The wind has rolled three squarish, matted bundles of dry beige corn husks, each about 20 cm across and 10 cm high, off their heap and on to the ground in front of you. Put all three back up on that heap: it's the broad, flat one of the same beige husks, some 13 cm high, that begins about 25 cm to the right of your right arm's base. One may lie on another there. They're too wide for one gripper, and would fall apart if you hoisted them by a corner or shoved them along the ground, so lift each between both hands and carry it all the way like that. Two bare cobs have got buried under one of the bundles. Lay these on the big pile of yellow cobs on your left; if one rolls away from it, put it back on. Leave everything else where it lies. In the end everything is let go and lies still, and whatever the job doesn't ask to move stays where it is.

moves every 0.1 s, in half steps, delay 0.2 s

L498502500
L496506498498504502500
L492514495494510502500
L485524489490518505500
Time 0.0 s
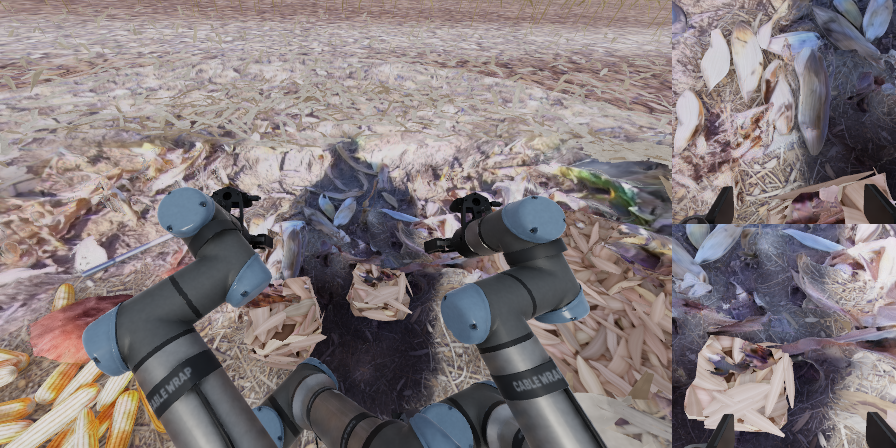C546 R578637357497588548600502503087 L446637357500588548600499501087

L479536483484526507500
L475544480480534507500
L470550474477542510500
L466556468474548508500
L465560462474554508500
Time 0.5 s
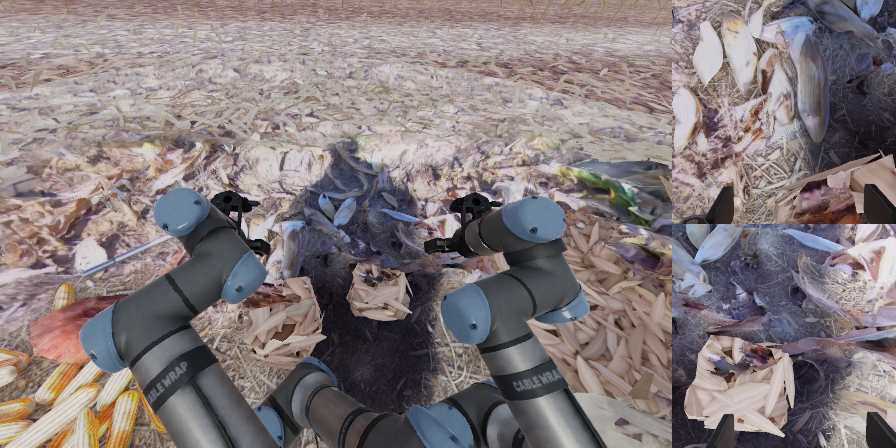C546 R578637357497588548600502503087 L444641355502590542600502491087

L465564456472560506500
L465566452472566502500
L466566448474570500500
L468564444476574496500
L472562442477576492500
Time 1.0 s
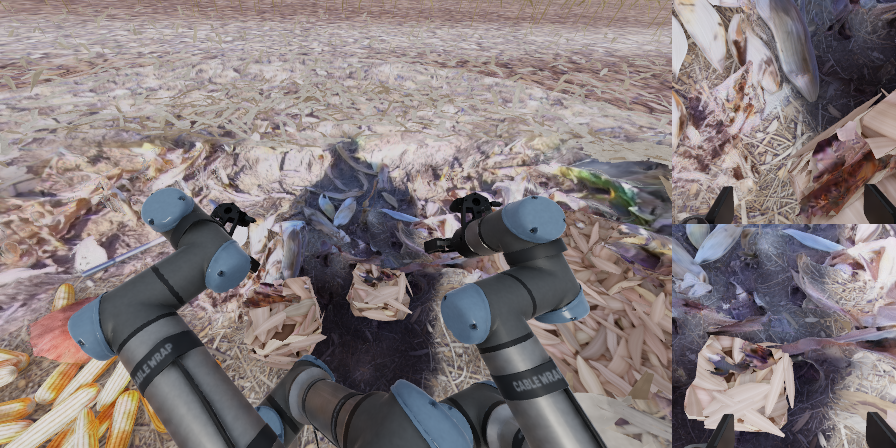C546 R578637357497588548600502503087 L439650350509596528593502462087

L476558440479578489500
L478554439481578485500
L482550439485576483500
L484544439487574479500
L486538441490570477500
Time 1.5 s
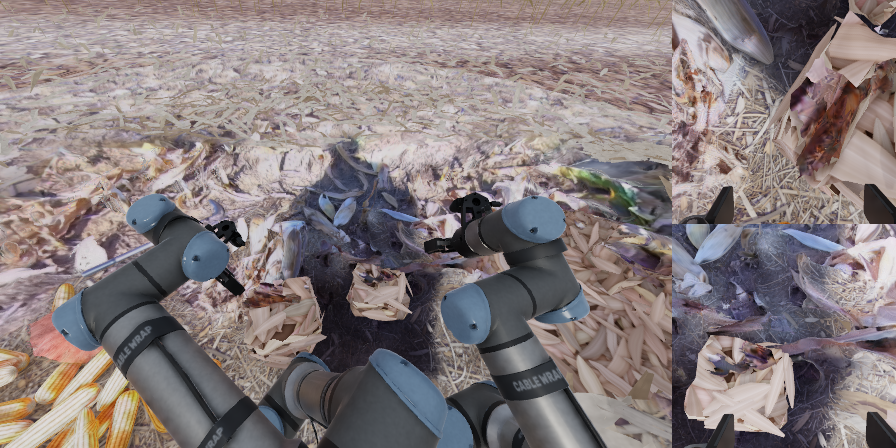C546 R578637357497588548600502503087 L435659341520597510571493430087

L490532445492564476500
L493526450496558476500
L493522456498552478500
L495516462499544480500
L496512468499536484500
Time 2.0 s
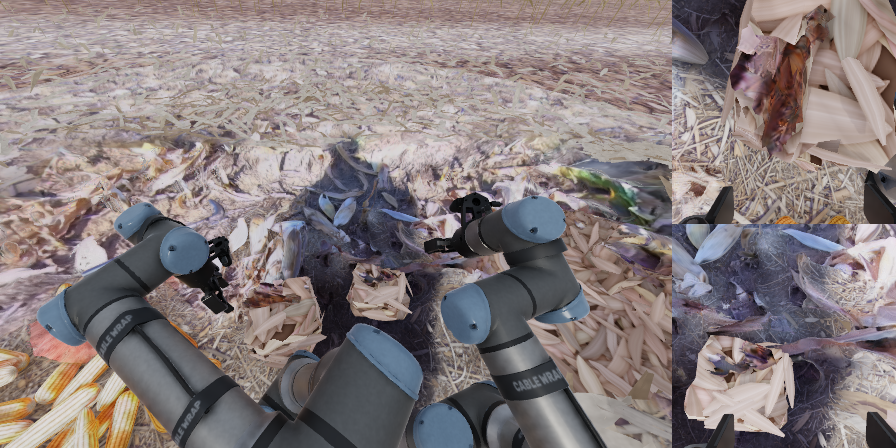C546 R578637357497588548600502503087 L433665332533594496540482410087

L496508478499526488500
L497504486499516492500
L497502492500508496500
L498502496
hold
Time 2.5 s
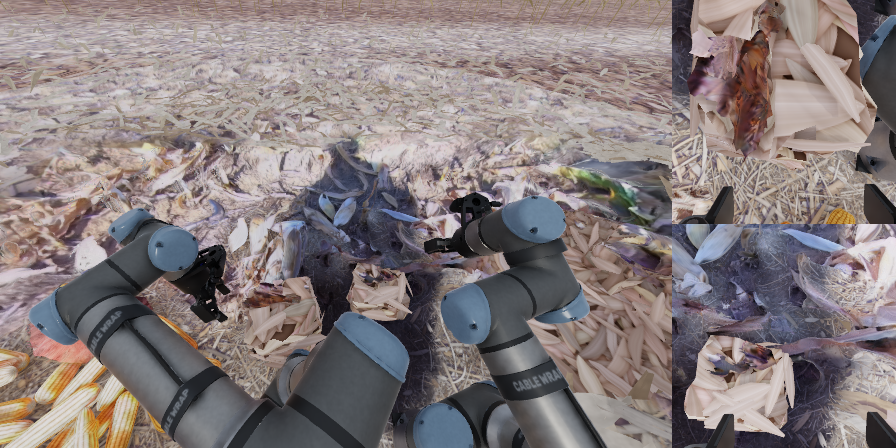C546 R578637357497588548600502503087 L433667328539592489523479405087

hold
hold
R494502502500496500500
R478508506498488498500
R453518511496472498500
R419530516494454496500
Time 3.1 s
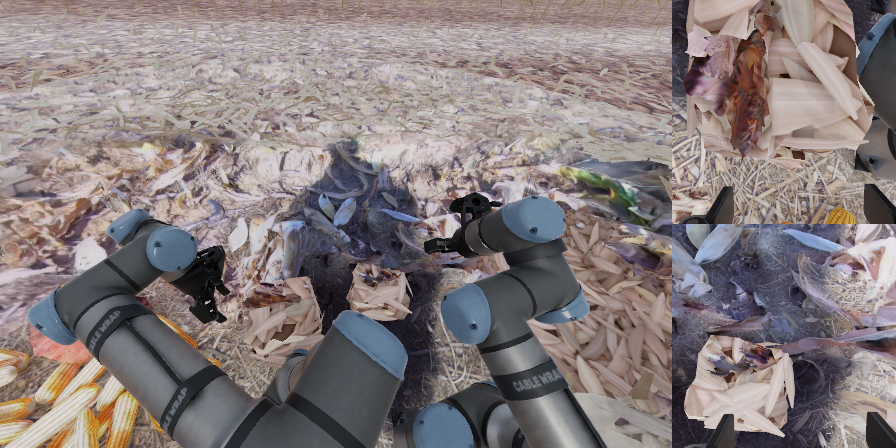C546 R577637357496588548600502503087 L432667328539591489522479405087

R387542520492436495500
R357554518489420493500
R331562514489404493500
R308570505492392495500
R291574494492382497500
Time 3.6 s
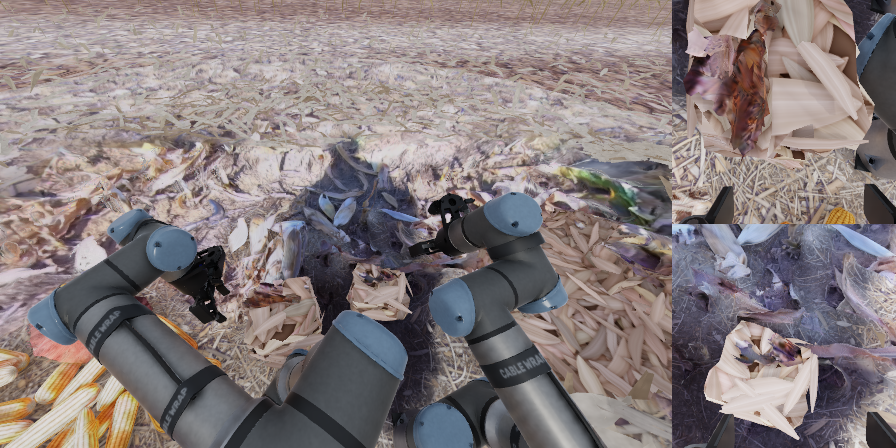C546 R565642360487590542596501528087 L432667328539591489522479405087

R282578481494374498500
R279578465496370502500
R282576451498370506500
R289572438501374508500
R303568429503380512500
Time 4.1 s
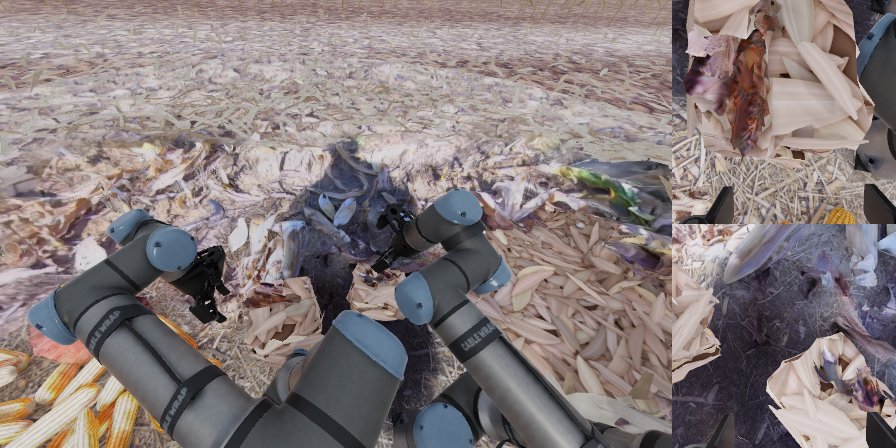C546 R534653359468591524562501578087 L432667328539591489522479405087

R320562424505388514500
R342554425505400516500
R367546429505412516500
R395536437503430514500
R425526453503448510500
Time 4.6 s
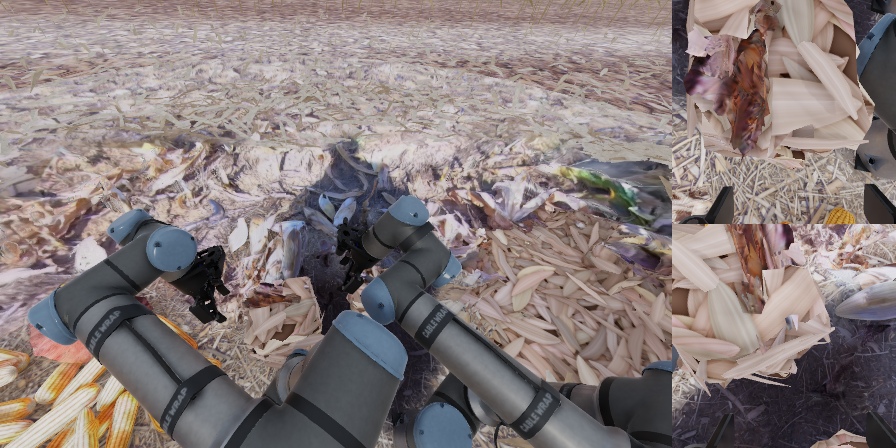C546 R505663349454589501505502600087 L432667328539591489522479405087

R452518469500468506500
R473510482500482504500
R485506491500490502500
R494504494
R496502498
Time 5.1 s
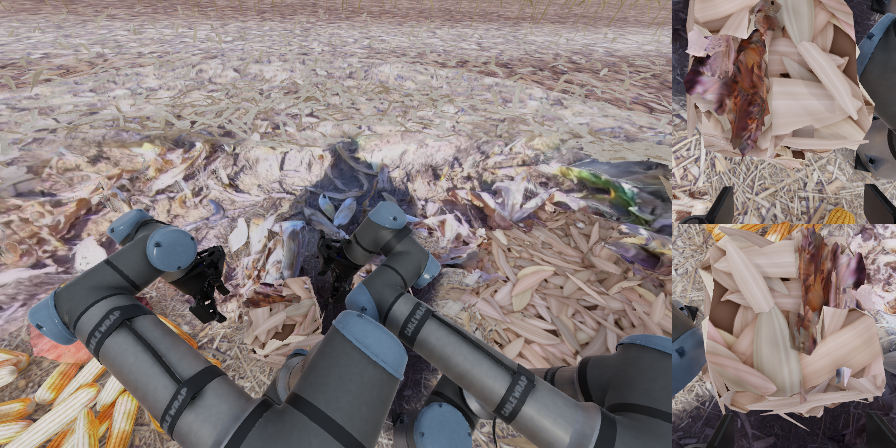C546 R494667342451587490480500598087 L432667328539591489522479405087

hold
hold
hold
hold
hold
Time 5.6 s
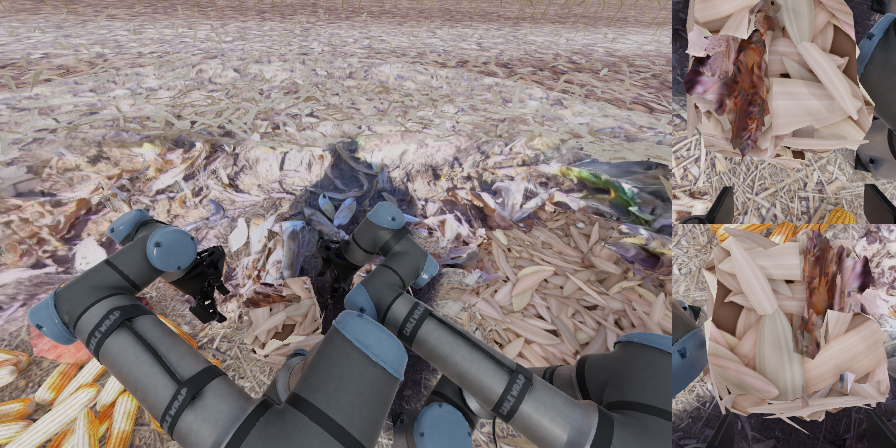C546 R493667342451587489478500598087 L432667328539591489522479405087

R500510500 L504510498
R498522500500496500500 L508522497
R496532502 L512532497500498498500
R496534502 L512534497
R496538502500494500500 L512538497
R496542502 L512540497
R496544502 L510544497500498500500
R496542500500496500500 L510540497
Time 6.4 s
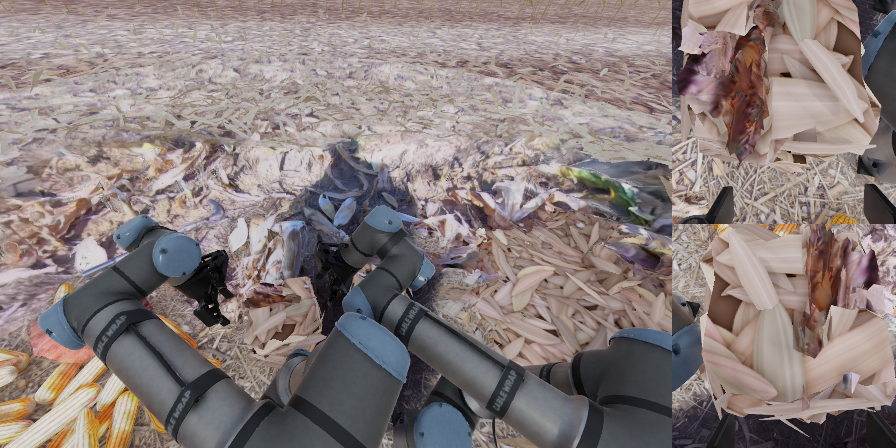C546 R493671342451587488476500597087 L434671327540591489522479405087

R496542500 L508542499
R496544500 L506544500
R496546500 L506546500
R498542498 L504542500
R498542498 L504542500
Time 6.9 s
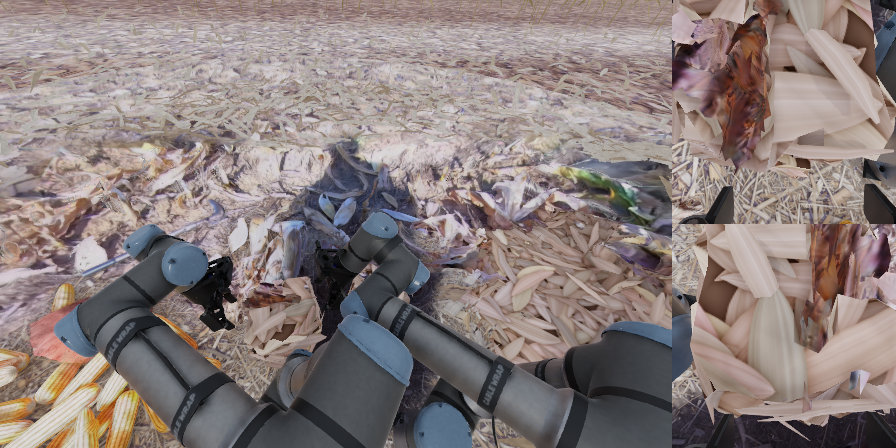C546 R492678342452587487474500597087 L435678327540591489523479405087

R498542498 L504542500
R498542498 L504542502
R498542498 L504542502
R496540498 L506540502
R494536498 L506536502
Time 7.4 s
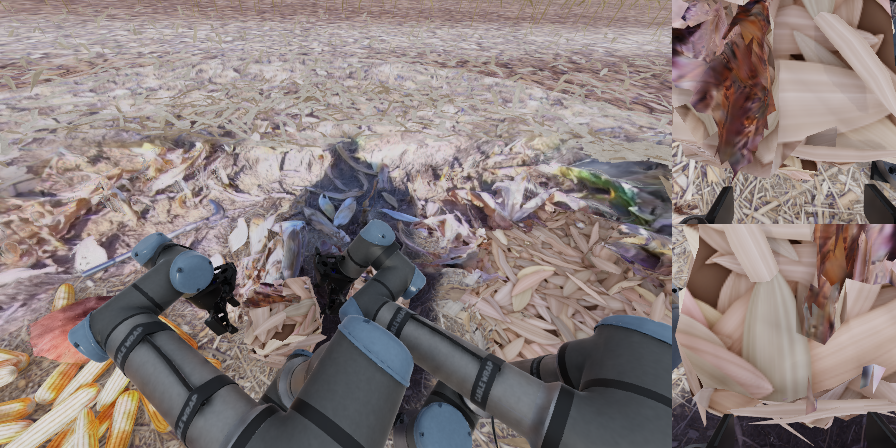C546 R492684342452586487474500596087 L436684327539591489523479405087

R492532499 L508532501
R492530499 L508530501
R492526499 L508526501
R494524498 L508524501
R494520498 L506520502
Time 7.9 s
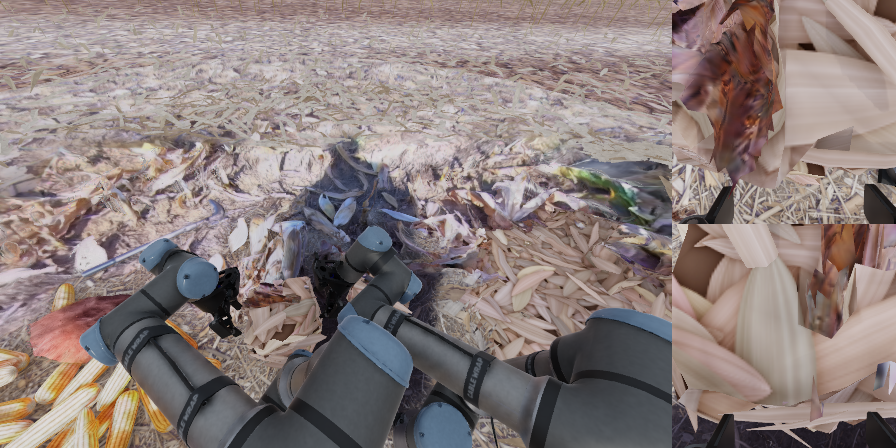C546 R490689342452586487474500596087 L437689327539591489523479405087

R494514498 L508514503
R492510499 L510510503
R490506497 L512506503
R488504497 L512504503
R488502497 L512502503
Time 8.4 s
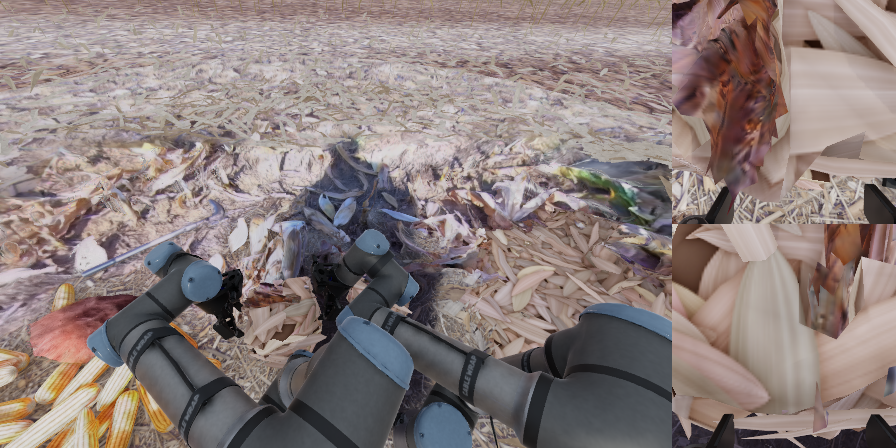C546 R489692341452586487474500596087 L438692328540591489523479405087

R490502497 L510502503
R490502499 L510502503
R492502499 L510502503
R492502499 L508502503
R492500499 L508500501
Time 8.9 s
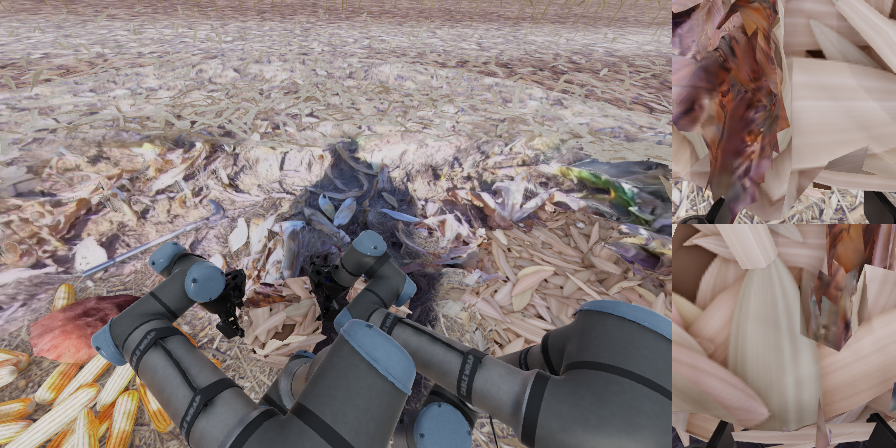C546 R488692341452586487474500596087 L440692328540591489523479405087

R492500499 L508500501
R492500499 L508500501
R492500499 L508502501
R492500499 L508502501
R490500499 L510502503
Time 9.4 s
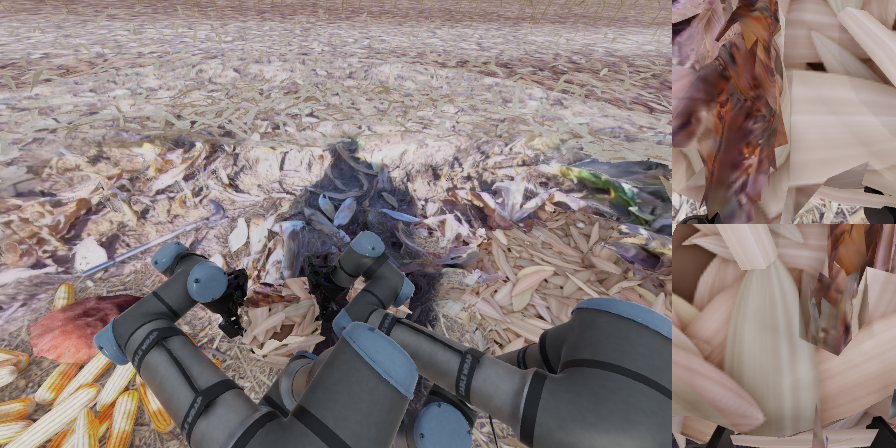C546 R486693341452587487474500596087 L441692329539591489523479405087

R490500499 L510502503
R490498499 L512502503
R490498497 L510500501
R492496497 L510500501
R492496497 L510500501
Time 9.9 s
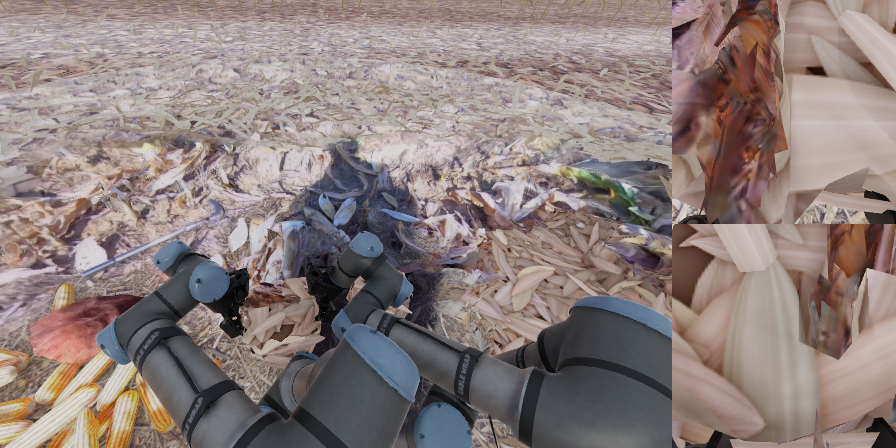C546 R486693341452587487474500597088 L441692329539592489523479405088

R492496497 L508500501
R492496497 L508500501
R490496497 L508500501
R490496497 L508500501
R490496497 L508500501
R490496497 L508500501
R492496497 L508500501
R492496497 L508500501
R490496497 L508500501
R490496497 L508500501
R490484497 L508488501
R490472497 L508476501
R492460497 L508464501
R492450497 L508456499
R492448497 L508454499
R494448496 L512454501
R498446496 L516454501
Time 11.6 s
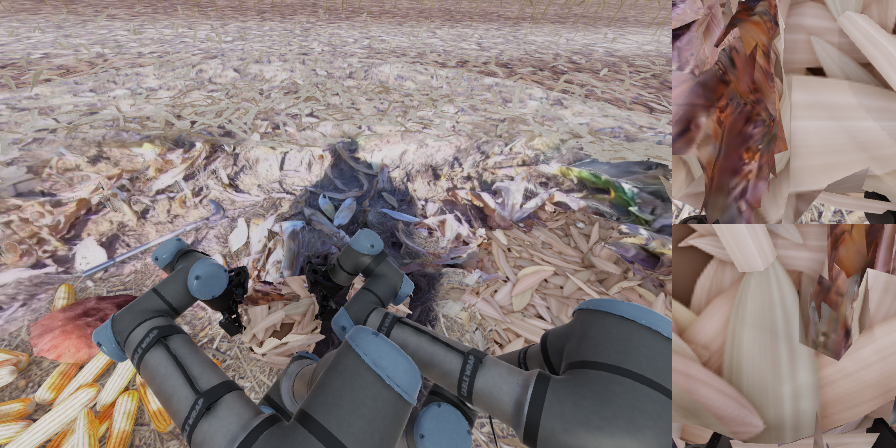C546 R486690341452587487474500597088 L441689329539592489523479405088

R502446496 L520452501
R506446496 L522452500
R506450496 L524456500
R504462498 L522468502
R502472498 L520480503
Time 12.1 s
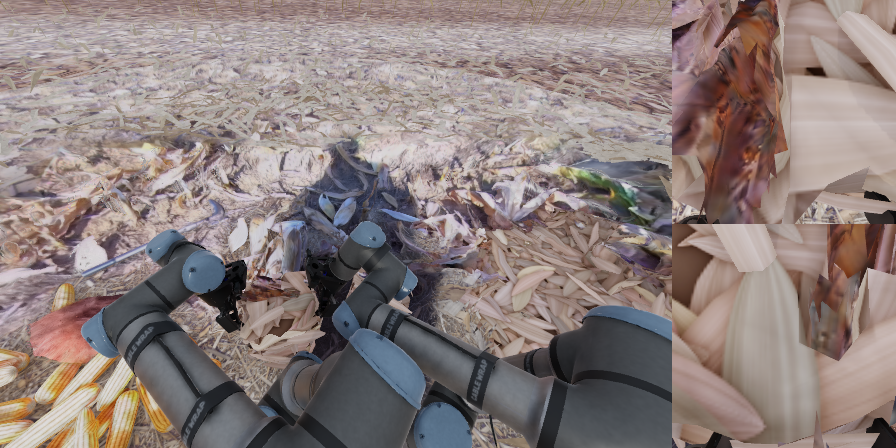C546 R486683340453587487474500597088 L442682329539592489523479405088

R498482498 L516488503
R496486496 L514494503
R494490496 L512496501
R494490496 L510498501
R492492497 L510498501
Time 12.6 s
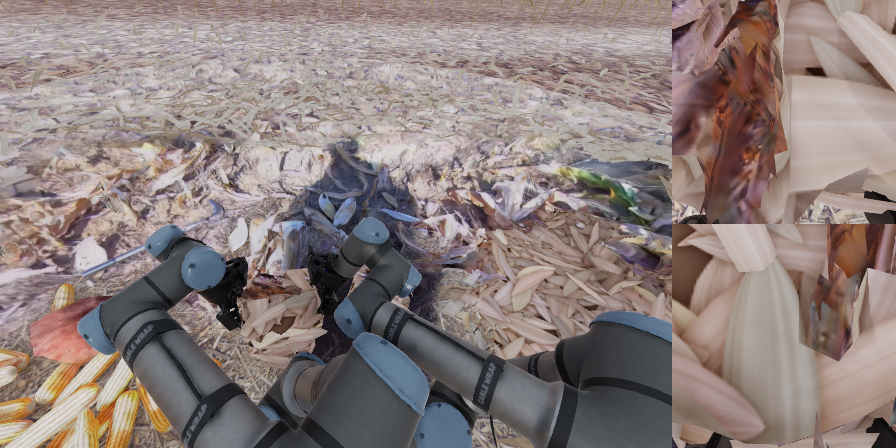C546 R488680340453587487474500597088 L443679329539592489523479405088

R492492497 L510498501
R492492497 L510498501
R492492497 L510498501
R492492497 L510498501
R492492497 L510498501
R492492497 L510498501
R492492497 L510500501
R492492497 L510500501
R504490496 L520498503
R516488495 L532496502
R528486492500502502500 L544494501
R535486492 L554494502500502498500
R539488491 L556494502
R541490491 L558496502
R541492491500502502500 L558498500500502496500
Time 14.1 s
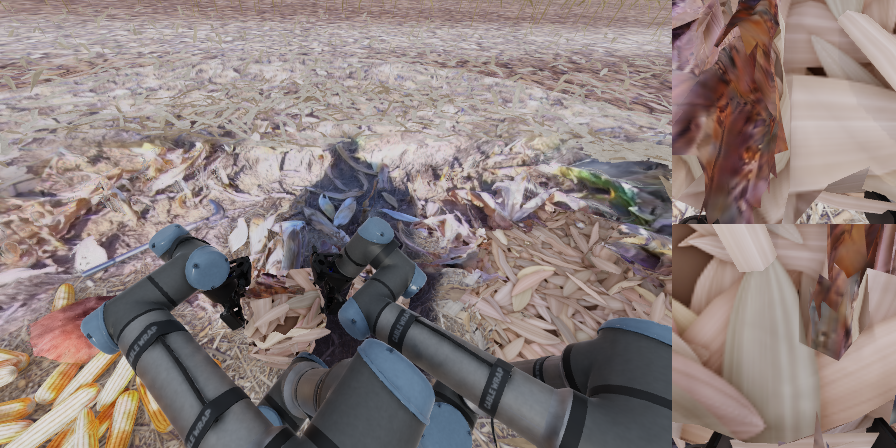C546 R491679340452587488475500597088 L446678329538592489522479405088

R543496491 L562500500
R545496491498504502500 L562502500500504498500
R543498489 L560502500
R543498489 L560502500
R543496491 L562502500
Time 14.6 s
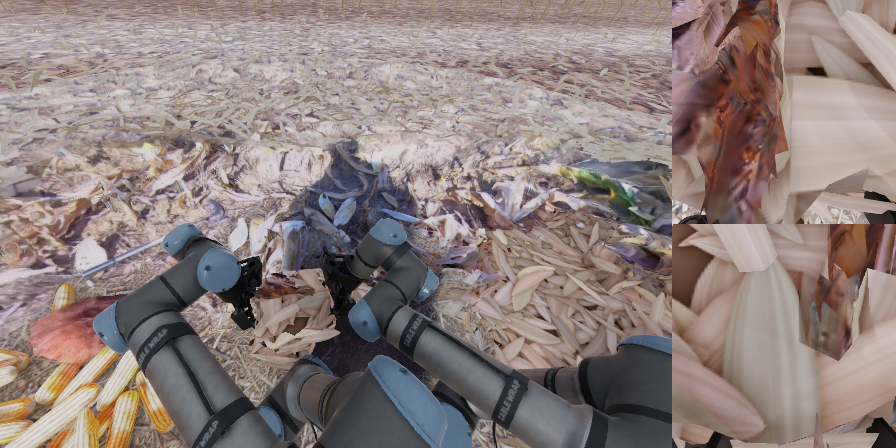C546 R498679339452587488476500597088 L453678328538592488521479404088

R543496491500504502500 L562502500500502498500
R543496491 L562502500
R543496491 L560502500500502496500
R543496491 L560502502
R543498491500502502500 L562502500500502496500
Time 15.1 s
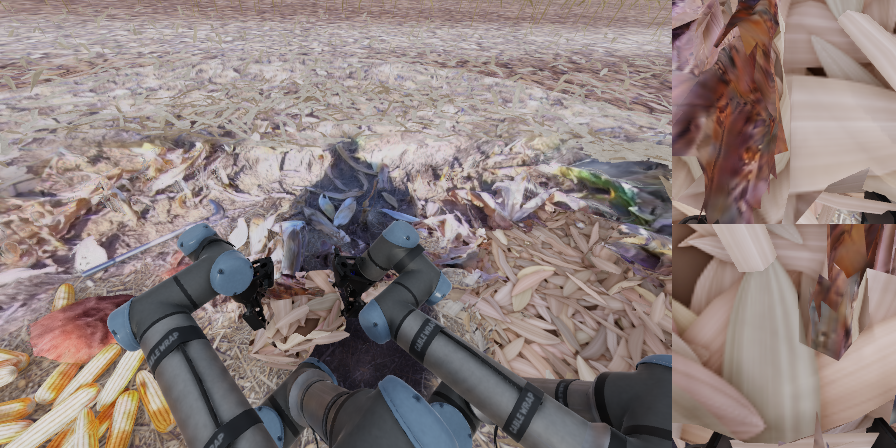C546 R505679338452587489478500598088 L460678328538592488519479404088

R543498491 L562502500
R543498489498504502500 L562502500500504498500
R543498489 L560502500
R543498489 L562502502
R543496491 L562500502
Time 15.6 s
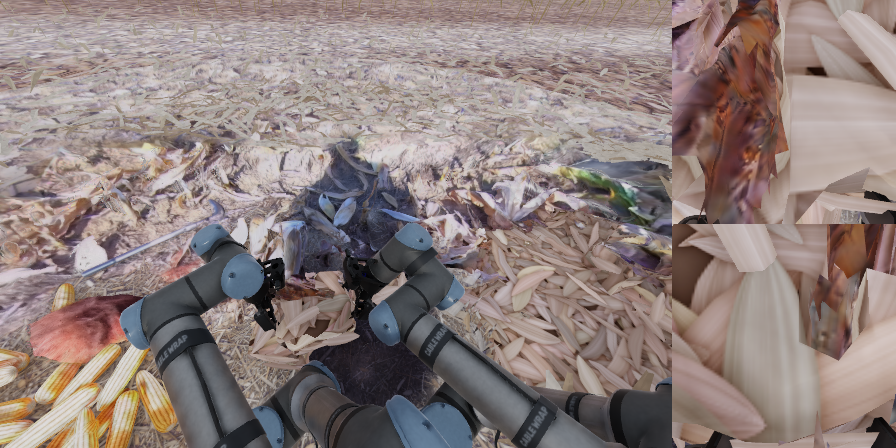C546 R512679337452587490479500598088 L467678328538592487518479404088

R543496491500502502500 L562500502502502498500
R545498491 L562502502
R543498491500504502500 L562502500502502498500
R543498489 L560502500
R543498489 L562502500500504498500
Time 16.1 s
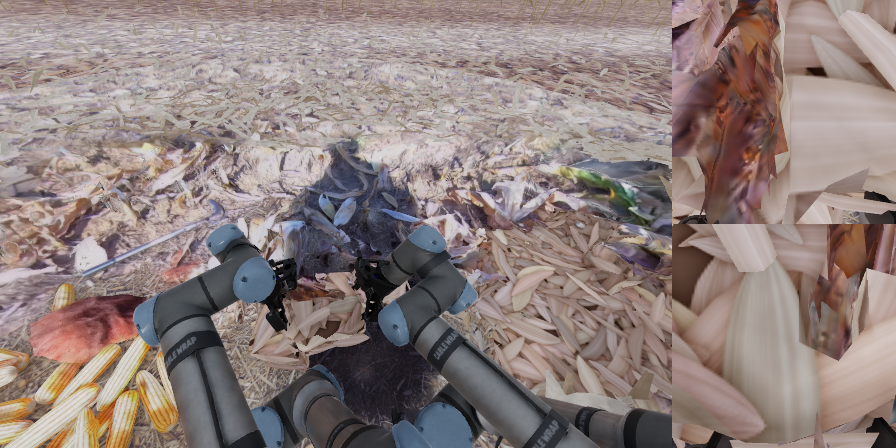C546 R519679337452587491481500598088 L474679328538592487516479403088

R543498491 L562502500
R543496491498502502500 L562500500
R543498491 L562500500
R543498491498504502500 L562500500500502496500
R543498491 L562502500
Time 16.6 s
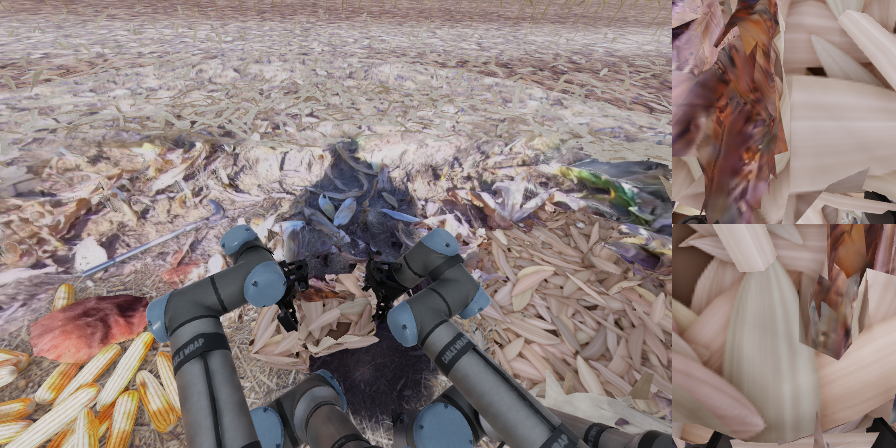C546 R526679336452587492483500598088 L481679327537592486514480403088

R543498491 L562502502500502496500
R545498491 L562502500
R541498491500504502500 L560500500500502498500
R543498491 L560500500
R543498491 L562500500500504498500
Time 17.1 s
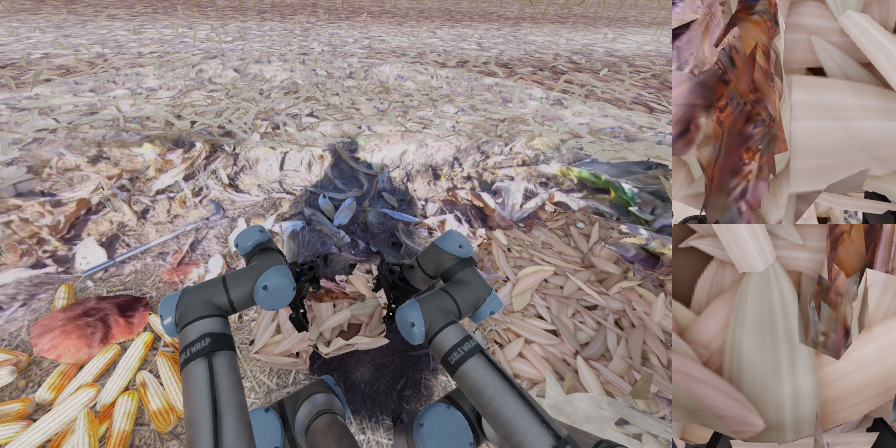C546 R534680335451587492484500599088 L488679327538592486513479403088

R543498491 L562502500
R543498491498504502500 L562502500
R541498491 L560502500
R541496491 L560502500500502498500
R541496491 L560500500
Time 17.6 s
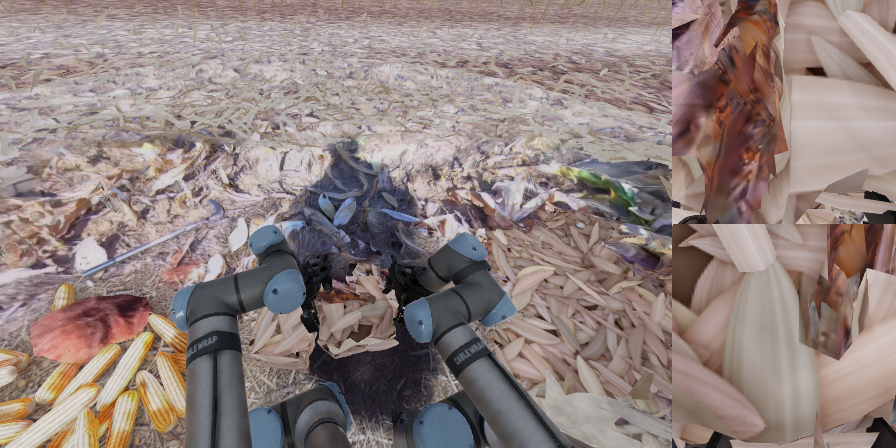C546 R541680334451587493486500599088 L495679327537592485511480403088

R543496491500504502500 L562500500500504498500
R543496491 L562500500
R541496491 L560500502
R544496493 L562500502
R544496493500502502500 L562500502500502498500
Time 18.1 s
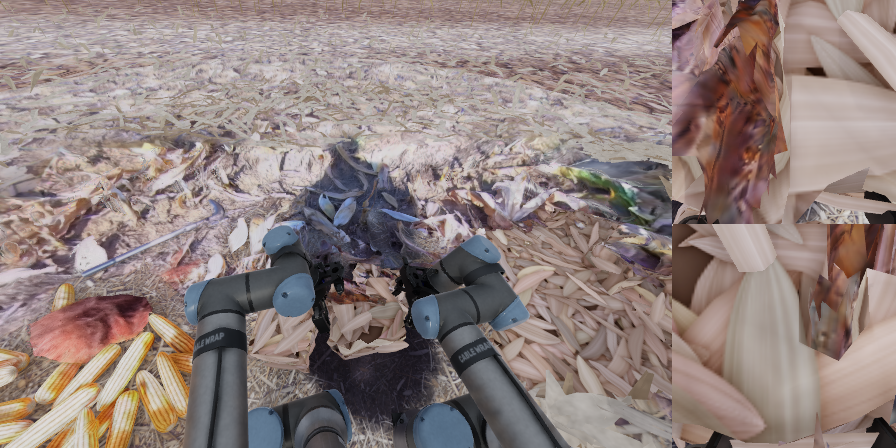C546 R548680333451587493488500599088 L502680327537592484510480403088

R544494493 L562500502
R544496493500504502500 L562500502500502498500
R542496493 L560500502
R542496493 L560500502500504498500
R542496493 L560500502
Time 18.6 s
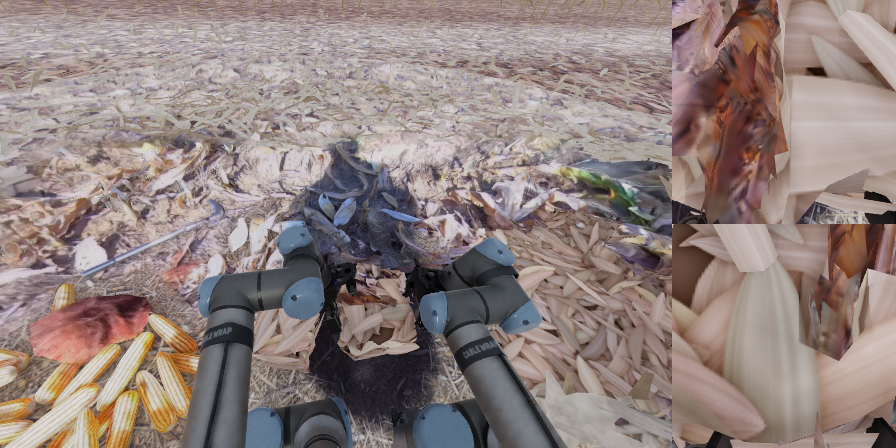C546 R555680332451587494489500599088 L510680327537592484508479403088

R544496493500504502500 L562500502
R544496493 L562500502
R542496493 L562500502500502498500
R542496493500504502500 L562500502
R542498493 L560500500500502496500
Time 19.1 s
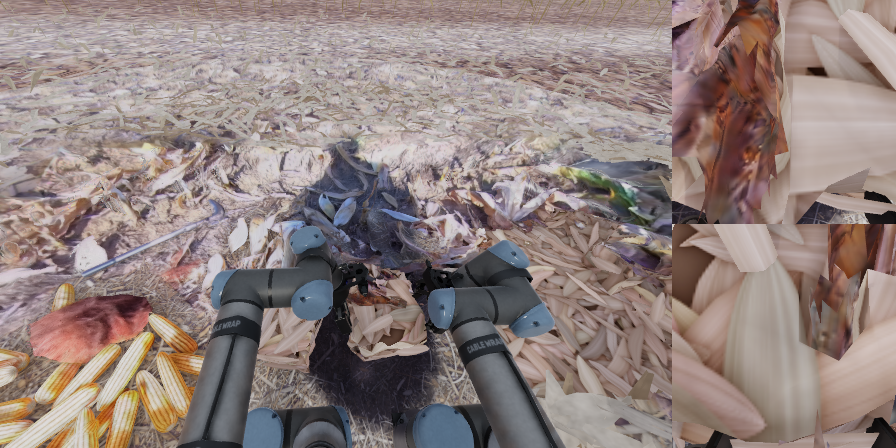C546 R562681331451587495490500600088 L517680326536592483507479402088

R544498493 L564500502
R546498493498504502500 L564500502500504498500
R544498493 L562498502
R544498493 L562498502
R544498493500504502500 L562498502
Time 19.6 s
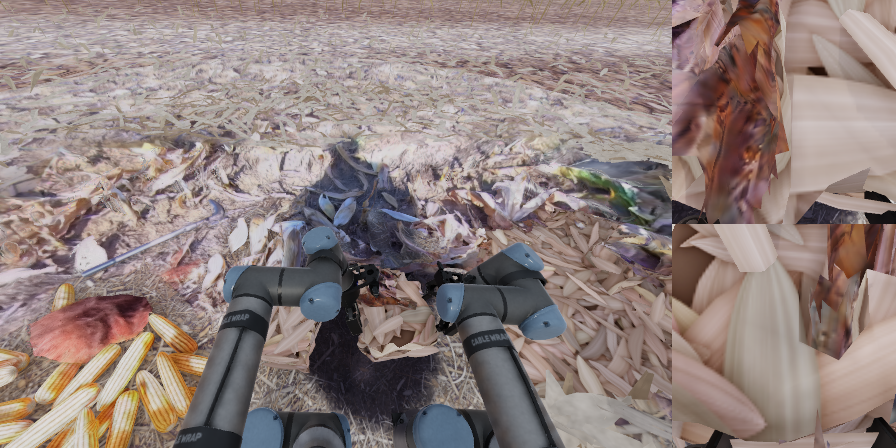C546 R569681330451587496492500600088 L524680326536591482505479402088

R544498493 L562498502500504498500
R544498493 L564500502
R544498493500504502500 L564500502
R542498493 L562498500
R544498493 L562498502502502496500
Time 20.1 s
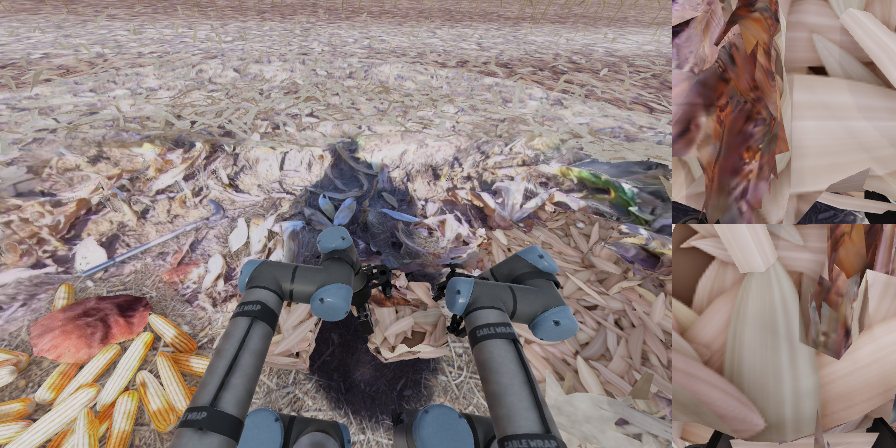C546 R577681329451587497494500600088 L531681326535592482504479402088

R544498493500504502500 L564498502
R546498493 L566498501500504496500
R544498493 L562498502
R544500493498504502500 L564498502
R544500493 L564498502
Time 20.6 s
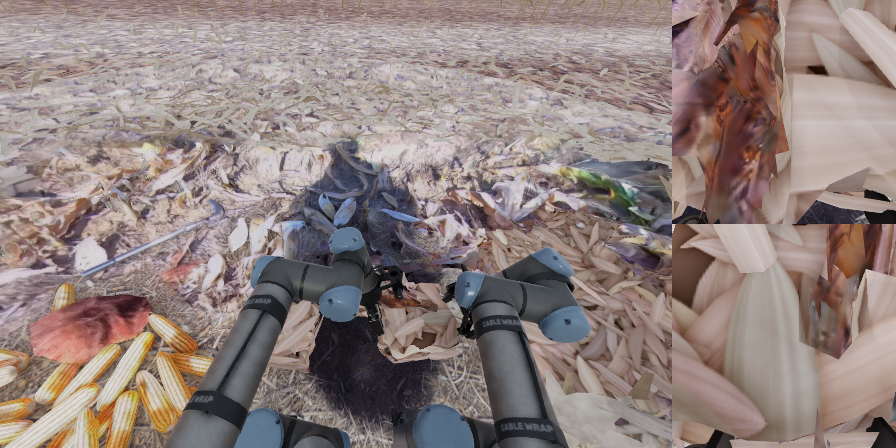C546 R584681328451587498495500600088 L538681326536592481502479402088

R544500493 L564498500500502498500
R546498493500504502500 L564498500
R544498493 L562498500502504498500
R543498491500504502500 L562498500
R543498491 L562498500
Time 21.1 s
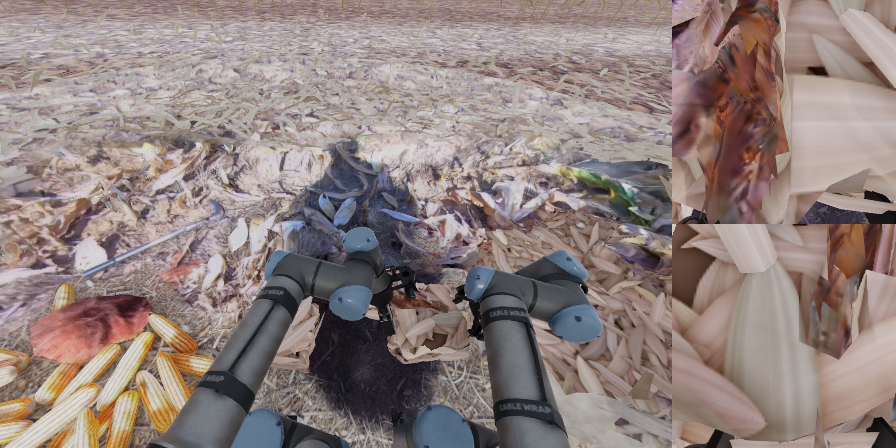C546 R591681327450587498497500600088 L545681326535591480501479402088

R543500491498504500500 L564498502
R544500493 L564498502500502498500
R542500493498504502500 L562498502
R544500493 L564498502500504498500
R543500491500504502500 L564498500
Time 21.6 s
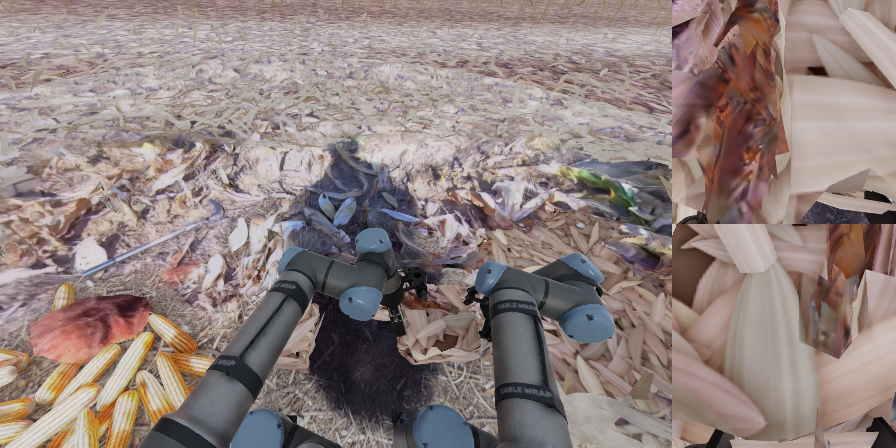C546 R598681326451587499498500600088 L552681325535592480499479402088

R543500491 L564498500
R545500491500504502500 L564498500
R544500493 L562498500500504498500
R544500493498504502500 L562498500
R544500493 L564498500
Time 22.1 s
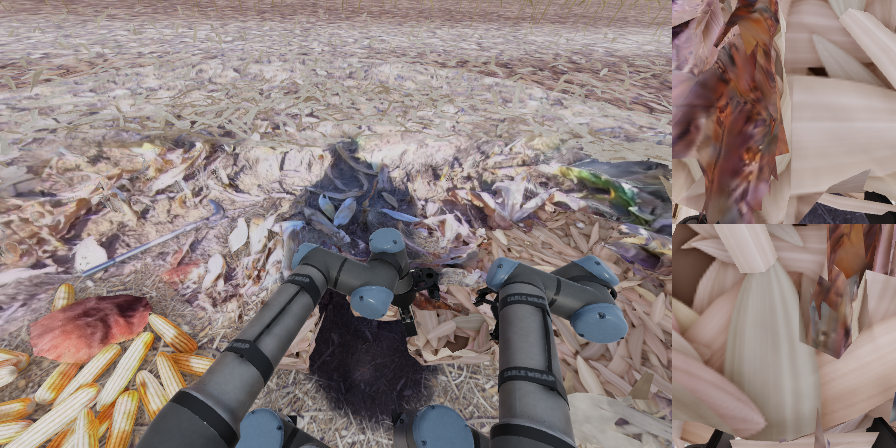C546 R605682325450587500500500600088 L559682325535592480497479402088

R544500493498504502500 L564498500
R543500491 L564498500500504498500
R543500491500504502500 L562498500
R543500491 L562498500
R543500491500504502500 L562498500
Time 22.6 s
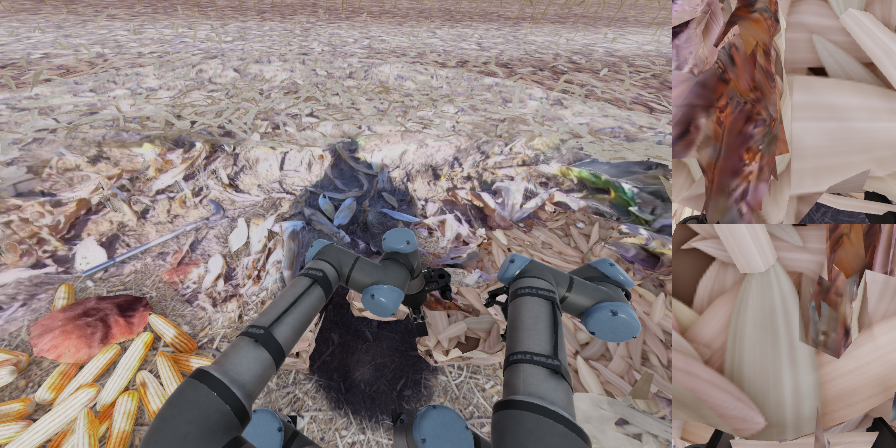C546 R613682325450587501501500600088 L567682325534592479496479402088

R543500491 L564498500500504498500
R543500491498504500500 L564498500
R541500491 L562498500
R544500493498504502500 L562498500
R544500493 L562498500500504498500
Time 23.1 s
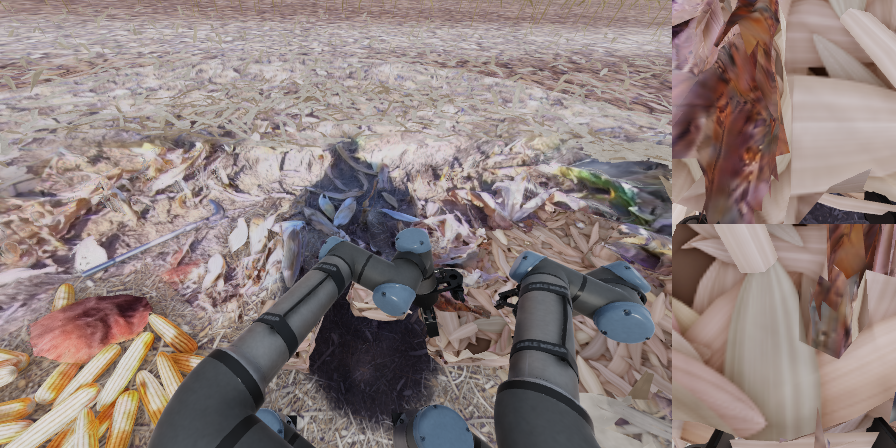C546 R620682324450587502503500600088 L574682325534592478494479402088

R543500491500504502500 L562498500
R543500491 L564498500
R541500491500504502500 L562498500
R541500491 L562498498500504498500
R543500491498504502500 L562498500
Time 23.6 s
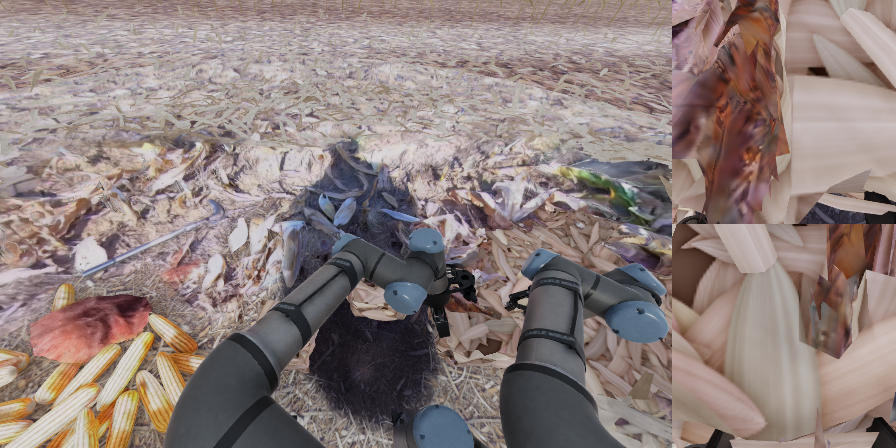C546 R627682323451587503505500600088 L581682325533592478492479403088

R543500491 L562498500
R543500491498504502500 L564498500
R541500491 L562498500502504498500
R541500491 L562498500
R541500491498504502500 L562498500
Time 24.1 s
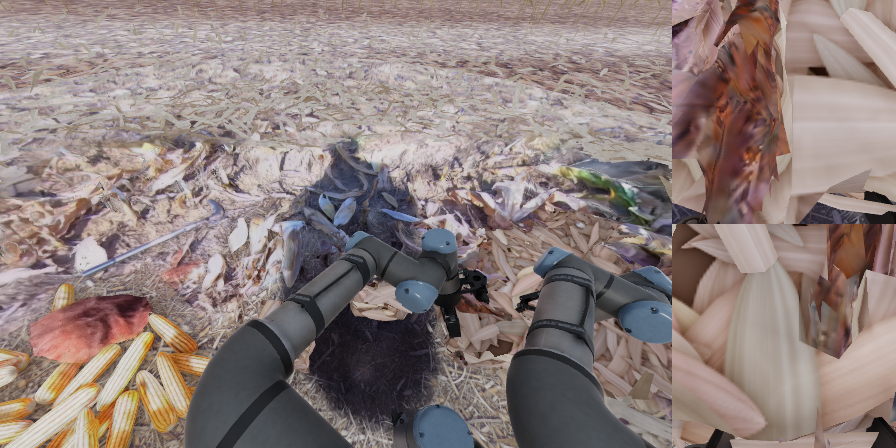C546 R634682322451587503506500600088 L588683325533592477491479403088

R544500493 L562498500
R543500491500504502500 L564498500500504498500
R542500493 L562498498
R541500491500504502500 L562498498
R541500491 L562498498
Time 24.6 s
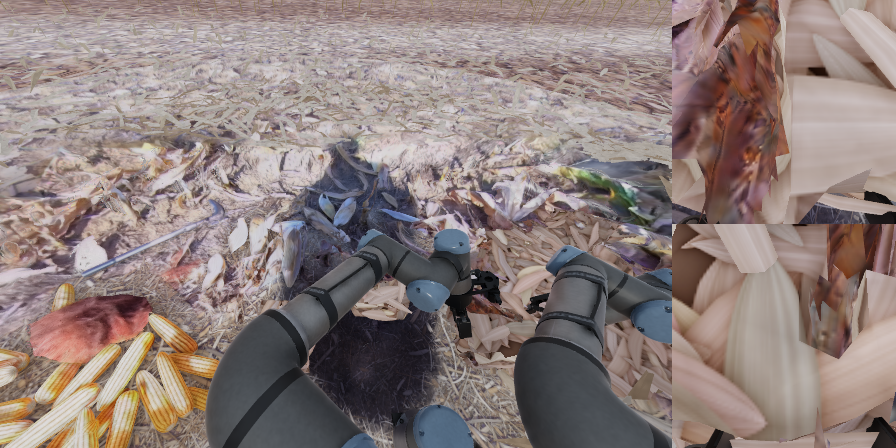C546 R641683321451587504508500600088 L596683324533592477489479403088

R543500491498504502500 L562500498500504498500
R543500491 L562500498
R541502491498504502500 L560498498
R541502491 L560498498
R541502491500504502500 L560498498500504498500
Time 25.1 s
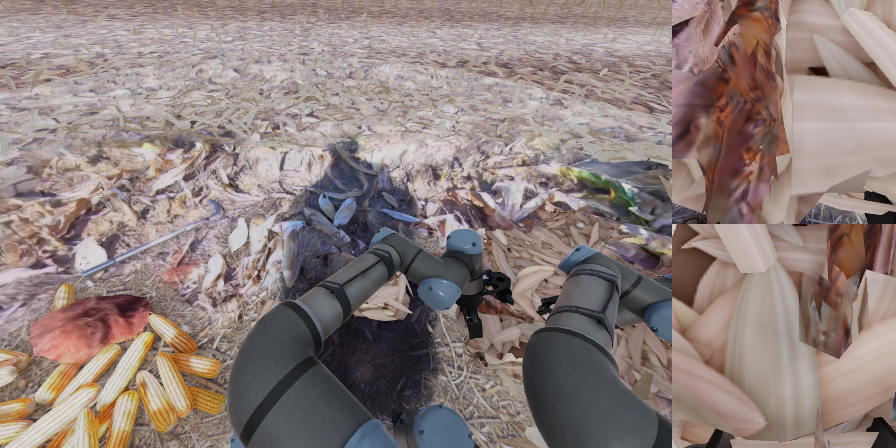C546 R649683320451587505510500600088 L603683324532592476488479403088

R542500493 L562498500
R544500493500504502500 L562498500
R542500493 L560498498
R541500491498504502500 L560498498500504498500
R541502491 L560500498
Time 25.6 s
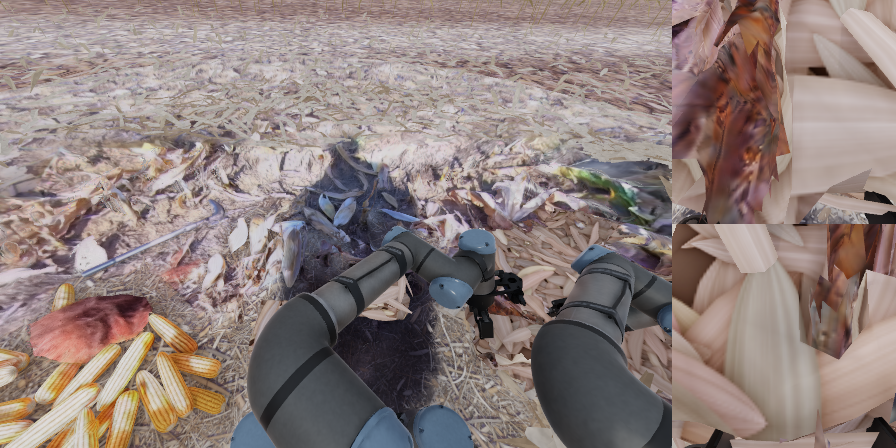C546 R656683319451587506511499599088 L610683324532592476486479403088

R541502491498504502500 L562500498
R541502491 L562500496
R539500491498504504500 L560500496500504498500
R539500491 L560498496
R539500491498504504500 L560498498
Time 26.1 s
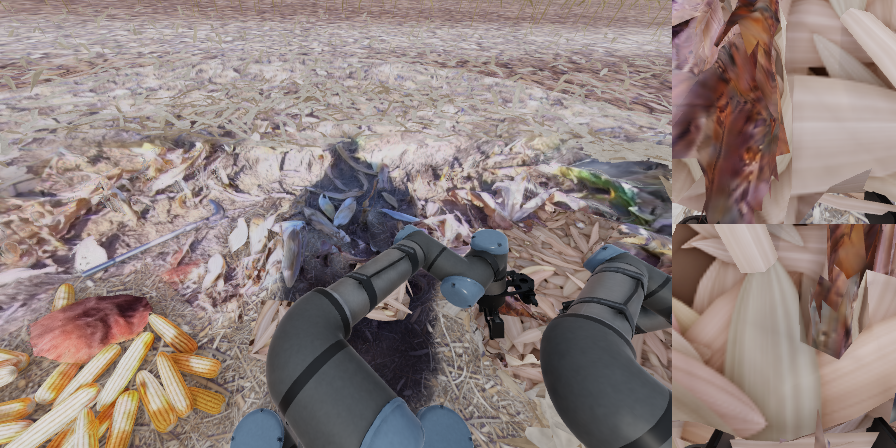C546 R663683318451587507513500599088 L618684324532591475485479403088

R541500491 L560500496
R541500491500504502500 L562500496500504498500
R539502491 L560500496
R541502491500504502500 L560500496
R542502493 L560500496
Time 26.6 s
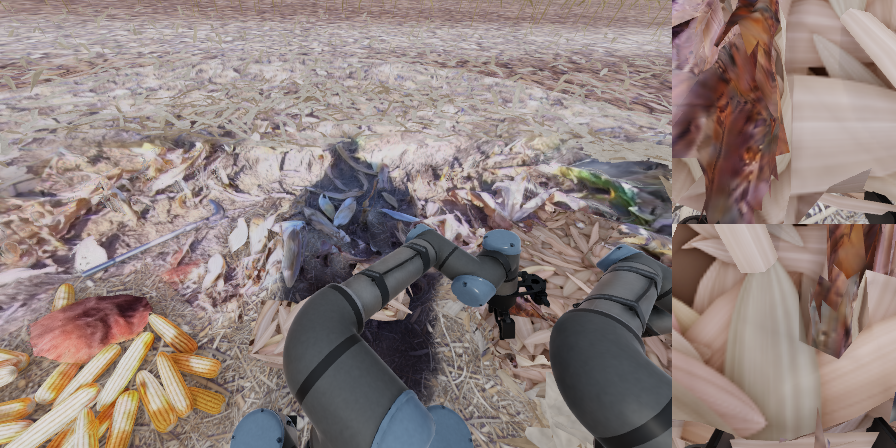C546 R670683317451587507515500599088 L625684324532591475483479404088

R542500493498504502500 L562500498500504498500
R544500493 L562500498
R539500491 L560500498
R539504491498504502500 L558502496
R537506491 L558506496500504500500
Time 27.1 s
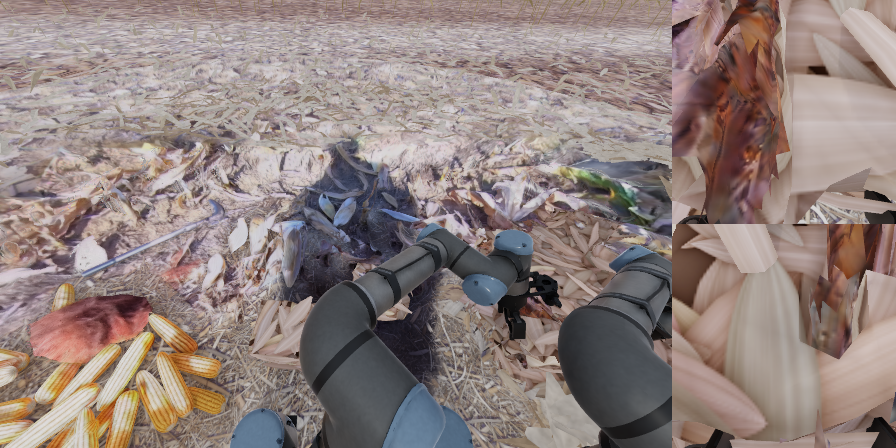C546 R677684316452587508516500599088 L632684324531591474481479404088

R534510492 L554508496
R532510492500504504500 L552510496
R528510494 L548510497
R526510494 L544510497
R520508495 L538508497
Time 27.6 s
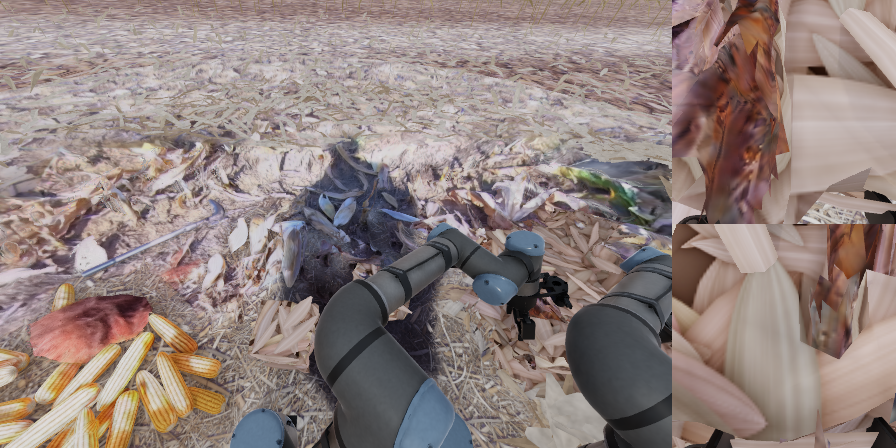C546 R684685315452587509518500598088 L639685323531591474480479404088

R512510497 L530512498
R506514498 L526514498
R502516498 L522516498
R500516498 L520516499
R500516498 L518516499
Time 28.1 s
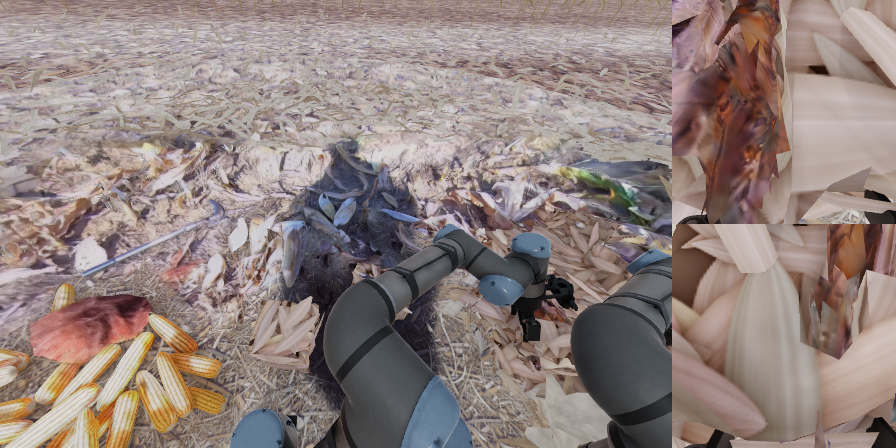C546 R687687315451587510518499598088 L642687323530592474480479404088

R498516498 L518516499
R498516498 L516516499
R496514498 L516514499
R496512498 L514514499500502498500
R496512498 L514512499
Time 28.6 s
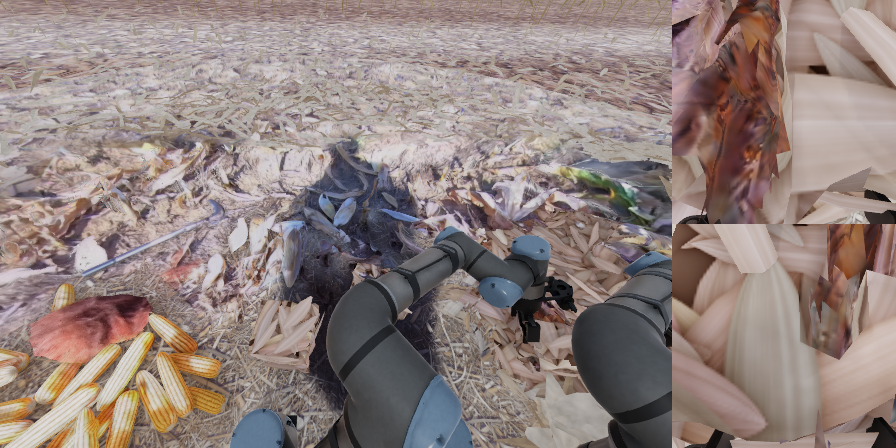C546 R689689315451587510518499598088 L643689323530592474479479404088

R494510496 L514510499
R494510496498502502500 L514510497
R494510498 L514510497
R496508498 L514508497
R496508498 L512508497
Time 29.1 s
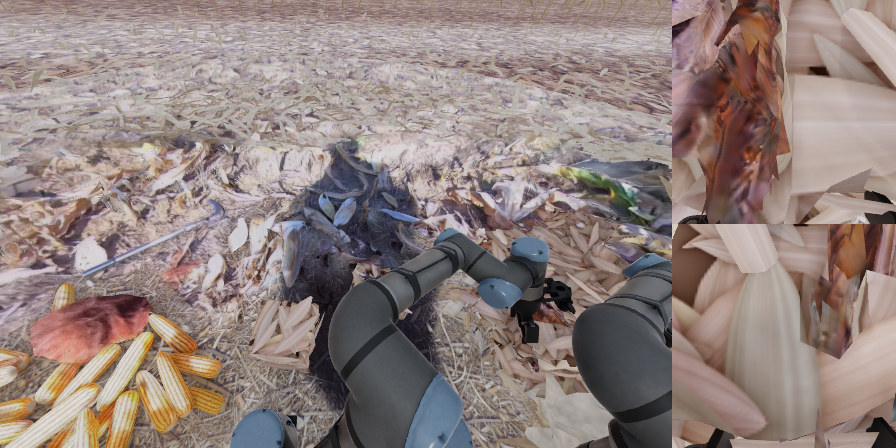C546 R689690315451587510519499598088 L644691323530592473479479404088

R496508498 L512506497
R494508498 L512506497
R494510498 L512506497
R494510498 L512508497
R494510498 L512508497
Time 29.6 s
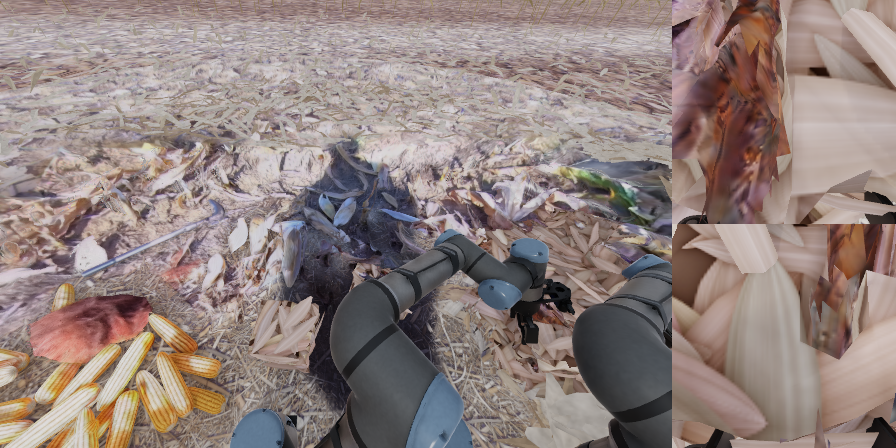C546 R689691315452587510519500598088 L644692323530592473479479405088

R494508498 L512506497
R494506498 L510504497
R494504498 L510502497
R492502499 L510500497
R492502499 L510500495
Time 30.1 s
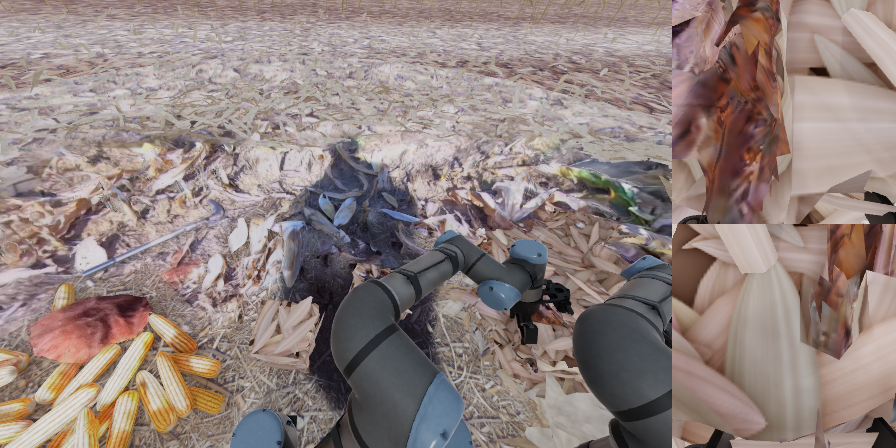C546 R690693315452587510519500598088 L645693323530592473479479405088

R492500499 L510500495
R492500499 L510498497
R492500499 L510498497
R492500499 L510498497
R492500499 L510498497
R492500499 L510498497
R492500499 L510498497
R492500499 L510498497
R502496496 L498494498
R514490493 L488488501
R524484492 L478482504
R526482492 L472480506
R526474494 L474474508
R520466493 L478466506
R514460495 L484460503
R510460495 L490460503
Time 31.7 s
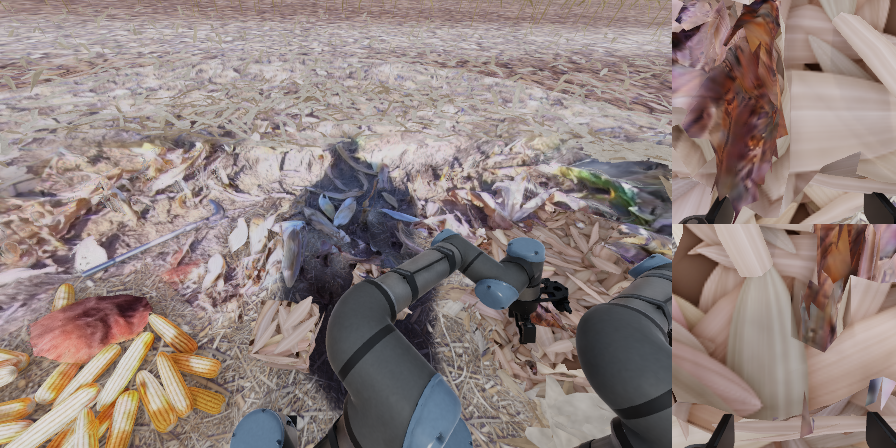C546 R692691314451586510519500598087 L642691324531591473478479405088

R508458495 L492454505
R506456496 L494452504
R506452496 L496450504
R506456496 L496452504
R506454496 L496452502
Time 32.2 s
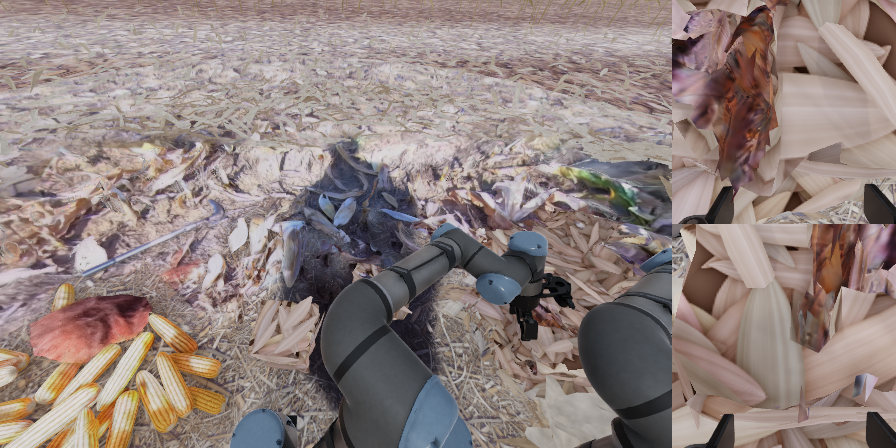C546 R694685314451586510519500598087 L641685324531591473478479405088

R504452498 L496452502
R504452498 L496450502
R504454498 L496452502
R504466498 L496464504
R502476496 L498474504
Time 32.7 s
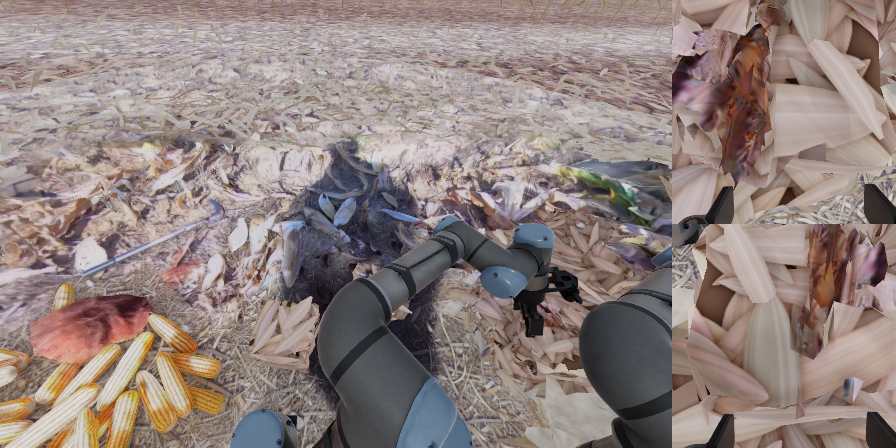C546 R694678314451586510519500598087 L640678324531591473478479405088

R502486496 L498484504
R502494496 L498490502
R502496498 L498494502
L498496502
L500496502
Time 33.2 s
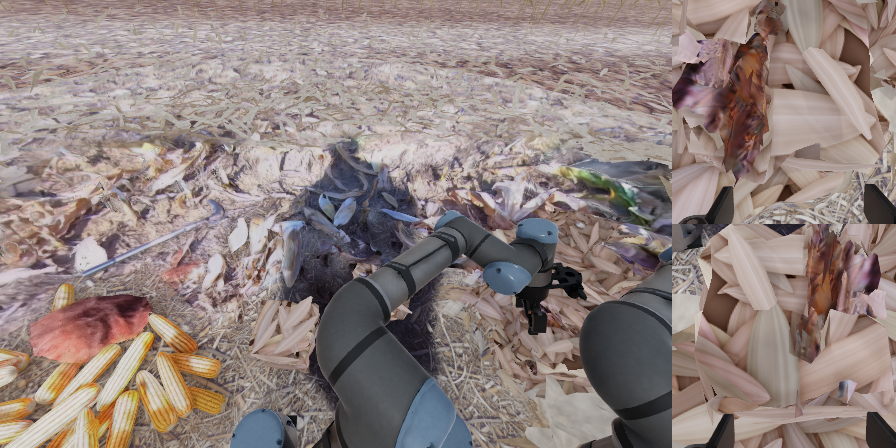C546 R695675314451586510519500598087 L640675324531591473478479405088

hold
hold
hold
hold
hold
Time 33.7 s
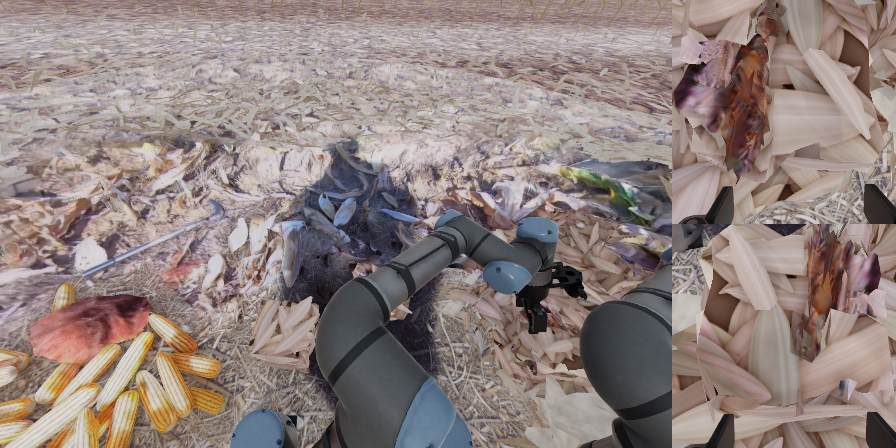C546 R695674313451586509519500598087 L640674324531591473478479405088

hold
L493502509
L470502536
L435502577500500498500
L388502622500500494500
L341504663499500492500
L293504693501500490500
L326504656501502492500
L293506663503500488500
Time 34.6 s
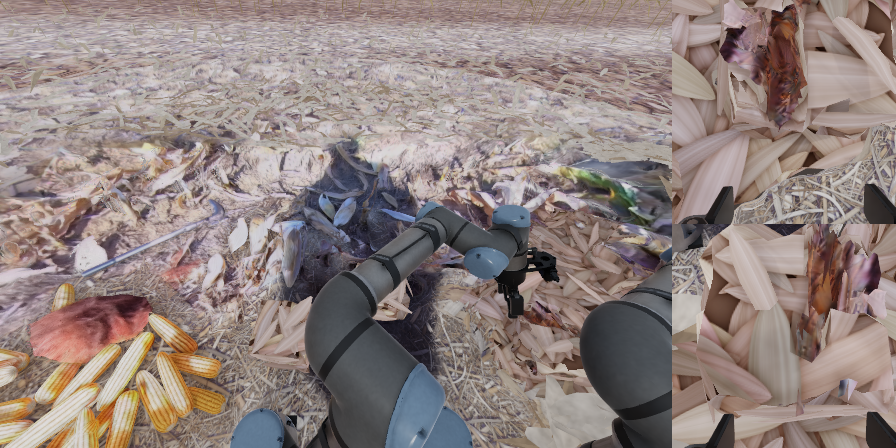C546 R695674313451586509519500598087 L628674338533591473478480405088

L261508663503500486500
L304508626503500488500
L268510628503500486500
L242512620505498484500
L290510593505498486500
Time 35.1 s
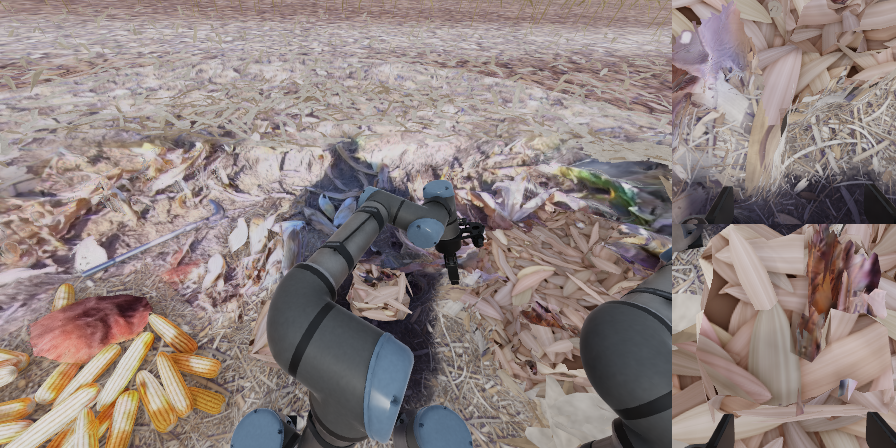C546 R695674313451586509519500598087 L597675363538589475477483404088

L263512587507498483500
L250514571509496481500
L301512552507498483500
L288514541511496483500
L289514529513496481500
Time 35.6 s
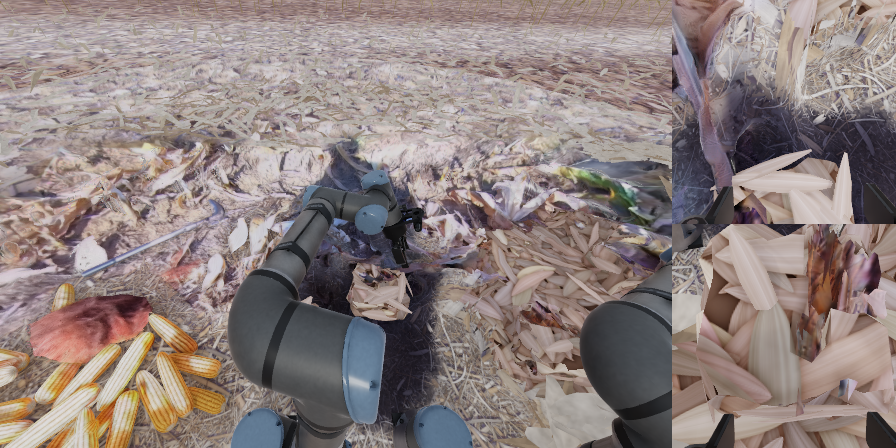C546 R695674313451586509519500598087 L562676378546586478477487404088

L289516519513496481500
L302516510515494483500
L334516501513496485500
L377512496509496489500
L421510495506498494500
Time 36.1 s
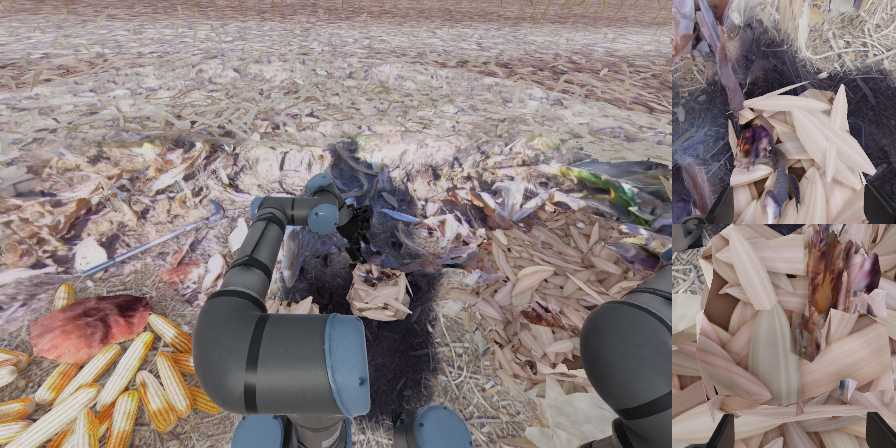C546 R695674313451586509519500598087 L531678383554583484478496403088

L456506495
L478504496
L490504497
L496502498
L498502498
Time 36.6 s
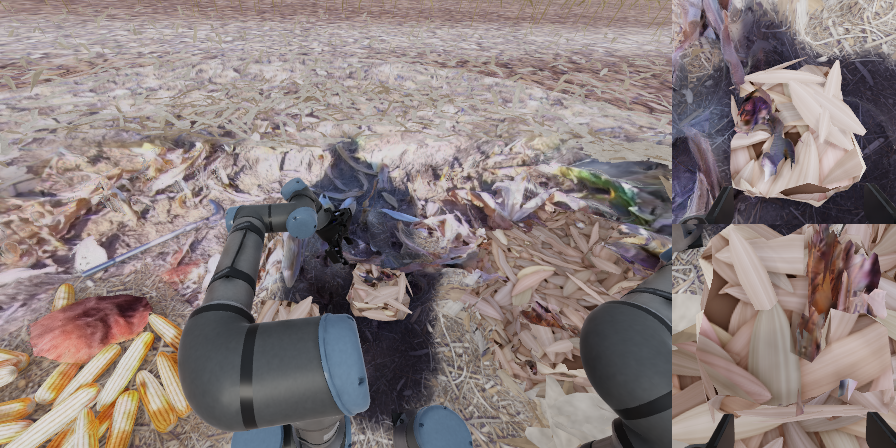C546 R695674313451586509519500598087 L518679383557581487479500402088

hold
R495500508
R480500533498500496500
R455498571493498492500
R424496614491498487500
R386496654489496481500
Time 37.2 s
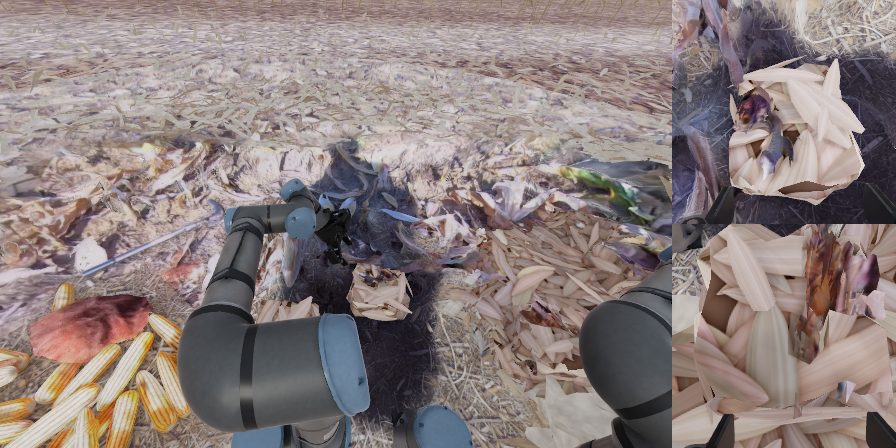C546 R694674315451587509519501598087 L518680383557581487479500402088

R345496687488496477500
R368498651491498481500
R337498662492498478500
R303500666496500476500
R337502632499500480500
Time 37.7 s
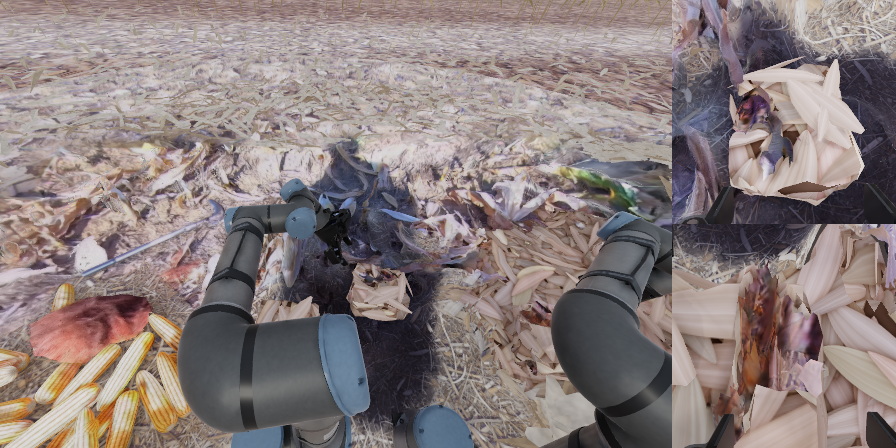C546 R677674337459591503518504598087 L518680383557581487479499402088

R299504638500500478500
R267508632504500478500
R309506603505500482500
R274510598509502481500
R253512583511502483500
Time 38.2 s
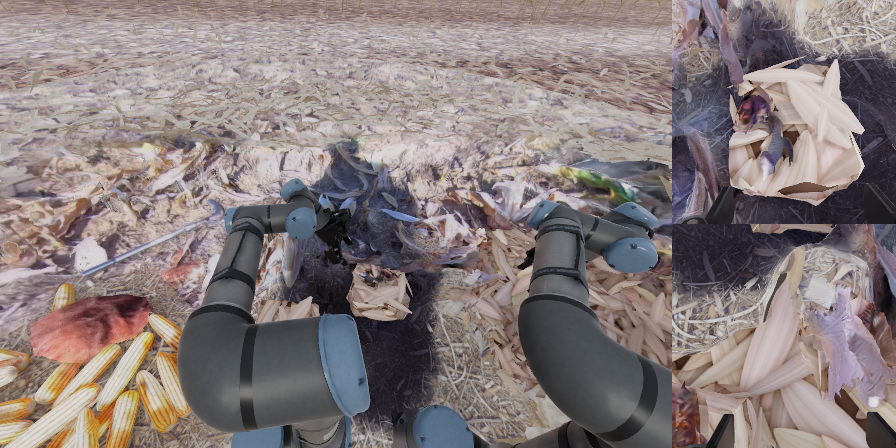C546 R649674359469595502518503598087 L518679383557581487479500402088

R300512560509502487500
R281514549513502489500
R274518532516502493500
R263520518518504495500
R266522504518504499500
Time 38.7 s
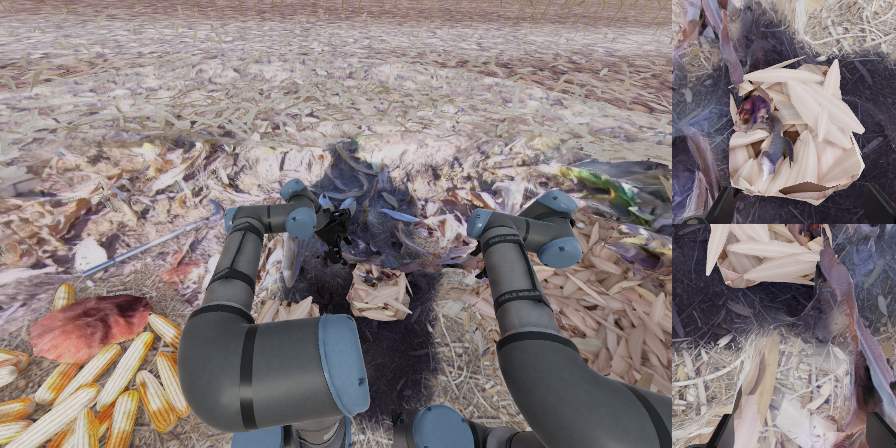C546 R616676371477597507519497598087 L518679383557581487479500402088

R289522493518504501500
R327520486514502503500
R375516485510502503500
R421510487508500503500
R455506491
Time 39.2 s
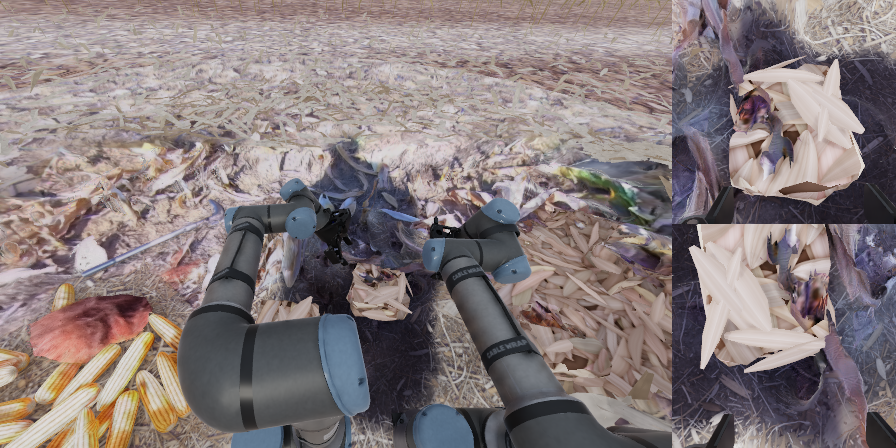C546 R583679372478596516520489597087 L518679383557581487479500402088

R478504496
R490502499
R496500498
hold
hold
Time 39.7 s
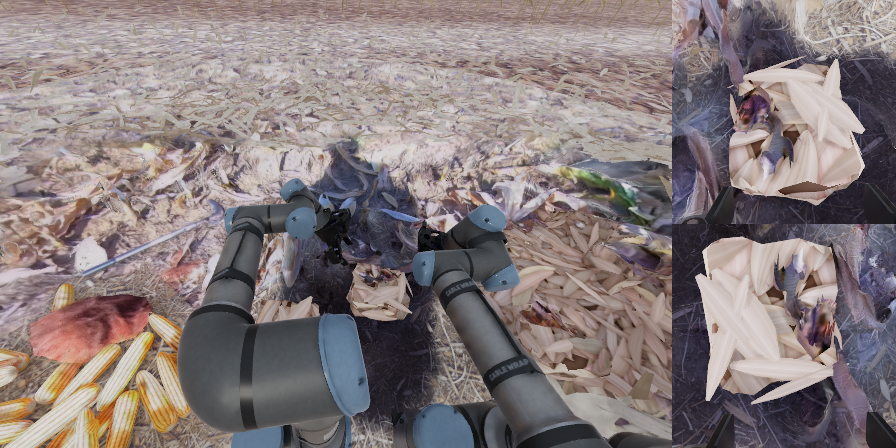C546 R576680371477596518520486597087 L518679383557581487479500402088

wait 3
R502512502 L500512498
R502524502498498498500 L502524496500498500500
R500536502 L501536492
R500542502498496498500 L501540492
R500546502500494498500 L503544490500496500500
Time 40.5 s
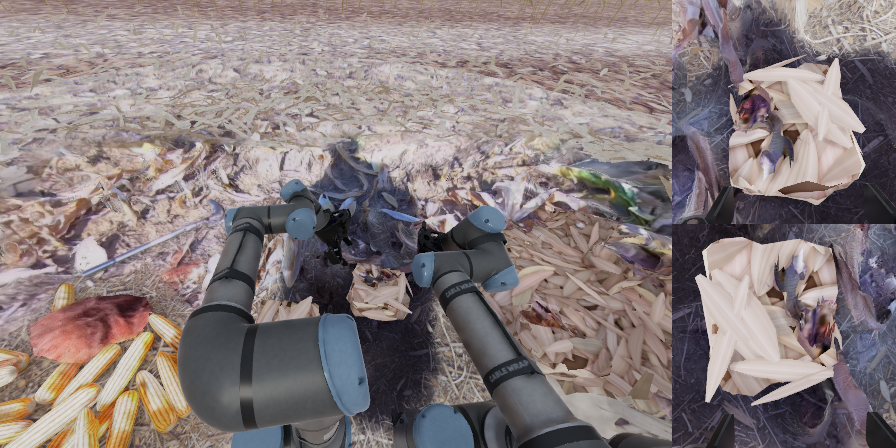C546 R575681371477596519520486597087 L518681383557581488479500402088

R500548500500494500500 L503546490
R500548500500492500500 L503548490
R500548500500494500500 L503546490500496498500
R500548500500494500500 L503546490
R500548500500494500500 L503548490
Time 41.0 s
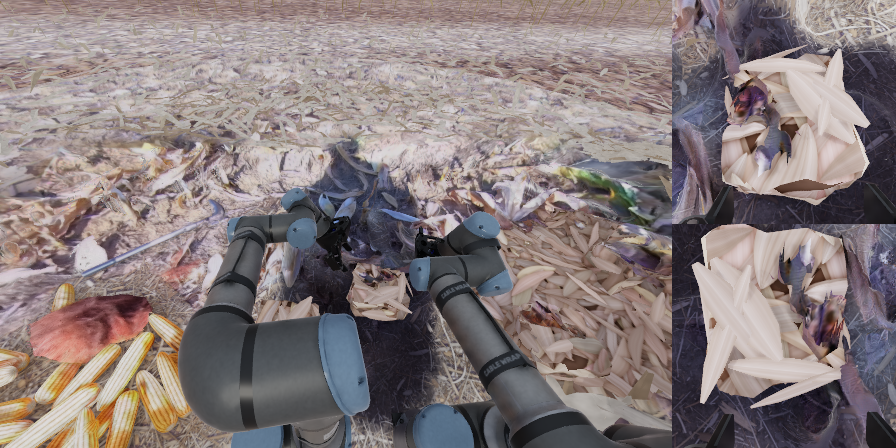C546 R575687371477596518517486598087 L518687381557581488481500402088

R500550500500494500500 L503548490500496500500
R500548500500494500500 L503546490
R500548500500494500500 L503546490
R500548500500494500500 L503548490500496500500
R500550500500494500500 L503548490
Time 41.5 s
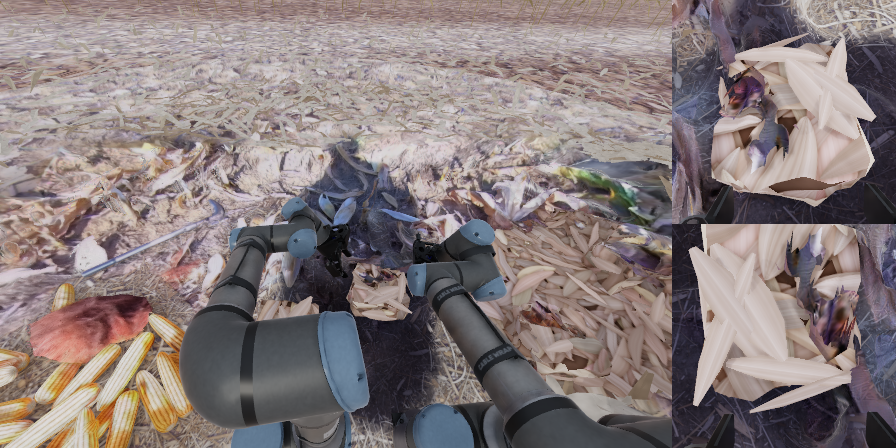C546 R575694371476596517514486598087 L519694380558581490482500402087

R502548500500494500500 L503546490
R500548500500494500500 L503546492
R500548500500494500500 L505548492500496500500
R500550500500494500500 L505548492
R500548500498494500500 L505548492
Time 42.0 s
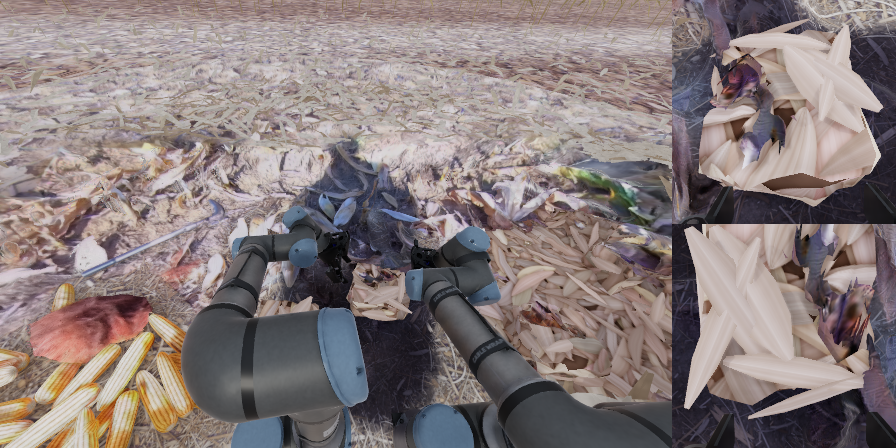C546 R575701371476596517511486598087 L519701378558581490484500401087

R500548500 L505548492
R500548500 L505548492
R500550500500496498500 L504548494
R500548500 L504546494
R498550500 L504548496
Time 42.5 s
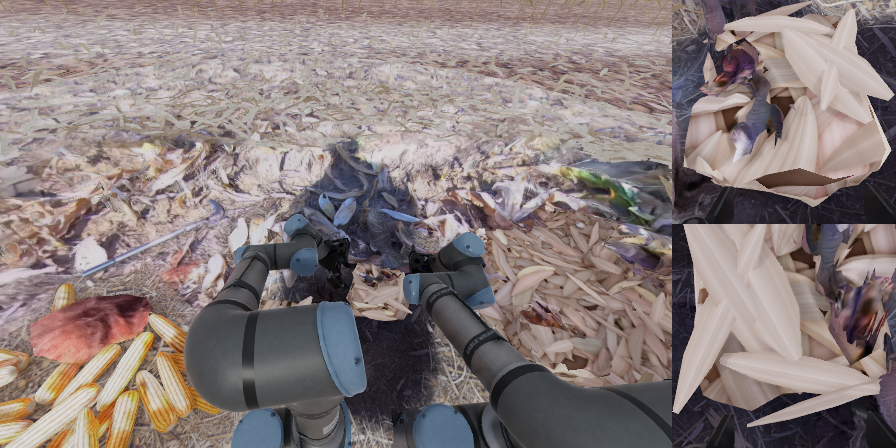C546 R575708371475596515509486599087 L519708377558581491485500401087

R498550500 L506548496
R496550500 L506548498
R496548500 L506546498
R498536500 L504536498
R498534500 L504532498
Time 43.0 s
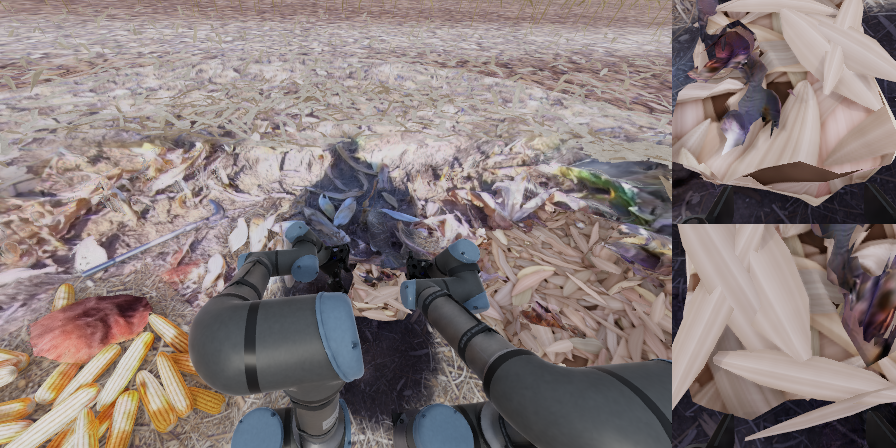C546 R575716371476596515507486599087 L520715377558581491485500401087

R498532500 L506530498
R496532500 L506530498
R496532500 L506530498
R496530500 L506528498
R496528500 L506526498
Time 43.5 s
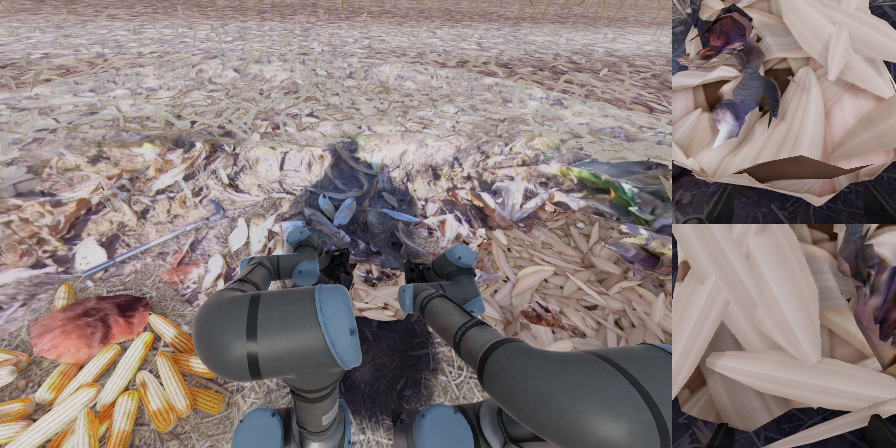C546 R575721371476596515507486599087 L520720377558581491485500401087

R496524500 L506524498
R494520500 L510518497
R492514501 L512514497
R492512501 L514510497
R490508501 L516508497
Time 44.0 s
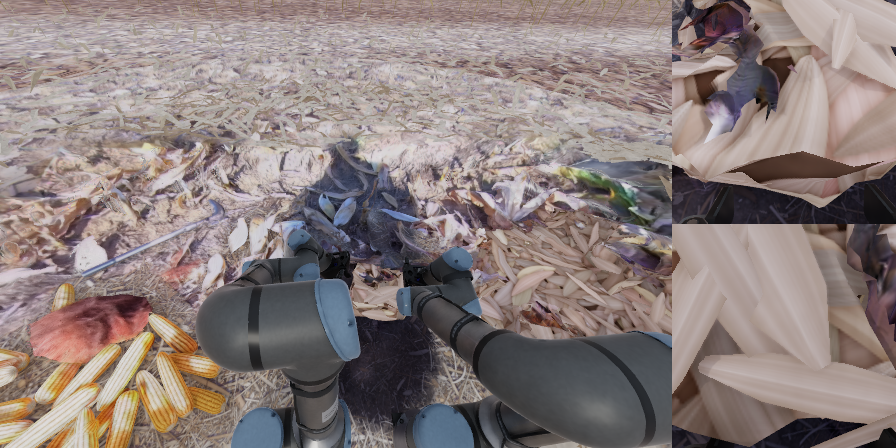C546 R574724371476596515507486599087 L521724377558581491485500401087

R492508501 L516506497
R492506501 L514504497
R492506501 L514504497
R492506501 L512504497
R492504501 L512502497
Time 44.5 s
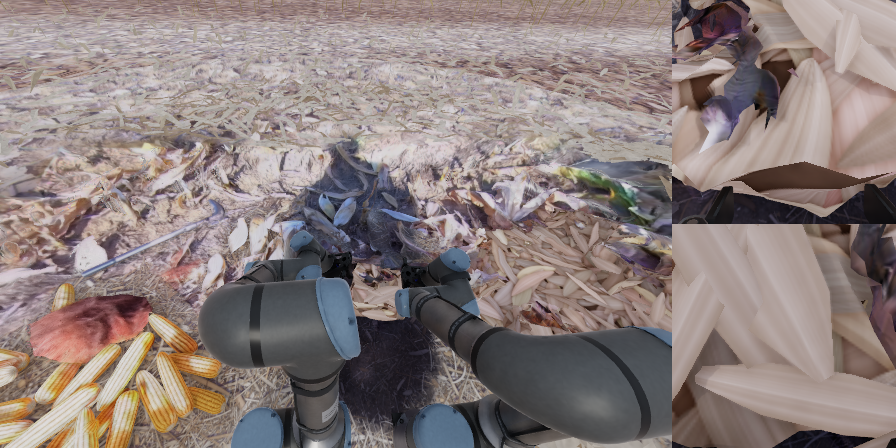C546 R573725371476596515507486599087 L523725377558581491485500401087

R494504500 L510502497
R494504500 L510502497
R494504500 L510502497
R494504500 L510504497
R494504500 L510504497
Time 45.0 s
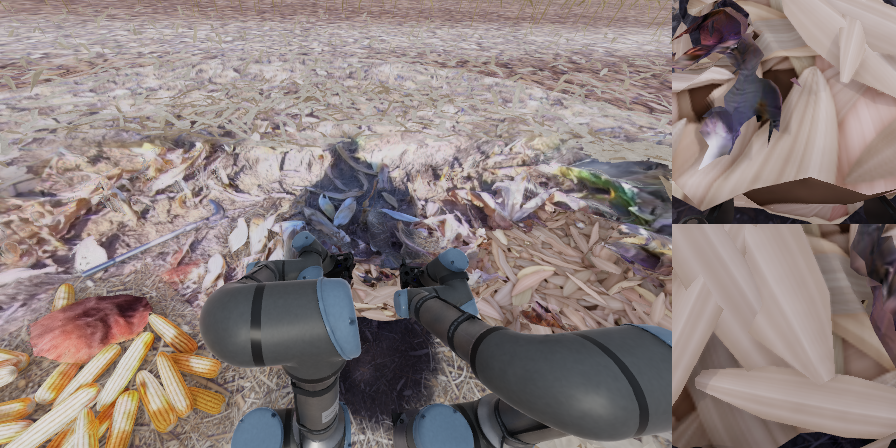C546 R572726371476596515507486599087 L524725376558581491485500401087

R492506501 L512504497
R492506499 L512504497
R492504499 L512504497
R492504499 L512502497
R492502499 L512500497
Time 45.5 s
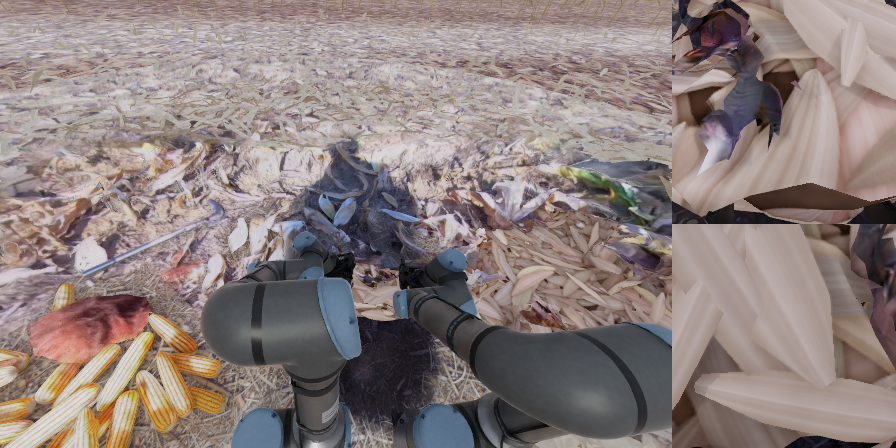C546 R572726372476596516508486599087 L525726377558581492485500401088

R492502499 L510500495
R492502499 L510500495
R492502501 L510500495
R492502501 L510500495
R492502501 L510500495
R492502499 L510500495
R492500499 L510498495
R492500499 L510498495
R492500501 L510498495
R492500501 L510498495
R492500499 L510498495
R492500499 L508498495
R492488499 L508486495
R492476499 L508474495
R492464499 L508462495
R492456503 L508454499
R492452503 L508450499
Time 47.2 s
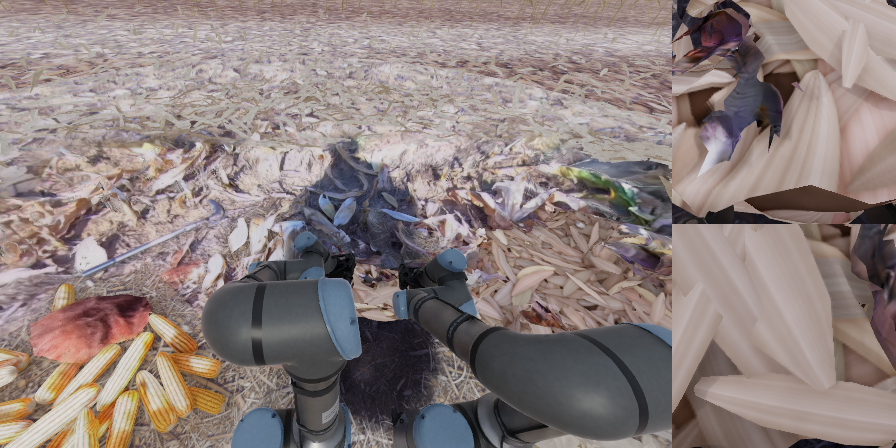C546 R571726371477596515508486599087 L525726376557581491486500401088

R492450503 L508448499
R492450503 L508448499
R492448503 L508446497
R492448503 L508446497
R492450503 L508448497
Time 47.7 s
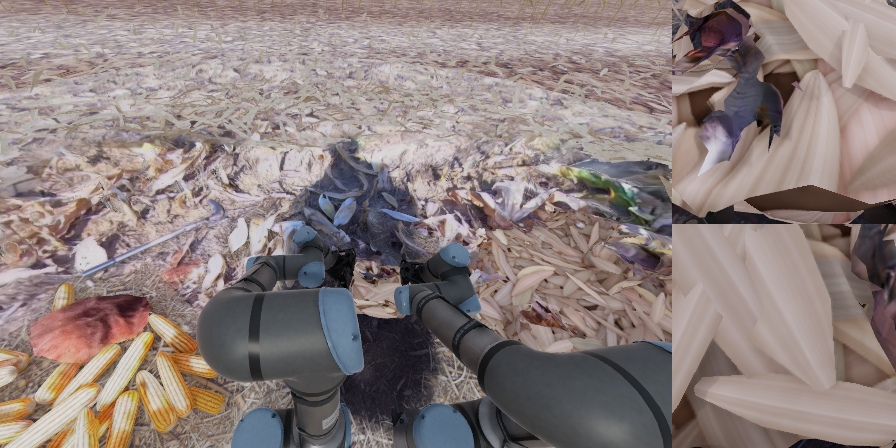C546 R571719371477596515508486599087 L525719376557581491486500401088

R492460503 L508460497
R492472503 L508470497
R492482503 L508482497
R492490503 L508488497
R492494503 L508492497
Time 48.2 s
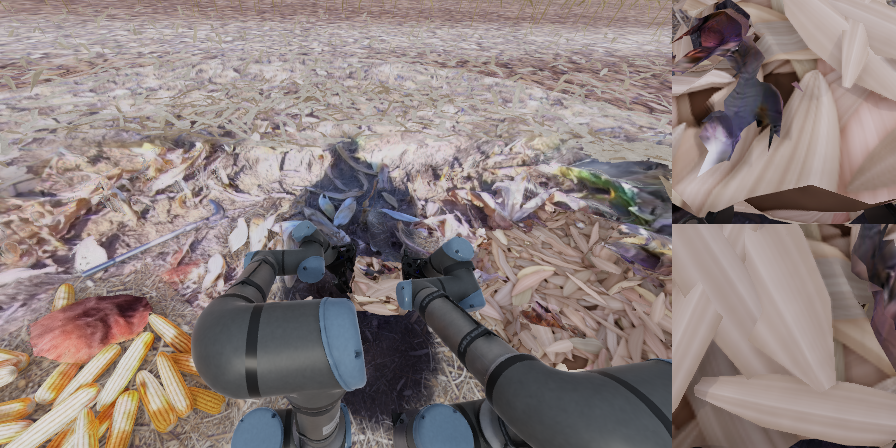C546 R571713371477596515508486599087 L525713376557581491486500401088

R492494503 L508494497
R492496503 L508494497
R492496503 L508494497
R492496503 L508494497
R492496503 L508494497
R492496503 L508494497
R492496503 L508494497
R492496503 L508496497
R492496503 L508496499
R492496503 L508496499
R492484503 L508484497
R492472503 L508472497
R492460501 L508460497
R492454503 L508452497
R492452503 L508450497
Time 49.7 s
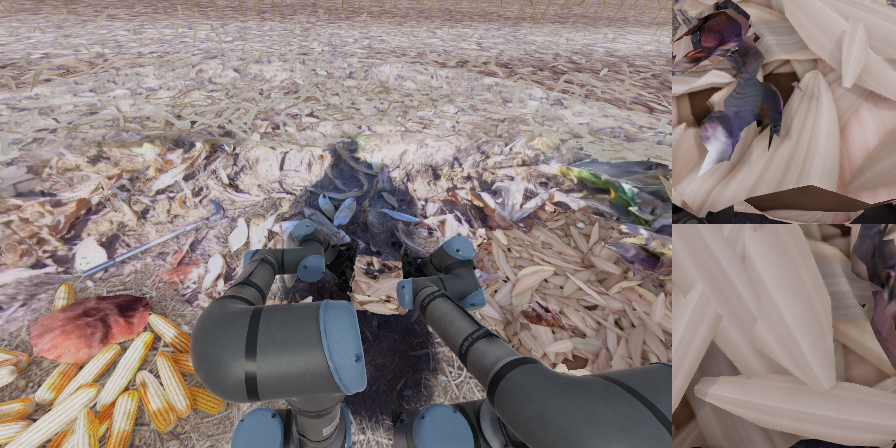C546 R571712371477596515508486599087 L525711376557581491486500401088

R492450503 L508448497
R492448503 L508448497
R492448503 L508446497
R492446503 L508446497
R492448503 L508448497
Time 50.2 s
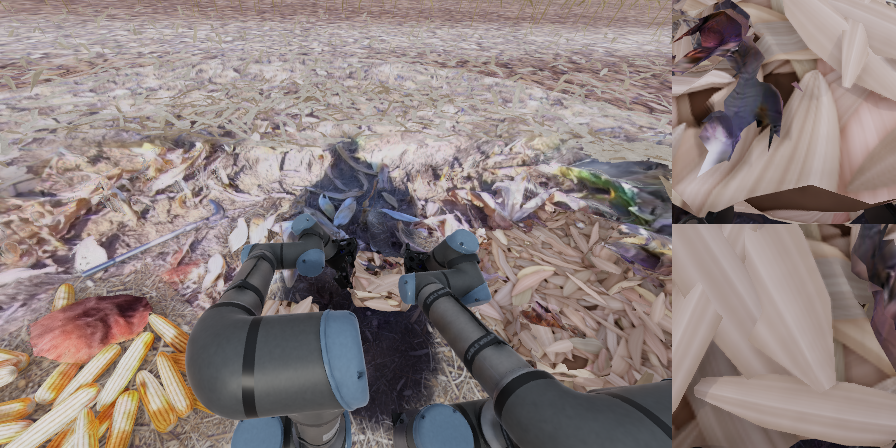C546 R571705371477596515508486599087 L525704376557581491486500401088

R492448503 L510448497
R494448500 L512446497
R494448500 L512446497
R496446500 L514446497
R496448500 L514448497
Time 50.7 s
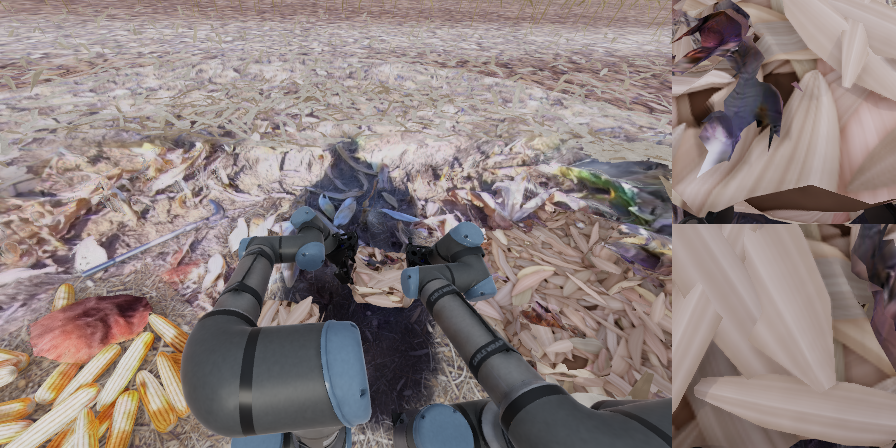C546 R572698371477596515508486599087 L525697376557581491486500401088

R502450502 L520450497
R508452501 L526450496
R512452501 L530452496
R516454501 L534452496
R516456499 L536454496
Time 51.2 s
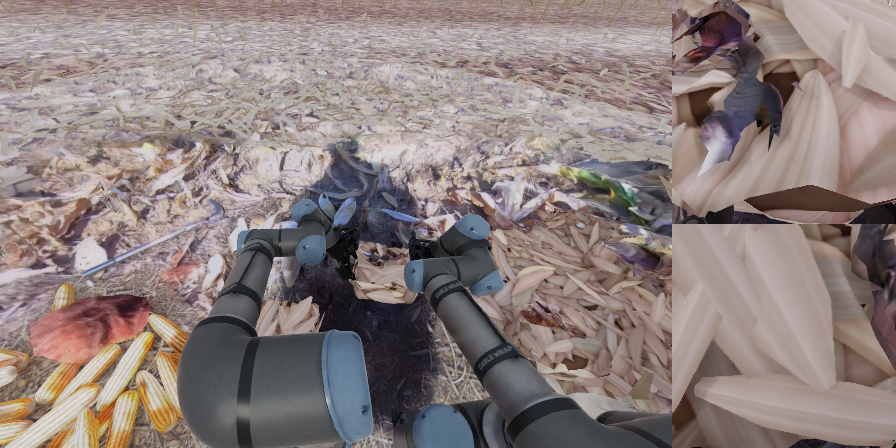C546 R573691371477596515508486599087 L526690376557582491485500401088

R520460499 L540458495
R524464498 L544462495
R528466498 L548466495
R532468498 L550466495
R532470498500500504500 L550468495
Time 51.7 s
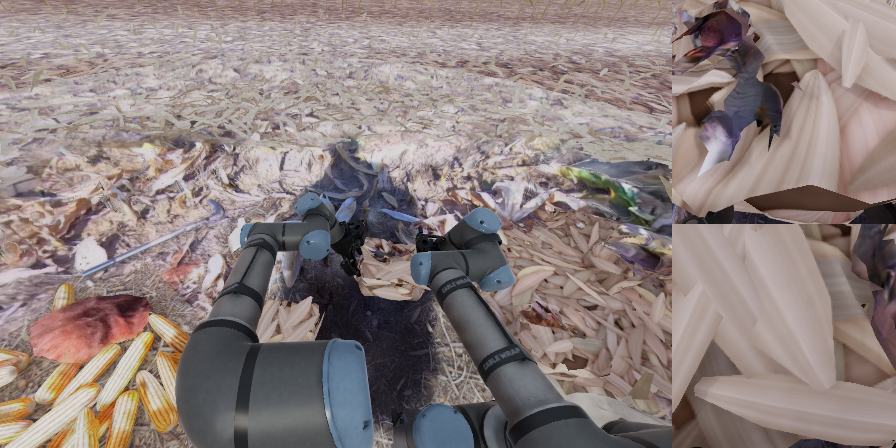C546 R577685371477596515508486599087 L530685376557582491485500401088

R532470500 L552470494
R532472500 L552470496
R534472500 L554472496
R534474500 L554472496
R534476498 L554474496
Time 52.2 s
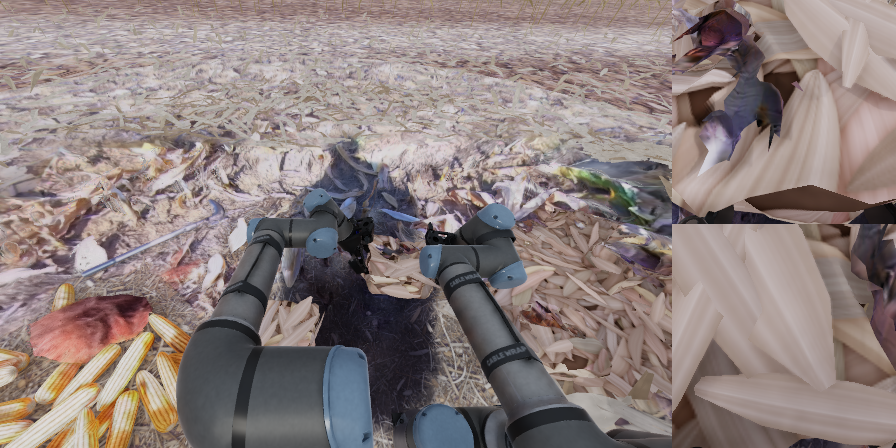C546 R583681370477596515508486599087 L536680376557582491486500401088

R534476498 L554474494
R534476498 L554474494
R534476498500500502500 L556474496
R536476500 L556474496
R534478500 L554476496
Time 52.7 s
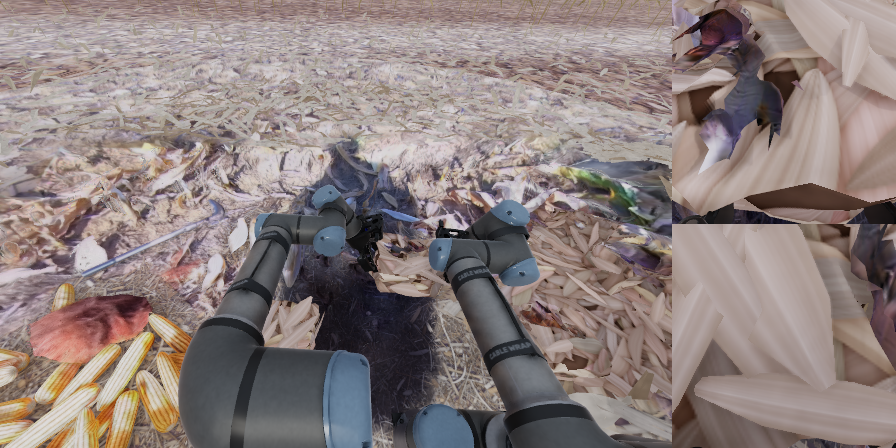C546 R589677370477596515508486599087 L542677376557582491485500401088

R534478500 L556476496500502498500
R536478498 L556476496
R536478498 L556476496
R536478498 L556476494
R534478500 L554476494
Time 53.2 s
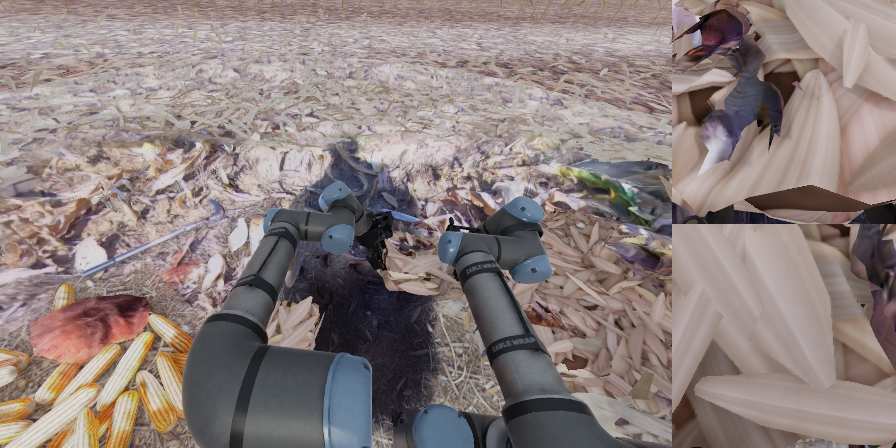C546 R596674370477596516509486599087 L549674375557582491485500401088

R536478500500500502500 L554476494
R536480500 L556476496500502498500
R536480500 L556476496
R538480499 L558478496
R536480498 L556478494
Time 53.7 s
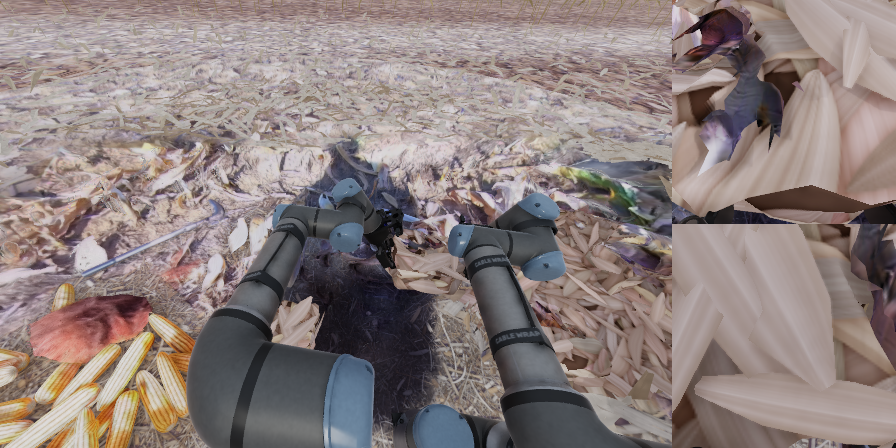C546 R602671369477596516509486599087 L556671375557582491485500401088

R536482498 L556478494
R536482498500500502500 L556480494500504498500
R538484499 L556480494
R538484499 L558480496
R538484499 L556482494
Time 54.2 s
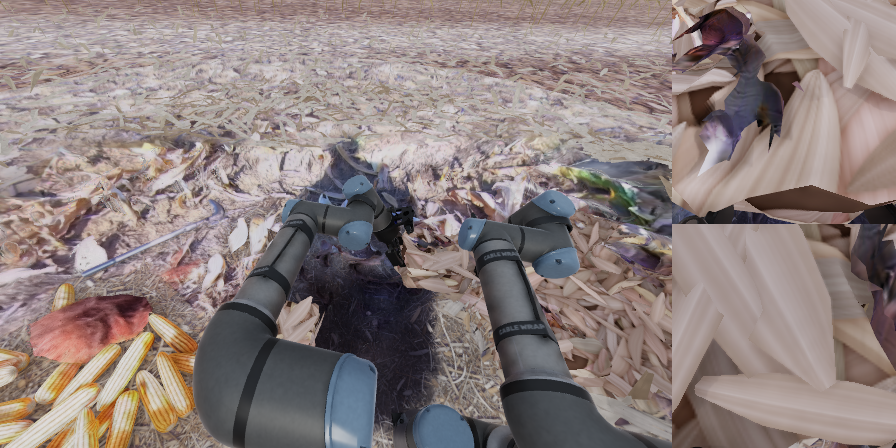C546 R609669369477596516510486599087 L562668375557582491484500401088

R538486499 L558482494
R538486499500500504500 L558484494
R538488499 L560484494
R540488499 L560486494
R538490499 L558486494
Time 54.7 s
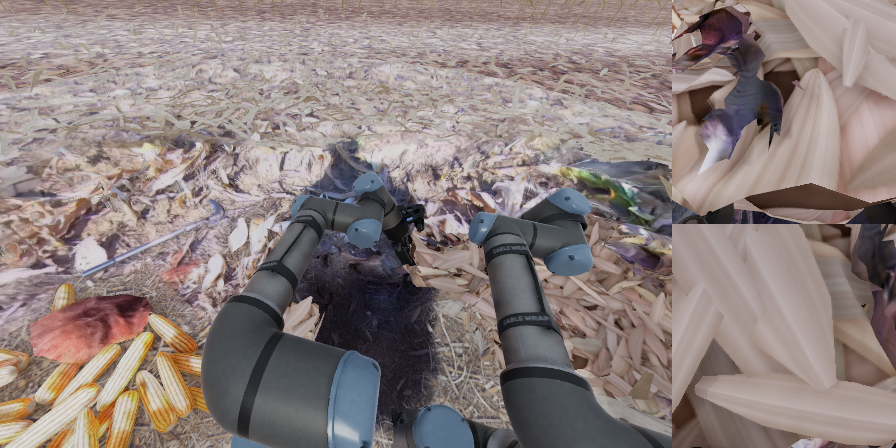C546 R616666368477596516510486599087 L569666375557581490483499401088

R538490499 L560488494
R540492499500502502500 L560490494
R540492499 L560490494
R540494499 L562490494
R540494499 L560492494500502498500
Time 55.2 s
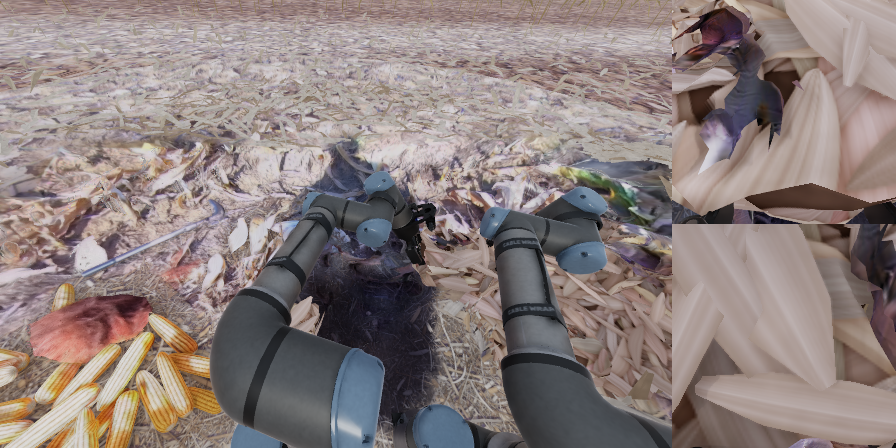C546 R623665368477596516511486598087 L576665374557581490483499401088

R540496499 L560492494
R540496499 L560494494
R540498499 L560494494
R542498499 L560494494
R540498499 L558496494502504498500
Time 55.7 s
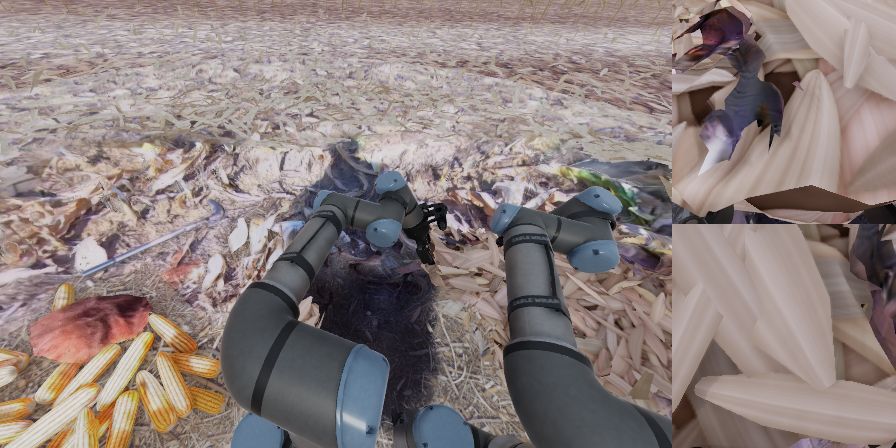C546 R630664367477596516512486598087 L584664374557581490483499401088

R540500497 L558496494
R540500497 L558496494
R540500497 L560496494
R540500499 L560496494
R538500499 L558496494
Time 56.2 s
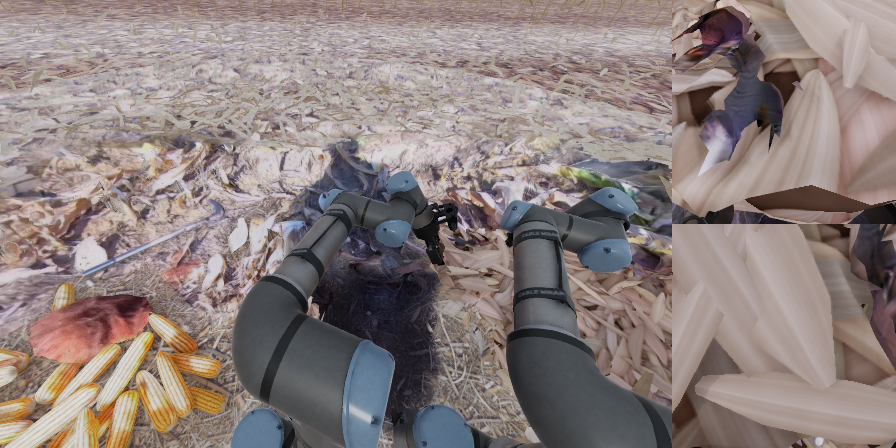C546 R637664367477596516512486598087 L591664374557581489482500402088

R540500499500500502500 L560496494
R540500499 L560496494
R540500499 L562496494
R542500499 L562496494
R540500499500502502500 L560496492
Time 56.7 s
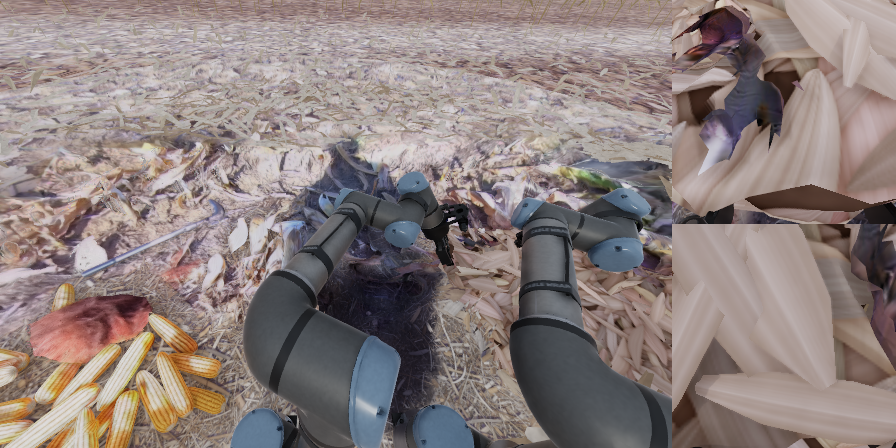C546 R644664366477596517512486598087 L598664374557581489482500402088

R540500497 L558496492
R540500497 L560496492
R542502499 L560496492500502498500
R542502499 L560496494
R540502499 L558496494
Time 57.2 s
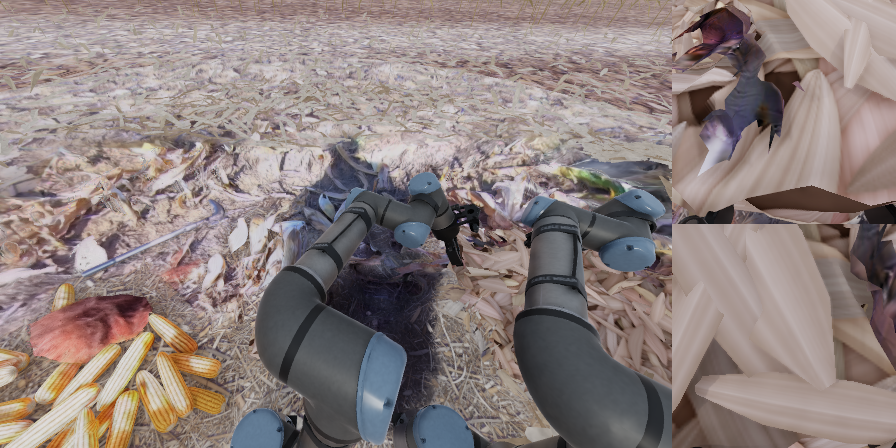C546 R652664366478596517513486598087 L605664373557581489482500402088

R540500499 L558496494
R540500499 L558496492
R540500499 L560496492500504498500
R542500499 L560496492
R540500499 L558496492
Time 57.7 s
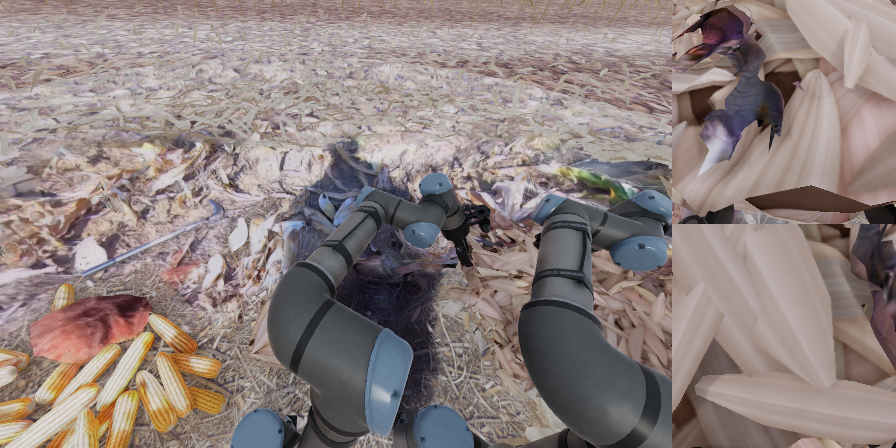C546 R659664365478596517513486598087 L613664373557581489481500402088

R540502499 L558496492
R540502499498500504500 L558496492
R540502499 L560496492
R542502499 L560496492
R540502499 L558496492
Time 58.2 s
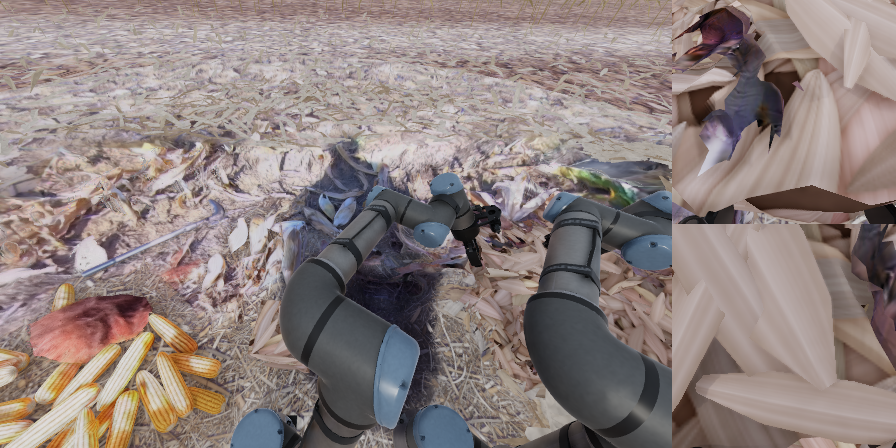C546 R666664365478596517513486598087 L620664373557581488480500402088

R540502499 L558496492
R540502499500502502500 L558496492
R540502499 L558496492
R542502497 L560496492
R540502499 L558496492
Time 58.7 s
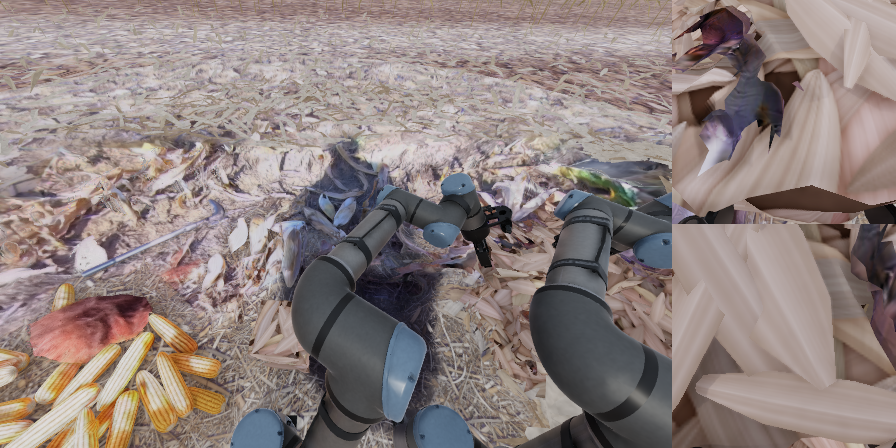C546 R673664364477596517514486598087 L627664373557581488480500402088

R540502499 L558496492500504500500
R540502499 L558496492
R542502499 L557496490
R542502499 L559496490
R540502499 L557498490
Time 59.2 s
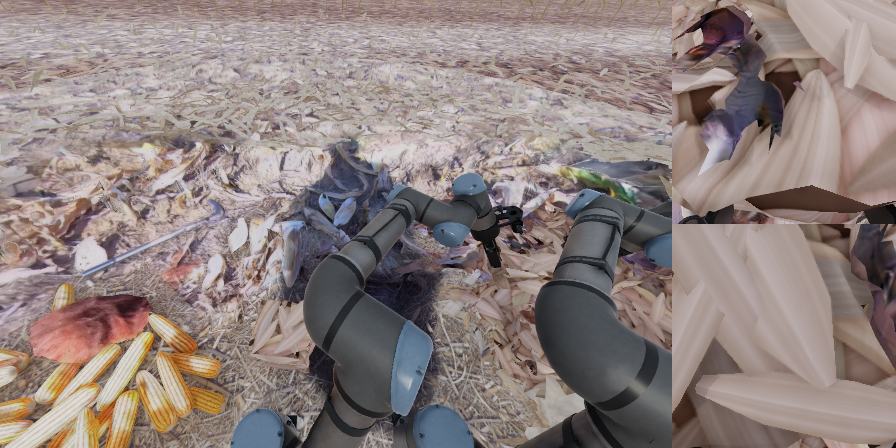C546 R680664364478596517515486598087 L634664373557581488480500402088

R540502497 L557498490
R542502497 L557498490
R542502497 L559498490
R542502497 L559498490
R540502499500502502500 L557500490
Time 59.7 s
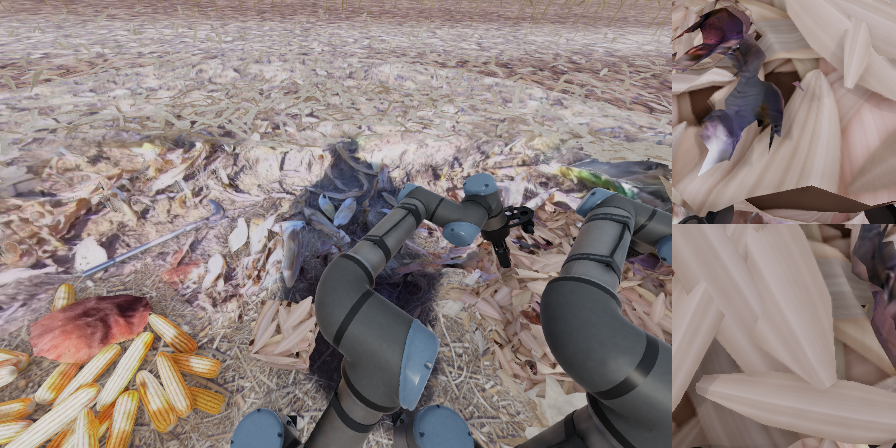C546 R687664363478596517515486598087 L642664372557581488479500402088

R540504499 L558502492
R540508499 L558504492
R542510499 L559506490
R542510499 L559506490500502498500
R540510499 L557506490
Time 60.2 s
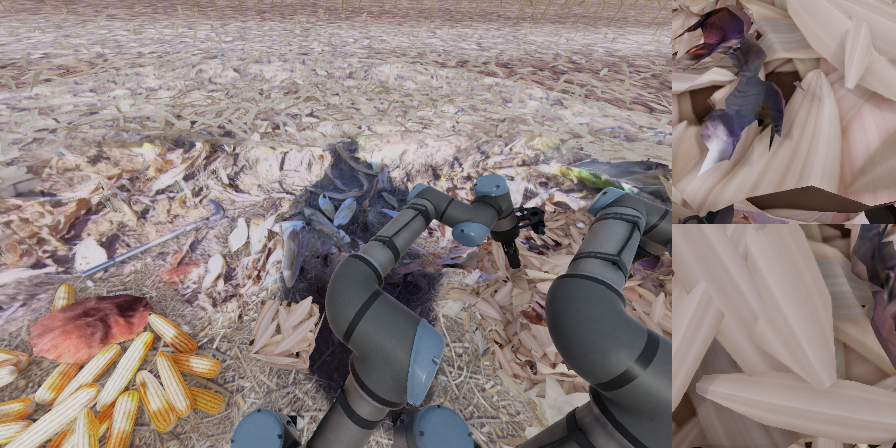C546 R695664363478596518516486598087 L649664372557581488479500402088

R540514499 L555510490
R538516499 L555512490
R538520499 L555516490
R538522499 L555516490500504498500
R536522498 L553516490
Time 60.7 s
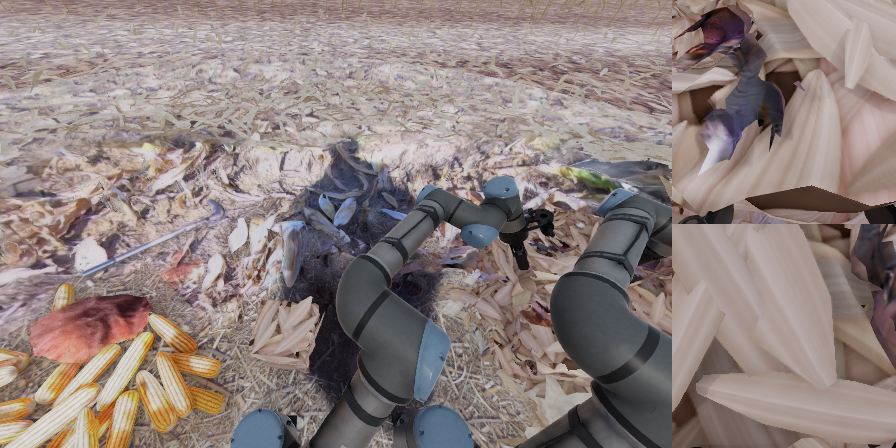C546 R702666362478596518516486598087 L656666372557581488478500402088

R534524498 L551520490
R534528498 L549522491
R532530500 L549526489
R532532500 L547528489
R530532500498500502500 L547528491
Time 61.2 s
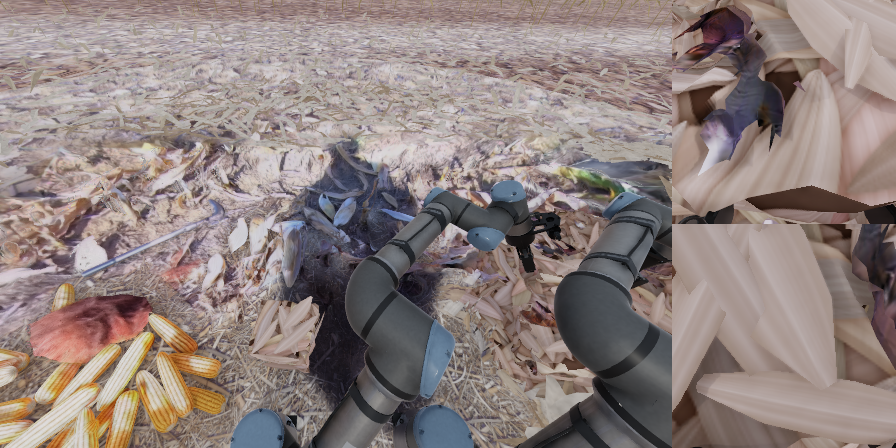C546 R708669362478596518516485598087 L662669372557581487477500403088

R530534500 L545528491
R528536500 L543530491
R528538500 L543532491
R528538500 L543534491
R526538500 L541532491
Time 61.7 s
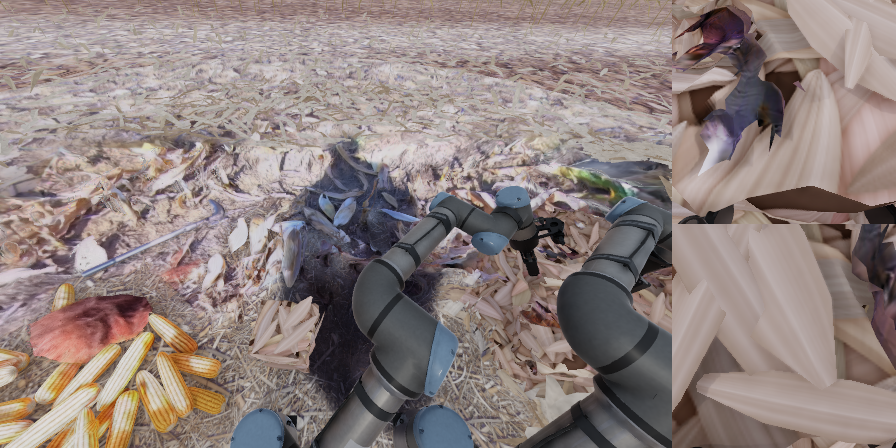C546 R714673361478596518516486598087 L668674371557581487477500403088

R524540500 L539534491
R520540501 L535534492
R518540501500502502500 L534534492
R514538501 L530532492
R512536501 L528530492
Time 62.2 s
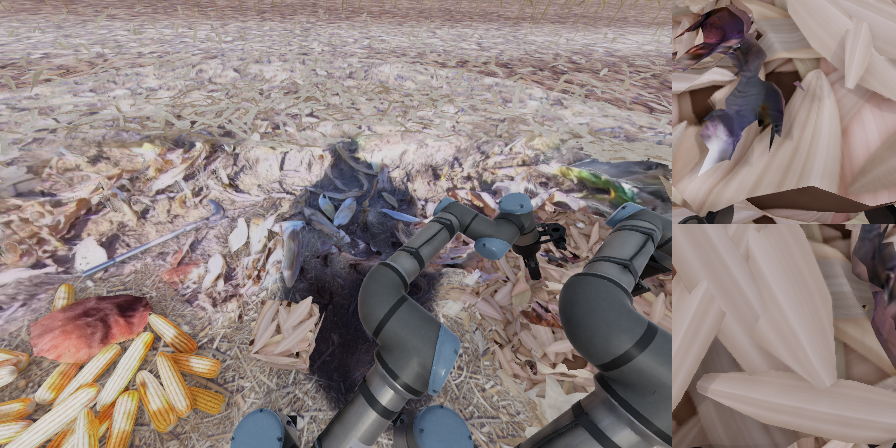C546 R718679361478596517517486598087 L673679371557581487477500403088

R510534501 L526528492
R506530502 L524522492
R504528502 L520522493
R500528502 L516520493
R498526502 L513518491
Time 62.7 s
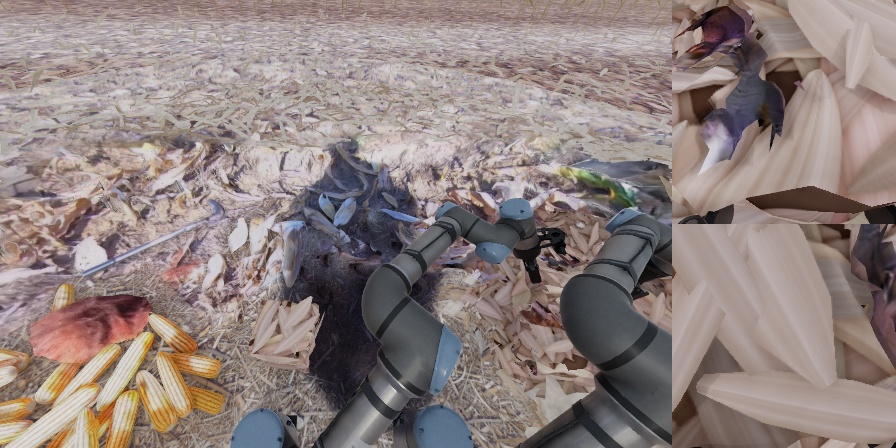C546 R721683361478596518518486597087 L675684371557581487477500403088

R496526502 L511518491
R494524502 L509516491
R494524502 L509516491
R494522502 L509514491
R494520502 L509512491
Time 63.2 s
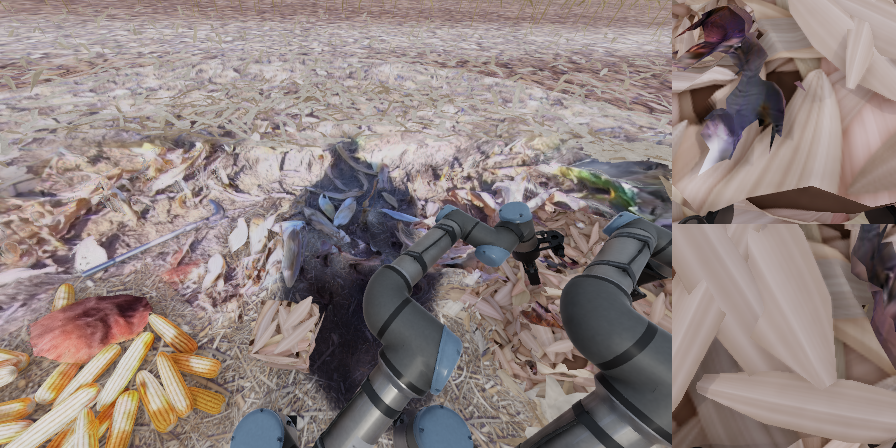C546 R722686361479596518518486597087 L676687371557581487477500403088

R494518502 L509510491
R494518502 L509510491
R492516503 L507508491
R492516503 L507508491
R492514505 L508508493
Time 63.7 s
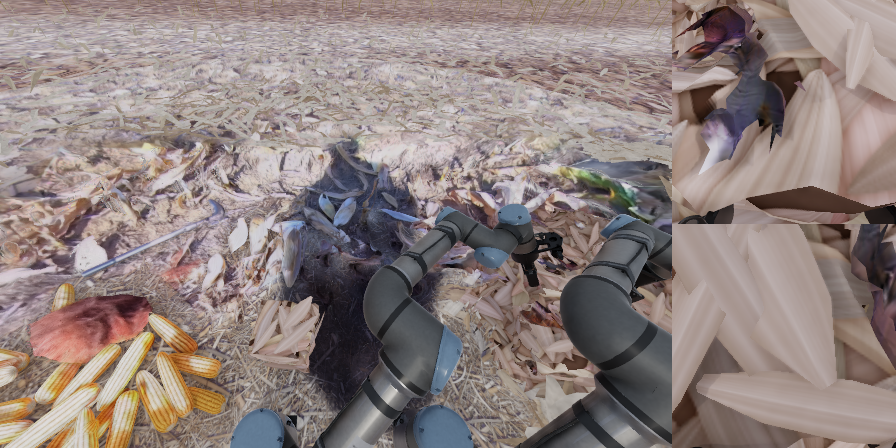C546 R722688361479596518518486597087 L677689371557581487477500403088

R492514505 L508508493
R494514504 L508508493
R492514503 L507508491
R492514503 L507508491
R492514503 L507508491
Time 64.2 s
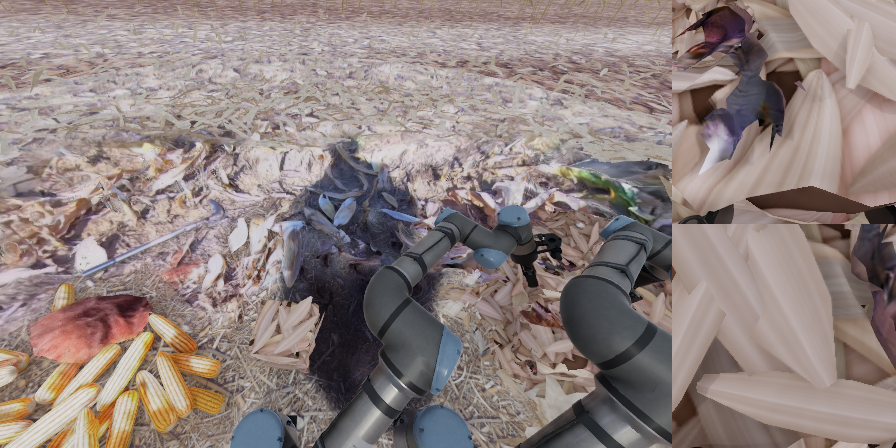C546 R722690361478596518518486597087 L677690371557581487477500403088

R492514503 L507508491
R494514502 L509508491
R494514502 L509506491
R494512502 L507504491
R492510503 L507502491
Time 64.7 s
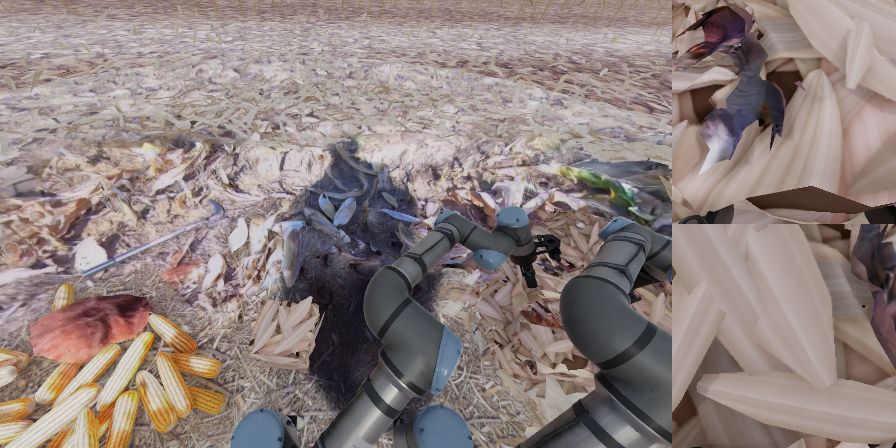C546 R722691361478596518518486597087 L677691371557581487477500403088

R492508503 L507500491
R492506503 L507498491
R492506503 L507498491
R492506503 L507498491
R492506503 L507498491
R492506503 L507498491
R492506503 L507498491
R492506503 L507498491
R492506503 L507498491
R492506503 L507498491
R492506503 L507498491
R502500502 L496492494
R514494499 L486486497
R524490496 L476482500
R526488496 L474478500
R526478496 L476470504
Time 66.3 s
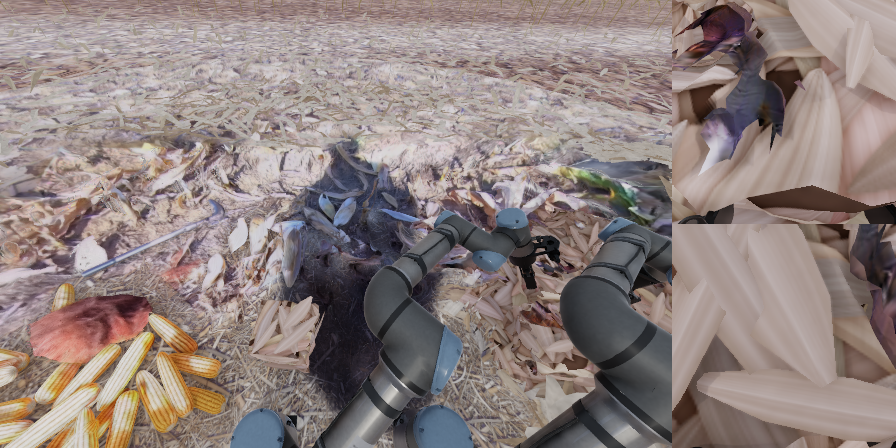C546 R723692360478596518518486597087 L677692370557581487477500403088

R520472497 L480462503
R514464497 L486454501
R510466497 L490456501
R508462497 L492454501
R506460498 L494450500
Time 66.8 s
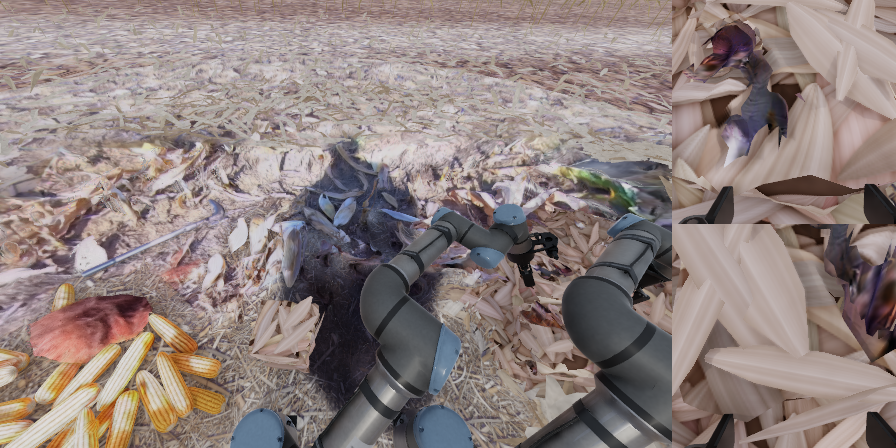C546 R726688360477596518518486597087 L673688371557581486477500403088

R506458498 L494446500
R504462500 L496450500
R504462500 L496450500
R504460500 L496448500
R506458498 L496446500
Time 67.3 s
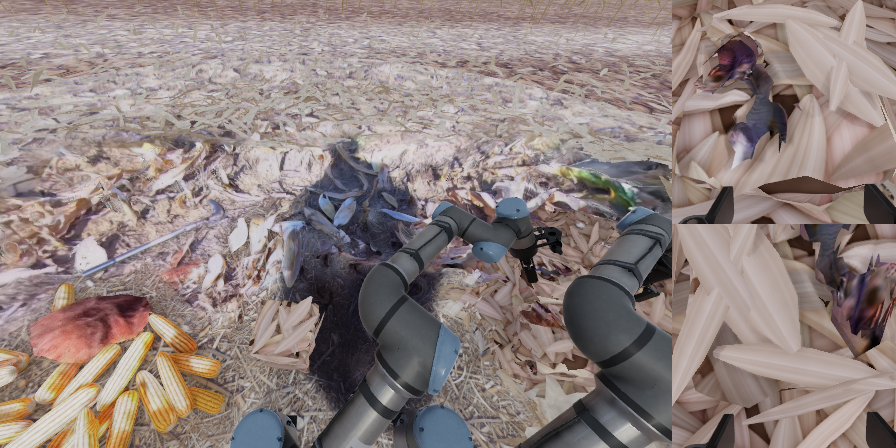C546 R727681360477596518518486597087 L673682371557581486477500403088

R506462498 L496450500
R504474498 L498462500
R502484500 L498472498
R502492500 L498482498
L500486498
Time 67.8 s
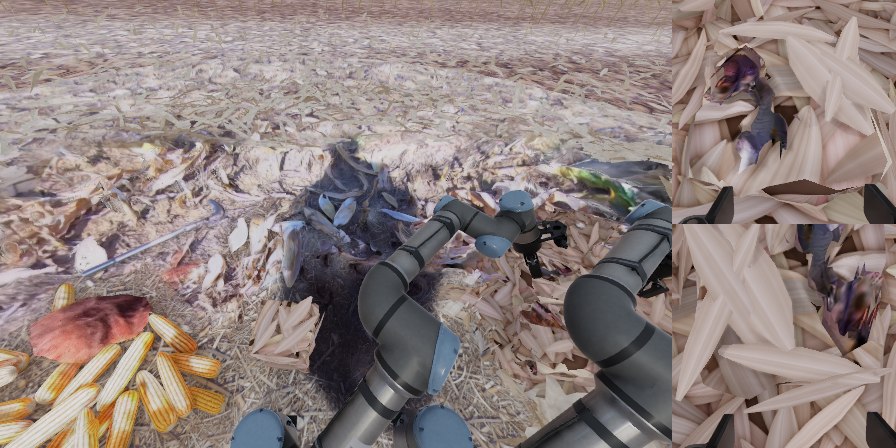C546 R727676360477596518518486597087 L672676371557581486477500403088

L500488498
L500490498
L500492500
L500494500
hold
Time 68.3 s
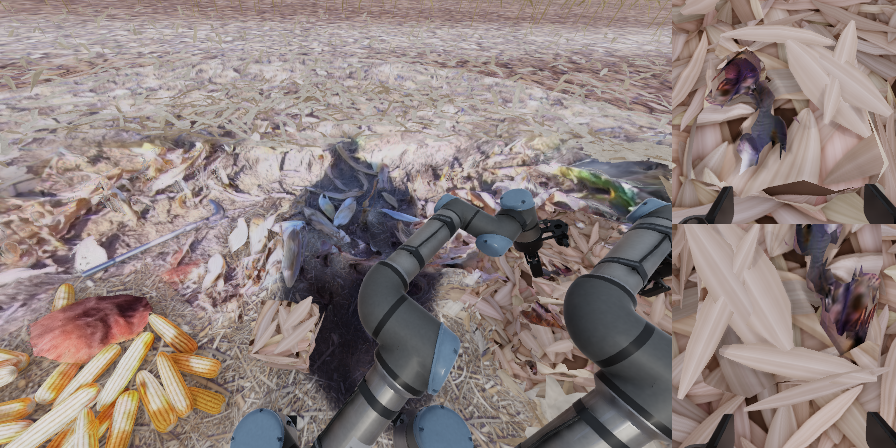C546 R728675360477596518518486597087 L672675371557581486477500403088

hold
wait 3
L489502511
L461500541502500504500
L412500586505498508500
L349500639509494511500
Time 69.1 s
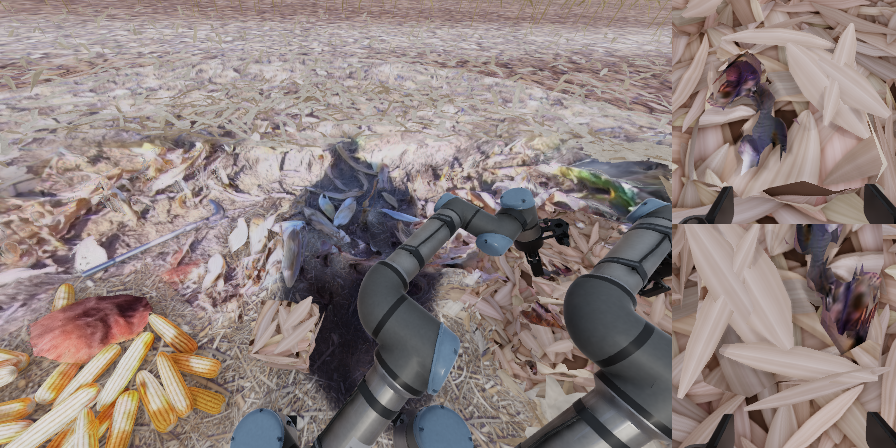C546 R728675360477596518517486597087 L672674372557581487477500403088

L278502688511492517500
L308502658511492513500
L250502680511492517500
L308502630509494513500
L236504653509492517500
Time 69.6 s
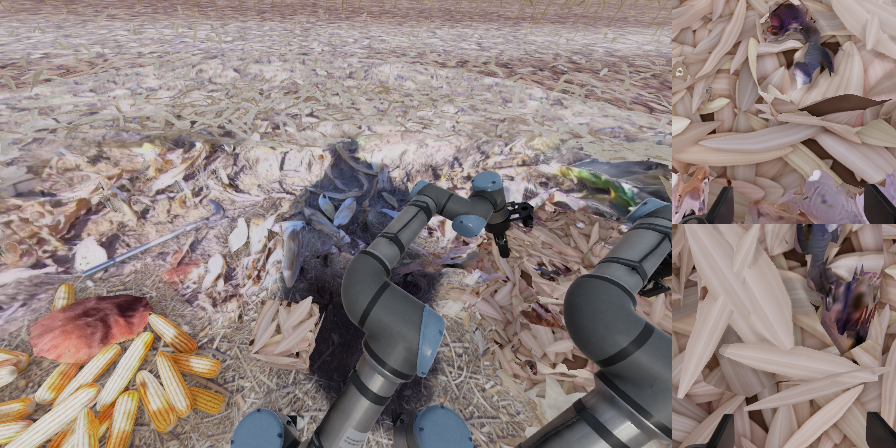C546 R728675360477596518517486597087 L650674392553584492479504402088

L291504613507494516500
L206506633507492520500
L268504598505494516500
L179508606504494522500
L249506576501496516500
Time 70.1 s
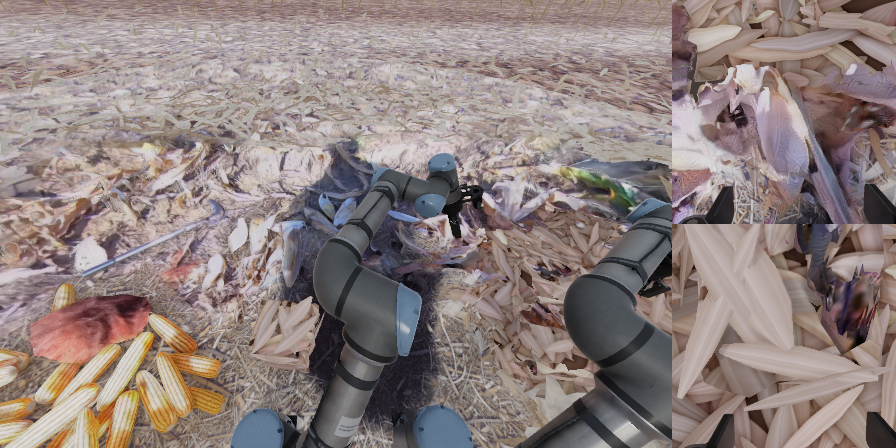C546 R728675360477596518517486597087 L614674413546589498482507402088

L158510570502494522500
L233510547499496516500
L299508528499498512500
L226512513497498516500
L286510505497498512500
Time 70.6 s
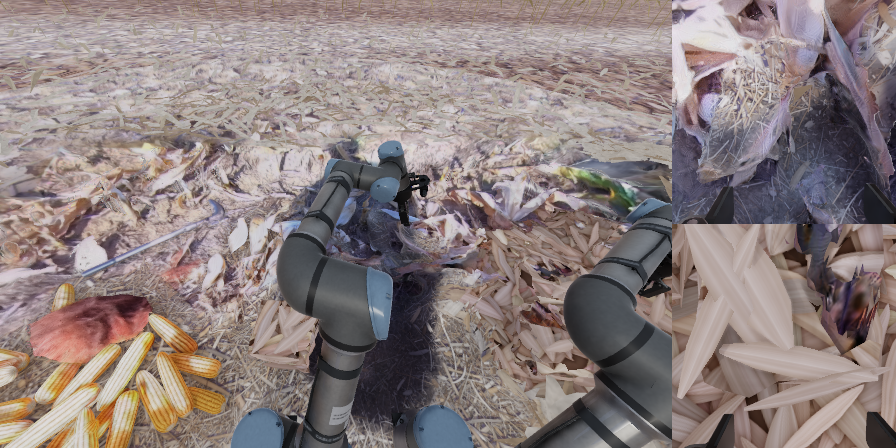C546 R728675360477596518517486597087 L571674426538593500485507401088

L182516480495498518500
L246514478495498514500
L169520439491498517500
L245518443493498513500
L186524397487498513500
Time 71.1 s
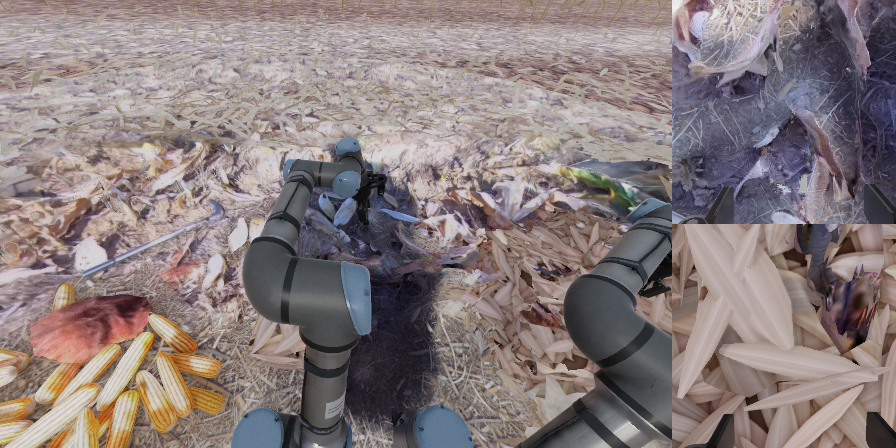C546 R728675360477596518517486597087 L533676426531595499485504401088

L261520412491500509500
L216528365485500509500
L288522388488500507500
L254530339484500505500
L319524370486500503500
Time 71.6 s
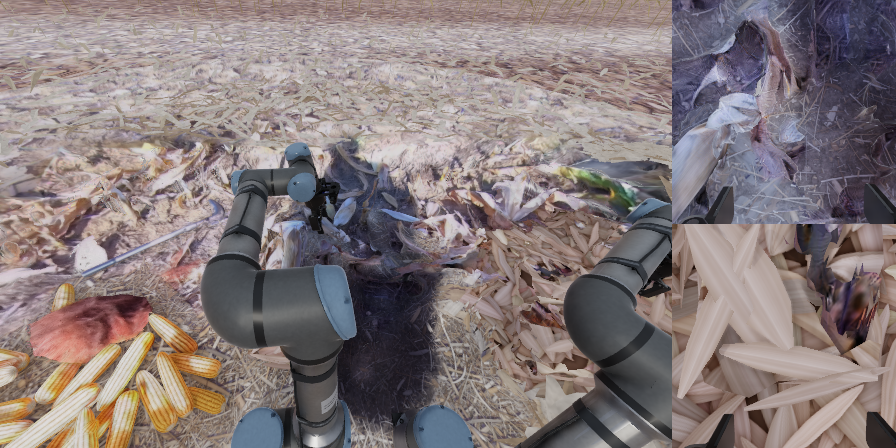C546 R728675360477596518517486597087 L490678414525597495486498401088

L295532322484502501500
L350526360486502501500
L335534317484502499500
L339540283482502495500
L375534318486502495500
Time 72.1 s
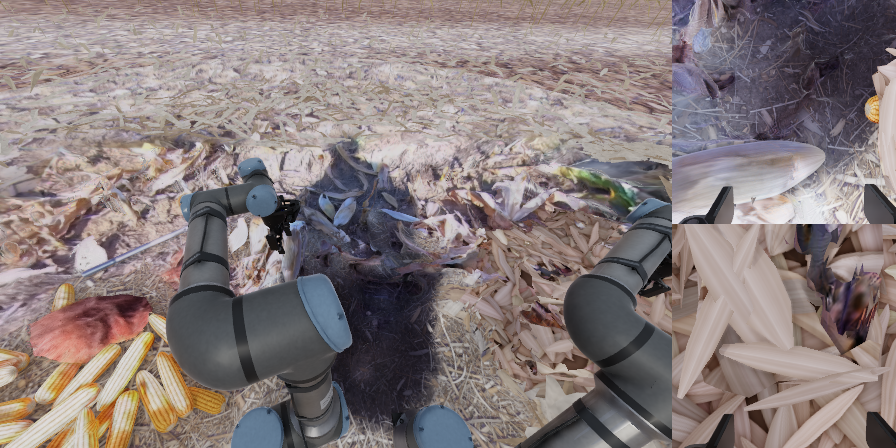C546 R728675360477596518517486597087 L460682392523597488486491401088

L386538299485502491500
L408540296485502489500
L423542293485502487500
L442542306487502487500
L460538334489502487500
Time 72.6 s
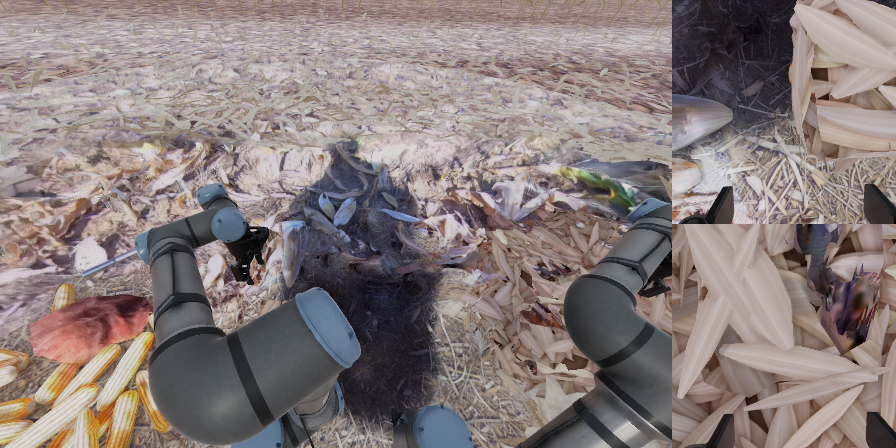C546 R728675360477596518517486597087 L440687363526595480484484403088

L477530377491502489500
L488520421495502492500
L495512454496500494500
L498508476
L499504488
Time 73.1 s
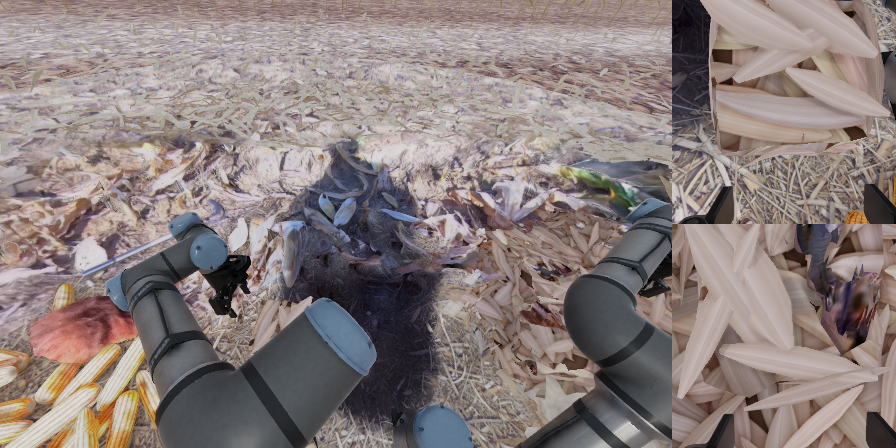C546 R728675360477596518517486597087 L433692340531592475482480404088

L501504492
L502504496
L502502496
hold
hold
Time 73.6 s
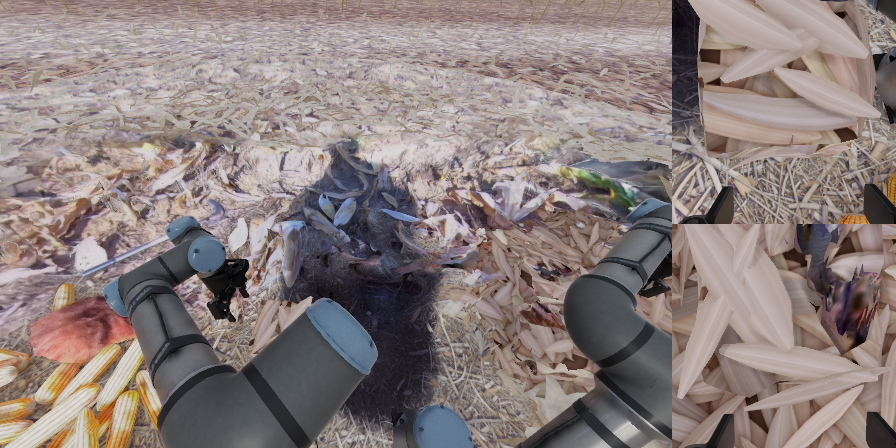C546 R728675360477596518517486597087 L433692338532591474482479404088

hold
R494500506
R478496526
R450492558
R413488598
R371482635498500500500
R325478666
R353482636
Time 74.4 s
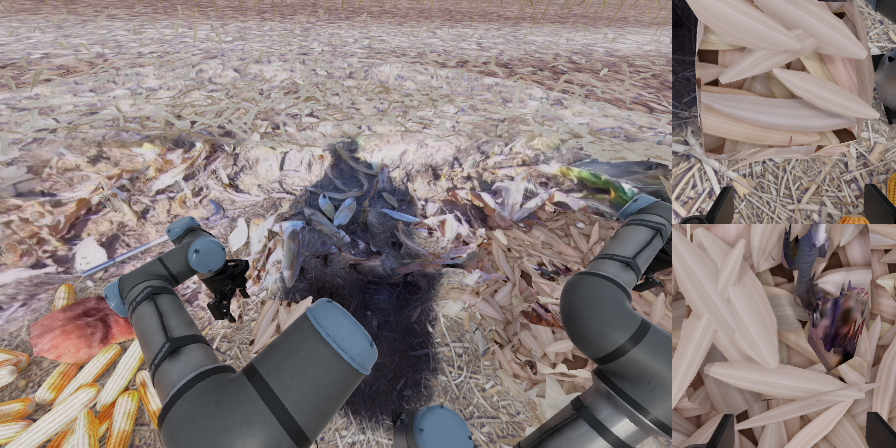C546 R723674366477596518518486597087 L433693338532591474482479404088

R316480651498500498500
R275478662
R311482631
R261482643498502500500
R319486601
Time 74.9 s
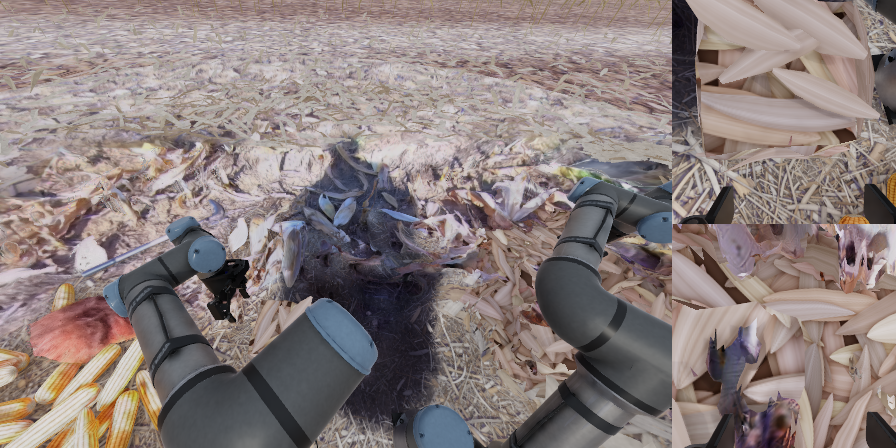C546 R697671389477596517518487598087 L433692338532591474482479404088

R261486611
R315490581
R248490590
R304492564
R234494565498500502500
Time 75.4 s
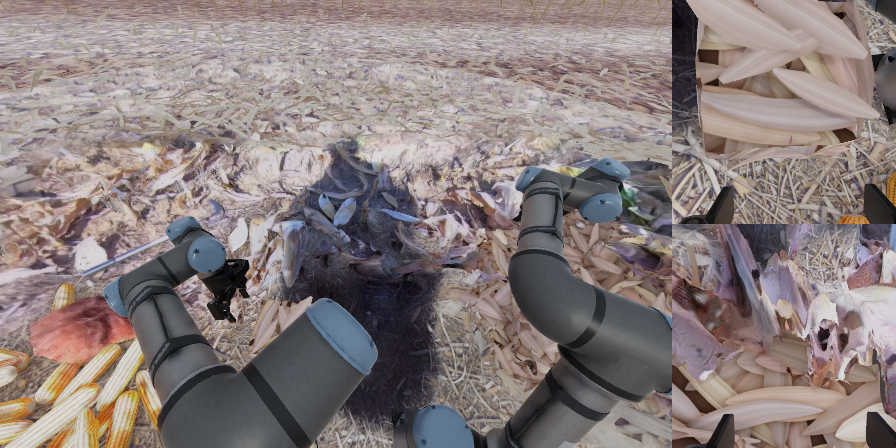C546 R665668406477596516518488598087 L433692338532591474482479404088

R293496544
R224498537500500504500
R285500523
R220502507500502506500
R284502501
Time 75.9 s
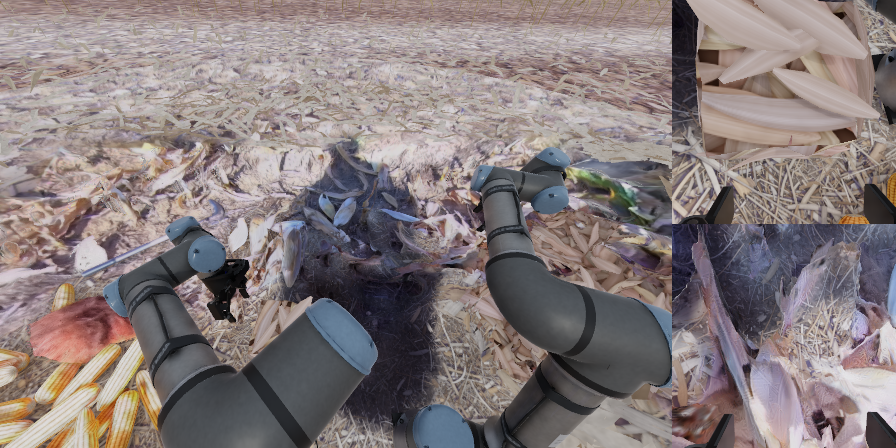C546 R630667415477596516519489598087 L433692338532591474482479404087

R222508479498502506500
R286506477
R230514449499500508500
R294512454
R244520422499500508500
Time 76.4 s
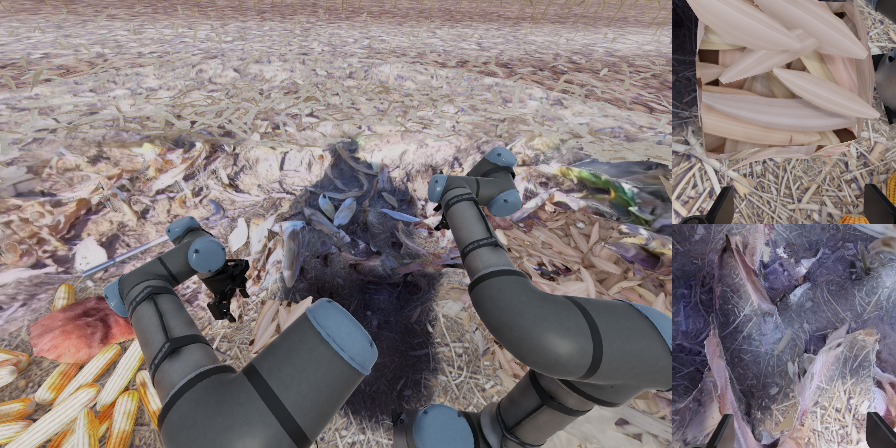C546 R593667415474595516520489597087 L433692338532591474482479404087

R307516433498500506500
R262524396499500510500
R238534358497500512500
R285530377497500510500
R273538343495500512500
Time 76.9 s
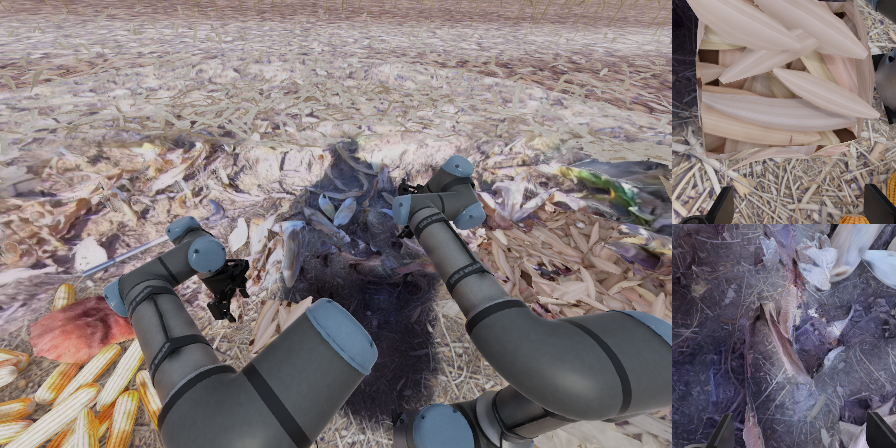C546 R558670405470594515520491597087 L433692338532591474482479404087

R339530379495500510500
R329540347493500513500
R327548320491498515500
R363540349493498511500
R364548325491498513500
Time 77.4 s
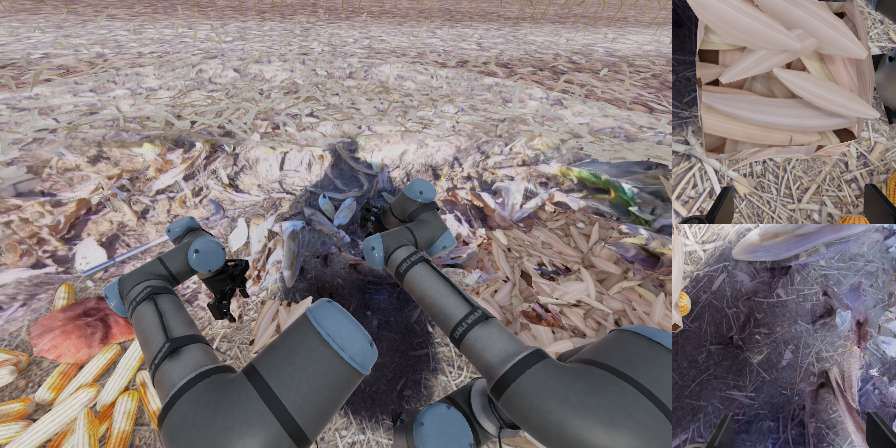C546 R527675384465593513521494598087 L433692338532591474482479404087

R375554314489498513500
R382562298487498513500
R395566293485498513500
R416566303485498513500
R438564322487498511500
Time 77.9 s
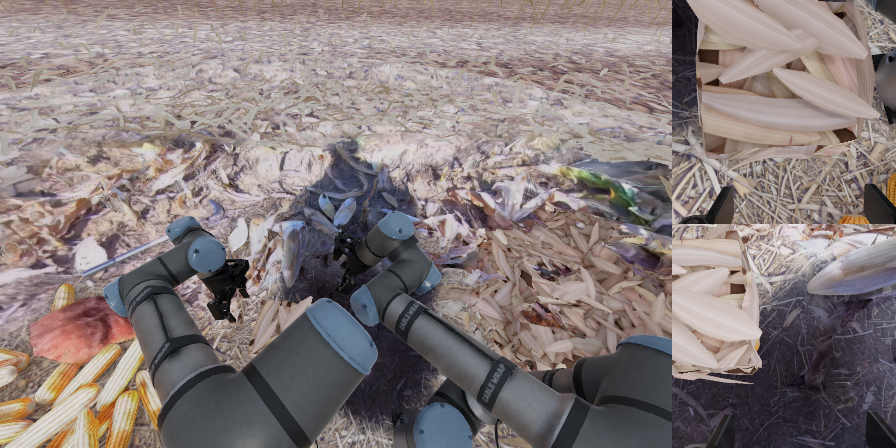C546 R506682357458591508520501598087 L433692338532591474482479404087

R455556349487498509500
R470546380488498507500
R482534415492498505500
R490524447494500504500
R494514468
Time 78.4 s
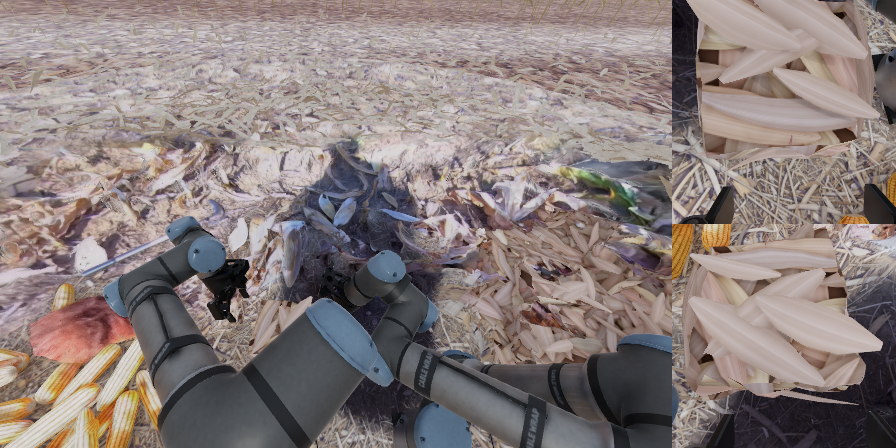C546 R496690332453588501519509598087 L433692338532591474482479404087

R497508484
R497504492
R500504496
R500502496
hold
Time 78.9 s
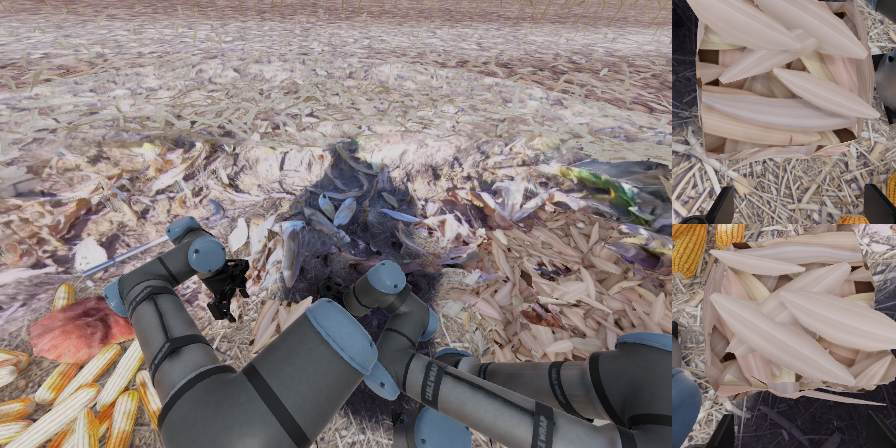C546 R495692327452588500519511598087 L433692338532591474482479404087

hold
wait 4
R498512504 L504512498500498502500
R496522504 L508522495500494502500
R494534506 L512534495502492502500
R496536506500502498500 L512534495502492502500
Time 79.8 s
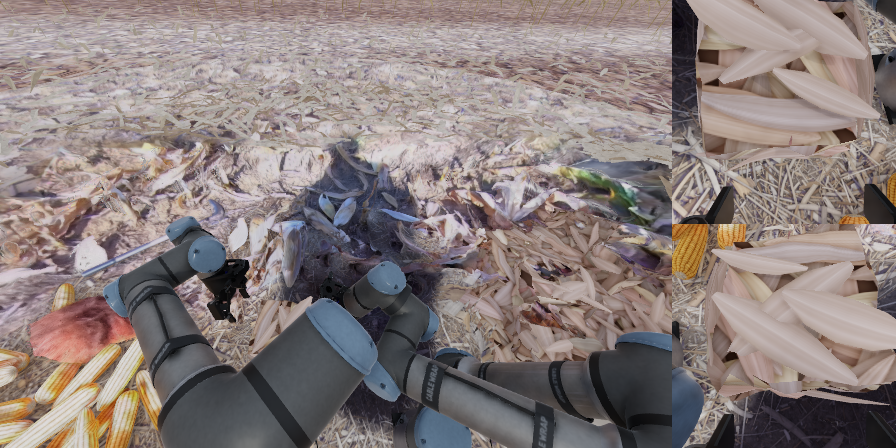C546 R495693326452588499519511598087 L434693338532591474482479404087

R496540504 L512538495502492502500
R496542504 L512540495500492502500
R494544504 L512544495500492500500
R494540504 L510540495500492500500
R494542502 L508542495
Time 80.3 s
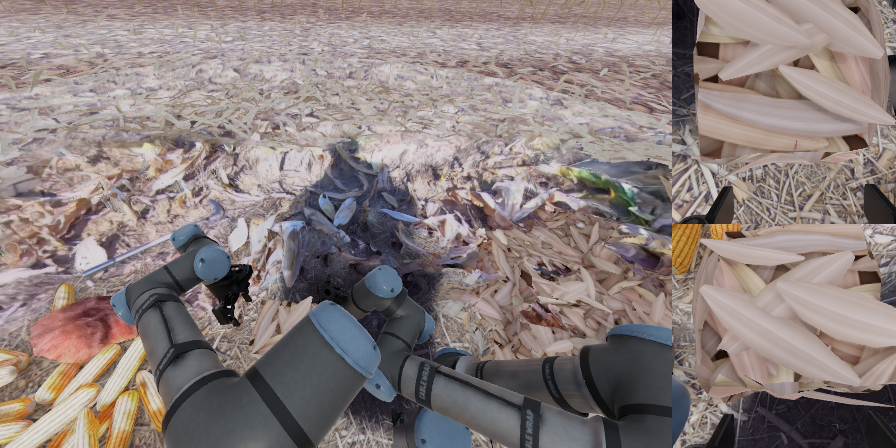C546 R494698327452588500519511598087 L435698337532592476486479403087

R496544502 L506544498
R496546502 L506546498
R498542502 L504542500
R496542502 L504544500
R496544500 L504544500
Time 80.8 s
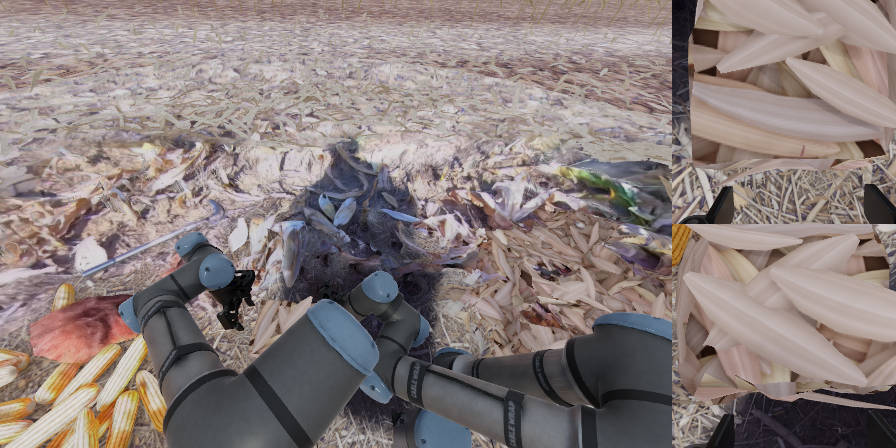C546 R494704327453588500520511597087 L437704336533592477489479403087

R496544500 L504544500
R498542500 L504542500
R496540500 L506540500
R494536502 L508536499
R492532503 L508534499
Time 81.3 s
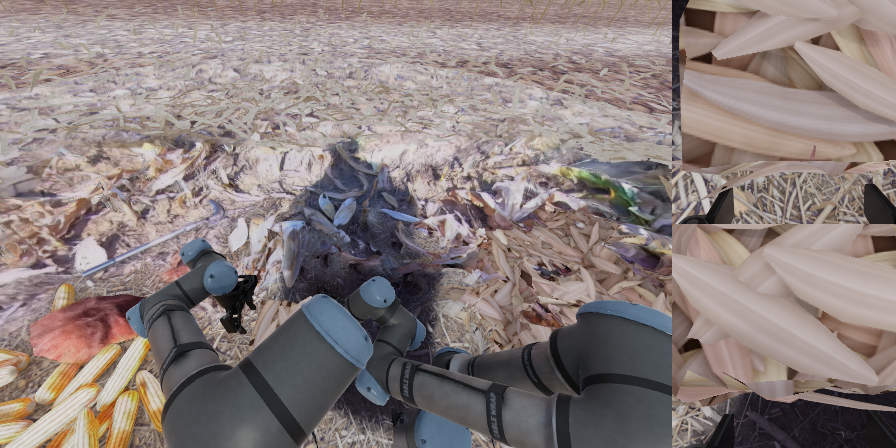C546 R493711327453588500520511597087 L437711336533592477489479403087

R492530503 L510530499
R492528503 L508528499
R494524500 L508526499
R494520500 L508520499
R492514501 L510516499
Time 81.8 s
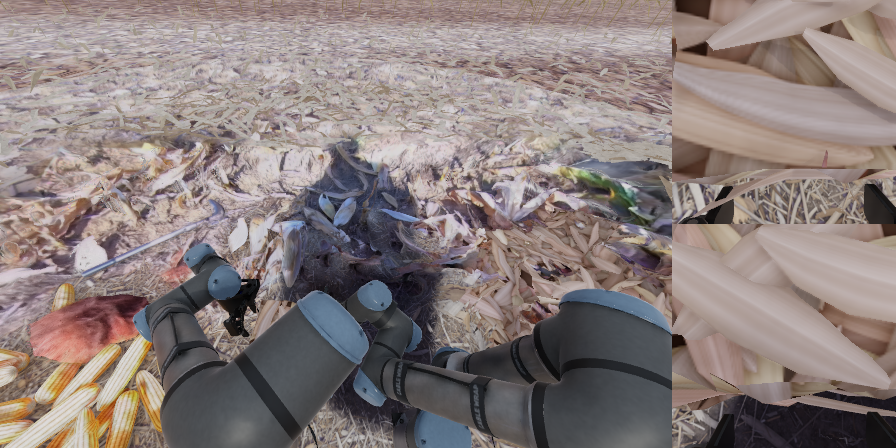C546 R492715328453588500520511597087 L438715336533592477489479403087

R490510503 L512510499
R488506503 L512506499
R488504503 L514504499
R486502503 L512504499
R486502503 L512502499
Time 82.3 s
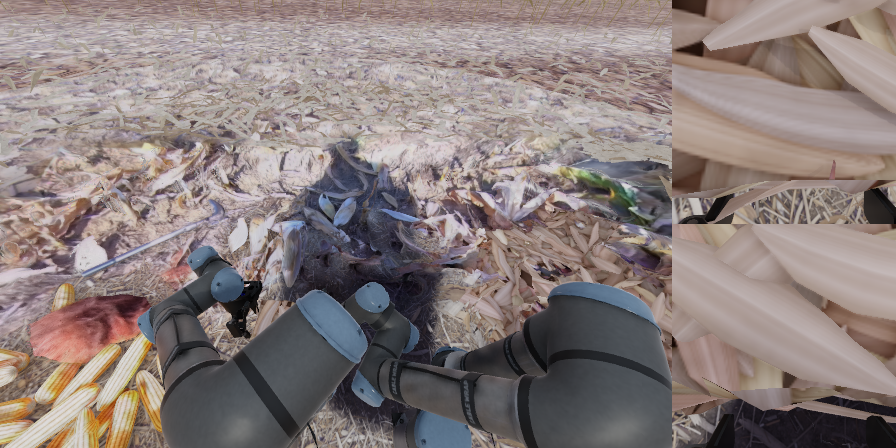C546 R491718328453588500520511597087 L440717336533592477489479403087

R486500503 L512502499
R488500503 L510502499
R488500503 L510502499
R490500503 L510502499
R490500503 L508500499
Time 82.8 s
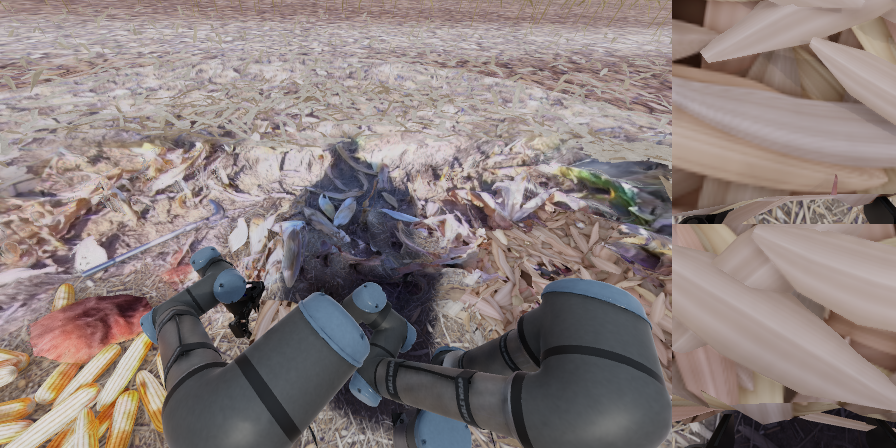C546 R489718328453588500520511597087 L441718335533592477489479403087

R490500503 L508500499
R490500503 L508500499
R490500503 L510502499
R490500503 L510502499
R490500503 L510502499
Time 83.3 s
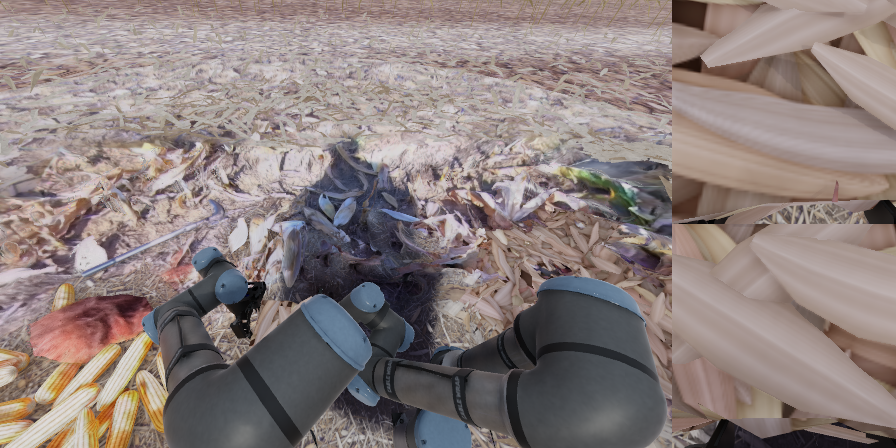C546 R488718328453588500520511597087 L442718335533592477489479403087

R488498503 L510502497
R490498503 L510502497
R490496503 L510500497
R490496503 L510500497
R492496503 L510500497
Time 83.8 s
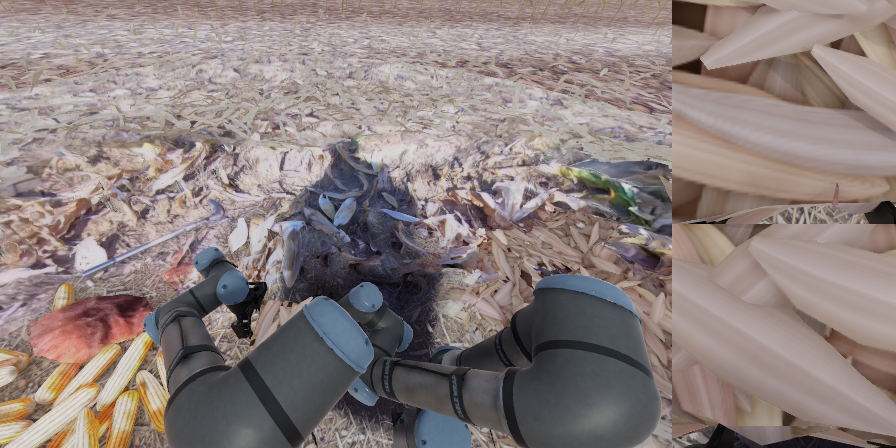C546 R488719328453588500520511597088 L443718335532592477490480403088

R492496503 L508502497
R492494503 L508502497
R492494503 L508502497
R492494503 L508502497
R492494503 L508502497
R492494503 L508502497
R492494503 L508502497
R492494503 L508502497
R492494503 L508502497
R496484506 L512492501
R499472512 L515480507
R503462516 L519470511
R503454518 L521462513
R505452520 L521460515
R507452520 L523460514
R509452519 L527460516
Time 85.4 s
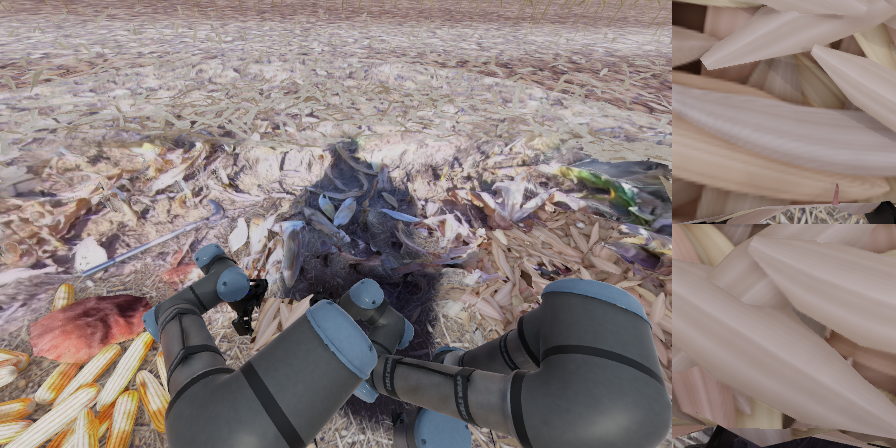C546 R488716330454589499520511597088 L444715337532592477490480403088

R511452521 L529460516
R513452521 L529460516
R513452521 L529462516
R507462516 L525470510
R503472512 L521480507
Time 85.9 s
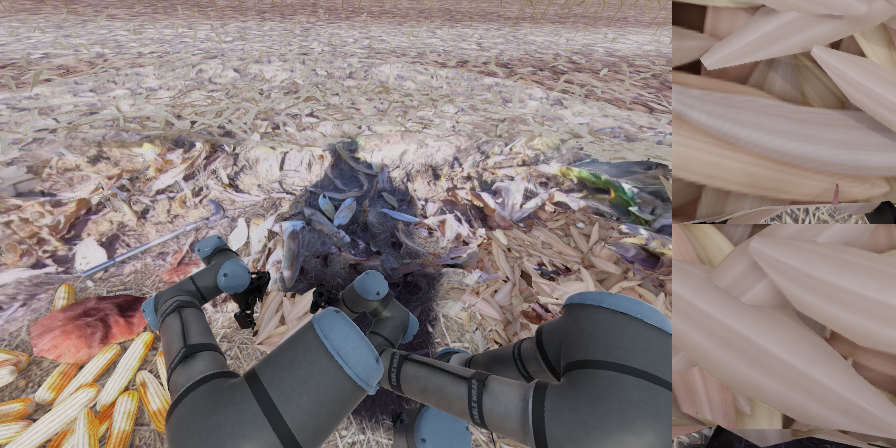C546 R491710332454589499520511597088 L446709339532592477490480403088

R499480508 L516488503
R496486504 L512494499
R494490504 L510498499
R494490502 L510498497
R494492502 L510500497
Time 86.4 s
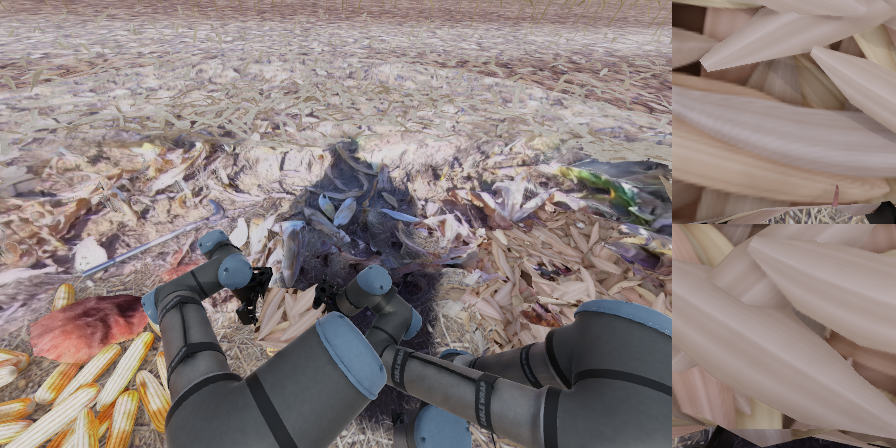C546 R492707334454589499520511597088 L448706341532592477490480403088

R494492502 L510500497
R492492503 L510500497
R492492503 L510500497
R492492503 L510500497
R492492503 L510500497
R492492503 L510500497
R492492503 L510500497
R502484504 L518494499
R512478505 L528486502
R523472506 L538480503
R529466508 L544476503
R529466508 L546474503
R532468506 L548476501
R534470504 L552480498
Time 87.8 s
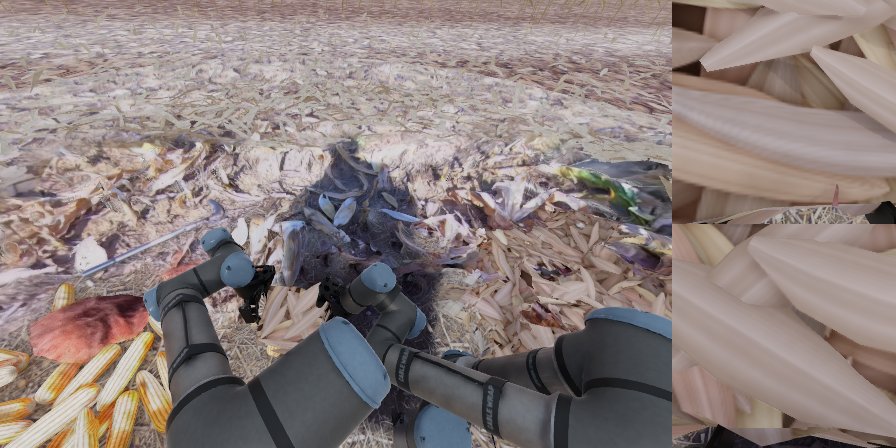C546 R495705334454589499520511597088 L451704341532592477490480403088

R536474502502502502500 L554482496
R538476499 L556484496
R538476497 L556484494
R540478497 L558486492
R542480495 L558486492
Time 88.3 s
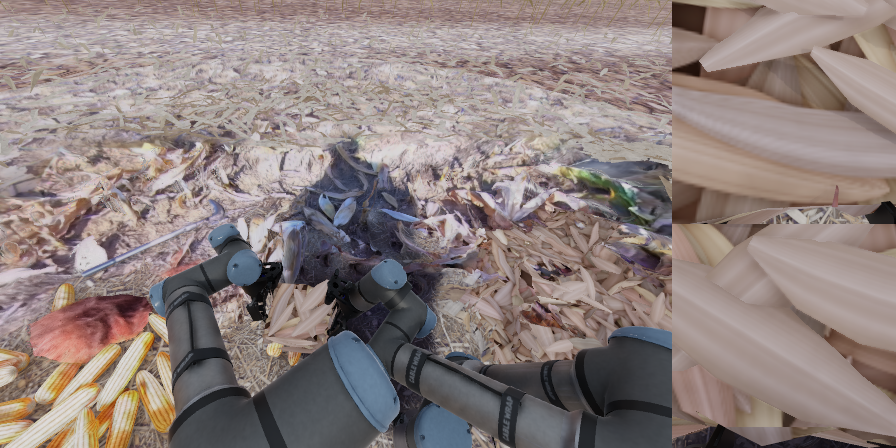C546 R501702334454589500521511597088 L457701342532592477490480403088

R542480495 L560486492
R544482495 L560488492
R542482495 L558488492
R542482495 L560488492
R542482495 L560488492
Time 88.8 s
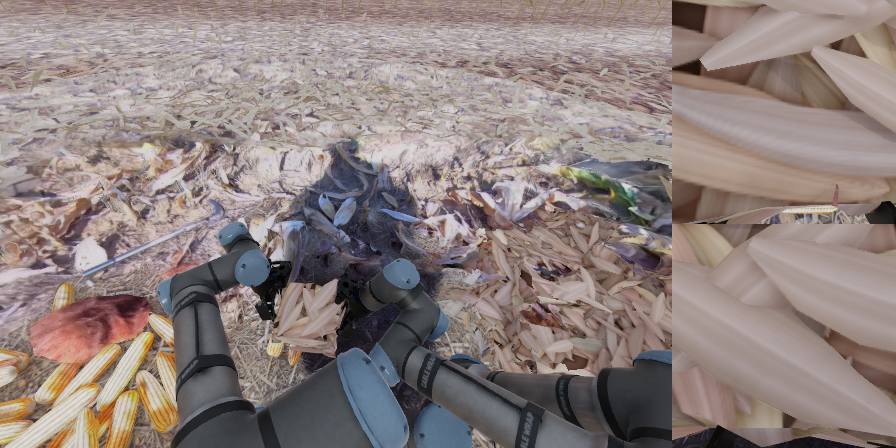C546 R508699334454589501521510597088 L463698341532592477490480403088

R542482495 L559488490
R542482495 L559488490
R540482495 L557488490
R540482495 L558488492
R542482495 L558486492
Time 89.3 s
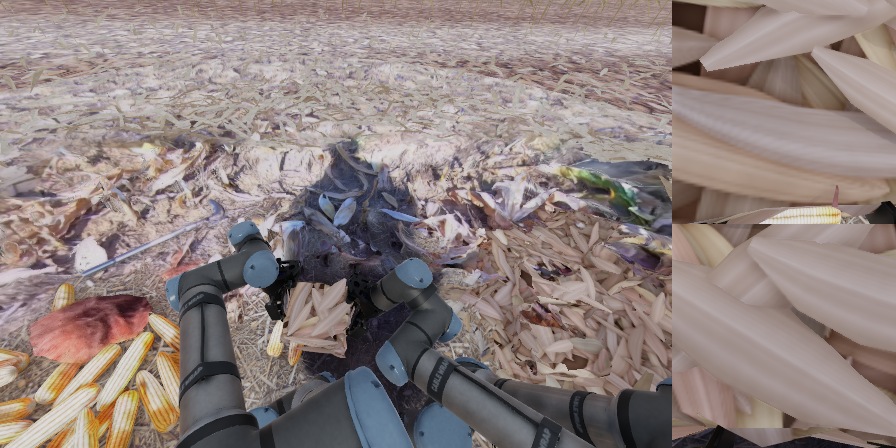C546 R515697333454589501521510597088 L470696340532592477490480403088

R542480495 L560486492
R542480495 L560486492
R540480495 L558486492
R540480495 L558486492
R540478495 L558484492500502498500
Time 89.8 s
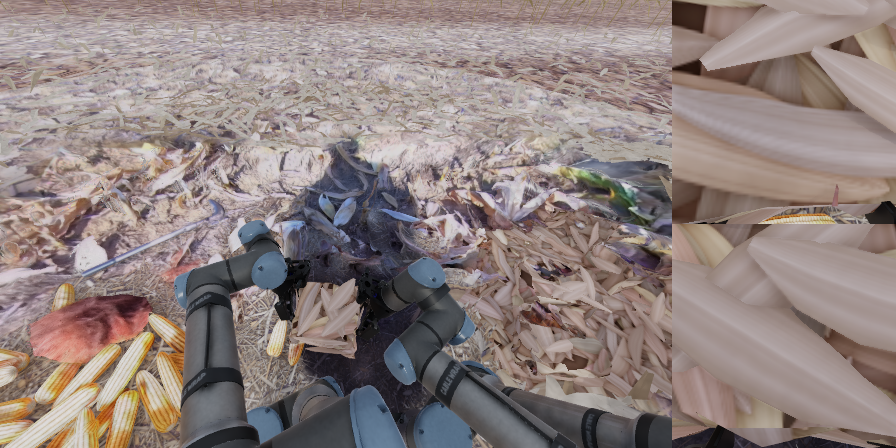C546 R522695332454589501521510597088 L477695340532592477490479403088

R540478495 L558484492
R542478495 L560484494
R540478495 L558486492
R540480497 L560486492
R540480497 L560486492
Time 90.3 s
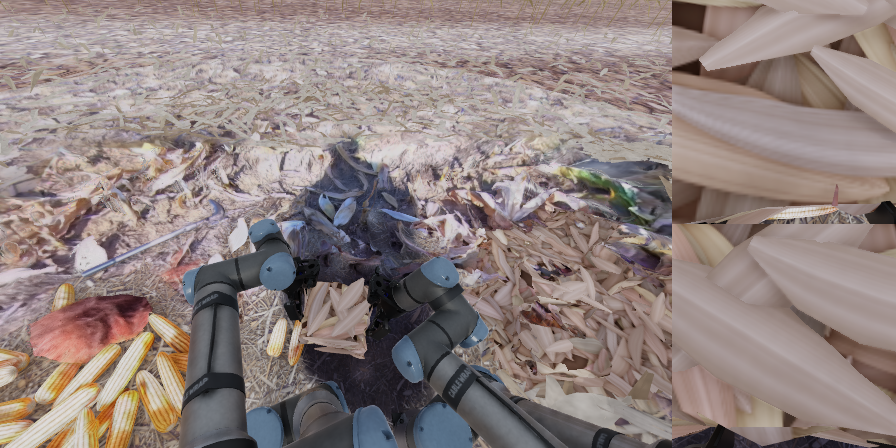C546 R529693331454589501521510597088 L484693339532592477489480403088

R540478497 L560484494
R540478495 L560484494
R540478495 L558484494
R540478495 L558484492
R540478495 L558486492
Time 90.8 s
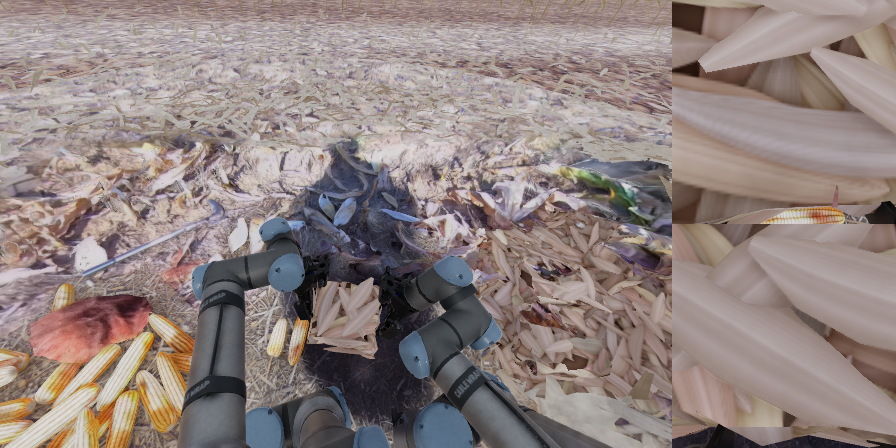C546 R536691331454589501521510597088 L491691338532592477489480403088

R540480495500500504500 L560486492
R542480495 L560486494
R540480497 L558486494
R540478497 L558484494
R540478497 L558484494
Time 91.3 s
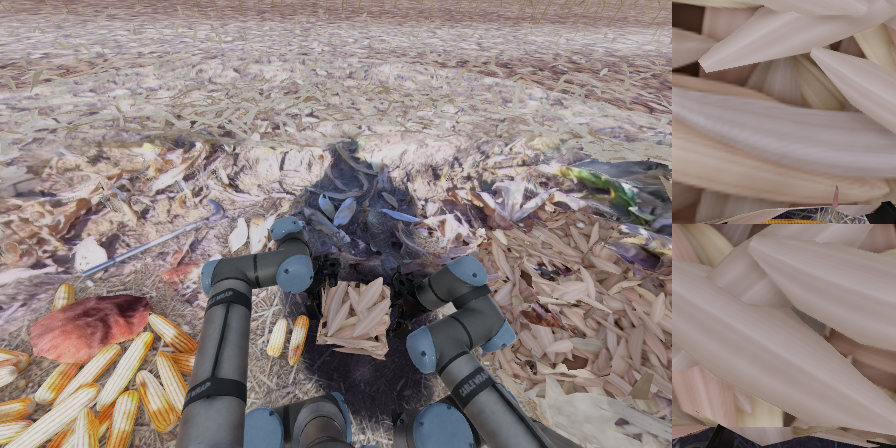C546 R543689330454589501521511597088 L498689337532592477489479403088

R540478495 L558484494
R542480495 L558484494
R540480495 L558486494
R540480495 L558486494
R540480497 L558486494
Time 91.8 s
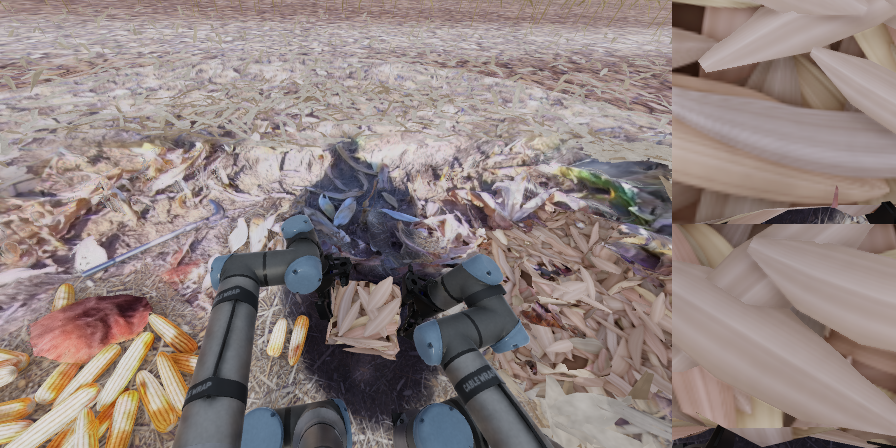C546 R550687329453588501522511597088 L505686337532592477489480403088

R540480497 L558486494
R540480497 L558486494
R540480497 L558486494
R540480497 L558486494
R540480495500502502500 L558484494500502498500
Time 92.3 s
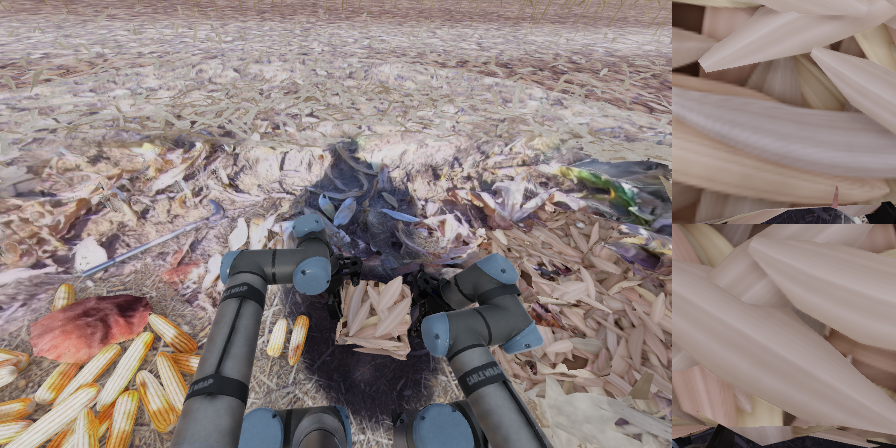C546 R557685328453588501522511597088 L512685336532592477489480403088

R540480495 L558484494
R540480495 L560484494
R540482497 L558486494
R540482497 L558486494
R540482497 L558486494
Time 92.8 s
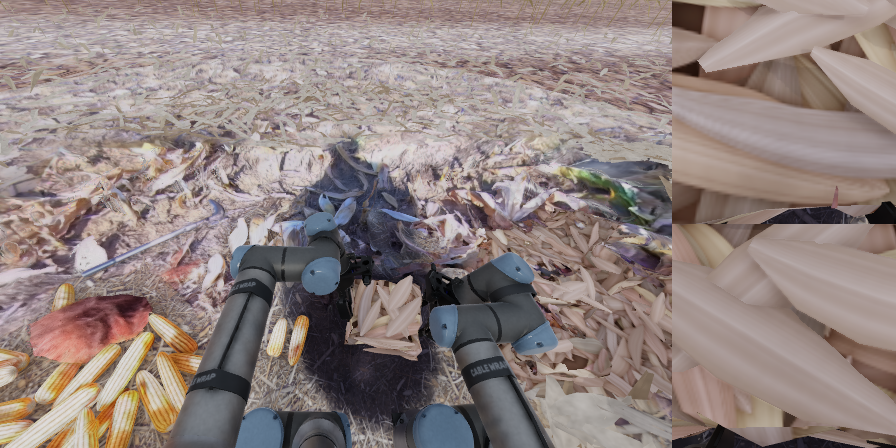C546 R564683328454589501522511597088 L519682335531592477488480403088

R542480497 L560484494
R542480497 L560484494
R540480497 L558484494
R540482497 L558484494
R540482497 L560486494
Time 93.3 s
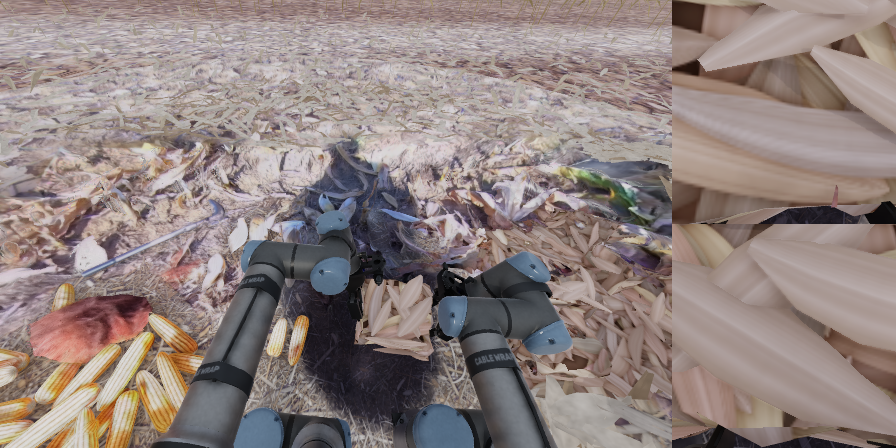C546 R571681327454589501523511597088 L526681335531592477488480403088

R542482497 L560486494
R542482497 L562486494
R542482497 L562486494
R542482497 L562484494
R542482497 L562484494
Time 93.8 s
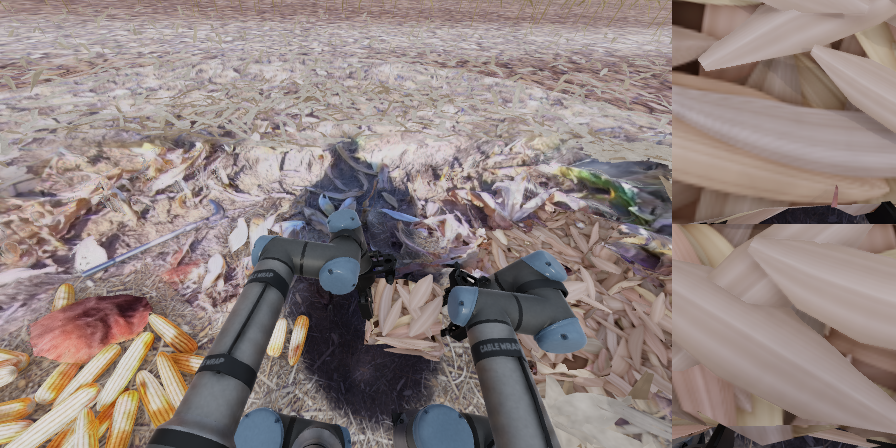C546 R577679326453588501523511597088 L533679334531592477488480403088

R542482497 L564484494
R542482497 L562484494
R542484497 L560486494
R542484497 L560486494
R542484497 L560486494
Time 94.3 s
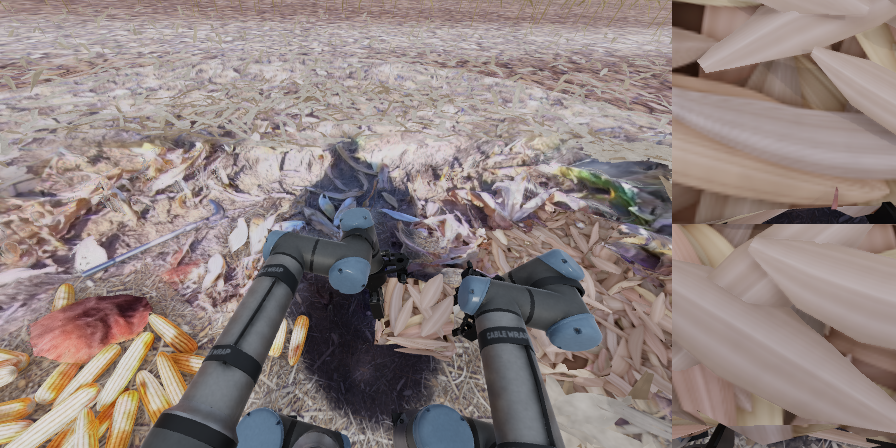C546 R584677325453588501522511597088 L540676333531592477488480403088

R544484497 L562484494500502498500
R544482497 L562484494
R542484495 L560484494
R542484495 L562484494
R542484495 L562484492
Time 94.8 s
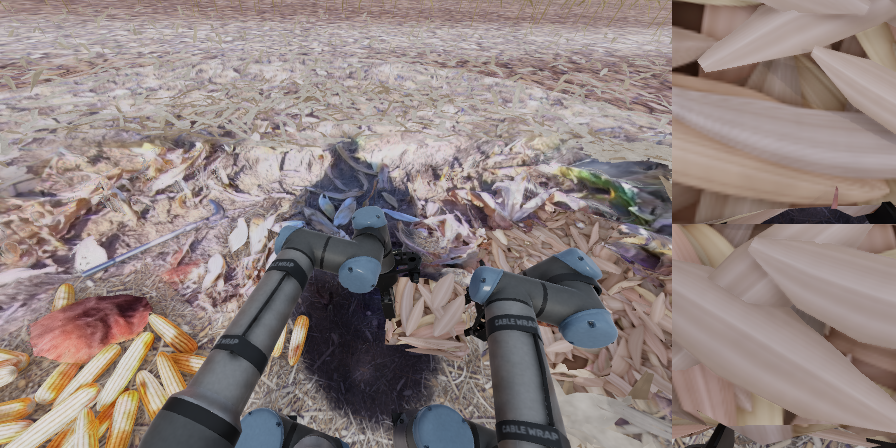C546 R591675325453588501522511597088 L547674333531592477488480403088

R542484497 L562484494
R544484497 L562484494
R542484497 L562484494
R542484497 L562484494
R542484495500502502500 L560484492
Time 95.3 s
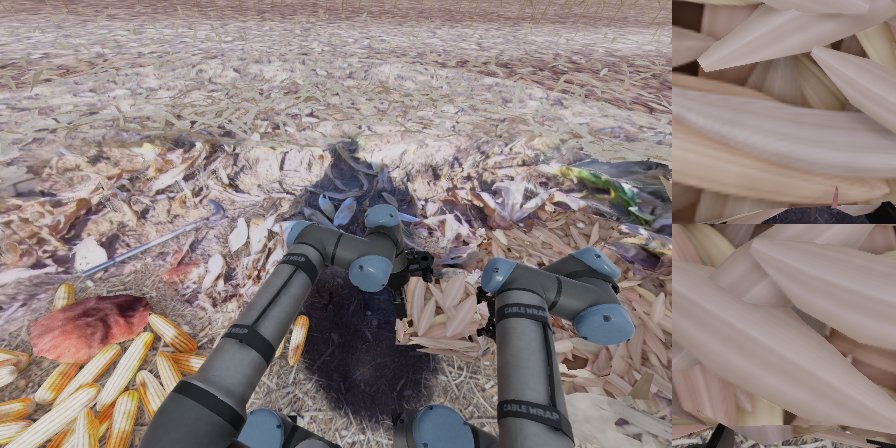C546 R598673324453588501522511597088 L554673332531592477488480403088

R542484495 L562484492
R544484495 L562484492
R542484497 L560484492
R542484497 L560484494
R542484497 L560484494
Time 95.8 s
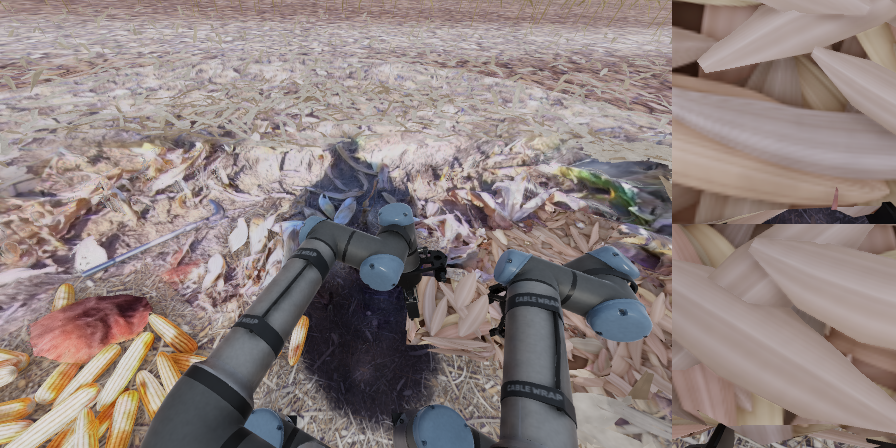C546 R605671323453588501523511597088 L561671331531592477488480403088

R544484497 L562484494
R544484495 L562484492
R542484495 L560484492
R542484495 L560484492498502496500
R542484495 L560484492
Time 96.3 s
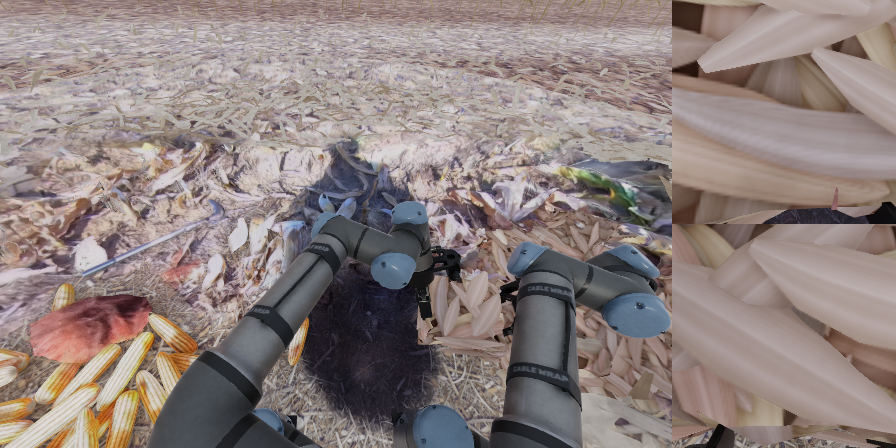C546 R612669323453588501523511597088 L568668331531592477488480403088

R542484497 L560484494
R544484497 L560484492
R542486495 L560484492
R542486495 L560484492
R542486495 L562486492
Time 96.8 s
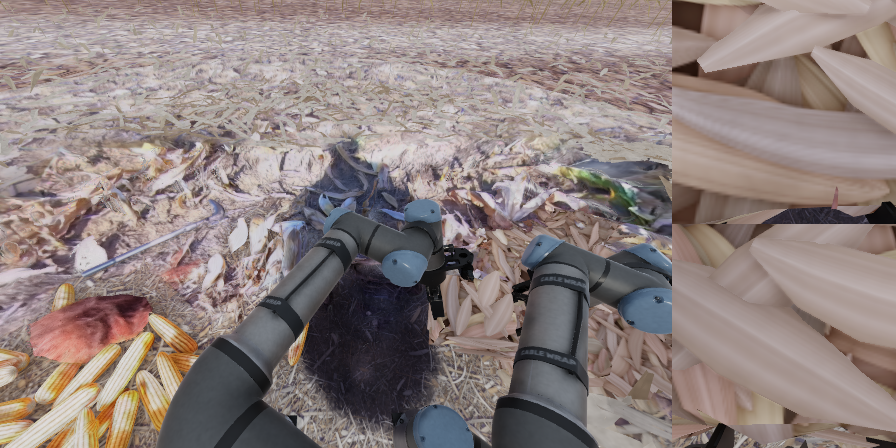C546 R619666322453588501523511597088 L574666330531592476487479403088

R542486495 L562486492
R544486495 L562486492
R542486497 L562486492
R544488497 L562486492
R542488497 L562486492
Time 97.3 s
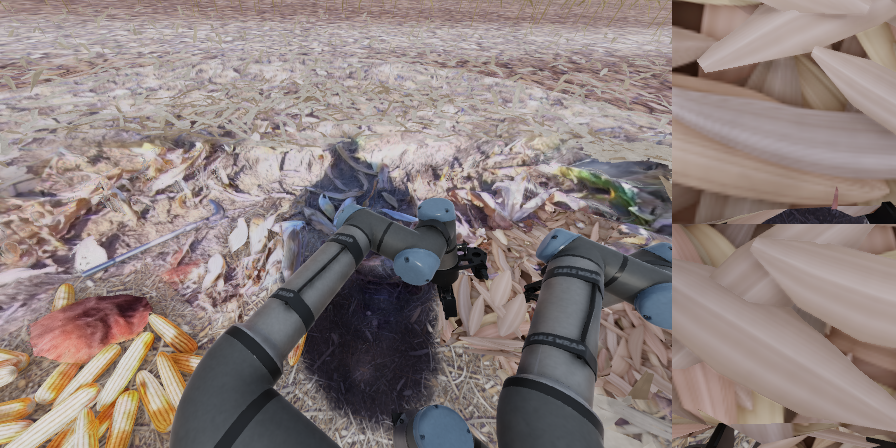C546 R626665321453588501523511597088 L581665329531592476487479403088

R544488495 L562486492
R544490495 L562488492
R542490495 L560488492
R542490495 L560490492500502498500
R544492495500502502500 L562490492
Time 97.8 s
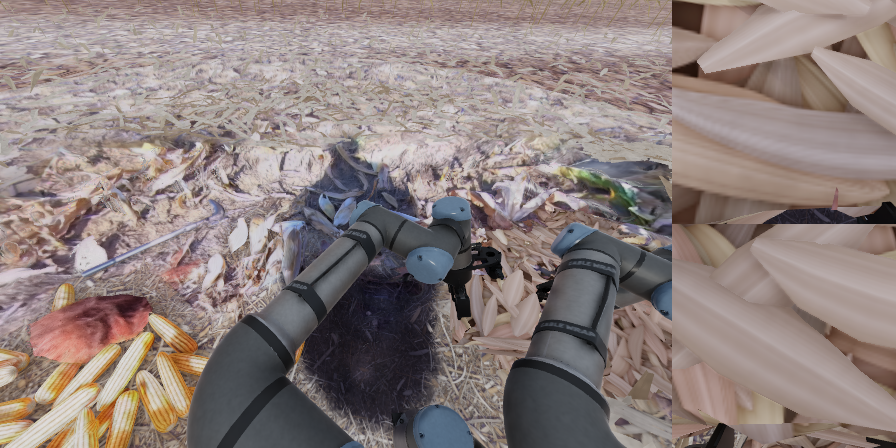C546 R633663320453588501523511597088 L589663329531592476487479403088

R544492495 L562490492
R544492495 L562490492
R542492495 L560490492
R544492497 L560492492
R544494497 L562492492
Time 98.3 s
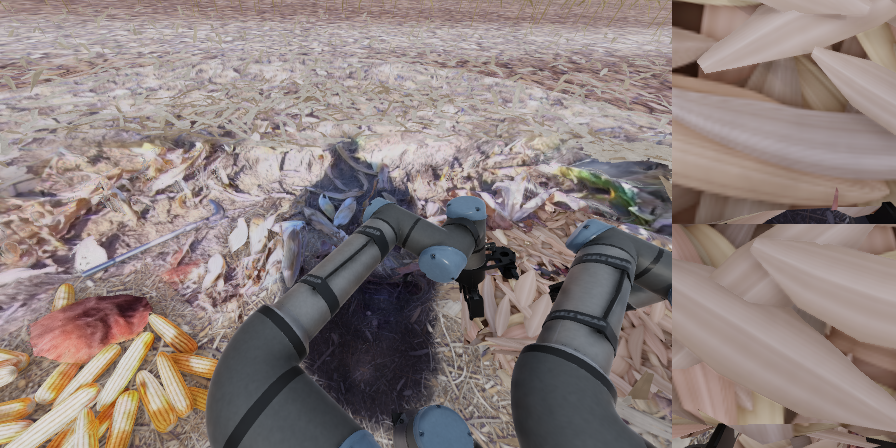C546 R640662319453588502524511597088 L596662328531592476486479403088

R544494497 L562494492
R544496495 L562494492
R544496495 L560494492
R544496495 L562494492
R544496495 L562496492
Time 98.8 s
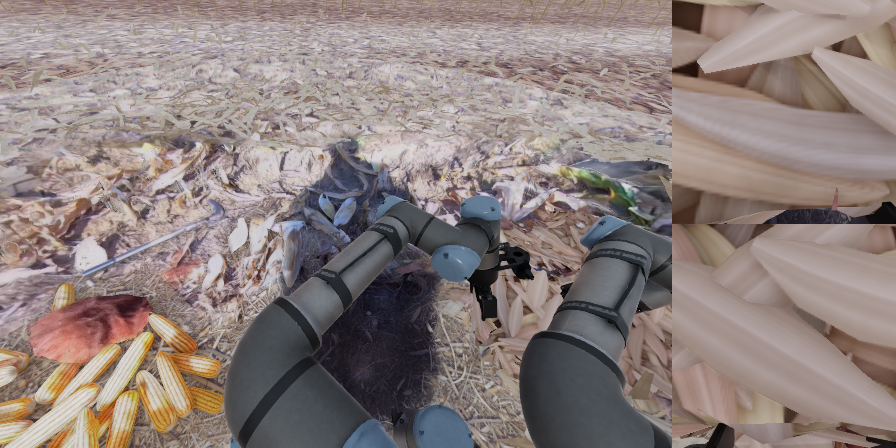C546 R647661319453588502524511596088 L603661328531592476486479403088

R544496495 L562496492
R544498495 L562496492
R542498495 L560496492
R542498495 L560496492
R544498495 L562496492
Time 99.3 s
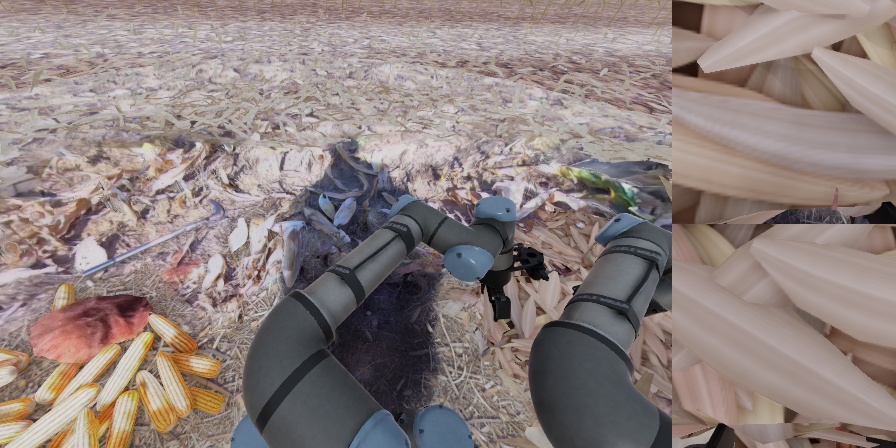C546 R655661318453588502524510596088 L610661327531592475486479403088

R544498495 L562496492
R544498495 L562496492
R544498495 L562496492
R544498495 L562496492500502498500
R544498493 L562496492
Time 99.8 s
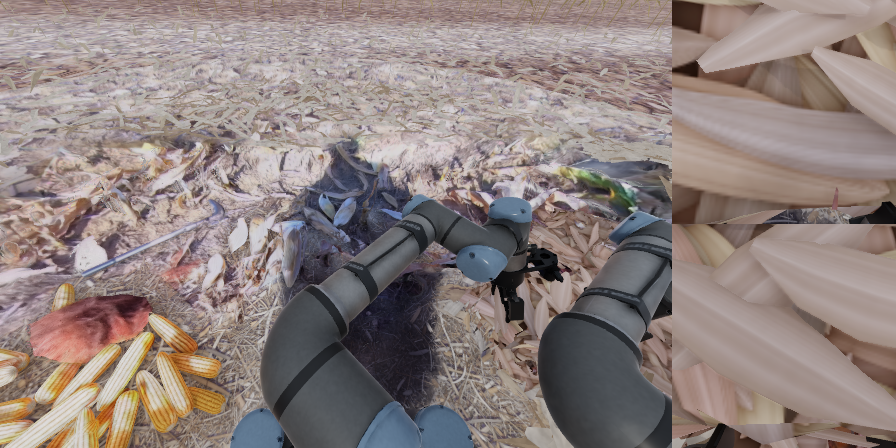C546 R662660317453588502524510596088 L618660326531592475486479403088

R544498493 L562496492
R544498493500502502500 L562496492
R542498493 L560496492
R542498495 L560496492
R542498495 L560496492
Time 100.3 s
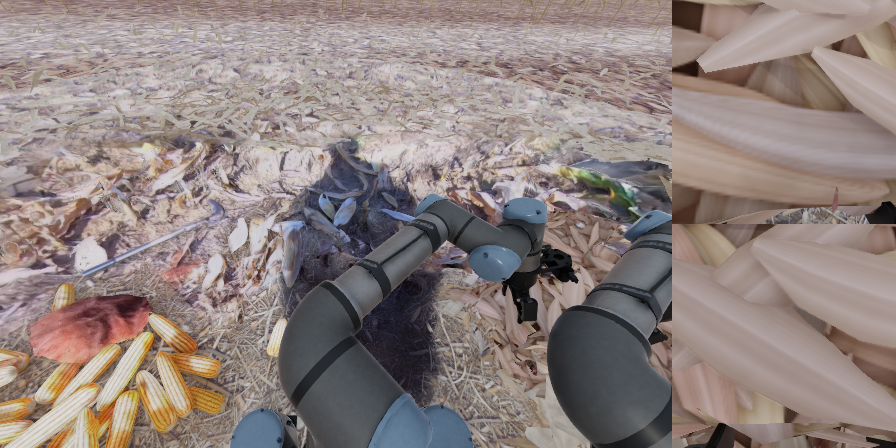C546 R669660317453588502524510596088 L625660325531592475486479403088

R544498495 L559496490
R544498495 L561496490
R544498495 L559498490
R542500495 L559500490
R540504495 L557504490
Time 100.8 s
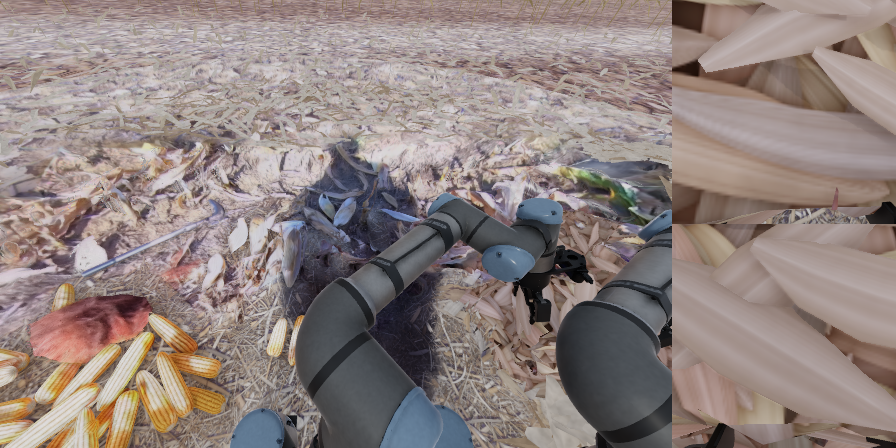C546 R676660316454589503525510596088 L632660325531592475486479403088

R538506495 L553506490
R534508496 L549508491500502498500
R530508496 L547508491
R528508496 L543508491
R522506496 L537506491
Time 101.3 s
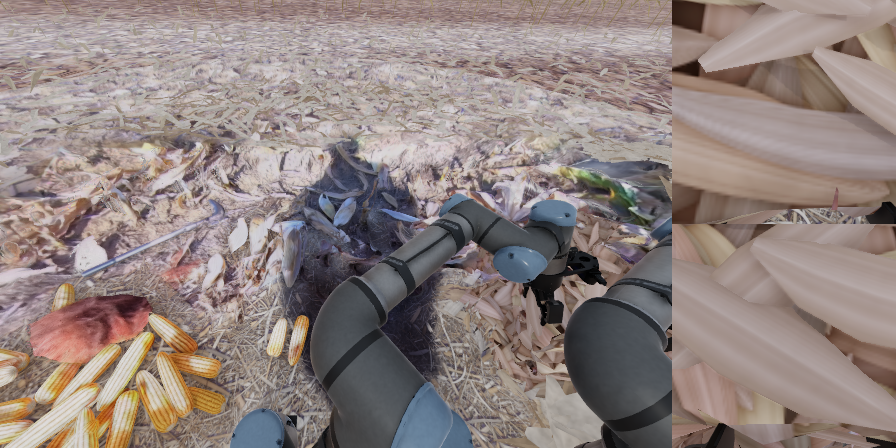C546 R683660315454589503525510596088 L639660324531592475486479403088

R516510497 L532510492
R510512499 L526512494
R504516500 L522514494
R502516500 L518516495
R500516500 L516516495
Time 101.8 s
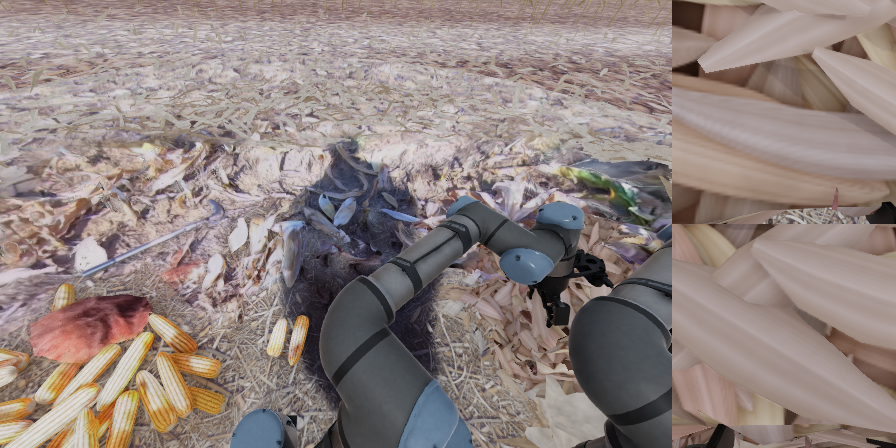C546 R687662314453588503525510596088 L643662324531592475485479403088

R500516500 L516516495
R500516500 L514516495
R498516500 L514514495
R498514500 L514514495
R498512500 L512512495
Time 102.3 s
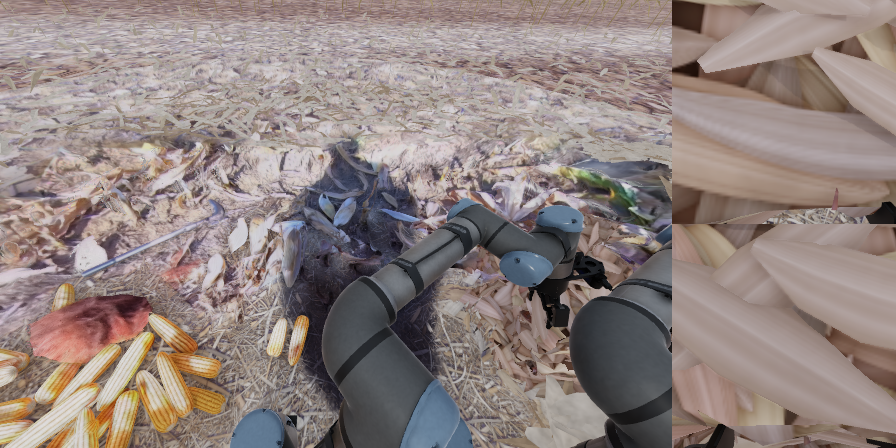C546 R688664315454589503525510596088 L644664324531592475485479403088

R498512500 L512512495
R496510500 L512510495
R496510500 L512510495
R496510500 L512510495
R496510500 L512510495
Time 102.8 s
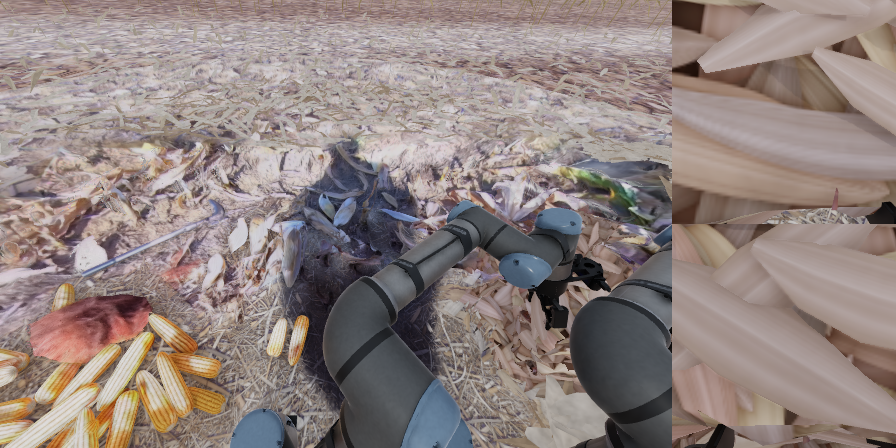C546 R688665314454589503525510596088 L644666324531592475485479403088

R496510500 L512510495
R496510500 L512510495
R496510500 L512510495
R496510500 L512510495
R496510500 L512508495
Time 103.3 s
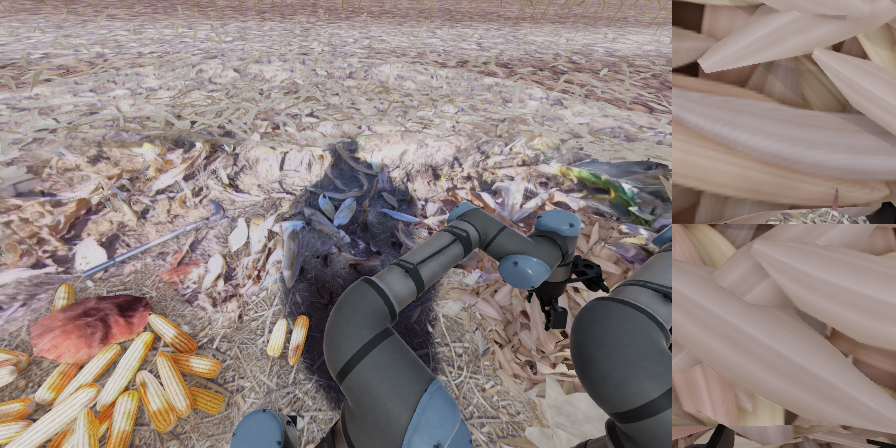C546 R689667315454589503525510596088 L645667324531592475485479403088

R496508498 L512506495
R496506498 L510504495
R496504500 L510504495
R496502500 L510502495
R494502500 L510502495
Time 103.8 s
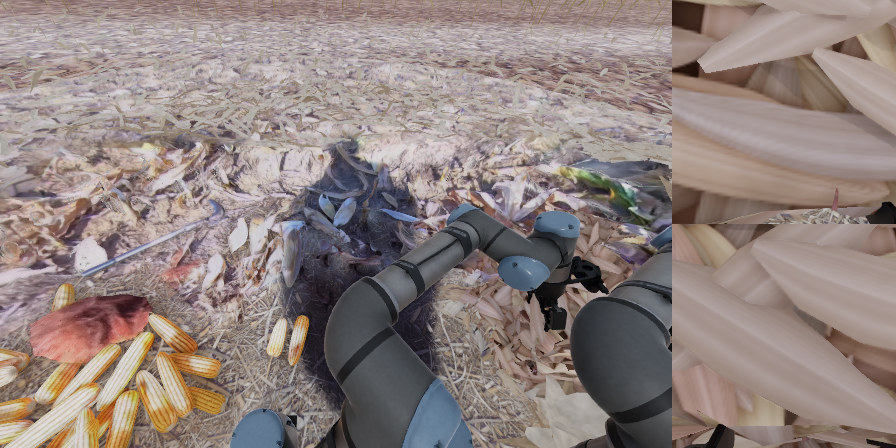C546 R689668314454589503525510596088 L645668324531592475485479403088

R494502500 L510502495
R494502500 L510500495
R494500500 L508500495
R494500500 L508500495
R494500500 L508500495
R494500500 L508500495
R494500500 L508500495
R494500500 L508500495
R504494498 L498494498
R514490495 L488488499
R524484494 L478482502
R530482494 L472478504
R528474494 L474472506
R522466494 L480466505
R516460495 L486458503
R512458495 L490454503
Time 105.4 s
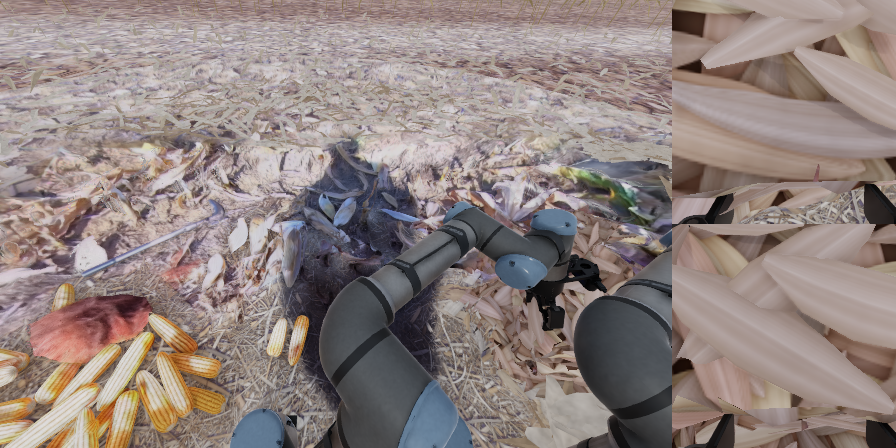C546 R692665314453588503525510596087 L643666324532592475485479403088

R508456497 L494450502
R506454498 L494450502
R506452498 L496448502
R506454498 L496450502
R506454498 L496448502
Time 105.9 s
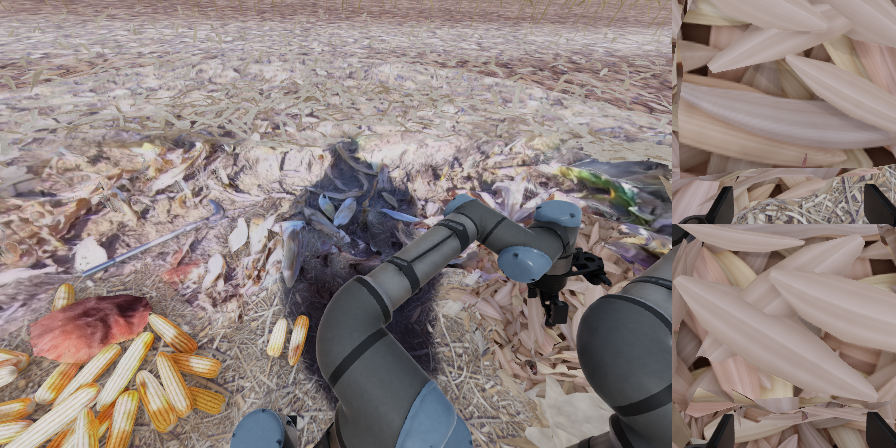C546 R693659314453588503525510596087 L641660324531592475485479403088

R506454498 L496448502
R506452498 L496448502
R506454498 L496450502
R504466498 L498464502
R504478498 L498478502
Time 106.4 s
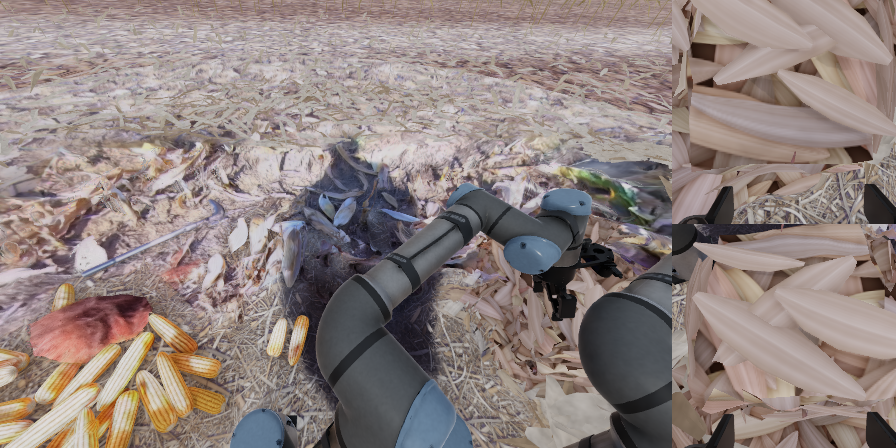C546 R694652313453588503525510596087 L640652324532592475485479403088

R502488498 L500490502
R502494498 L500496500
hold
hold
hold
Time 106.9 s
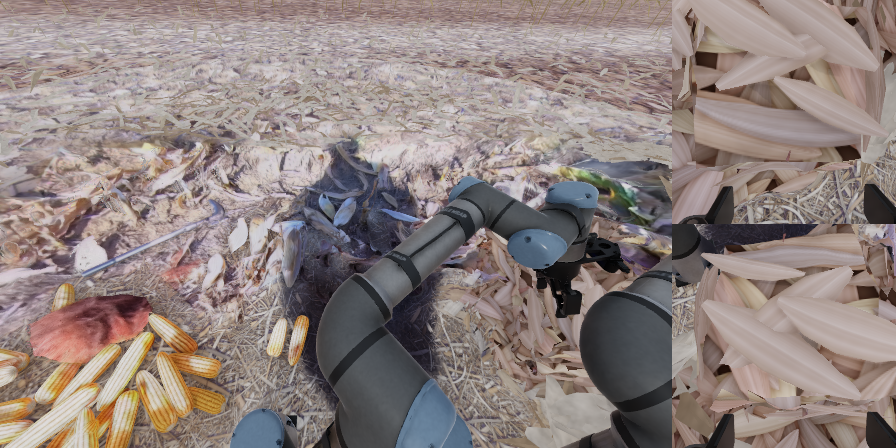C546 R694648313453588503525510596087 L640648324532592475485479403088

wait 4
L493500511
L472504536502494502500
L437508575502486504500
L392514620505474508500
L339518664507464510500
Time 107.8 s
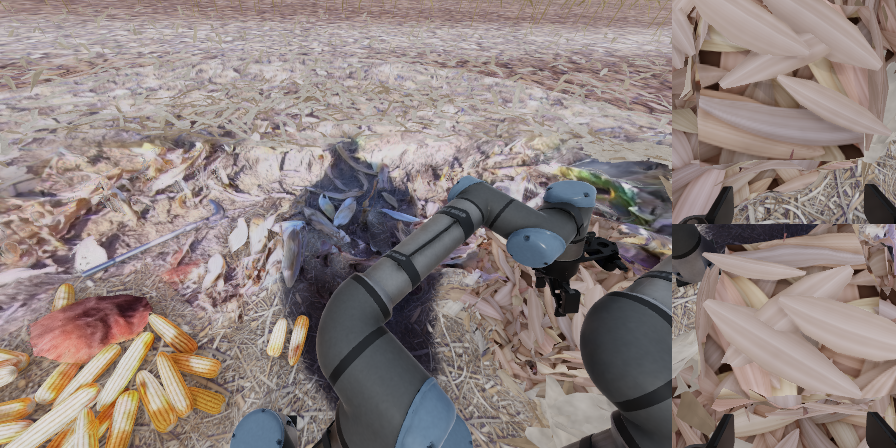C546 R694648313453588503525511596087 L639649326532592475485479403088

L285526695507452512500
L319522659505460510500
L277532666505454510500
L332524618505466508500
L279536632505456510500
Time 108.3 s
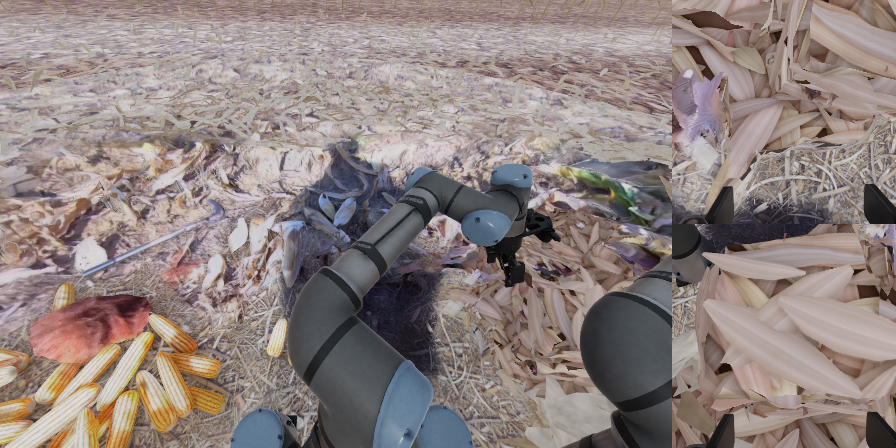C546 R694648313453588503525510596087 L616652349531594483504481402088

L221548636505446514500
L263542609503454512500
L208556602503444516500
L280544567503458512500
L227560559503448514500
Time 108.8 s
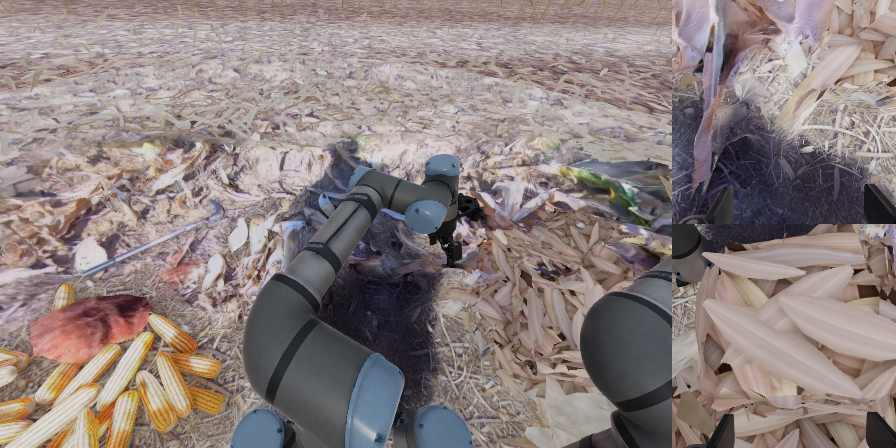C546 R694648313453588503525511596087 L582658369528596492528484405088

L292548536501460510500
L233568525501448514500
L296552512501460510500
L243574492499448514500
L303558488499458510500
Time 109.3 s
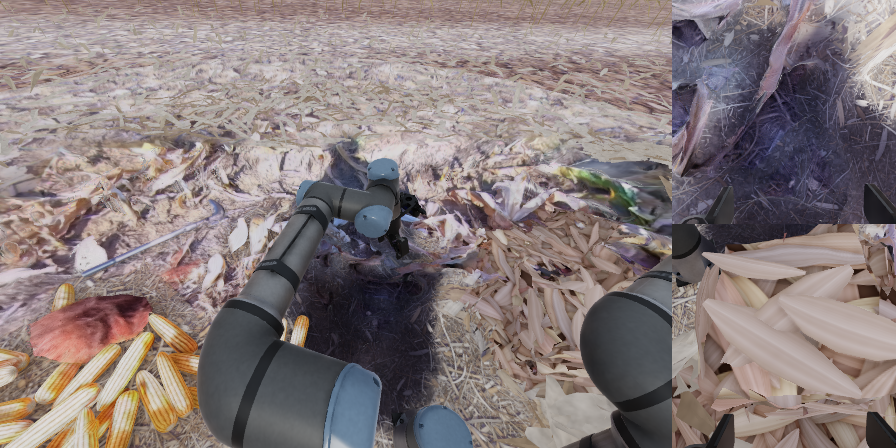C546 R694648313453588503525511596087 L546666378523597499551487415088

L257580463499448514500
L229600431497438516500
L277584435497448514500
L263602406495442514500
L269614382495438516500
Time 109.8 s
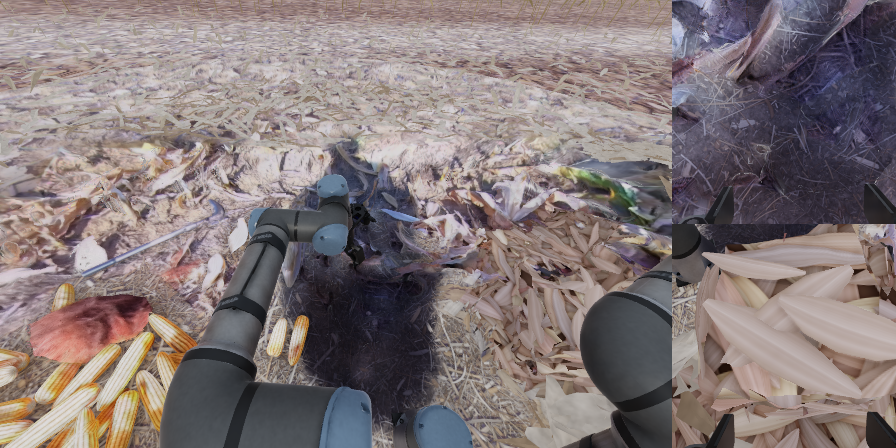C546 R694648313453588503525510596087 L510677375516599503572490431088

L321594400495450512500
L323604380495448512500
L338610367493446513500
L348618354493444513500
L365618351491446513500
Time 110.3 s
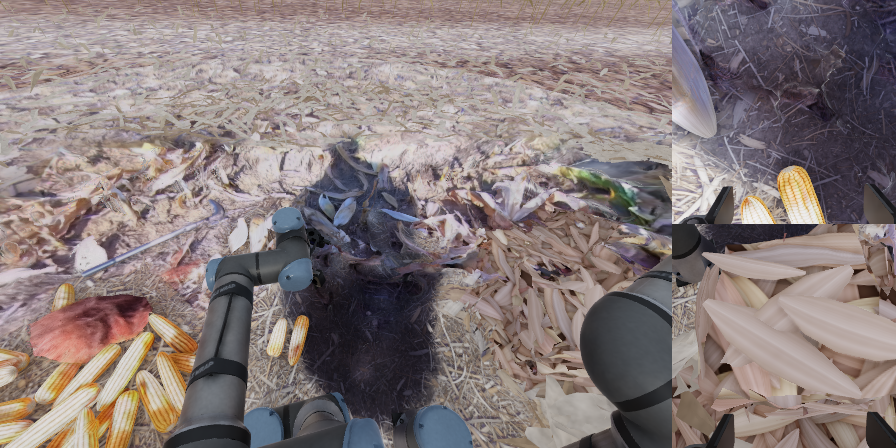C546 R694648313453588503525510596087 L478692360508600504589495455088

L392610361493450511500
L420592383493460509500
L446570414494470506500
L468546444496480504500
L482526467498488504500
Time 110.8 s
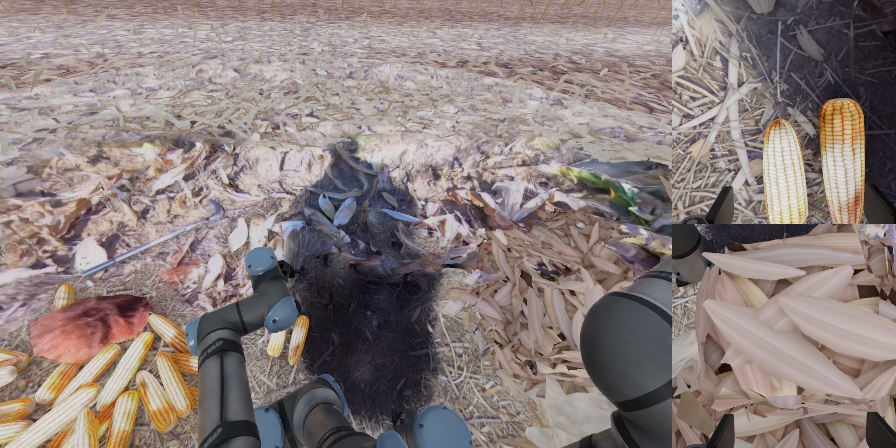C546 R694648313453588503525510596087 L459709340502600501598498480088

L491514483500494502500
L495506490
L498502496
hold
hold
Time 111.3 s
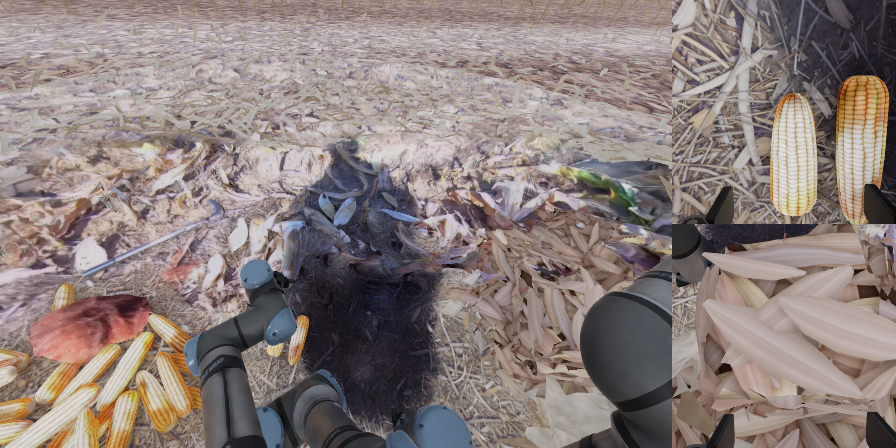C546 R694648313453588503525511596087 L456713335500600500599500486088

hold
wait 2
L500512500500500500488
L500524498500500500488
L500536498500500500488
L500542498
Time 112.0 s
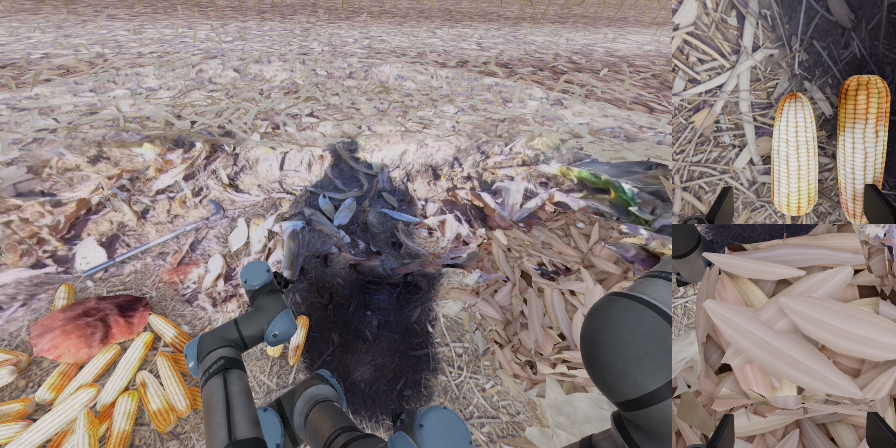C546 R694648313453588503525511596087 L456713335500600501599500486087

L500546498498500500489
L502548498498500500490
L502548498498500500490
L502548498
L502536498
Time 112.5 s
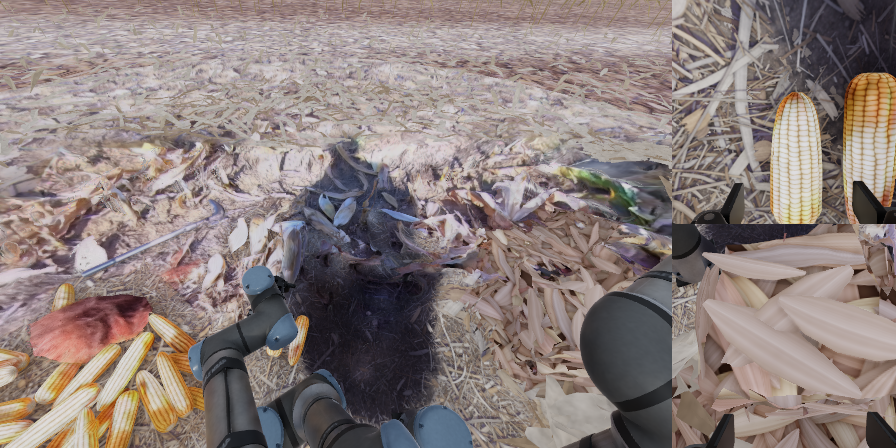C546 R694648313453588503525511596087 L456719334500600500599500486070

L502534498
L502532498
L502532500
L500532500
L500530500
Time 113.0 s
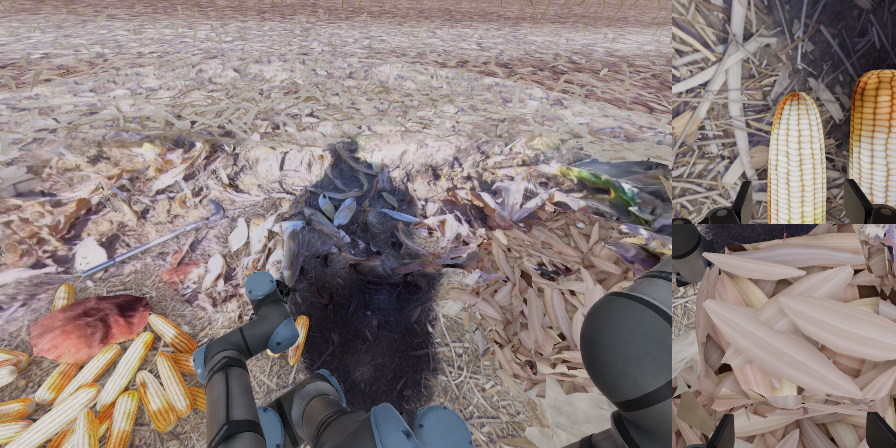C546 R694648313453588503525511596087 L456725334500600500599500486065

L500528500
L500524500
L500522500
L502520500
L502518500
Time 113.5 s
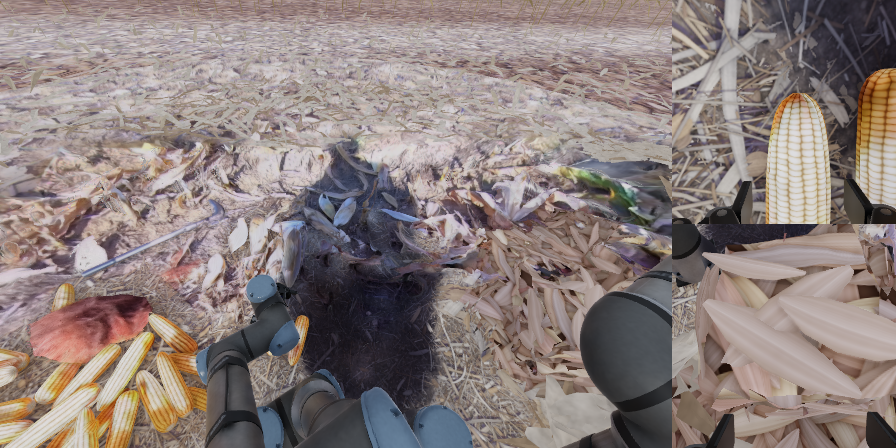C546 R694648313453588503525511596087 L456729334500600500599500486065

L502518500
L500516500
L500516500
L500514498
L500512498
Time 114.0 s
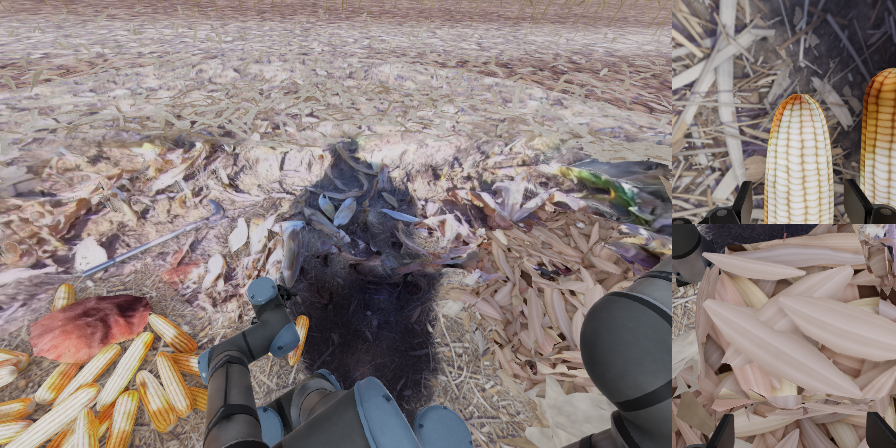C546 R694648313453588503525511596087 L456732334500600500599500486065

L500510498
L500510500
L500510500
L500510500
L502510500
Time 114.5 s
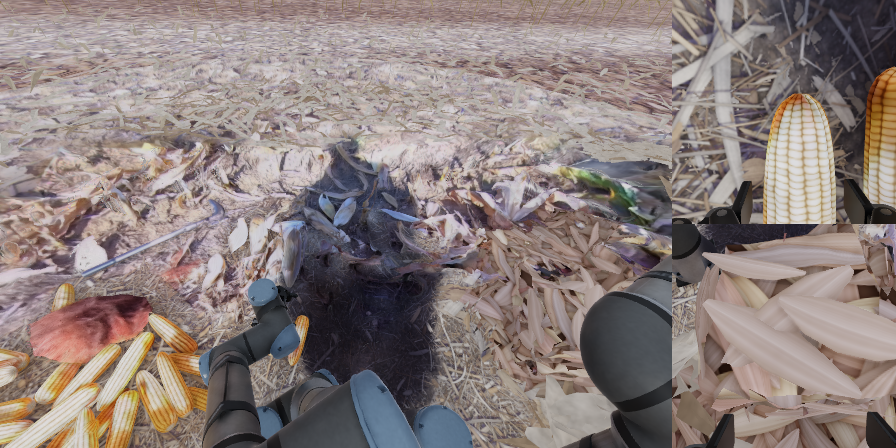C546 R694648313453588503525511596087 L456733334500600500599500486065

L502510500
L502510500
L500510500
L500508500
L500508500
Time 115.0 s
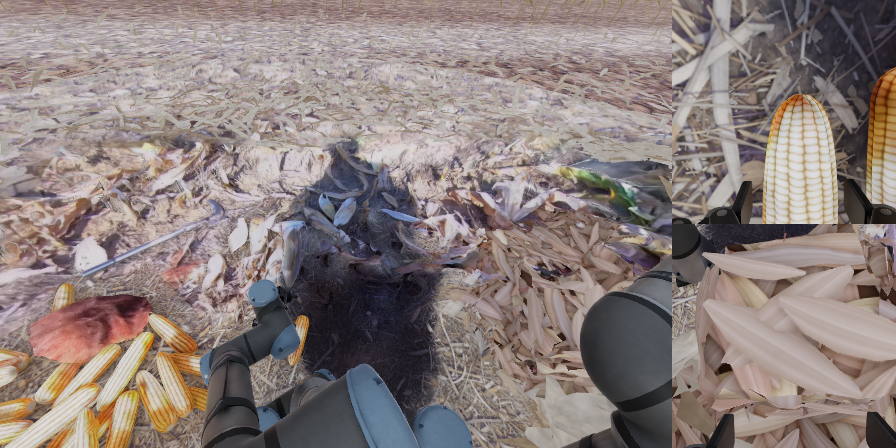C546 R694648313453588503525511596087 L456735334500600500599500486065

L500506500500500500460
L500504500500500500460
L500504500500500500460
hold
L500502500500500500460
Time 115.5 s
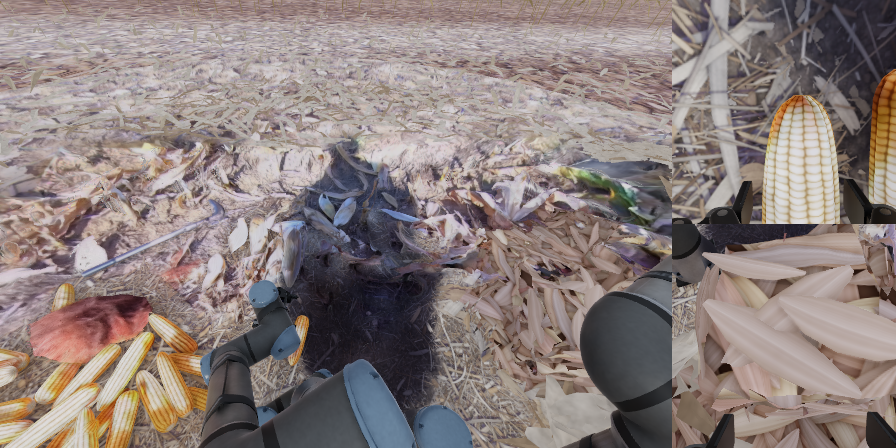C546 R694648313453588503525511596087 L456736334500600500599500486058

L502500498500500500460
L502500498500500500460
L502500498500500500460
hold
hold
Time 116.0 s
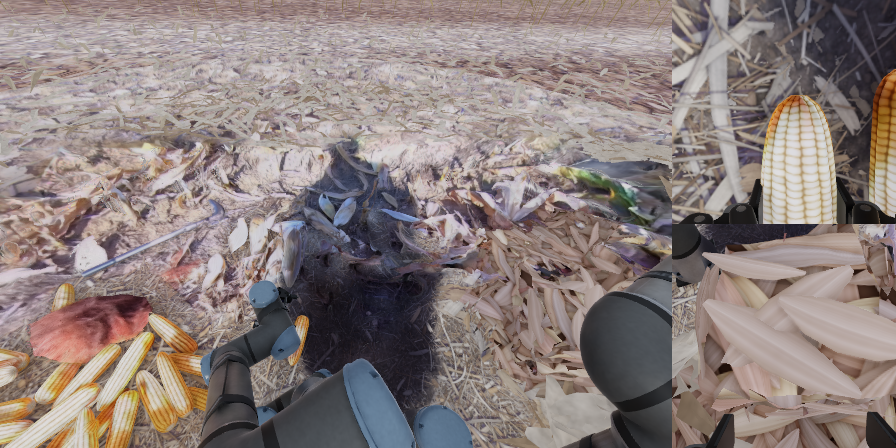C546 R694648313453588503525511596087 L456736334500600500599500486048

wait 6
L500488502
L500476502
L500464502
L496462506
L496458504
L496454504
L496452504
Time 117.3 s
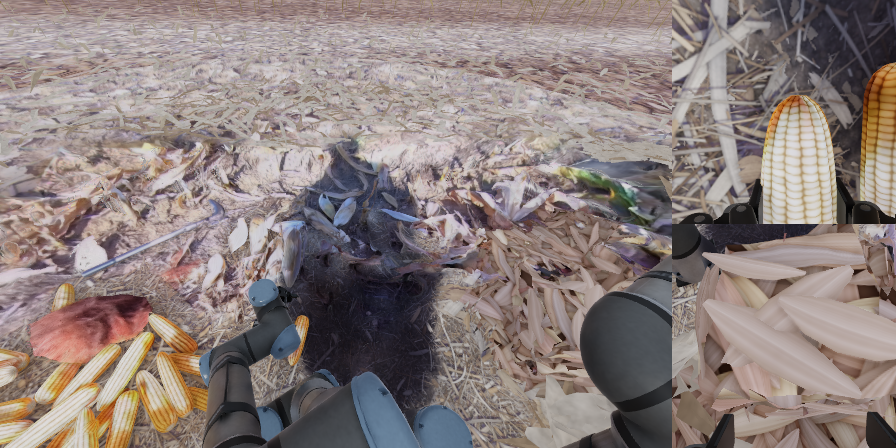C546 R694648313453588503525511596087 L456733333500600499599500486048

L496456504
L496456504
L496454504
L496452504
L496458504
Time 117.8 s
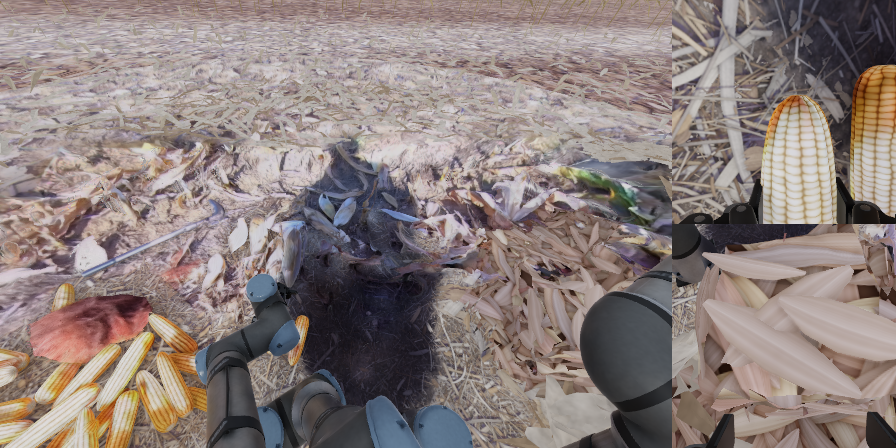C546 R694648313453588503525511596087 L456727333500600499599500486048

L496456504
L496454504
L496452504
L496456504
L498456504
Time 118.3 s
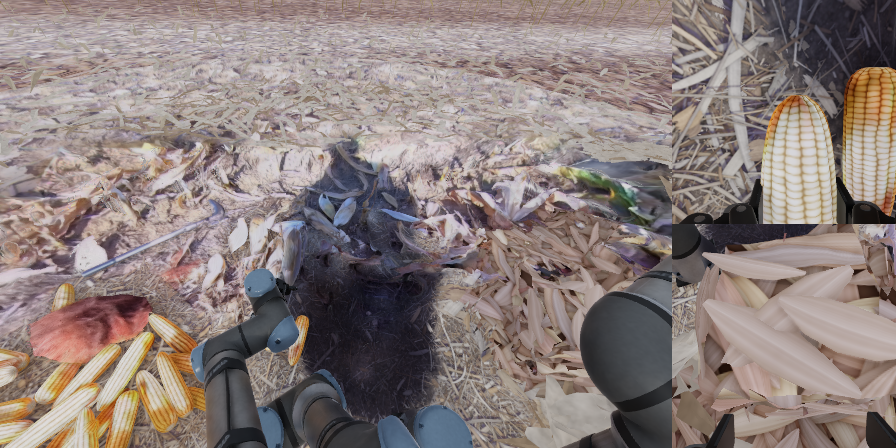C546 R694648313453588503525511596087 L456721333500600499599500486048

L498454504
L498452504
L496456504
L496468504
L496478504
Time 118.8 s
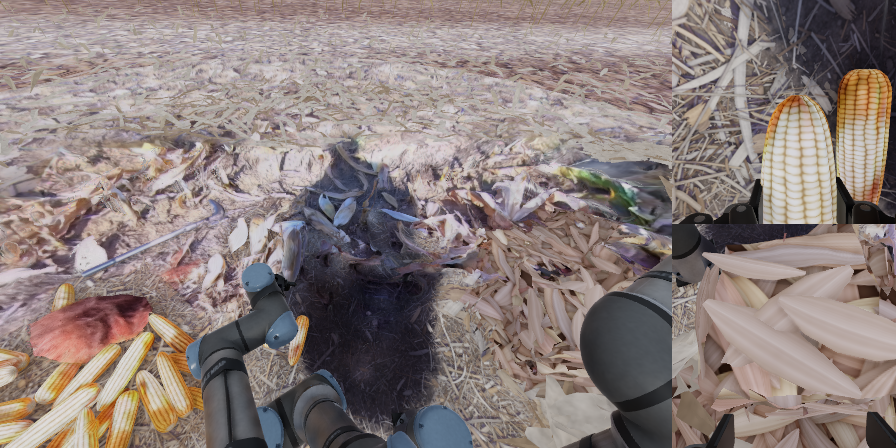C546 R694648313453588503525511596087 L456714333500600499599500486048

L496486504
L498492504
L498494504
L498496504
L498498504
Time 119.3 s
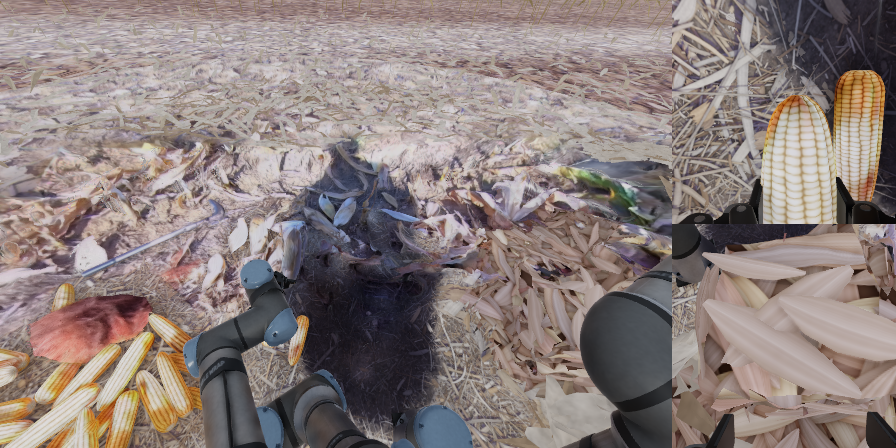C546 R694648313453588503525510596087 L456711334500600500599500486048

hold
hold
L490498505
L467496510
L427490519500502498490
L378484527
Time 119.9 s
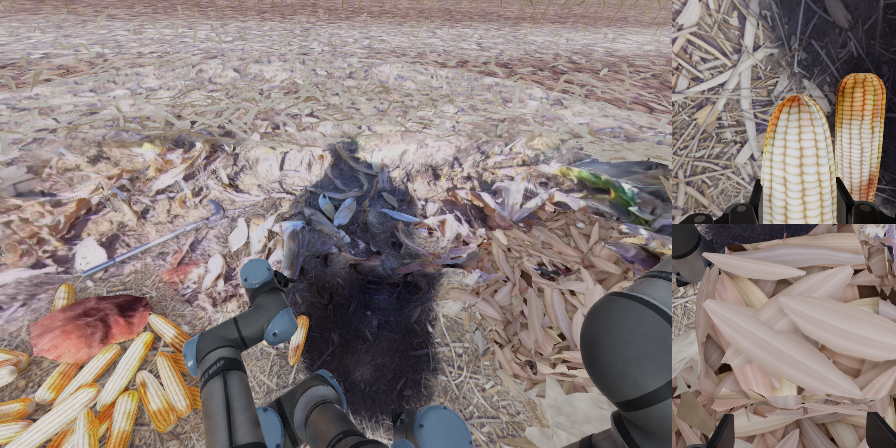C546 R694648313453588503525510596087 L456711334499600500599501486048

L325478526500504498490
L273476518500506500490
L227476499500508500490
L279484491
L253486465
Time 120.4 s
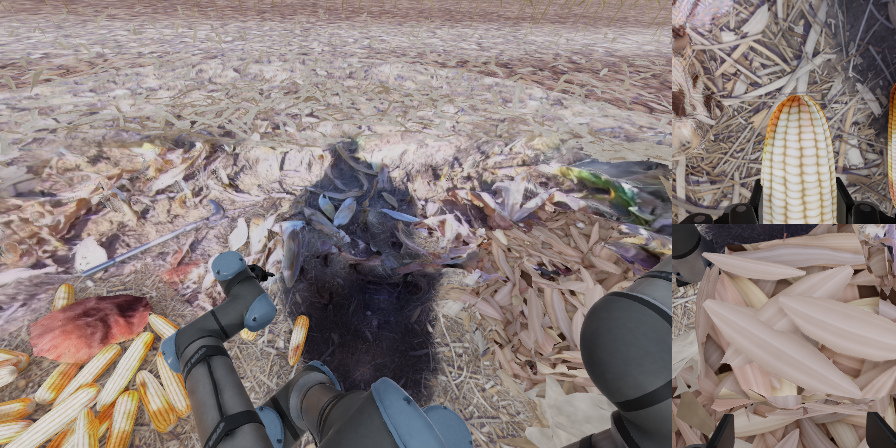C546 R694648313453588503525510596087 L436708338500600500599500485048

L235490432500506500490
L287494437
L263498406
L255502373498506500490
L306504391
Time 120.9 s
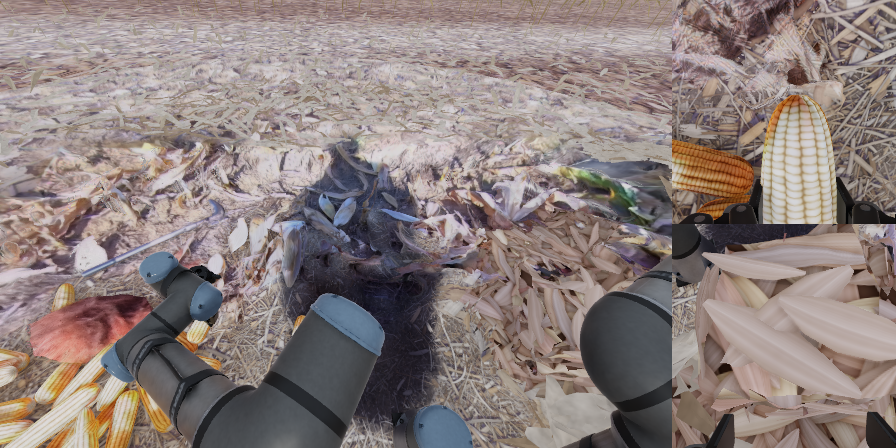C546 R694648313453588503525510596087 L398706333500600500598500482048

L300508363
L309510345500504500490
L316514332500504500490
L340514337
L379512368
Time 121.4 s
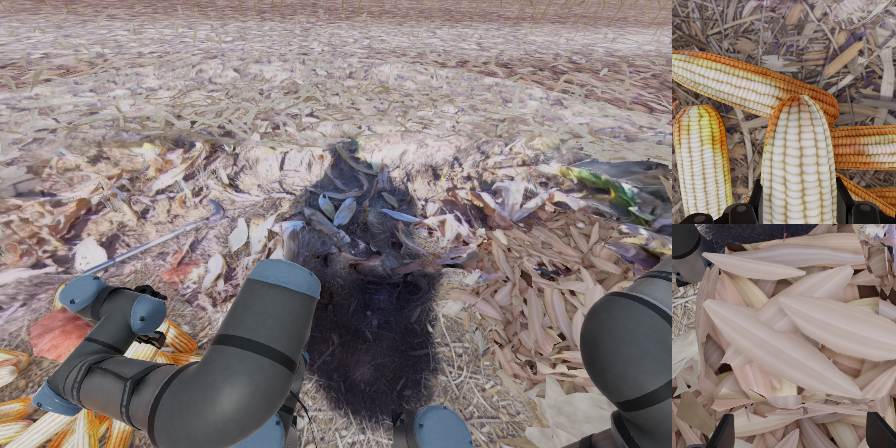C546 R694648313453588503525510596087 L367706315500600500598500479048

L424510409
L456506445
L478504471
L491502485
L495502492
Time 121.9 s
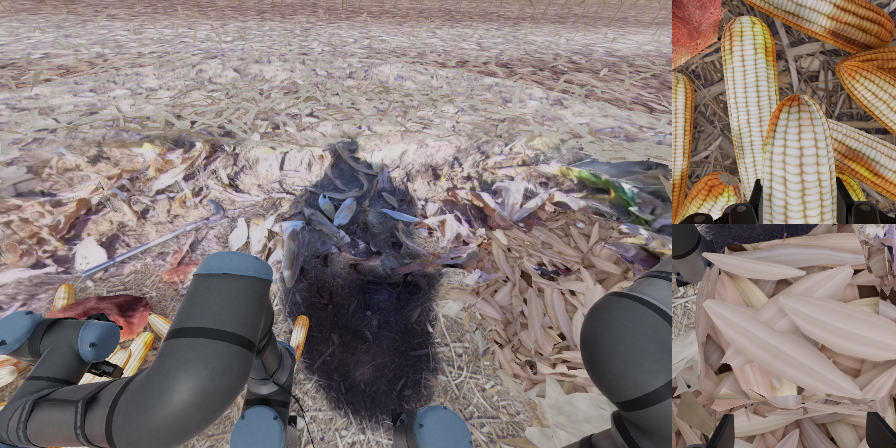C546 R694648313453588503525510596087 L349707298499600500598501478048

L500502496
hold
hold
hold
L502514502
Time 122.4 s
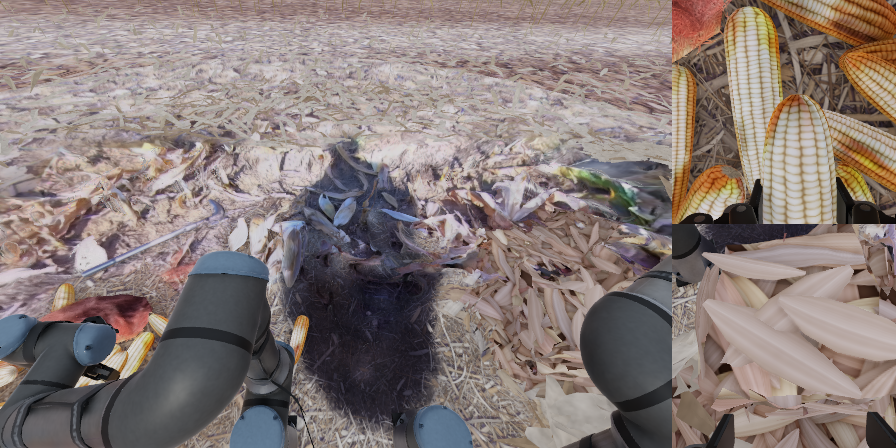C546 R694648313453588503525510596087 L348708296499600500598501478048

L502524502
L502534502
L502540502
L502540500
L502538500
L502536500
L502532502
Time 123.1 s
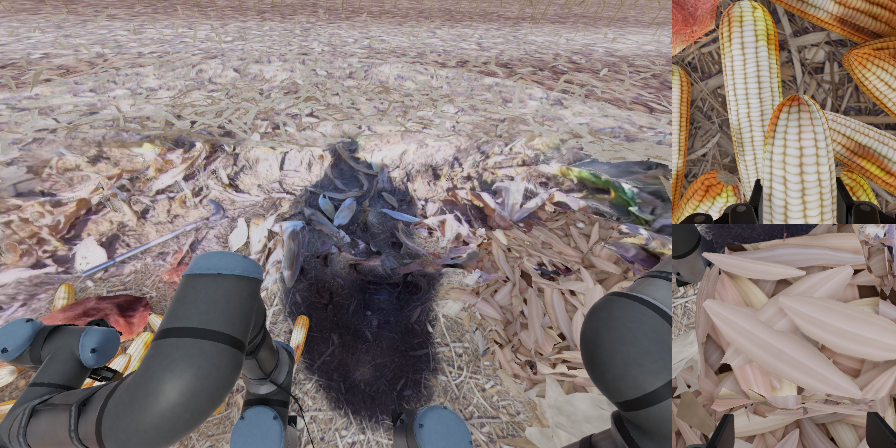C546 R694648313453588503525510596087 L348712296500600500598501478048

L500530502
L500528502
L500522502
L502520500
L502518500
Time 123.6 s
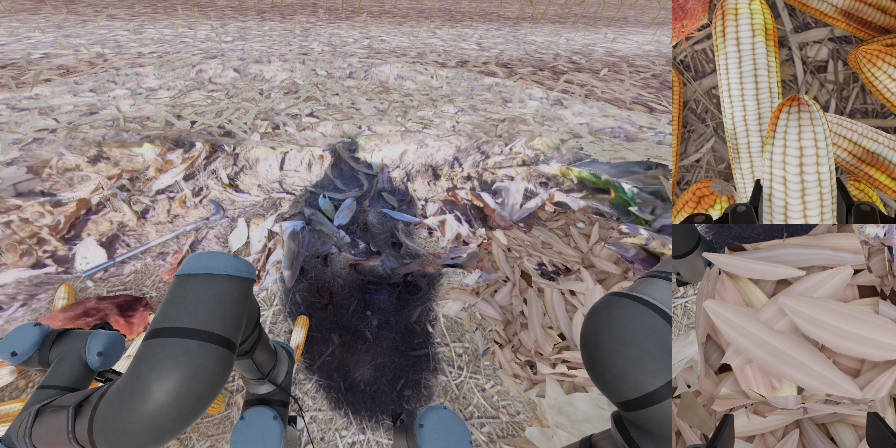C546 R694648313453588503525510596087 L348717296500600500598501478048

L502518500
L502516502
L502516502
L502514502
L502514502
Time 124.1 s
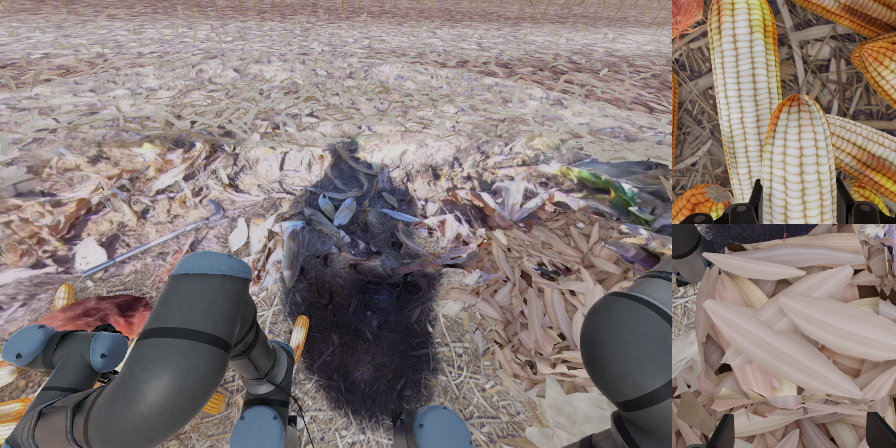C546 R694648313453588503525510596087 L348719296500600500598501478048

L502512500
L502510500
L502510500
L502510502
L500510502
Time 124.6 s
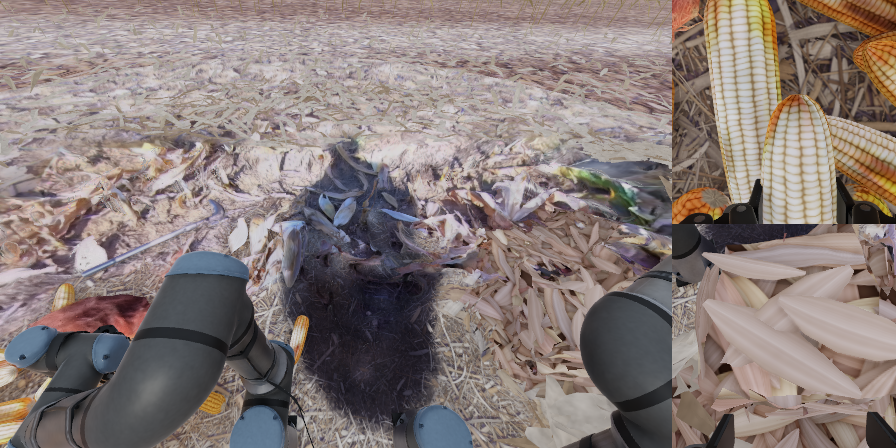C546 R694648313453588503525510596087 L348721296500600500598501478048

L500510502
L502510502
L504510500
L504510500
L504512500
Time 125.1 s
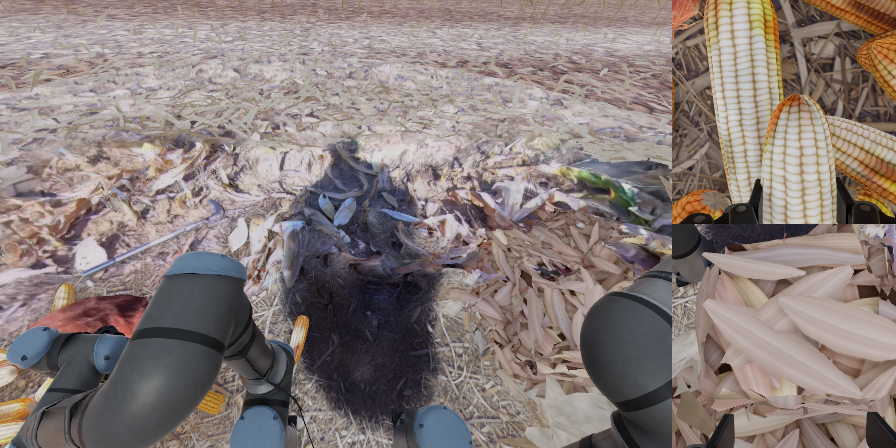C546 R694648313453588503525510596087 L348722296499600500598501478048

L504510500
L504508500
L504506500
L504504500
L504504500
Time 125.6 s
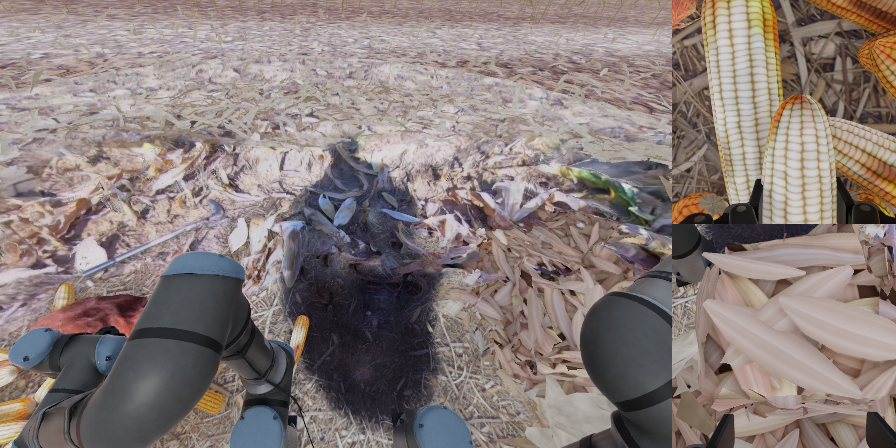C546 R694648313453588503525510596087 L348723296499600500598501478048

hold
hold
hold
L500498500500502500515
L498498500500502500515
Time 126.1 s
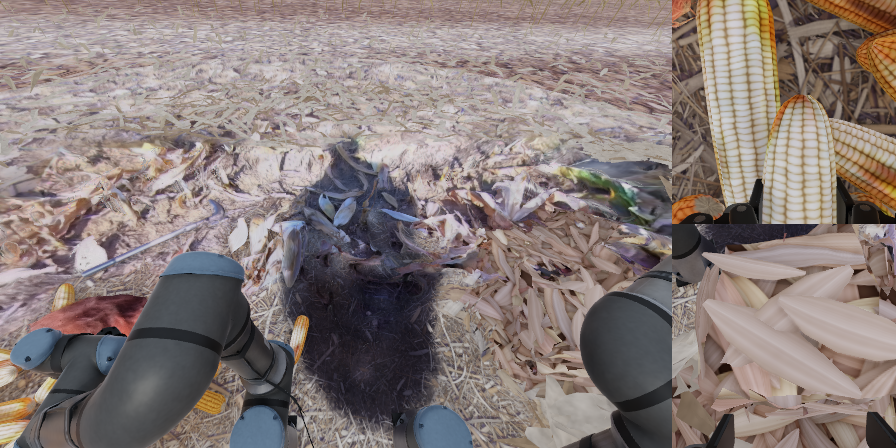C546 R694648313453588503525510596087 L349724296500600500598500478048

L498498502500502500516
L498498502500500500516
L498498502500500500511
L498498500
L498498500
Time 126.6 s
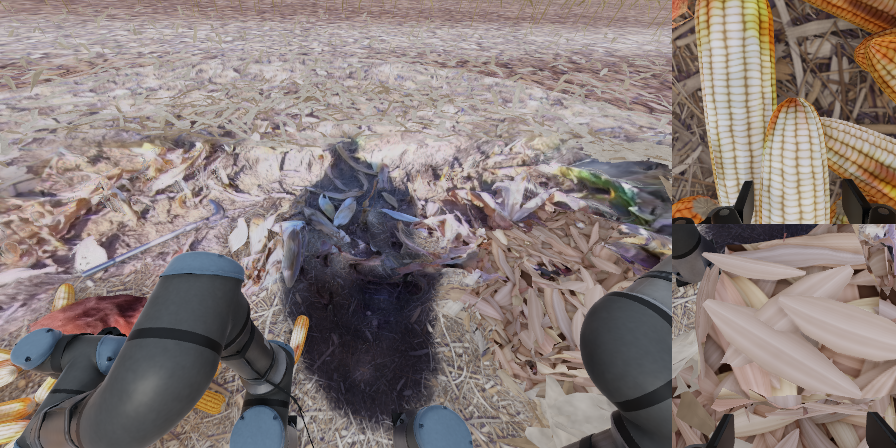C546 R694648313453588503525510596087 L349724296500600500597500478063

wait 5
L500488500
L500476500
L500468500
L500458500
L500454500
L500454500
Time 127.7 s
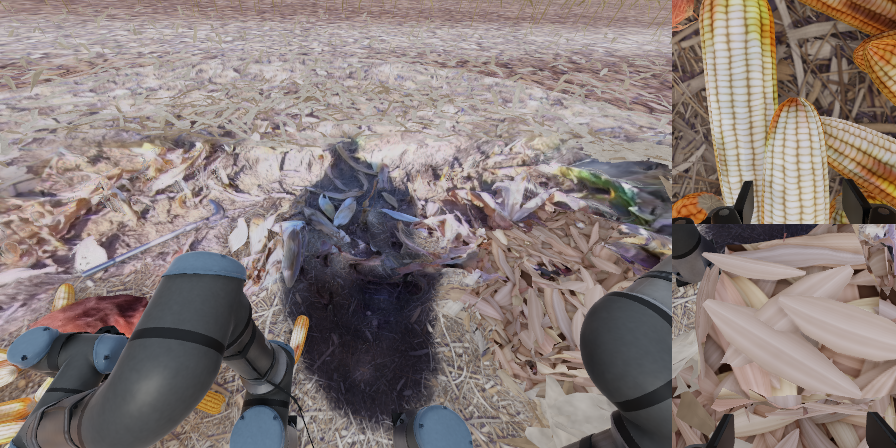C546 R694648313453588503525510596087 L349722296500600500597500478063

L500452500
L500450500
L500452500
L500462500
L500474500
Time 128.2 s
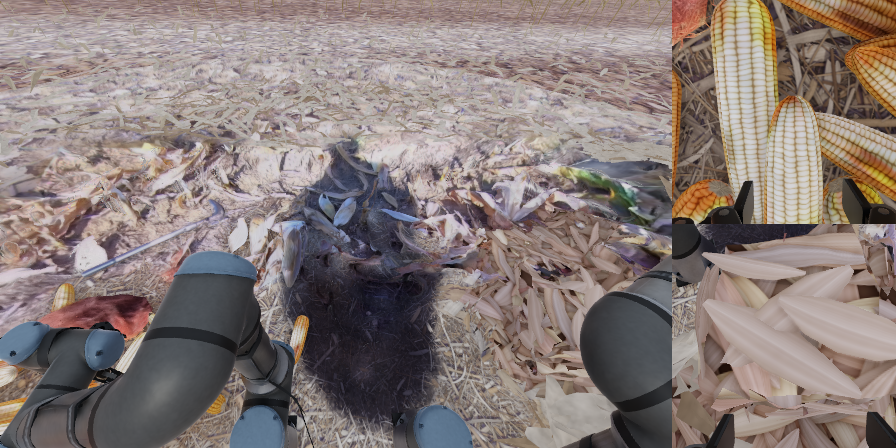C546 R694648313453588503525510596087 L349715296500600500597500478063

L498484500
L498490500
L498494500
hold
hold
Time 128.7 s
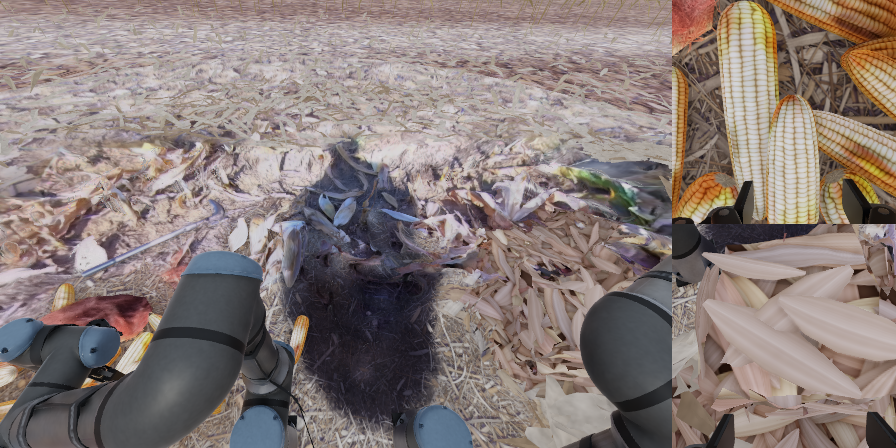C546 R694648313453588503525510596087 L349712296500600500597500478063

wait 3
L507502508
L520500529
L544496561
L577494597
L613490632500498500500
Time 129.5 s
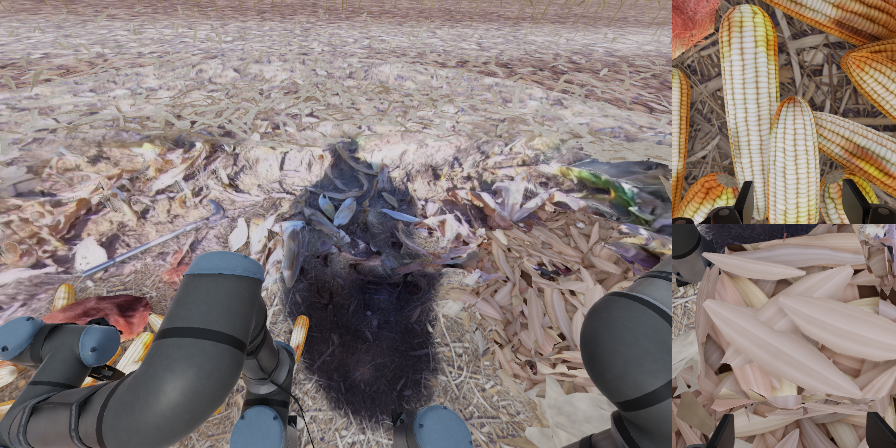C546 R694648313453588503525510596087 L349711297500600500597500478063

L651490660
L691490675
L658492637
L686494635500496498500
L715496629
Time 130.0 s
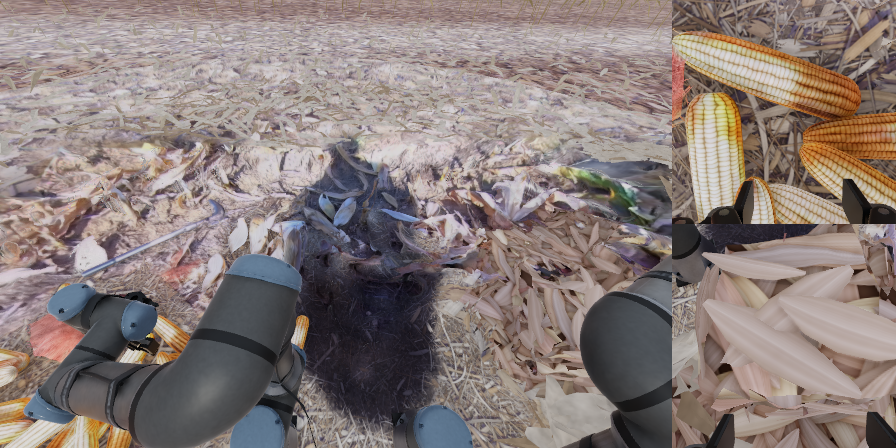C546 R694648313453588503525510596087 L366709317499600500598501478063

L677498600
L711500598
L738502586500496500500
L697502563
L724506551
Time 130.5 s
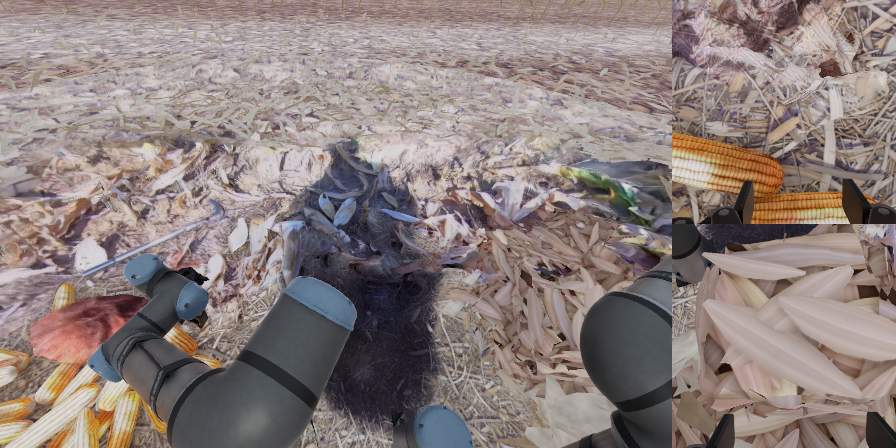C546 R694648313453588503525510596087 L395708336500600500598500480063

L741508531500496500500
L764512514
L711512503
L709514483498496498500
L700516466
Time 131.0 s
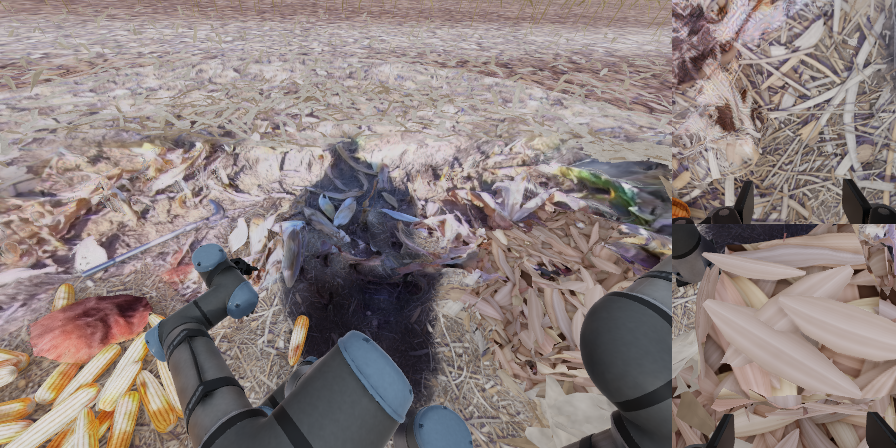C546 R694648313453588503525510596087 L430709344500600501598501482063

L699518452
L690520443500496500500
L666520438
L634518443
L597516453
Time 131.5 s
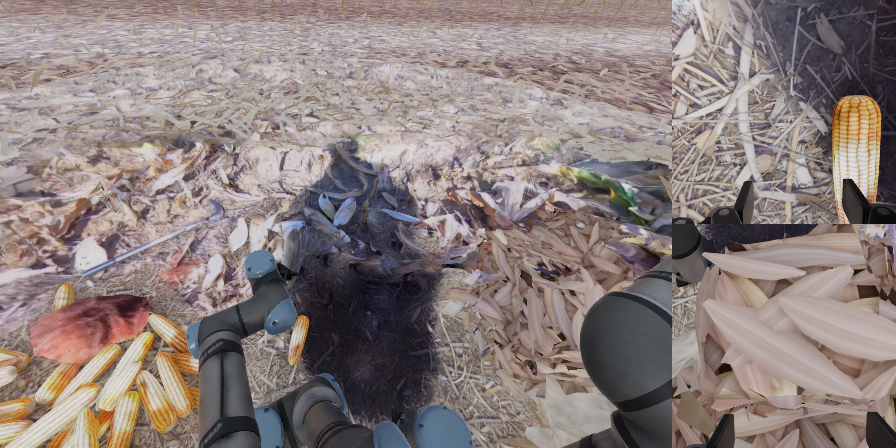C546 R694648313453588503525510596087 L460711340500600500599500483063

L562512466
L535508480
L517506487
L508504493
L504504496
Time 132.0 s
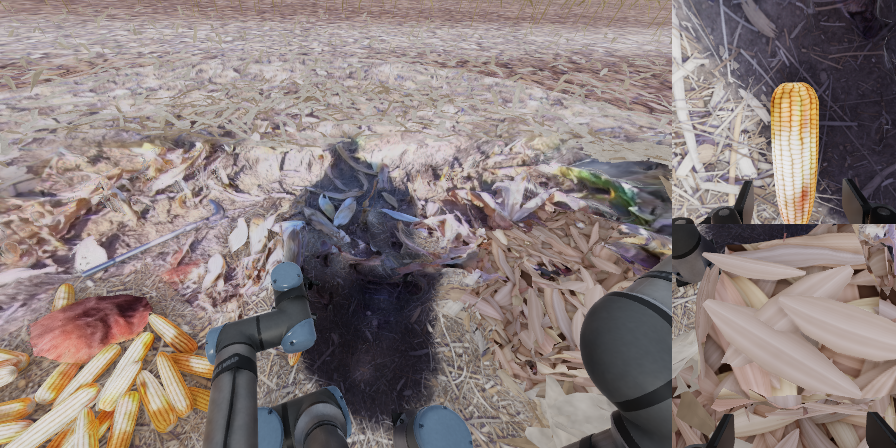C546 R694648313453588503525510596087 L474713334500600501599500484063

L502502496
L502502498
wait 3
L498512500
L498524500
L498536500500498500500
L496540500
L496544500500496500505
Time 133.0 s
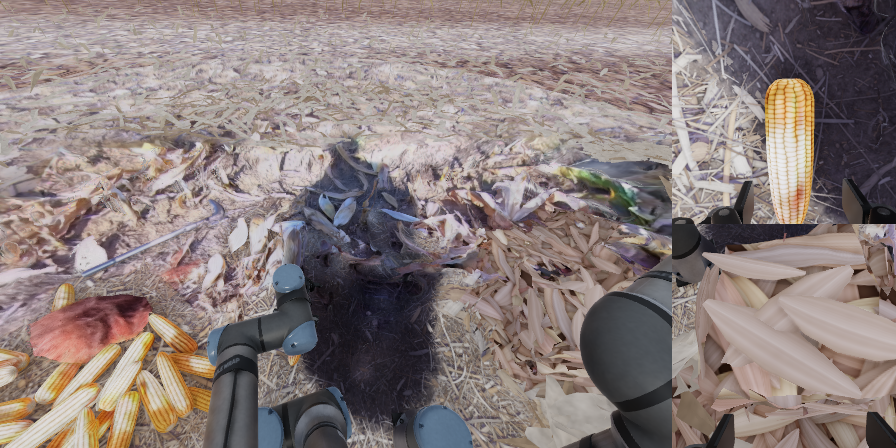C546 R694648313453588503525510596087 L475714333500600500599500484063

L496546502500496500505
L496548502500498500505
L498546502500498500505
L498536502
L498532502
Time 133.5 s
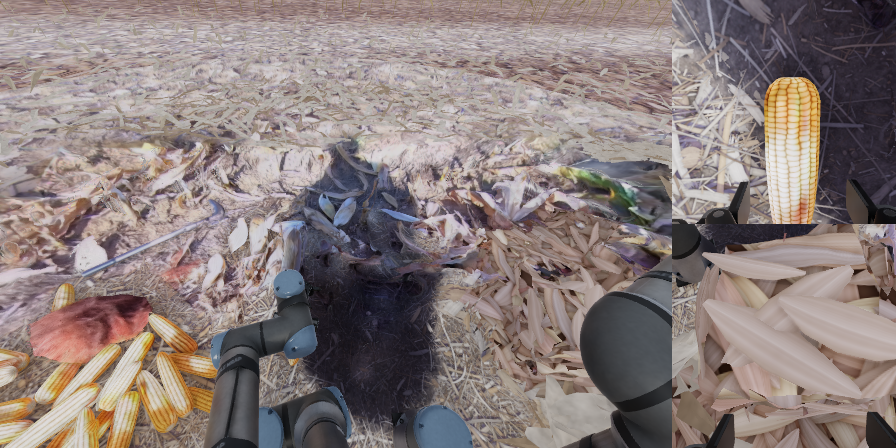C546 R694648313453588503525510596087 L475721333500600500599500486068

L498530502
L498530502
L498530500
L498528500
L498526500
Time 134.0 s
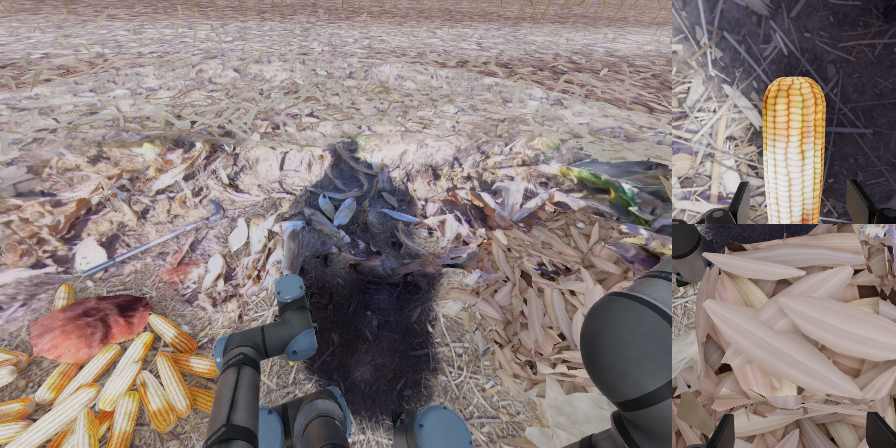C546 R694648313453588503525510596087 L474726333500600500599500486068

L498522502
L498520502
L498518502
L498518502
L498516502
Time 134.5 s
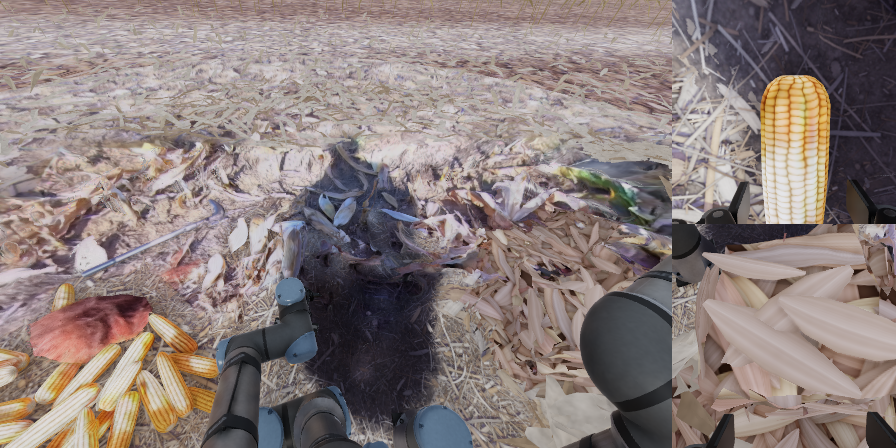C546 R694648313453588503525510596087 L474730333500600500599500486068

L498514502
L500514502
L500512502
L500512502
L500510502
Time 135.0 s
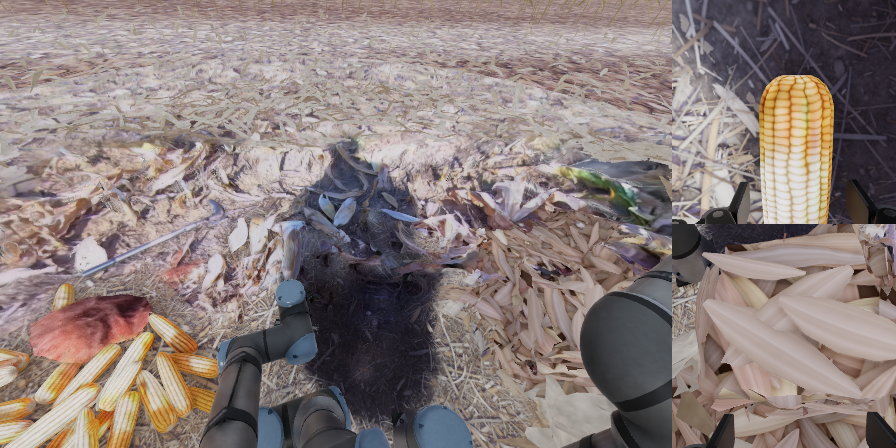C546 R694648313453588503525510596087 L474732333500600500599500486068

L500508502
L498508502
L498508502
L498508502
L498508500
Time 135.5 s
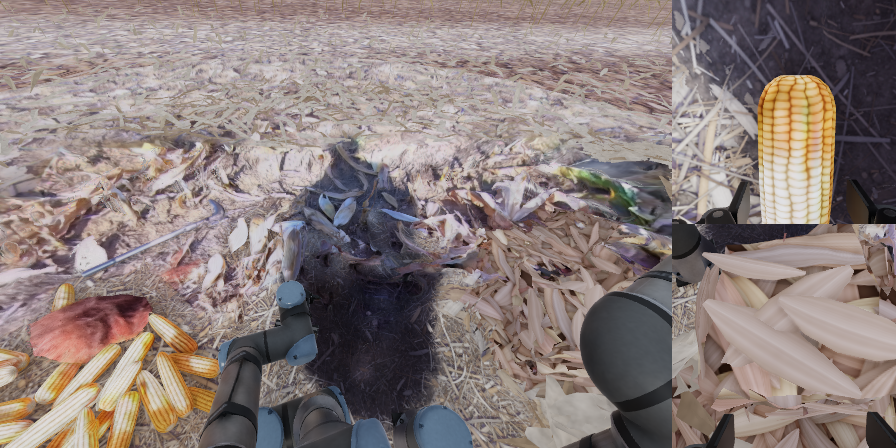C546 R694648313453588503525510596087 L474734333500600500599500486068

L498508500
L498508502
L498508502
L500508502
L500506502500500500460
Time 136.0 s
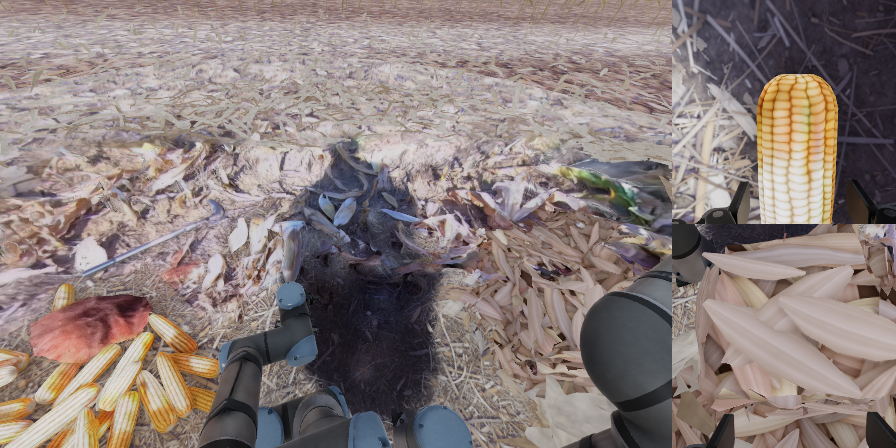C546 R694648313453588503525510596087 L474735333500600500599500486068

L500504502500500500460
L500502502500500500460
hold
L498500502500500500460
L500500500500500500460
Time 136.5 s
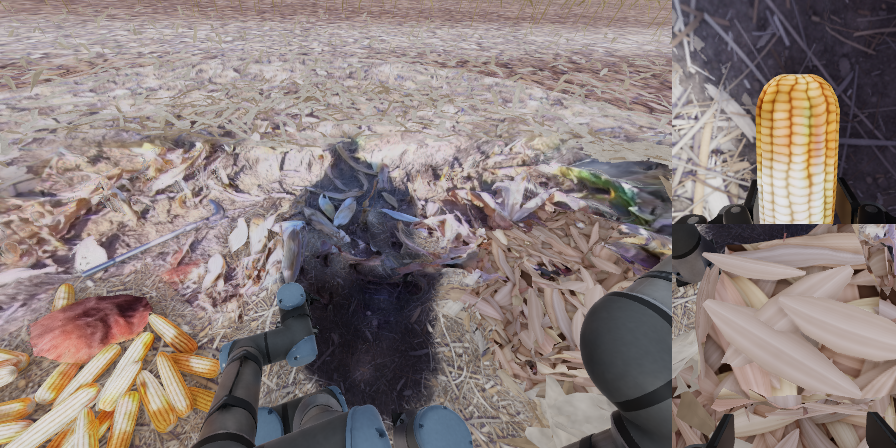C546 R694648313453588503525510596087 L474736333500600500599500486051

L500500500500500500460
L500500500500500500460
hold
L500488500
L500476500
L500464500
L498460504
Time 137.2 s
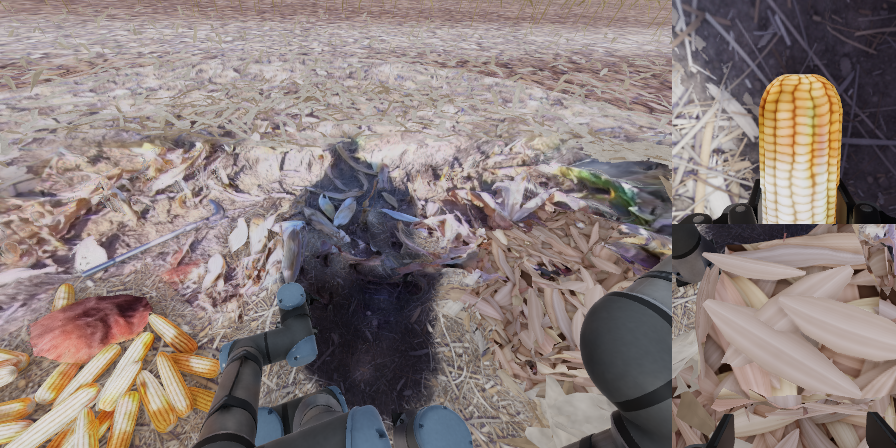C546 R694648313453588503525510596087 L474736332500600499599500486049

L498456504
L498454504
L498452502
L500454502
L500454502
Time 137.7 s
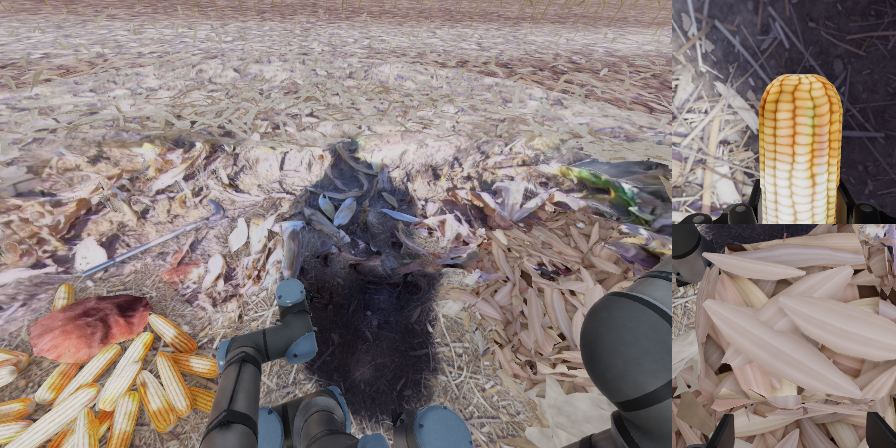C546 R694648313453588503525510596087 L474731332500600499599500486049

L500452502
L498450502
L498454502
L498454502
L498452502
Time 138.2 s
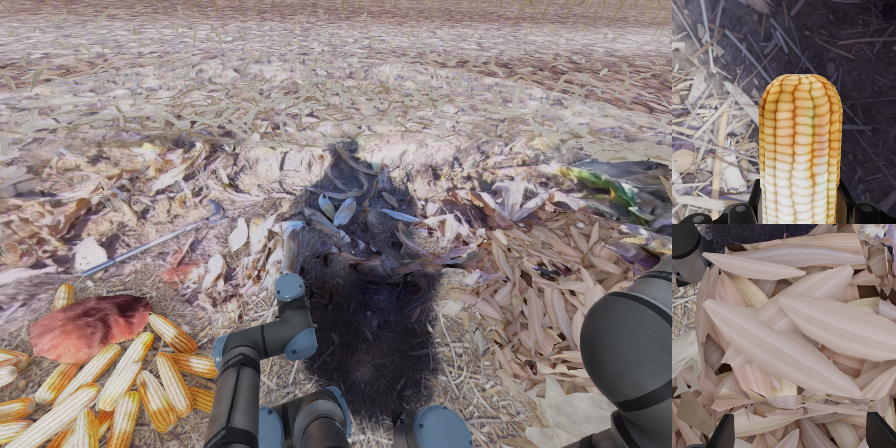C546 R694648313453588503525510596087 L474724332500600499599500486049

L498450502
L498454504
L498454504
L498452502
L498450502
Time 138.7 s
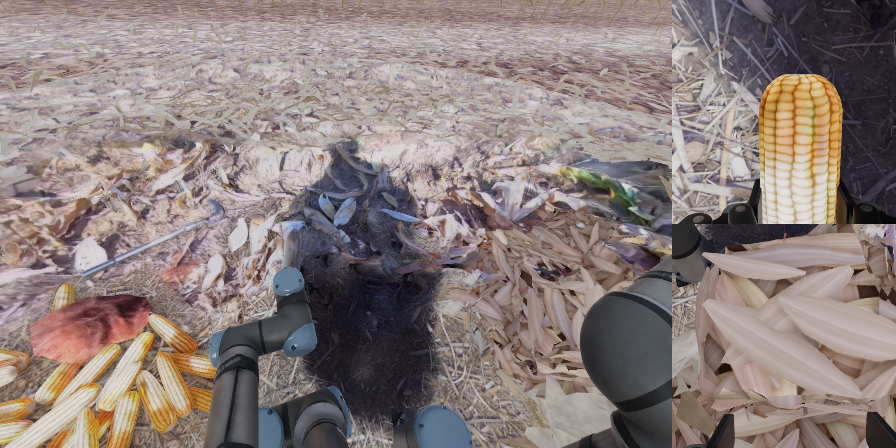C546 R694648313453588503525510596087 L474717332500600499599500486049

L498454502
L498466502
L498478502
L500486502
L500492502
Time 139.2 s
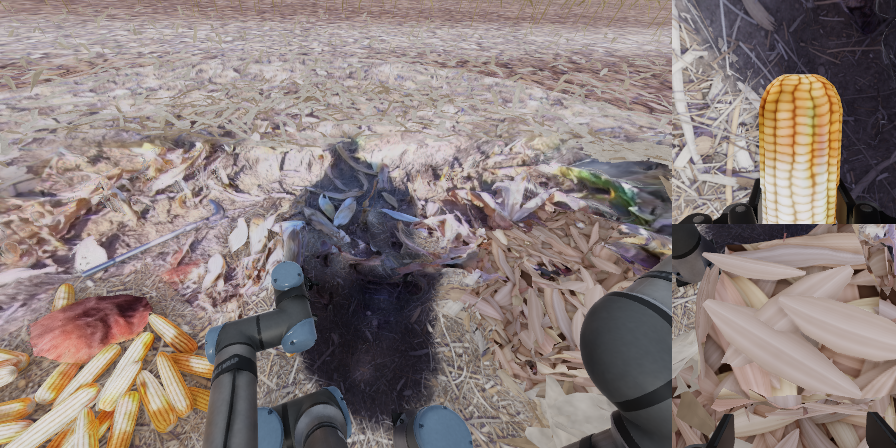C546 R694648313453588503525510596087 L474711332500600499599500486049

L500494502
L500496502
hold
hold
L494500502
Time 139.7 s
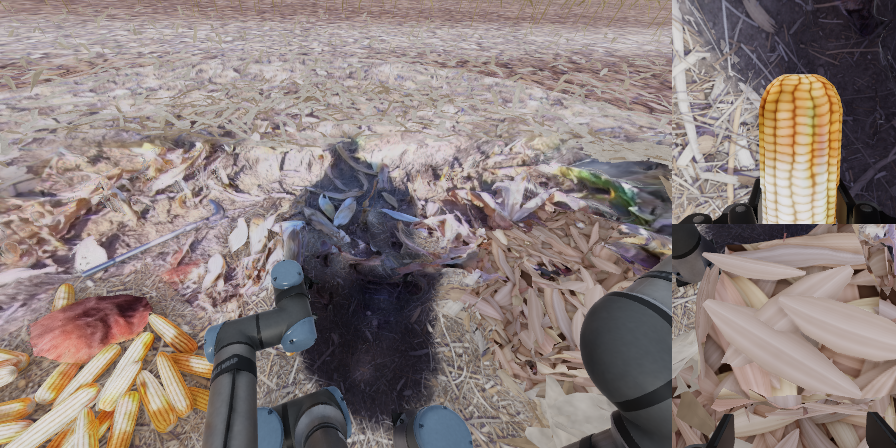C546 R694648313453588503525510596087 L474710333500600500599500486049

L480498507500498500490
L457498517500494500490
L426496525500490500490
L392494534500486500490
L358492536500484500490
L326492532500480500490
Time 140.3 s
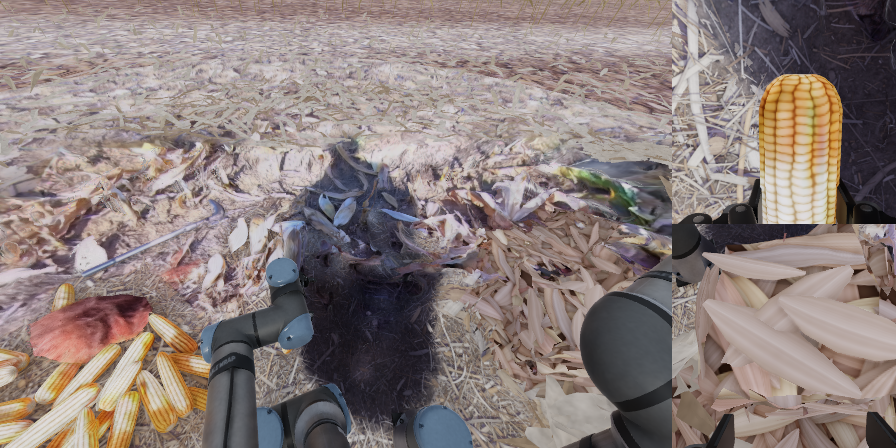C546 R694648313453588503525510596087 L470709334500600500599500488049

L293490522500476500490
L266490504500474500490
L242492482500472500490
L296494476500478500490
L284496453500476500490
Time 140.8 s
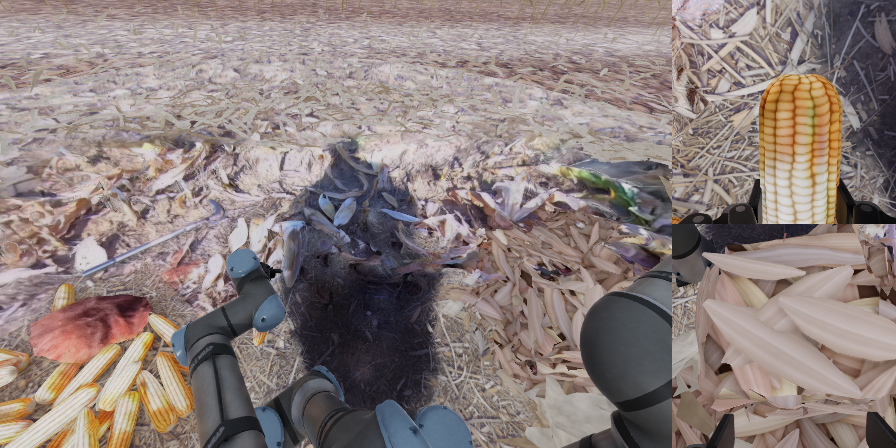C546 R694648313453588503525510596087 L443708339500600500600500499049

L274496425500476498490
L252498393500472498490
L303498405500478500490
L297500378500476500490
L301502349500476500490
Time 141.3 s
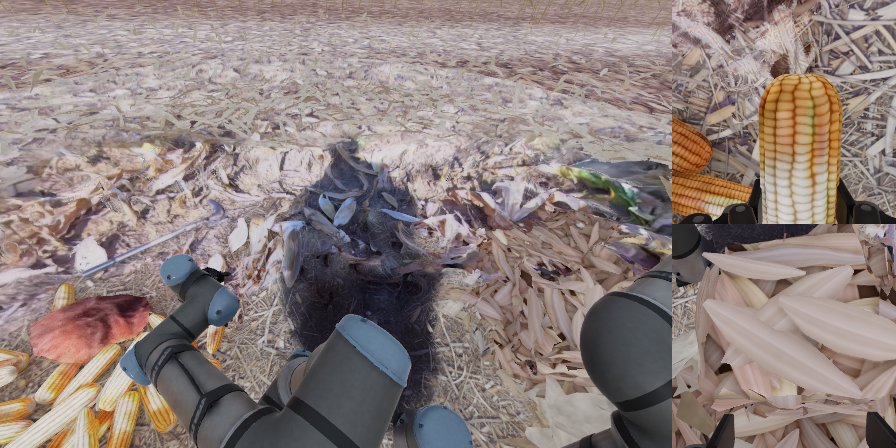C546 R694648313453588503525510596087 L409707331500600500599500512049

L345502374500480500490
L339502345500478500490
L345504322500478500490
L345506292500476500490
L382506330500480500490
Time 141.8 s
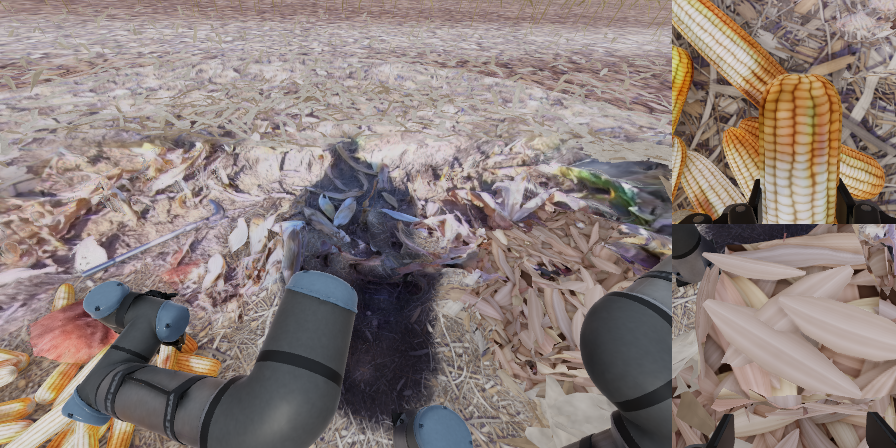C546 R694648313453588503525510596087 L381706312500600500597500523049

L395506321500480500490
L411506320500482500490
L423508315500482500490
L436508322500484500490
L451508345502486500490
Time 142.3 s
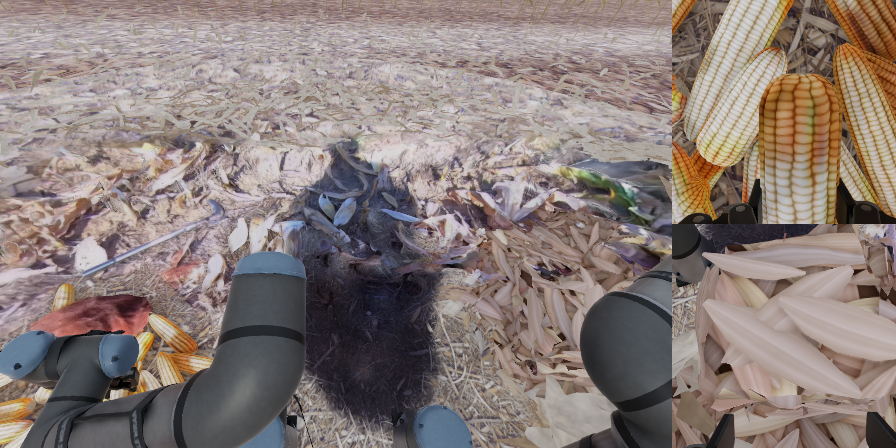C546 R694648313453588503525510596087 L363707285500600500594500534049

L468506384502490500490
L481504423502494500490
L489504457
L494504476
L497504488
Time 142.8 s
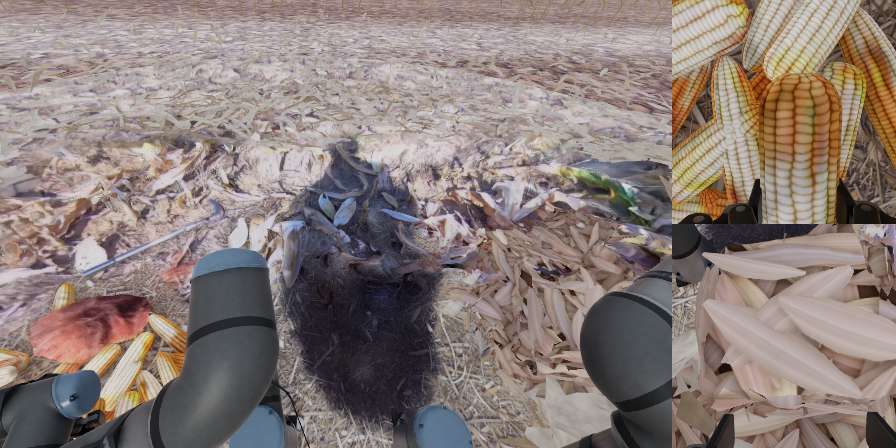C546 R694648313453588503525510596087 L356707264500600500592500540049

L498502494
hold
hold
L500508500
L500514500
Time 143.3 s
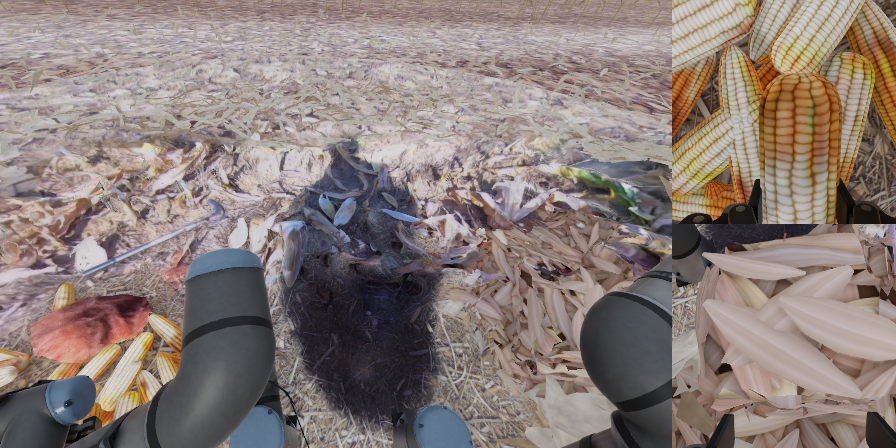C546 R694648313453588503525510596087 L355708262500600500591500540049

L500520502
L502524502
L502524502
L502522502
L504520502
L504518502
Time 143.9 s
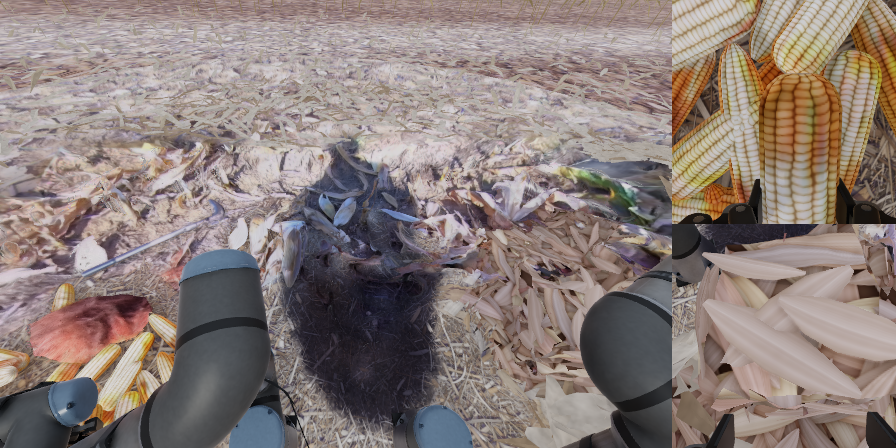C546 R694648313453588503525510596087 L355710262500600500591500540049

L504516502
L502516502
L502514502
L502514502
L502512502
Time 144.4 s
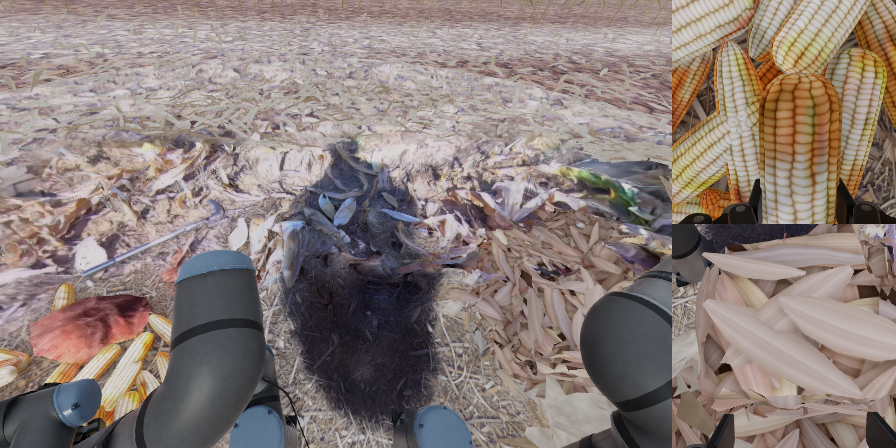C546 R694648313453588503525510596087 L355713262500600500591500540049

L502512502
L504510502
L504510502
L504510502
L502510502
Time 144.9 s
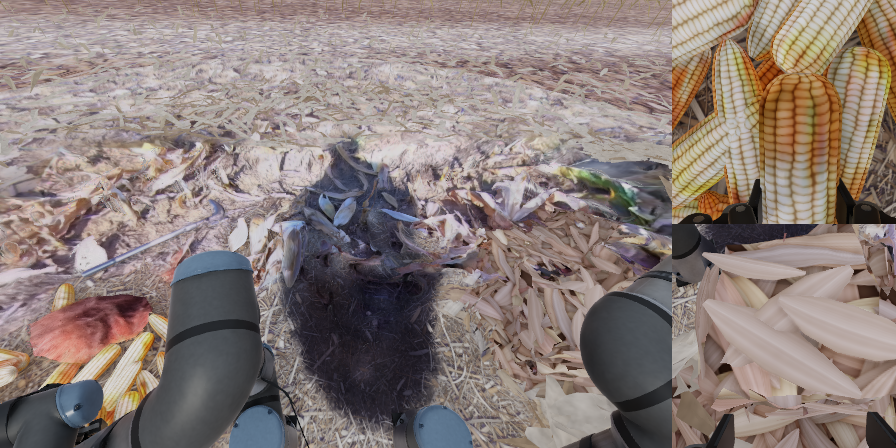C546 R694648313453588503525510596087 L355714261500600500591500540049

L502510502
L502510502
L502510502
L504510502
L504508502
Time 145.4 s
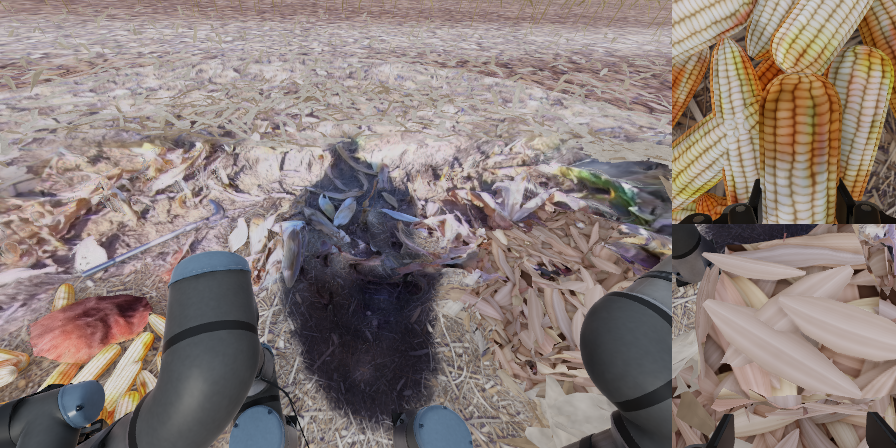C546 R694648313453588503525510596087 L355715261500600500591500540049

L504506502
L502504502
L502504502
L502502502
hold
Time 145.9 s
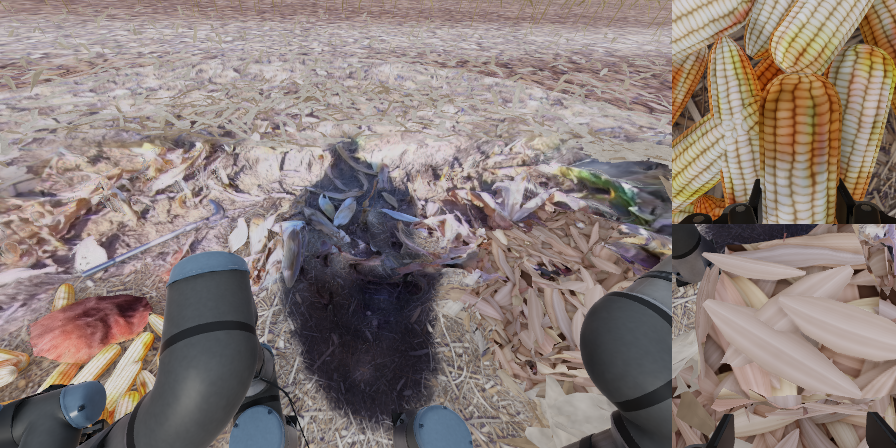C546 R694648313453588503525510596087 L355716261500600500591500540049

hold
L500500502500500500515
L500500502500500500515
L500500500498500500515
L500500500498500500515
L500500500500500500511
hold
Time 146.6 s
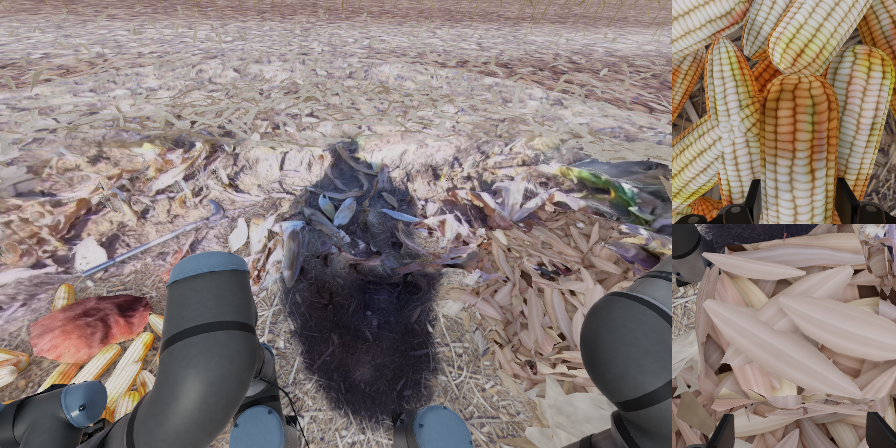C546 R694648313453588503525510596087 L355717262500600500591500540059

hold
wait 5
L500488500
L500476500
L500464500
L498456498
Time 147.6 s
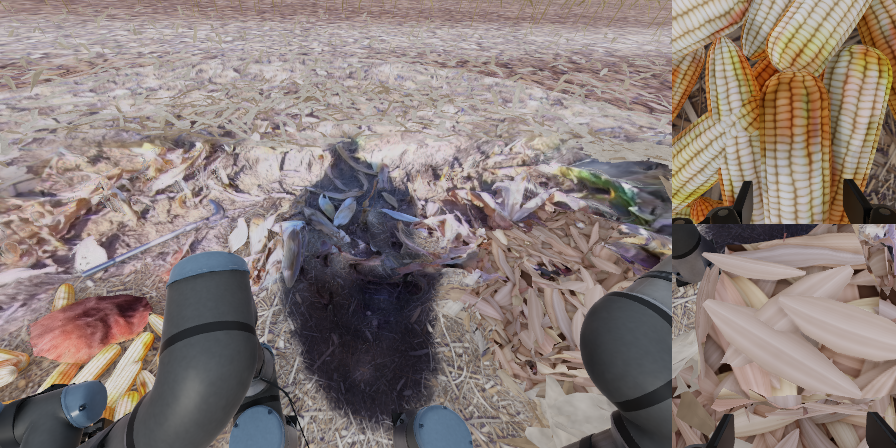C546 R694648313453588503525510596087 L355717262500600501591500540064

L498452498
L498450498
L498450500
L498452500
L498452500
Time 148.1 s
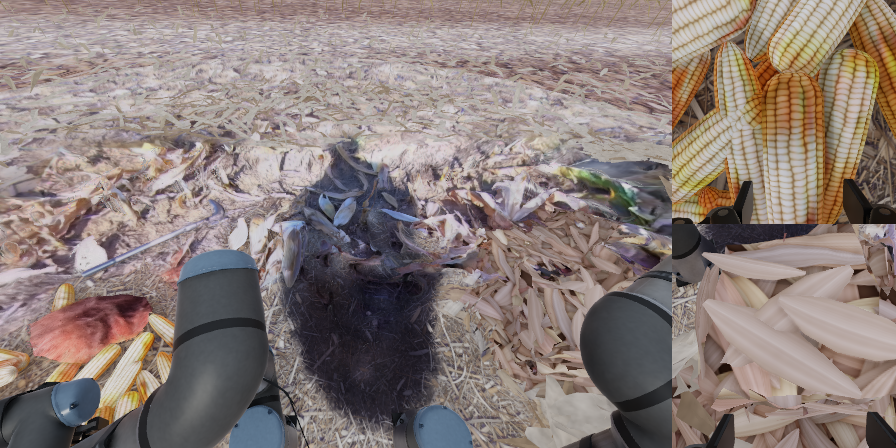C546 R694648313453588503525510596087 L355711262500600501591500540064

L498450500
L498448500
L498450500
L498450500
L498450500
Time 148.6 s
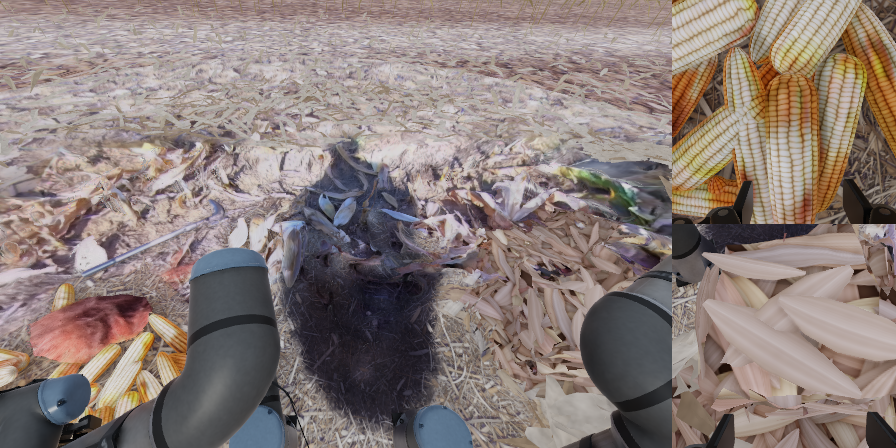C546 R694648313453588503525510596087 L355704262500600501591500540064

L498450500
L498452500
L498462500
L498474500
L498484500
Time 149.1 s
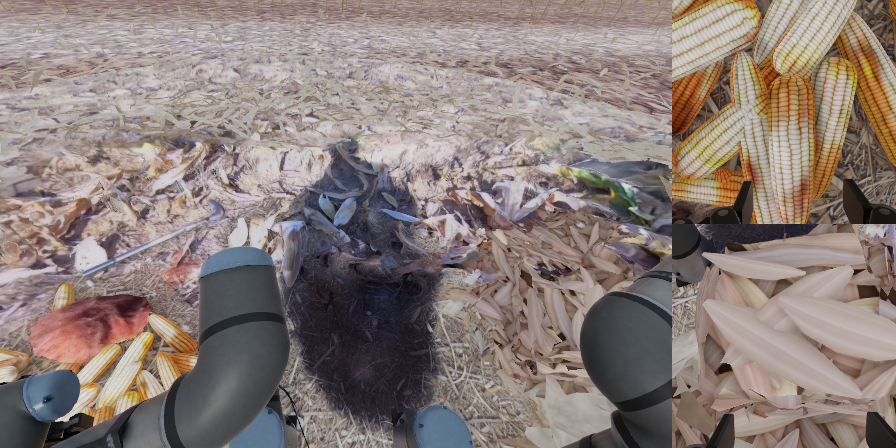C546 R694648313453588503525510596087 L355697262500600501591500540064

L498490500
L498494500
hold
hold
hold
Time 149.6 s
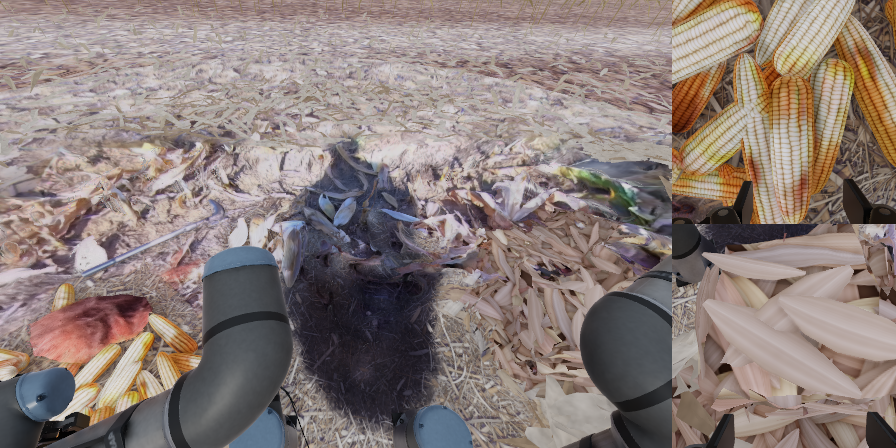C546 R694648313453588503525510596087 L355694262500600501591500540064

hold
hold
hold
hold
hold
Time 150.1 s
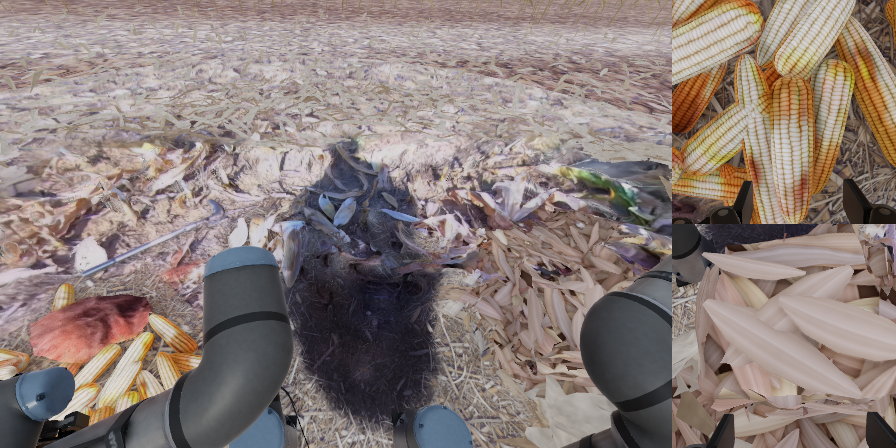C546 R694648313453588503525510596087 L355694262500600501591500540064

hold
hold
hold
hold
hold
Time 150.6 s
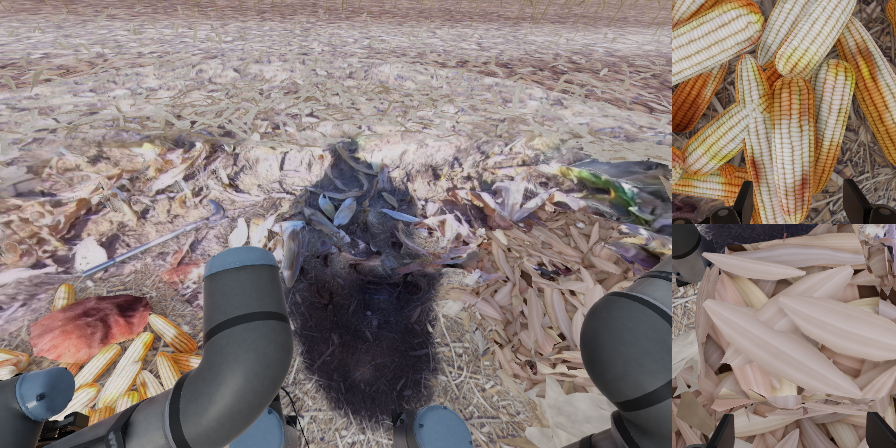C546 R694648313453588503525510596087 L355694262500600500591500540064

hold
hold
hold
hold
hold
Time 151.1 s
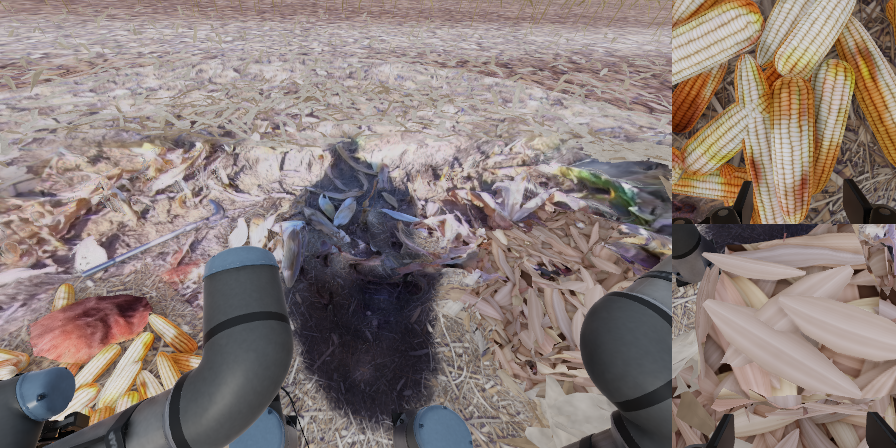C546 R694648313453588503525510596087 L355694262500600500591500540064

done
